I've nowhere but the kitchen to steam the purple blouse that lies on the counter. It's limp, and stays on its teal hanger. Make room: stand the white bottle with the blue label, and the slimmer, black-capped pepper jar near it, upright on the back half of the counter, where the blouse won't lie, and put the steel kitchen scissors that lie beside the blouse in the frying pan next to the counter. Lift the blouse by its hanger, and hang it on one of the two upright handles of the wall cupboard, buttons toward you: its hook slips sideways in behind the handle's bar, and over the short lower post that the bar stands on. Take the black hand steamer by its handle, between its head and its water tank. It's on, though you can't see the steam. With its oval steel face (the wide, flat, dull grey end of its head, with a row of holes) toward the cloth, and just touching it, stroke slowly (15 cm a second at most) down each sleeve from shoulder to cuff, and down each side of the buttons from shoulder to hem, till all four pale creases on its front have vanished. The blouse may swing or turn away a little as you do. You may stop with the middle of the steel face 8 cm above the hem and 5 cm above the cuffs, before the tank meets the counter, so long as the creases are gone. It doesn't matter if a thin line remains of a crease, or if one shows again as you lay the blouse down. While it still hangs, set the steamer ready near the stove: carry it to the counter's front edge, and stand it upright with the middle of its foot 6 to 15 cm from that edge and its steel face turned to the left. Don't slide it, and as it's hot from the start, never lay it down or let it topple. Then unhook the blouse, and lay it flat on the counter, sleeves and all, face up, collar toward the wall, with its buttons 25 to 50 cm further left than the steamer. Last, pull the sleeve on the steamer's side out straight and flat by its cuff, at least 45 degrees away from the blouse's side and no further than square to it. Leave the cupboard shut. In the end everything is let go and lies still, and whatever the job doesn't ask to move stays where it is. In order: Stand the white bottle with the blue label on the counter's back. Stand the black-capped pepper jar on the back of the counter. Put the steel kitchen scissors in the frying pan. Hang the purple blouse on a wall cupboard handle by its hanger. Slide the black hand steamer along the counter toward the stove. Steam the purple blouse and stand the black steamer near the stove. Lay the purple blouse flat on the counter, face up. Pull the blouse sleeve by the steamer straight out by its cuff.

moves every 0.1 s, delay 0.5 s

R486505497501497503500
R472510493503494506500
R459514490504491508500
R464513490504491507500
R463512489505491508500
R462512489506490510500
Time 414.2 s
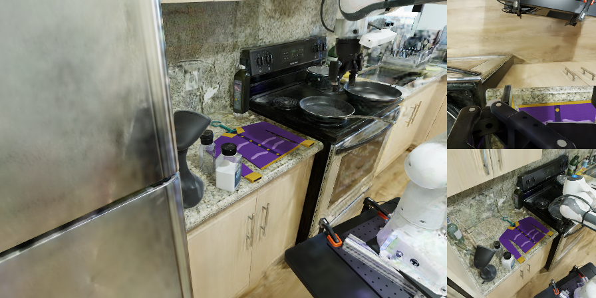C532 R597576459513599493420506440087e645509356

R458513488506489511500
R467510488505491509500
R466511488505491509500
R463511488506490510500
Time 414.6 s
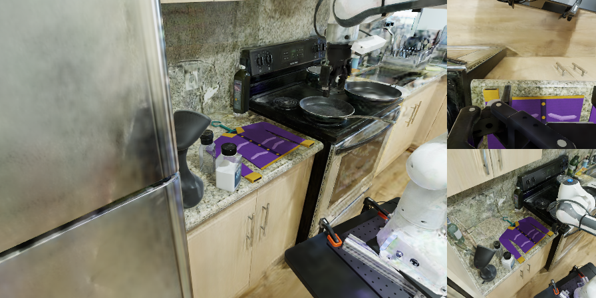C532 R587580457508600496424504435087e646509356

R457513487506489512500
R466511489505491510500
R466511488505491509500
R463511489505490510500
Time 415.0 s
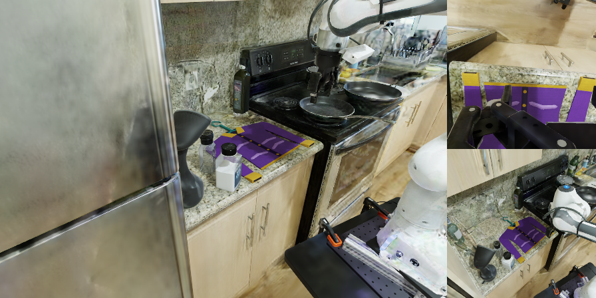C532 R575584454500600501431501428087e647509356

R458512488506489511500
R465510490505491509500
R464512490505491509500
R461512491505490509500
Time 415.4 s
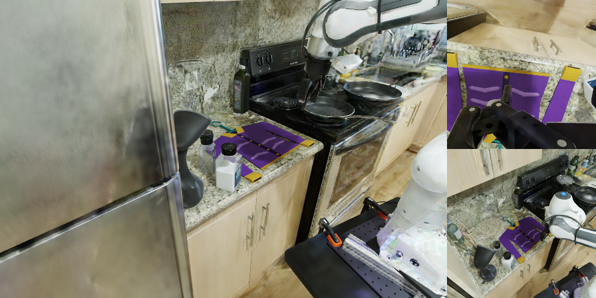C532 R563588451492600505437498422087e648510356

R455514490505489510500
R463513492504490508500
R462513492504490509500
R460514492504490509500
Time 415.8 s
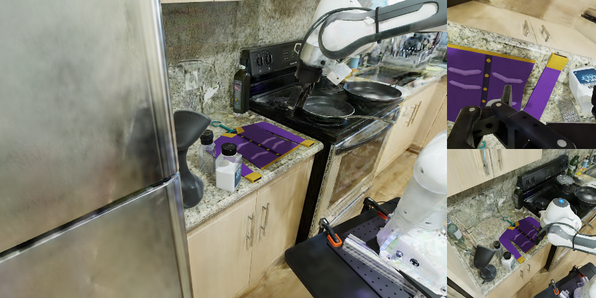C532 R553591447483598508445497417087e649509357

R455514491505489510500
R463512492504491508500
R461513492504491508500
R459513493504490509500
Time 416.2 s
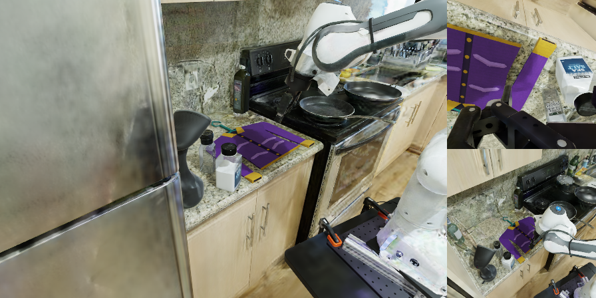C532 R541595444474596511453497412087e648508360

R456514492505489510500
R463513493504491508500
R467512495504492507500
R471509497503493507500
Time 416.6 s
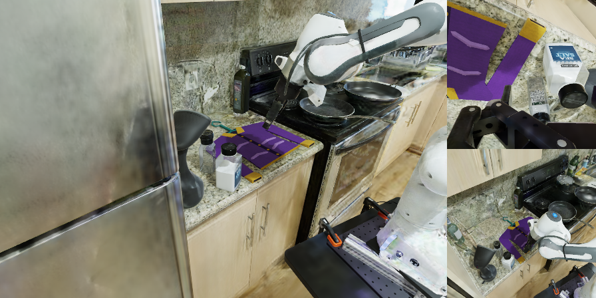C532 R530599441466593511461497408087e645507365

R473506498503493506500
R476505499503494506500
R478503501503495505500
R481501501503496505500
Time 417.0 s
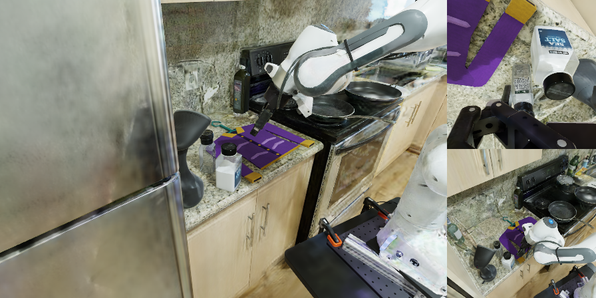C532 R519603437458590511470498405087e640506370

R483500502502496504500
R484499502502497504500
R484499503502497504500
R484499503502497504500
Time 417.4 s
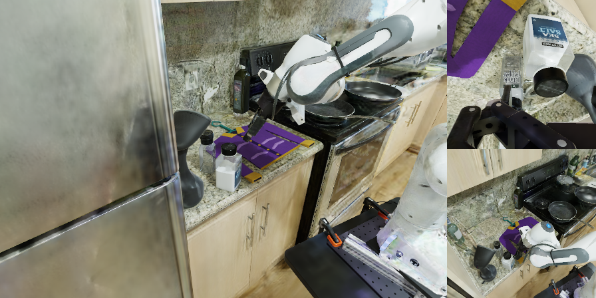C532 R513606435453588511475498403087e636505374

R486499503502497503500
R489499504502498502500
R492498505
R493497505
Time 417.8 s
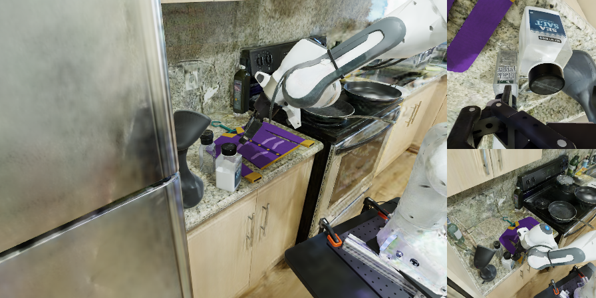C532 R510607435451587510477499403087e634505375

R494496505
R494496504
R495497503
R497498502
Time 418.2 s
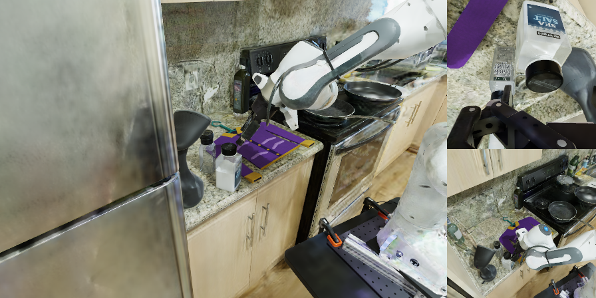C532 R508608434450586510479499402087e632505377

R498500501
hold
hold
hold
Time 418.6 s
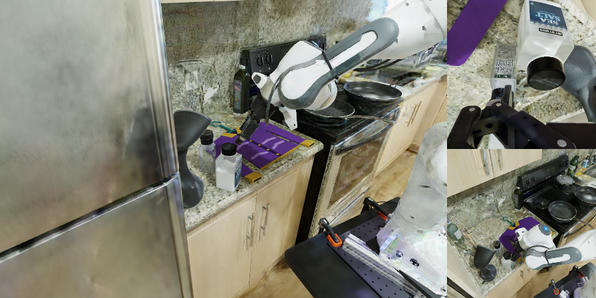C532 R507607435449585511480500402087e632505377

hold
hold
R492510500
R485519500
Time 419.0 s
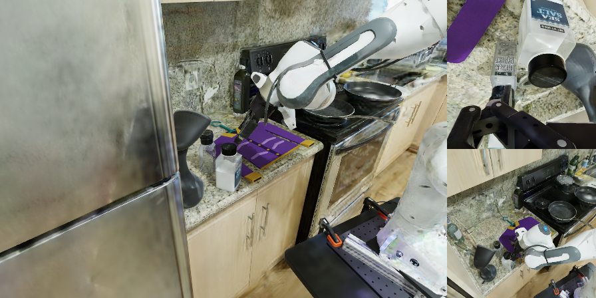C532 R507607435449585511480500402087e631505378

R480525500
R479527501
R483521503
R486517504
R488513504
R490510503
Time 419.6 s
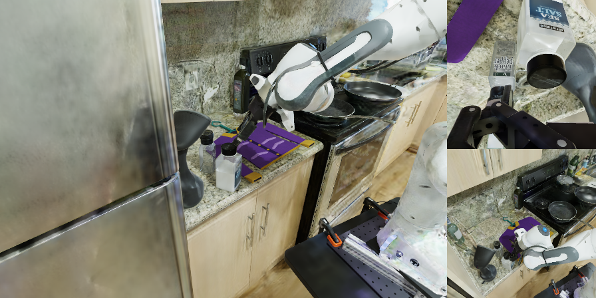C532 R504610435448585511480500402087e628505379

R491509502
R492508502
R493508502
R493508502
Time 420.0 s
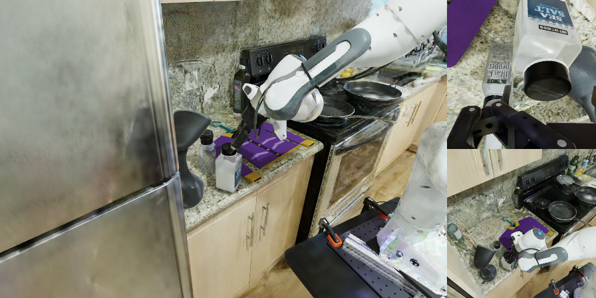C532 R500617435449585511480500402087e620506382

R494506502
R495504501
R497501501
R498500500
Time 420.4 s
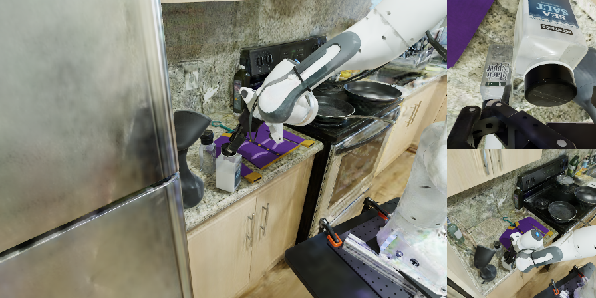C532 R498619436449585511480500402087e617507384

hold
hold
hold
hold
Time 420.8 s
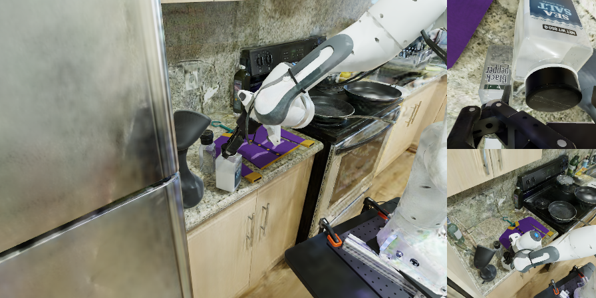C532 R497621436449585511480500402087e614508385

R500500500500500501460
R500500500500500500460
R500500500500500500460
R500500500500500500460
R500500500500500500460
R500500499500500500460
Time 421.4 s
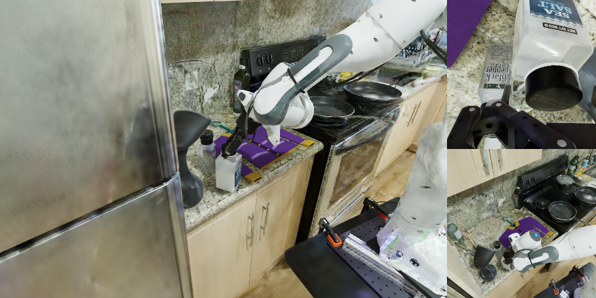C532 R497621436448585511480500402085e614508385

R500500499499500500460
R500500499499500500460
hold
hold
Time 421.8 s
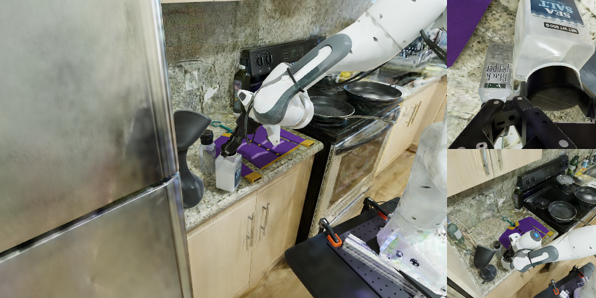C532 R496621436448585511480500402055e614508385

hold
hold
hold
hold
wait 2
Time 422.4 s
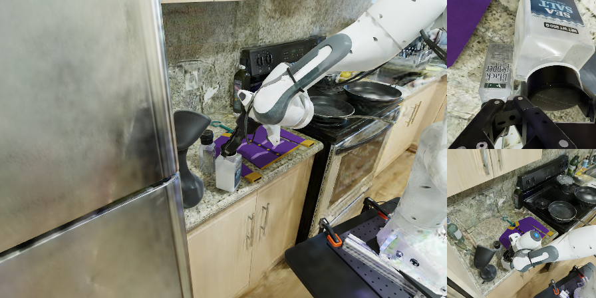C532 R496621436448585511479500402055e614508385

R502481502
R505463506500501500490
R515462519500504500490
R525464531501508501490
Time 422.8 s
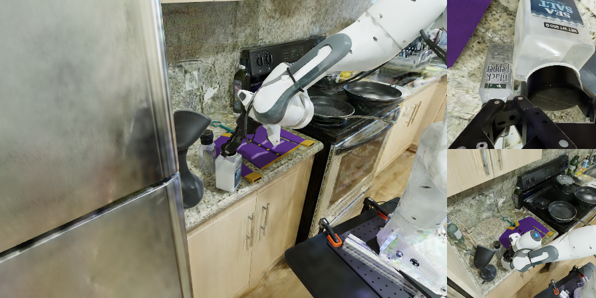C532 R497621436448585511479500402055e615508385

R533470538501510502490
R537478541501511501490
R539484539501511501490
R538486538501511501490
R529486526501508501490
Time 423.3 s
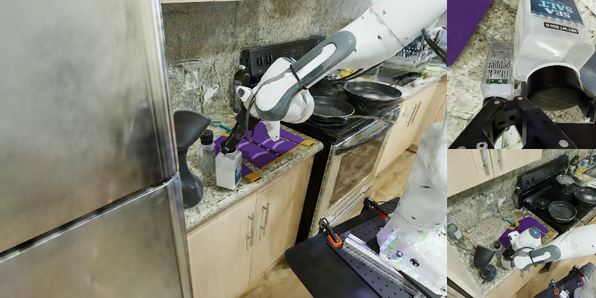C532 R498617439449586511479499402055e617507385

R526485527501508501490
R525484530501508501490
R527484536501509502490
R525484542501511502490
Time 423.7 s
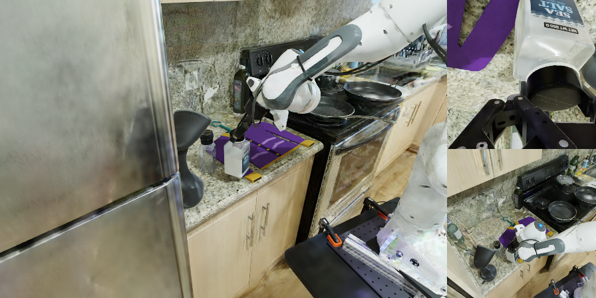C532 R507615453451586516469500405055e620506385

R521484546501511502490
R515484547501511501490
R508486550501511501490
R502488552501512501490
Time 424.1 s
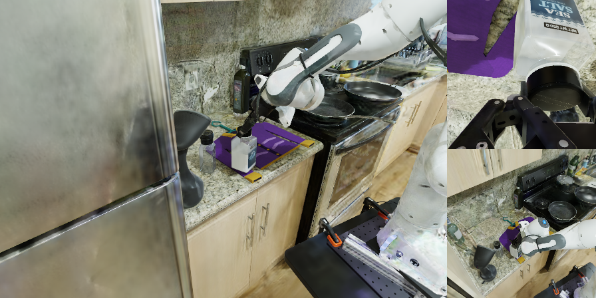C532 R513615462452586519462499407055e621506386

R499490554501512501490
R495491555501512501490
R492490557501513501490
R491490558501513501490
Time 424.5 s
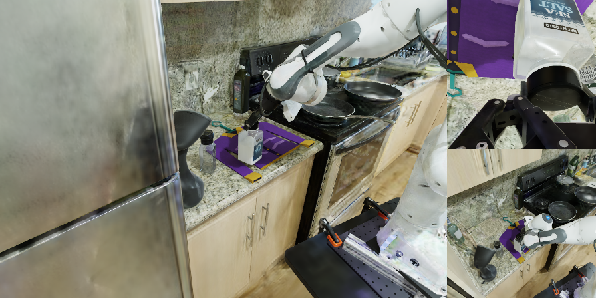C532 R520614474454586524454500411055e621507388

R491489545501510501490
R492489545501510501490
R492489546501510501490
R492488552501511501490
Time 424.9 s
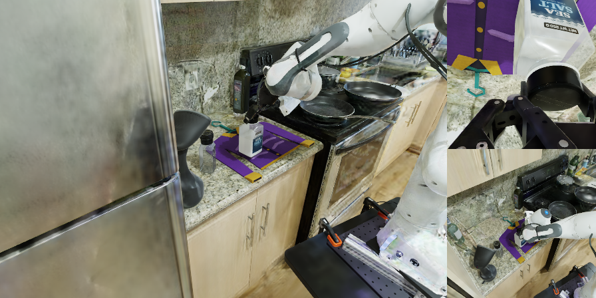C532 R520614488457586528445500417055e616509394

R493488543501509501490
R493488546501510501490
R493489548501511501490
R492488553502512501490
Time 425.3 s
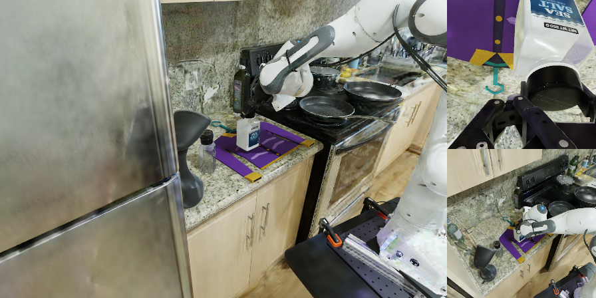C532 R518615500459586532438500422054e610512400

R493488544502510501490
R493488546502510500490
R492489548502511500490
R491488553502512501490
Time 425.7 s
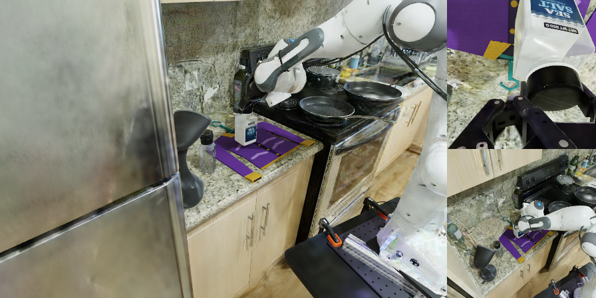C532 R517615511462586535432499427054e605515405

R492487544502510501490
R492488546502510501490
R492488549502510500490
R492487554502512500490
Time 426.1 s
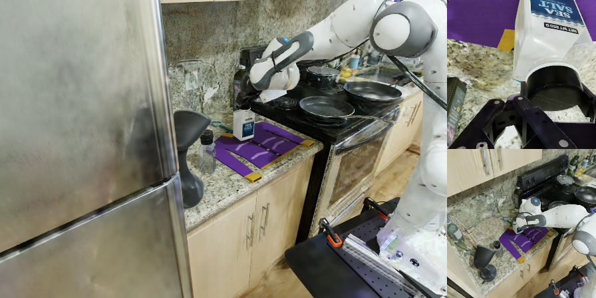C532 R515615523465586538426499433054e600520410

R494486546503510500490
R494487549503510500490
R494488551503511500490
R494487557502512500490
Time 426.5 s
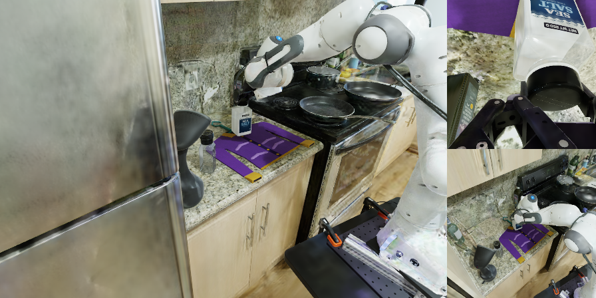C532 R514616533468586540421499438054e596525415

R495487548503510500490
R495487551503511500490
R494487553503512500490
R494486557503512500490
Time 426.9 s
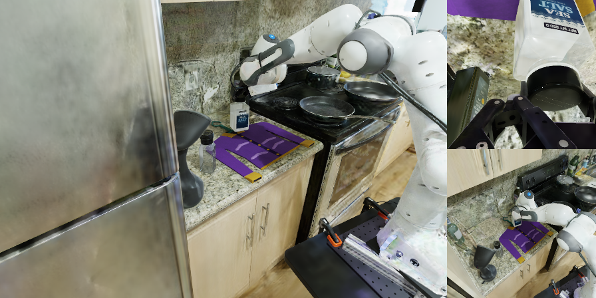C532 R512616545471586542416499446054e590533421

R495485550504510500490
R496490547505510500490
R497493543505510500490
R497494540505509500490
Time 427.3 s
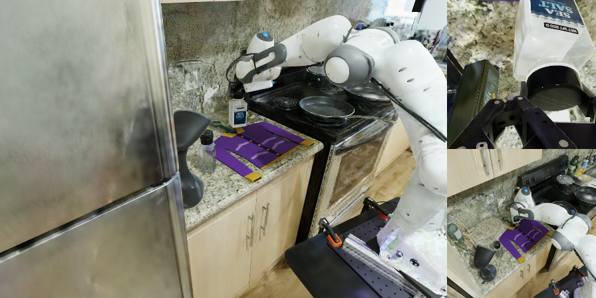C532 R510616556475587543412498453054e587542428

R498492532505508500490
R499494525505506500490
R501495518505505499490
R502494514504505499490
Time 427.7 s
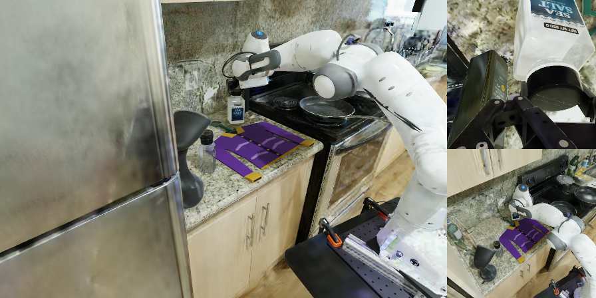C532 R509617567478587544409498459054e585555435

R504493512504505499490
R506491511504505500490e502504503
R507494510504505500490
R508497510503504500490
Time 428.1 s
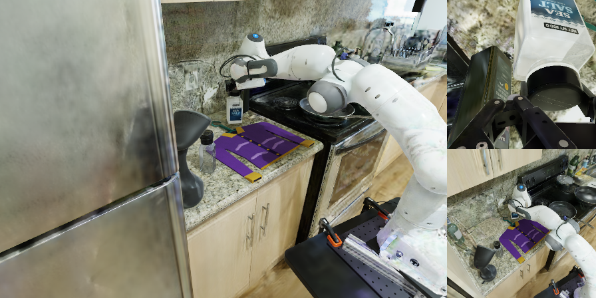C532 R507621572479587545408498461054e585565440

R508500510503504500490
R508500510503504500490
R508500510503504500490
R508500510503504500490
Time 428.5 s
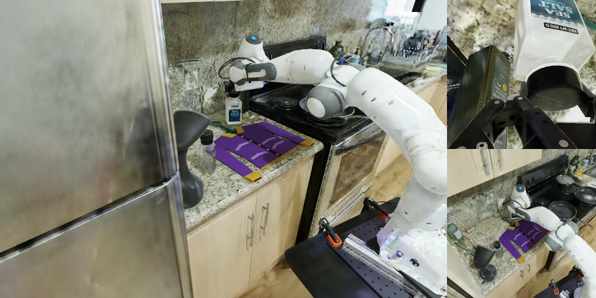C532 R506621573479586546408499461054e585569441

R508500510503504500490
R507500509503504500490
R505500506502503500490
R502500503
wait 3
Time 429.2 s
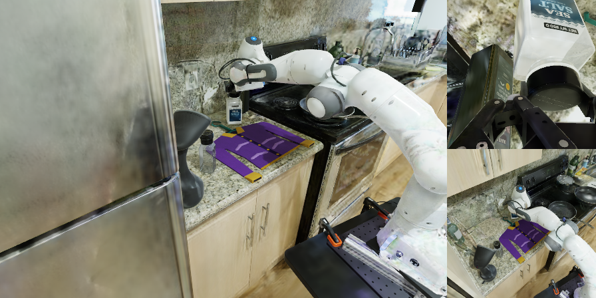C532 R507622574480586548407499463054e585569441

R499500499500499500521
R499500499500499500521
R499500499500499500521
R499499499500499500515
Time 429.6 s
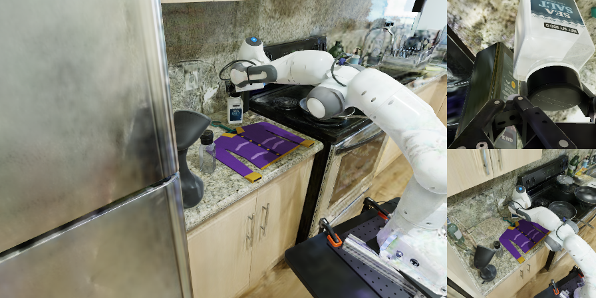C532 R509622575482585549406500465054e585569441

R499499499500499500506
hold
hold
hold
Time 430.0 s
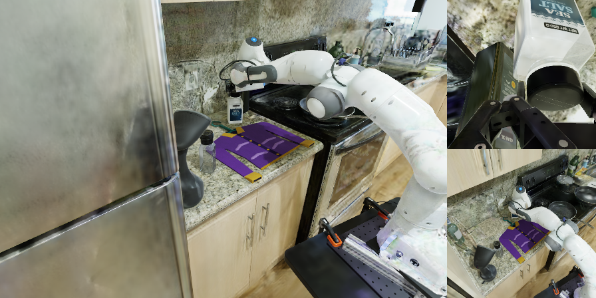C532 R509622575481585549406500465069e585569441

hold
hold
hold
hold
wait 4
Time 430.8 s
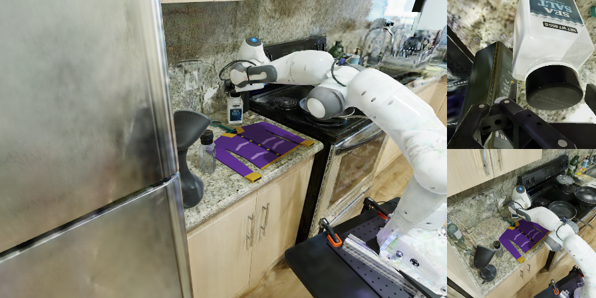C532 R508622575481585549406500465076e585569441

R504478490
R507457480
R507448464499498500500
R506446450498496499500
R504464440497493498500
R504484436497492498500
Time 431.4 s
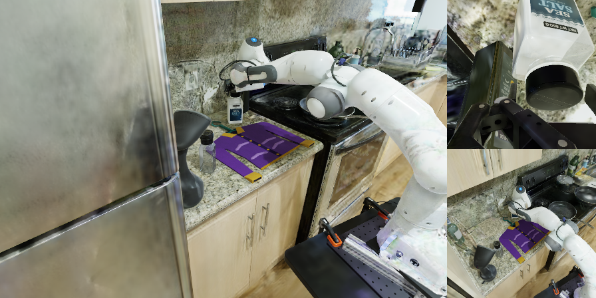C532 R508621575481584550407500464076e585566440

R504499437498491498500
R507507452498493498500
R506508454498492498500
R505505454499492499500
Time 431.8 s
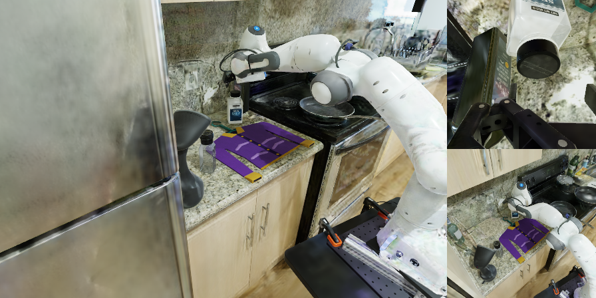C532 R507607569477583551408499461076e585555435

R503502451500490499500
R503500459500493499500
R503499457499492500500
R502499456499492500500
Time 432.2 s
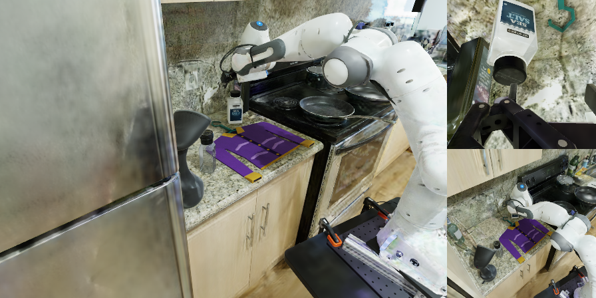C532 R504605553473584547413499451076e587538424

R501500453500490500500
R503499462500493500500
R503499461500493500505
R502499460500492500505
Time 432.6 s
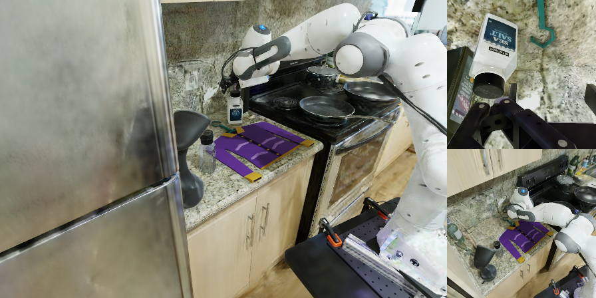C532 R501606540469584544418500443076e590531418

R501499456500491501505
R502499465500493501500
R502499464499493501500
R502499463499493501500
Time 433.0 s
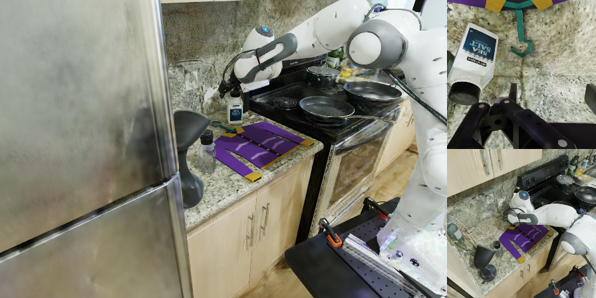C532 R499607528465584541424500435076e593525413

R500499459499492501500
R501498468499494502500
R500498466499493502500
R500498465500493502500
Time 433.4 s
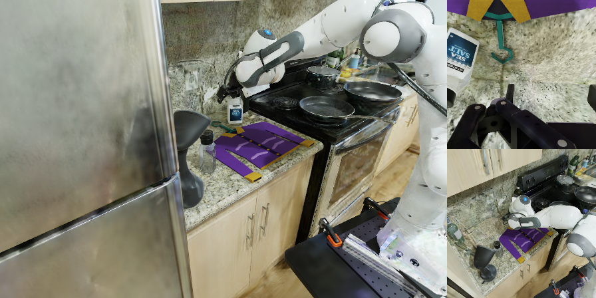C532 R496607516461584537432501427081e597521409

R499499460500492502500
R501499469499494502500
R501499468499494501500
R500498468499493501500
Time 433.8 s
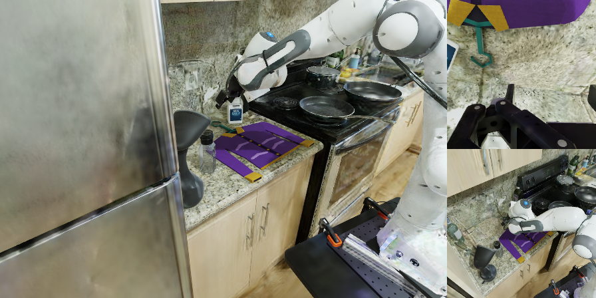C532 R494608503457584533439501420081e600517405

R498498464499492502500
R499498472499495502500
R499498471499494502505
R499499469500494501505
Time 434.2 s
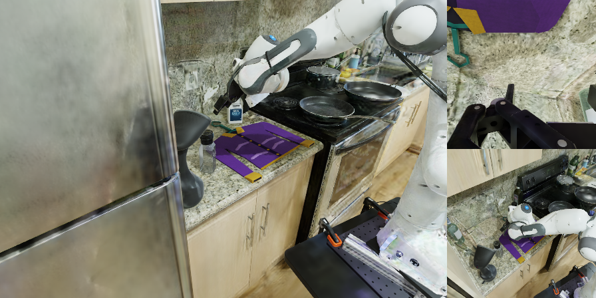C532 R491609491454584529448501415081e602515401

R498499466499493502500
R499498473499495502500
R500498477499496502500
R500497482499497501500
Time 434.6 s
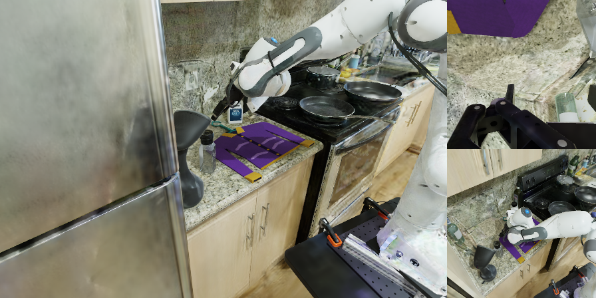C532 R489609480451584524456501410082e604513398

R500497485499497501500
R500497487499498502500
R500497490499499502500
R501497493499500502500
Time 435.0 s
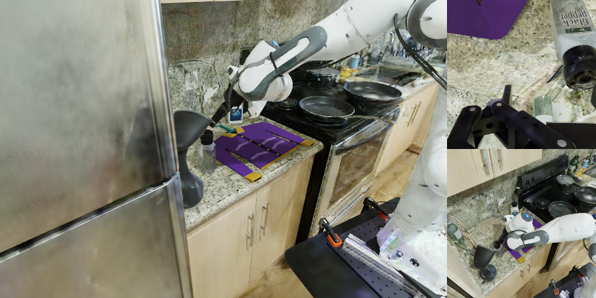C532 R486610467449584519466501406087e606512395

R501497496499500502500
R500497497
R500496497499501502500
R500496497499501501500
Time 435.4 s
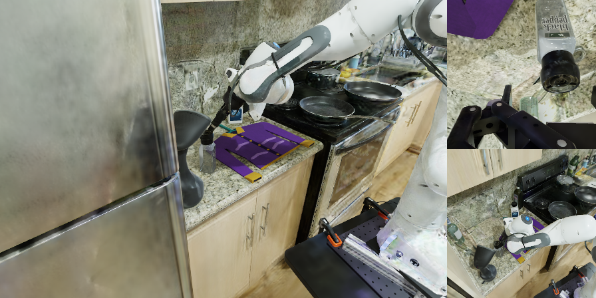C532 R485610461448584517471501404087e607511394

R500496499
R501496502
R501496505498502502500
R502496506498502502500
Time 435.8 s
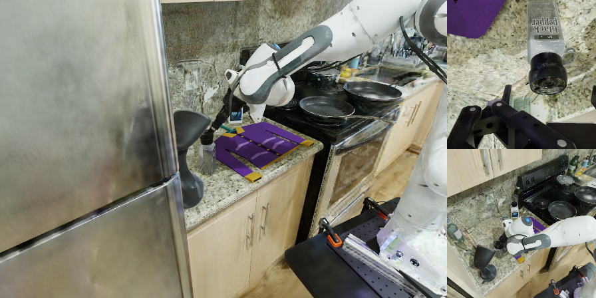C532 R485611458447583516474502403087e608511393

R502496507498503502500
R502496507498503501500
R502496507499503501500
R501497506
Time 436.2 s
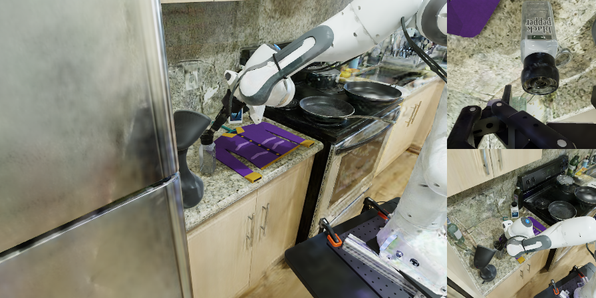C532 R485611456447583515475502403087e608510392

R501498504
R499500502
hold
hold
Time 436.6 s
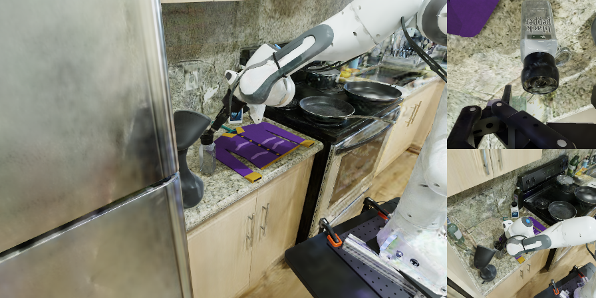C532 R485610456446583515475501403087e608510392

hold
hold
hold
hold
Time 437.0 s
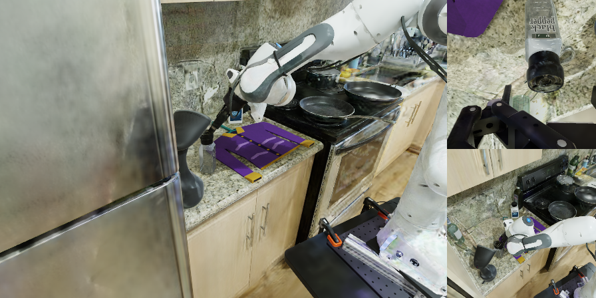C532 R486610458446583515473500404087e609510392

hold
hold
hold
hold
hold
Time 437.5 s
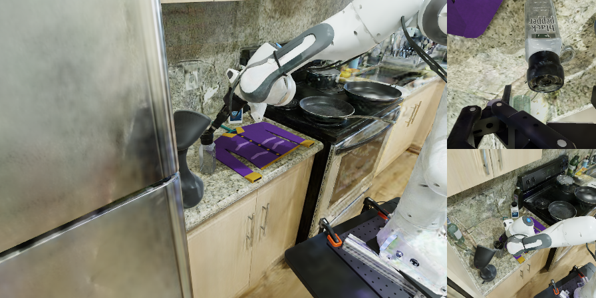C532 R485610458446583515472500404086e609510392

hold
R494510503
R489518504
R485523505
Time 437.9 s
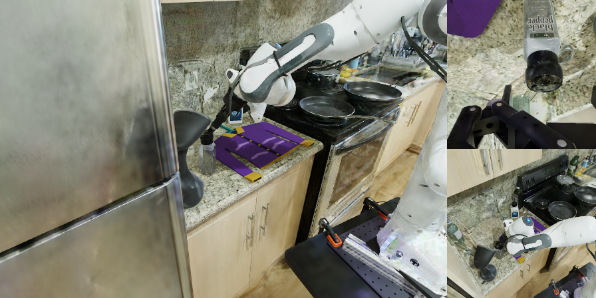C532 R485609457446583515473500404086e608511392

R484523506
R486517506
R488513505
R489509505
R490507504
R491507503
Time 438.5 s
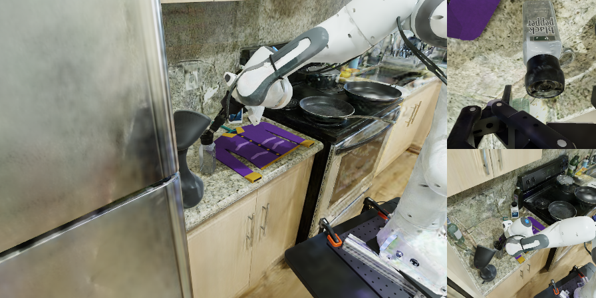C532 R483614458447584515473499404086e605512394

R491507502
R491508502
R492507502
R493505501
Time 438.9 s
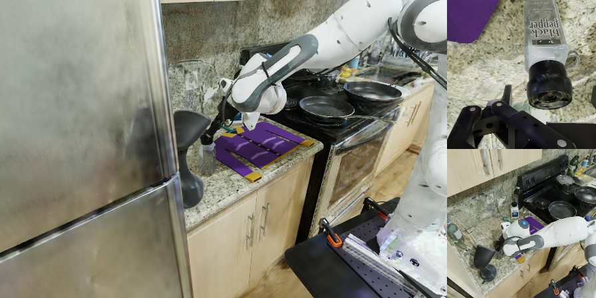C532 R480618459447584515472499404086e601514397

R495502501
R496500501
R497499500
R498499500
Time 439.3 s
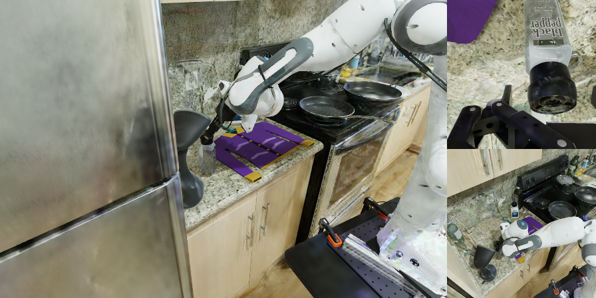C532 R479621459447584515472499404086e599515398

hold
hold
hold
R501501502
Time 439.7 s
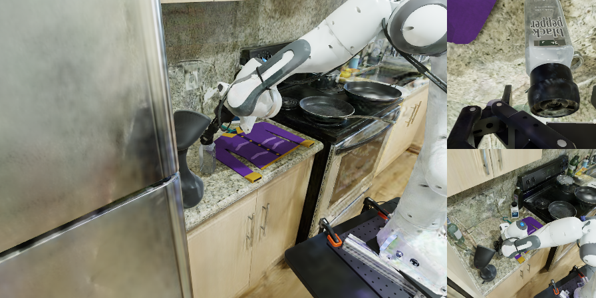C532 R478621460447584515472499404086e598516398

R501500502
R501500501
hold
hold
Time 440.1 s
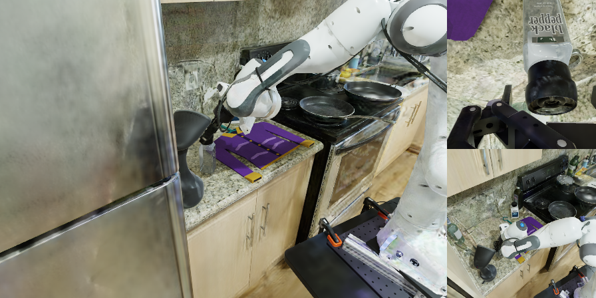C532 R477621459446583515473500404086e598516398

hold
R500500499500500500460
R500500500500500500460
R500500500500500500460
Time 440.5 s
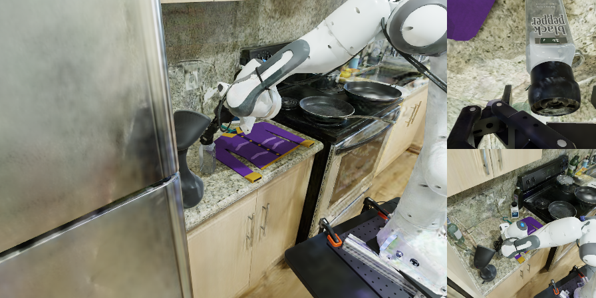C532 R477621460446583515473500404086e598516399

R500500500500500500460
R500500500500500500460
R501500500500500500460
R501500500500500500460
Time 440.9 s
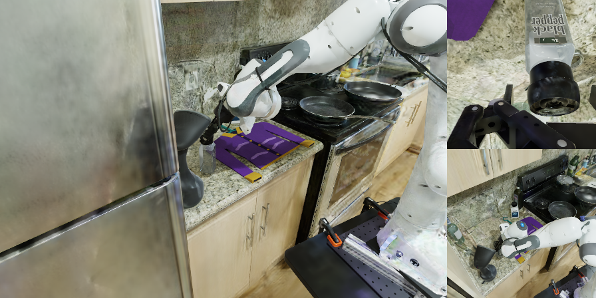C532 R477621460446583515473500404074e598516399

R501500500500500500460
hold
hold
hold
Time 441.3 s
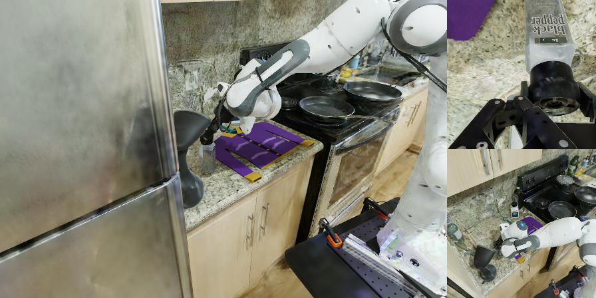C532 R477621460446583515473500404054e598516399

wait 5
R500481504
R499462509500501500490
R497462524500504500490
R497469535499507499490
R496482542498509498490
R496493532497507498490
R492499533498507498490
R488502537498508498490
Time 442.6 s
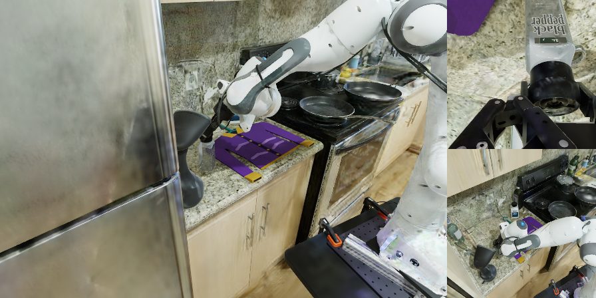C532 R476616463445582517472501404054e599516399

R487503544498509498490
R488502537498508498490
R487502539498508498490
R487501541498508498490
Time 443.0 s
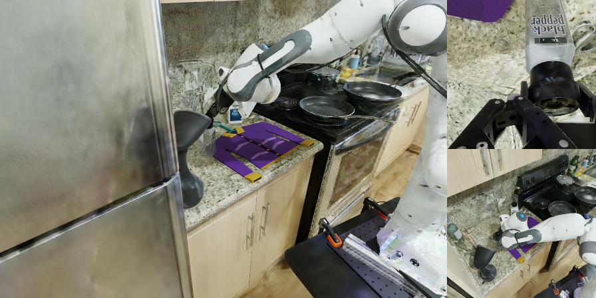C532 R477611474446582520466501406054e598517401

R486500546499509498490
R488500539499508498490
R487501540499508498490
R487501542499509498490
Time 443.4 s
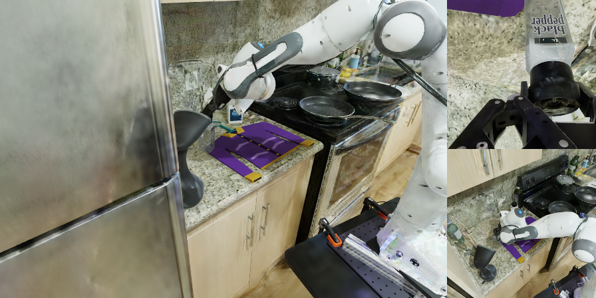C532 R476612484448582523460500408054e595520404

R486500547499509498490
R488500539499508498490
R487500541499508498490
R487500543499509498490
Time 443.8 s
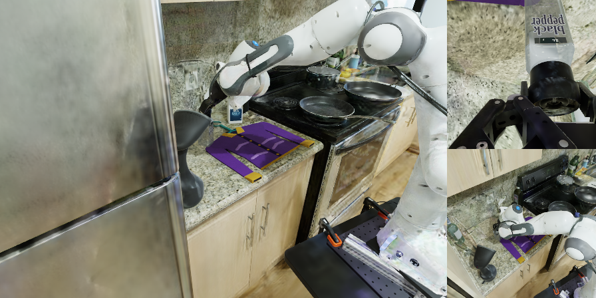C532 R474612496449582527453500411054e591524408

R487500549500510498490
R489500542500508498490
R489501544500509498490
R488501545500509498490
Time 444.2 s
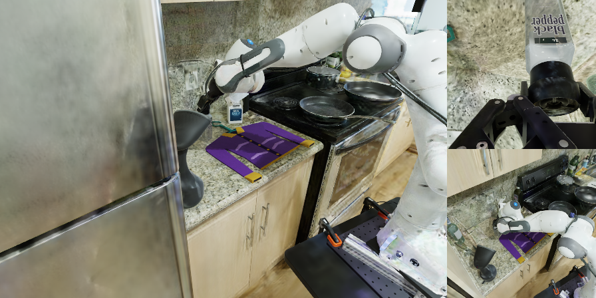C532 R472612508451582530447499415054e586530413

R488500550500510497490
R488499542500508497490
R488502540501508498490
R488504536501508498490
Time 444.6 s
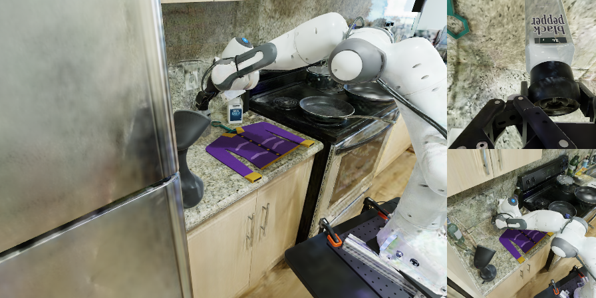C532 R470613521453582533441498419054e581539418

R489505533501508498490
R490504526501506497490
R492507517501505497490
R493509510502504498490
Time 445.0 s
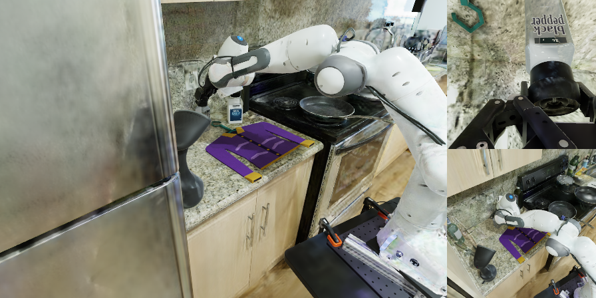C532 R468613533456582535435498424054e578549424

R494510504502503498490
R496509502501503497490
R497505501502503498490
R497504502502503498490
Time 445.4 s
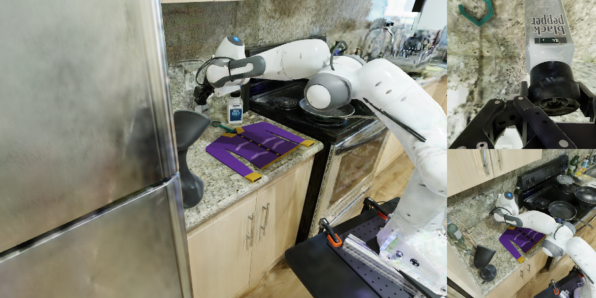C532 R467616541457583536432497427054e576559429

R498504502502503498490
R498504502502503498490
R498503502502503498490
R497501502502503499490
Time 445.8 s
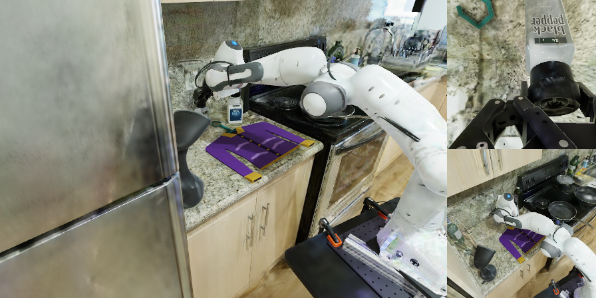C532 R466620541458583536432497427054e575564430

R498500502502503499490
R498500502502503499490
R498500502502503498490
R498500502502503498490
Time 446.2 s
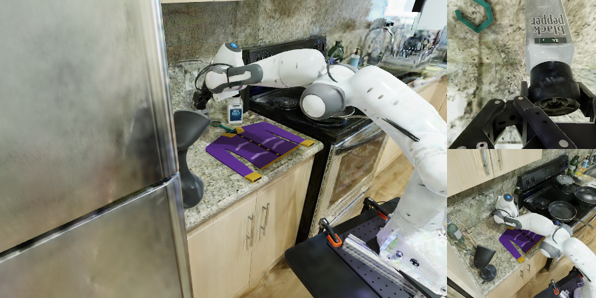C532 R466622541458583536432498427054e575565431

R498500501502502498490
hold
hold
hold
hold
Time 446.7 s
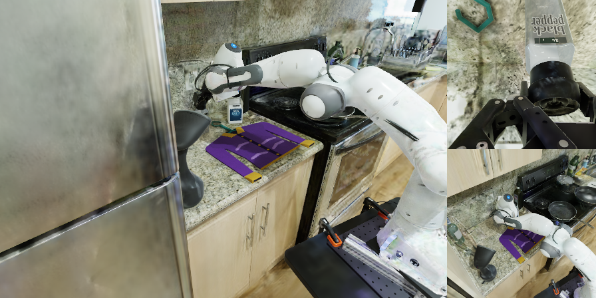C532 R466622542459583537431498427054e575565431

hold
hold
hold
R501500499499500500522
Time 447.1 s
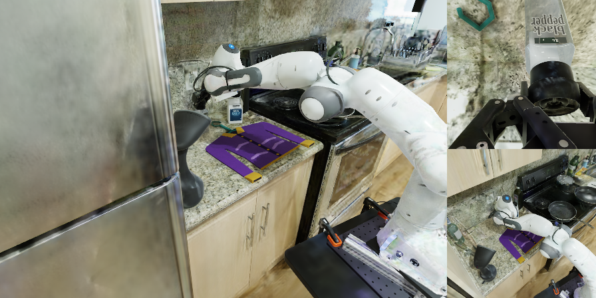C532 R465622542460583539430500428054e574567430

R501500499499500500522
R501500499499500500522
R501500499499500500516
R501500500499500500507
hold
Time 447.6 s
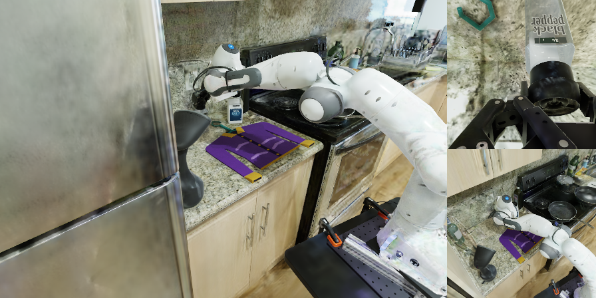C532 R465622542460583539430500428054e574567430

hold
hold
hold
hold
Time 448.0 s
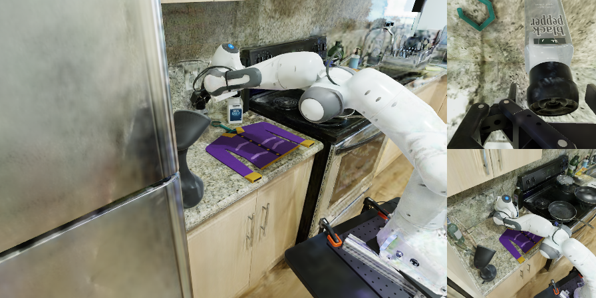C532 R465622542460583539430500428076e574567430

hold
hold
R505484493
R511468487
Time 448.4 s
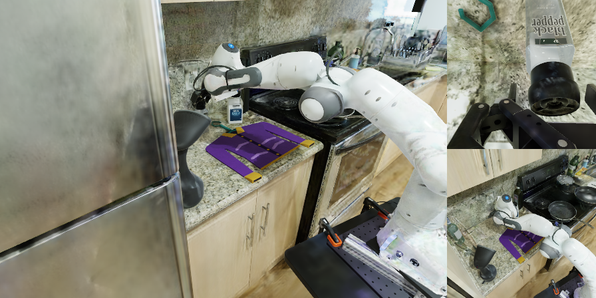C532 R466622542460583539430500428076e574566431

R515460476
R518458464
R517471459
R516485460
R516497466
R516503474
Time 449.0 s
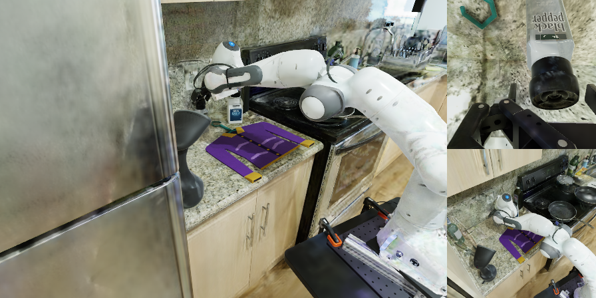C532 R466616542460583539430500429076e575562429

R515504480
R514502483
R512499484
R511497484
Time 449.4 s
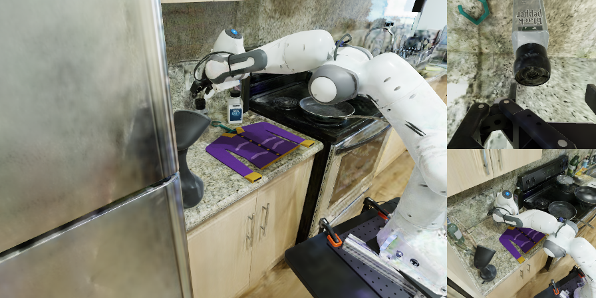C532 R467608533459583538430498428076e577550424

R510497485
R510497488
R510497491
R510497494
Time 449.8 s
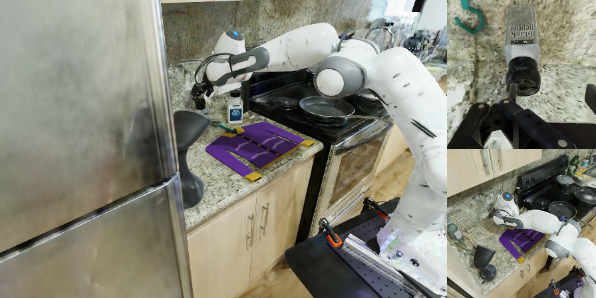C532 R468610528460584537431498428076e578545420

R509497495
R508498496
R508498495
R508500494
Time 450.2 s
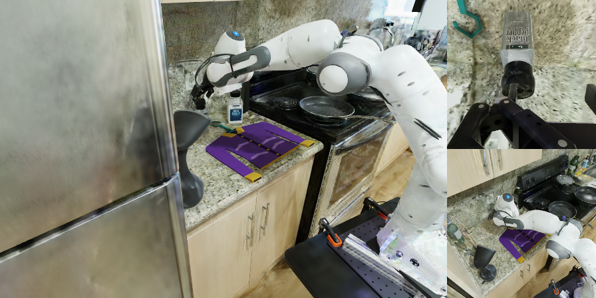C532 R469609526460584536431498428076e578542418

R507504494
R506507496
R504507499
R502505501
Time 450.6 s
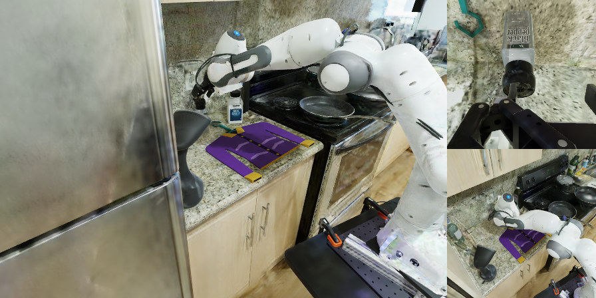C532 R469608526459583538431499428076e579541418

R500502502
R499500502
R498499501
R498499501
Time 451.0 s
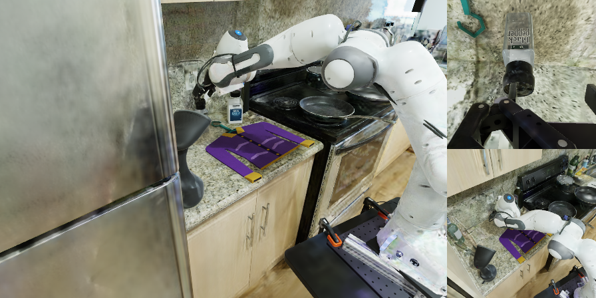C532 R471608524460583538430500428076e579539416

R498499501
R498499501
R498499501
R498499501
R498499501
R498500501
R498500501
R499501501
R499502501
R499502501
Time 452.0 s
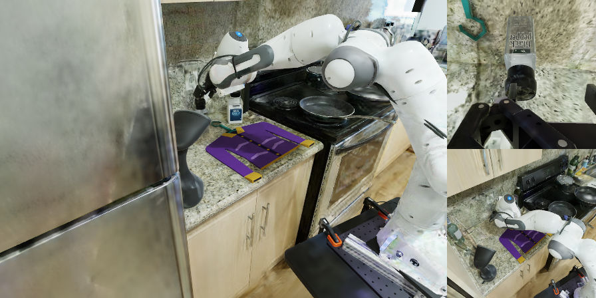C532 R471609524460583538430500428076e580539416

R499502501
R499505500e499502501
R498512498501499499500e499504503
R496524495501498497500e499506506
R494536490501497496500e499509509
R491547485501496496500e500511513
R488554479502494497500e501513515
R485558471501492498500e503513517
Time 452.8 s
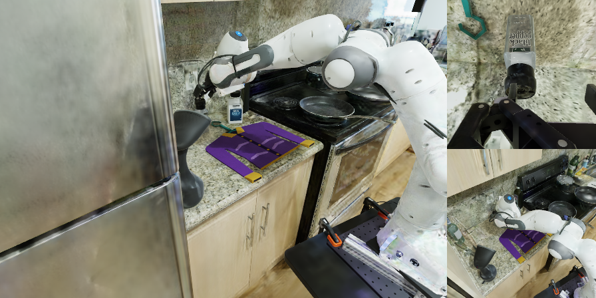C532 R471609524460583539430500428076e579539416

R481558462501490499500e504513519
R477553453500488501500e506513520
R473546445500486503500e508512520
R470537438499485506500e510511520
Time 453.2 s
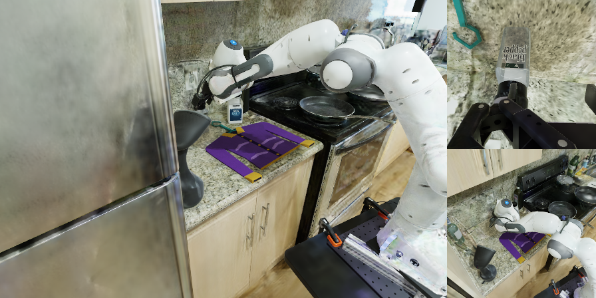C532 R469621520464585538434506425076e579542419

R468527433498484508500e511510520
R468517430497484510500e513509520
R470507429497484512500e513508519
R473498432496485512500e514506517
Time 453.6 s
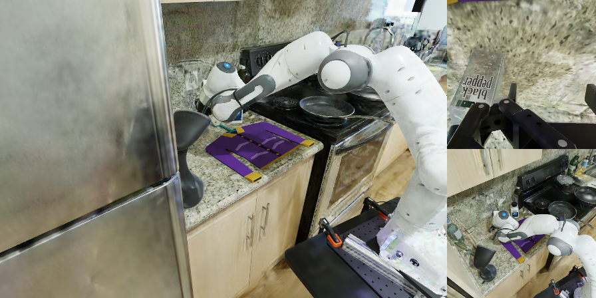C532 R463636509462585536442508419076e579546424

R478492437496486512500e513505515
R482488445496488511500e512503513
R488488455497490509500e511502511
R494491468497493507500e509501508
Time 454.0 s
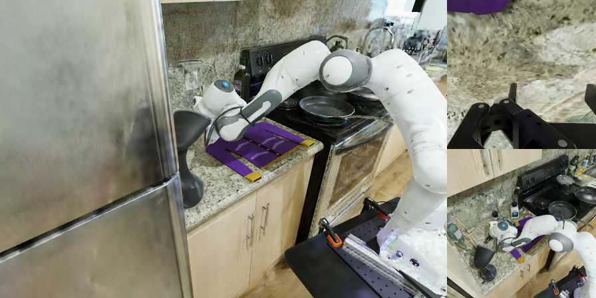C532 R451645487450582527458504410076e582551430

R499495481498496504500e507500505
R501498489498498503500
R502499493
R503500493
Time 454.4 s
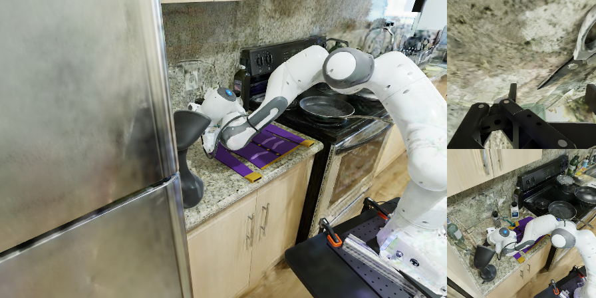C532 R443642470438576518470498405076e584553433

R503500493
R503500493
R503500494
R502499497
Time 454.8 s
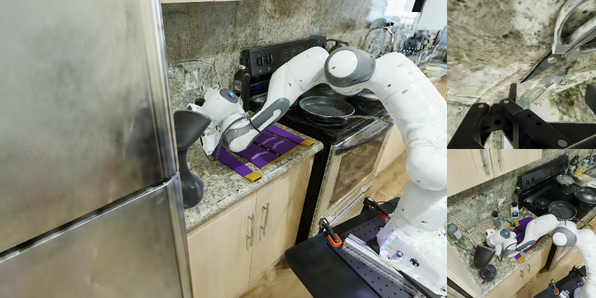C532 R442641467435575516472496404076e585553435

R502499498
R501498500
hold
hold
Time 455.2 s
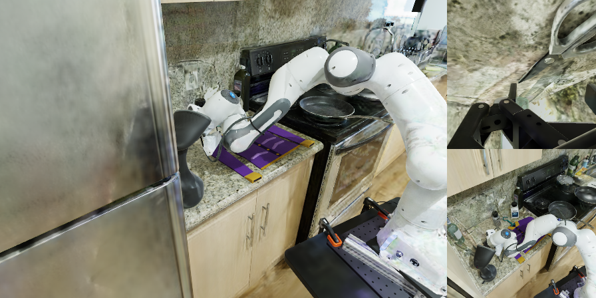C532 R443641465434574514473495404076e586553435

hold
hold
R491507502
R482514504502500499500
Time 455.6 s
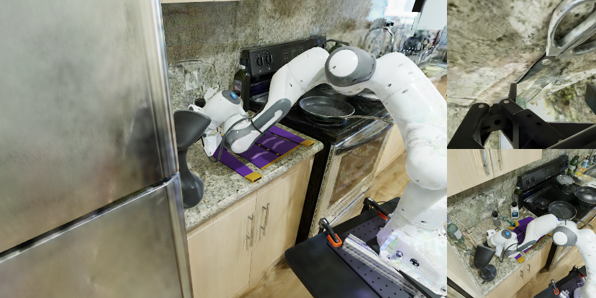C532 R443641465434574514473494404076e585554435

R474521505
R469525506
R469526508
R473526509503500499500
R478525510503500499500
R482522510503500498500
R485518509503500498500
R487516509503500498500
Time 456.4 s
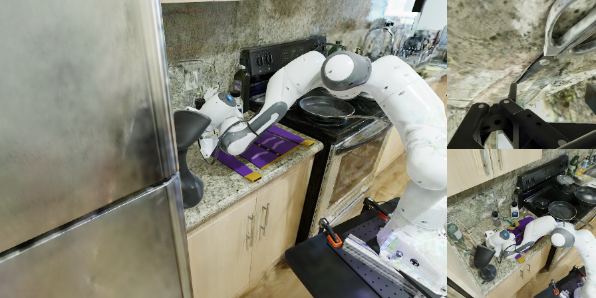C532 R438645464434574514473494404076e583558435

R488516508503499498500
R489517507503499498500
R490519507
R491517506
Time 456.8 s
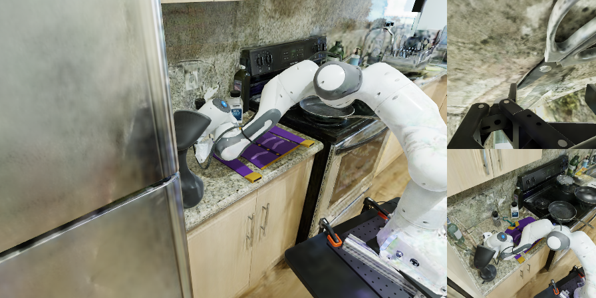C532 R434649465434574514473494404076e579564435

R492515506
R492512505
R493510505
R494509505
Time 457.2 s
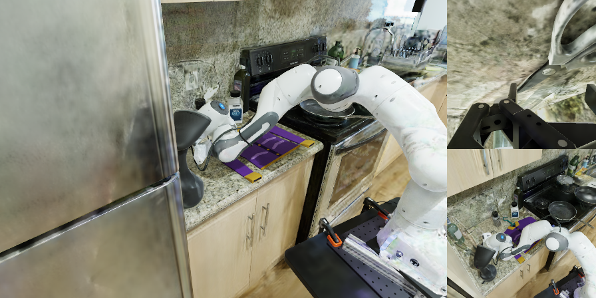C532 R433651466434574514473494404076e578567435

R494509505
R495508504
R496506503
R497503502
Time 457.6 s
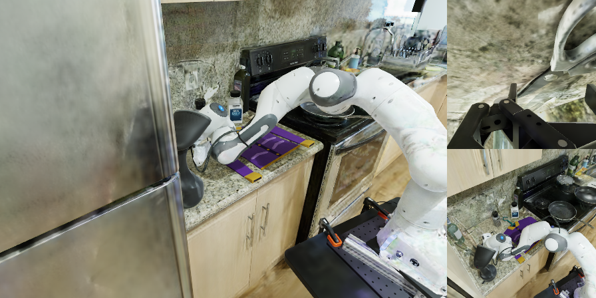C532 R432653466434574514473494404076e577569435

hold
hold
hold
R502499499
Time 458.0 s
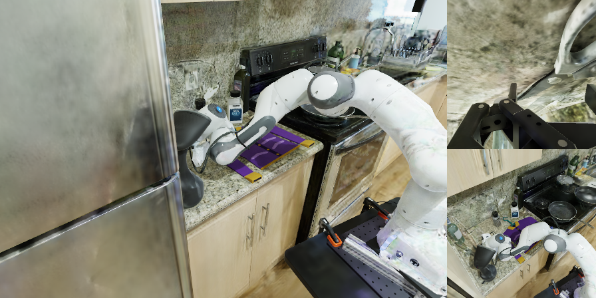C532 R431655467435574516473497404076e576570434

R502500499
R502500499
R502500498
R502500499
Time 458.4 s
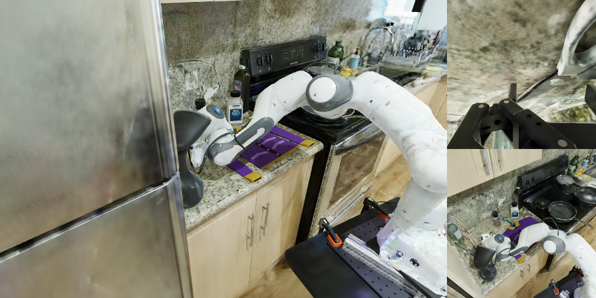C532 R430655467435574516473497404076e575571434

R502500499
R502500498
R502500498499500500460
R502500499499500500460
R502499499499500500460
R502499499500500500460
R501498500500500500460
R501498500500500500460
R501499500500500500465
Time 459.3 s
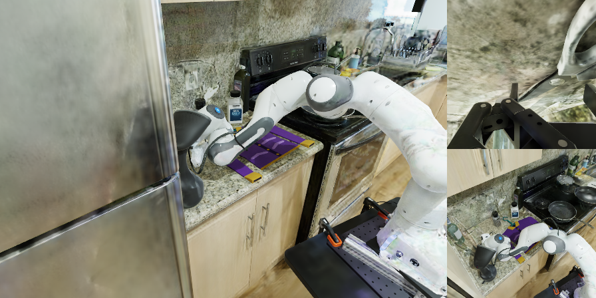C532 R430655467435574516473497404063e575571434

R502499500500500500475
R502500499500500500478
R501500499500500500479
R501500499500500500479
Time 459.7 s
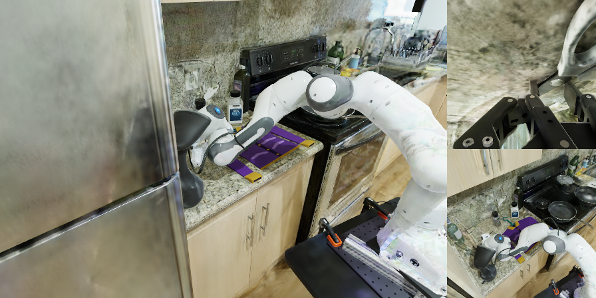C532 R430655467435574516473497404025e576571434

hold
hold
hold
hold
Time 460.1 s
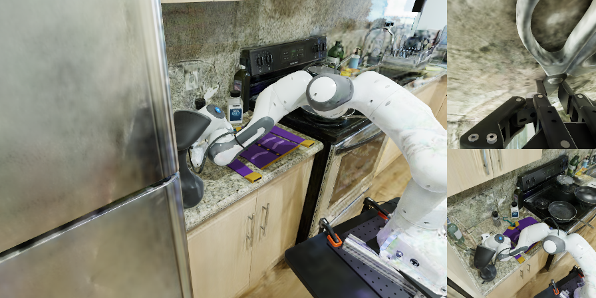C532 R431655467435574515473497404021e576571434

hold
hold
hold
hold
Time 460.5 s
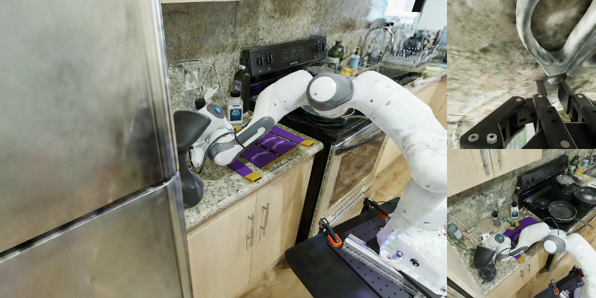C532 R431655467435575515473497404021e577570434

R503487503
R506475506
R516463512
R525453516
R538449520
R547450521
R553451521
R555452519
R540465510
R523477501500497498490
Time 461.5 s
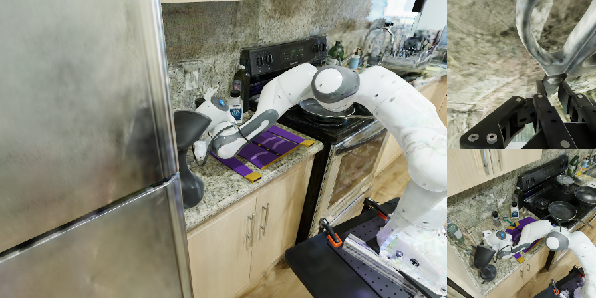C532 R436645472434574516472496404021e582563437

R508487494
R497491491
R494491494
R494490499
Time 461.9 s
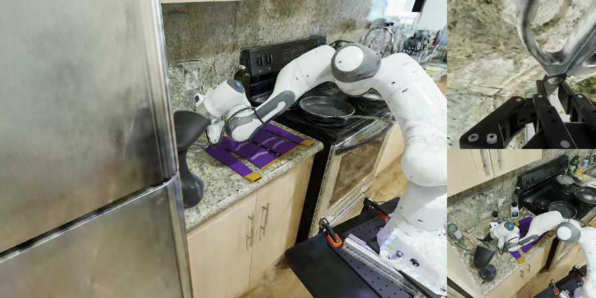C532 R451633481434574517471496404021e594552441

R495490502
R496492504
R497494506
R498497505
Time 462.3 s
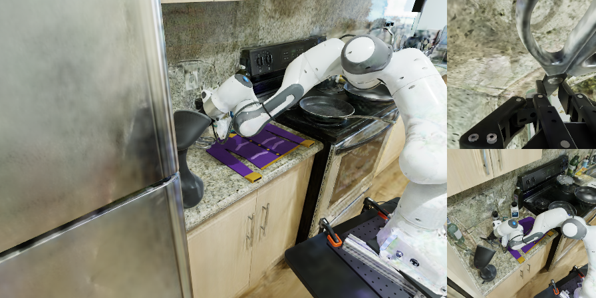C532 R454632479435575515472496404021e599548441

R499500503
hold
R499502500
R499502500
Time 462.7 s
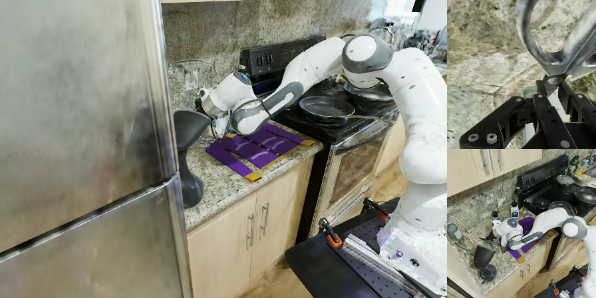C532 R453630479435575515474496404021e599548441

R499502500
R499502500
R499502500
R499502500
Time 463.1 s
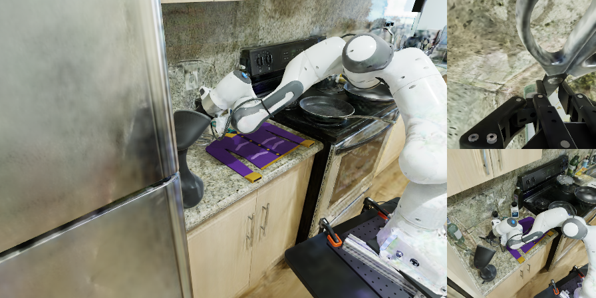C532 R453629480435575515473497404021e599548441

R499501500
R498501500
hold
hold
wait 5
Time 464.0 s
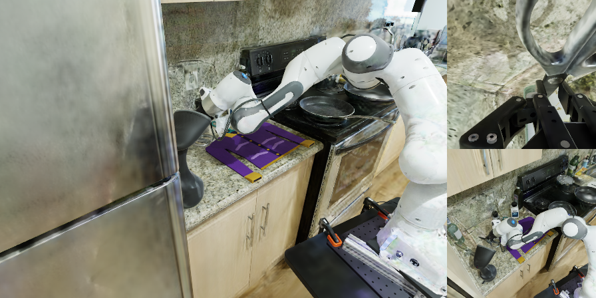C532 R453630480435575515473496404021e599548441

hold
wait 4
R515496504501503500490
R529493507501506500490
R543489510501509500490
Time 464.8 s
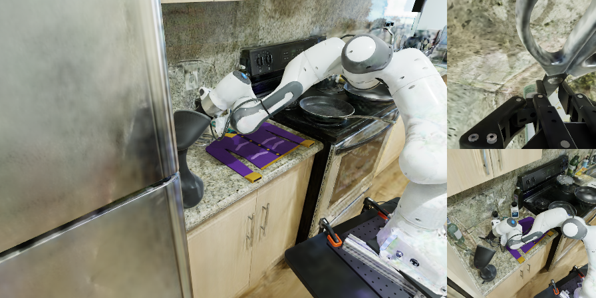C532 R453630480435575515473496404021e599548441

R544489509501509500490
R552486508501510499490
R556485506500511499490
R561484506500512499490
R554487503500510498490
R556487504500511498490
R558486504500512499490
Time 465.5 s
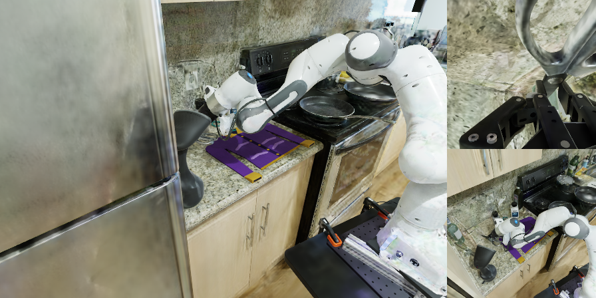C532 R460628484435574519468496405021e602543439

R562485505500512499490
R554487503500510499490
R555487504500511499490
R557488505500512499490
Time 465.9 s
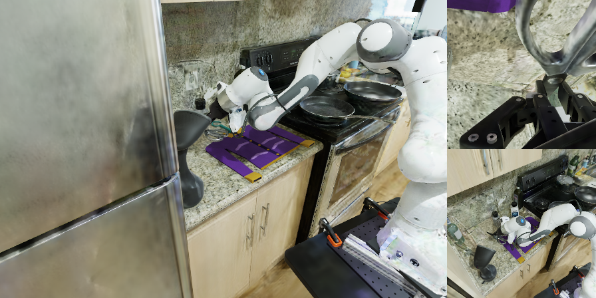C532 R471625487437574524460496408021e607535435

R560488507500513499490
R551489504500511500490
R553488506500511500490
R554489507500512500490
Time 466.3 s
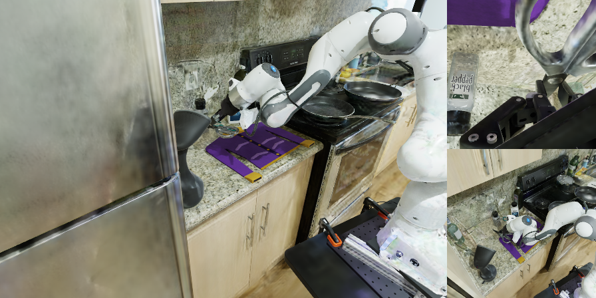C532 R483622490440574530452496412021e611528430

R558489509499513500490
R549490506499511501490
R550490507499512501490
R552491509499513501490
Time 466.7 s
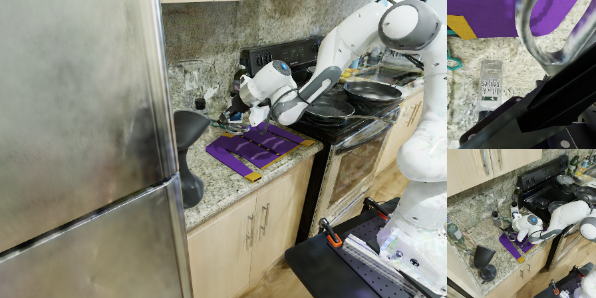C532 R494620494443574535445497417021e614522424

R555491511500514501490
R546492507500511501490
R545491507500511501490
R545491508499512501490
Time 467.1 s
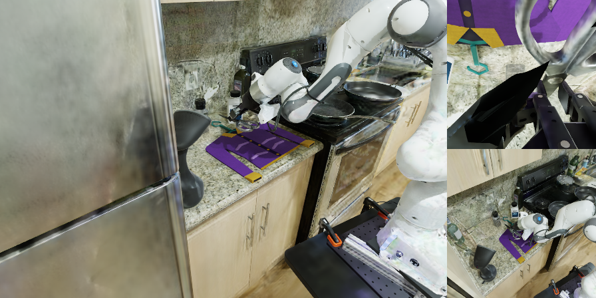C532 R506618499447575540437497422021e616518419

R549492511499514502490
R542493508499511502490
R543494508499512502490
R544494510499512502490
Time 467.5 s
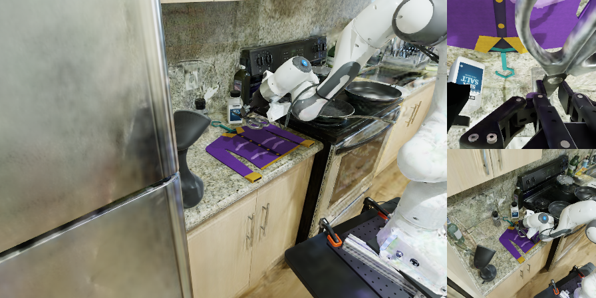C532 R517618504452575546430498429021e618516415

R548494512499514502490
R541494508499511502490
R542494509500512502490
R543494510499512502490
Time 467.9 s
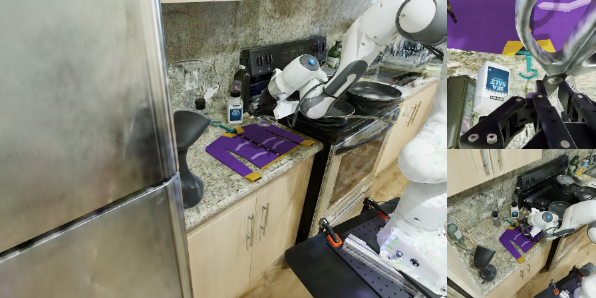C532 R528617510457575550423498436021e619514412

R546494513499514502490
R538494510500512502490
R540495511500512502490
R542494513500513502490
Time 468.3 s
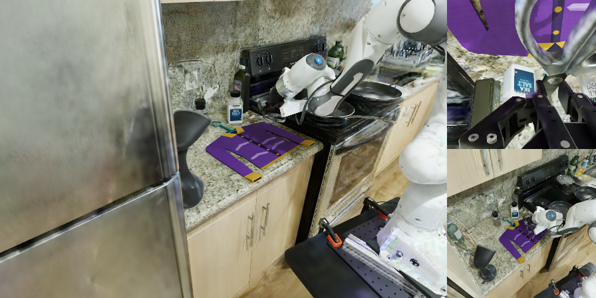C532 R539617516462575555417499445021e620513411

R546493518500514502490
R538493515500512501490
R540494515500513501490
R542494517500514501490
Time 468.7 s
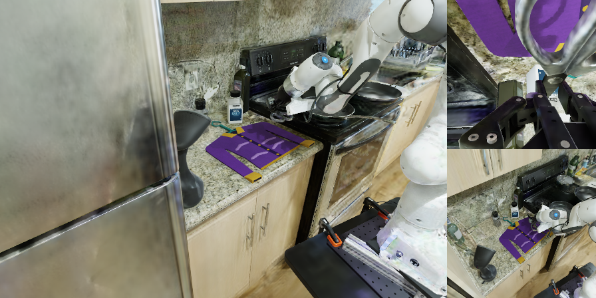C532 R549617521467575558412498452021e621513411

R547494519500515502490
R541494515500513502490
R542495516500513502490
R544496518500513501490
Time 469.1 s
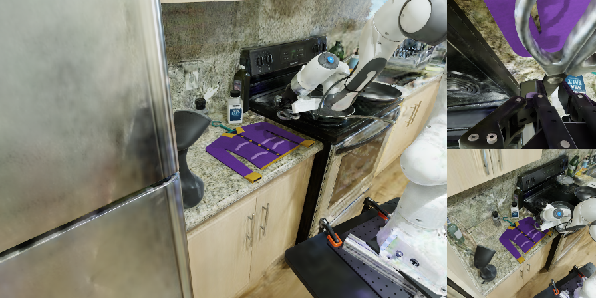C532 R560617527473575561408498462021e623513411

R547496521500515501490
R539497517499513502490
R540498517499513502490
R541500519499513502490
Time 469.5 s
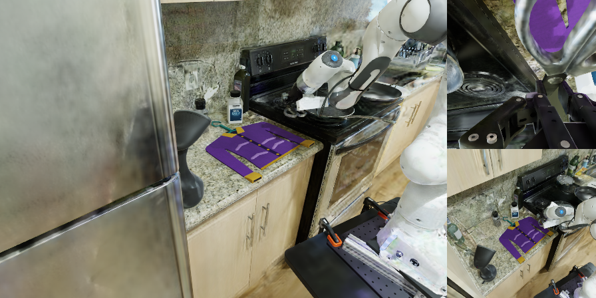C532 R570617533479574564404498472021e624513412

R546501522499513501490
R539501518500511501490
R540502519500511500490
R542502521500512500490
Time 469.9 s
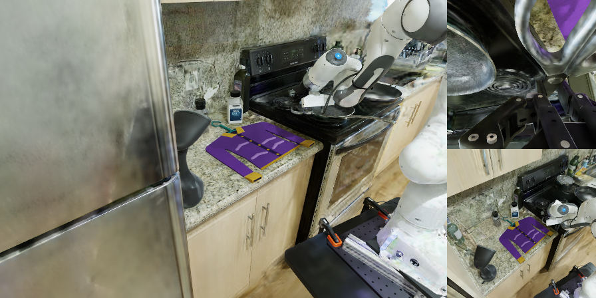C532 R581615539486574566402497483021e626513412

R546501524499514501490
R538501520499512502490
R539501520500512502490
R541502520500512501490
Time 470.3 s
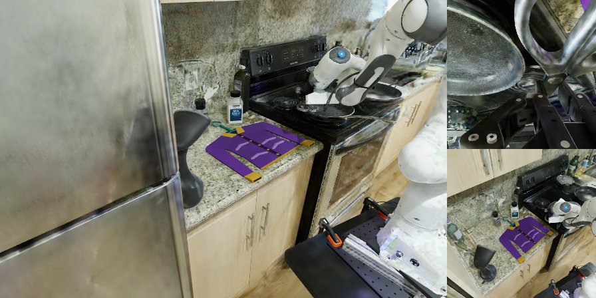C532 R592615545493574567400498492021e627514414

R546502523500513501490
R538501519500512502490
R539505520500511502490
R540510522499511501490
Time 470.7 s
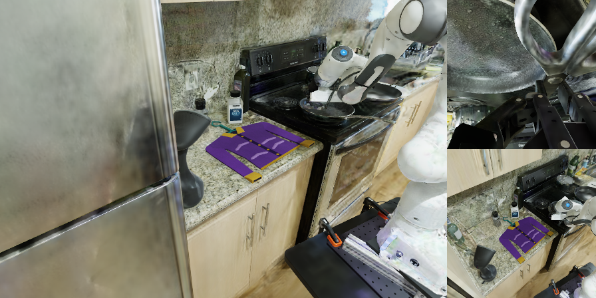C532 R602615551500574567400497503021e628515416

R539512521499511501490
R536521522499509501490
R532529522500507501490
R526528518500506501490
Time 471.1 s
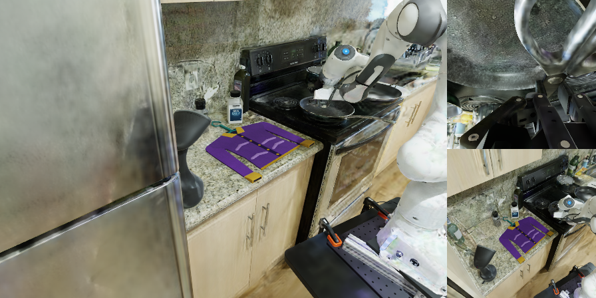C532 R613615557506574567401497512021e629516419

R519529516501504502490
R513526513501502502490
R510523511502502502490
R509519509502502502490
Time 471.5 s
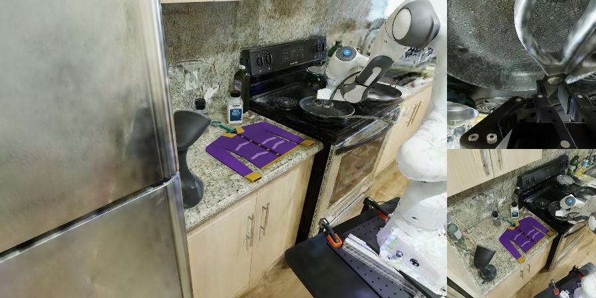C532 R622620562512575566402498520021e630520425

R507512507502501502490
R505510505502501502490
R505508503502501503490
R505509501501502503490
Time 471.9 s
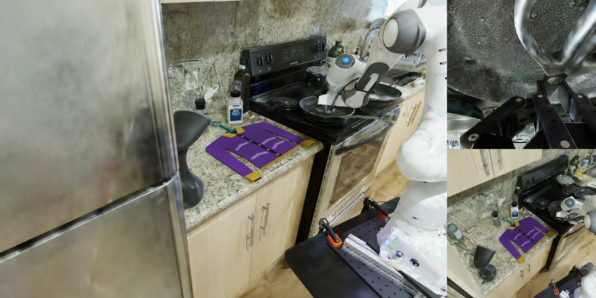C532 R626629566514575564403499522021e629525431

R505509500501502503490
R505509500501502502490
R505509500
R505507500
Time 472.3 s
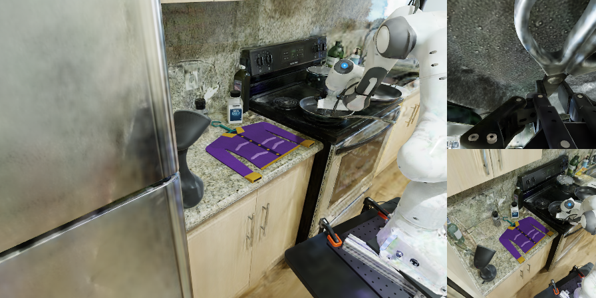C532 R627633568514575565402499522021e627528434

R505505500501501503529
R504503499501501503529
R504503498501501503529
R505503497501501503521
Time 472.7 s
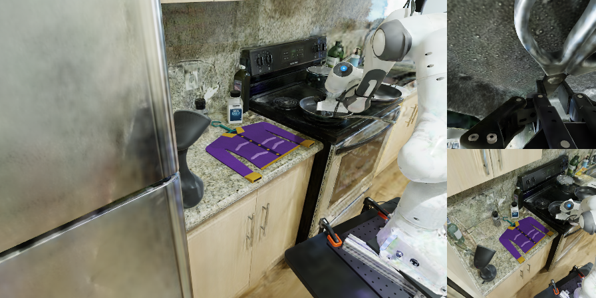C532 R627636568514575565403499523021e626529436

R506503497500502502512
R505503497
R503503498
R502502498
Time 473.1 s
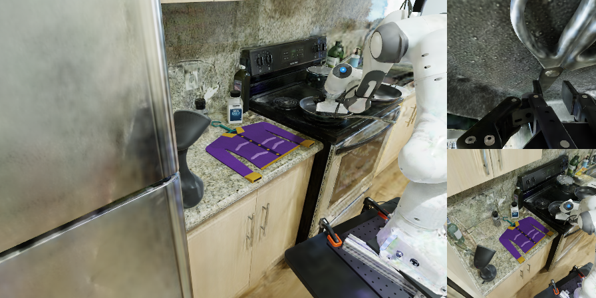C532 R627636569514574565403499522033e625530436

R502501498
R502500498
hold
hold
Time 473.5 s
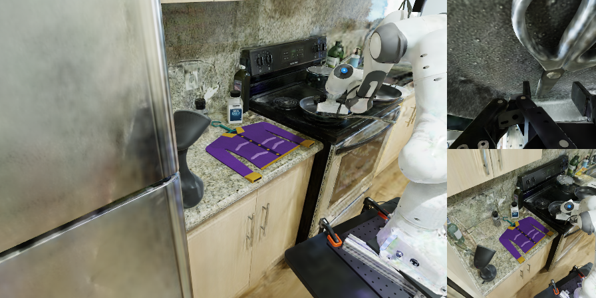C532 R627637568514574566403497523050e625530436

hold
R499500498
R498500498
R499500498
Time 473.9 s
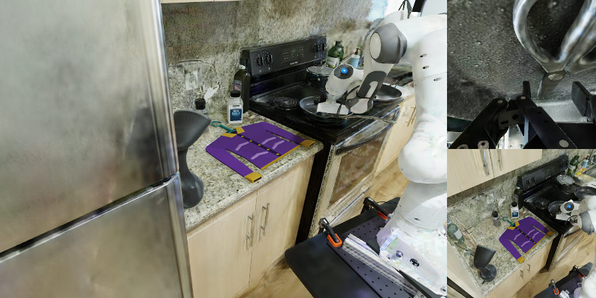C532 R628637568514574565403497524050e625530437

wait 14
R497480488
R494460476
R484450469499497499500
R477448464498496499500
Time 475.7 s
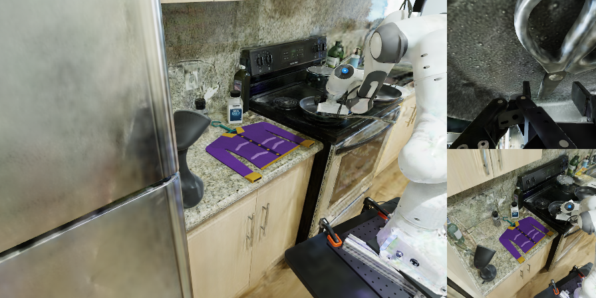C532 R628637568514575565403497524050e626529435

R468464467496494498500
R462482471495493497500
R459496477494492497500
R474503486495495498500
R474505491495495498500
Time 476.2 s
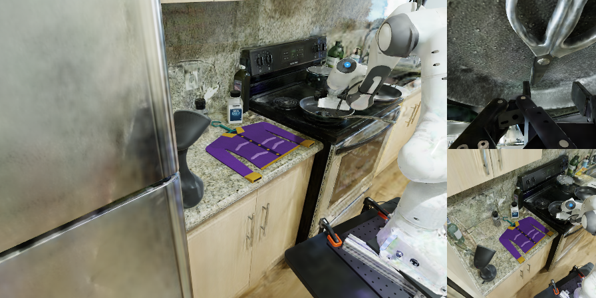C532 R623625563510574567402495520050e628523429

R473504493495494498500
R466502493495492497500
R473501494496494498500
R471501494496494498500
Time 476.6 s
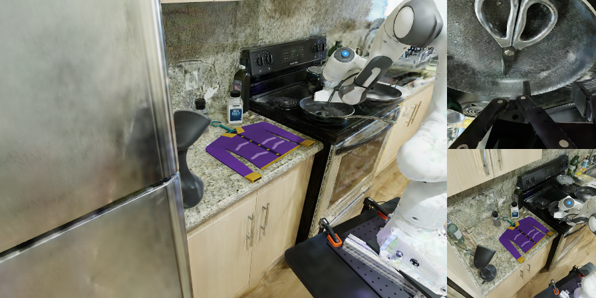C532 R609619556505576565401498510050e629517421

R469501494495494498500
R464501493495493498500
R473502495495495498500
R471502496496494498500
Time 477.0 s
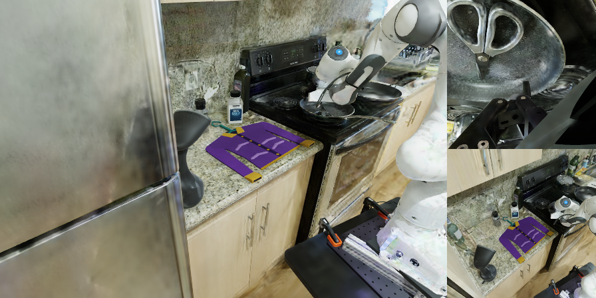C532 R598619553500578563400499501050e628517420

R469502497495493498500
R463502497495492498500
R472503500496495498500
R469504501496494498500
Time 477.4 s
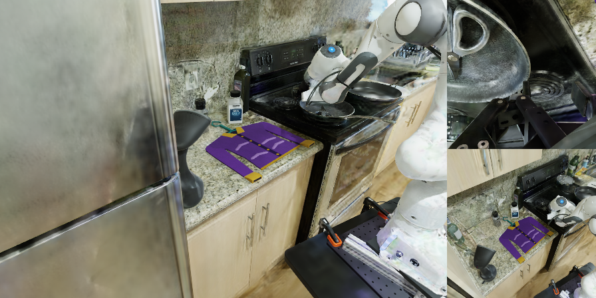C532 R587619550495580560400500492050e627517419

R466506502495494498500
R459508502494492499500
R467509505495494500500
R465511506495494500500
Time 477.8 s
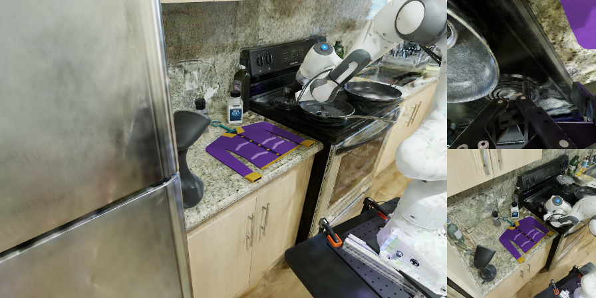C532 R576619547491582557402502482050e626517419

R464513507495493500500
R458515506494492499500
R466513507495494500500
R464514507495494500500
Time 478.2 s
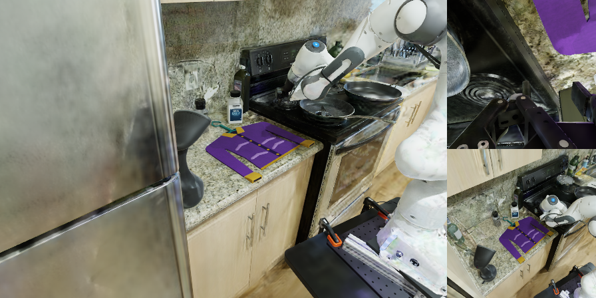C532 R565618544488584553404504473050e624517420

R461515506495494500500
R455517504494492500500
R463515505494494500500
R461516505494494500500
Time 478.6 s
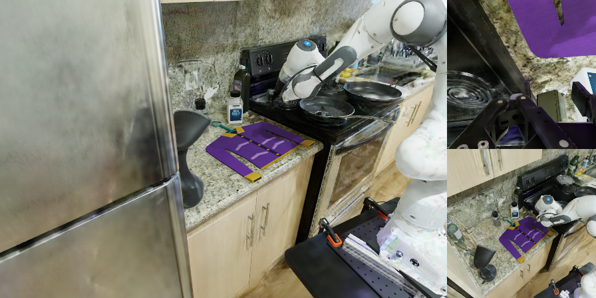C532 R554620542485586549407504464050e623519422

R459517505494493499500
R453518504494492499500
R461517505494494500500
R459518505494494500500
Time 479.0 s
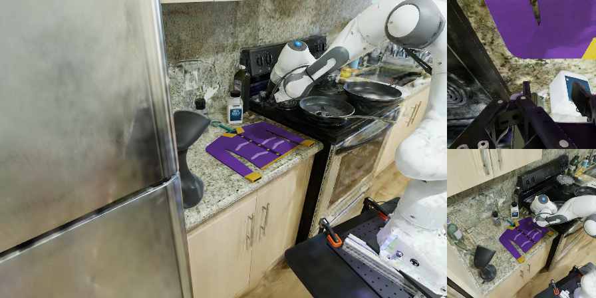C532 R543622540482587546410504456050e621522426

R458519505494493500500
R452520503493492500500
R460518504494494500500
R459520505494494500500
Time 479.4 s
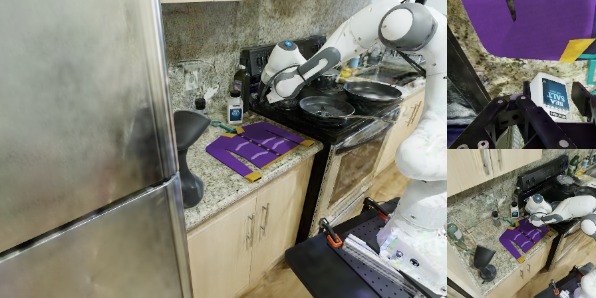C532 R534623538480589542414505449050e619525429

R458522505494494500500
R456523505493493500500
R463522505494495500500
R472526509495498500500
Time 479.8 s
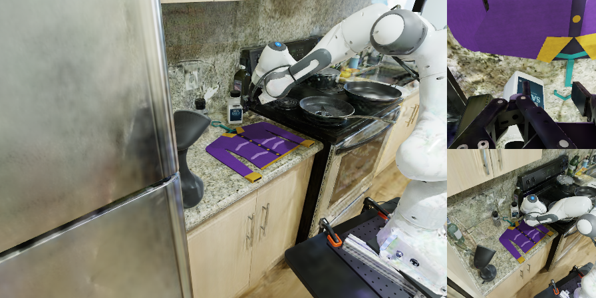C532 R521626536477590536420504440050e615530434

R480529512495500500500
R486531513496501500500
R488530513497501500500
R490528513
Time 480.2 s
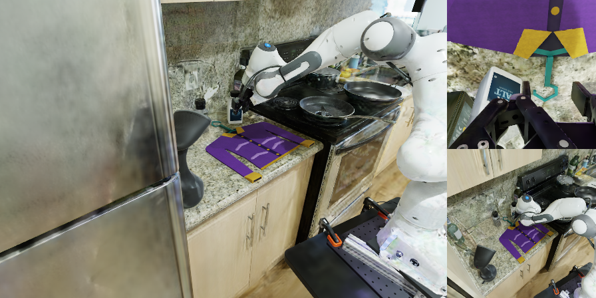C532 R510629535475592532425503433050e611536438

R492525512
R493522512
R493521511
R493521511
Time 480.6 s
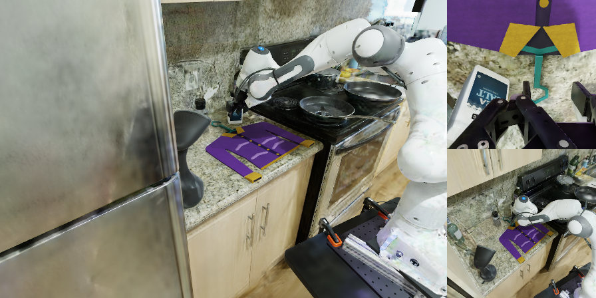C532 R506634536474592529426501432050e608541441

R494521511499501498500
R495519510
R497517510
R499515509
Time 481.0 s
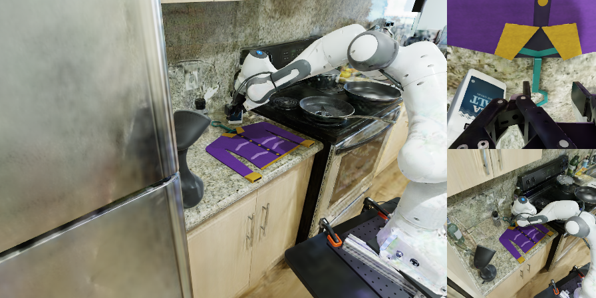C532 R504637536473592528427500432050e607544443

R500514508
R500514507
R500514507
R499512506
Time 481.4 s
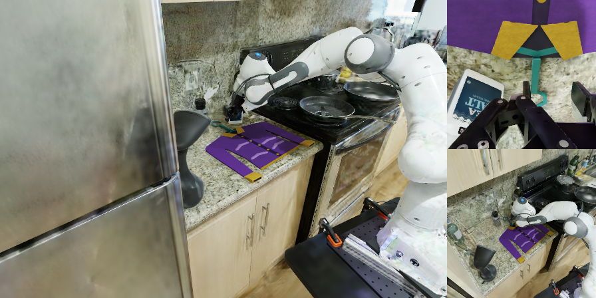C532 R503639537473592528427499432050e606546443

R498508505
R498504503
hold
R500498500
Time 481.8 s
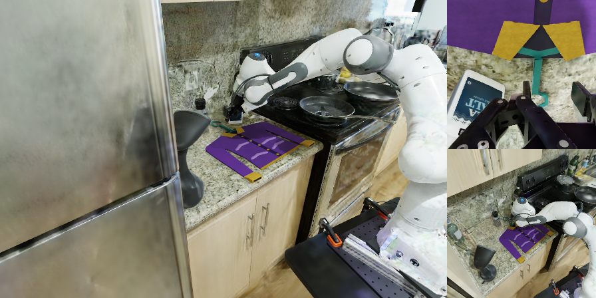C532 R503640538474593528427500432050e605548444

R501497499
R501498499
R501499498
R501499497
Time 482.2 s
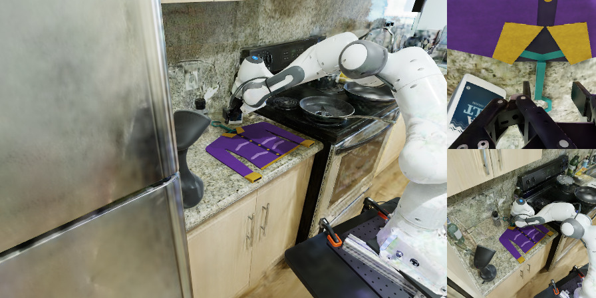C532 R503643539475593528426500432050e603550444

R501499498
R501499498
R501499498
R501499498
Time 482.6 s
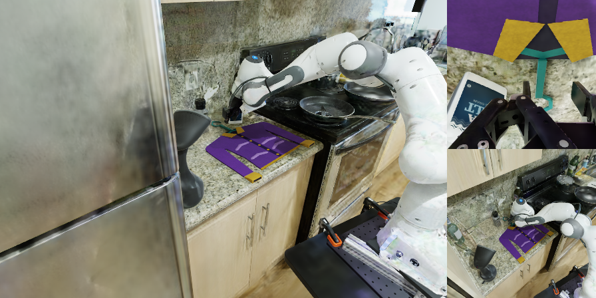C532 R503643540475593528426501432050e603550445

R499509502500500501492
R498517506500499501492
R497521508500499501494
R495524510
R492523512
R490520513
R490515513
R490513513502498501500
R491511513502498501500
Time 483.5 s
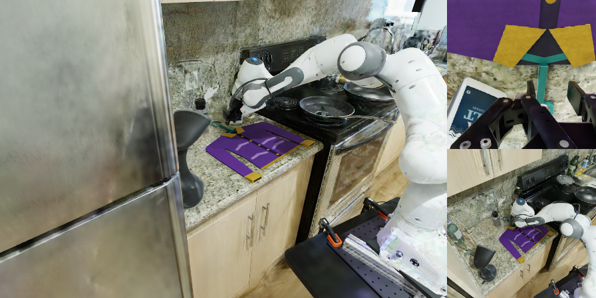C532 R503646540476593527426500433041e603552445

R492512512502498501500
R494513511502498500500
R494513511502498500500
R495510510502497500500
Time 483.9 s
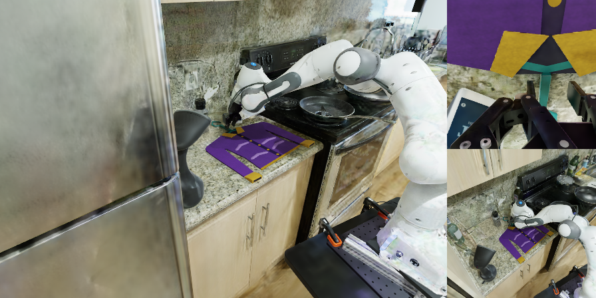C532 R502651541476594526425499433041e601556447

R496507509502497500500
R497505508502498500500
R498504507502498500500
R498504507502498500500
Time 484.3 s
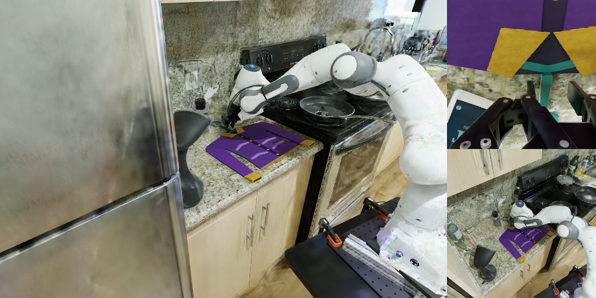C532 R501653542475593526425499434041e600558447

R498504507502498500500
R498504506
R498503505
R498502503
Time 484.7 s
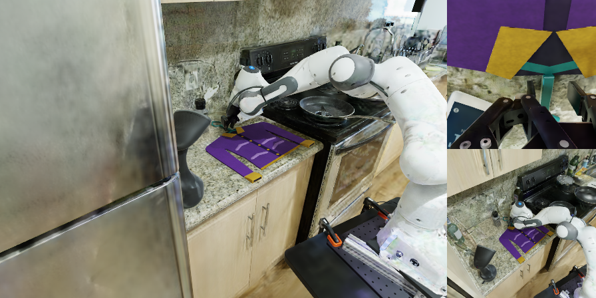C532 R501654542475593526425499433041e600560448

R499500502
hold
hold
hold
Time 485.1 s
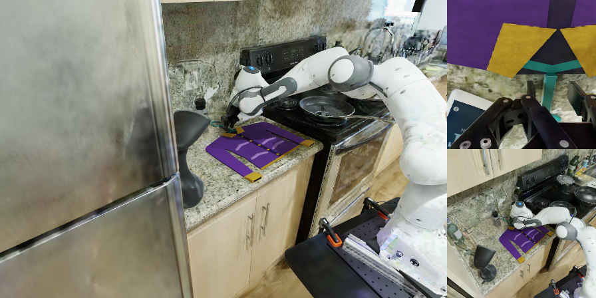C532 R500655544475593526426499432041e599561448

hold
R500499499500500500460
R500499499500500500460
R500499499500500500461
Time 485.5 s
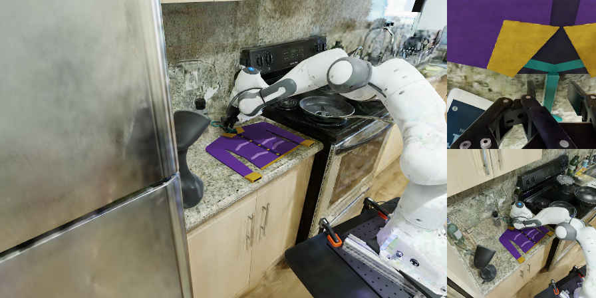C532 R500656544475593527427500432041e599562448

R500499499500500500471
R500499499500500500480
R500500499500500500488
R501500499500500500488
R501500499500500500488
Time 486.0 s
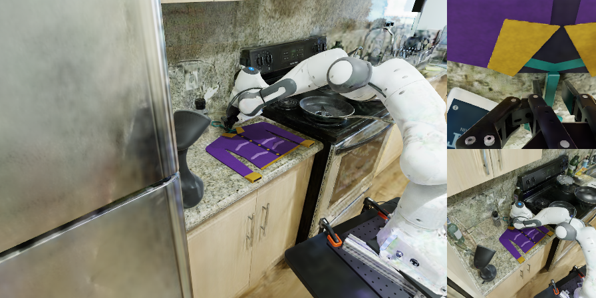C532 R500656544475593527427500432019e599562448

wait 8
R504481495503500503490
R507462491505500505490
R512444483508502506490
R518432474509505507490
R521427463510507507490
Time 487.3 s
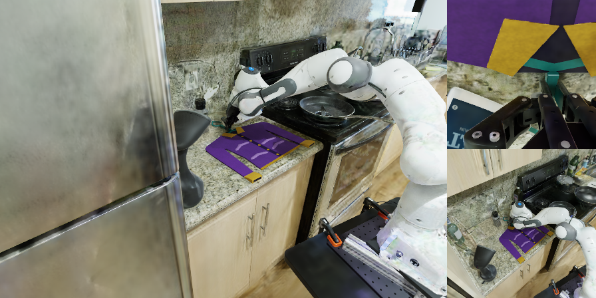C532 R500655544475593527427500432012e599561448

R525427454510509507490
R527428449510511507490
R528429447510512507490
R523448459507510505490
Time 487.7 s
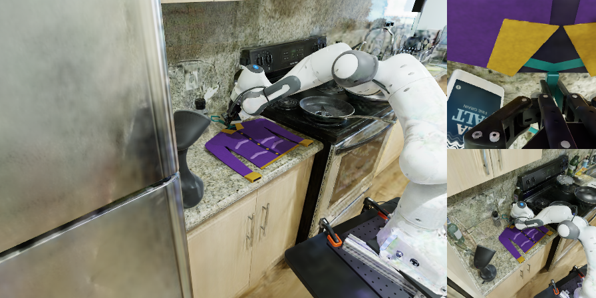C532 R499644543467588535427500431012e603552445

R521447459507509505490
R518443460509509507490
R516435458511509509490
R514429455512509510490
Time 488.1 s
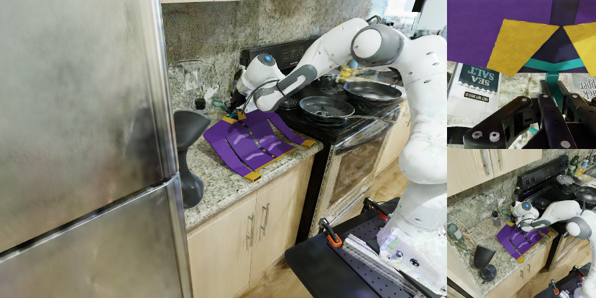C532 R503624533462579548423501436012e607534433

R512424453512508510490
R510422454513507511490
R508421455514506511490
R509422459514505511490
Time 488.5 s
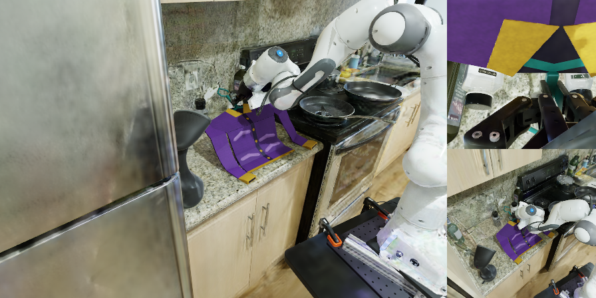C532 R508609522460571558419502442012e609520417

R507421461515505510490
R506420462517504510490
R504419462518503510490
R502417461518502510490
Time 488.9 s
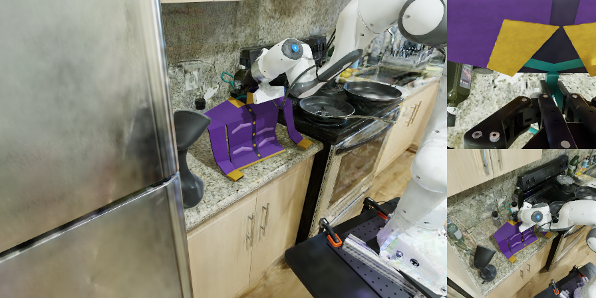C532 R510589508456559567417500445012e616511401

R501415465518501510490
R499413469517500511490
R497411476517499511490
R494410482516497510490
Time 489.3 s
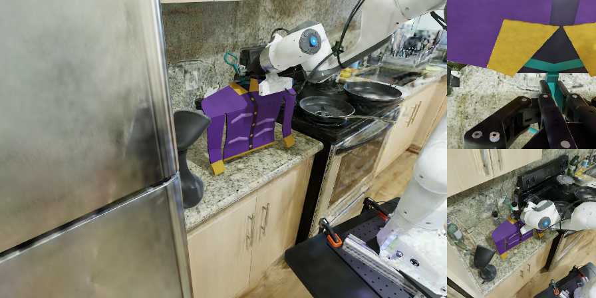C532 R512569496451546574417499445012e626506387

R490407490515496510490
R488428496511497508490
R483426500510494508490
R480422502510492508490
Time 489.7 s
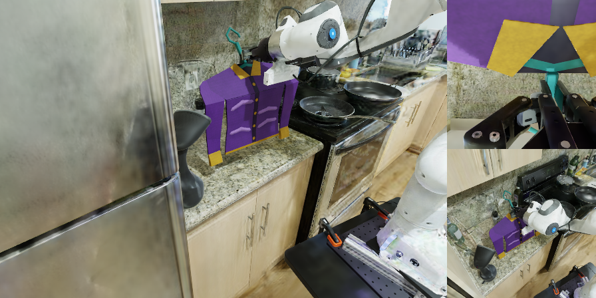C532 R513551486446533577418499443012e634505377

R477411504511490509490
R479427505509493507490
R480449506506496505490
R480471505503498503490
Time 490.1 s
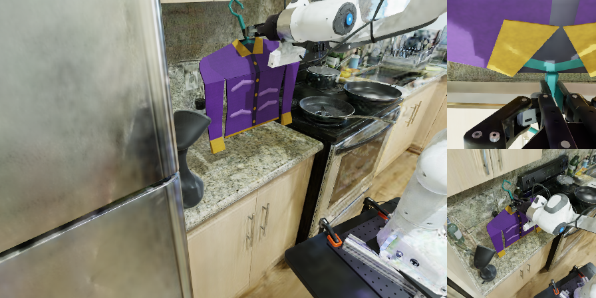C532 R513529481440519578421500439012e640506371

R480481505503498502490
R481483505502499502490
R483481504503499503490
R485480504503499503490
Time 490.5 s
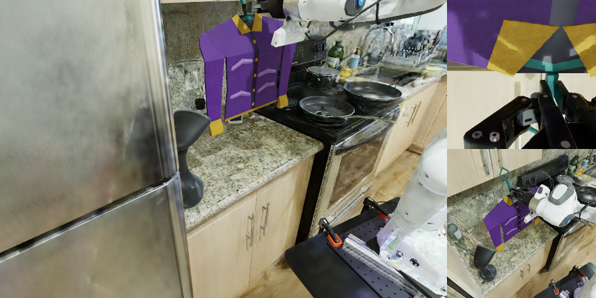C532 R513513481434511575425500434012e641506372

R490481503503500503490
R495485502
R499490502
R502496500
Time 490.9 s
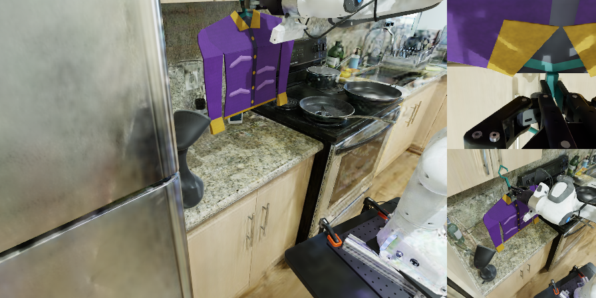C532 R510511482433510574426500433012e639505374

R502499500
R502501499
R502501499
R502502498
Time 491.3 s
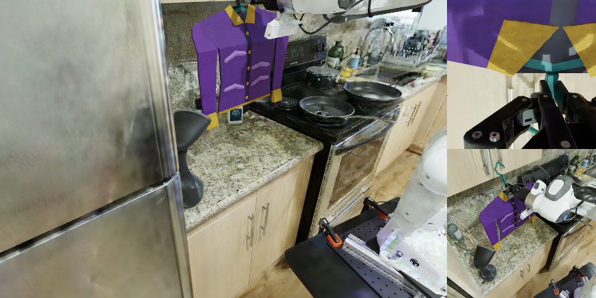C532 R507507482432507573427500432012e637505375

R503502499
R503502499
R503502499
R503502499
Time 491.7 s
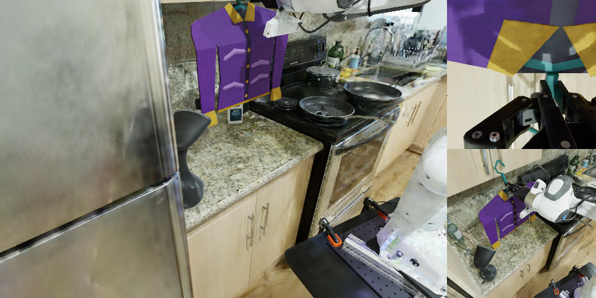C532 R507506483433506574426500433012e637505376

R503501499
R503500499
R503499498
R502499499
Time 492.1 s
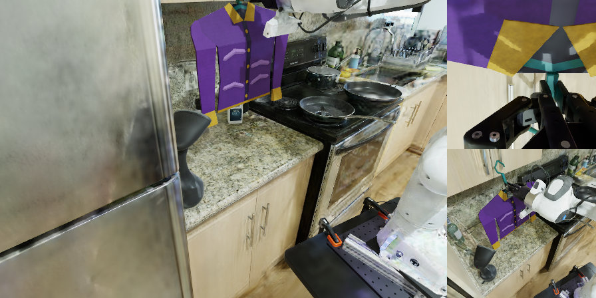C532 R507506483433506574426500433012e637505376

hold
hold
hold
hold
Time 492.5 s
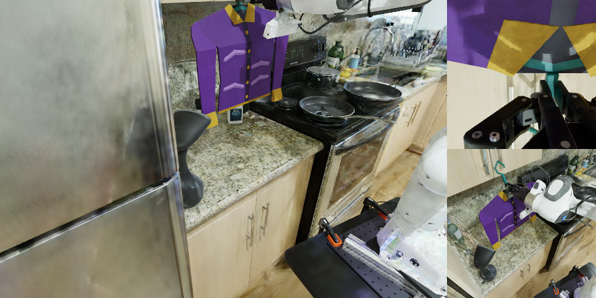C532 R507507482433507574426500433012e637505375

hold
R498499501499505500490
R496497501499510500490
R495497500500515499490
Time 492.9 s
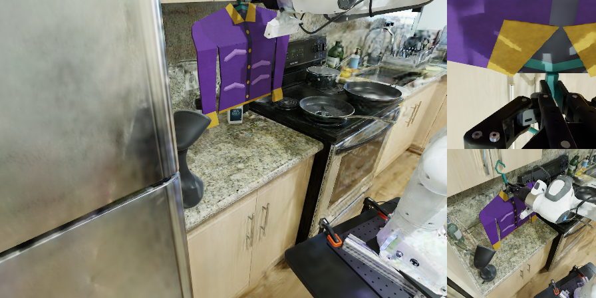C532 R508507482433506574426500433012e637505375

R495498499500517497490
R497499499500518497490
R499499500500518497490
R499498501500517497490
R498498502499517496490
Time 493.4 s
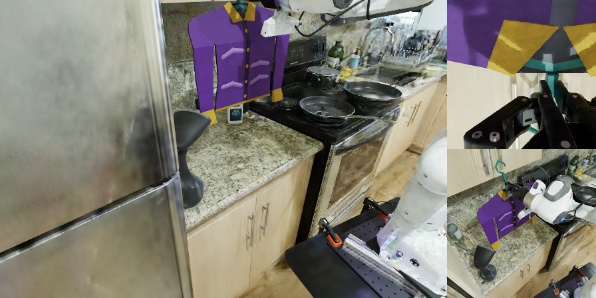C532 R506505483439506579421498439012e636505373

R491499500499516496490
R482500498498515497490
R469500494498513497490
R460501492497511497490
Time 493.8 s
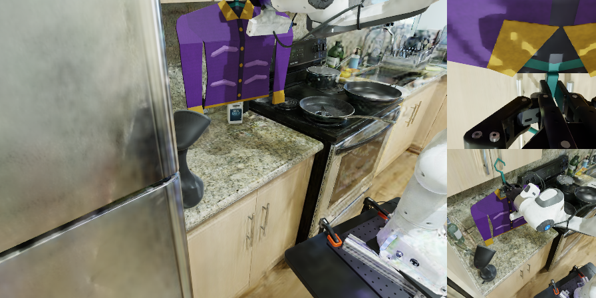C532 R505504482455505589411498455012e634505371

R454502490497509497490
R451503491496507497490
R451504491496505497490
R452504491496503497490
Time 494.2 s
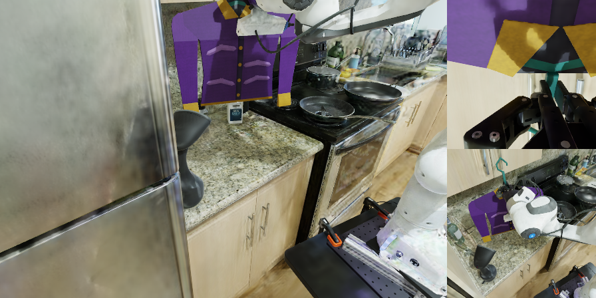C532 R505503479472504596404498472012e631506371

R453504492496500497490
R455503492496499497490
R461501502497495496490
R466500512498491496490
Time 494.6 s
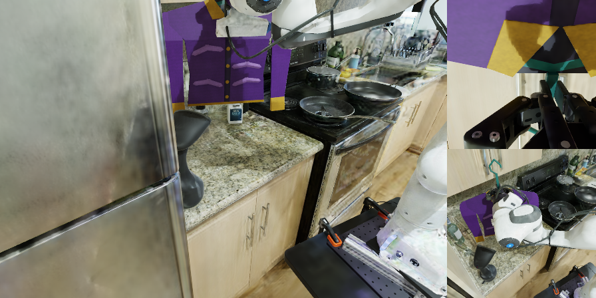C532 R495503473481503598402498481012e623506376

R472500520499488496490
R475500524499485496490
R480500525500484496490
R485499523500483496490
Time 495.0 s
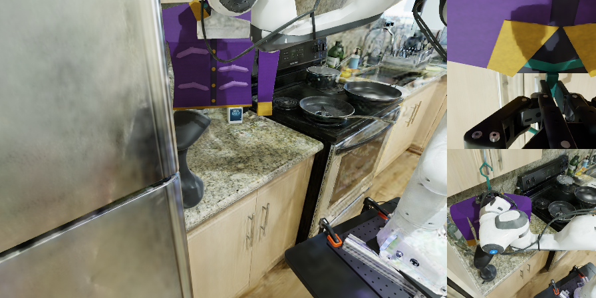C532 R485504468481505598402497481012e616507381

R489498520501483497490
R493498517501483497490
R495499515501483497490
R496501514500483497490
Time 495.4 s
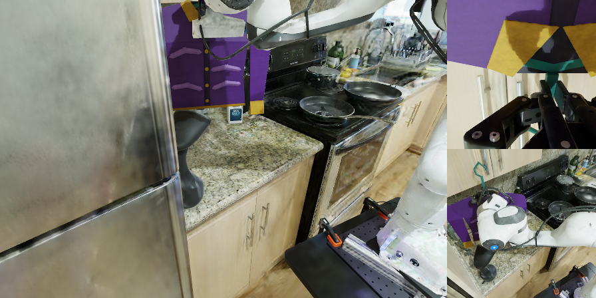C532 R479504472471507595404497471012e614508383

R496502514500484498490
R495502514500486498490
R495502514500488499490
R495501510500491499490
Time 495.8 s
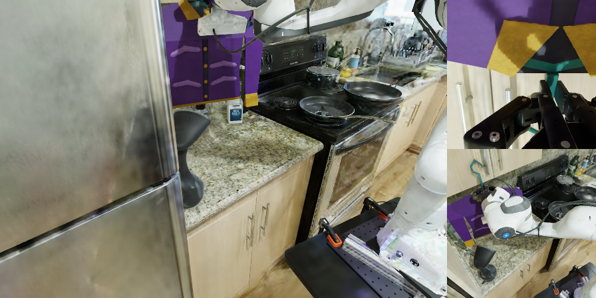C532 R476503478457506590410498457012e615507385

R493500510500492500490
R492500511499492500490
R490499513499491500490
R489499515499490500490
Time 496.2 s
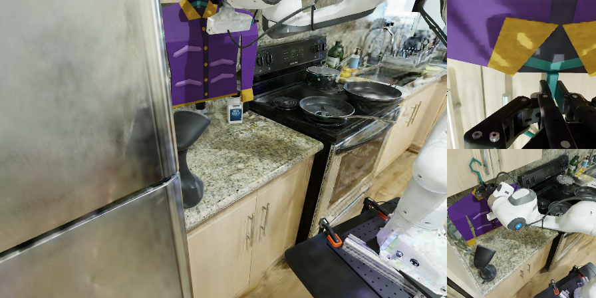C532 R476504481447507584415500447012e617507386

R489499515500491500490
R489499514500493501490
R489498511500495501490
R490498509499496501490
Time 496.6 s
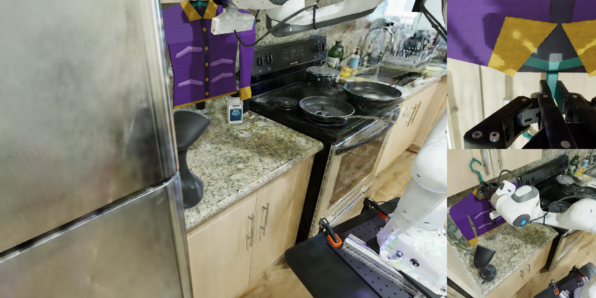C532 R476504483442507581419501442012e617507387

R491498508499496501490
R491497507499496501490
R493498507499497500490
R494499505
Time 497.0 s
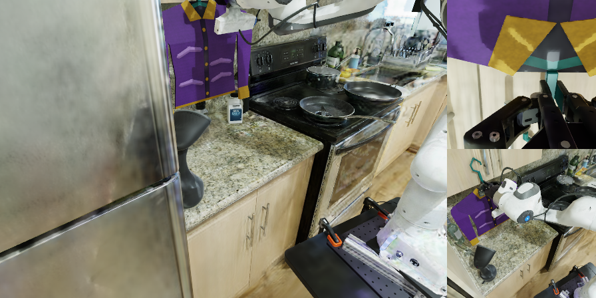C532 R475504485438507578422501438012e617508389

R496500503
R498500501
hold
R501500498
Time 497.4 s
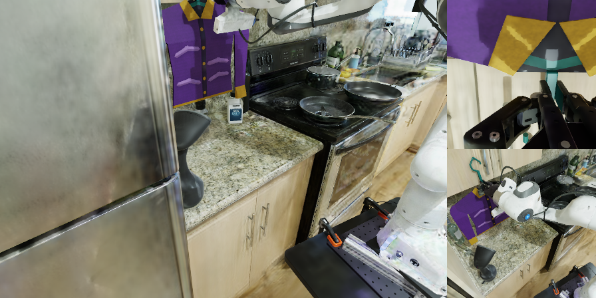C532 R474504486436507577423500436012e616508390

R502500498
R502501498
R502501498
R502501498
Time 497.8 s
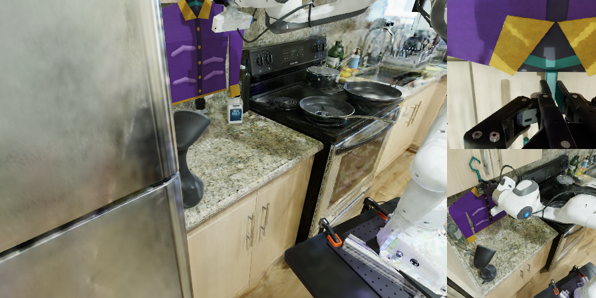C532 R472504487435507576424499435012e615509392

R502501498
R502501498
R502501498
R501499504
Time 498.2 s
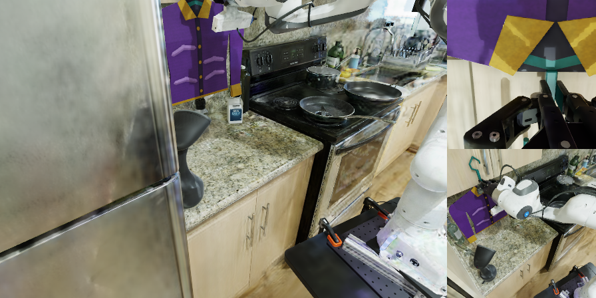C532 R472504487435507576424500435012e614509392

R501498510
R505498515
R510498520
R513500522
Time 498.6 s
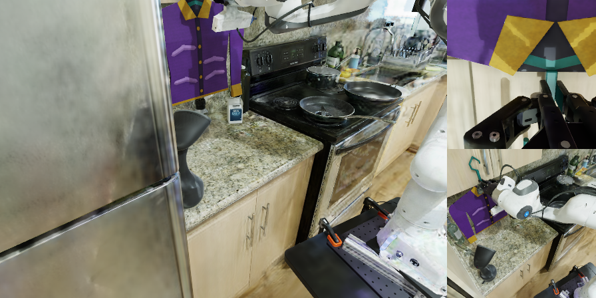C532 R472504487435507576424500435012e614509392

R515502522
R513507519
R511512515
R507518510
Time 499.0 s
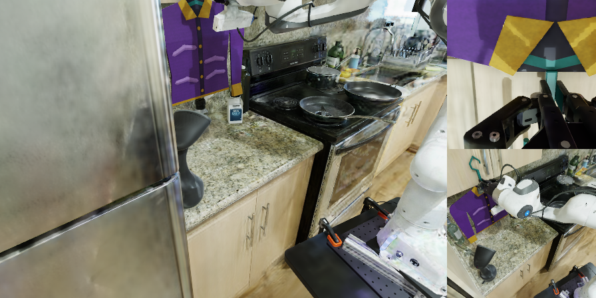C532 R473503488435508576424501435012e615509393

R505522506
R502518504
R503515504
R505512505
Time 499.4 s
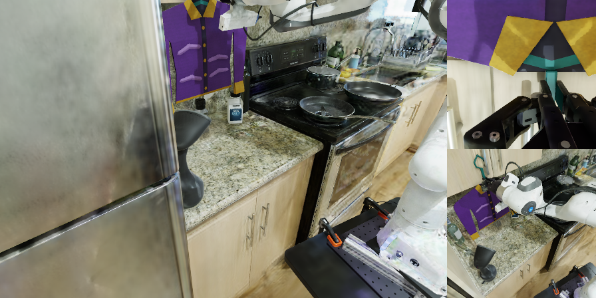C532 R477504493435508576424502435012e615509394

R506512506
R505509505
R505508505
R505508505
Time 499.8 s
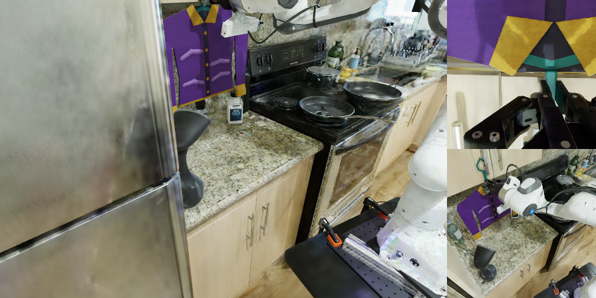C532 R478509495435508576424502435012e615509394

R506510505
R506510505
R505507504
R504504503
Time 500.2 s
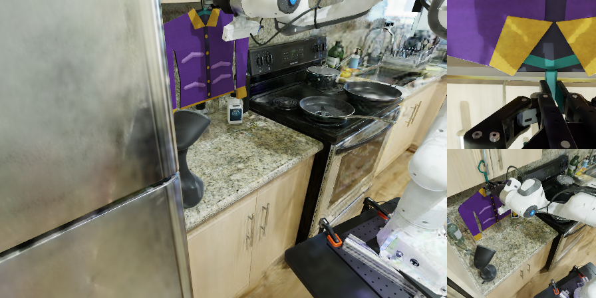C532 R479511496436508576424502435012e616509394

R503502502
R503502502
R503502502
R503501501
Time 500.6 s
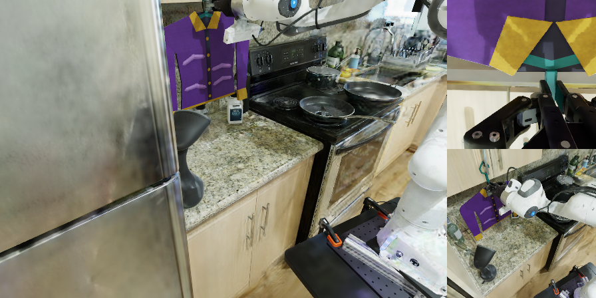C532 R480514497436508576424502435012e616509394

hold
hold
hold
hold
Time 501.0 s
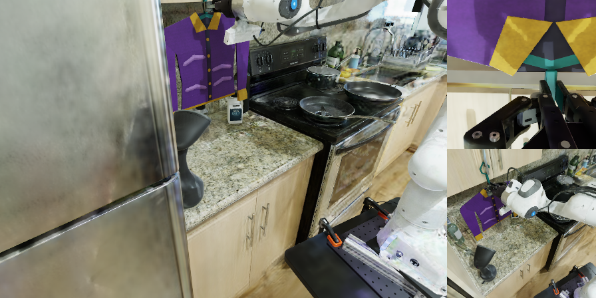C532 R481514497436508576424502435012e616509394

hold
hold
hold
R500499499501500500538
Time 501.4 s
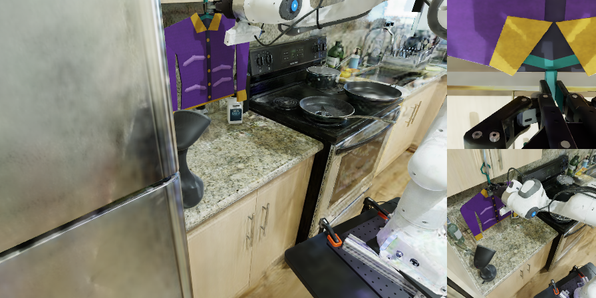C532 R481515497436508576424500435012e616509394

R500500499501500500538
R500500499500500500537
R500502500500500500528
R499504501499500500519
R499505501499500500509
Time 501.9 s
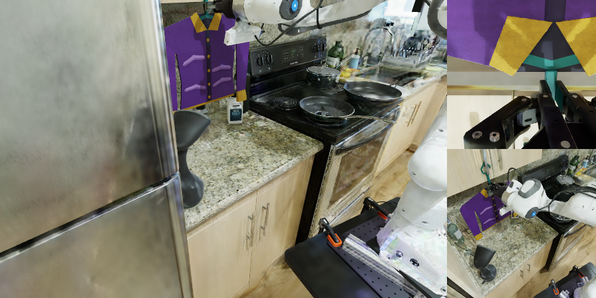C532 R481514497436508576424500435012e616509394

R499505501
R499503501
R499502501
hold
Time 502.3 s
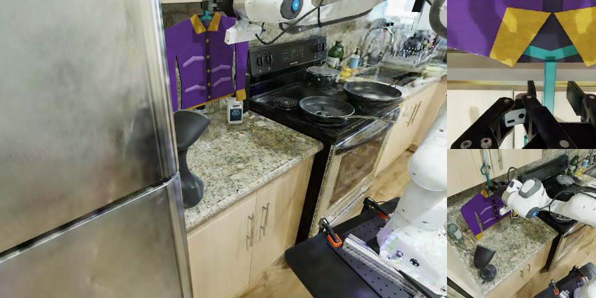C532 R481513497435507576424500435049e616508393

hold
hold
hold
hold
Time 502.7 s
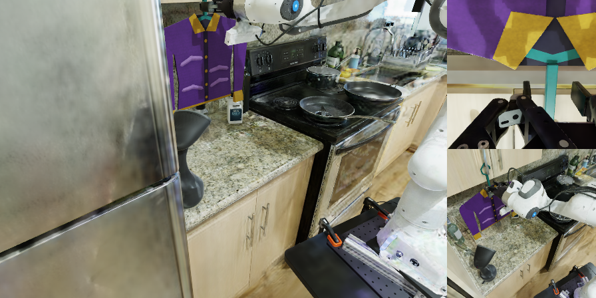C532 R481514497435507576424500435049e616508393

hold
hold
hold
hold
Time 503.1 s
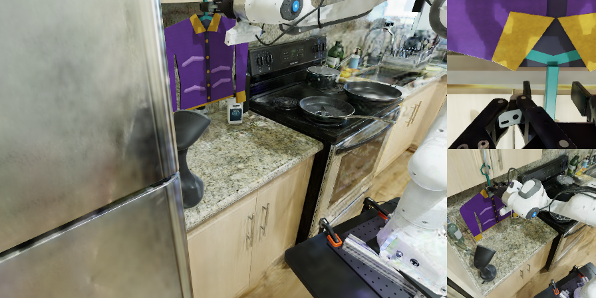C532 R481514497435507576424500435049e616508393

hold
hold
hold
hold
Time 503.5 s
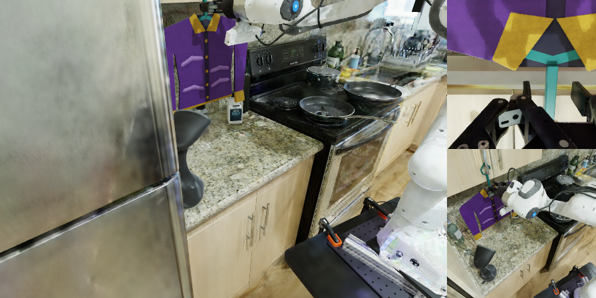C532 R481514497435507576424500435049e616508394

hold
hold
hold
hold
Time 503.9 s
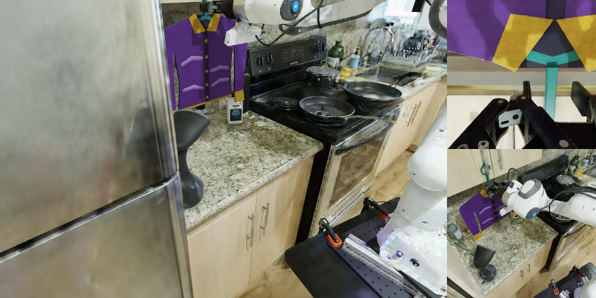C532 R481515497435507576424500435049e616509394

hold
hold
hold
hold
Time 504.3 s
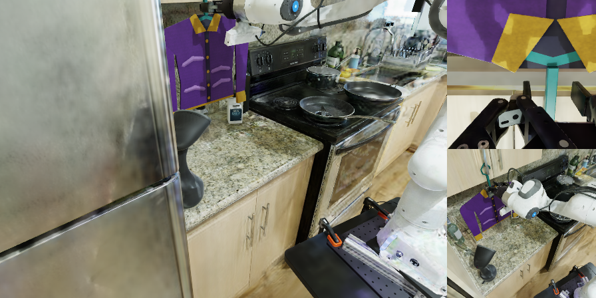C532 R481515497435507576424500435049e616509394

hold
hold
hold
hold
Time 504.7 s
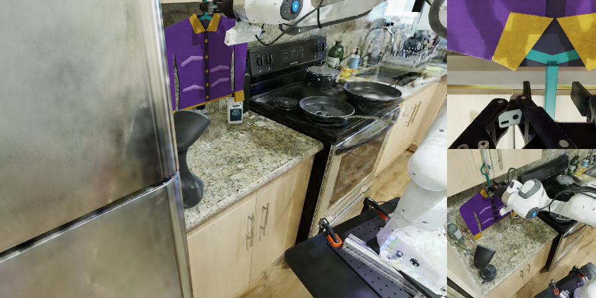C532 R481514497435507576424500435049e616509394

hold
hold
hold
hold
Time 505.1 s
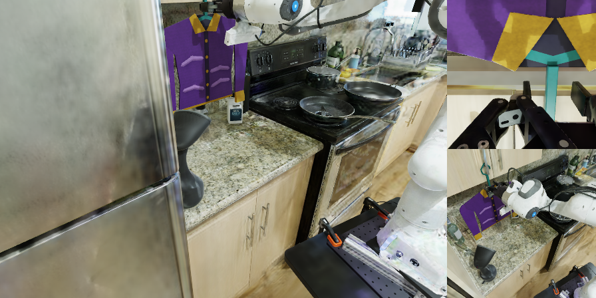C532 R481514497435507576424500435049e616509394

hold
hold
hold
hold
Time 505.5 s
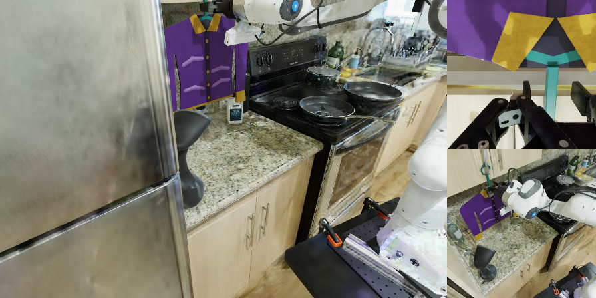C532 R481514497435507576424500435049e616509394

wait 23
R509499489
R519498477
R529498466
R529499469
R531507464498501499500
R531516460496501498500
R529521461495501497500
R524530461493501496509
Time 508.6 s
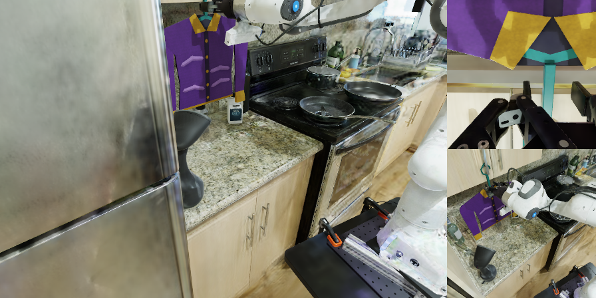C532 R482514494435507576424500435049e618508391

R520536463492501495509
R516542464492501494507
R514533474494501495500
R514533474494501494506
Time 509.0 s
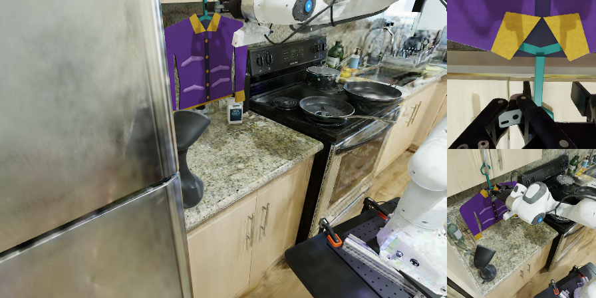C532 R487515485435508575424501435049e623506383

R513534474494502494506
R512538470493502493500
R512530476495502495500
R513530475496502495506
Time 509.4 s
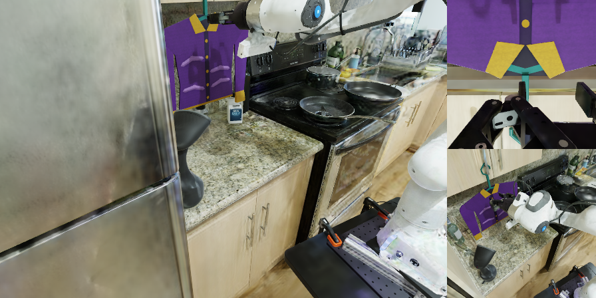C532 R489525475435516574425500434058e626505377

R513531474495501495506
R513535469495501494505
R512527475496501495500
R512527473496501495505
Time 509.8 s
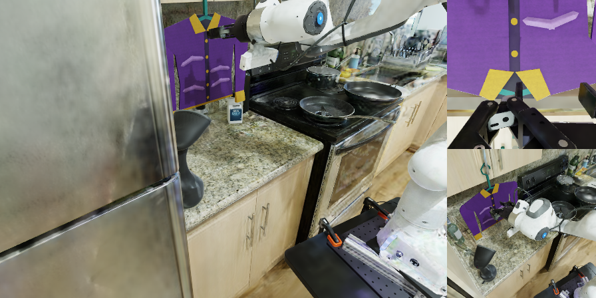C532 R489534468435524573425499434064e628505373

R512528472496500495505
R511533467495499494500
R511525474497500496500
R511526472497499496500
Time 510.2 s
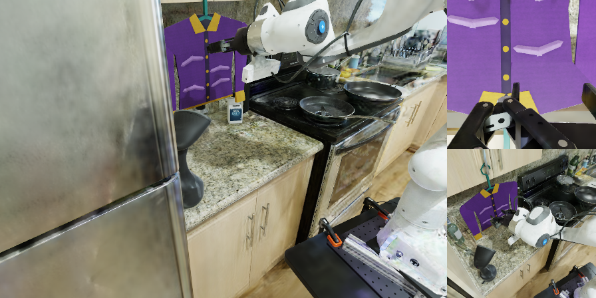C532 R490544461436530571426500433071e629506370

R511526471497499496500
R511531466495498495500
R510523473496499496500
R510524471497497496500
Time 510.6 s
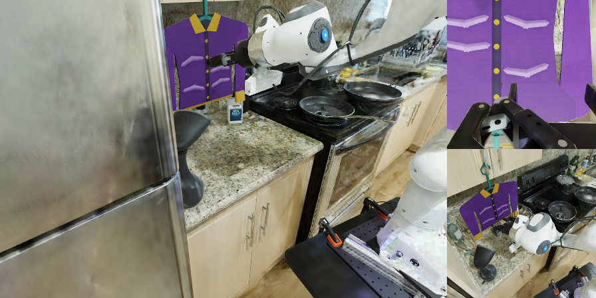C532 R490552453436536568427500431076e630506368

R510524469497496496500
R510529464496495496500
R510522470497496497500
R510523469496495498506
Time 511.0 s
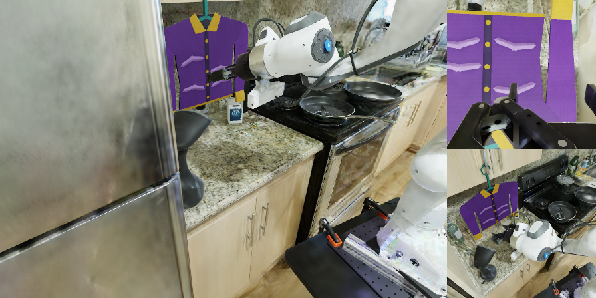C532 R490561445435541564430501429076e631506366

R509524466496495498506
R509527461495494498505
R508521469496495499500
R508521468496495499500
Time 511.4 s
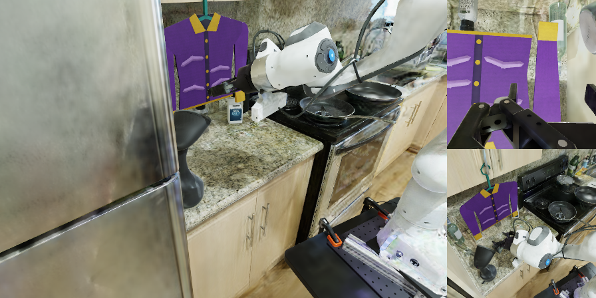C532 R491569437435545561433503426076e632506365

R508523467496494498500
R508527462495493498500
R508521469496495499500
R506523469496495499505
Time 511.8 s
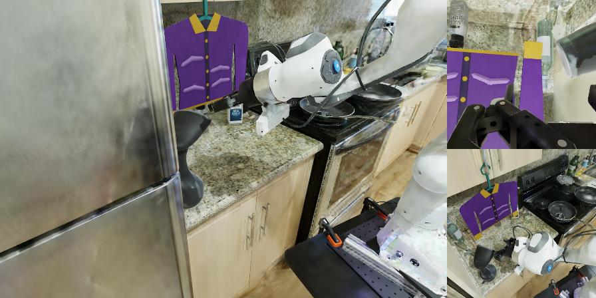C532 R491577428433549556437503422082e633506364

R503526468496494498505
R501530465495493497500
R492536469494492497500
R484539475494491498500
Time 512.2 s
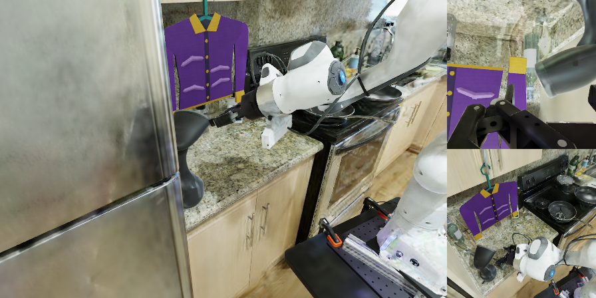C532 R492584419431552550442503418082e633506363

R479537482495491499500
R474532490495492499500
R472526495496494500500
R473521498497495500500
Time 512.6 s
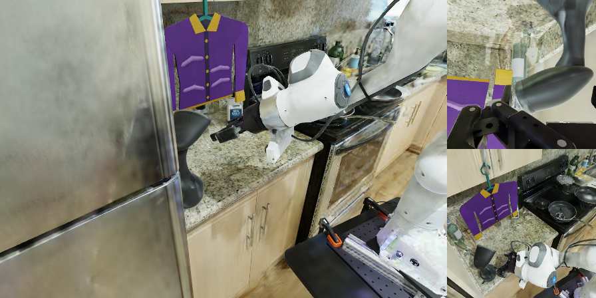C532 R492591410429555545448503415087e631506365

R477517499497496500500
R481514499497497501500
R485511499498498501500
R488509499
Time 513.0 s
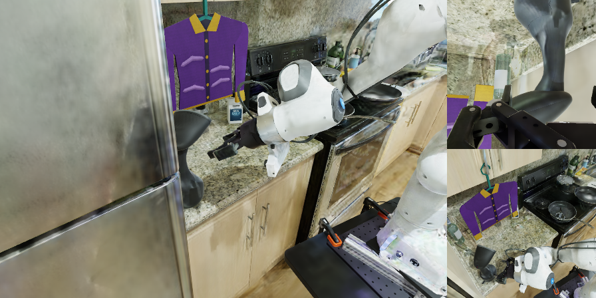C532 R488601406427557538456503410087e624506372

R489508499498498501500
R490507499
R490507500
R493506499
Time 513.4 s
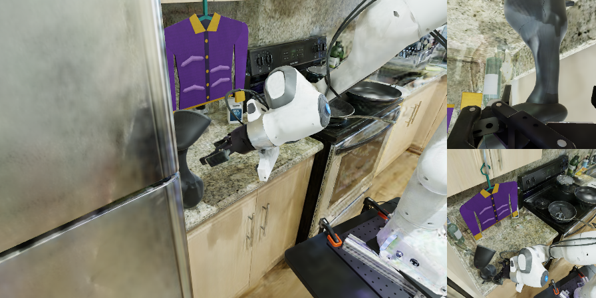C532 R482605407425557534460502408087e618507378

R495505499
R497503499
R498502499
hold
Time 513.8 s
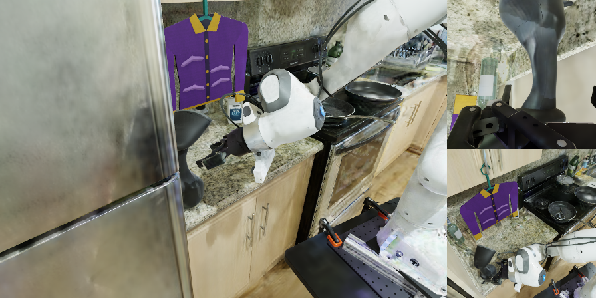C532 R479607407424557532462501408087e615507381

hold
hold
hold
hold
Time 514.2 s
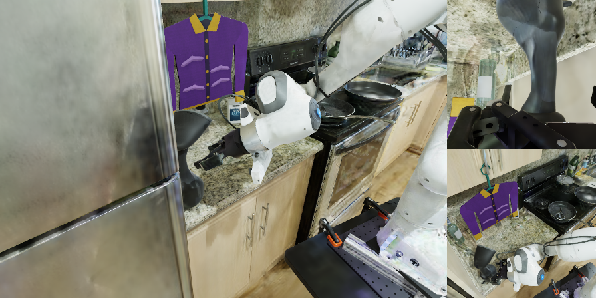C532 R478608407424557532462501408087e614508382

hold
hold
hold
R489508504500500500495
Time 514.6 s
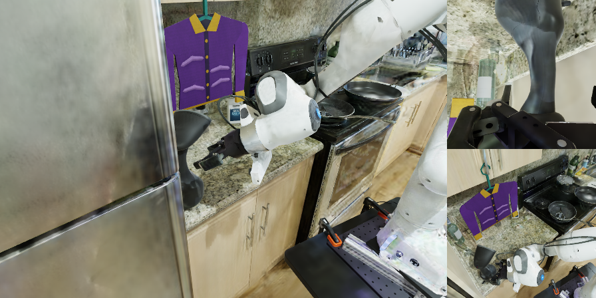C532 R478608406424557532462500408087e613508382

R477517508500501500495
R469523511500502499500
R474522508
R475522507
R478519507
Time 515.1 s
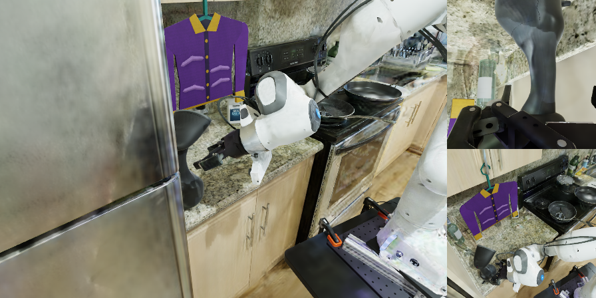C532 R478608407424557532461500408086e612508384

R479515508
R482513507
R485511506
R487509505
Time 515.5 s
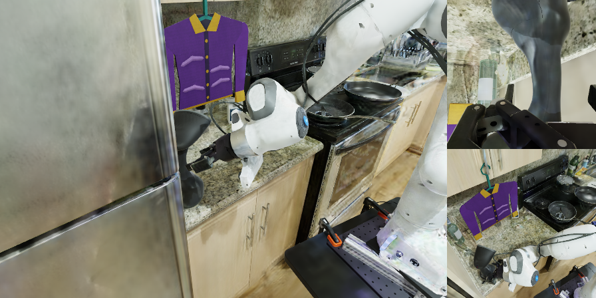C532 R471614409424556533459499409081e606511389

R489507504
R490506504
R491505504
R492505504
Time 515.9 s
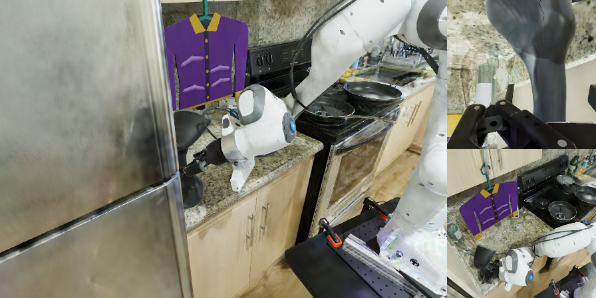C532 R466618411425557533459498409081e600514393

R493505503
R495503502
R497501502
R498500501
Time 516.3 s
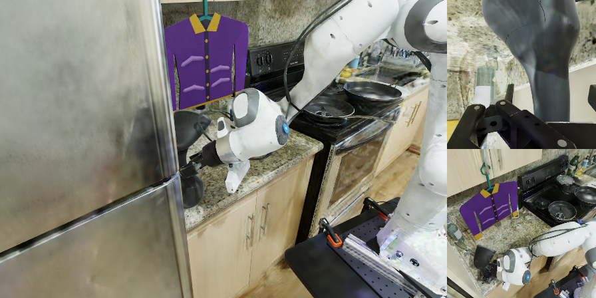C532 R463620412425557533459498409081e598516396

hold
hold
hold
hold
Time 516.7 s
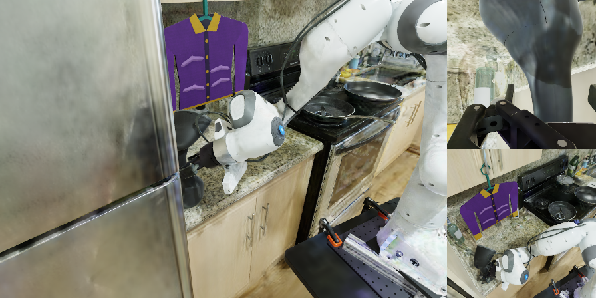C532 R461621413425557533459498409081e596517397

hold
hold
R501500501500501500460
R501500500499501500460
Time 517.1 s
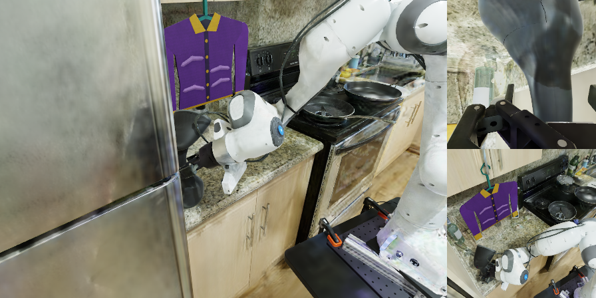C532 R461621413425557533459499409081e595517397

R501500500499501500460
R501500500500501500460
R501500500500500500460
R501500498500500500460
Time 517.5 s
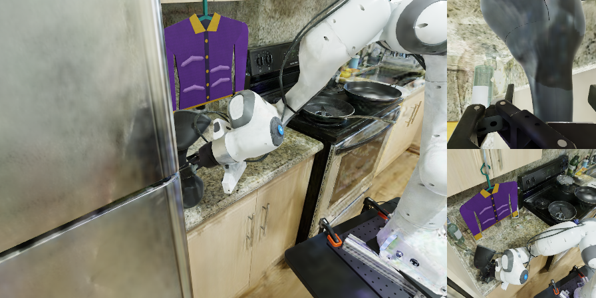C532 R461621413425557533460501408079e596517397

R501500498500500500460
R501500498500500500460
R501500498
R501500498
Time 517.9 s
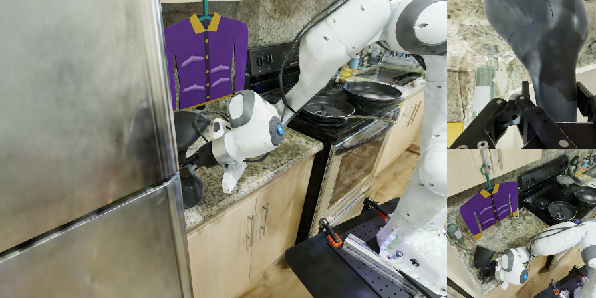C532 R461621414425557534459500409051e596517397

R501500498
R501500498
R501500498
R501500498
R501500498
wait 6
R501486499
R501472499
R510466508500501500490
R518460519501503501490
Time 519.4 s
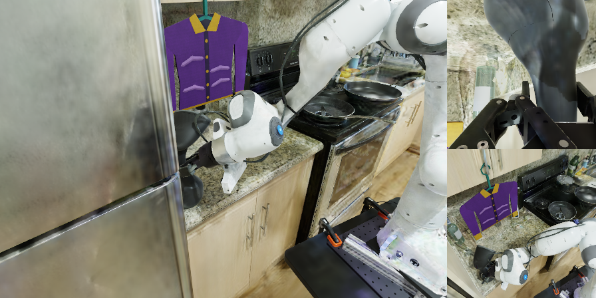C532 R461621414425557534459500409051e596517397

R527460533502505502490
R532460544503507503490
R534460550503509504490
R535460550503510505490
R535460548503510505490
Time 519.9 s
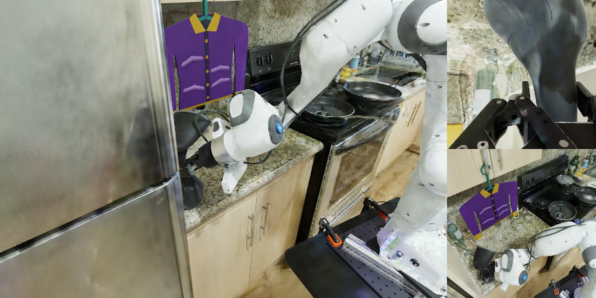C532 R462621412428560533458499409051e597516397

R533459545503509506490
R533460545503509506490
R533460545503509506490
R532459545503508507490
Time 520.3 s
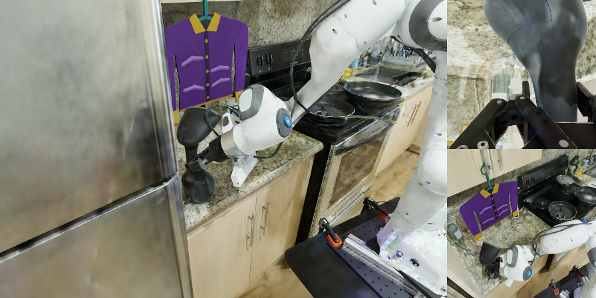C532 R472621422432562539451501413051e602513395

R532458546503508507490
R533459546503508507490
R532459546504509506490
R531459545504509506490
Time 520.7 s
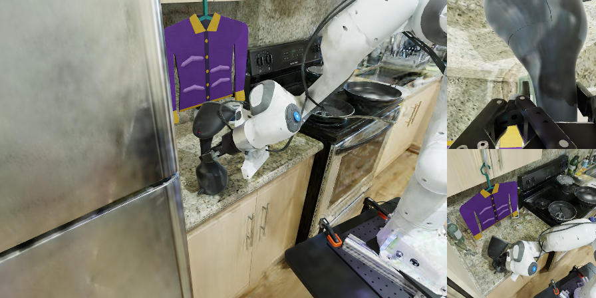C532 R483621433436563545443501418051e607511393

R531458545504508506490
R531458544504508507490
R531458545504508507490
R532458546504508506490
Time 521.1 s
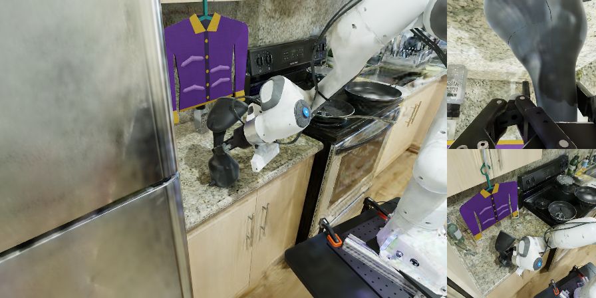C532 R494621444440563550437501423051e611509391

R531459545504508506490
R521459535504506506490
R516465530504504506490
R512471525504503506490
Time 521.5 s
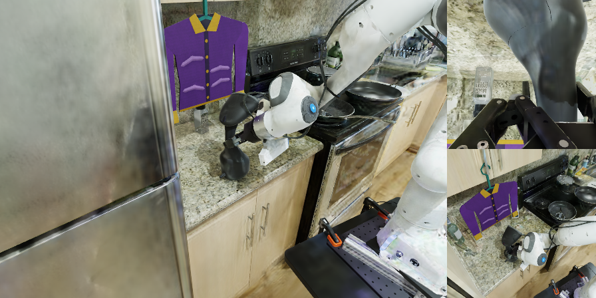C532 R502620453444562555431501428051e614508390

R507471521504502506490
R503475518505502506490
R499478517505501506490
R499482516505501505490
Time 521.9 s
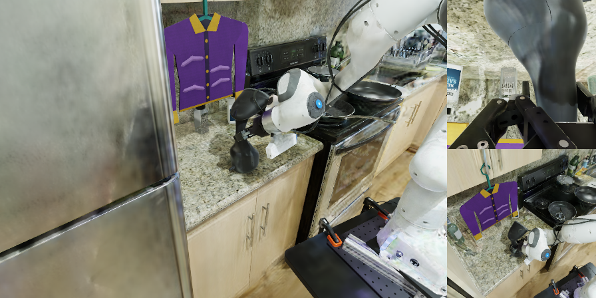C532 R512620463449563559425501434051e617508390

R498482516505501505490
R497486515505501504490
R497488514504501504490
R497491514504501504490
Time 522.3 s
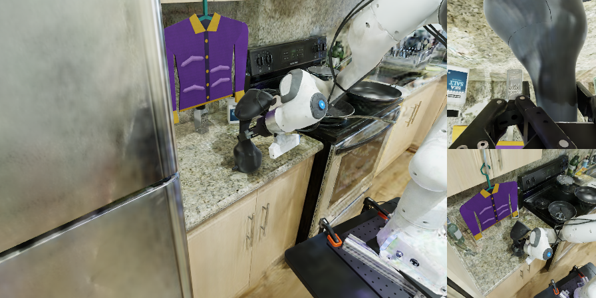C532 R514621464449562559424501435051e617508390

R497494513504501504490
R497497513503501503490
R497498513503500503490
R497498512502500502490
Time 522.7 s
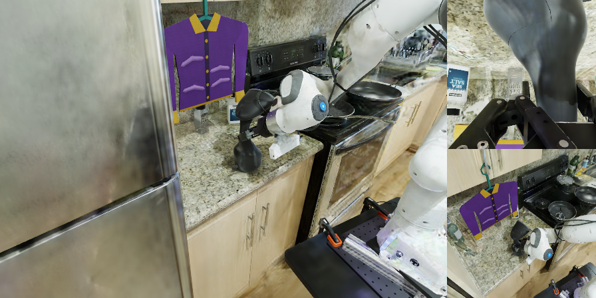C532 R515621465449561560424501435051e617508390

R497498512502500502490
R497498512
R497498512
R497498512
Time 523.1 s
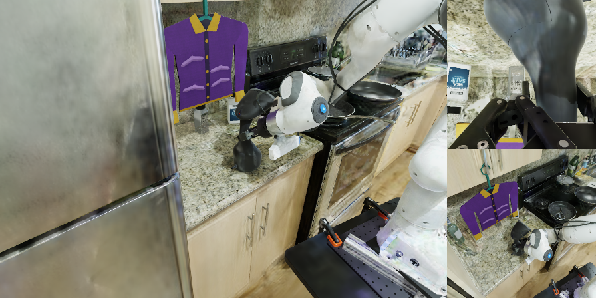C532 R515621465448560561424500435051e617508390

R497498511
R497498510
R498498508
R499499506
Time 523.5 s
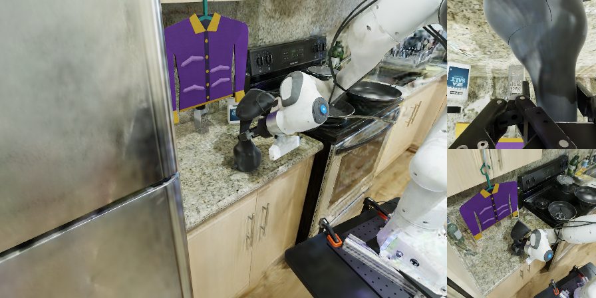C532 R515621465448559561424500435051e617508390

R499499504
R500499502
hold
R501498499
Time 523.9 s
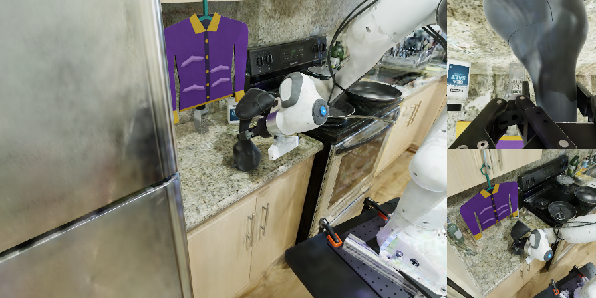C532 R514621467447558562424500435051e617508391

R501498498
R501498498
R501498498
R501498498
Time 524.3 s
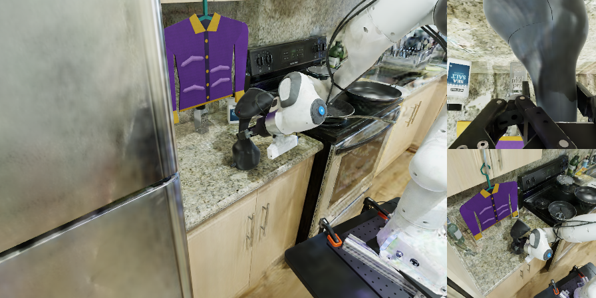C532 R514621468447557563424500435051e616508391

R501498498
R501498498
R501498498
R501499498500500500536
R501499498500500500536
R501499498500500500536
R501500498500500500529
R502503497499500499520
R502505497499500499511
R502505497
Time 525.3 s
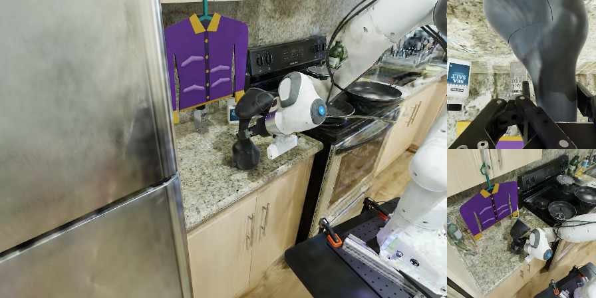C532 R514621469447557563424500435055e616508391

R502505497
R502504498
R501503499
hold
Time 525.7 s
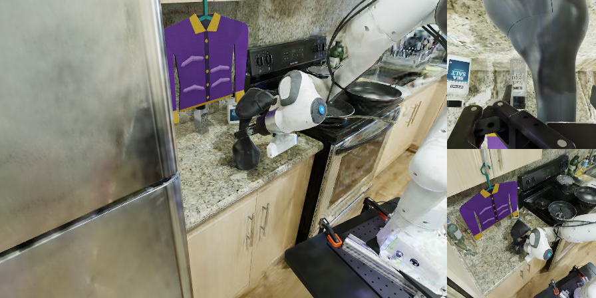C532 R513620469447557563424500435086e617508391

hold
hold
hold
R501499498500508500500
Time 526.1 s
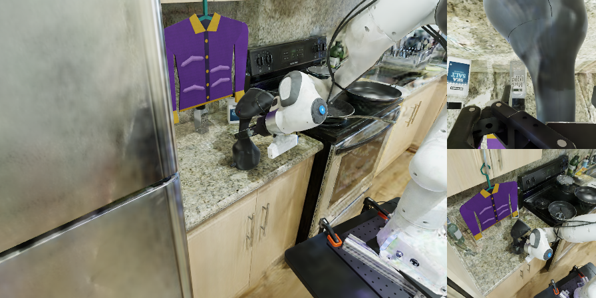C532 R514621468447557563424500435087e617508391

R501498497501516501500
R502497496502521501500
R503495494504524501500
R505494494504525500500
R506493495505525500500
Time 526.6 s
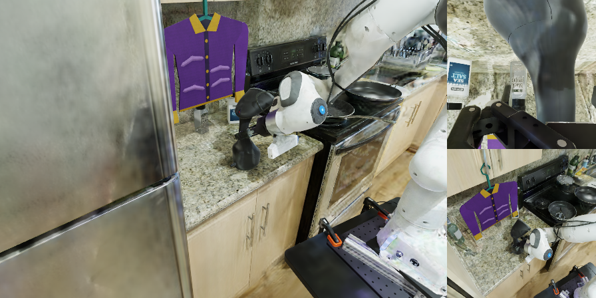C532 R514621468448558563423500437087e616508391

R506493496504525499500
R505494498504526499500
R502496499503526499500
R498498500503526499500
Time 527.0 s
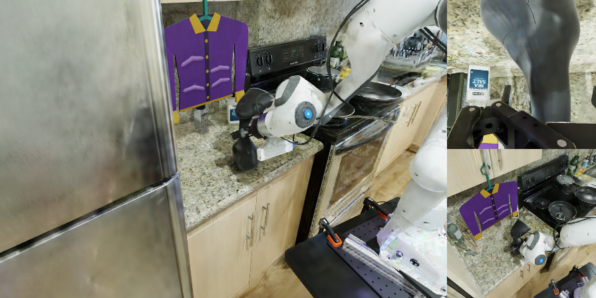C532 R513621467462558572411498454087e616508390

R494501502502526499500
R493503503501526499500
R492505504501526500500
R491505505500527500500
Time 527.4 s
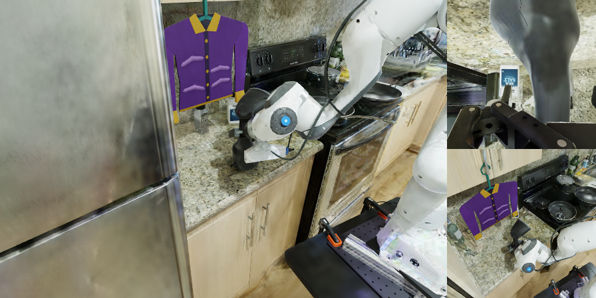C532 R516619465485556581402500482087e613508388

R491506505500527500500
R491506505501528501500
R492507505501529501500
R494508505501529501500
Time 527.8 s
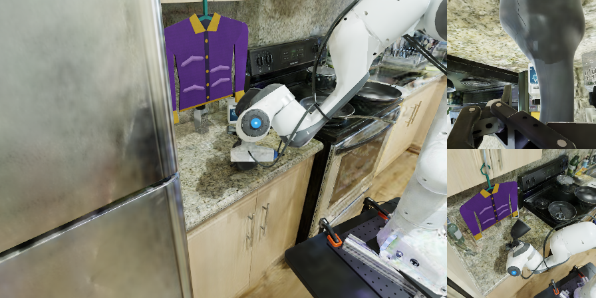C532 R517618464507556583400500508087e607511391

R495509506501529501495
R496509507502530501495
R497509508502530501494
R498509508503530501500
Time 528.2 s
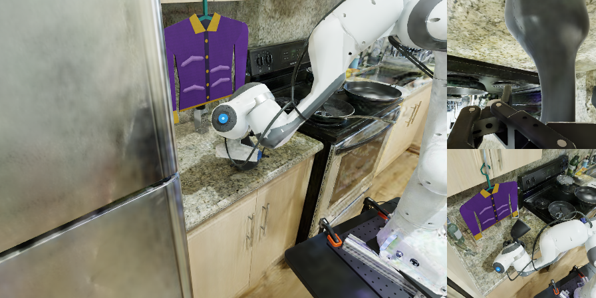C532 R517618465525557578405502530087e599515396

R497507506503523501500
R496505503504515500500
R496502500504509500500
R497499498505506500500
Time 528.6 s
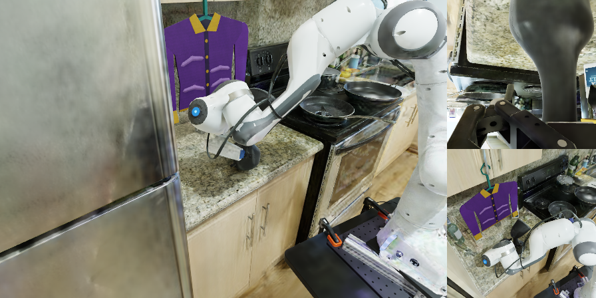C532 R517620466547559566418503557082e589523403

R499497498505505500500
R500497498505505499500
R500498499504504499500
R500500500502502500500
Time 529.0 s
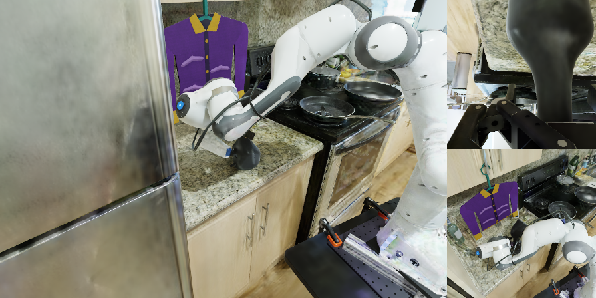C532 R517622468556560557427503568080e583529407

hold
R501501502
R501499502
hold
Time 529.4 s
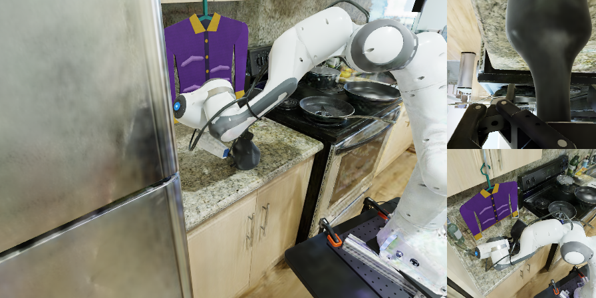C532 R516621468558558557430501571080e582531407

hold
hold
hold
R500500500500500500460
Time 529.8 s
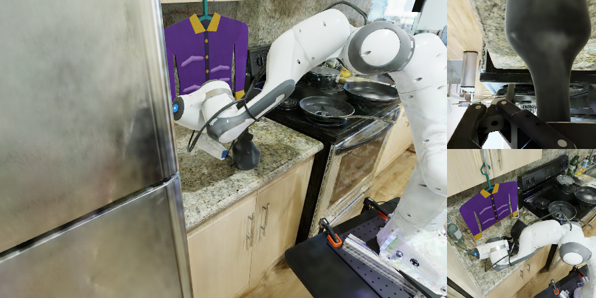C532 R516621468559557557430500572080e581531407

R500500500500500500460
R500500500500500500460
R500500500500500500460
R500500500500500500460
R500500500500500500460
R500500500500499500460
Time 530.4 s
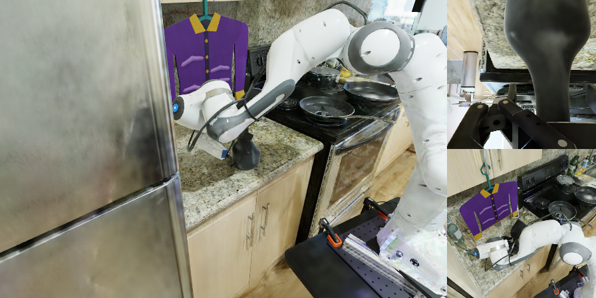C532 R516621468559557557431500572067e581531407

R500500500500499500460
R500500500500499500460
hold
hold
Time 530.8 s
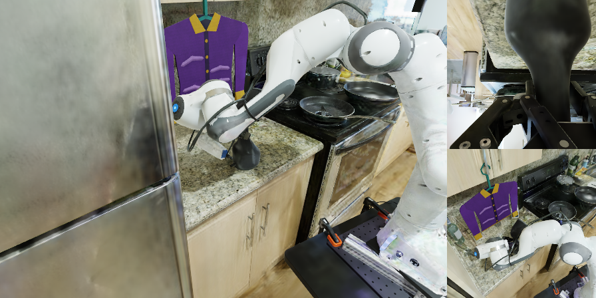C532 R516621468559557557431500572043e581531407

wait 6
R500482499
R501464497
R497454492498493501490
R494445488496488501490
R491441484495482502490
R492440481495478502490
R493443480495476502490
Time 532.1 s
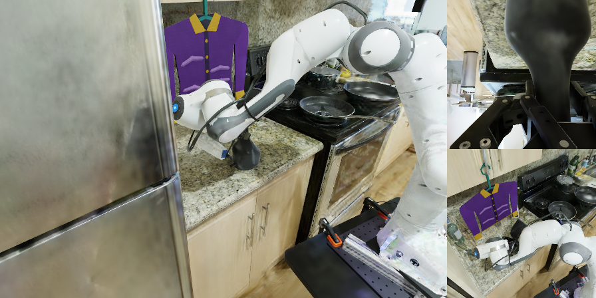C532 R516621467559558557430500572043e582531407

R494446480496475502490
R495448481496475502490
R495449483496475503490
R494447484496475503490
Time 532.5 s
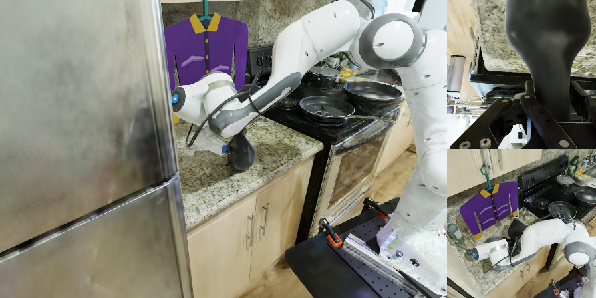C532 R510614462547564560420503560043e586525403

R492444484496475503490
R490440485496475502490
R488436484496475502490
R486432485497475502490
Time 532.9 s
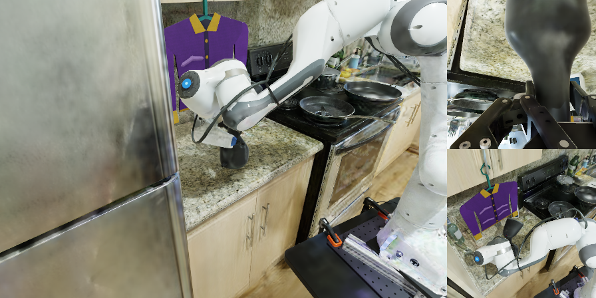C532 R504607454528571564407504537043e596517397

R483430485497475502490
R481426486497475502490
R479424486496475502490
R477421487496474501490
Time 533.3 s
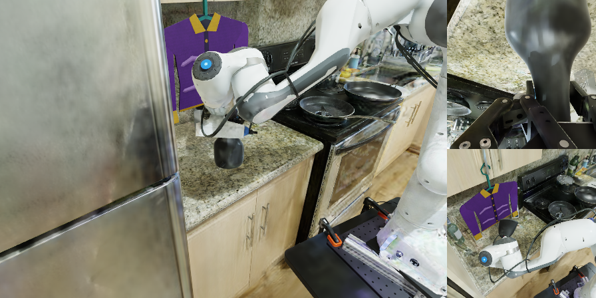C532 R499600446510578562401504512043e605511390

R475418487496474501490
R480430495499482502490
R477429495498482503490
R475428494497480503490
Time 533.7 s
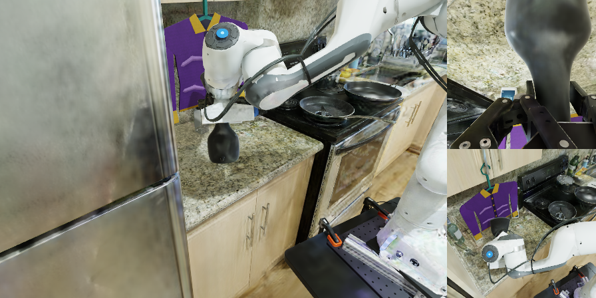C532 R494590440497582557401504489043e611508384

R470422490495476503490
R476431495497482504490
R475428494497482503490
R482442498499488503490
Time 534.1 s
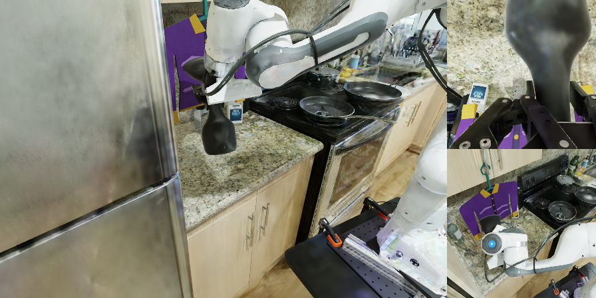C532 R488576433486586549407505465043e615507380

R487453501499492503490
R490462504500496503490
R493468505500498503490
R493470505
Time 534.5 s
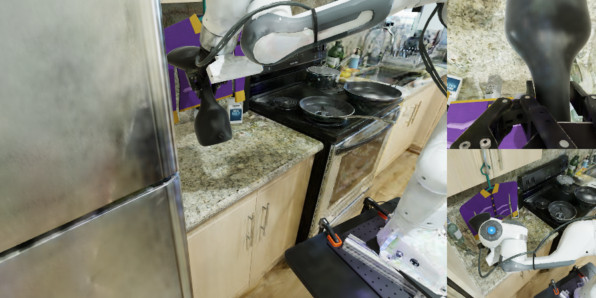C532 R482565429477589540416502446043e616507380

R493469505500499503490
R493469505500499503490
R493473503500500503490
R494481502
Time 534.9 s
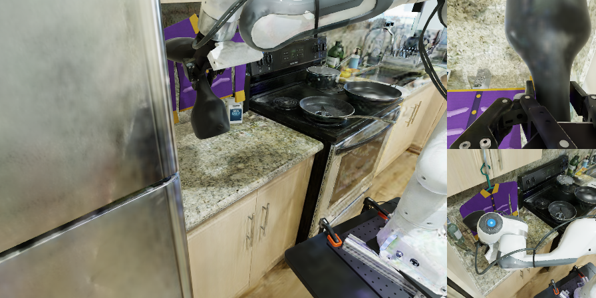C532 R480561428475589538419502441043e616507380

R496490500
R497498499
R499503499
R500504500
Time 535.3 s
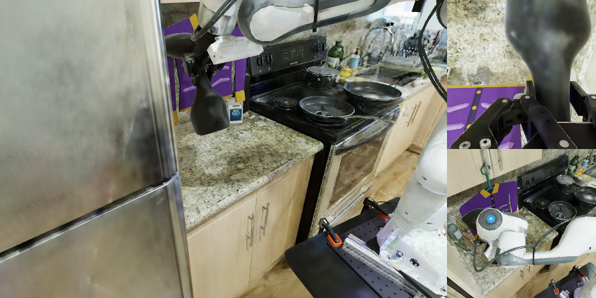C532 R479555429474589538419502441043e615507380

R501502501
hold
hold
R501498500
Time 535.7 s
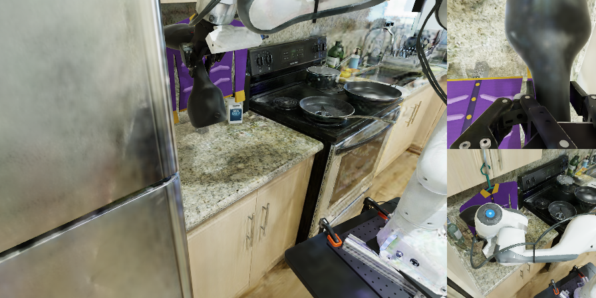C532 R478552429473588538419500441043e615507381

R501498500
R501498500
hold
hold
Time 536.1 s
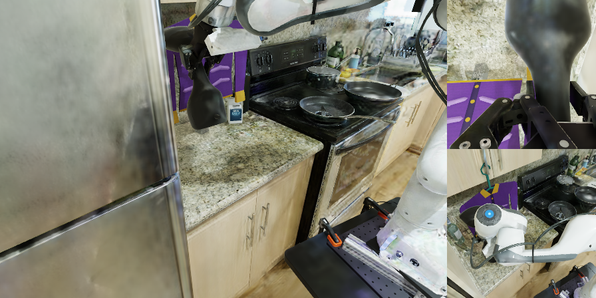C532 R478553429473589537419500441043e614507381

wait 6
R501502501
R501502501
R494502509
R487502518
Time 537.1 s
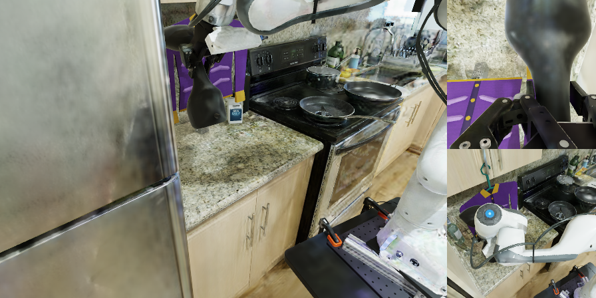C532 R478552429473588538419500441043e614508381

R479502525
R472501531
R467503532
R466505532
R470514524499501500490
R474522517
R478530509499503499490
R480535504499504500490
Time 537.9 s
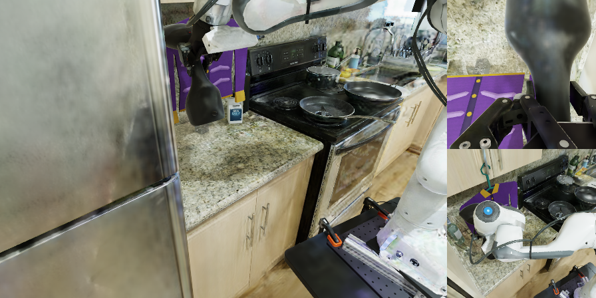C532 R475553436472588539419501441043e611509385

R480536501500504501490
R480537500500503501490
R483539500
R487540500
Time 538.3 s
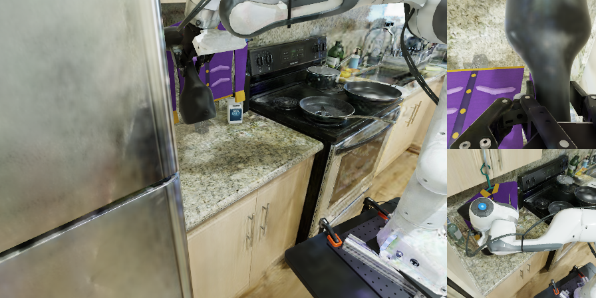C532 R470558442474588539418501443043e605511391

R489540501
R492540501
R493540501
R493540501
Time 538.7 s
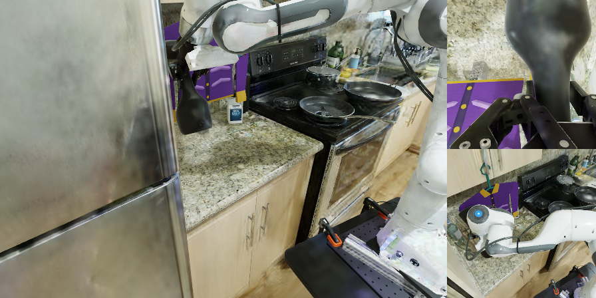C532 R466568443475589538416500446043e602513394

R494540501
R494540500
R494539499501500500490
R494538498500500500490
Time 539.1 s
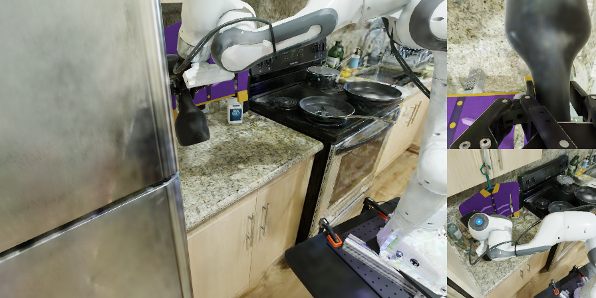C532 R465577443476589538416500446043e600515396

R495536497498500499490
R495534496497500498490
R495533496497500498490
R495533495496499498490
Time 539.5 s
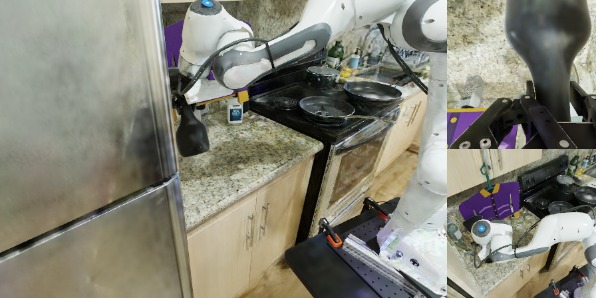C532 R464590444476589538415500447043e598516398

R494533495496499498490
R495534494495499497490
R495534494495499497490
R495534494495499497490
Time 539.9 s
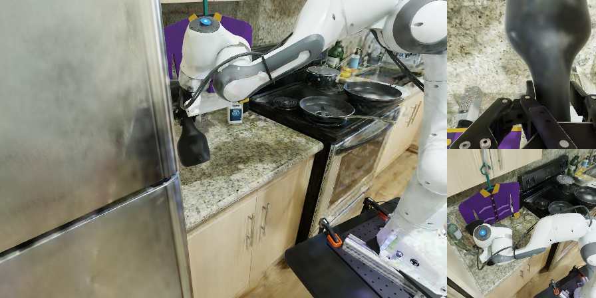C532 R464598445478590536415500447043e596518400

R501523485496499498490
R508512477497499499490
R515502469
R522497462
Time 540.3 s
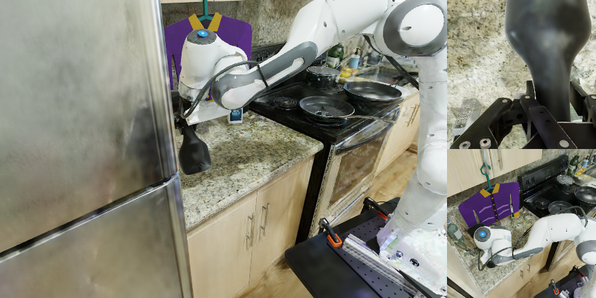C532 R465608444481593532415501447043e593520403

R536484458500497501490
R547473457502495501490
R552457471504494502490
R554444485505494501490
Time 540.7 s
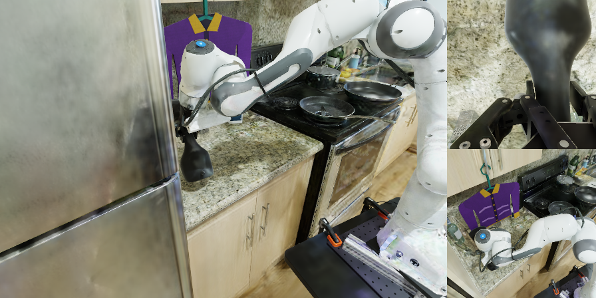C532 R465613442482594530416501446043e593521403

R550434502506496501490
R545428513506497501490
R541428518505498501490
R538429519505498500490
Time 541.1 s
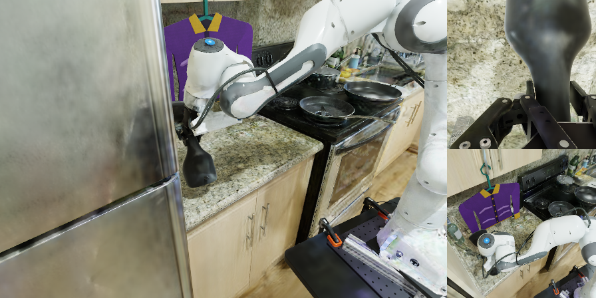C532 R472608432479594528417498444043e600515396

R536430518504499500490
R534430518503499500490
R531430517503498500490
R528428518502498500490
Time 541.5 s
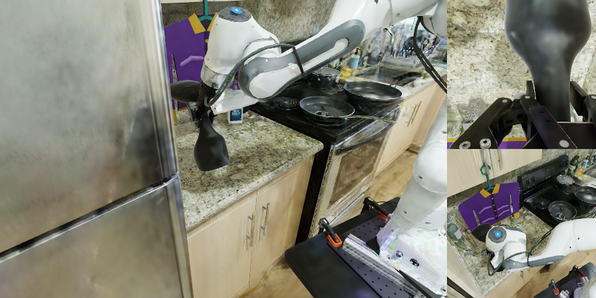C532 R481590434475592532419498442043e612508385

R518439520
R508451522501498500490
R493471524
R481488526498497499490
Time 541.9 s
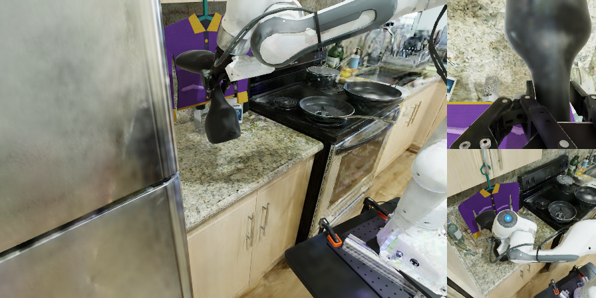C532 R492566441473589537418499442043e622506375

R473499529497497498490
R468503532498497498490
R468510530498498498490
R470515526
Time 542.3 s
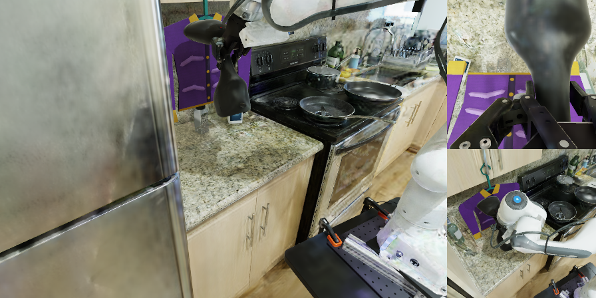C532 R497549447472587541418500443043e625506373

R474523518499501498490
R477529512499502499490
R478532507500504500490
R478534505500504501490
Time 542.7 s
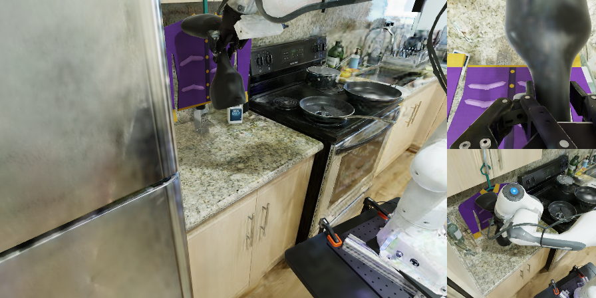C532 R493549454472588539418500442043e621506378

R480535505500503502490
R482538505
R485539506
R486539506
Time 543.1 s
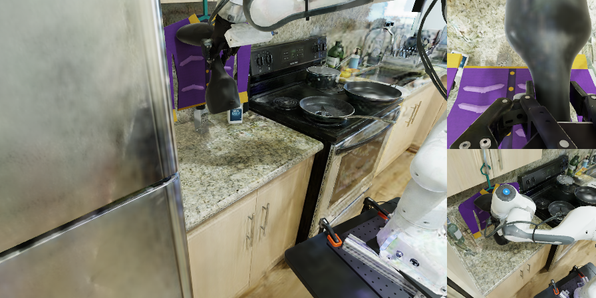C532 R489557458475589539417501444043e616507385

R487539506
R488538506
R489538506
R490538506
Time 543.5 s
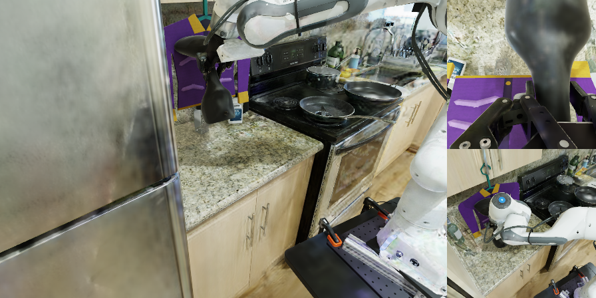C532 R485567460476589539416500446043e613508388

R491538506
R492539505
R492539504
R492539503500500500490
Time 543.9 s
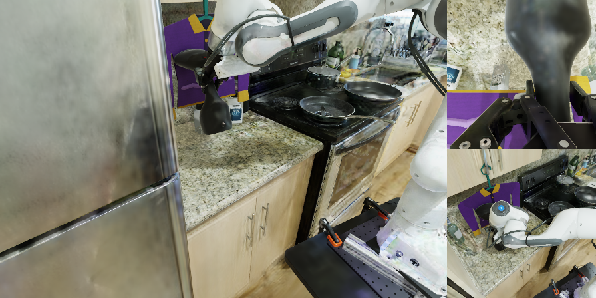C532 R483578461476589539416500446043e611510391

R492539503
R492538502
R492536501
R492532500
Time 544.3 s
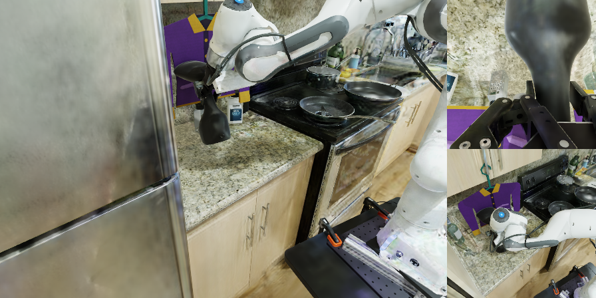C532 R482589463476589539416500446043e608511395

R492528499
R493519498
R493515497
R494513497
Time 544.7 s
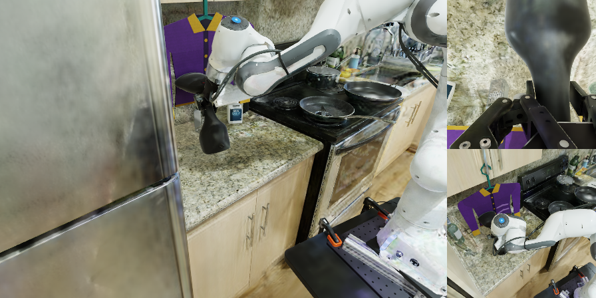C532 R482600464477589539415501447043e606513399

R494512496
R494513496
R494514496
R494514496
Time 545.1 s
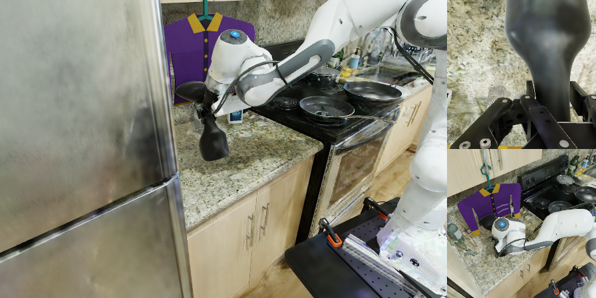C532 R481606465477589538415501447043e604514401

R495514496
R495511496
R495508496
R495505496
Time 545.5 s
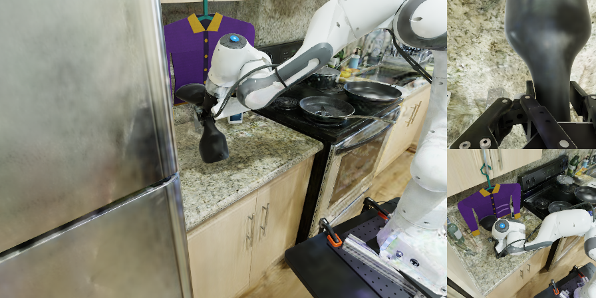C532 R481609465476589539415501447043e603515403

R495503495
R495503495
R495503495
R496503496
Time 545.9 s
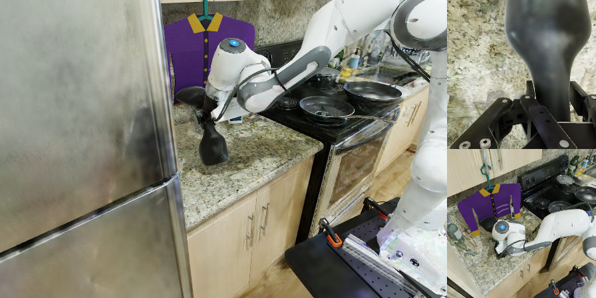C532 R481611465476589538415500447043e602516403

R498503497
R499502499
hold
hold
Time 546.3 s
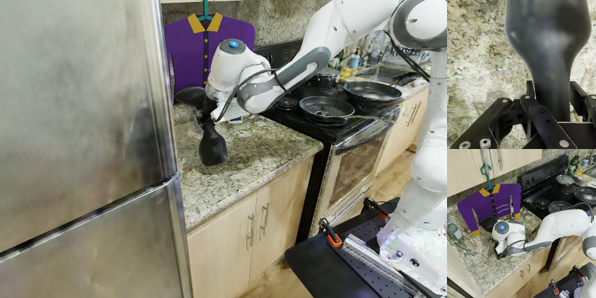C532 R480611465476589539415500447043e602516403

hold
hold
R508498491
R515497482
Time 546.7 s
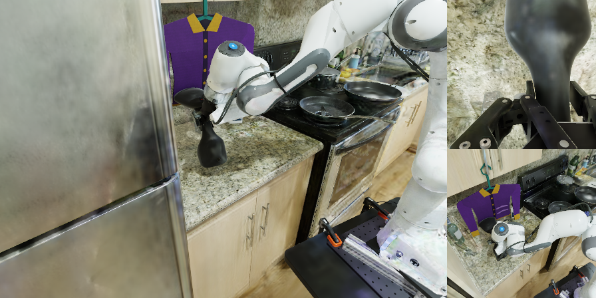C532 R479612464476589539416500446043e601516403

R523495474
R530492468
R535487464
R539483463500500500490
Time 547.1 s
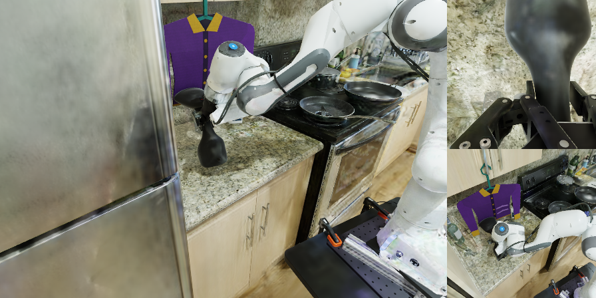C532 R479612464475589539416500446043e602516403

R548471466501497500490
R557461470502494501490
R564451492503493500490
R568446512504493500490
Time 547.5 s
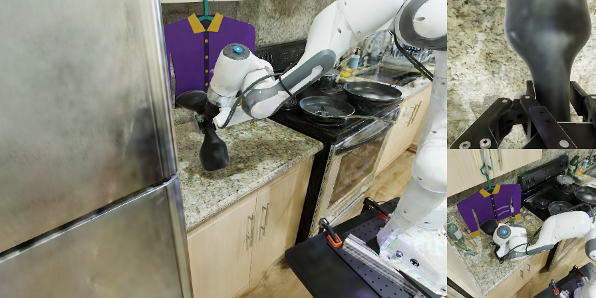C532 R483613458475589539416500445043e605513398

R554458517504495499490
R551459526503496500490
R548461528501495499490
R550458531499494499490
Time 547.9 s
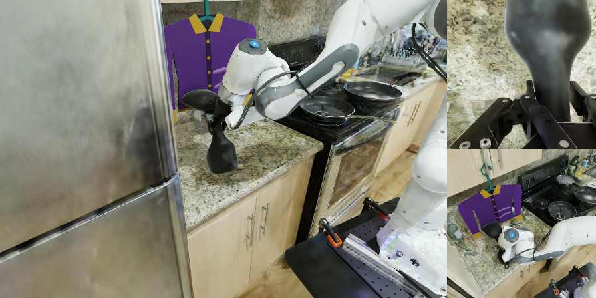C532 R491607449472589537418498443043e613509389

R553453533499494498490
R554450532499494498490
R553449530499493498490
R549449528498493499490
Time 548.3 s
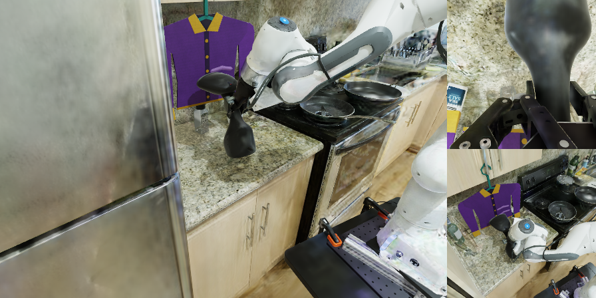C532 R508592457470587539420500440043e626506375

R546448528498492499490
R543448529497492499490
R541448530497492500490
R535451530497492500490
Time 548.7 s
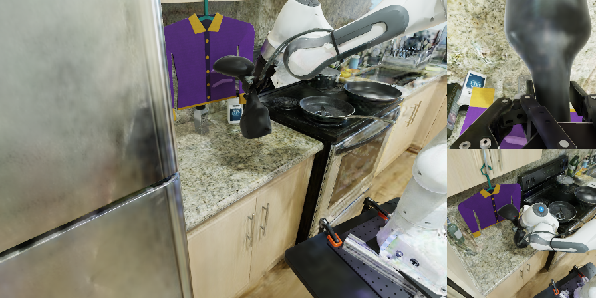C532 R524579471470587539422501437043e634506371

R529454530497492500490
R509466528497492500490
R491477526497493500490
R473488526497494500490
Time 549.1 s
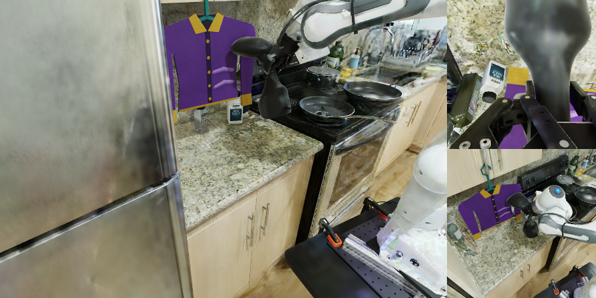C532 R540565482470588538424502435043e641506368

R462496527497494500490
R458501529497495500490
R458502531497495500490
R465509527498494501490
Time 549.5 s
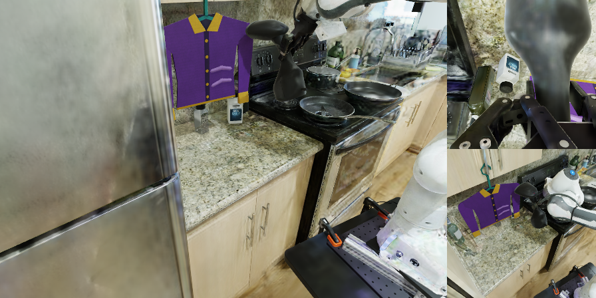C532 R551555491469588537426502433043e642506370

R472515523498493501490
R479523518498492502490
R484528516499491502490
R486531514500491502490
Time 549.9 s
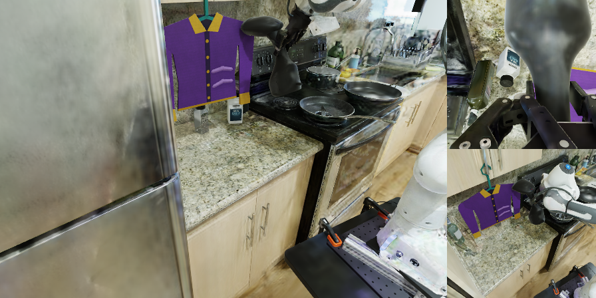C532 R545554498469588536427502432043e637505377

R488533512500491502490
R488535508500492502490
R488536505500494503490
R487536503500495503490
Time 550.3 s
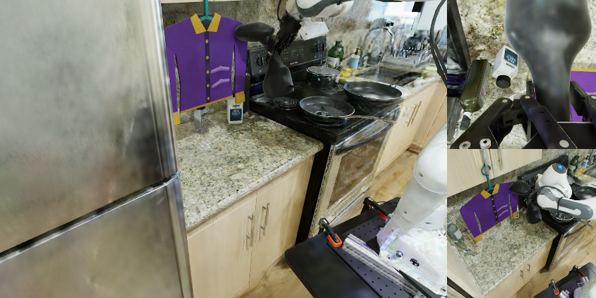C532 R541560504469589533429502429043e631505383

R487536501500496503490
R488535501500496503490
R488535501500497503490
R489535501500497503490
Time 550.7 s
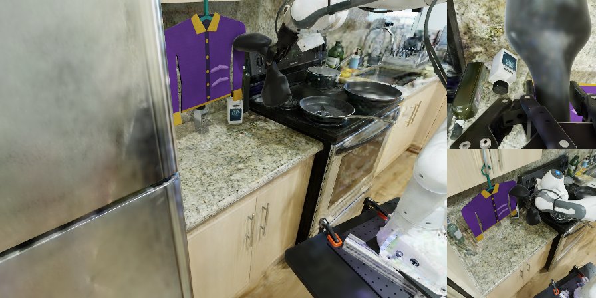C532 R541571507468589532433502426043e629506387

R489535501500497502490
R489534500499497501490
R490533500498497501490
R490531500497497500490
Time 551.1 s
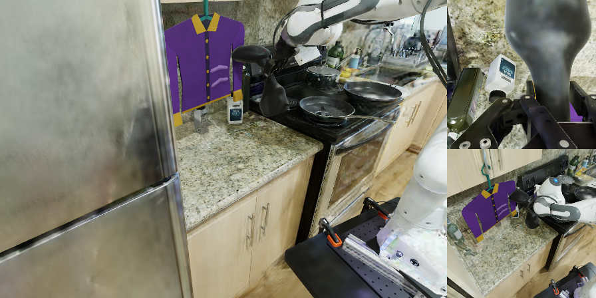C532 R540582508467589531434502425043e627506389

R491530500497497499490
R491529500497498499490
R492529500497498498490
R492527499497498498490
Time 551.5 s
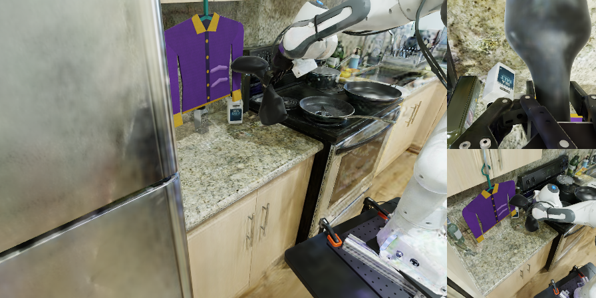C532 R539593508468590531434502425043e624507392

R492524499497498498490
R492520500497498499490
R491512501
R491509501
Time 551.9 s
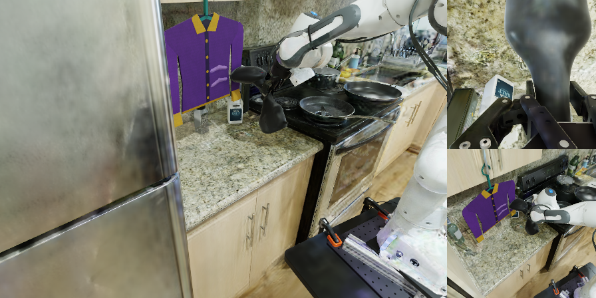C532 R540602508471592527434501425043e621508396

R491507502499498500490
R491507501
R491509501499498500490
R491510501498498499490
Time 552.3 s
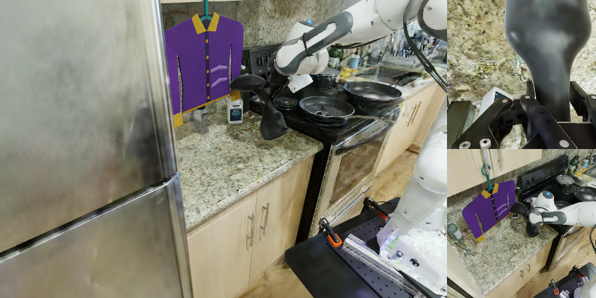C532 R540609508473593524434501425043e619509398

R491510501
R491507502
R491504502
R491501502
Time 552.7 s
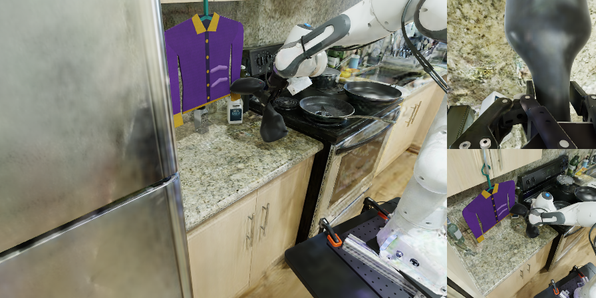C532 R540611508474594524434501425043e618510399

R491499501
R492499501
R493500500
R496501500
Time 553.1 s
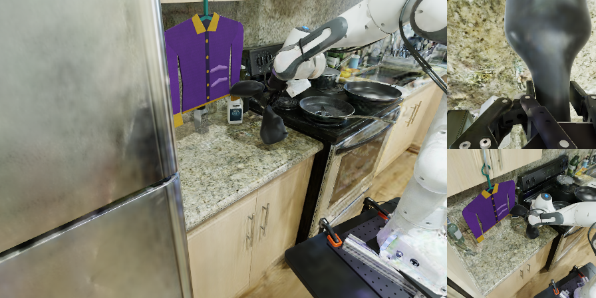C532 R540614508475594523434501425043e617510400

hold
hold
R502500500
R502500499
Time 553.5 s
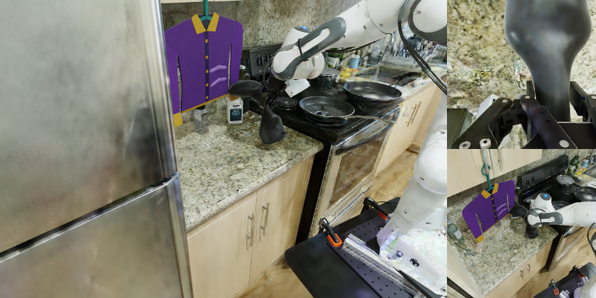C532 R538613508474594523435501424043e616510401

R500499498
R499499497
R499499497
R499499498
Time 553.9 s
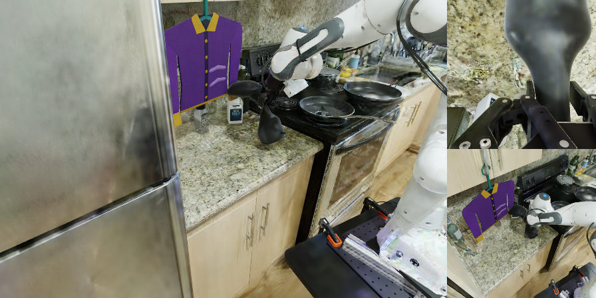C532 R538614509475594523435501424043e615511402

hold
hold
hold
hold
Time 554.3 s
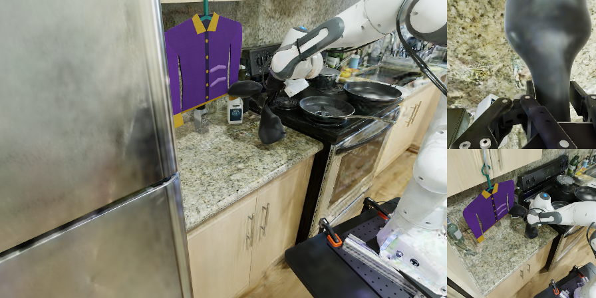C532 R538614508474594522435500424043e615511402

R509498490
R516496481
R524494472
R529493465
R531486458501502501490
R530481454502504502490
R526479457503505502490
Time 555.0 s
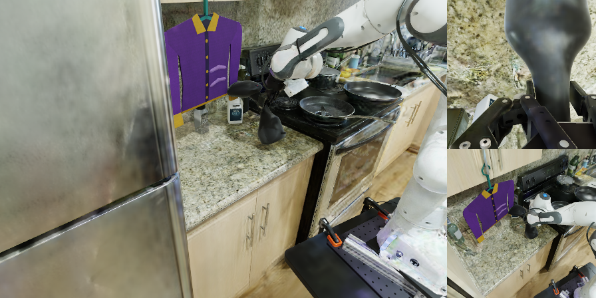C532 R538614508474594522435500424043e617510401

R518466457504507502490
R510453457505508502490
R498439461505507503490
R490430465505505503490
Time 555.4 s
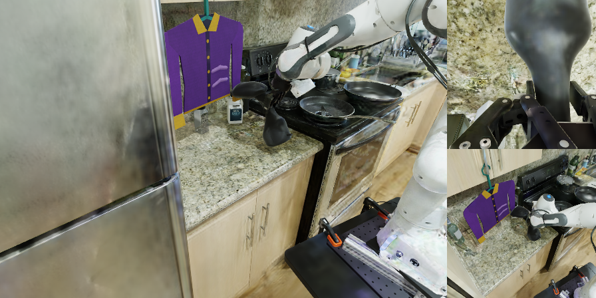C532 R544612500474594521435499424043e622508394

R485425471505504503490
R483424476505504502490
R480425481505504502490
R478425484505504502490
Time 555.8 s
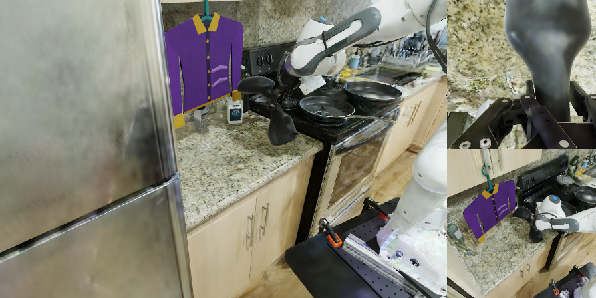C532 R546601489472593524432499427043e631506382

R476426486504504502490
R475427487504504502490
R474437495504504502490
R474446503503504501490
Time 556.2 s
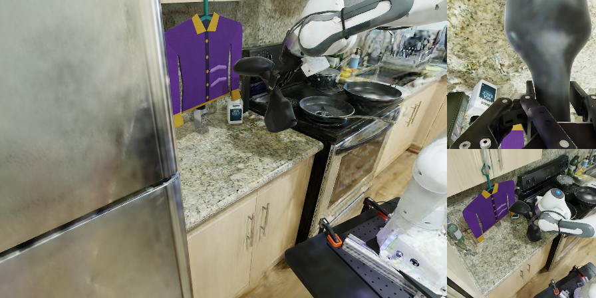C532 R540578479469591527432499427043e638506372

R474467517502504500490
R473483530502504500490
R470496541501504499490
R467503546501504499490
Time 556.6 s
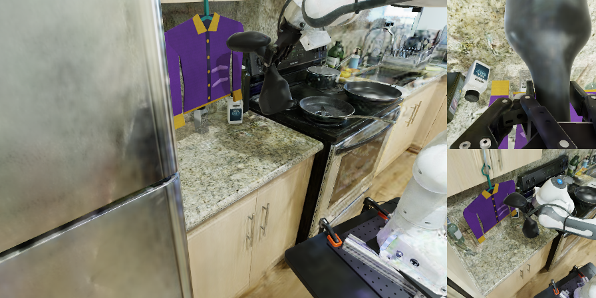C532 R533559473467589530432499427043e640506368

R470509545501503499490
R473512543
R481519538502501500490
R487525533503500501490
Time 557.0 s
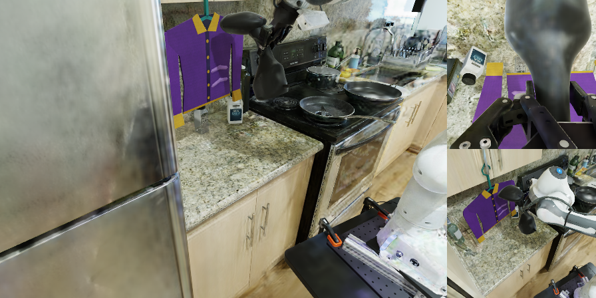C532 R527547473465588531432499427043e637506370

R492531530503498501490
R495534527504496501490
R495537523503497502490
R495539520503497502490
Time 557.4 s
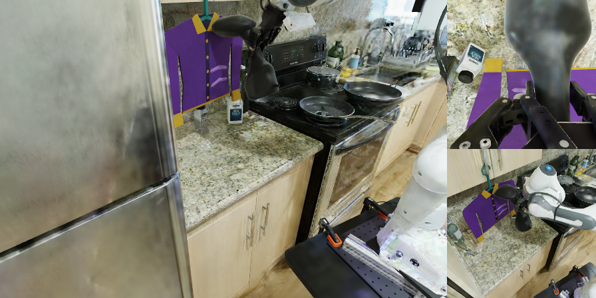C532 R521552481466590529432498427043e630505378

R493539517503499502490
R492539516503500502490
R491538515503500503490
R491538515503500503490
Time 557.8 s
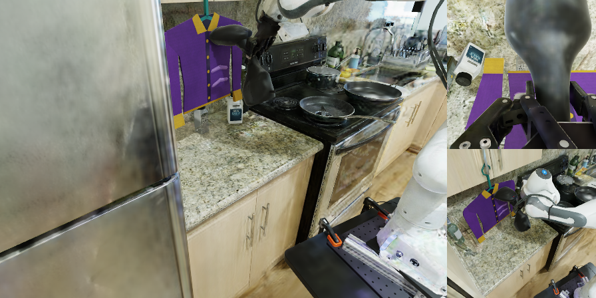C532 R520561486467590529435500424043e627505382

R491538514502500503490
R492538513502501502490
R492538512502501502490
R493538511503501502490
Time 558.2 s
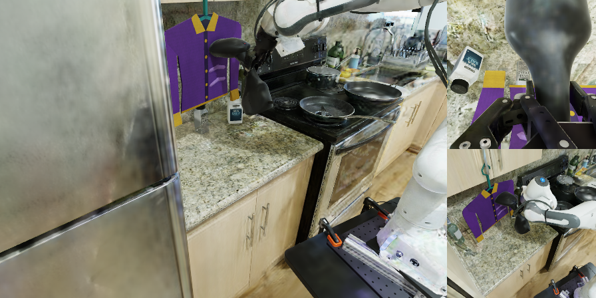C532 R519572489466590528436500423043e625506385

R493538510503500502490
R494539509503500502490
R494539508
R493538508
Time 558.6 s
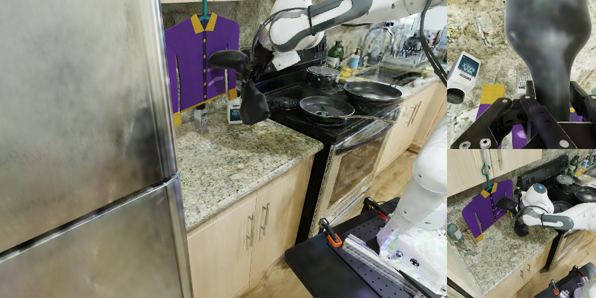C532 R517583490466590528436499423043e622507388

R493538507
R493538506502500502490
R493538506
R493538506
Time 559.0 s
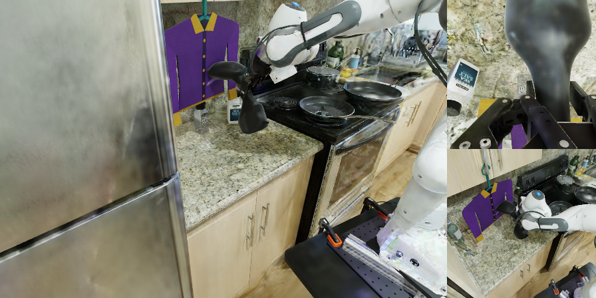C532 R517594492466590528436500423043e619508392

R501526497
R510514487
R517502479
R523494473
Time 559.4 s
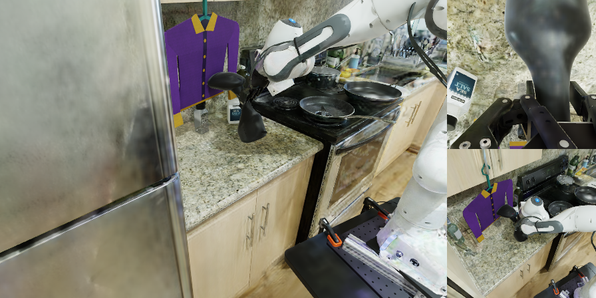C532 R516605493467590527436500423043e616509396

R528490470503501501490
R532488468503501501490
R541488476503504502490
R549489484503508502490
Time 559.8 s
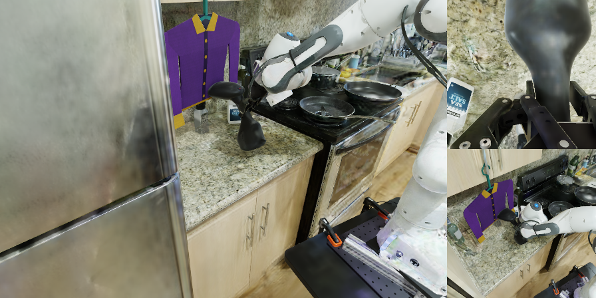C532 R517613492467590527436499423043e615510397

R552490492504509502490
R541491496504508502490
R535492497504508503490
R528492498504508503490
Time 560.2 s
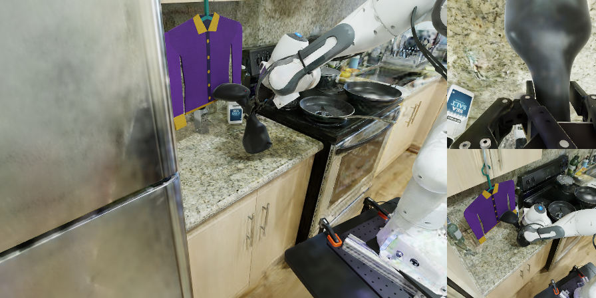C532 R522612486467590527436499423043e619508392

R525493498503507503490
R522493499503507503490
R520493500503506503490
R517493500503506503490
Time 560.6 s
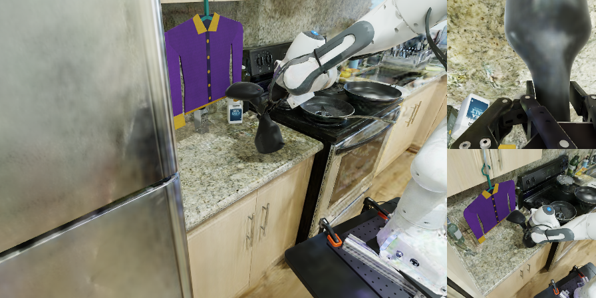C532 R536610484469590530431500427043e626506384

R515493499503506503490
R513493499503505503490
R513493499504505502490
R513493500504505502490
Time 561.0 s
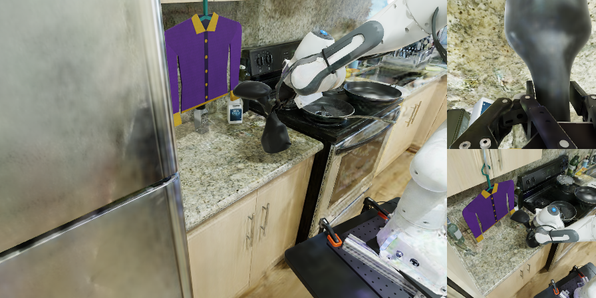C532 R542609484470590531428500430043e629505381

R510494500504505502490
R507494500504504502490
R504494500504503502490
R503495500504502502490
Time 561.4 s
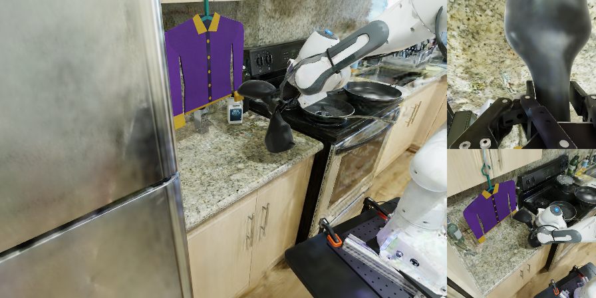C532 R545609484470590532426500432043e630505379

R502495500504502502490
R502495500504502502490
R502495500503502501490
R502496499
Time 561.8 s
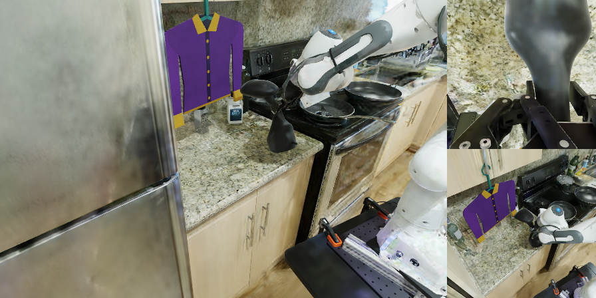C532 R547608484471590532425499434043e631505378

R501497499
hold
hold
hold
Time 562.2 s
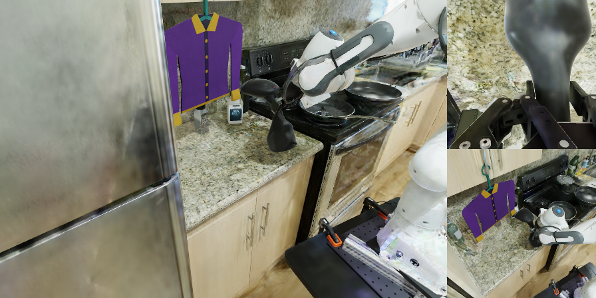C532 R548608484470589535424500435043e632505377

R499501501
R499501501
R499501501
R499501501
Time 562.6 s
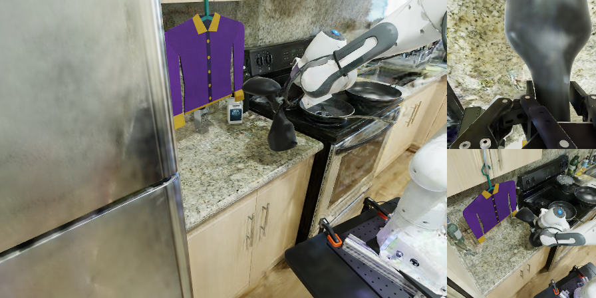C532 R548607484470588536424501435043e633505376

R498501501
R498501501
R499501501
R499501501
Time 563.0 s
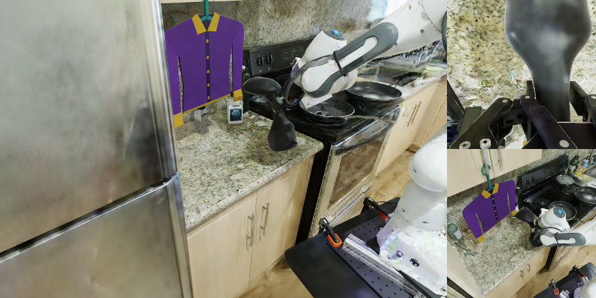C532 R548607484470588536424501435043e633505376

R499501501
R499501501
R499501501
hold
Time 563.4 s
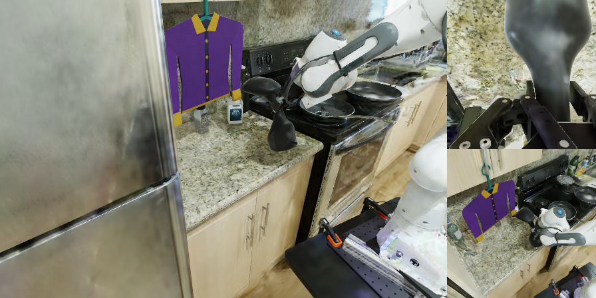C532 R548607484470588536424501435043e633505376

hold
hold
hold
hold
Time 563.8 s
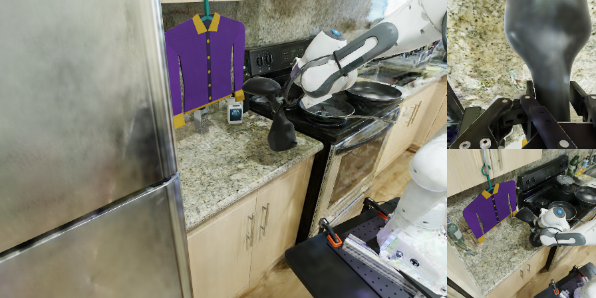C532 R548607484470588536424501435043e633505376

hold
hold
hold
hold
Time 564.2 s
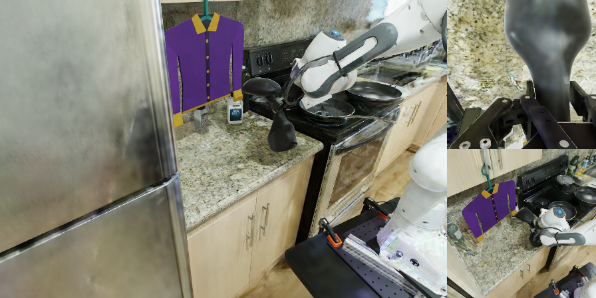C532 R548607483470589536424500435043e633505376

hold
hold
hold
hold
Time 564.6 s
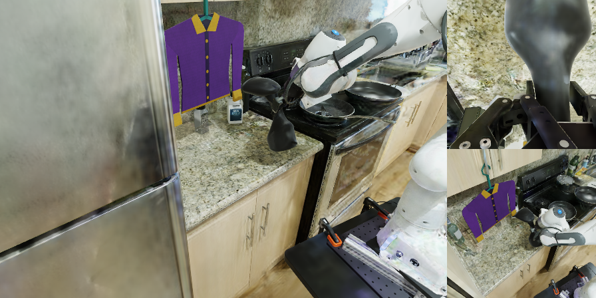C532 R548607484470588536424500435043e633505376

hold
hold
hold
hold
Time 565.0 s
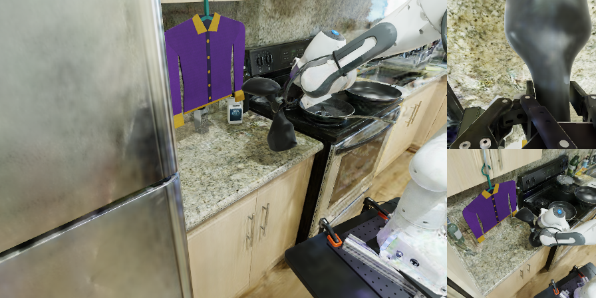C532 R548607484470588536424500435043e633505376

hold
hold
hold
hold
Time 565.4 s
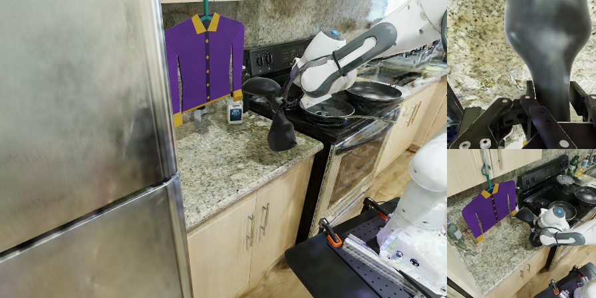C532 R548607484470588536424500435043e633505376

hold
hold
hold
hold
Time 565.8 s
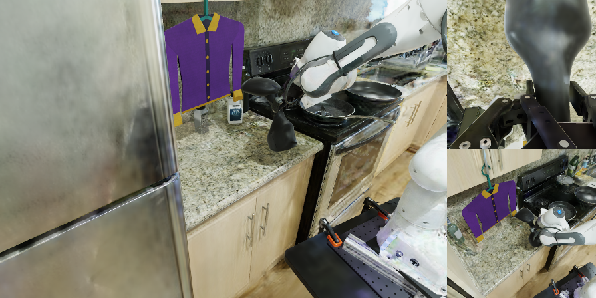C532 R548607484470588536424500435043e633505376

hold
hold
hold
hold
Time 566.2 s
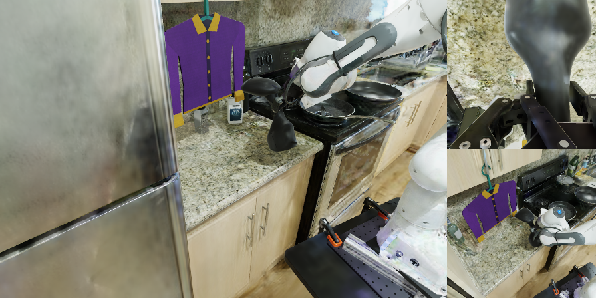C532 R548607484470588536424500435043e633505376

hold
hold
hold
hold
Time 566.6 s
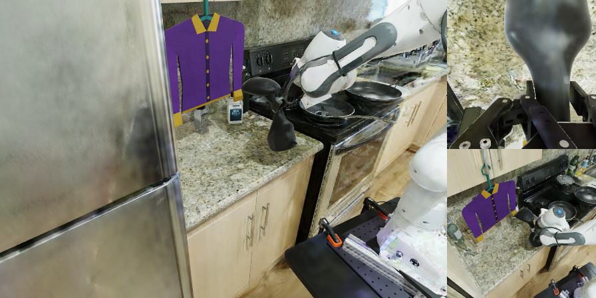C532 R548607484470588536424500435043e633505376

hold
hold
hold
hold
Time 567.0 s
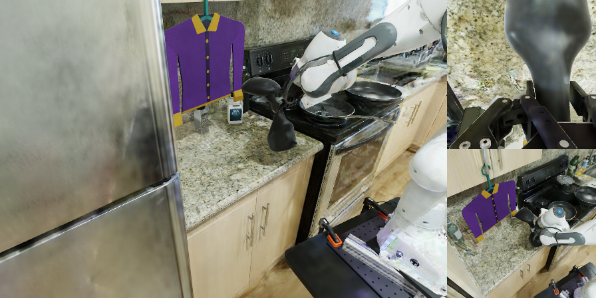C532 R548607484470588536424500435043e633505376

hold
hold
hold
hold
hold
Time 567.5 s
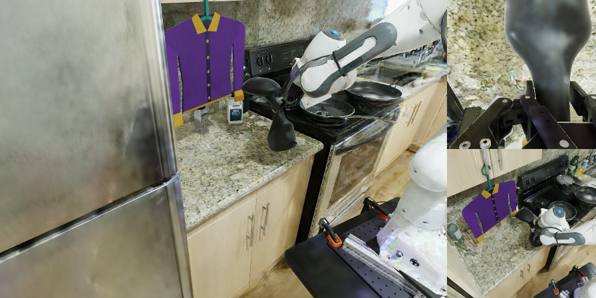C532 R548607484470588536424501435043e633505377

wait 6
R507500507500492503490
R513500513500484506490
R518500519500479509490
R521500523501476510490
R520500523501475510490
R516499521500473510490
R512498520500473510490
R510496521500473511490
R508495521500473511490
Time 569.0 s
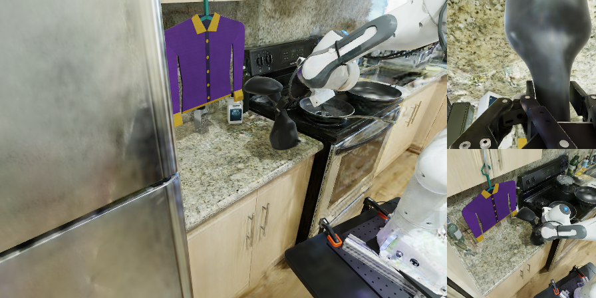C532 R553607488459586530437497423043e637505380

R508496522500473511490
R508496524500474511490
R507497525500474511490
R507497526500474511490
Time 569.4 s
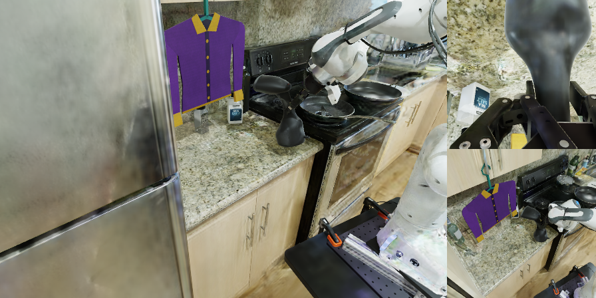C532 R562608495445582517460493409043e640506386

R508498526499474510490
R510500527499474510490
R511501527498474510490
R511501527498474511490
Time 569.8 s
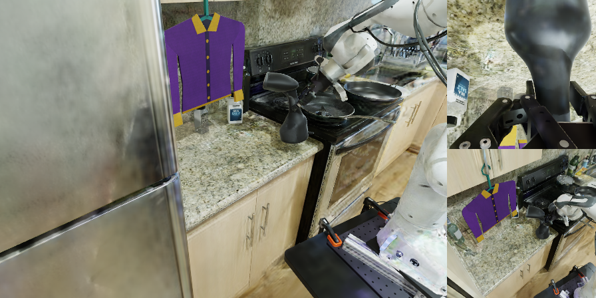C532 R568607500435576501488491401043e634507394

R511501527497474511490
R511501526496473512490
R512500524496473512490
R512500523495473512490
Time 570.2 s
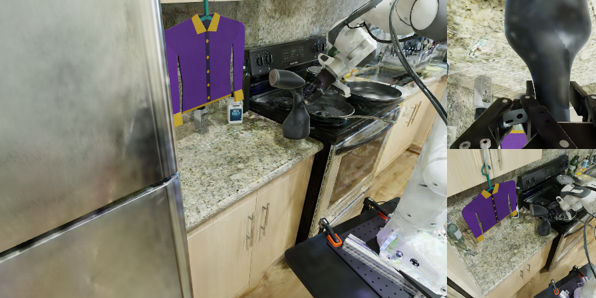C532 R574606506431570484516494401043e623512407

R513500522495474512490
R509505516494479510490
R506511511494484509490
R501518504493490507490
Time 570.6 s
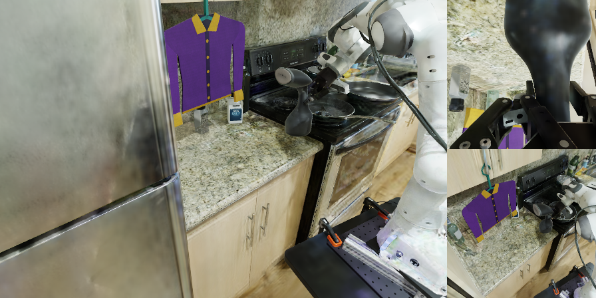C532 R580606514432566467542498409043e616523425

R498521498493494506490
R496514494493497505490
R495511491492499505490
R496507491493500505490
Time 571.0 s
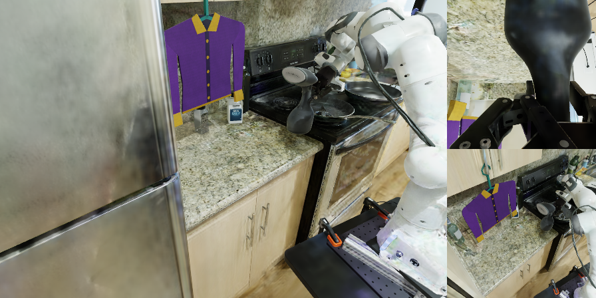C532 R585609521437562453561502421043e616536440

R496504491493501506490
R497504491493501506490
R497505492493501505490
R496505492494501505490
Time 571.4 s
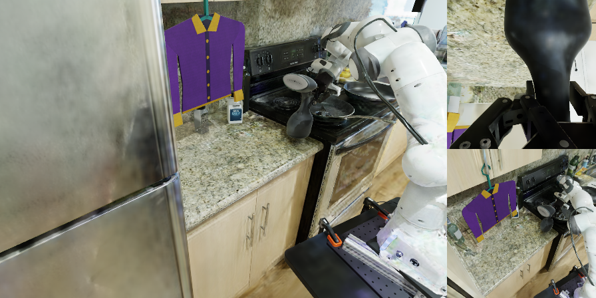C532 R586616522440562450565502424043e617543445

R496506492494501505490
R496507493494502505490
R496506493494502505490
R496504492494502505490
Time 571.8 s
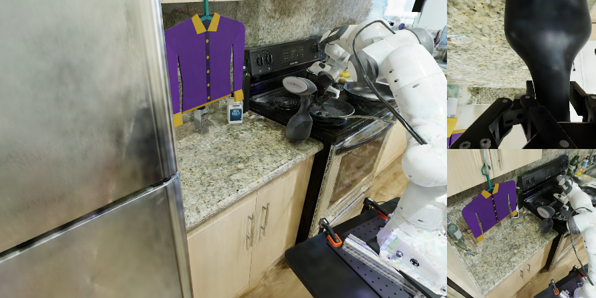C532 R586618522440561449566501425043e617545446

R496502492494502505490
R496502492494502504490
R496502492494502504490
R496502492494502504490
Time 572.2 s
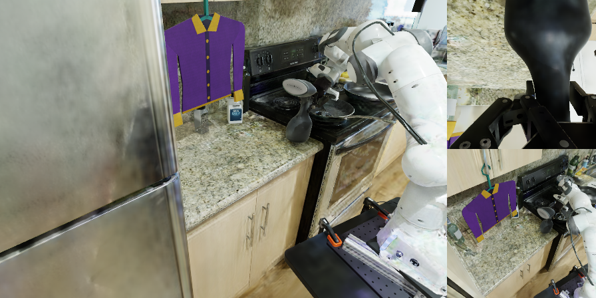C532 R586621522440561449566502425043e617545447

R496502492494502504490
R496501492494502504490
R497501492494502503490
R497501493495501502490
R498500495497501501490
R499499498
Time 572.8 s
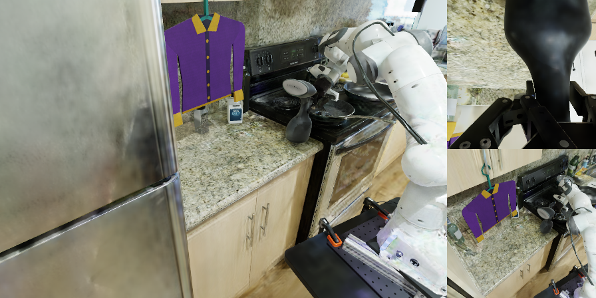C532 R586621522439560448566502425043e617546447

R499499499
hold
hold
hold
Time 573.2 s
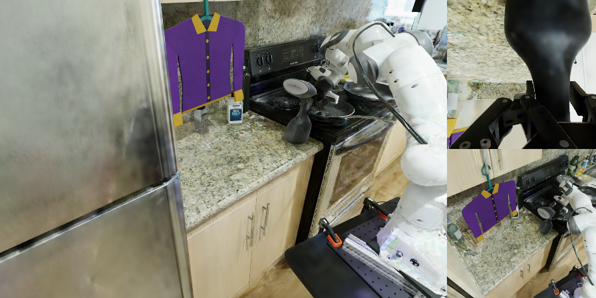C532 R585621520437556447565501424043e618546447

hold
hold
hold
hold
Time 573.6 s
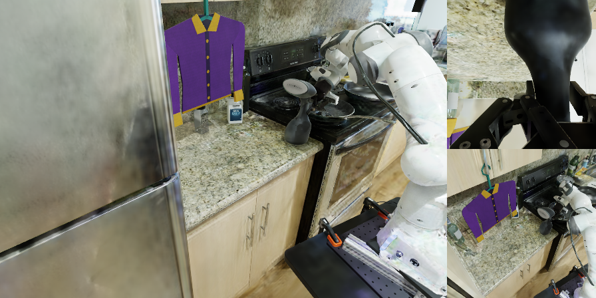C532 R585622520436556446565500424043e618546447

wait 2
R500499500500500500537
R500499500500500500537
R501499501500500500537
R503503502501500499530
R504510502500500498521
R505515501500500498512
R505516501
R504514502
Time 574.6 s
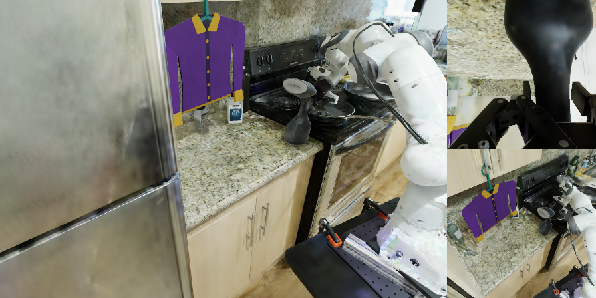C532 R584619520436555446565501424058e618546447

R503512503
R502507503
R502503502
hold
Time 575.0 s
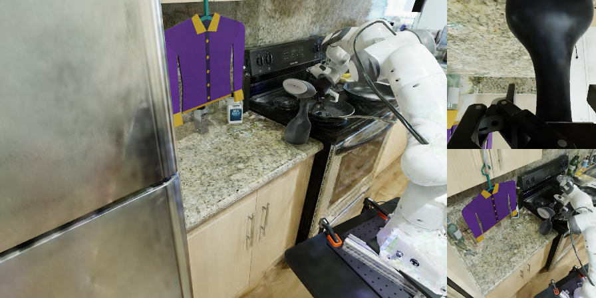C532 R584618519435554446564501423080e618545447

hold
hold
hold
hold
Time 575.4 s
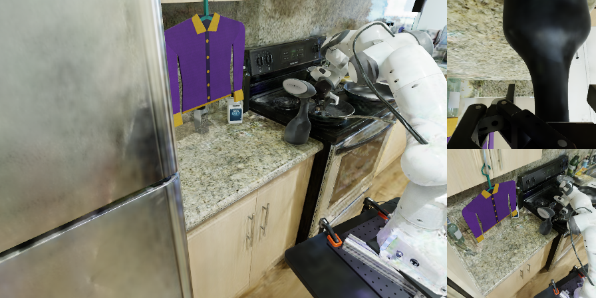C532 R585621520436555446564499423080e618546447

hold
hold
hold
R514487512
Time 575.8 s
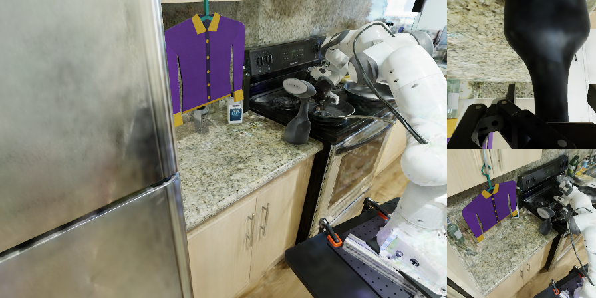C532 R585621520437556447565500424080e618546447

R529474524
R539458530500502499500
R545448529499504497500
R539439519499509494500
R530433510500512492500
R521428501501514491500
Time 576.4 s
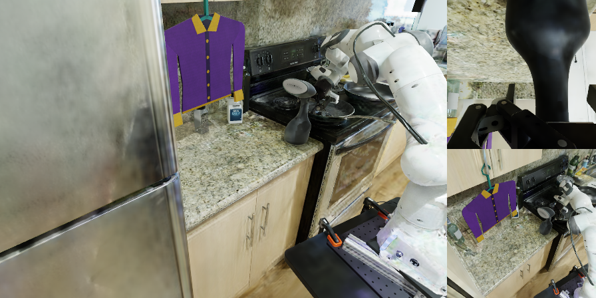C532 R587619523437557448565502424080e621547448

R517422494501516490500
R513422491502518491500
R510427488502520492500
R501437483501522494500
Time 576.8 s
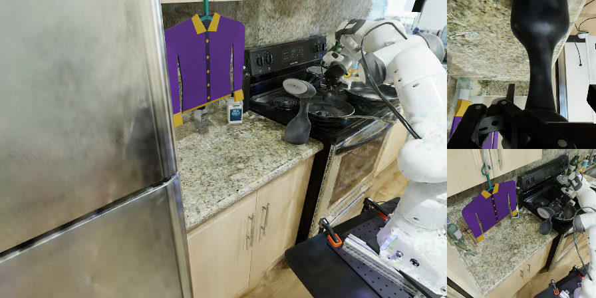C532 R601604531435561455559503419080e629546449

R492446479500524495500
R479457472499525498495
R470464466498526500495
R462473461497526502493
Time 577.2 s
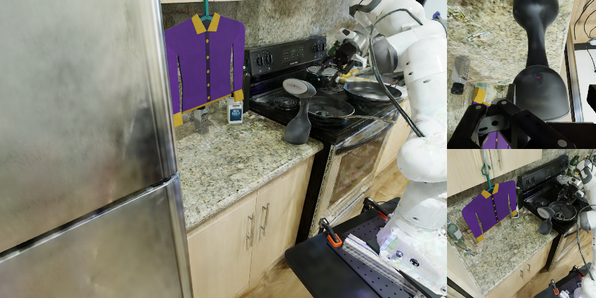C532 R606584532437569465549501413080e631536442

R459480457497525504500
R464488458497521505500
R464491457496521506500
R463492457496522506500
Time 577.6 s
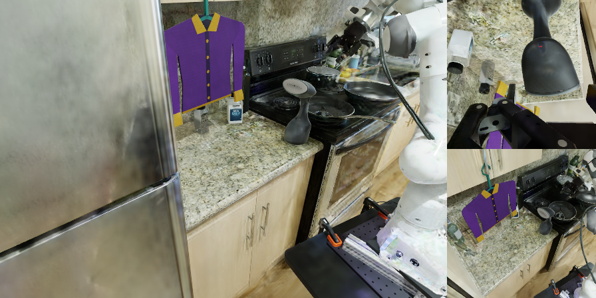C532 R605565530437576485527503404075e630521425

R466493461496520505500
R464491459497520505493
R464490459497521504493
R469492463497519504494
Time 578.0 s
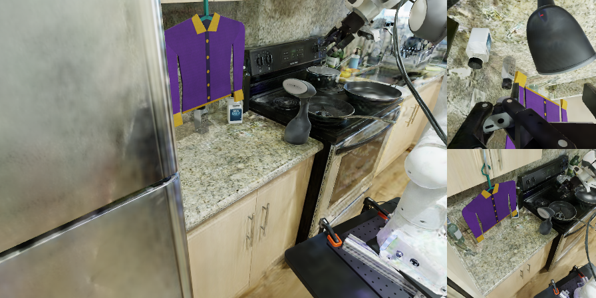C532 R594558523435576499506504400071e632510405

R468492462497520504500
R468493462497522504500
R472495466497520504500
R471495465497520503493
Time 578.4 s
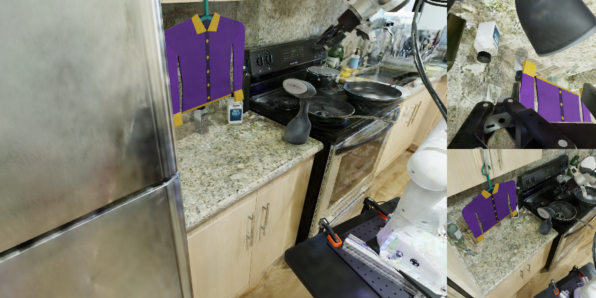C532 R584554516434574512487504401064e638506389

R471495466497522503493
R476497470497520503495
R475497470497521503500
R476497471497522503500
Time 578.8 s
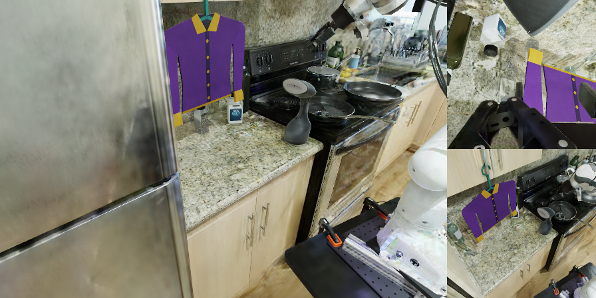C532 R573550508436573524469505405064e642506376

R480498474497520503500
R477497474498519504494
R476496476499519505494
R477497479500518505495
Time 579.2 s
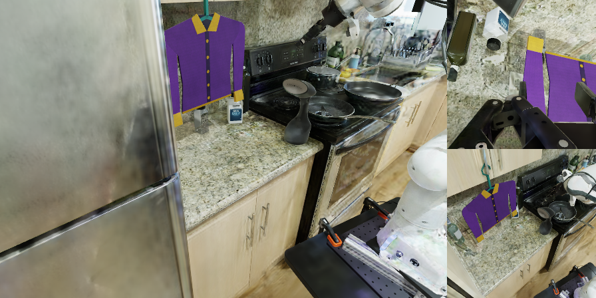C532 R563546501439571534455504411057e644507367

R475496479501517506500
R474495480502517507500
R475495482503516507500
R473494482504514508500
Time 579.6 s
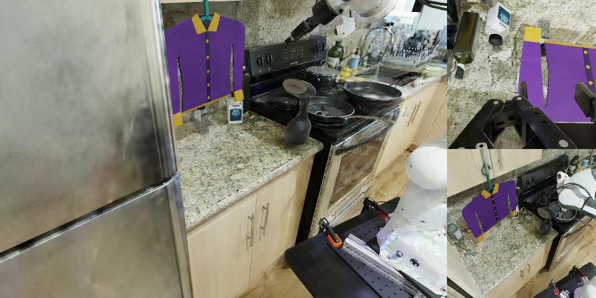C532 R552541493444569546439504421051e643508359

R472494484506513509500
R472493485507512510500
R471493486508511511500
R470493487508510511500
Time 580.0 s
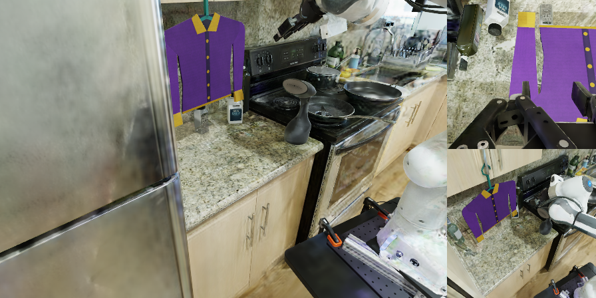C532 R540537487448564556429504430051e639509353

R470492488509510511500
R482496494506508509500
R482495496507508509500
R480491497508507510500
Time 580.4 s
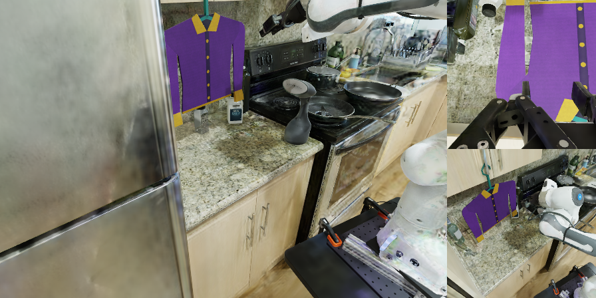C532 R528532480447553566424504436051e634511348

R474489496509507511500
R469485500510505513500
R470482506510502513500
R474481511509501512500
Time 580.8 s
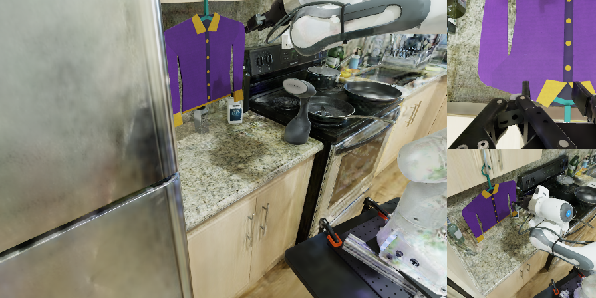C532 R517529475446541573421504439051e626513345

R485486513505501509500
R480481521506496511500
R472474528509492513500
R477480527506492511500
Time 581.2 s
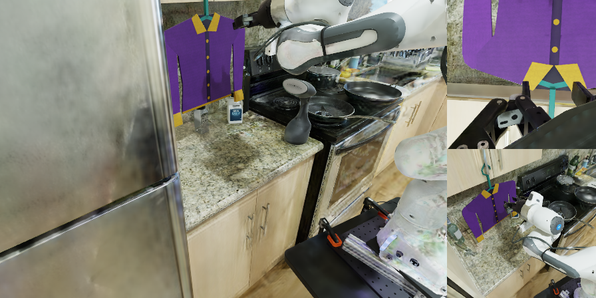C532 R506525472444526578419504441051e617515343

R486488525501495509500
R495492518497498507500
R498494511497499505500
R499496506498500503500
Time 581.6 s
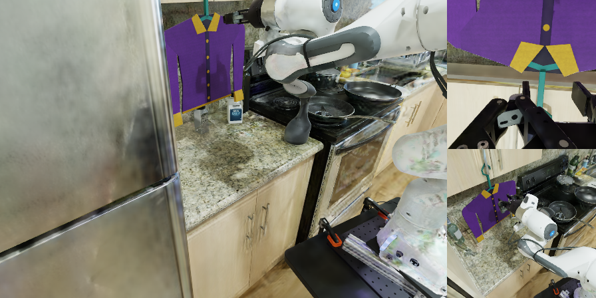C532 R499519473440512579421506439051e610516346

R500498506498500503500
R502499507498500502500
R502500506498500502500
R502500505
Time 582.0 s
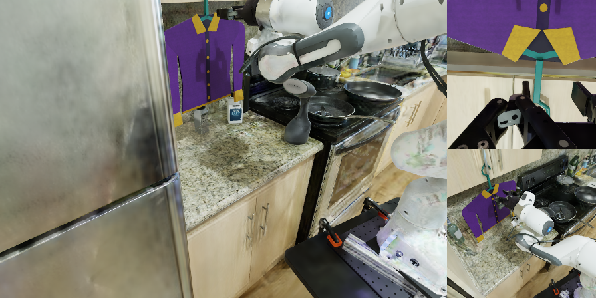C532 R495516478436507576424503435051e608513354

R501500502
hold
hold
hold
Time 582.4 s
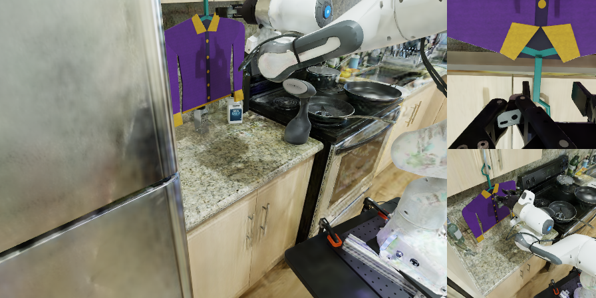C532 R495516479435507576424502435051e608512356

hold
hold
hold
hold
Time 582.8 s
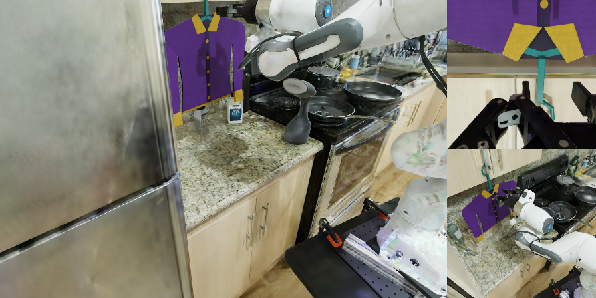C532 R495516480435507576424500435051e608512357

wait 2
R491500510500501500489
R482500522500501500489
R476500530500501500492
R476498534500501500495
R478496531
R480494527
R482494522
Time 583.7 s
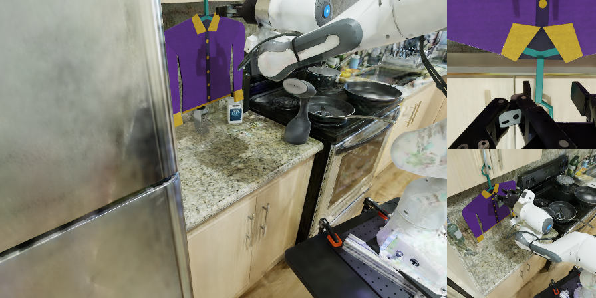C532 R493516481435507576424501435040e606513359

R487495515
R489495512
R490496510
R490497511
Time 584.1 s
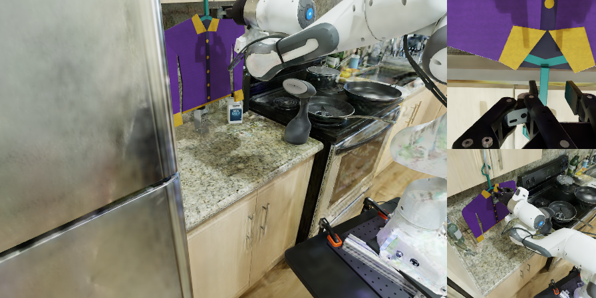C532 R487517489436506577423502436035e599514364

R491497512
R492497512
R492496512
R493496510
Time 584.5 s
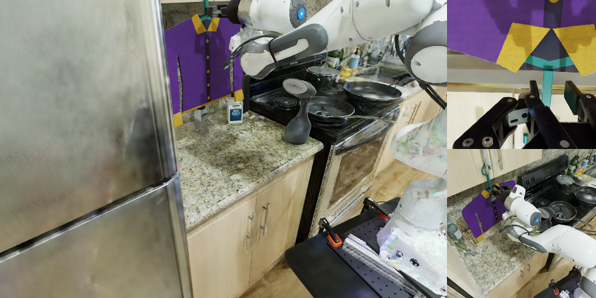C532 R484517493436506577423502436035e595515368

R495496507
R497496505
R497497504
R498497504
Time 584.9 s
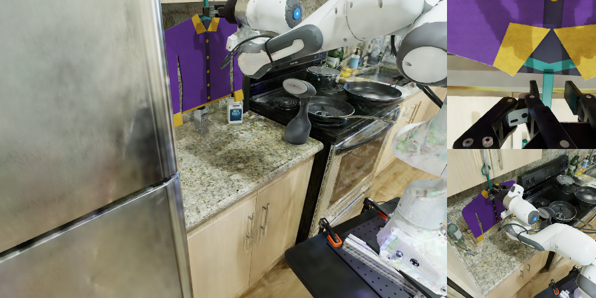C532 R482517495436506577423501436035e594516370

R498498504
R499497503
R499498502
hold
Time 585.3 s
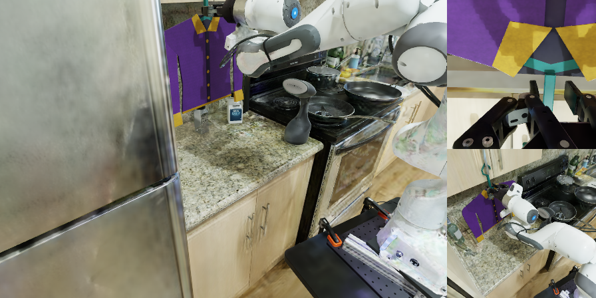C532 R481516496436506576423501436035e593516371

hold
hold
hold
hold
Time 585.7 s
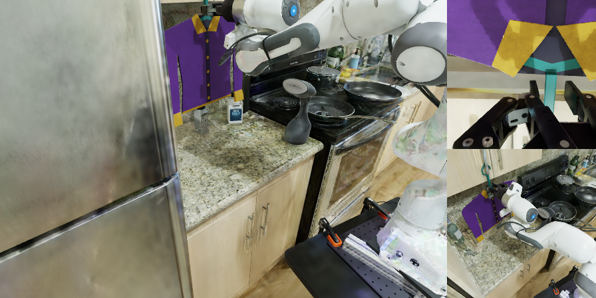C532 R481516497436507577423501436035e593516372

R500501500500500500464
R501501500500500500464
R501501500500500500467
R501501500500500500477
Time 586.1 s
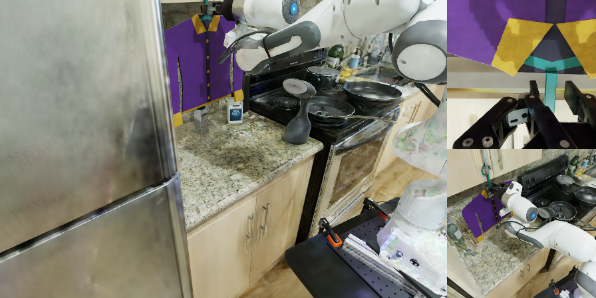C532 R481516497436507576424500436035e593516373

R501501500500500500487
R501501500500500500487
R501501500500500500487
hold
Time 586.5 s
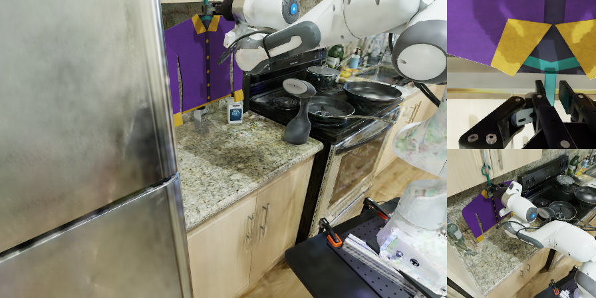C532 R481516497436507576424500435018e593516373

hold
hold
hold
hold
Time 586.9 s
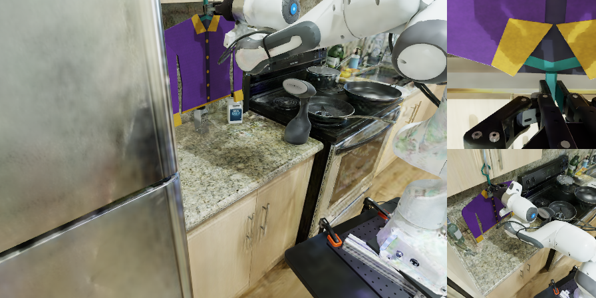C532 R481516497436507576424500435013e593516373

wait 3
R499495498
R496490497
R493484494
R490479492
R489471491
R491465492
R490464491
R490464490
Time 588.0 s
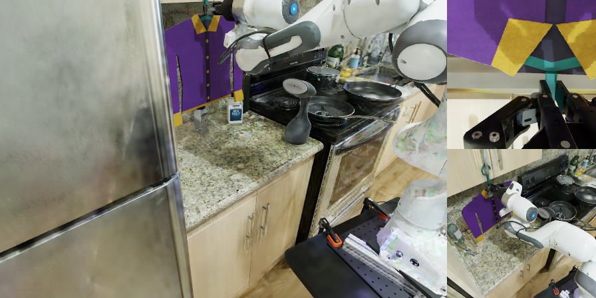C532 R480516497436507576424500435013e594516372

R484471486
R479477481
R487484470
R497489461
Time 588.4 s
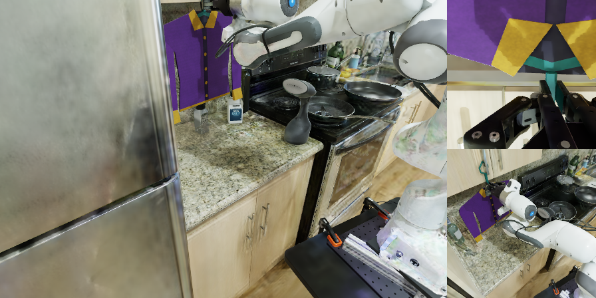C532 R478512495435508576424500435013e594516372

R503491464502502502490
R512496463501503501490
R520500463499504501490
R526502460499505501490
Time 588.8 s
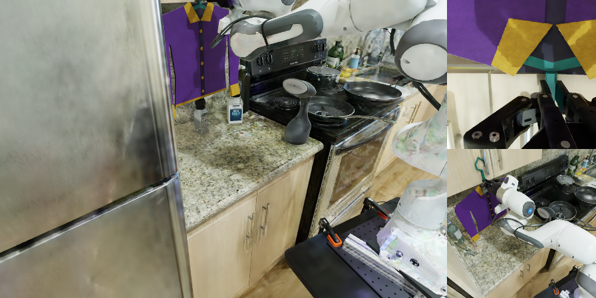C532 R474507491434509575425500434013e594516370

R522498467499505502490
R522501467497506500490
R523505467495508498490
R526509463493509497490
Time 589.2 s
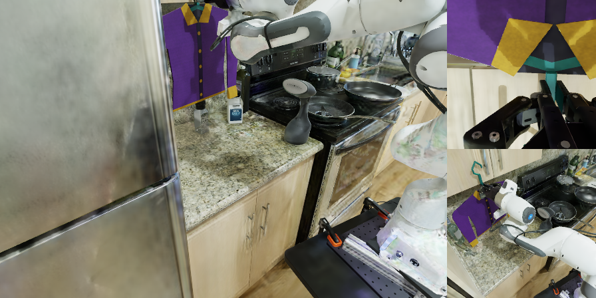C532 R475508482434510574426501433013e596516363

R522502468495509499490
R523503466495509499490
R524505466494510498490
R527509464493510497490
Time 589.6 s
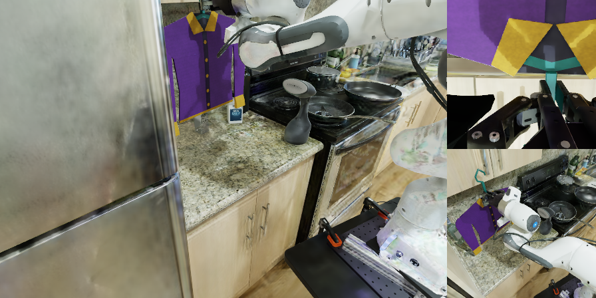C532 R480515472436518575424501435013e602516352

R523502469495509499490
R524503469495508499490
R524507470495507499490
R526512468494506499490
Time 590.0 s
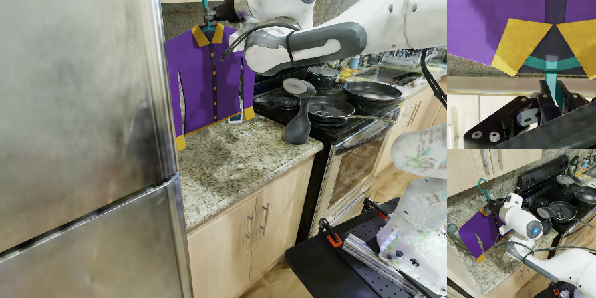C532 R484523464442529576421501439013e606519343

R522505474495505501490
R521508474496503501490
R522511475496502501490
R523517474495501500490
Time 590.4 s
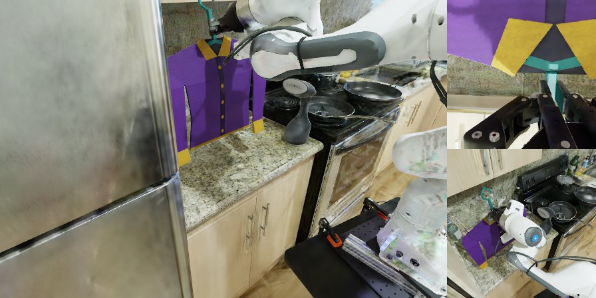C532 R489531456448540576418503442013e610522335

R520509478496501501490
R519510479497499501490
R520512480497498501490
R521518479497496501490
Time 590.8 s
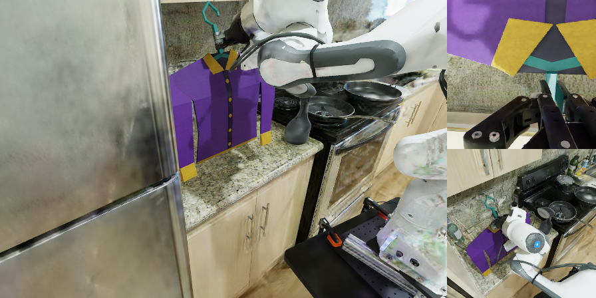C532 R493540449451548573418503443013e615523331

R517511483498496502490
R511514489497495502490
R504517495497494501490
R501510499498495502490
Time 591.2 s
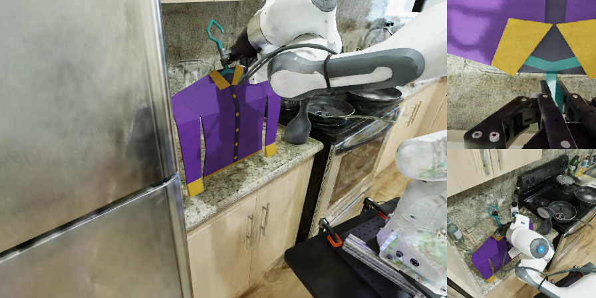C532 R498550443452554569419503441013e622522329

R489505511497497502490
R480500522497498503490
R475496526498499503490
R468496533499499502490
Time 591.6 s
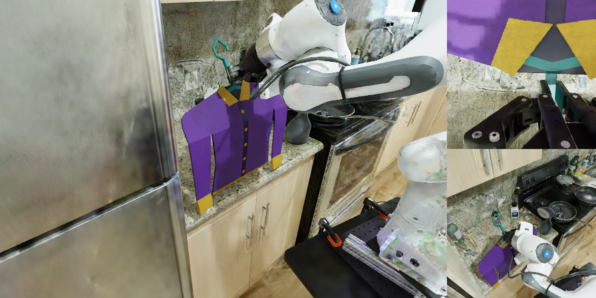C532 R502560439452559565421503438013e626521330

R464495536499499502490
R464493534499499502490
R463494535498500502490
R462495535497500502490
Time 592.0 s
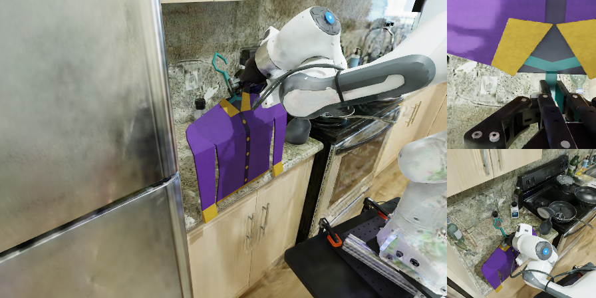C532 R501570442452564560423502436013e624517336

R464494533498501503490
R464496534497501503490
R465501534497502503490
R469503532497502502490
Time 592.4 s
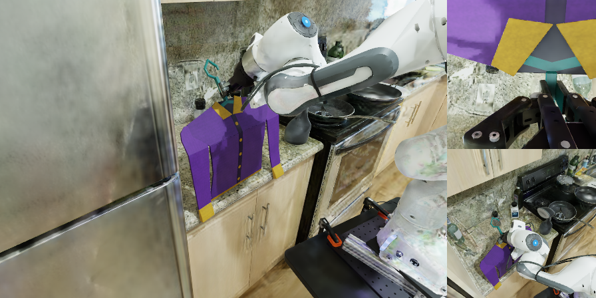C532 R494575451454568557424504435013e615514347

R469506532497502502490
R469507532497502502490
R471507530498503502490
R471510531499503501490
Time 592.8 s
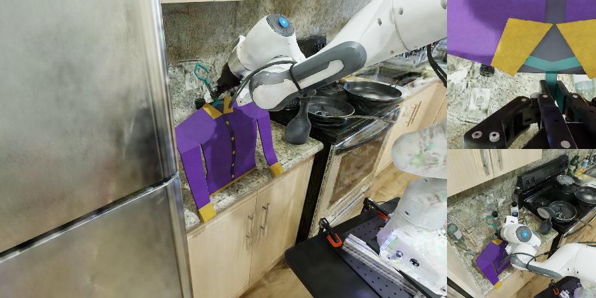C532 R485580460455571554425503434013e606512359

R471515532499502500490
R473517531499502499490
R472523535499503498490
R471528537500503497490
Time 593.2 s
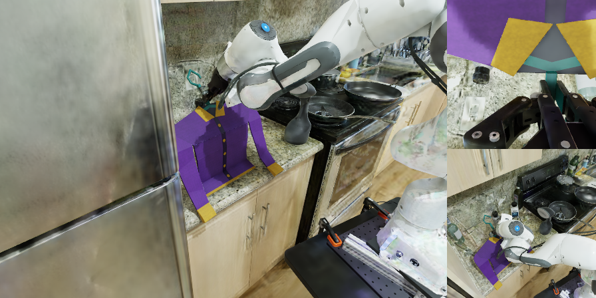C532 R478587468456574551425501434013e599513370

R472528535500503496490
R471533535500502496490
R471537535499502496490
R473535533499502497490
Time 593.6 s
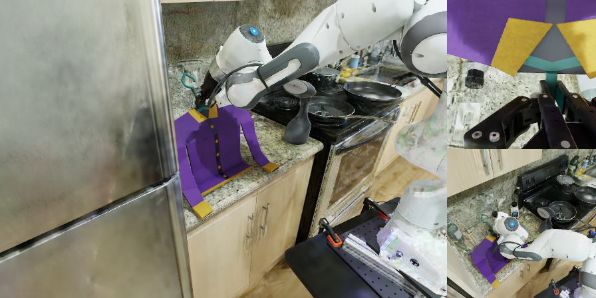C532 R473591473455575549425498433012e593516377

R473538533500502498490
R473540533
R475539530500501498490
R475541531
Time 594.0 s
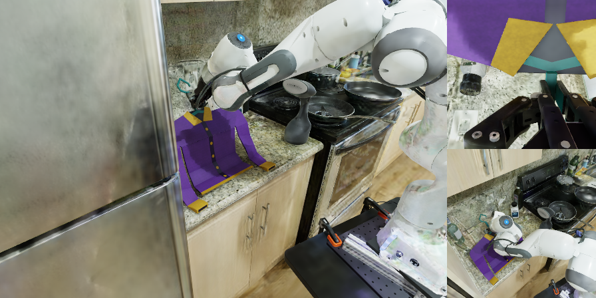C532 R467598480457577548425499434012e584522381

R474543531
R476542529
R476545529
R475546530499502500490
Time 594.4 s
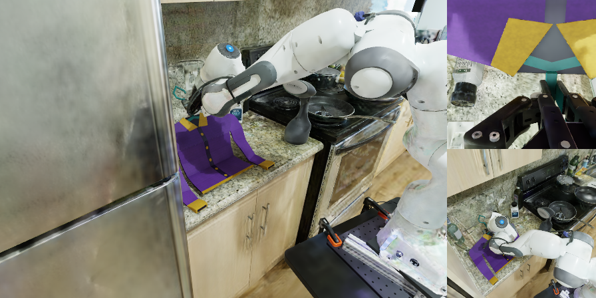C532 R461608487459578547425500434012e576530387

R476543528
R476545529
R476547528
R480540523
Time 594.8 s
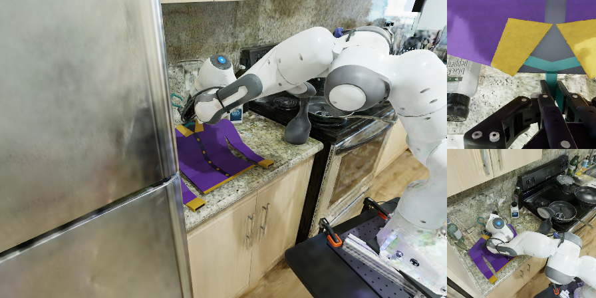C532 R456617493459578547425501434012e569539392

R481542522e483554518
R482544520e485557517
R485536515
R486539514
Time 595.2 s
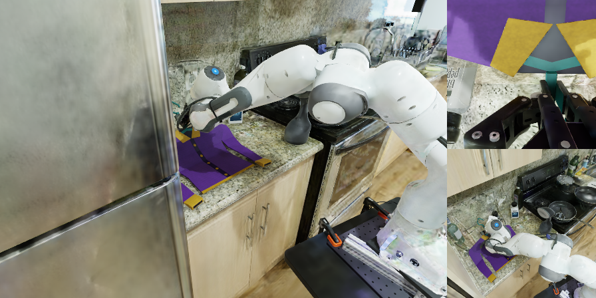C532 R451628499460579547424501435012e564549398

R487540513
R488541513
R491536511
R492534510
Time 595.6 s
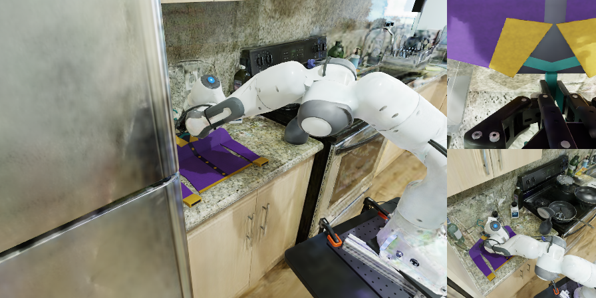C532 R447637504460578547424500435013e560560402

R493531509
R494529508
R494528507
R495527507e498536508
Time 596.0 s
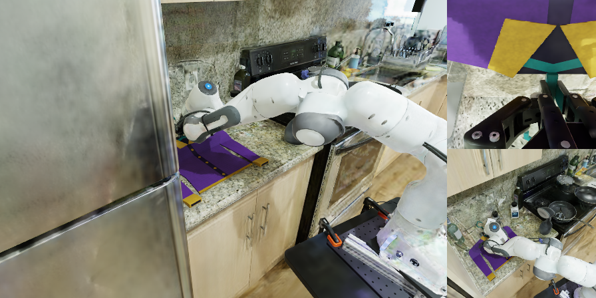C532 R445643507460578547425501434012e559567405

R495526507e498536508
R495526507
R495525505
R496522503500500499527
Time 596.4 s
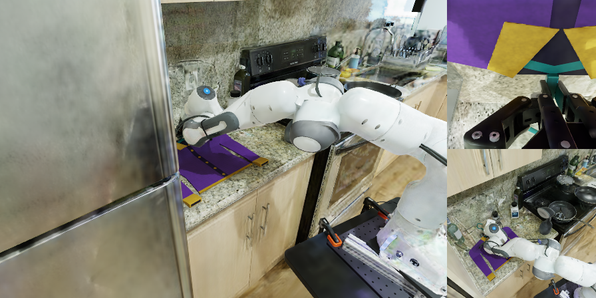C532 R443647508460578547425501434012e558573407

R497519503500500499527
R498517503499501499527
R499515503499501499519
R500514503499501499510
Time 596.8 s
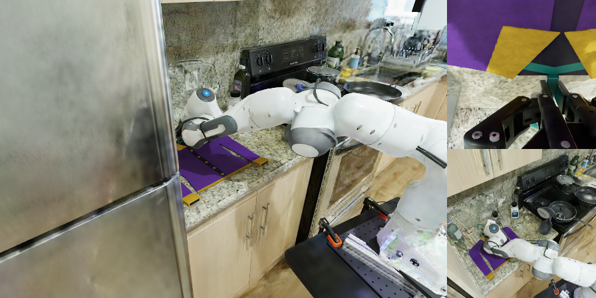C532 R443650509460578547424500435012e558577408

R499512502
R499509501
R498504500
hold
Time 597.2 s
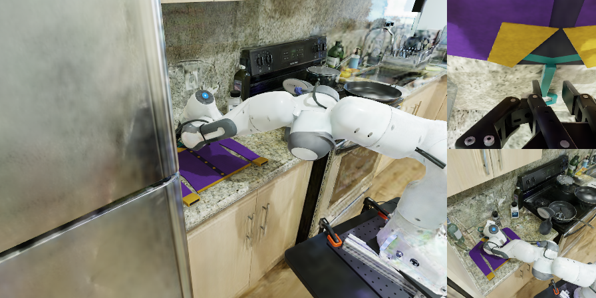C532 R442651510460579547424501435039e558580409

R500497500
R501497501
R502498501
R502499500
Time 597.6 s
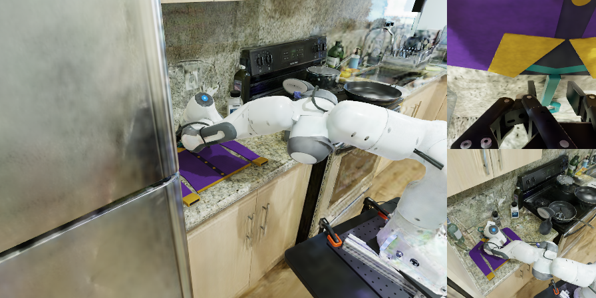C532 R442655510461579547424501435040e558583410

R502500499
hold
hold
hold
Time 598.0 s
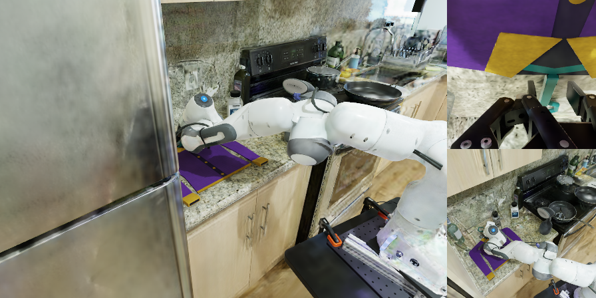C532 R441655510460579547424501435040e558584410

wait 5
R501499498
R500498499
hold
hold
hold
hold
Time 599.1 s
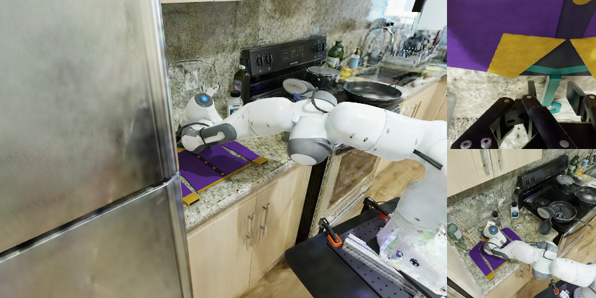C532 R442655510461579547424501435040e558584410

hold
hold
hold
hold
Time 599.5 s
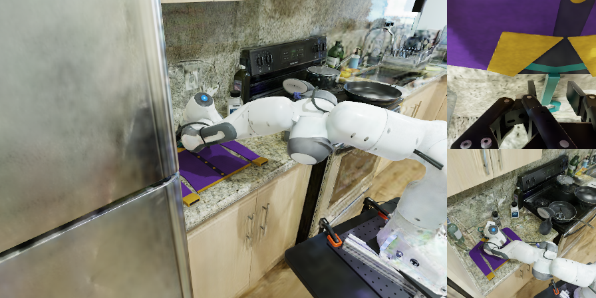C532 R442654510461579547424500435040e558581409

R507480492
R515459483
R528447475498500498500
R540443469494499495500
R551457471491499492507
R560473475488500489507
R563485479487500488505
R562490483487500488504
R560491485487499487500
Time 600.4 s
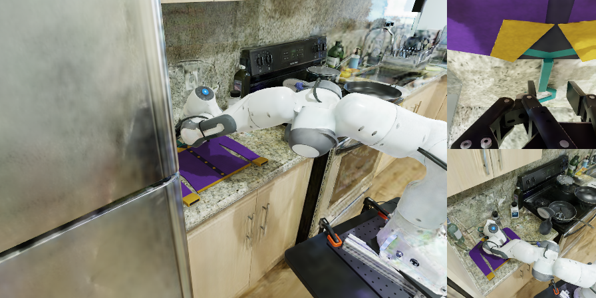C532 R444645507461579547424500436040e558572405

R558490487488499487500
R542490492492499491500
R541489493492499491505
R543490492492499490505
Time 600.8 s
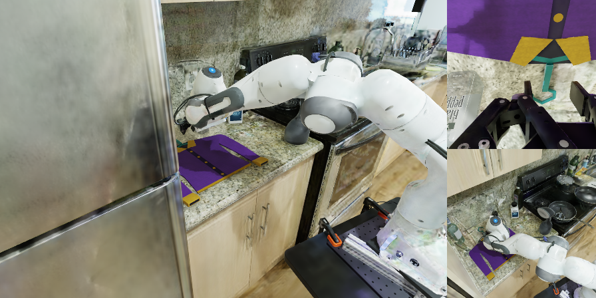C532 R459636499470589535423499436047e563551398

R549489493490499489500
R538489498494499492500
R539488498493499491505
R542488497492499490505
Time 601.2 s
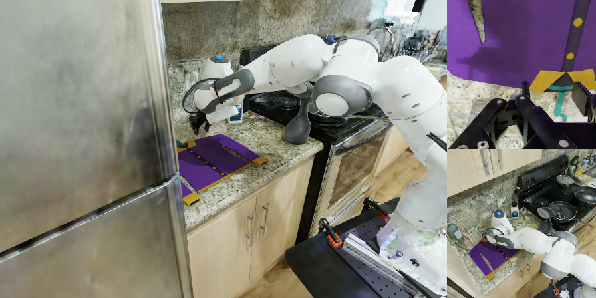C532 R473634494479595522423498436052e568542397

R547488496490499489500
R536489501494499492500
R538488502493499492505
R541488501492500491505
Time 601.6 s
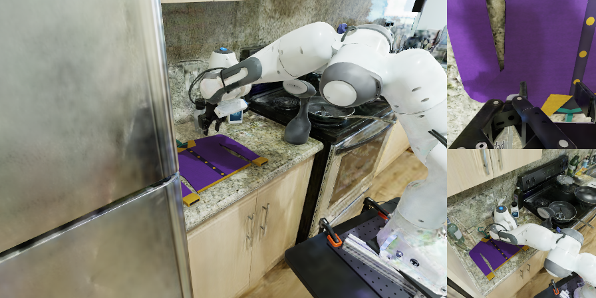C532 R484632490488599512424498435057e572537398

R547488499491500489500
R536489504494500492500
R537488503494500492505
R540489501492499491505
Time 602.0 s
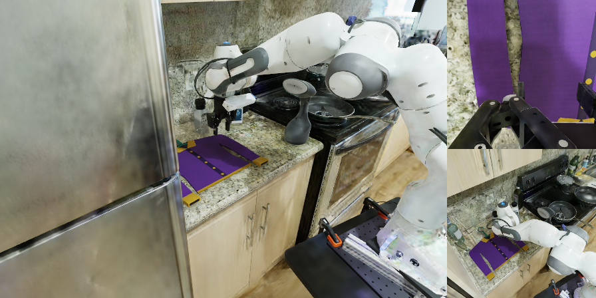C532 R495630486497600501424499435062e575533398

R546488499491499489500
R535490504494500492500
R536494504493500491500
R537499502491500490500
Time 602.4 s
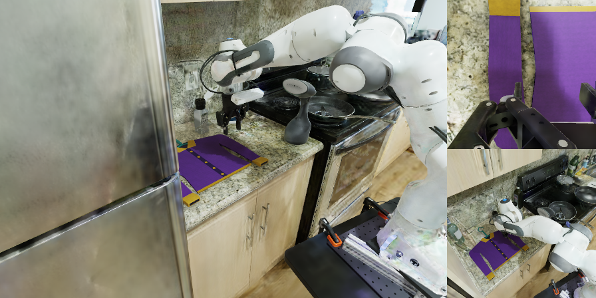C532 R506628483507599490424498435067e578531400

R535502503491500489500
R525510507493499490500e487520513
R515517511495499491500
R507521513497499492500
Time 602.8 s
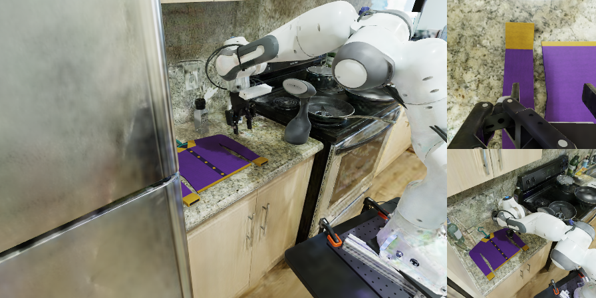C532 R517626479515597480424498435071e580530401

R502522515498499493500
R499520515498500494500
R497516516499500496500
R497513516499500497500
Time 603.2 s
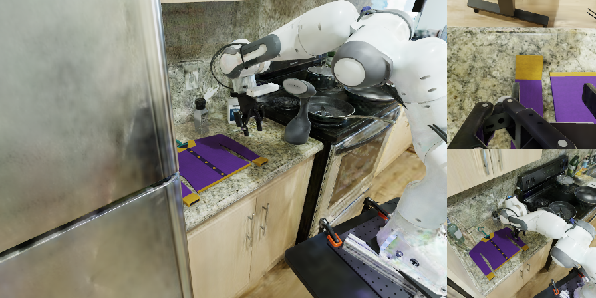C532 R528627475524592467424497435071e580531403

R497512516499500497500
R497511515499501497500
R496511515
R496509515
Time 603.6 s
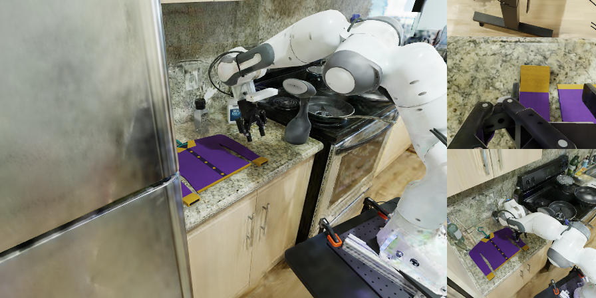C532 R530633474530588464425499434071e577535405

R495507515
R495505515
R495503515
R495503515
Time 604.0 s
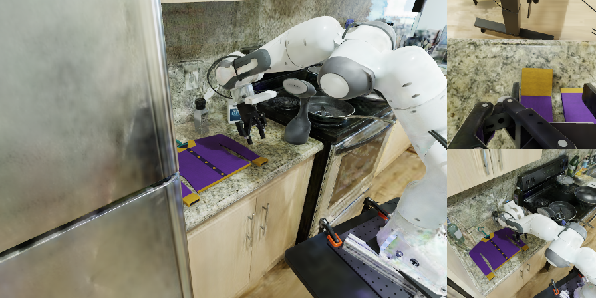C532 R530635474532587462425499434071e575537407

R495503515
R495503514
R495502511
R496500507
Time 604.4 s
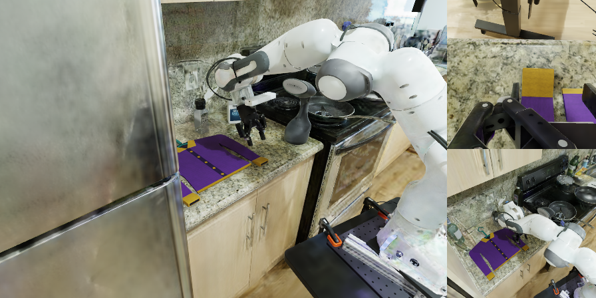C532 R530636474533586462425499434071e574539407

R497499503
R498498500
R500497499
R501498499
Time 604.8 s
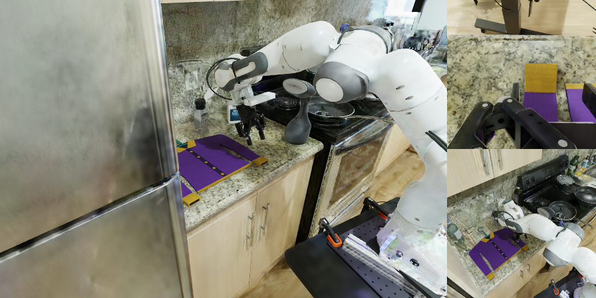C532 R530637477533586462424500435071e574540409

R502499499
R502499499
R502499498
R501499498
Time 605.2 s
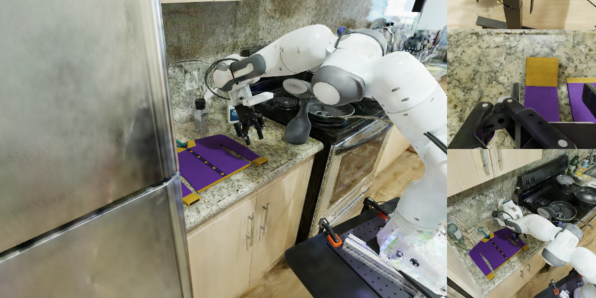C532 R529637478533587463424500434071e573542410

R501499497
R501500497
R501500497
R501500498
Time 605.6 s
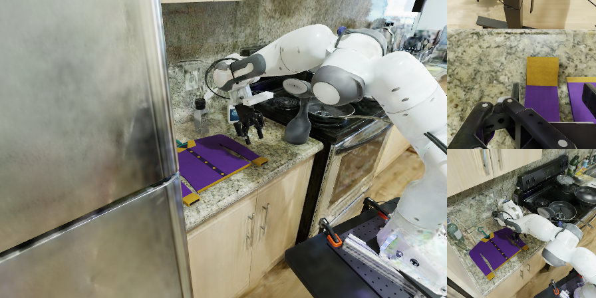C532 R529637478533587463424501435071e573542410

R501500498
hold
hold
hold
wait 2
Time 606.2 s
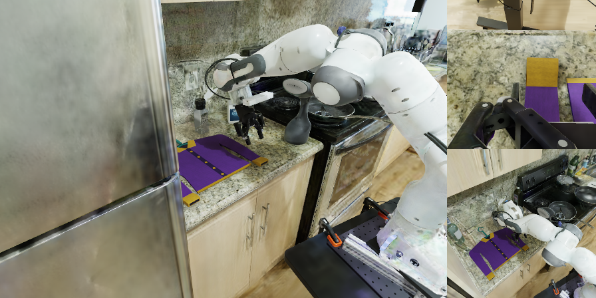C532 R529637478533587463424501435071e573542409

hold
hold
hold
R499501501
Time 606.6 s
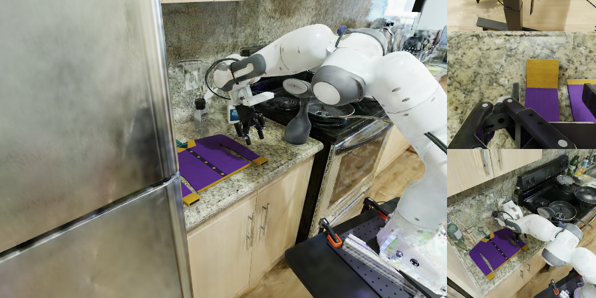C532 R529637477533586462424501435071e573542409

R505512493499502499500
R512522486498504499500
R516529480498505498500
R515526482498505498500
R511524485499504499500
R507520489500504500500
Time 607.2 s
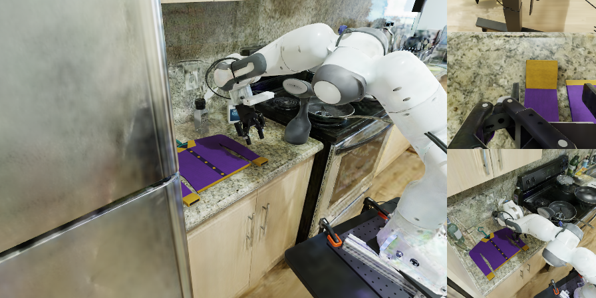C532 R530637477533586462424500435071e573541409

R504518492500503500500
R503513494
R501512496
R499511498
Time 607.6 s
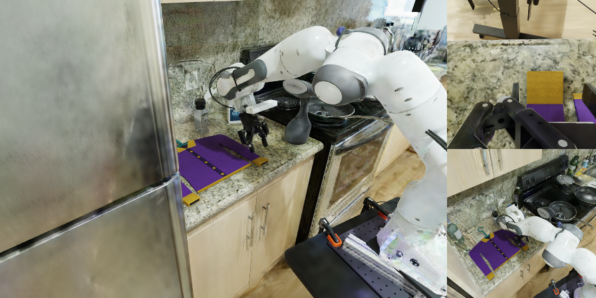C532 R534646472533585458422500437071e573541407

R498511499
R498512500
R498513500
R498513501
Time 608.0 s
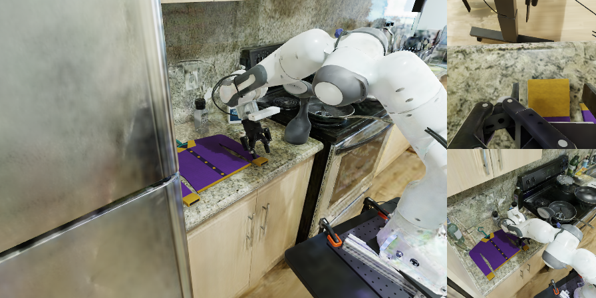C532 R536650470533584457421500439071e572541407

R498512502
R498509502
R497508503
R497507504
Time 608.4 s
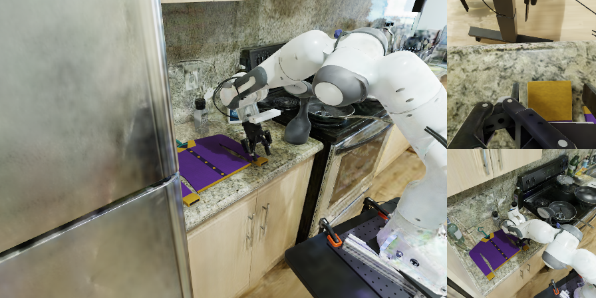C532 R536652469532584457421499439071e572541406

R497507504
R497507504
R497506503
R498505503
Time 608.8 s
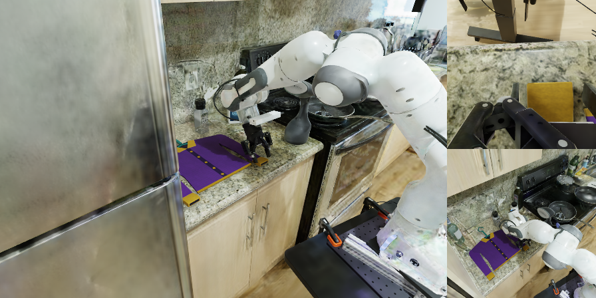C532 R537654468532584457420499439071e572541406

R498502504
R498500504
R498499503
R499498501
hold
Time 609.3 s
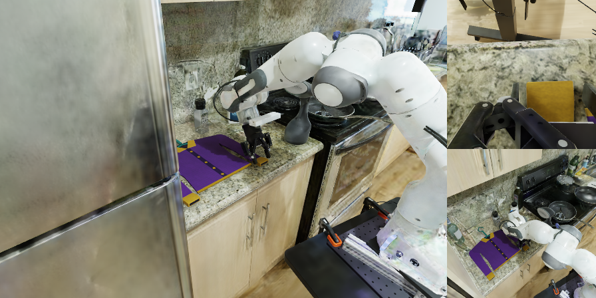C532 R536655468532585457421500439071e571542406

R500499499
R501499498
R501499498
R501499498
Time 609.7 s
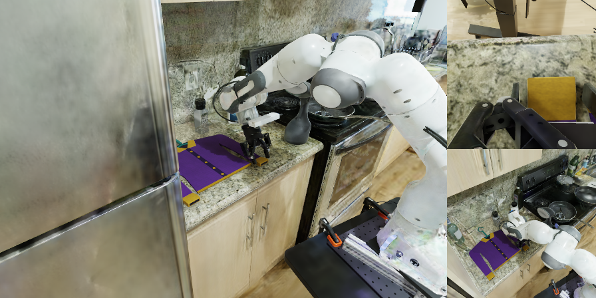C532 R536656469532585458421500439071e571543407

R501499498
R501499498
R501499498
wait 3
R500499500500500500460
R500499500500500500460
R500499500500500500460
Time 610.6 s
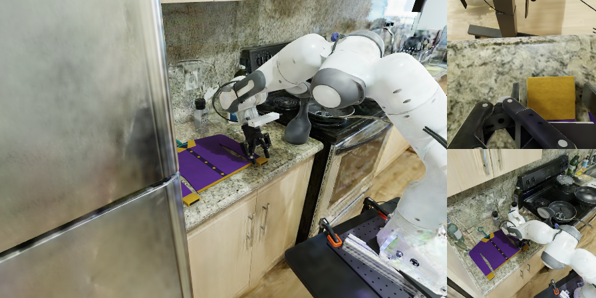C532 R536656469532585458420500439071e571543407

R500499500500500500460
R500499500500500500460
R500499500500500500460
R500499500500500500460
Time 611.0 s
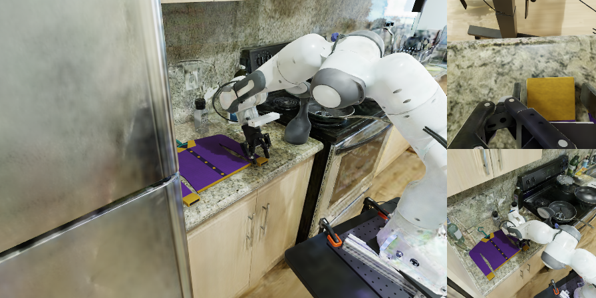C532 R536656469532584457420500439058e571543407

hold
hold
hold
hold
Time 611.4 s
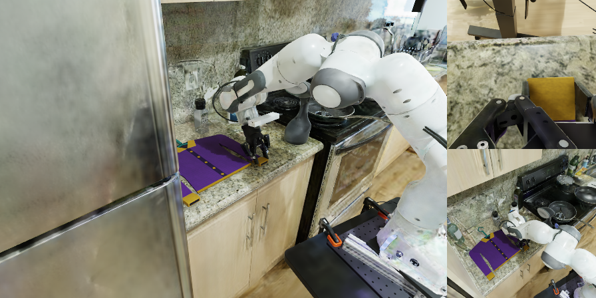C532 R536655469532584457420500439052e571543407

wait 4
R511497511501494500490
R522494521501488500490
R527493525500485500490
R531494533500481500490
R532496537500478501490
R528498534500480500490
R527500538501478500490
R526503542501477500490
R523504540501478500490
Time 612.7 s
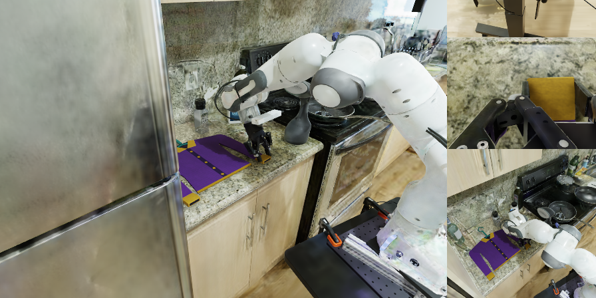C532 R541654474536584461426500432052e572543408

R522506544501478500490
R521506548501476500490
R518506544501478500490
R516506547501477499490
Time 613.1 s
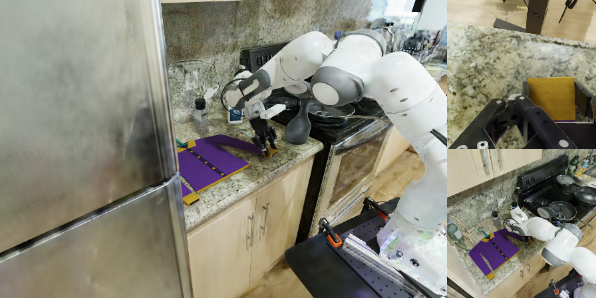C532 R549652484542584467439499421052e573543411

R514506550501476499490
R512506547501478499490
R509506549501477499490
R508506553501476499490
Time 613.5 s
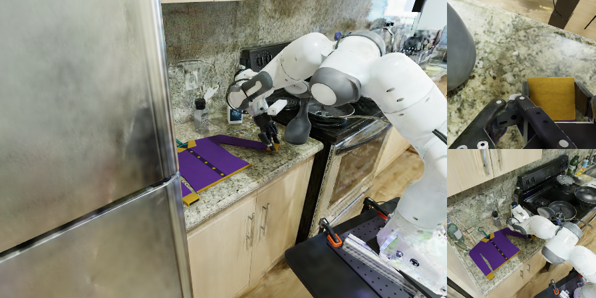C532 R554652493546585474452499412052e573544413

R506505548501478499490
R503506550501477499490
R501506553501476499490
R499506548501478499490
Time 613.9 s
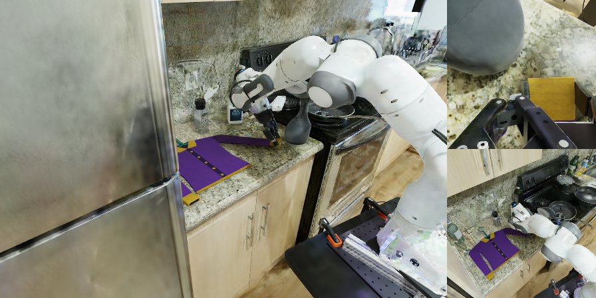C532 R559652506550585484471499404052e574547417

R498507546501479499490
R497507542500480499490
R496507538500482499490
R496507533501484499490e497520509
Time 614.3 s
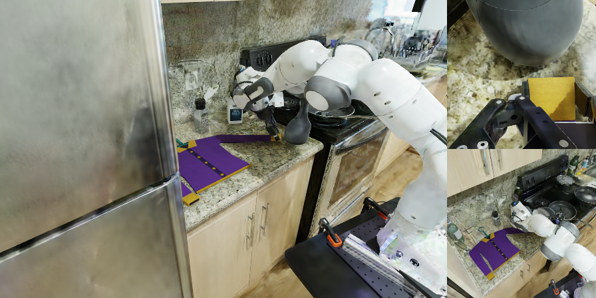C532 R560652518552585494489499401052e574551421

R496507529501486499490e496519506
R496507526501487499490
R495507523501489500490
R495507522501490500490
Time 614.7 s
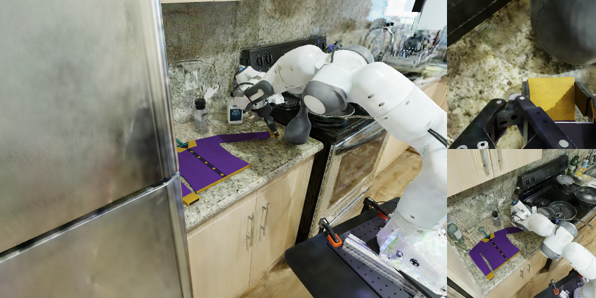C532 R560653528553585501504499400052e574555425

R495507521501491501490
R495506521501491501490
R495506520500491501490
R496506517500492501523e496513502
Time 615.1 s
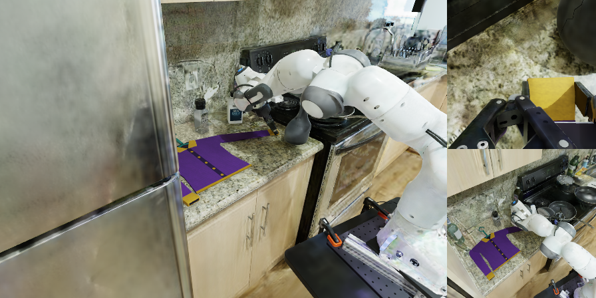C532 R560654533553584506512499401052e574559427

R497506514500493501523e496512501
R497505512501494500523
R497504510501494500517
R495503508501494500508
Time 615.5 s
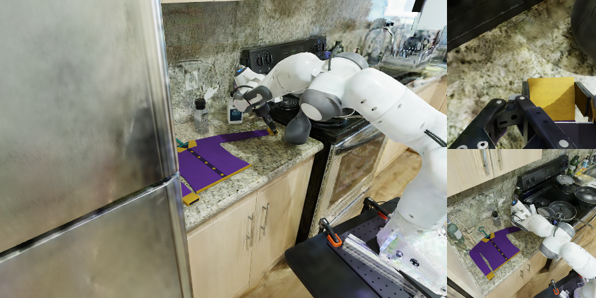C532 R559654537553584508516499401052e574561428

R495503507501495500500
R497502506501496500500
R498502505501497500500
R500501503
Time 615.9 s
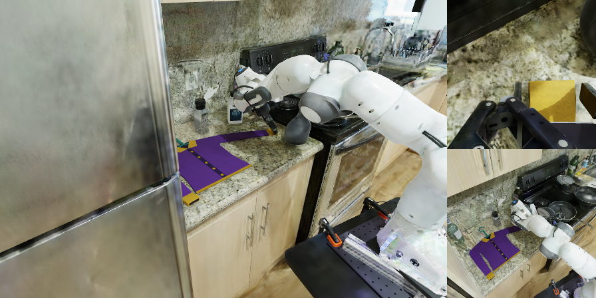C532 R559655538552585508518499402075e574563428

hold
hold
hold
hold
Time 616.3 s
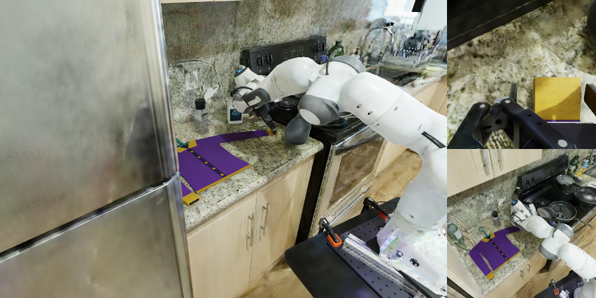C532 R558655540552585511522500402075e573564428

hold
hold
hold
R490483496
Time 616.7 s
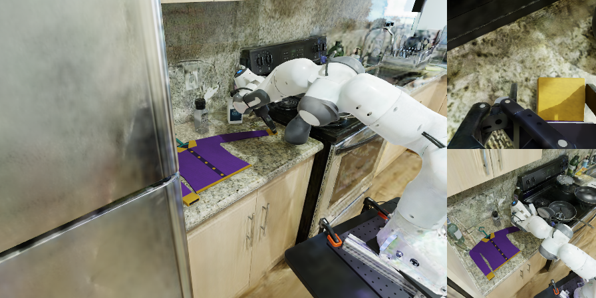C532 R558655541552585512523500403075e573564428

R480467494
R470452488
R465443482
R464441475
R465443472499503499500
R467446470499503498500
R469448470500504498500
R481463479500504498500
R493477488501504498500
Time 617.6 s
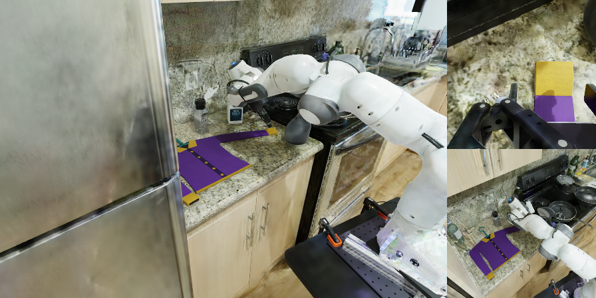C532 R549644539551585514525501403075e572562426

R503488495501504498500
R507494498501504497500
R508495497501504497500
R508495497501504497500
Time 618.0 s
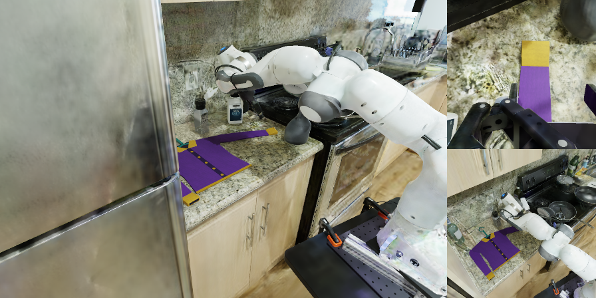C532 R536628530550586513526499403075e572559424

R506495499501503498500
R504495499
R501496500
R500497499
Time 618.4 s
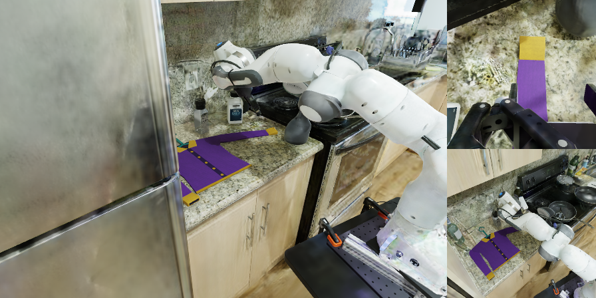C532 R535626529550586513525500403075e572559423

R499498499
hold
hold
R499501499
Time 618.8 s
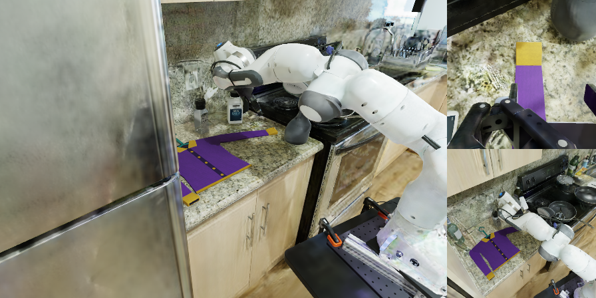C532 R537626529552585512523500403075e572559423

hold
hold
hold
hold
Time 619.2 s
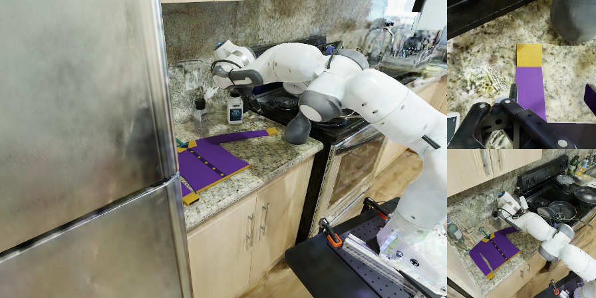C532 R537625529552585512523500403075e572559424

hold
hold
hold
hold
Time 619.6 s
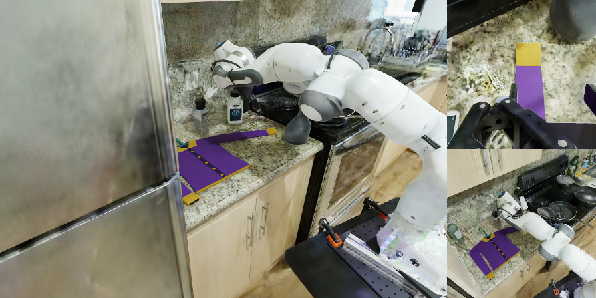C532 R537625528552585512523500403075e572558424

hold
hold
hold
hold
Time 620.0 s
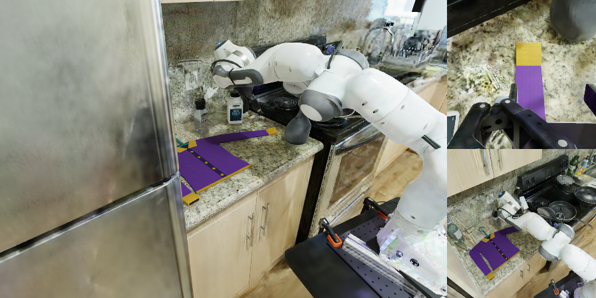C532 R537625528552585512523500403075e572558424

hold
hold
hold
hold
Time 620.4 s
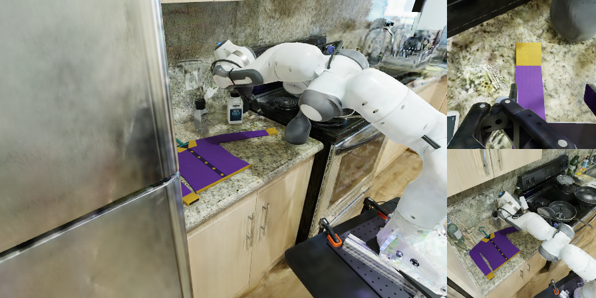C532 R537625528552585512523500403075e572558424

done
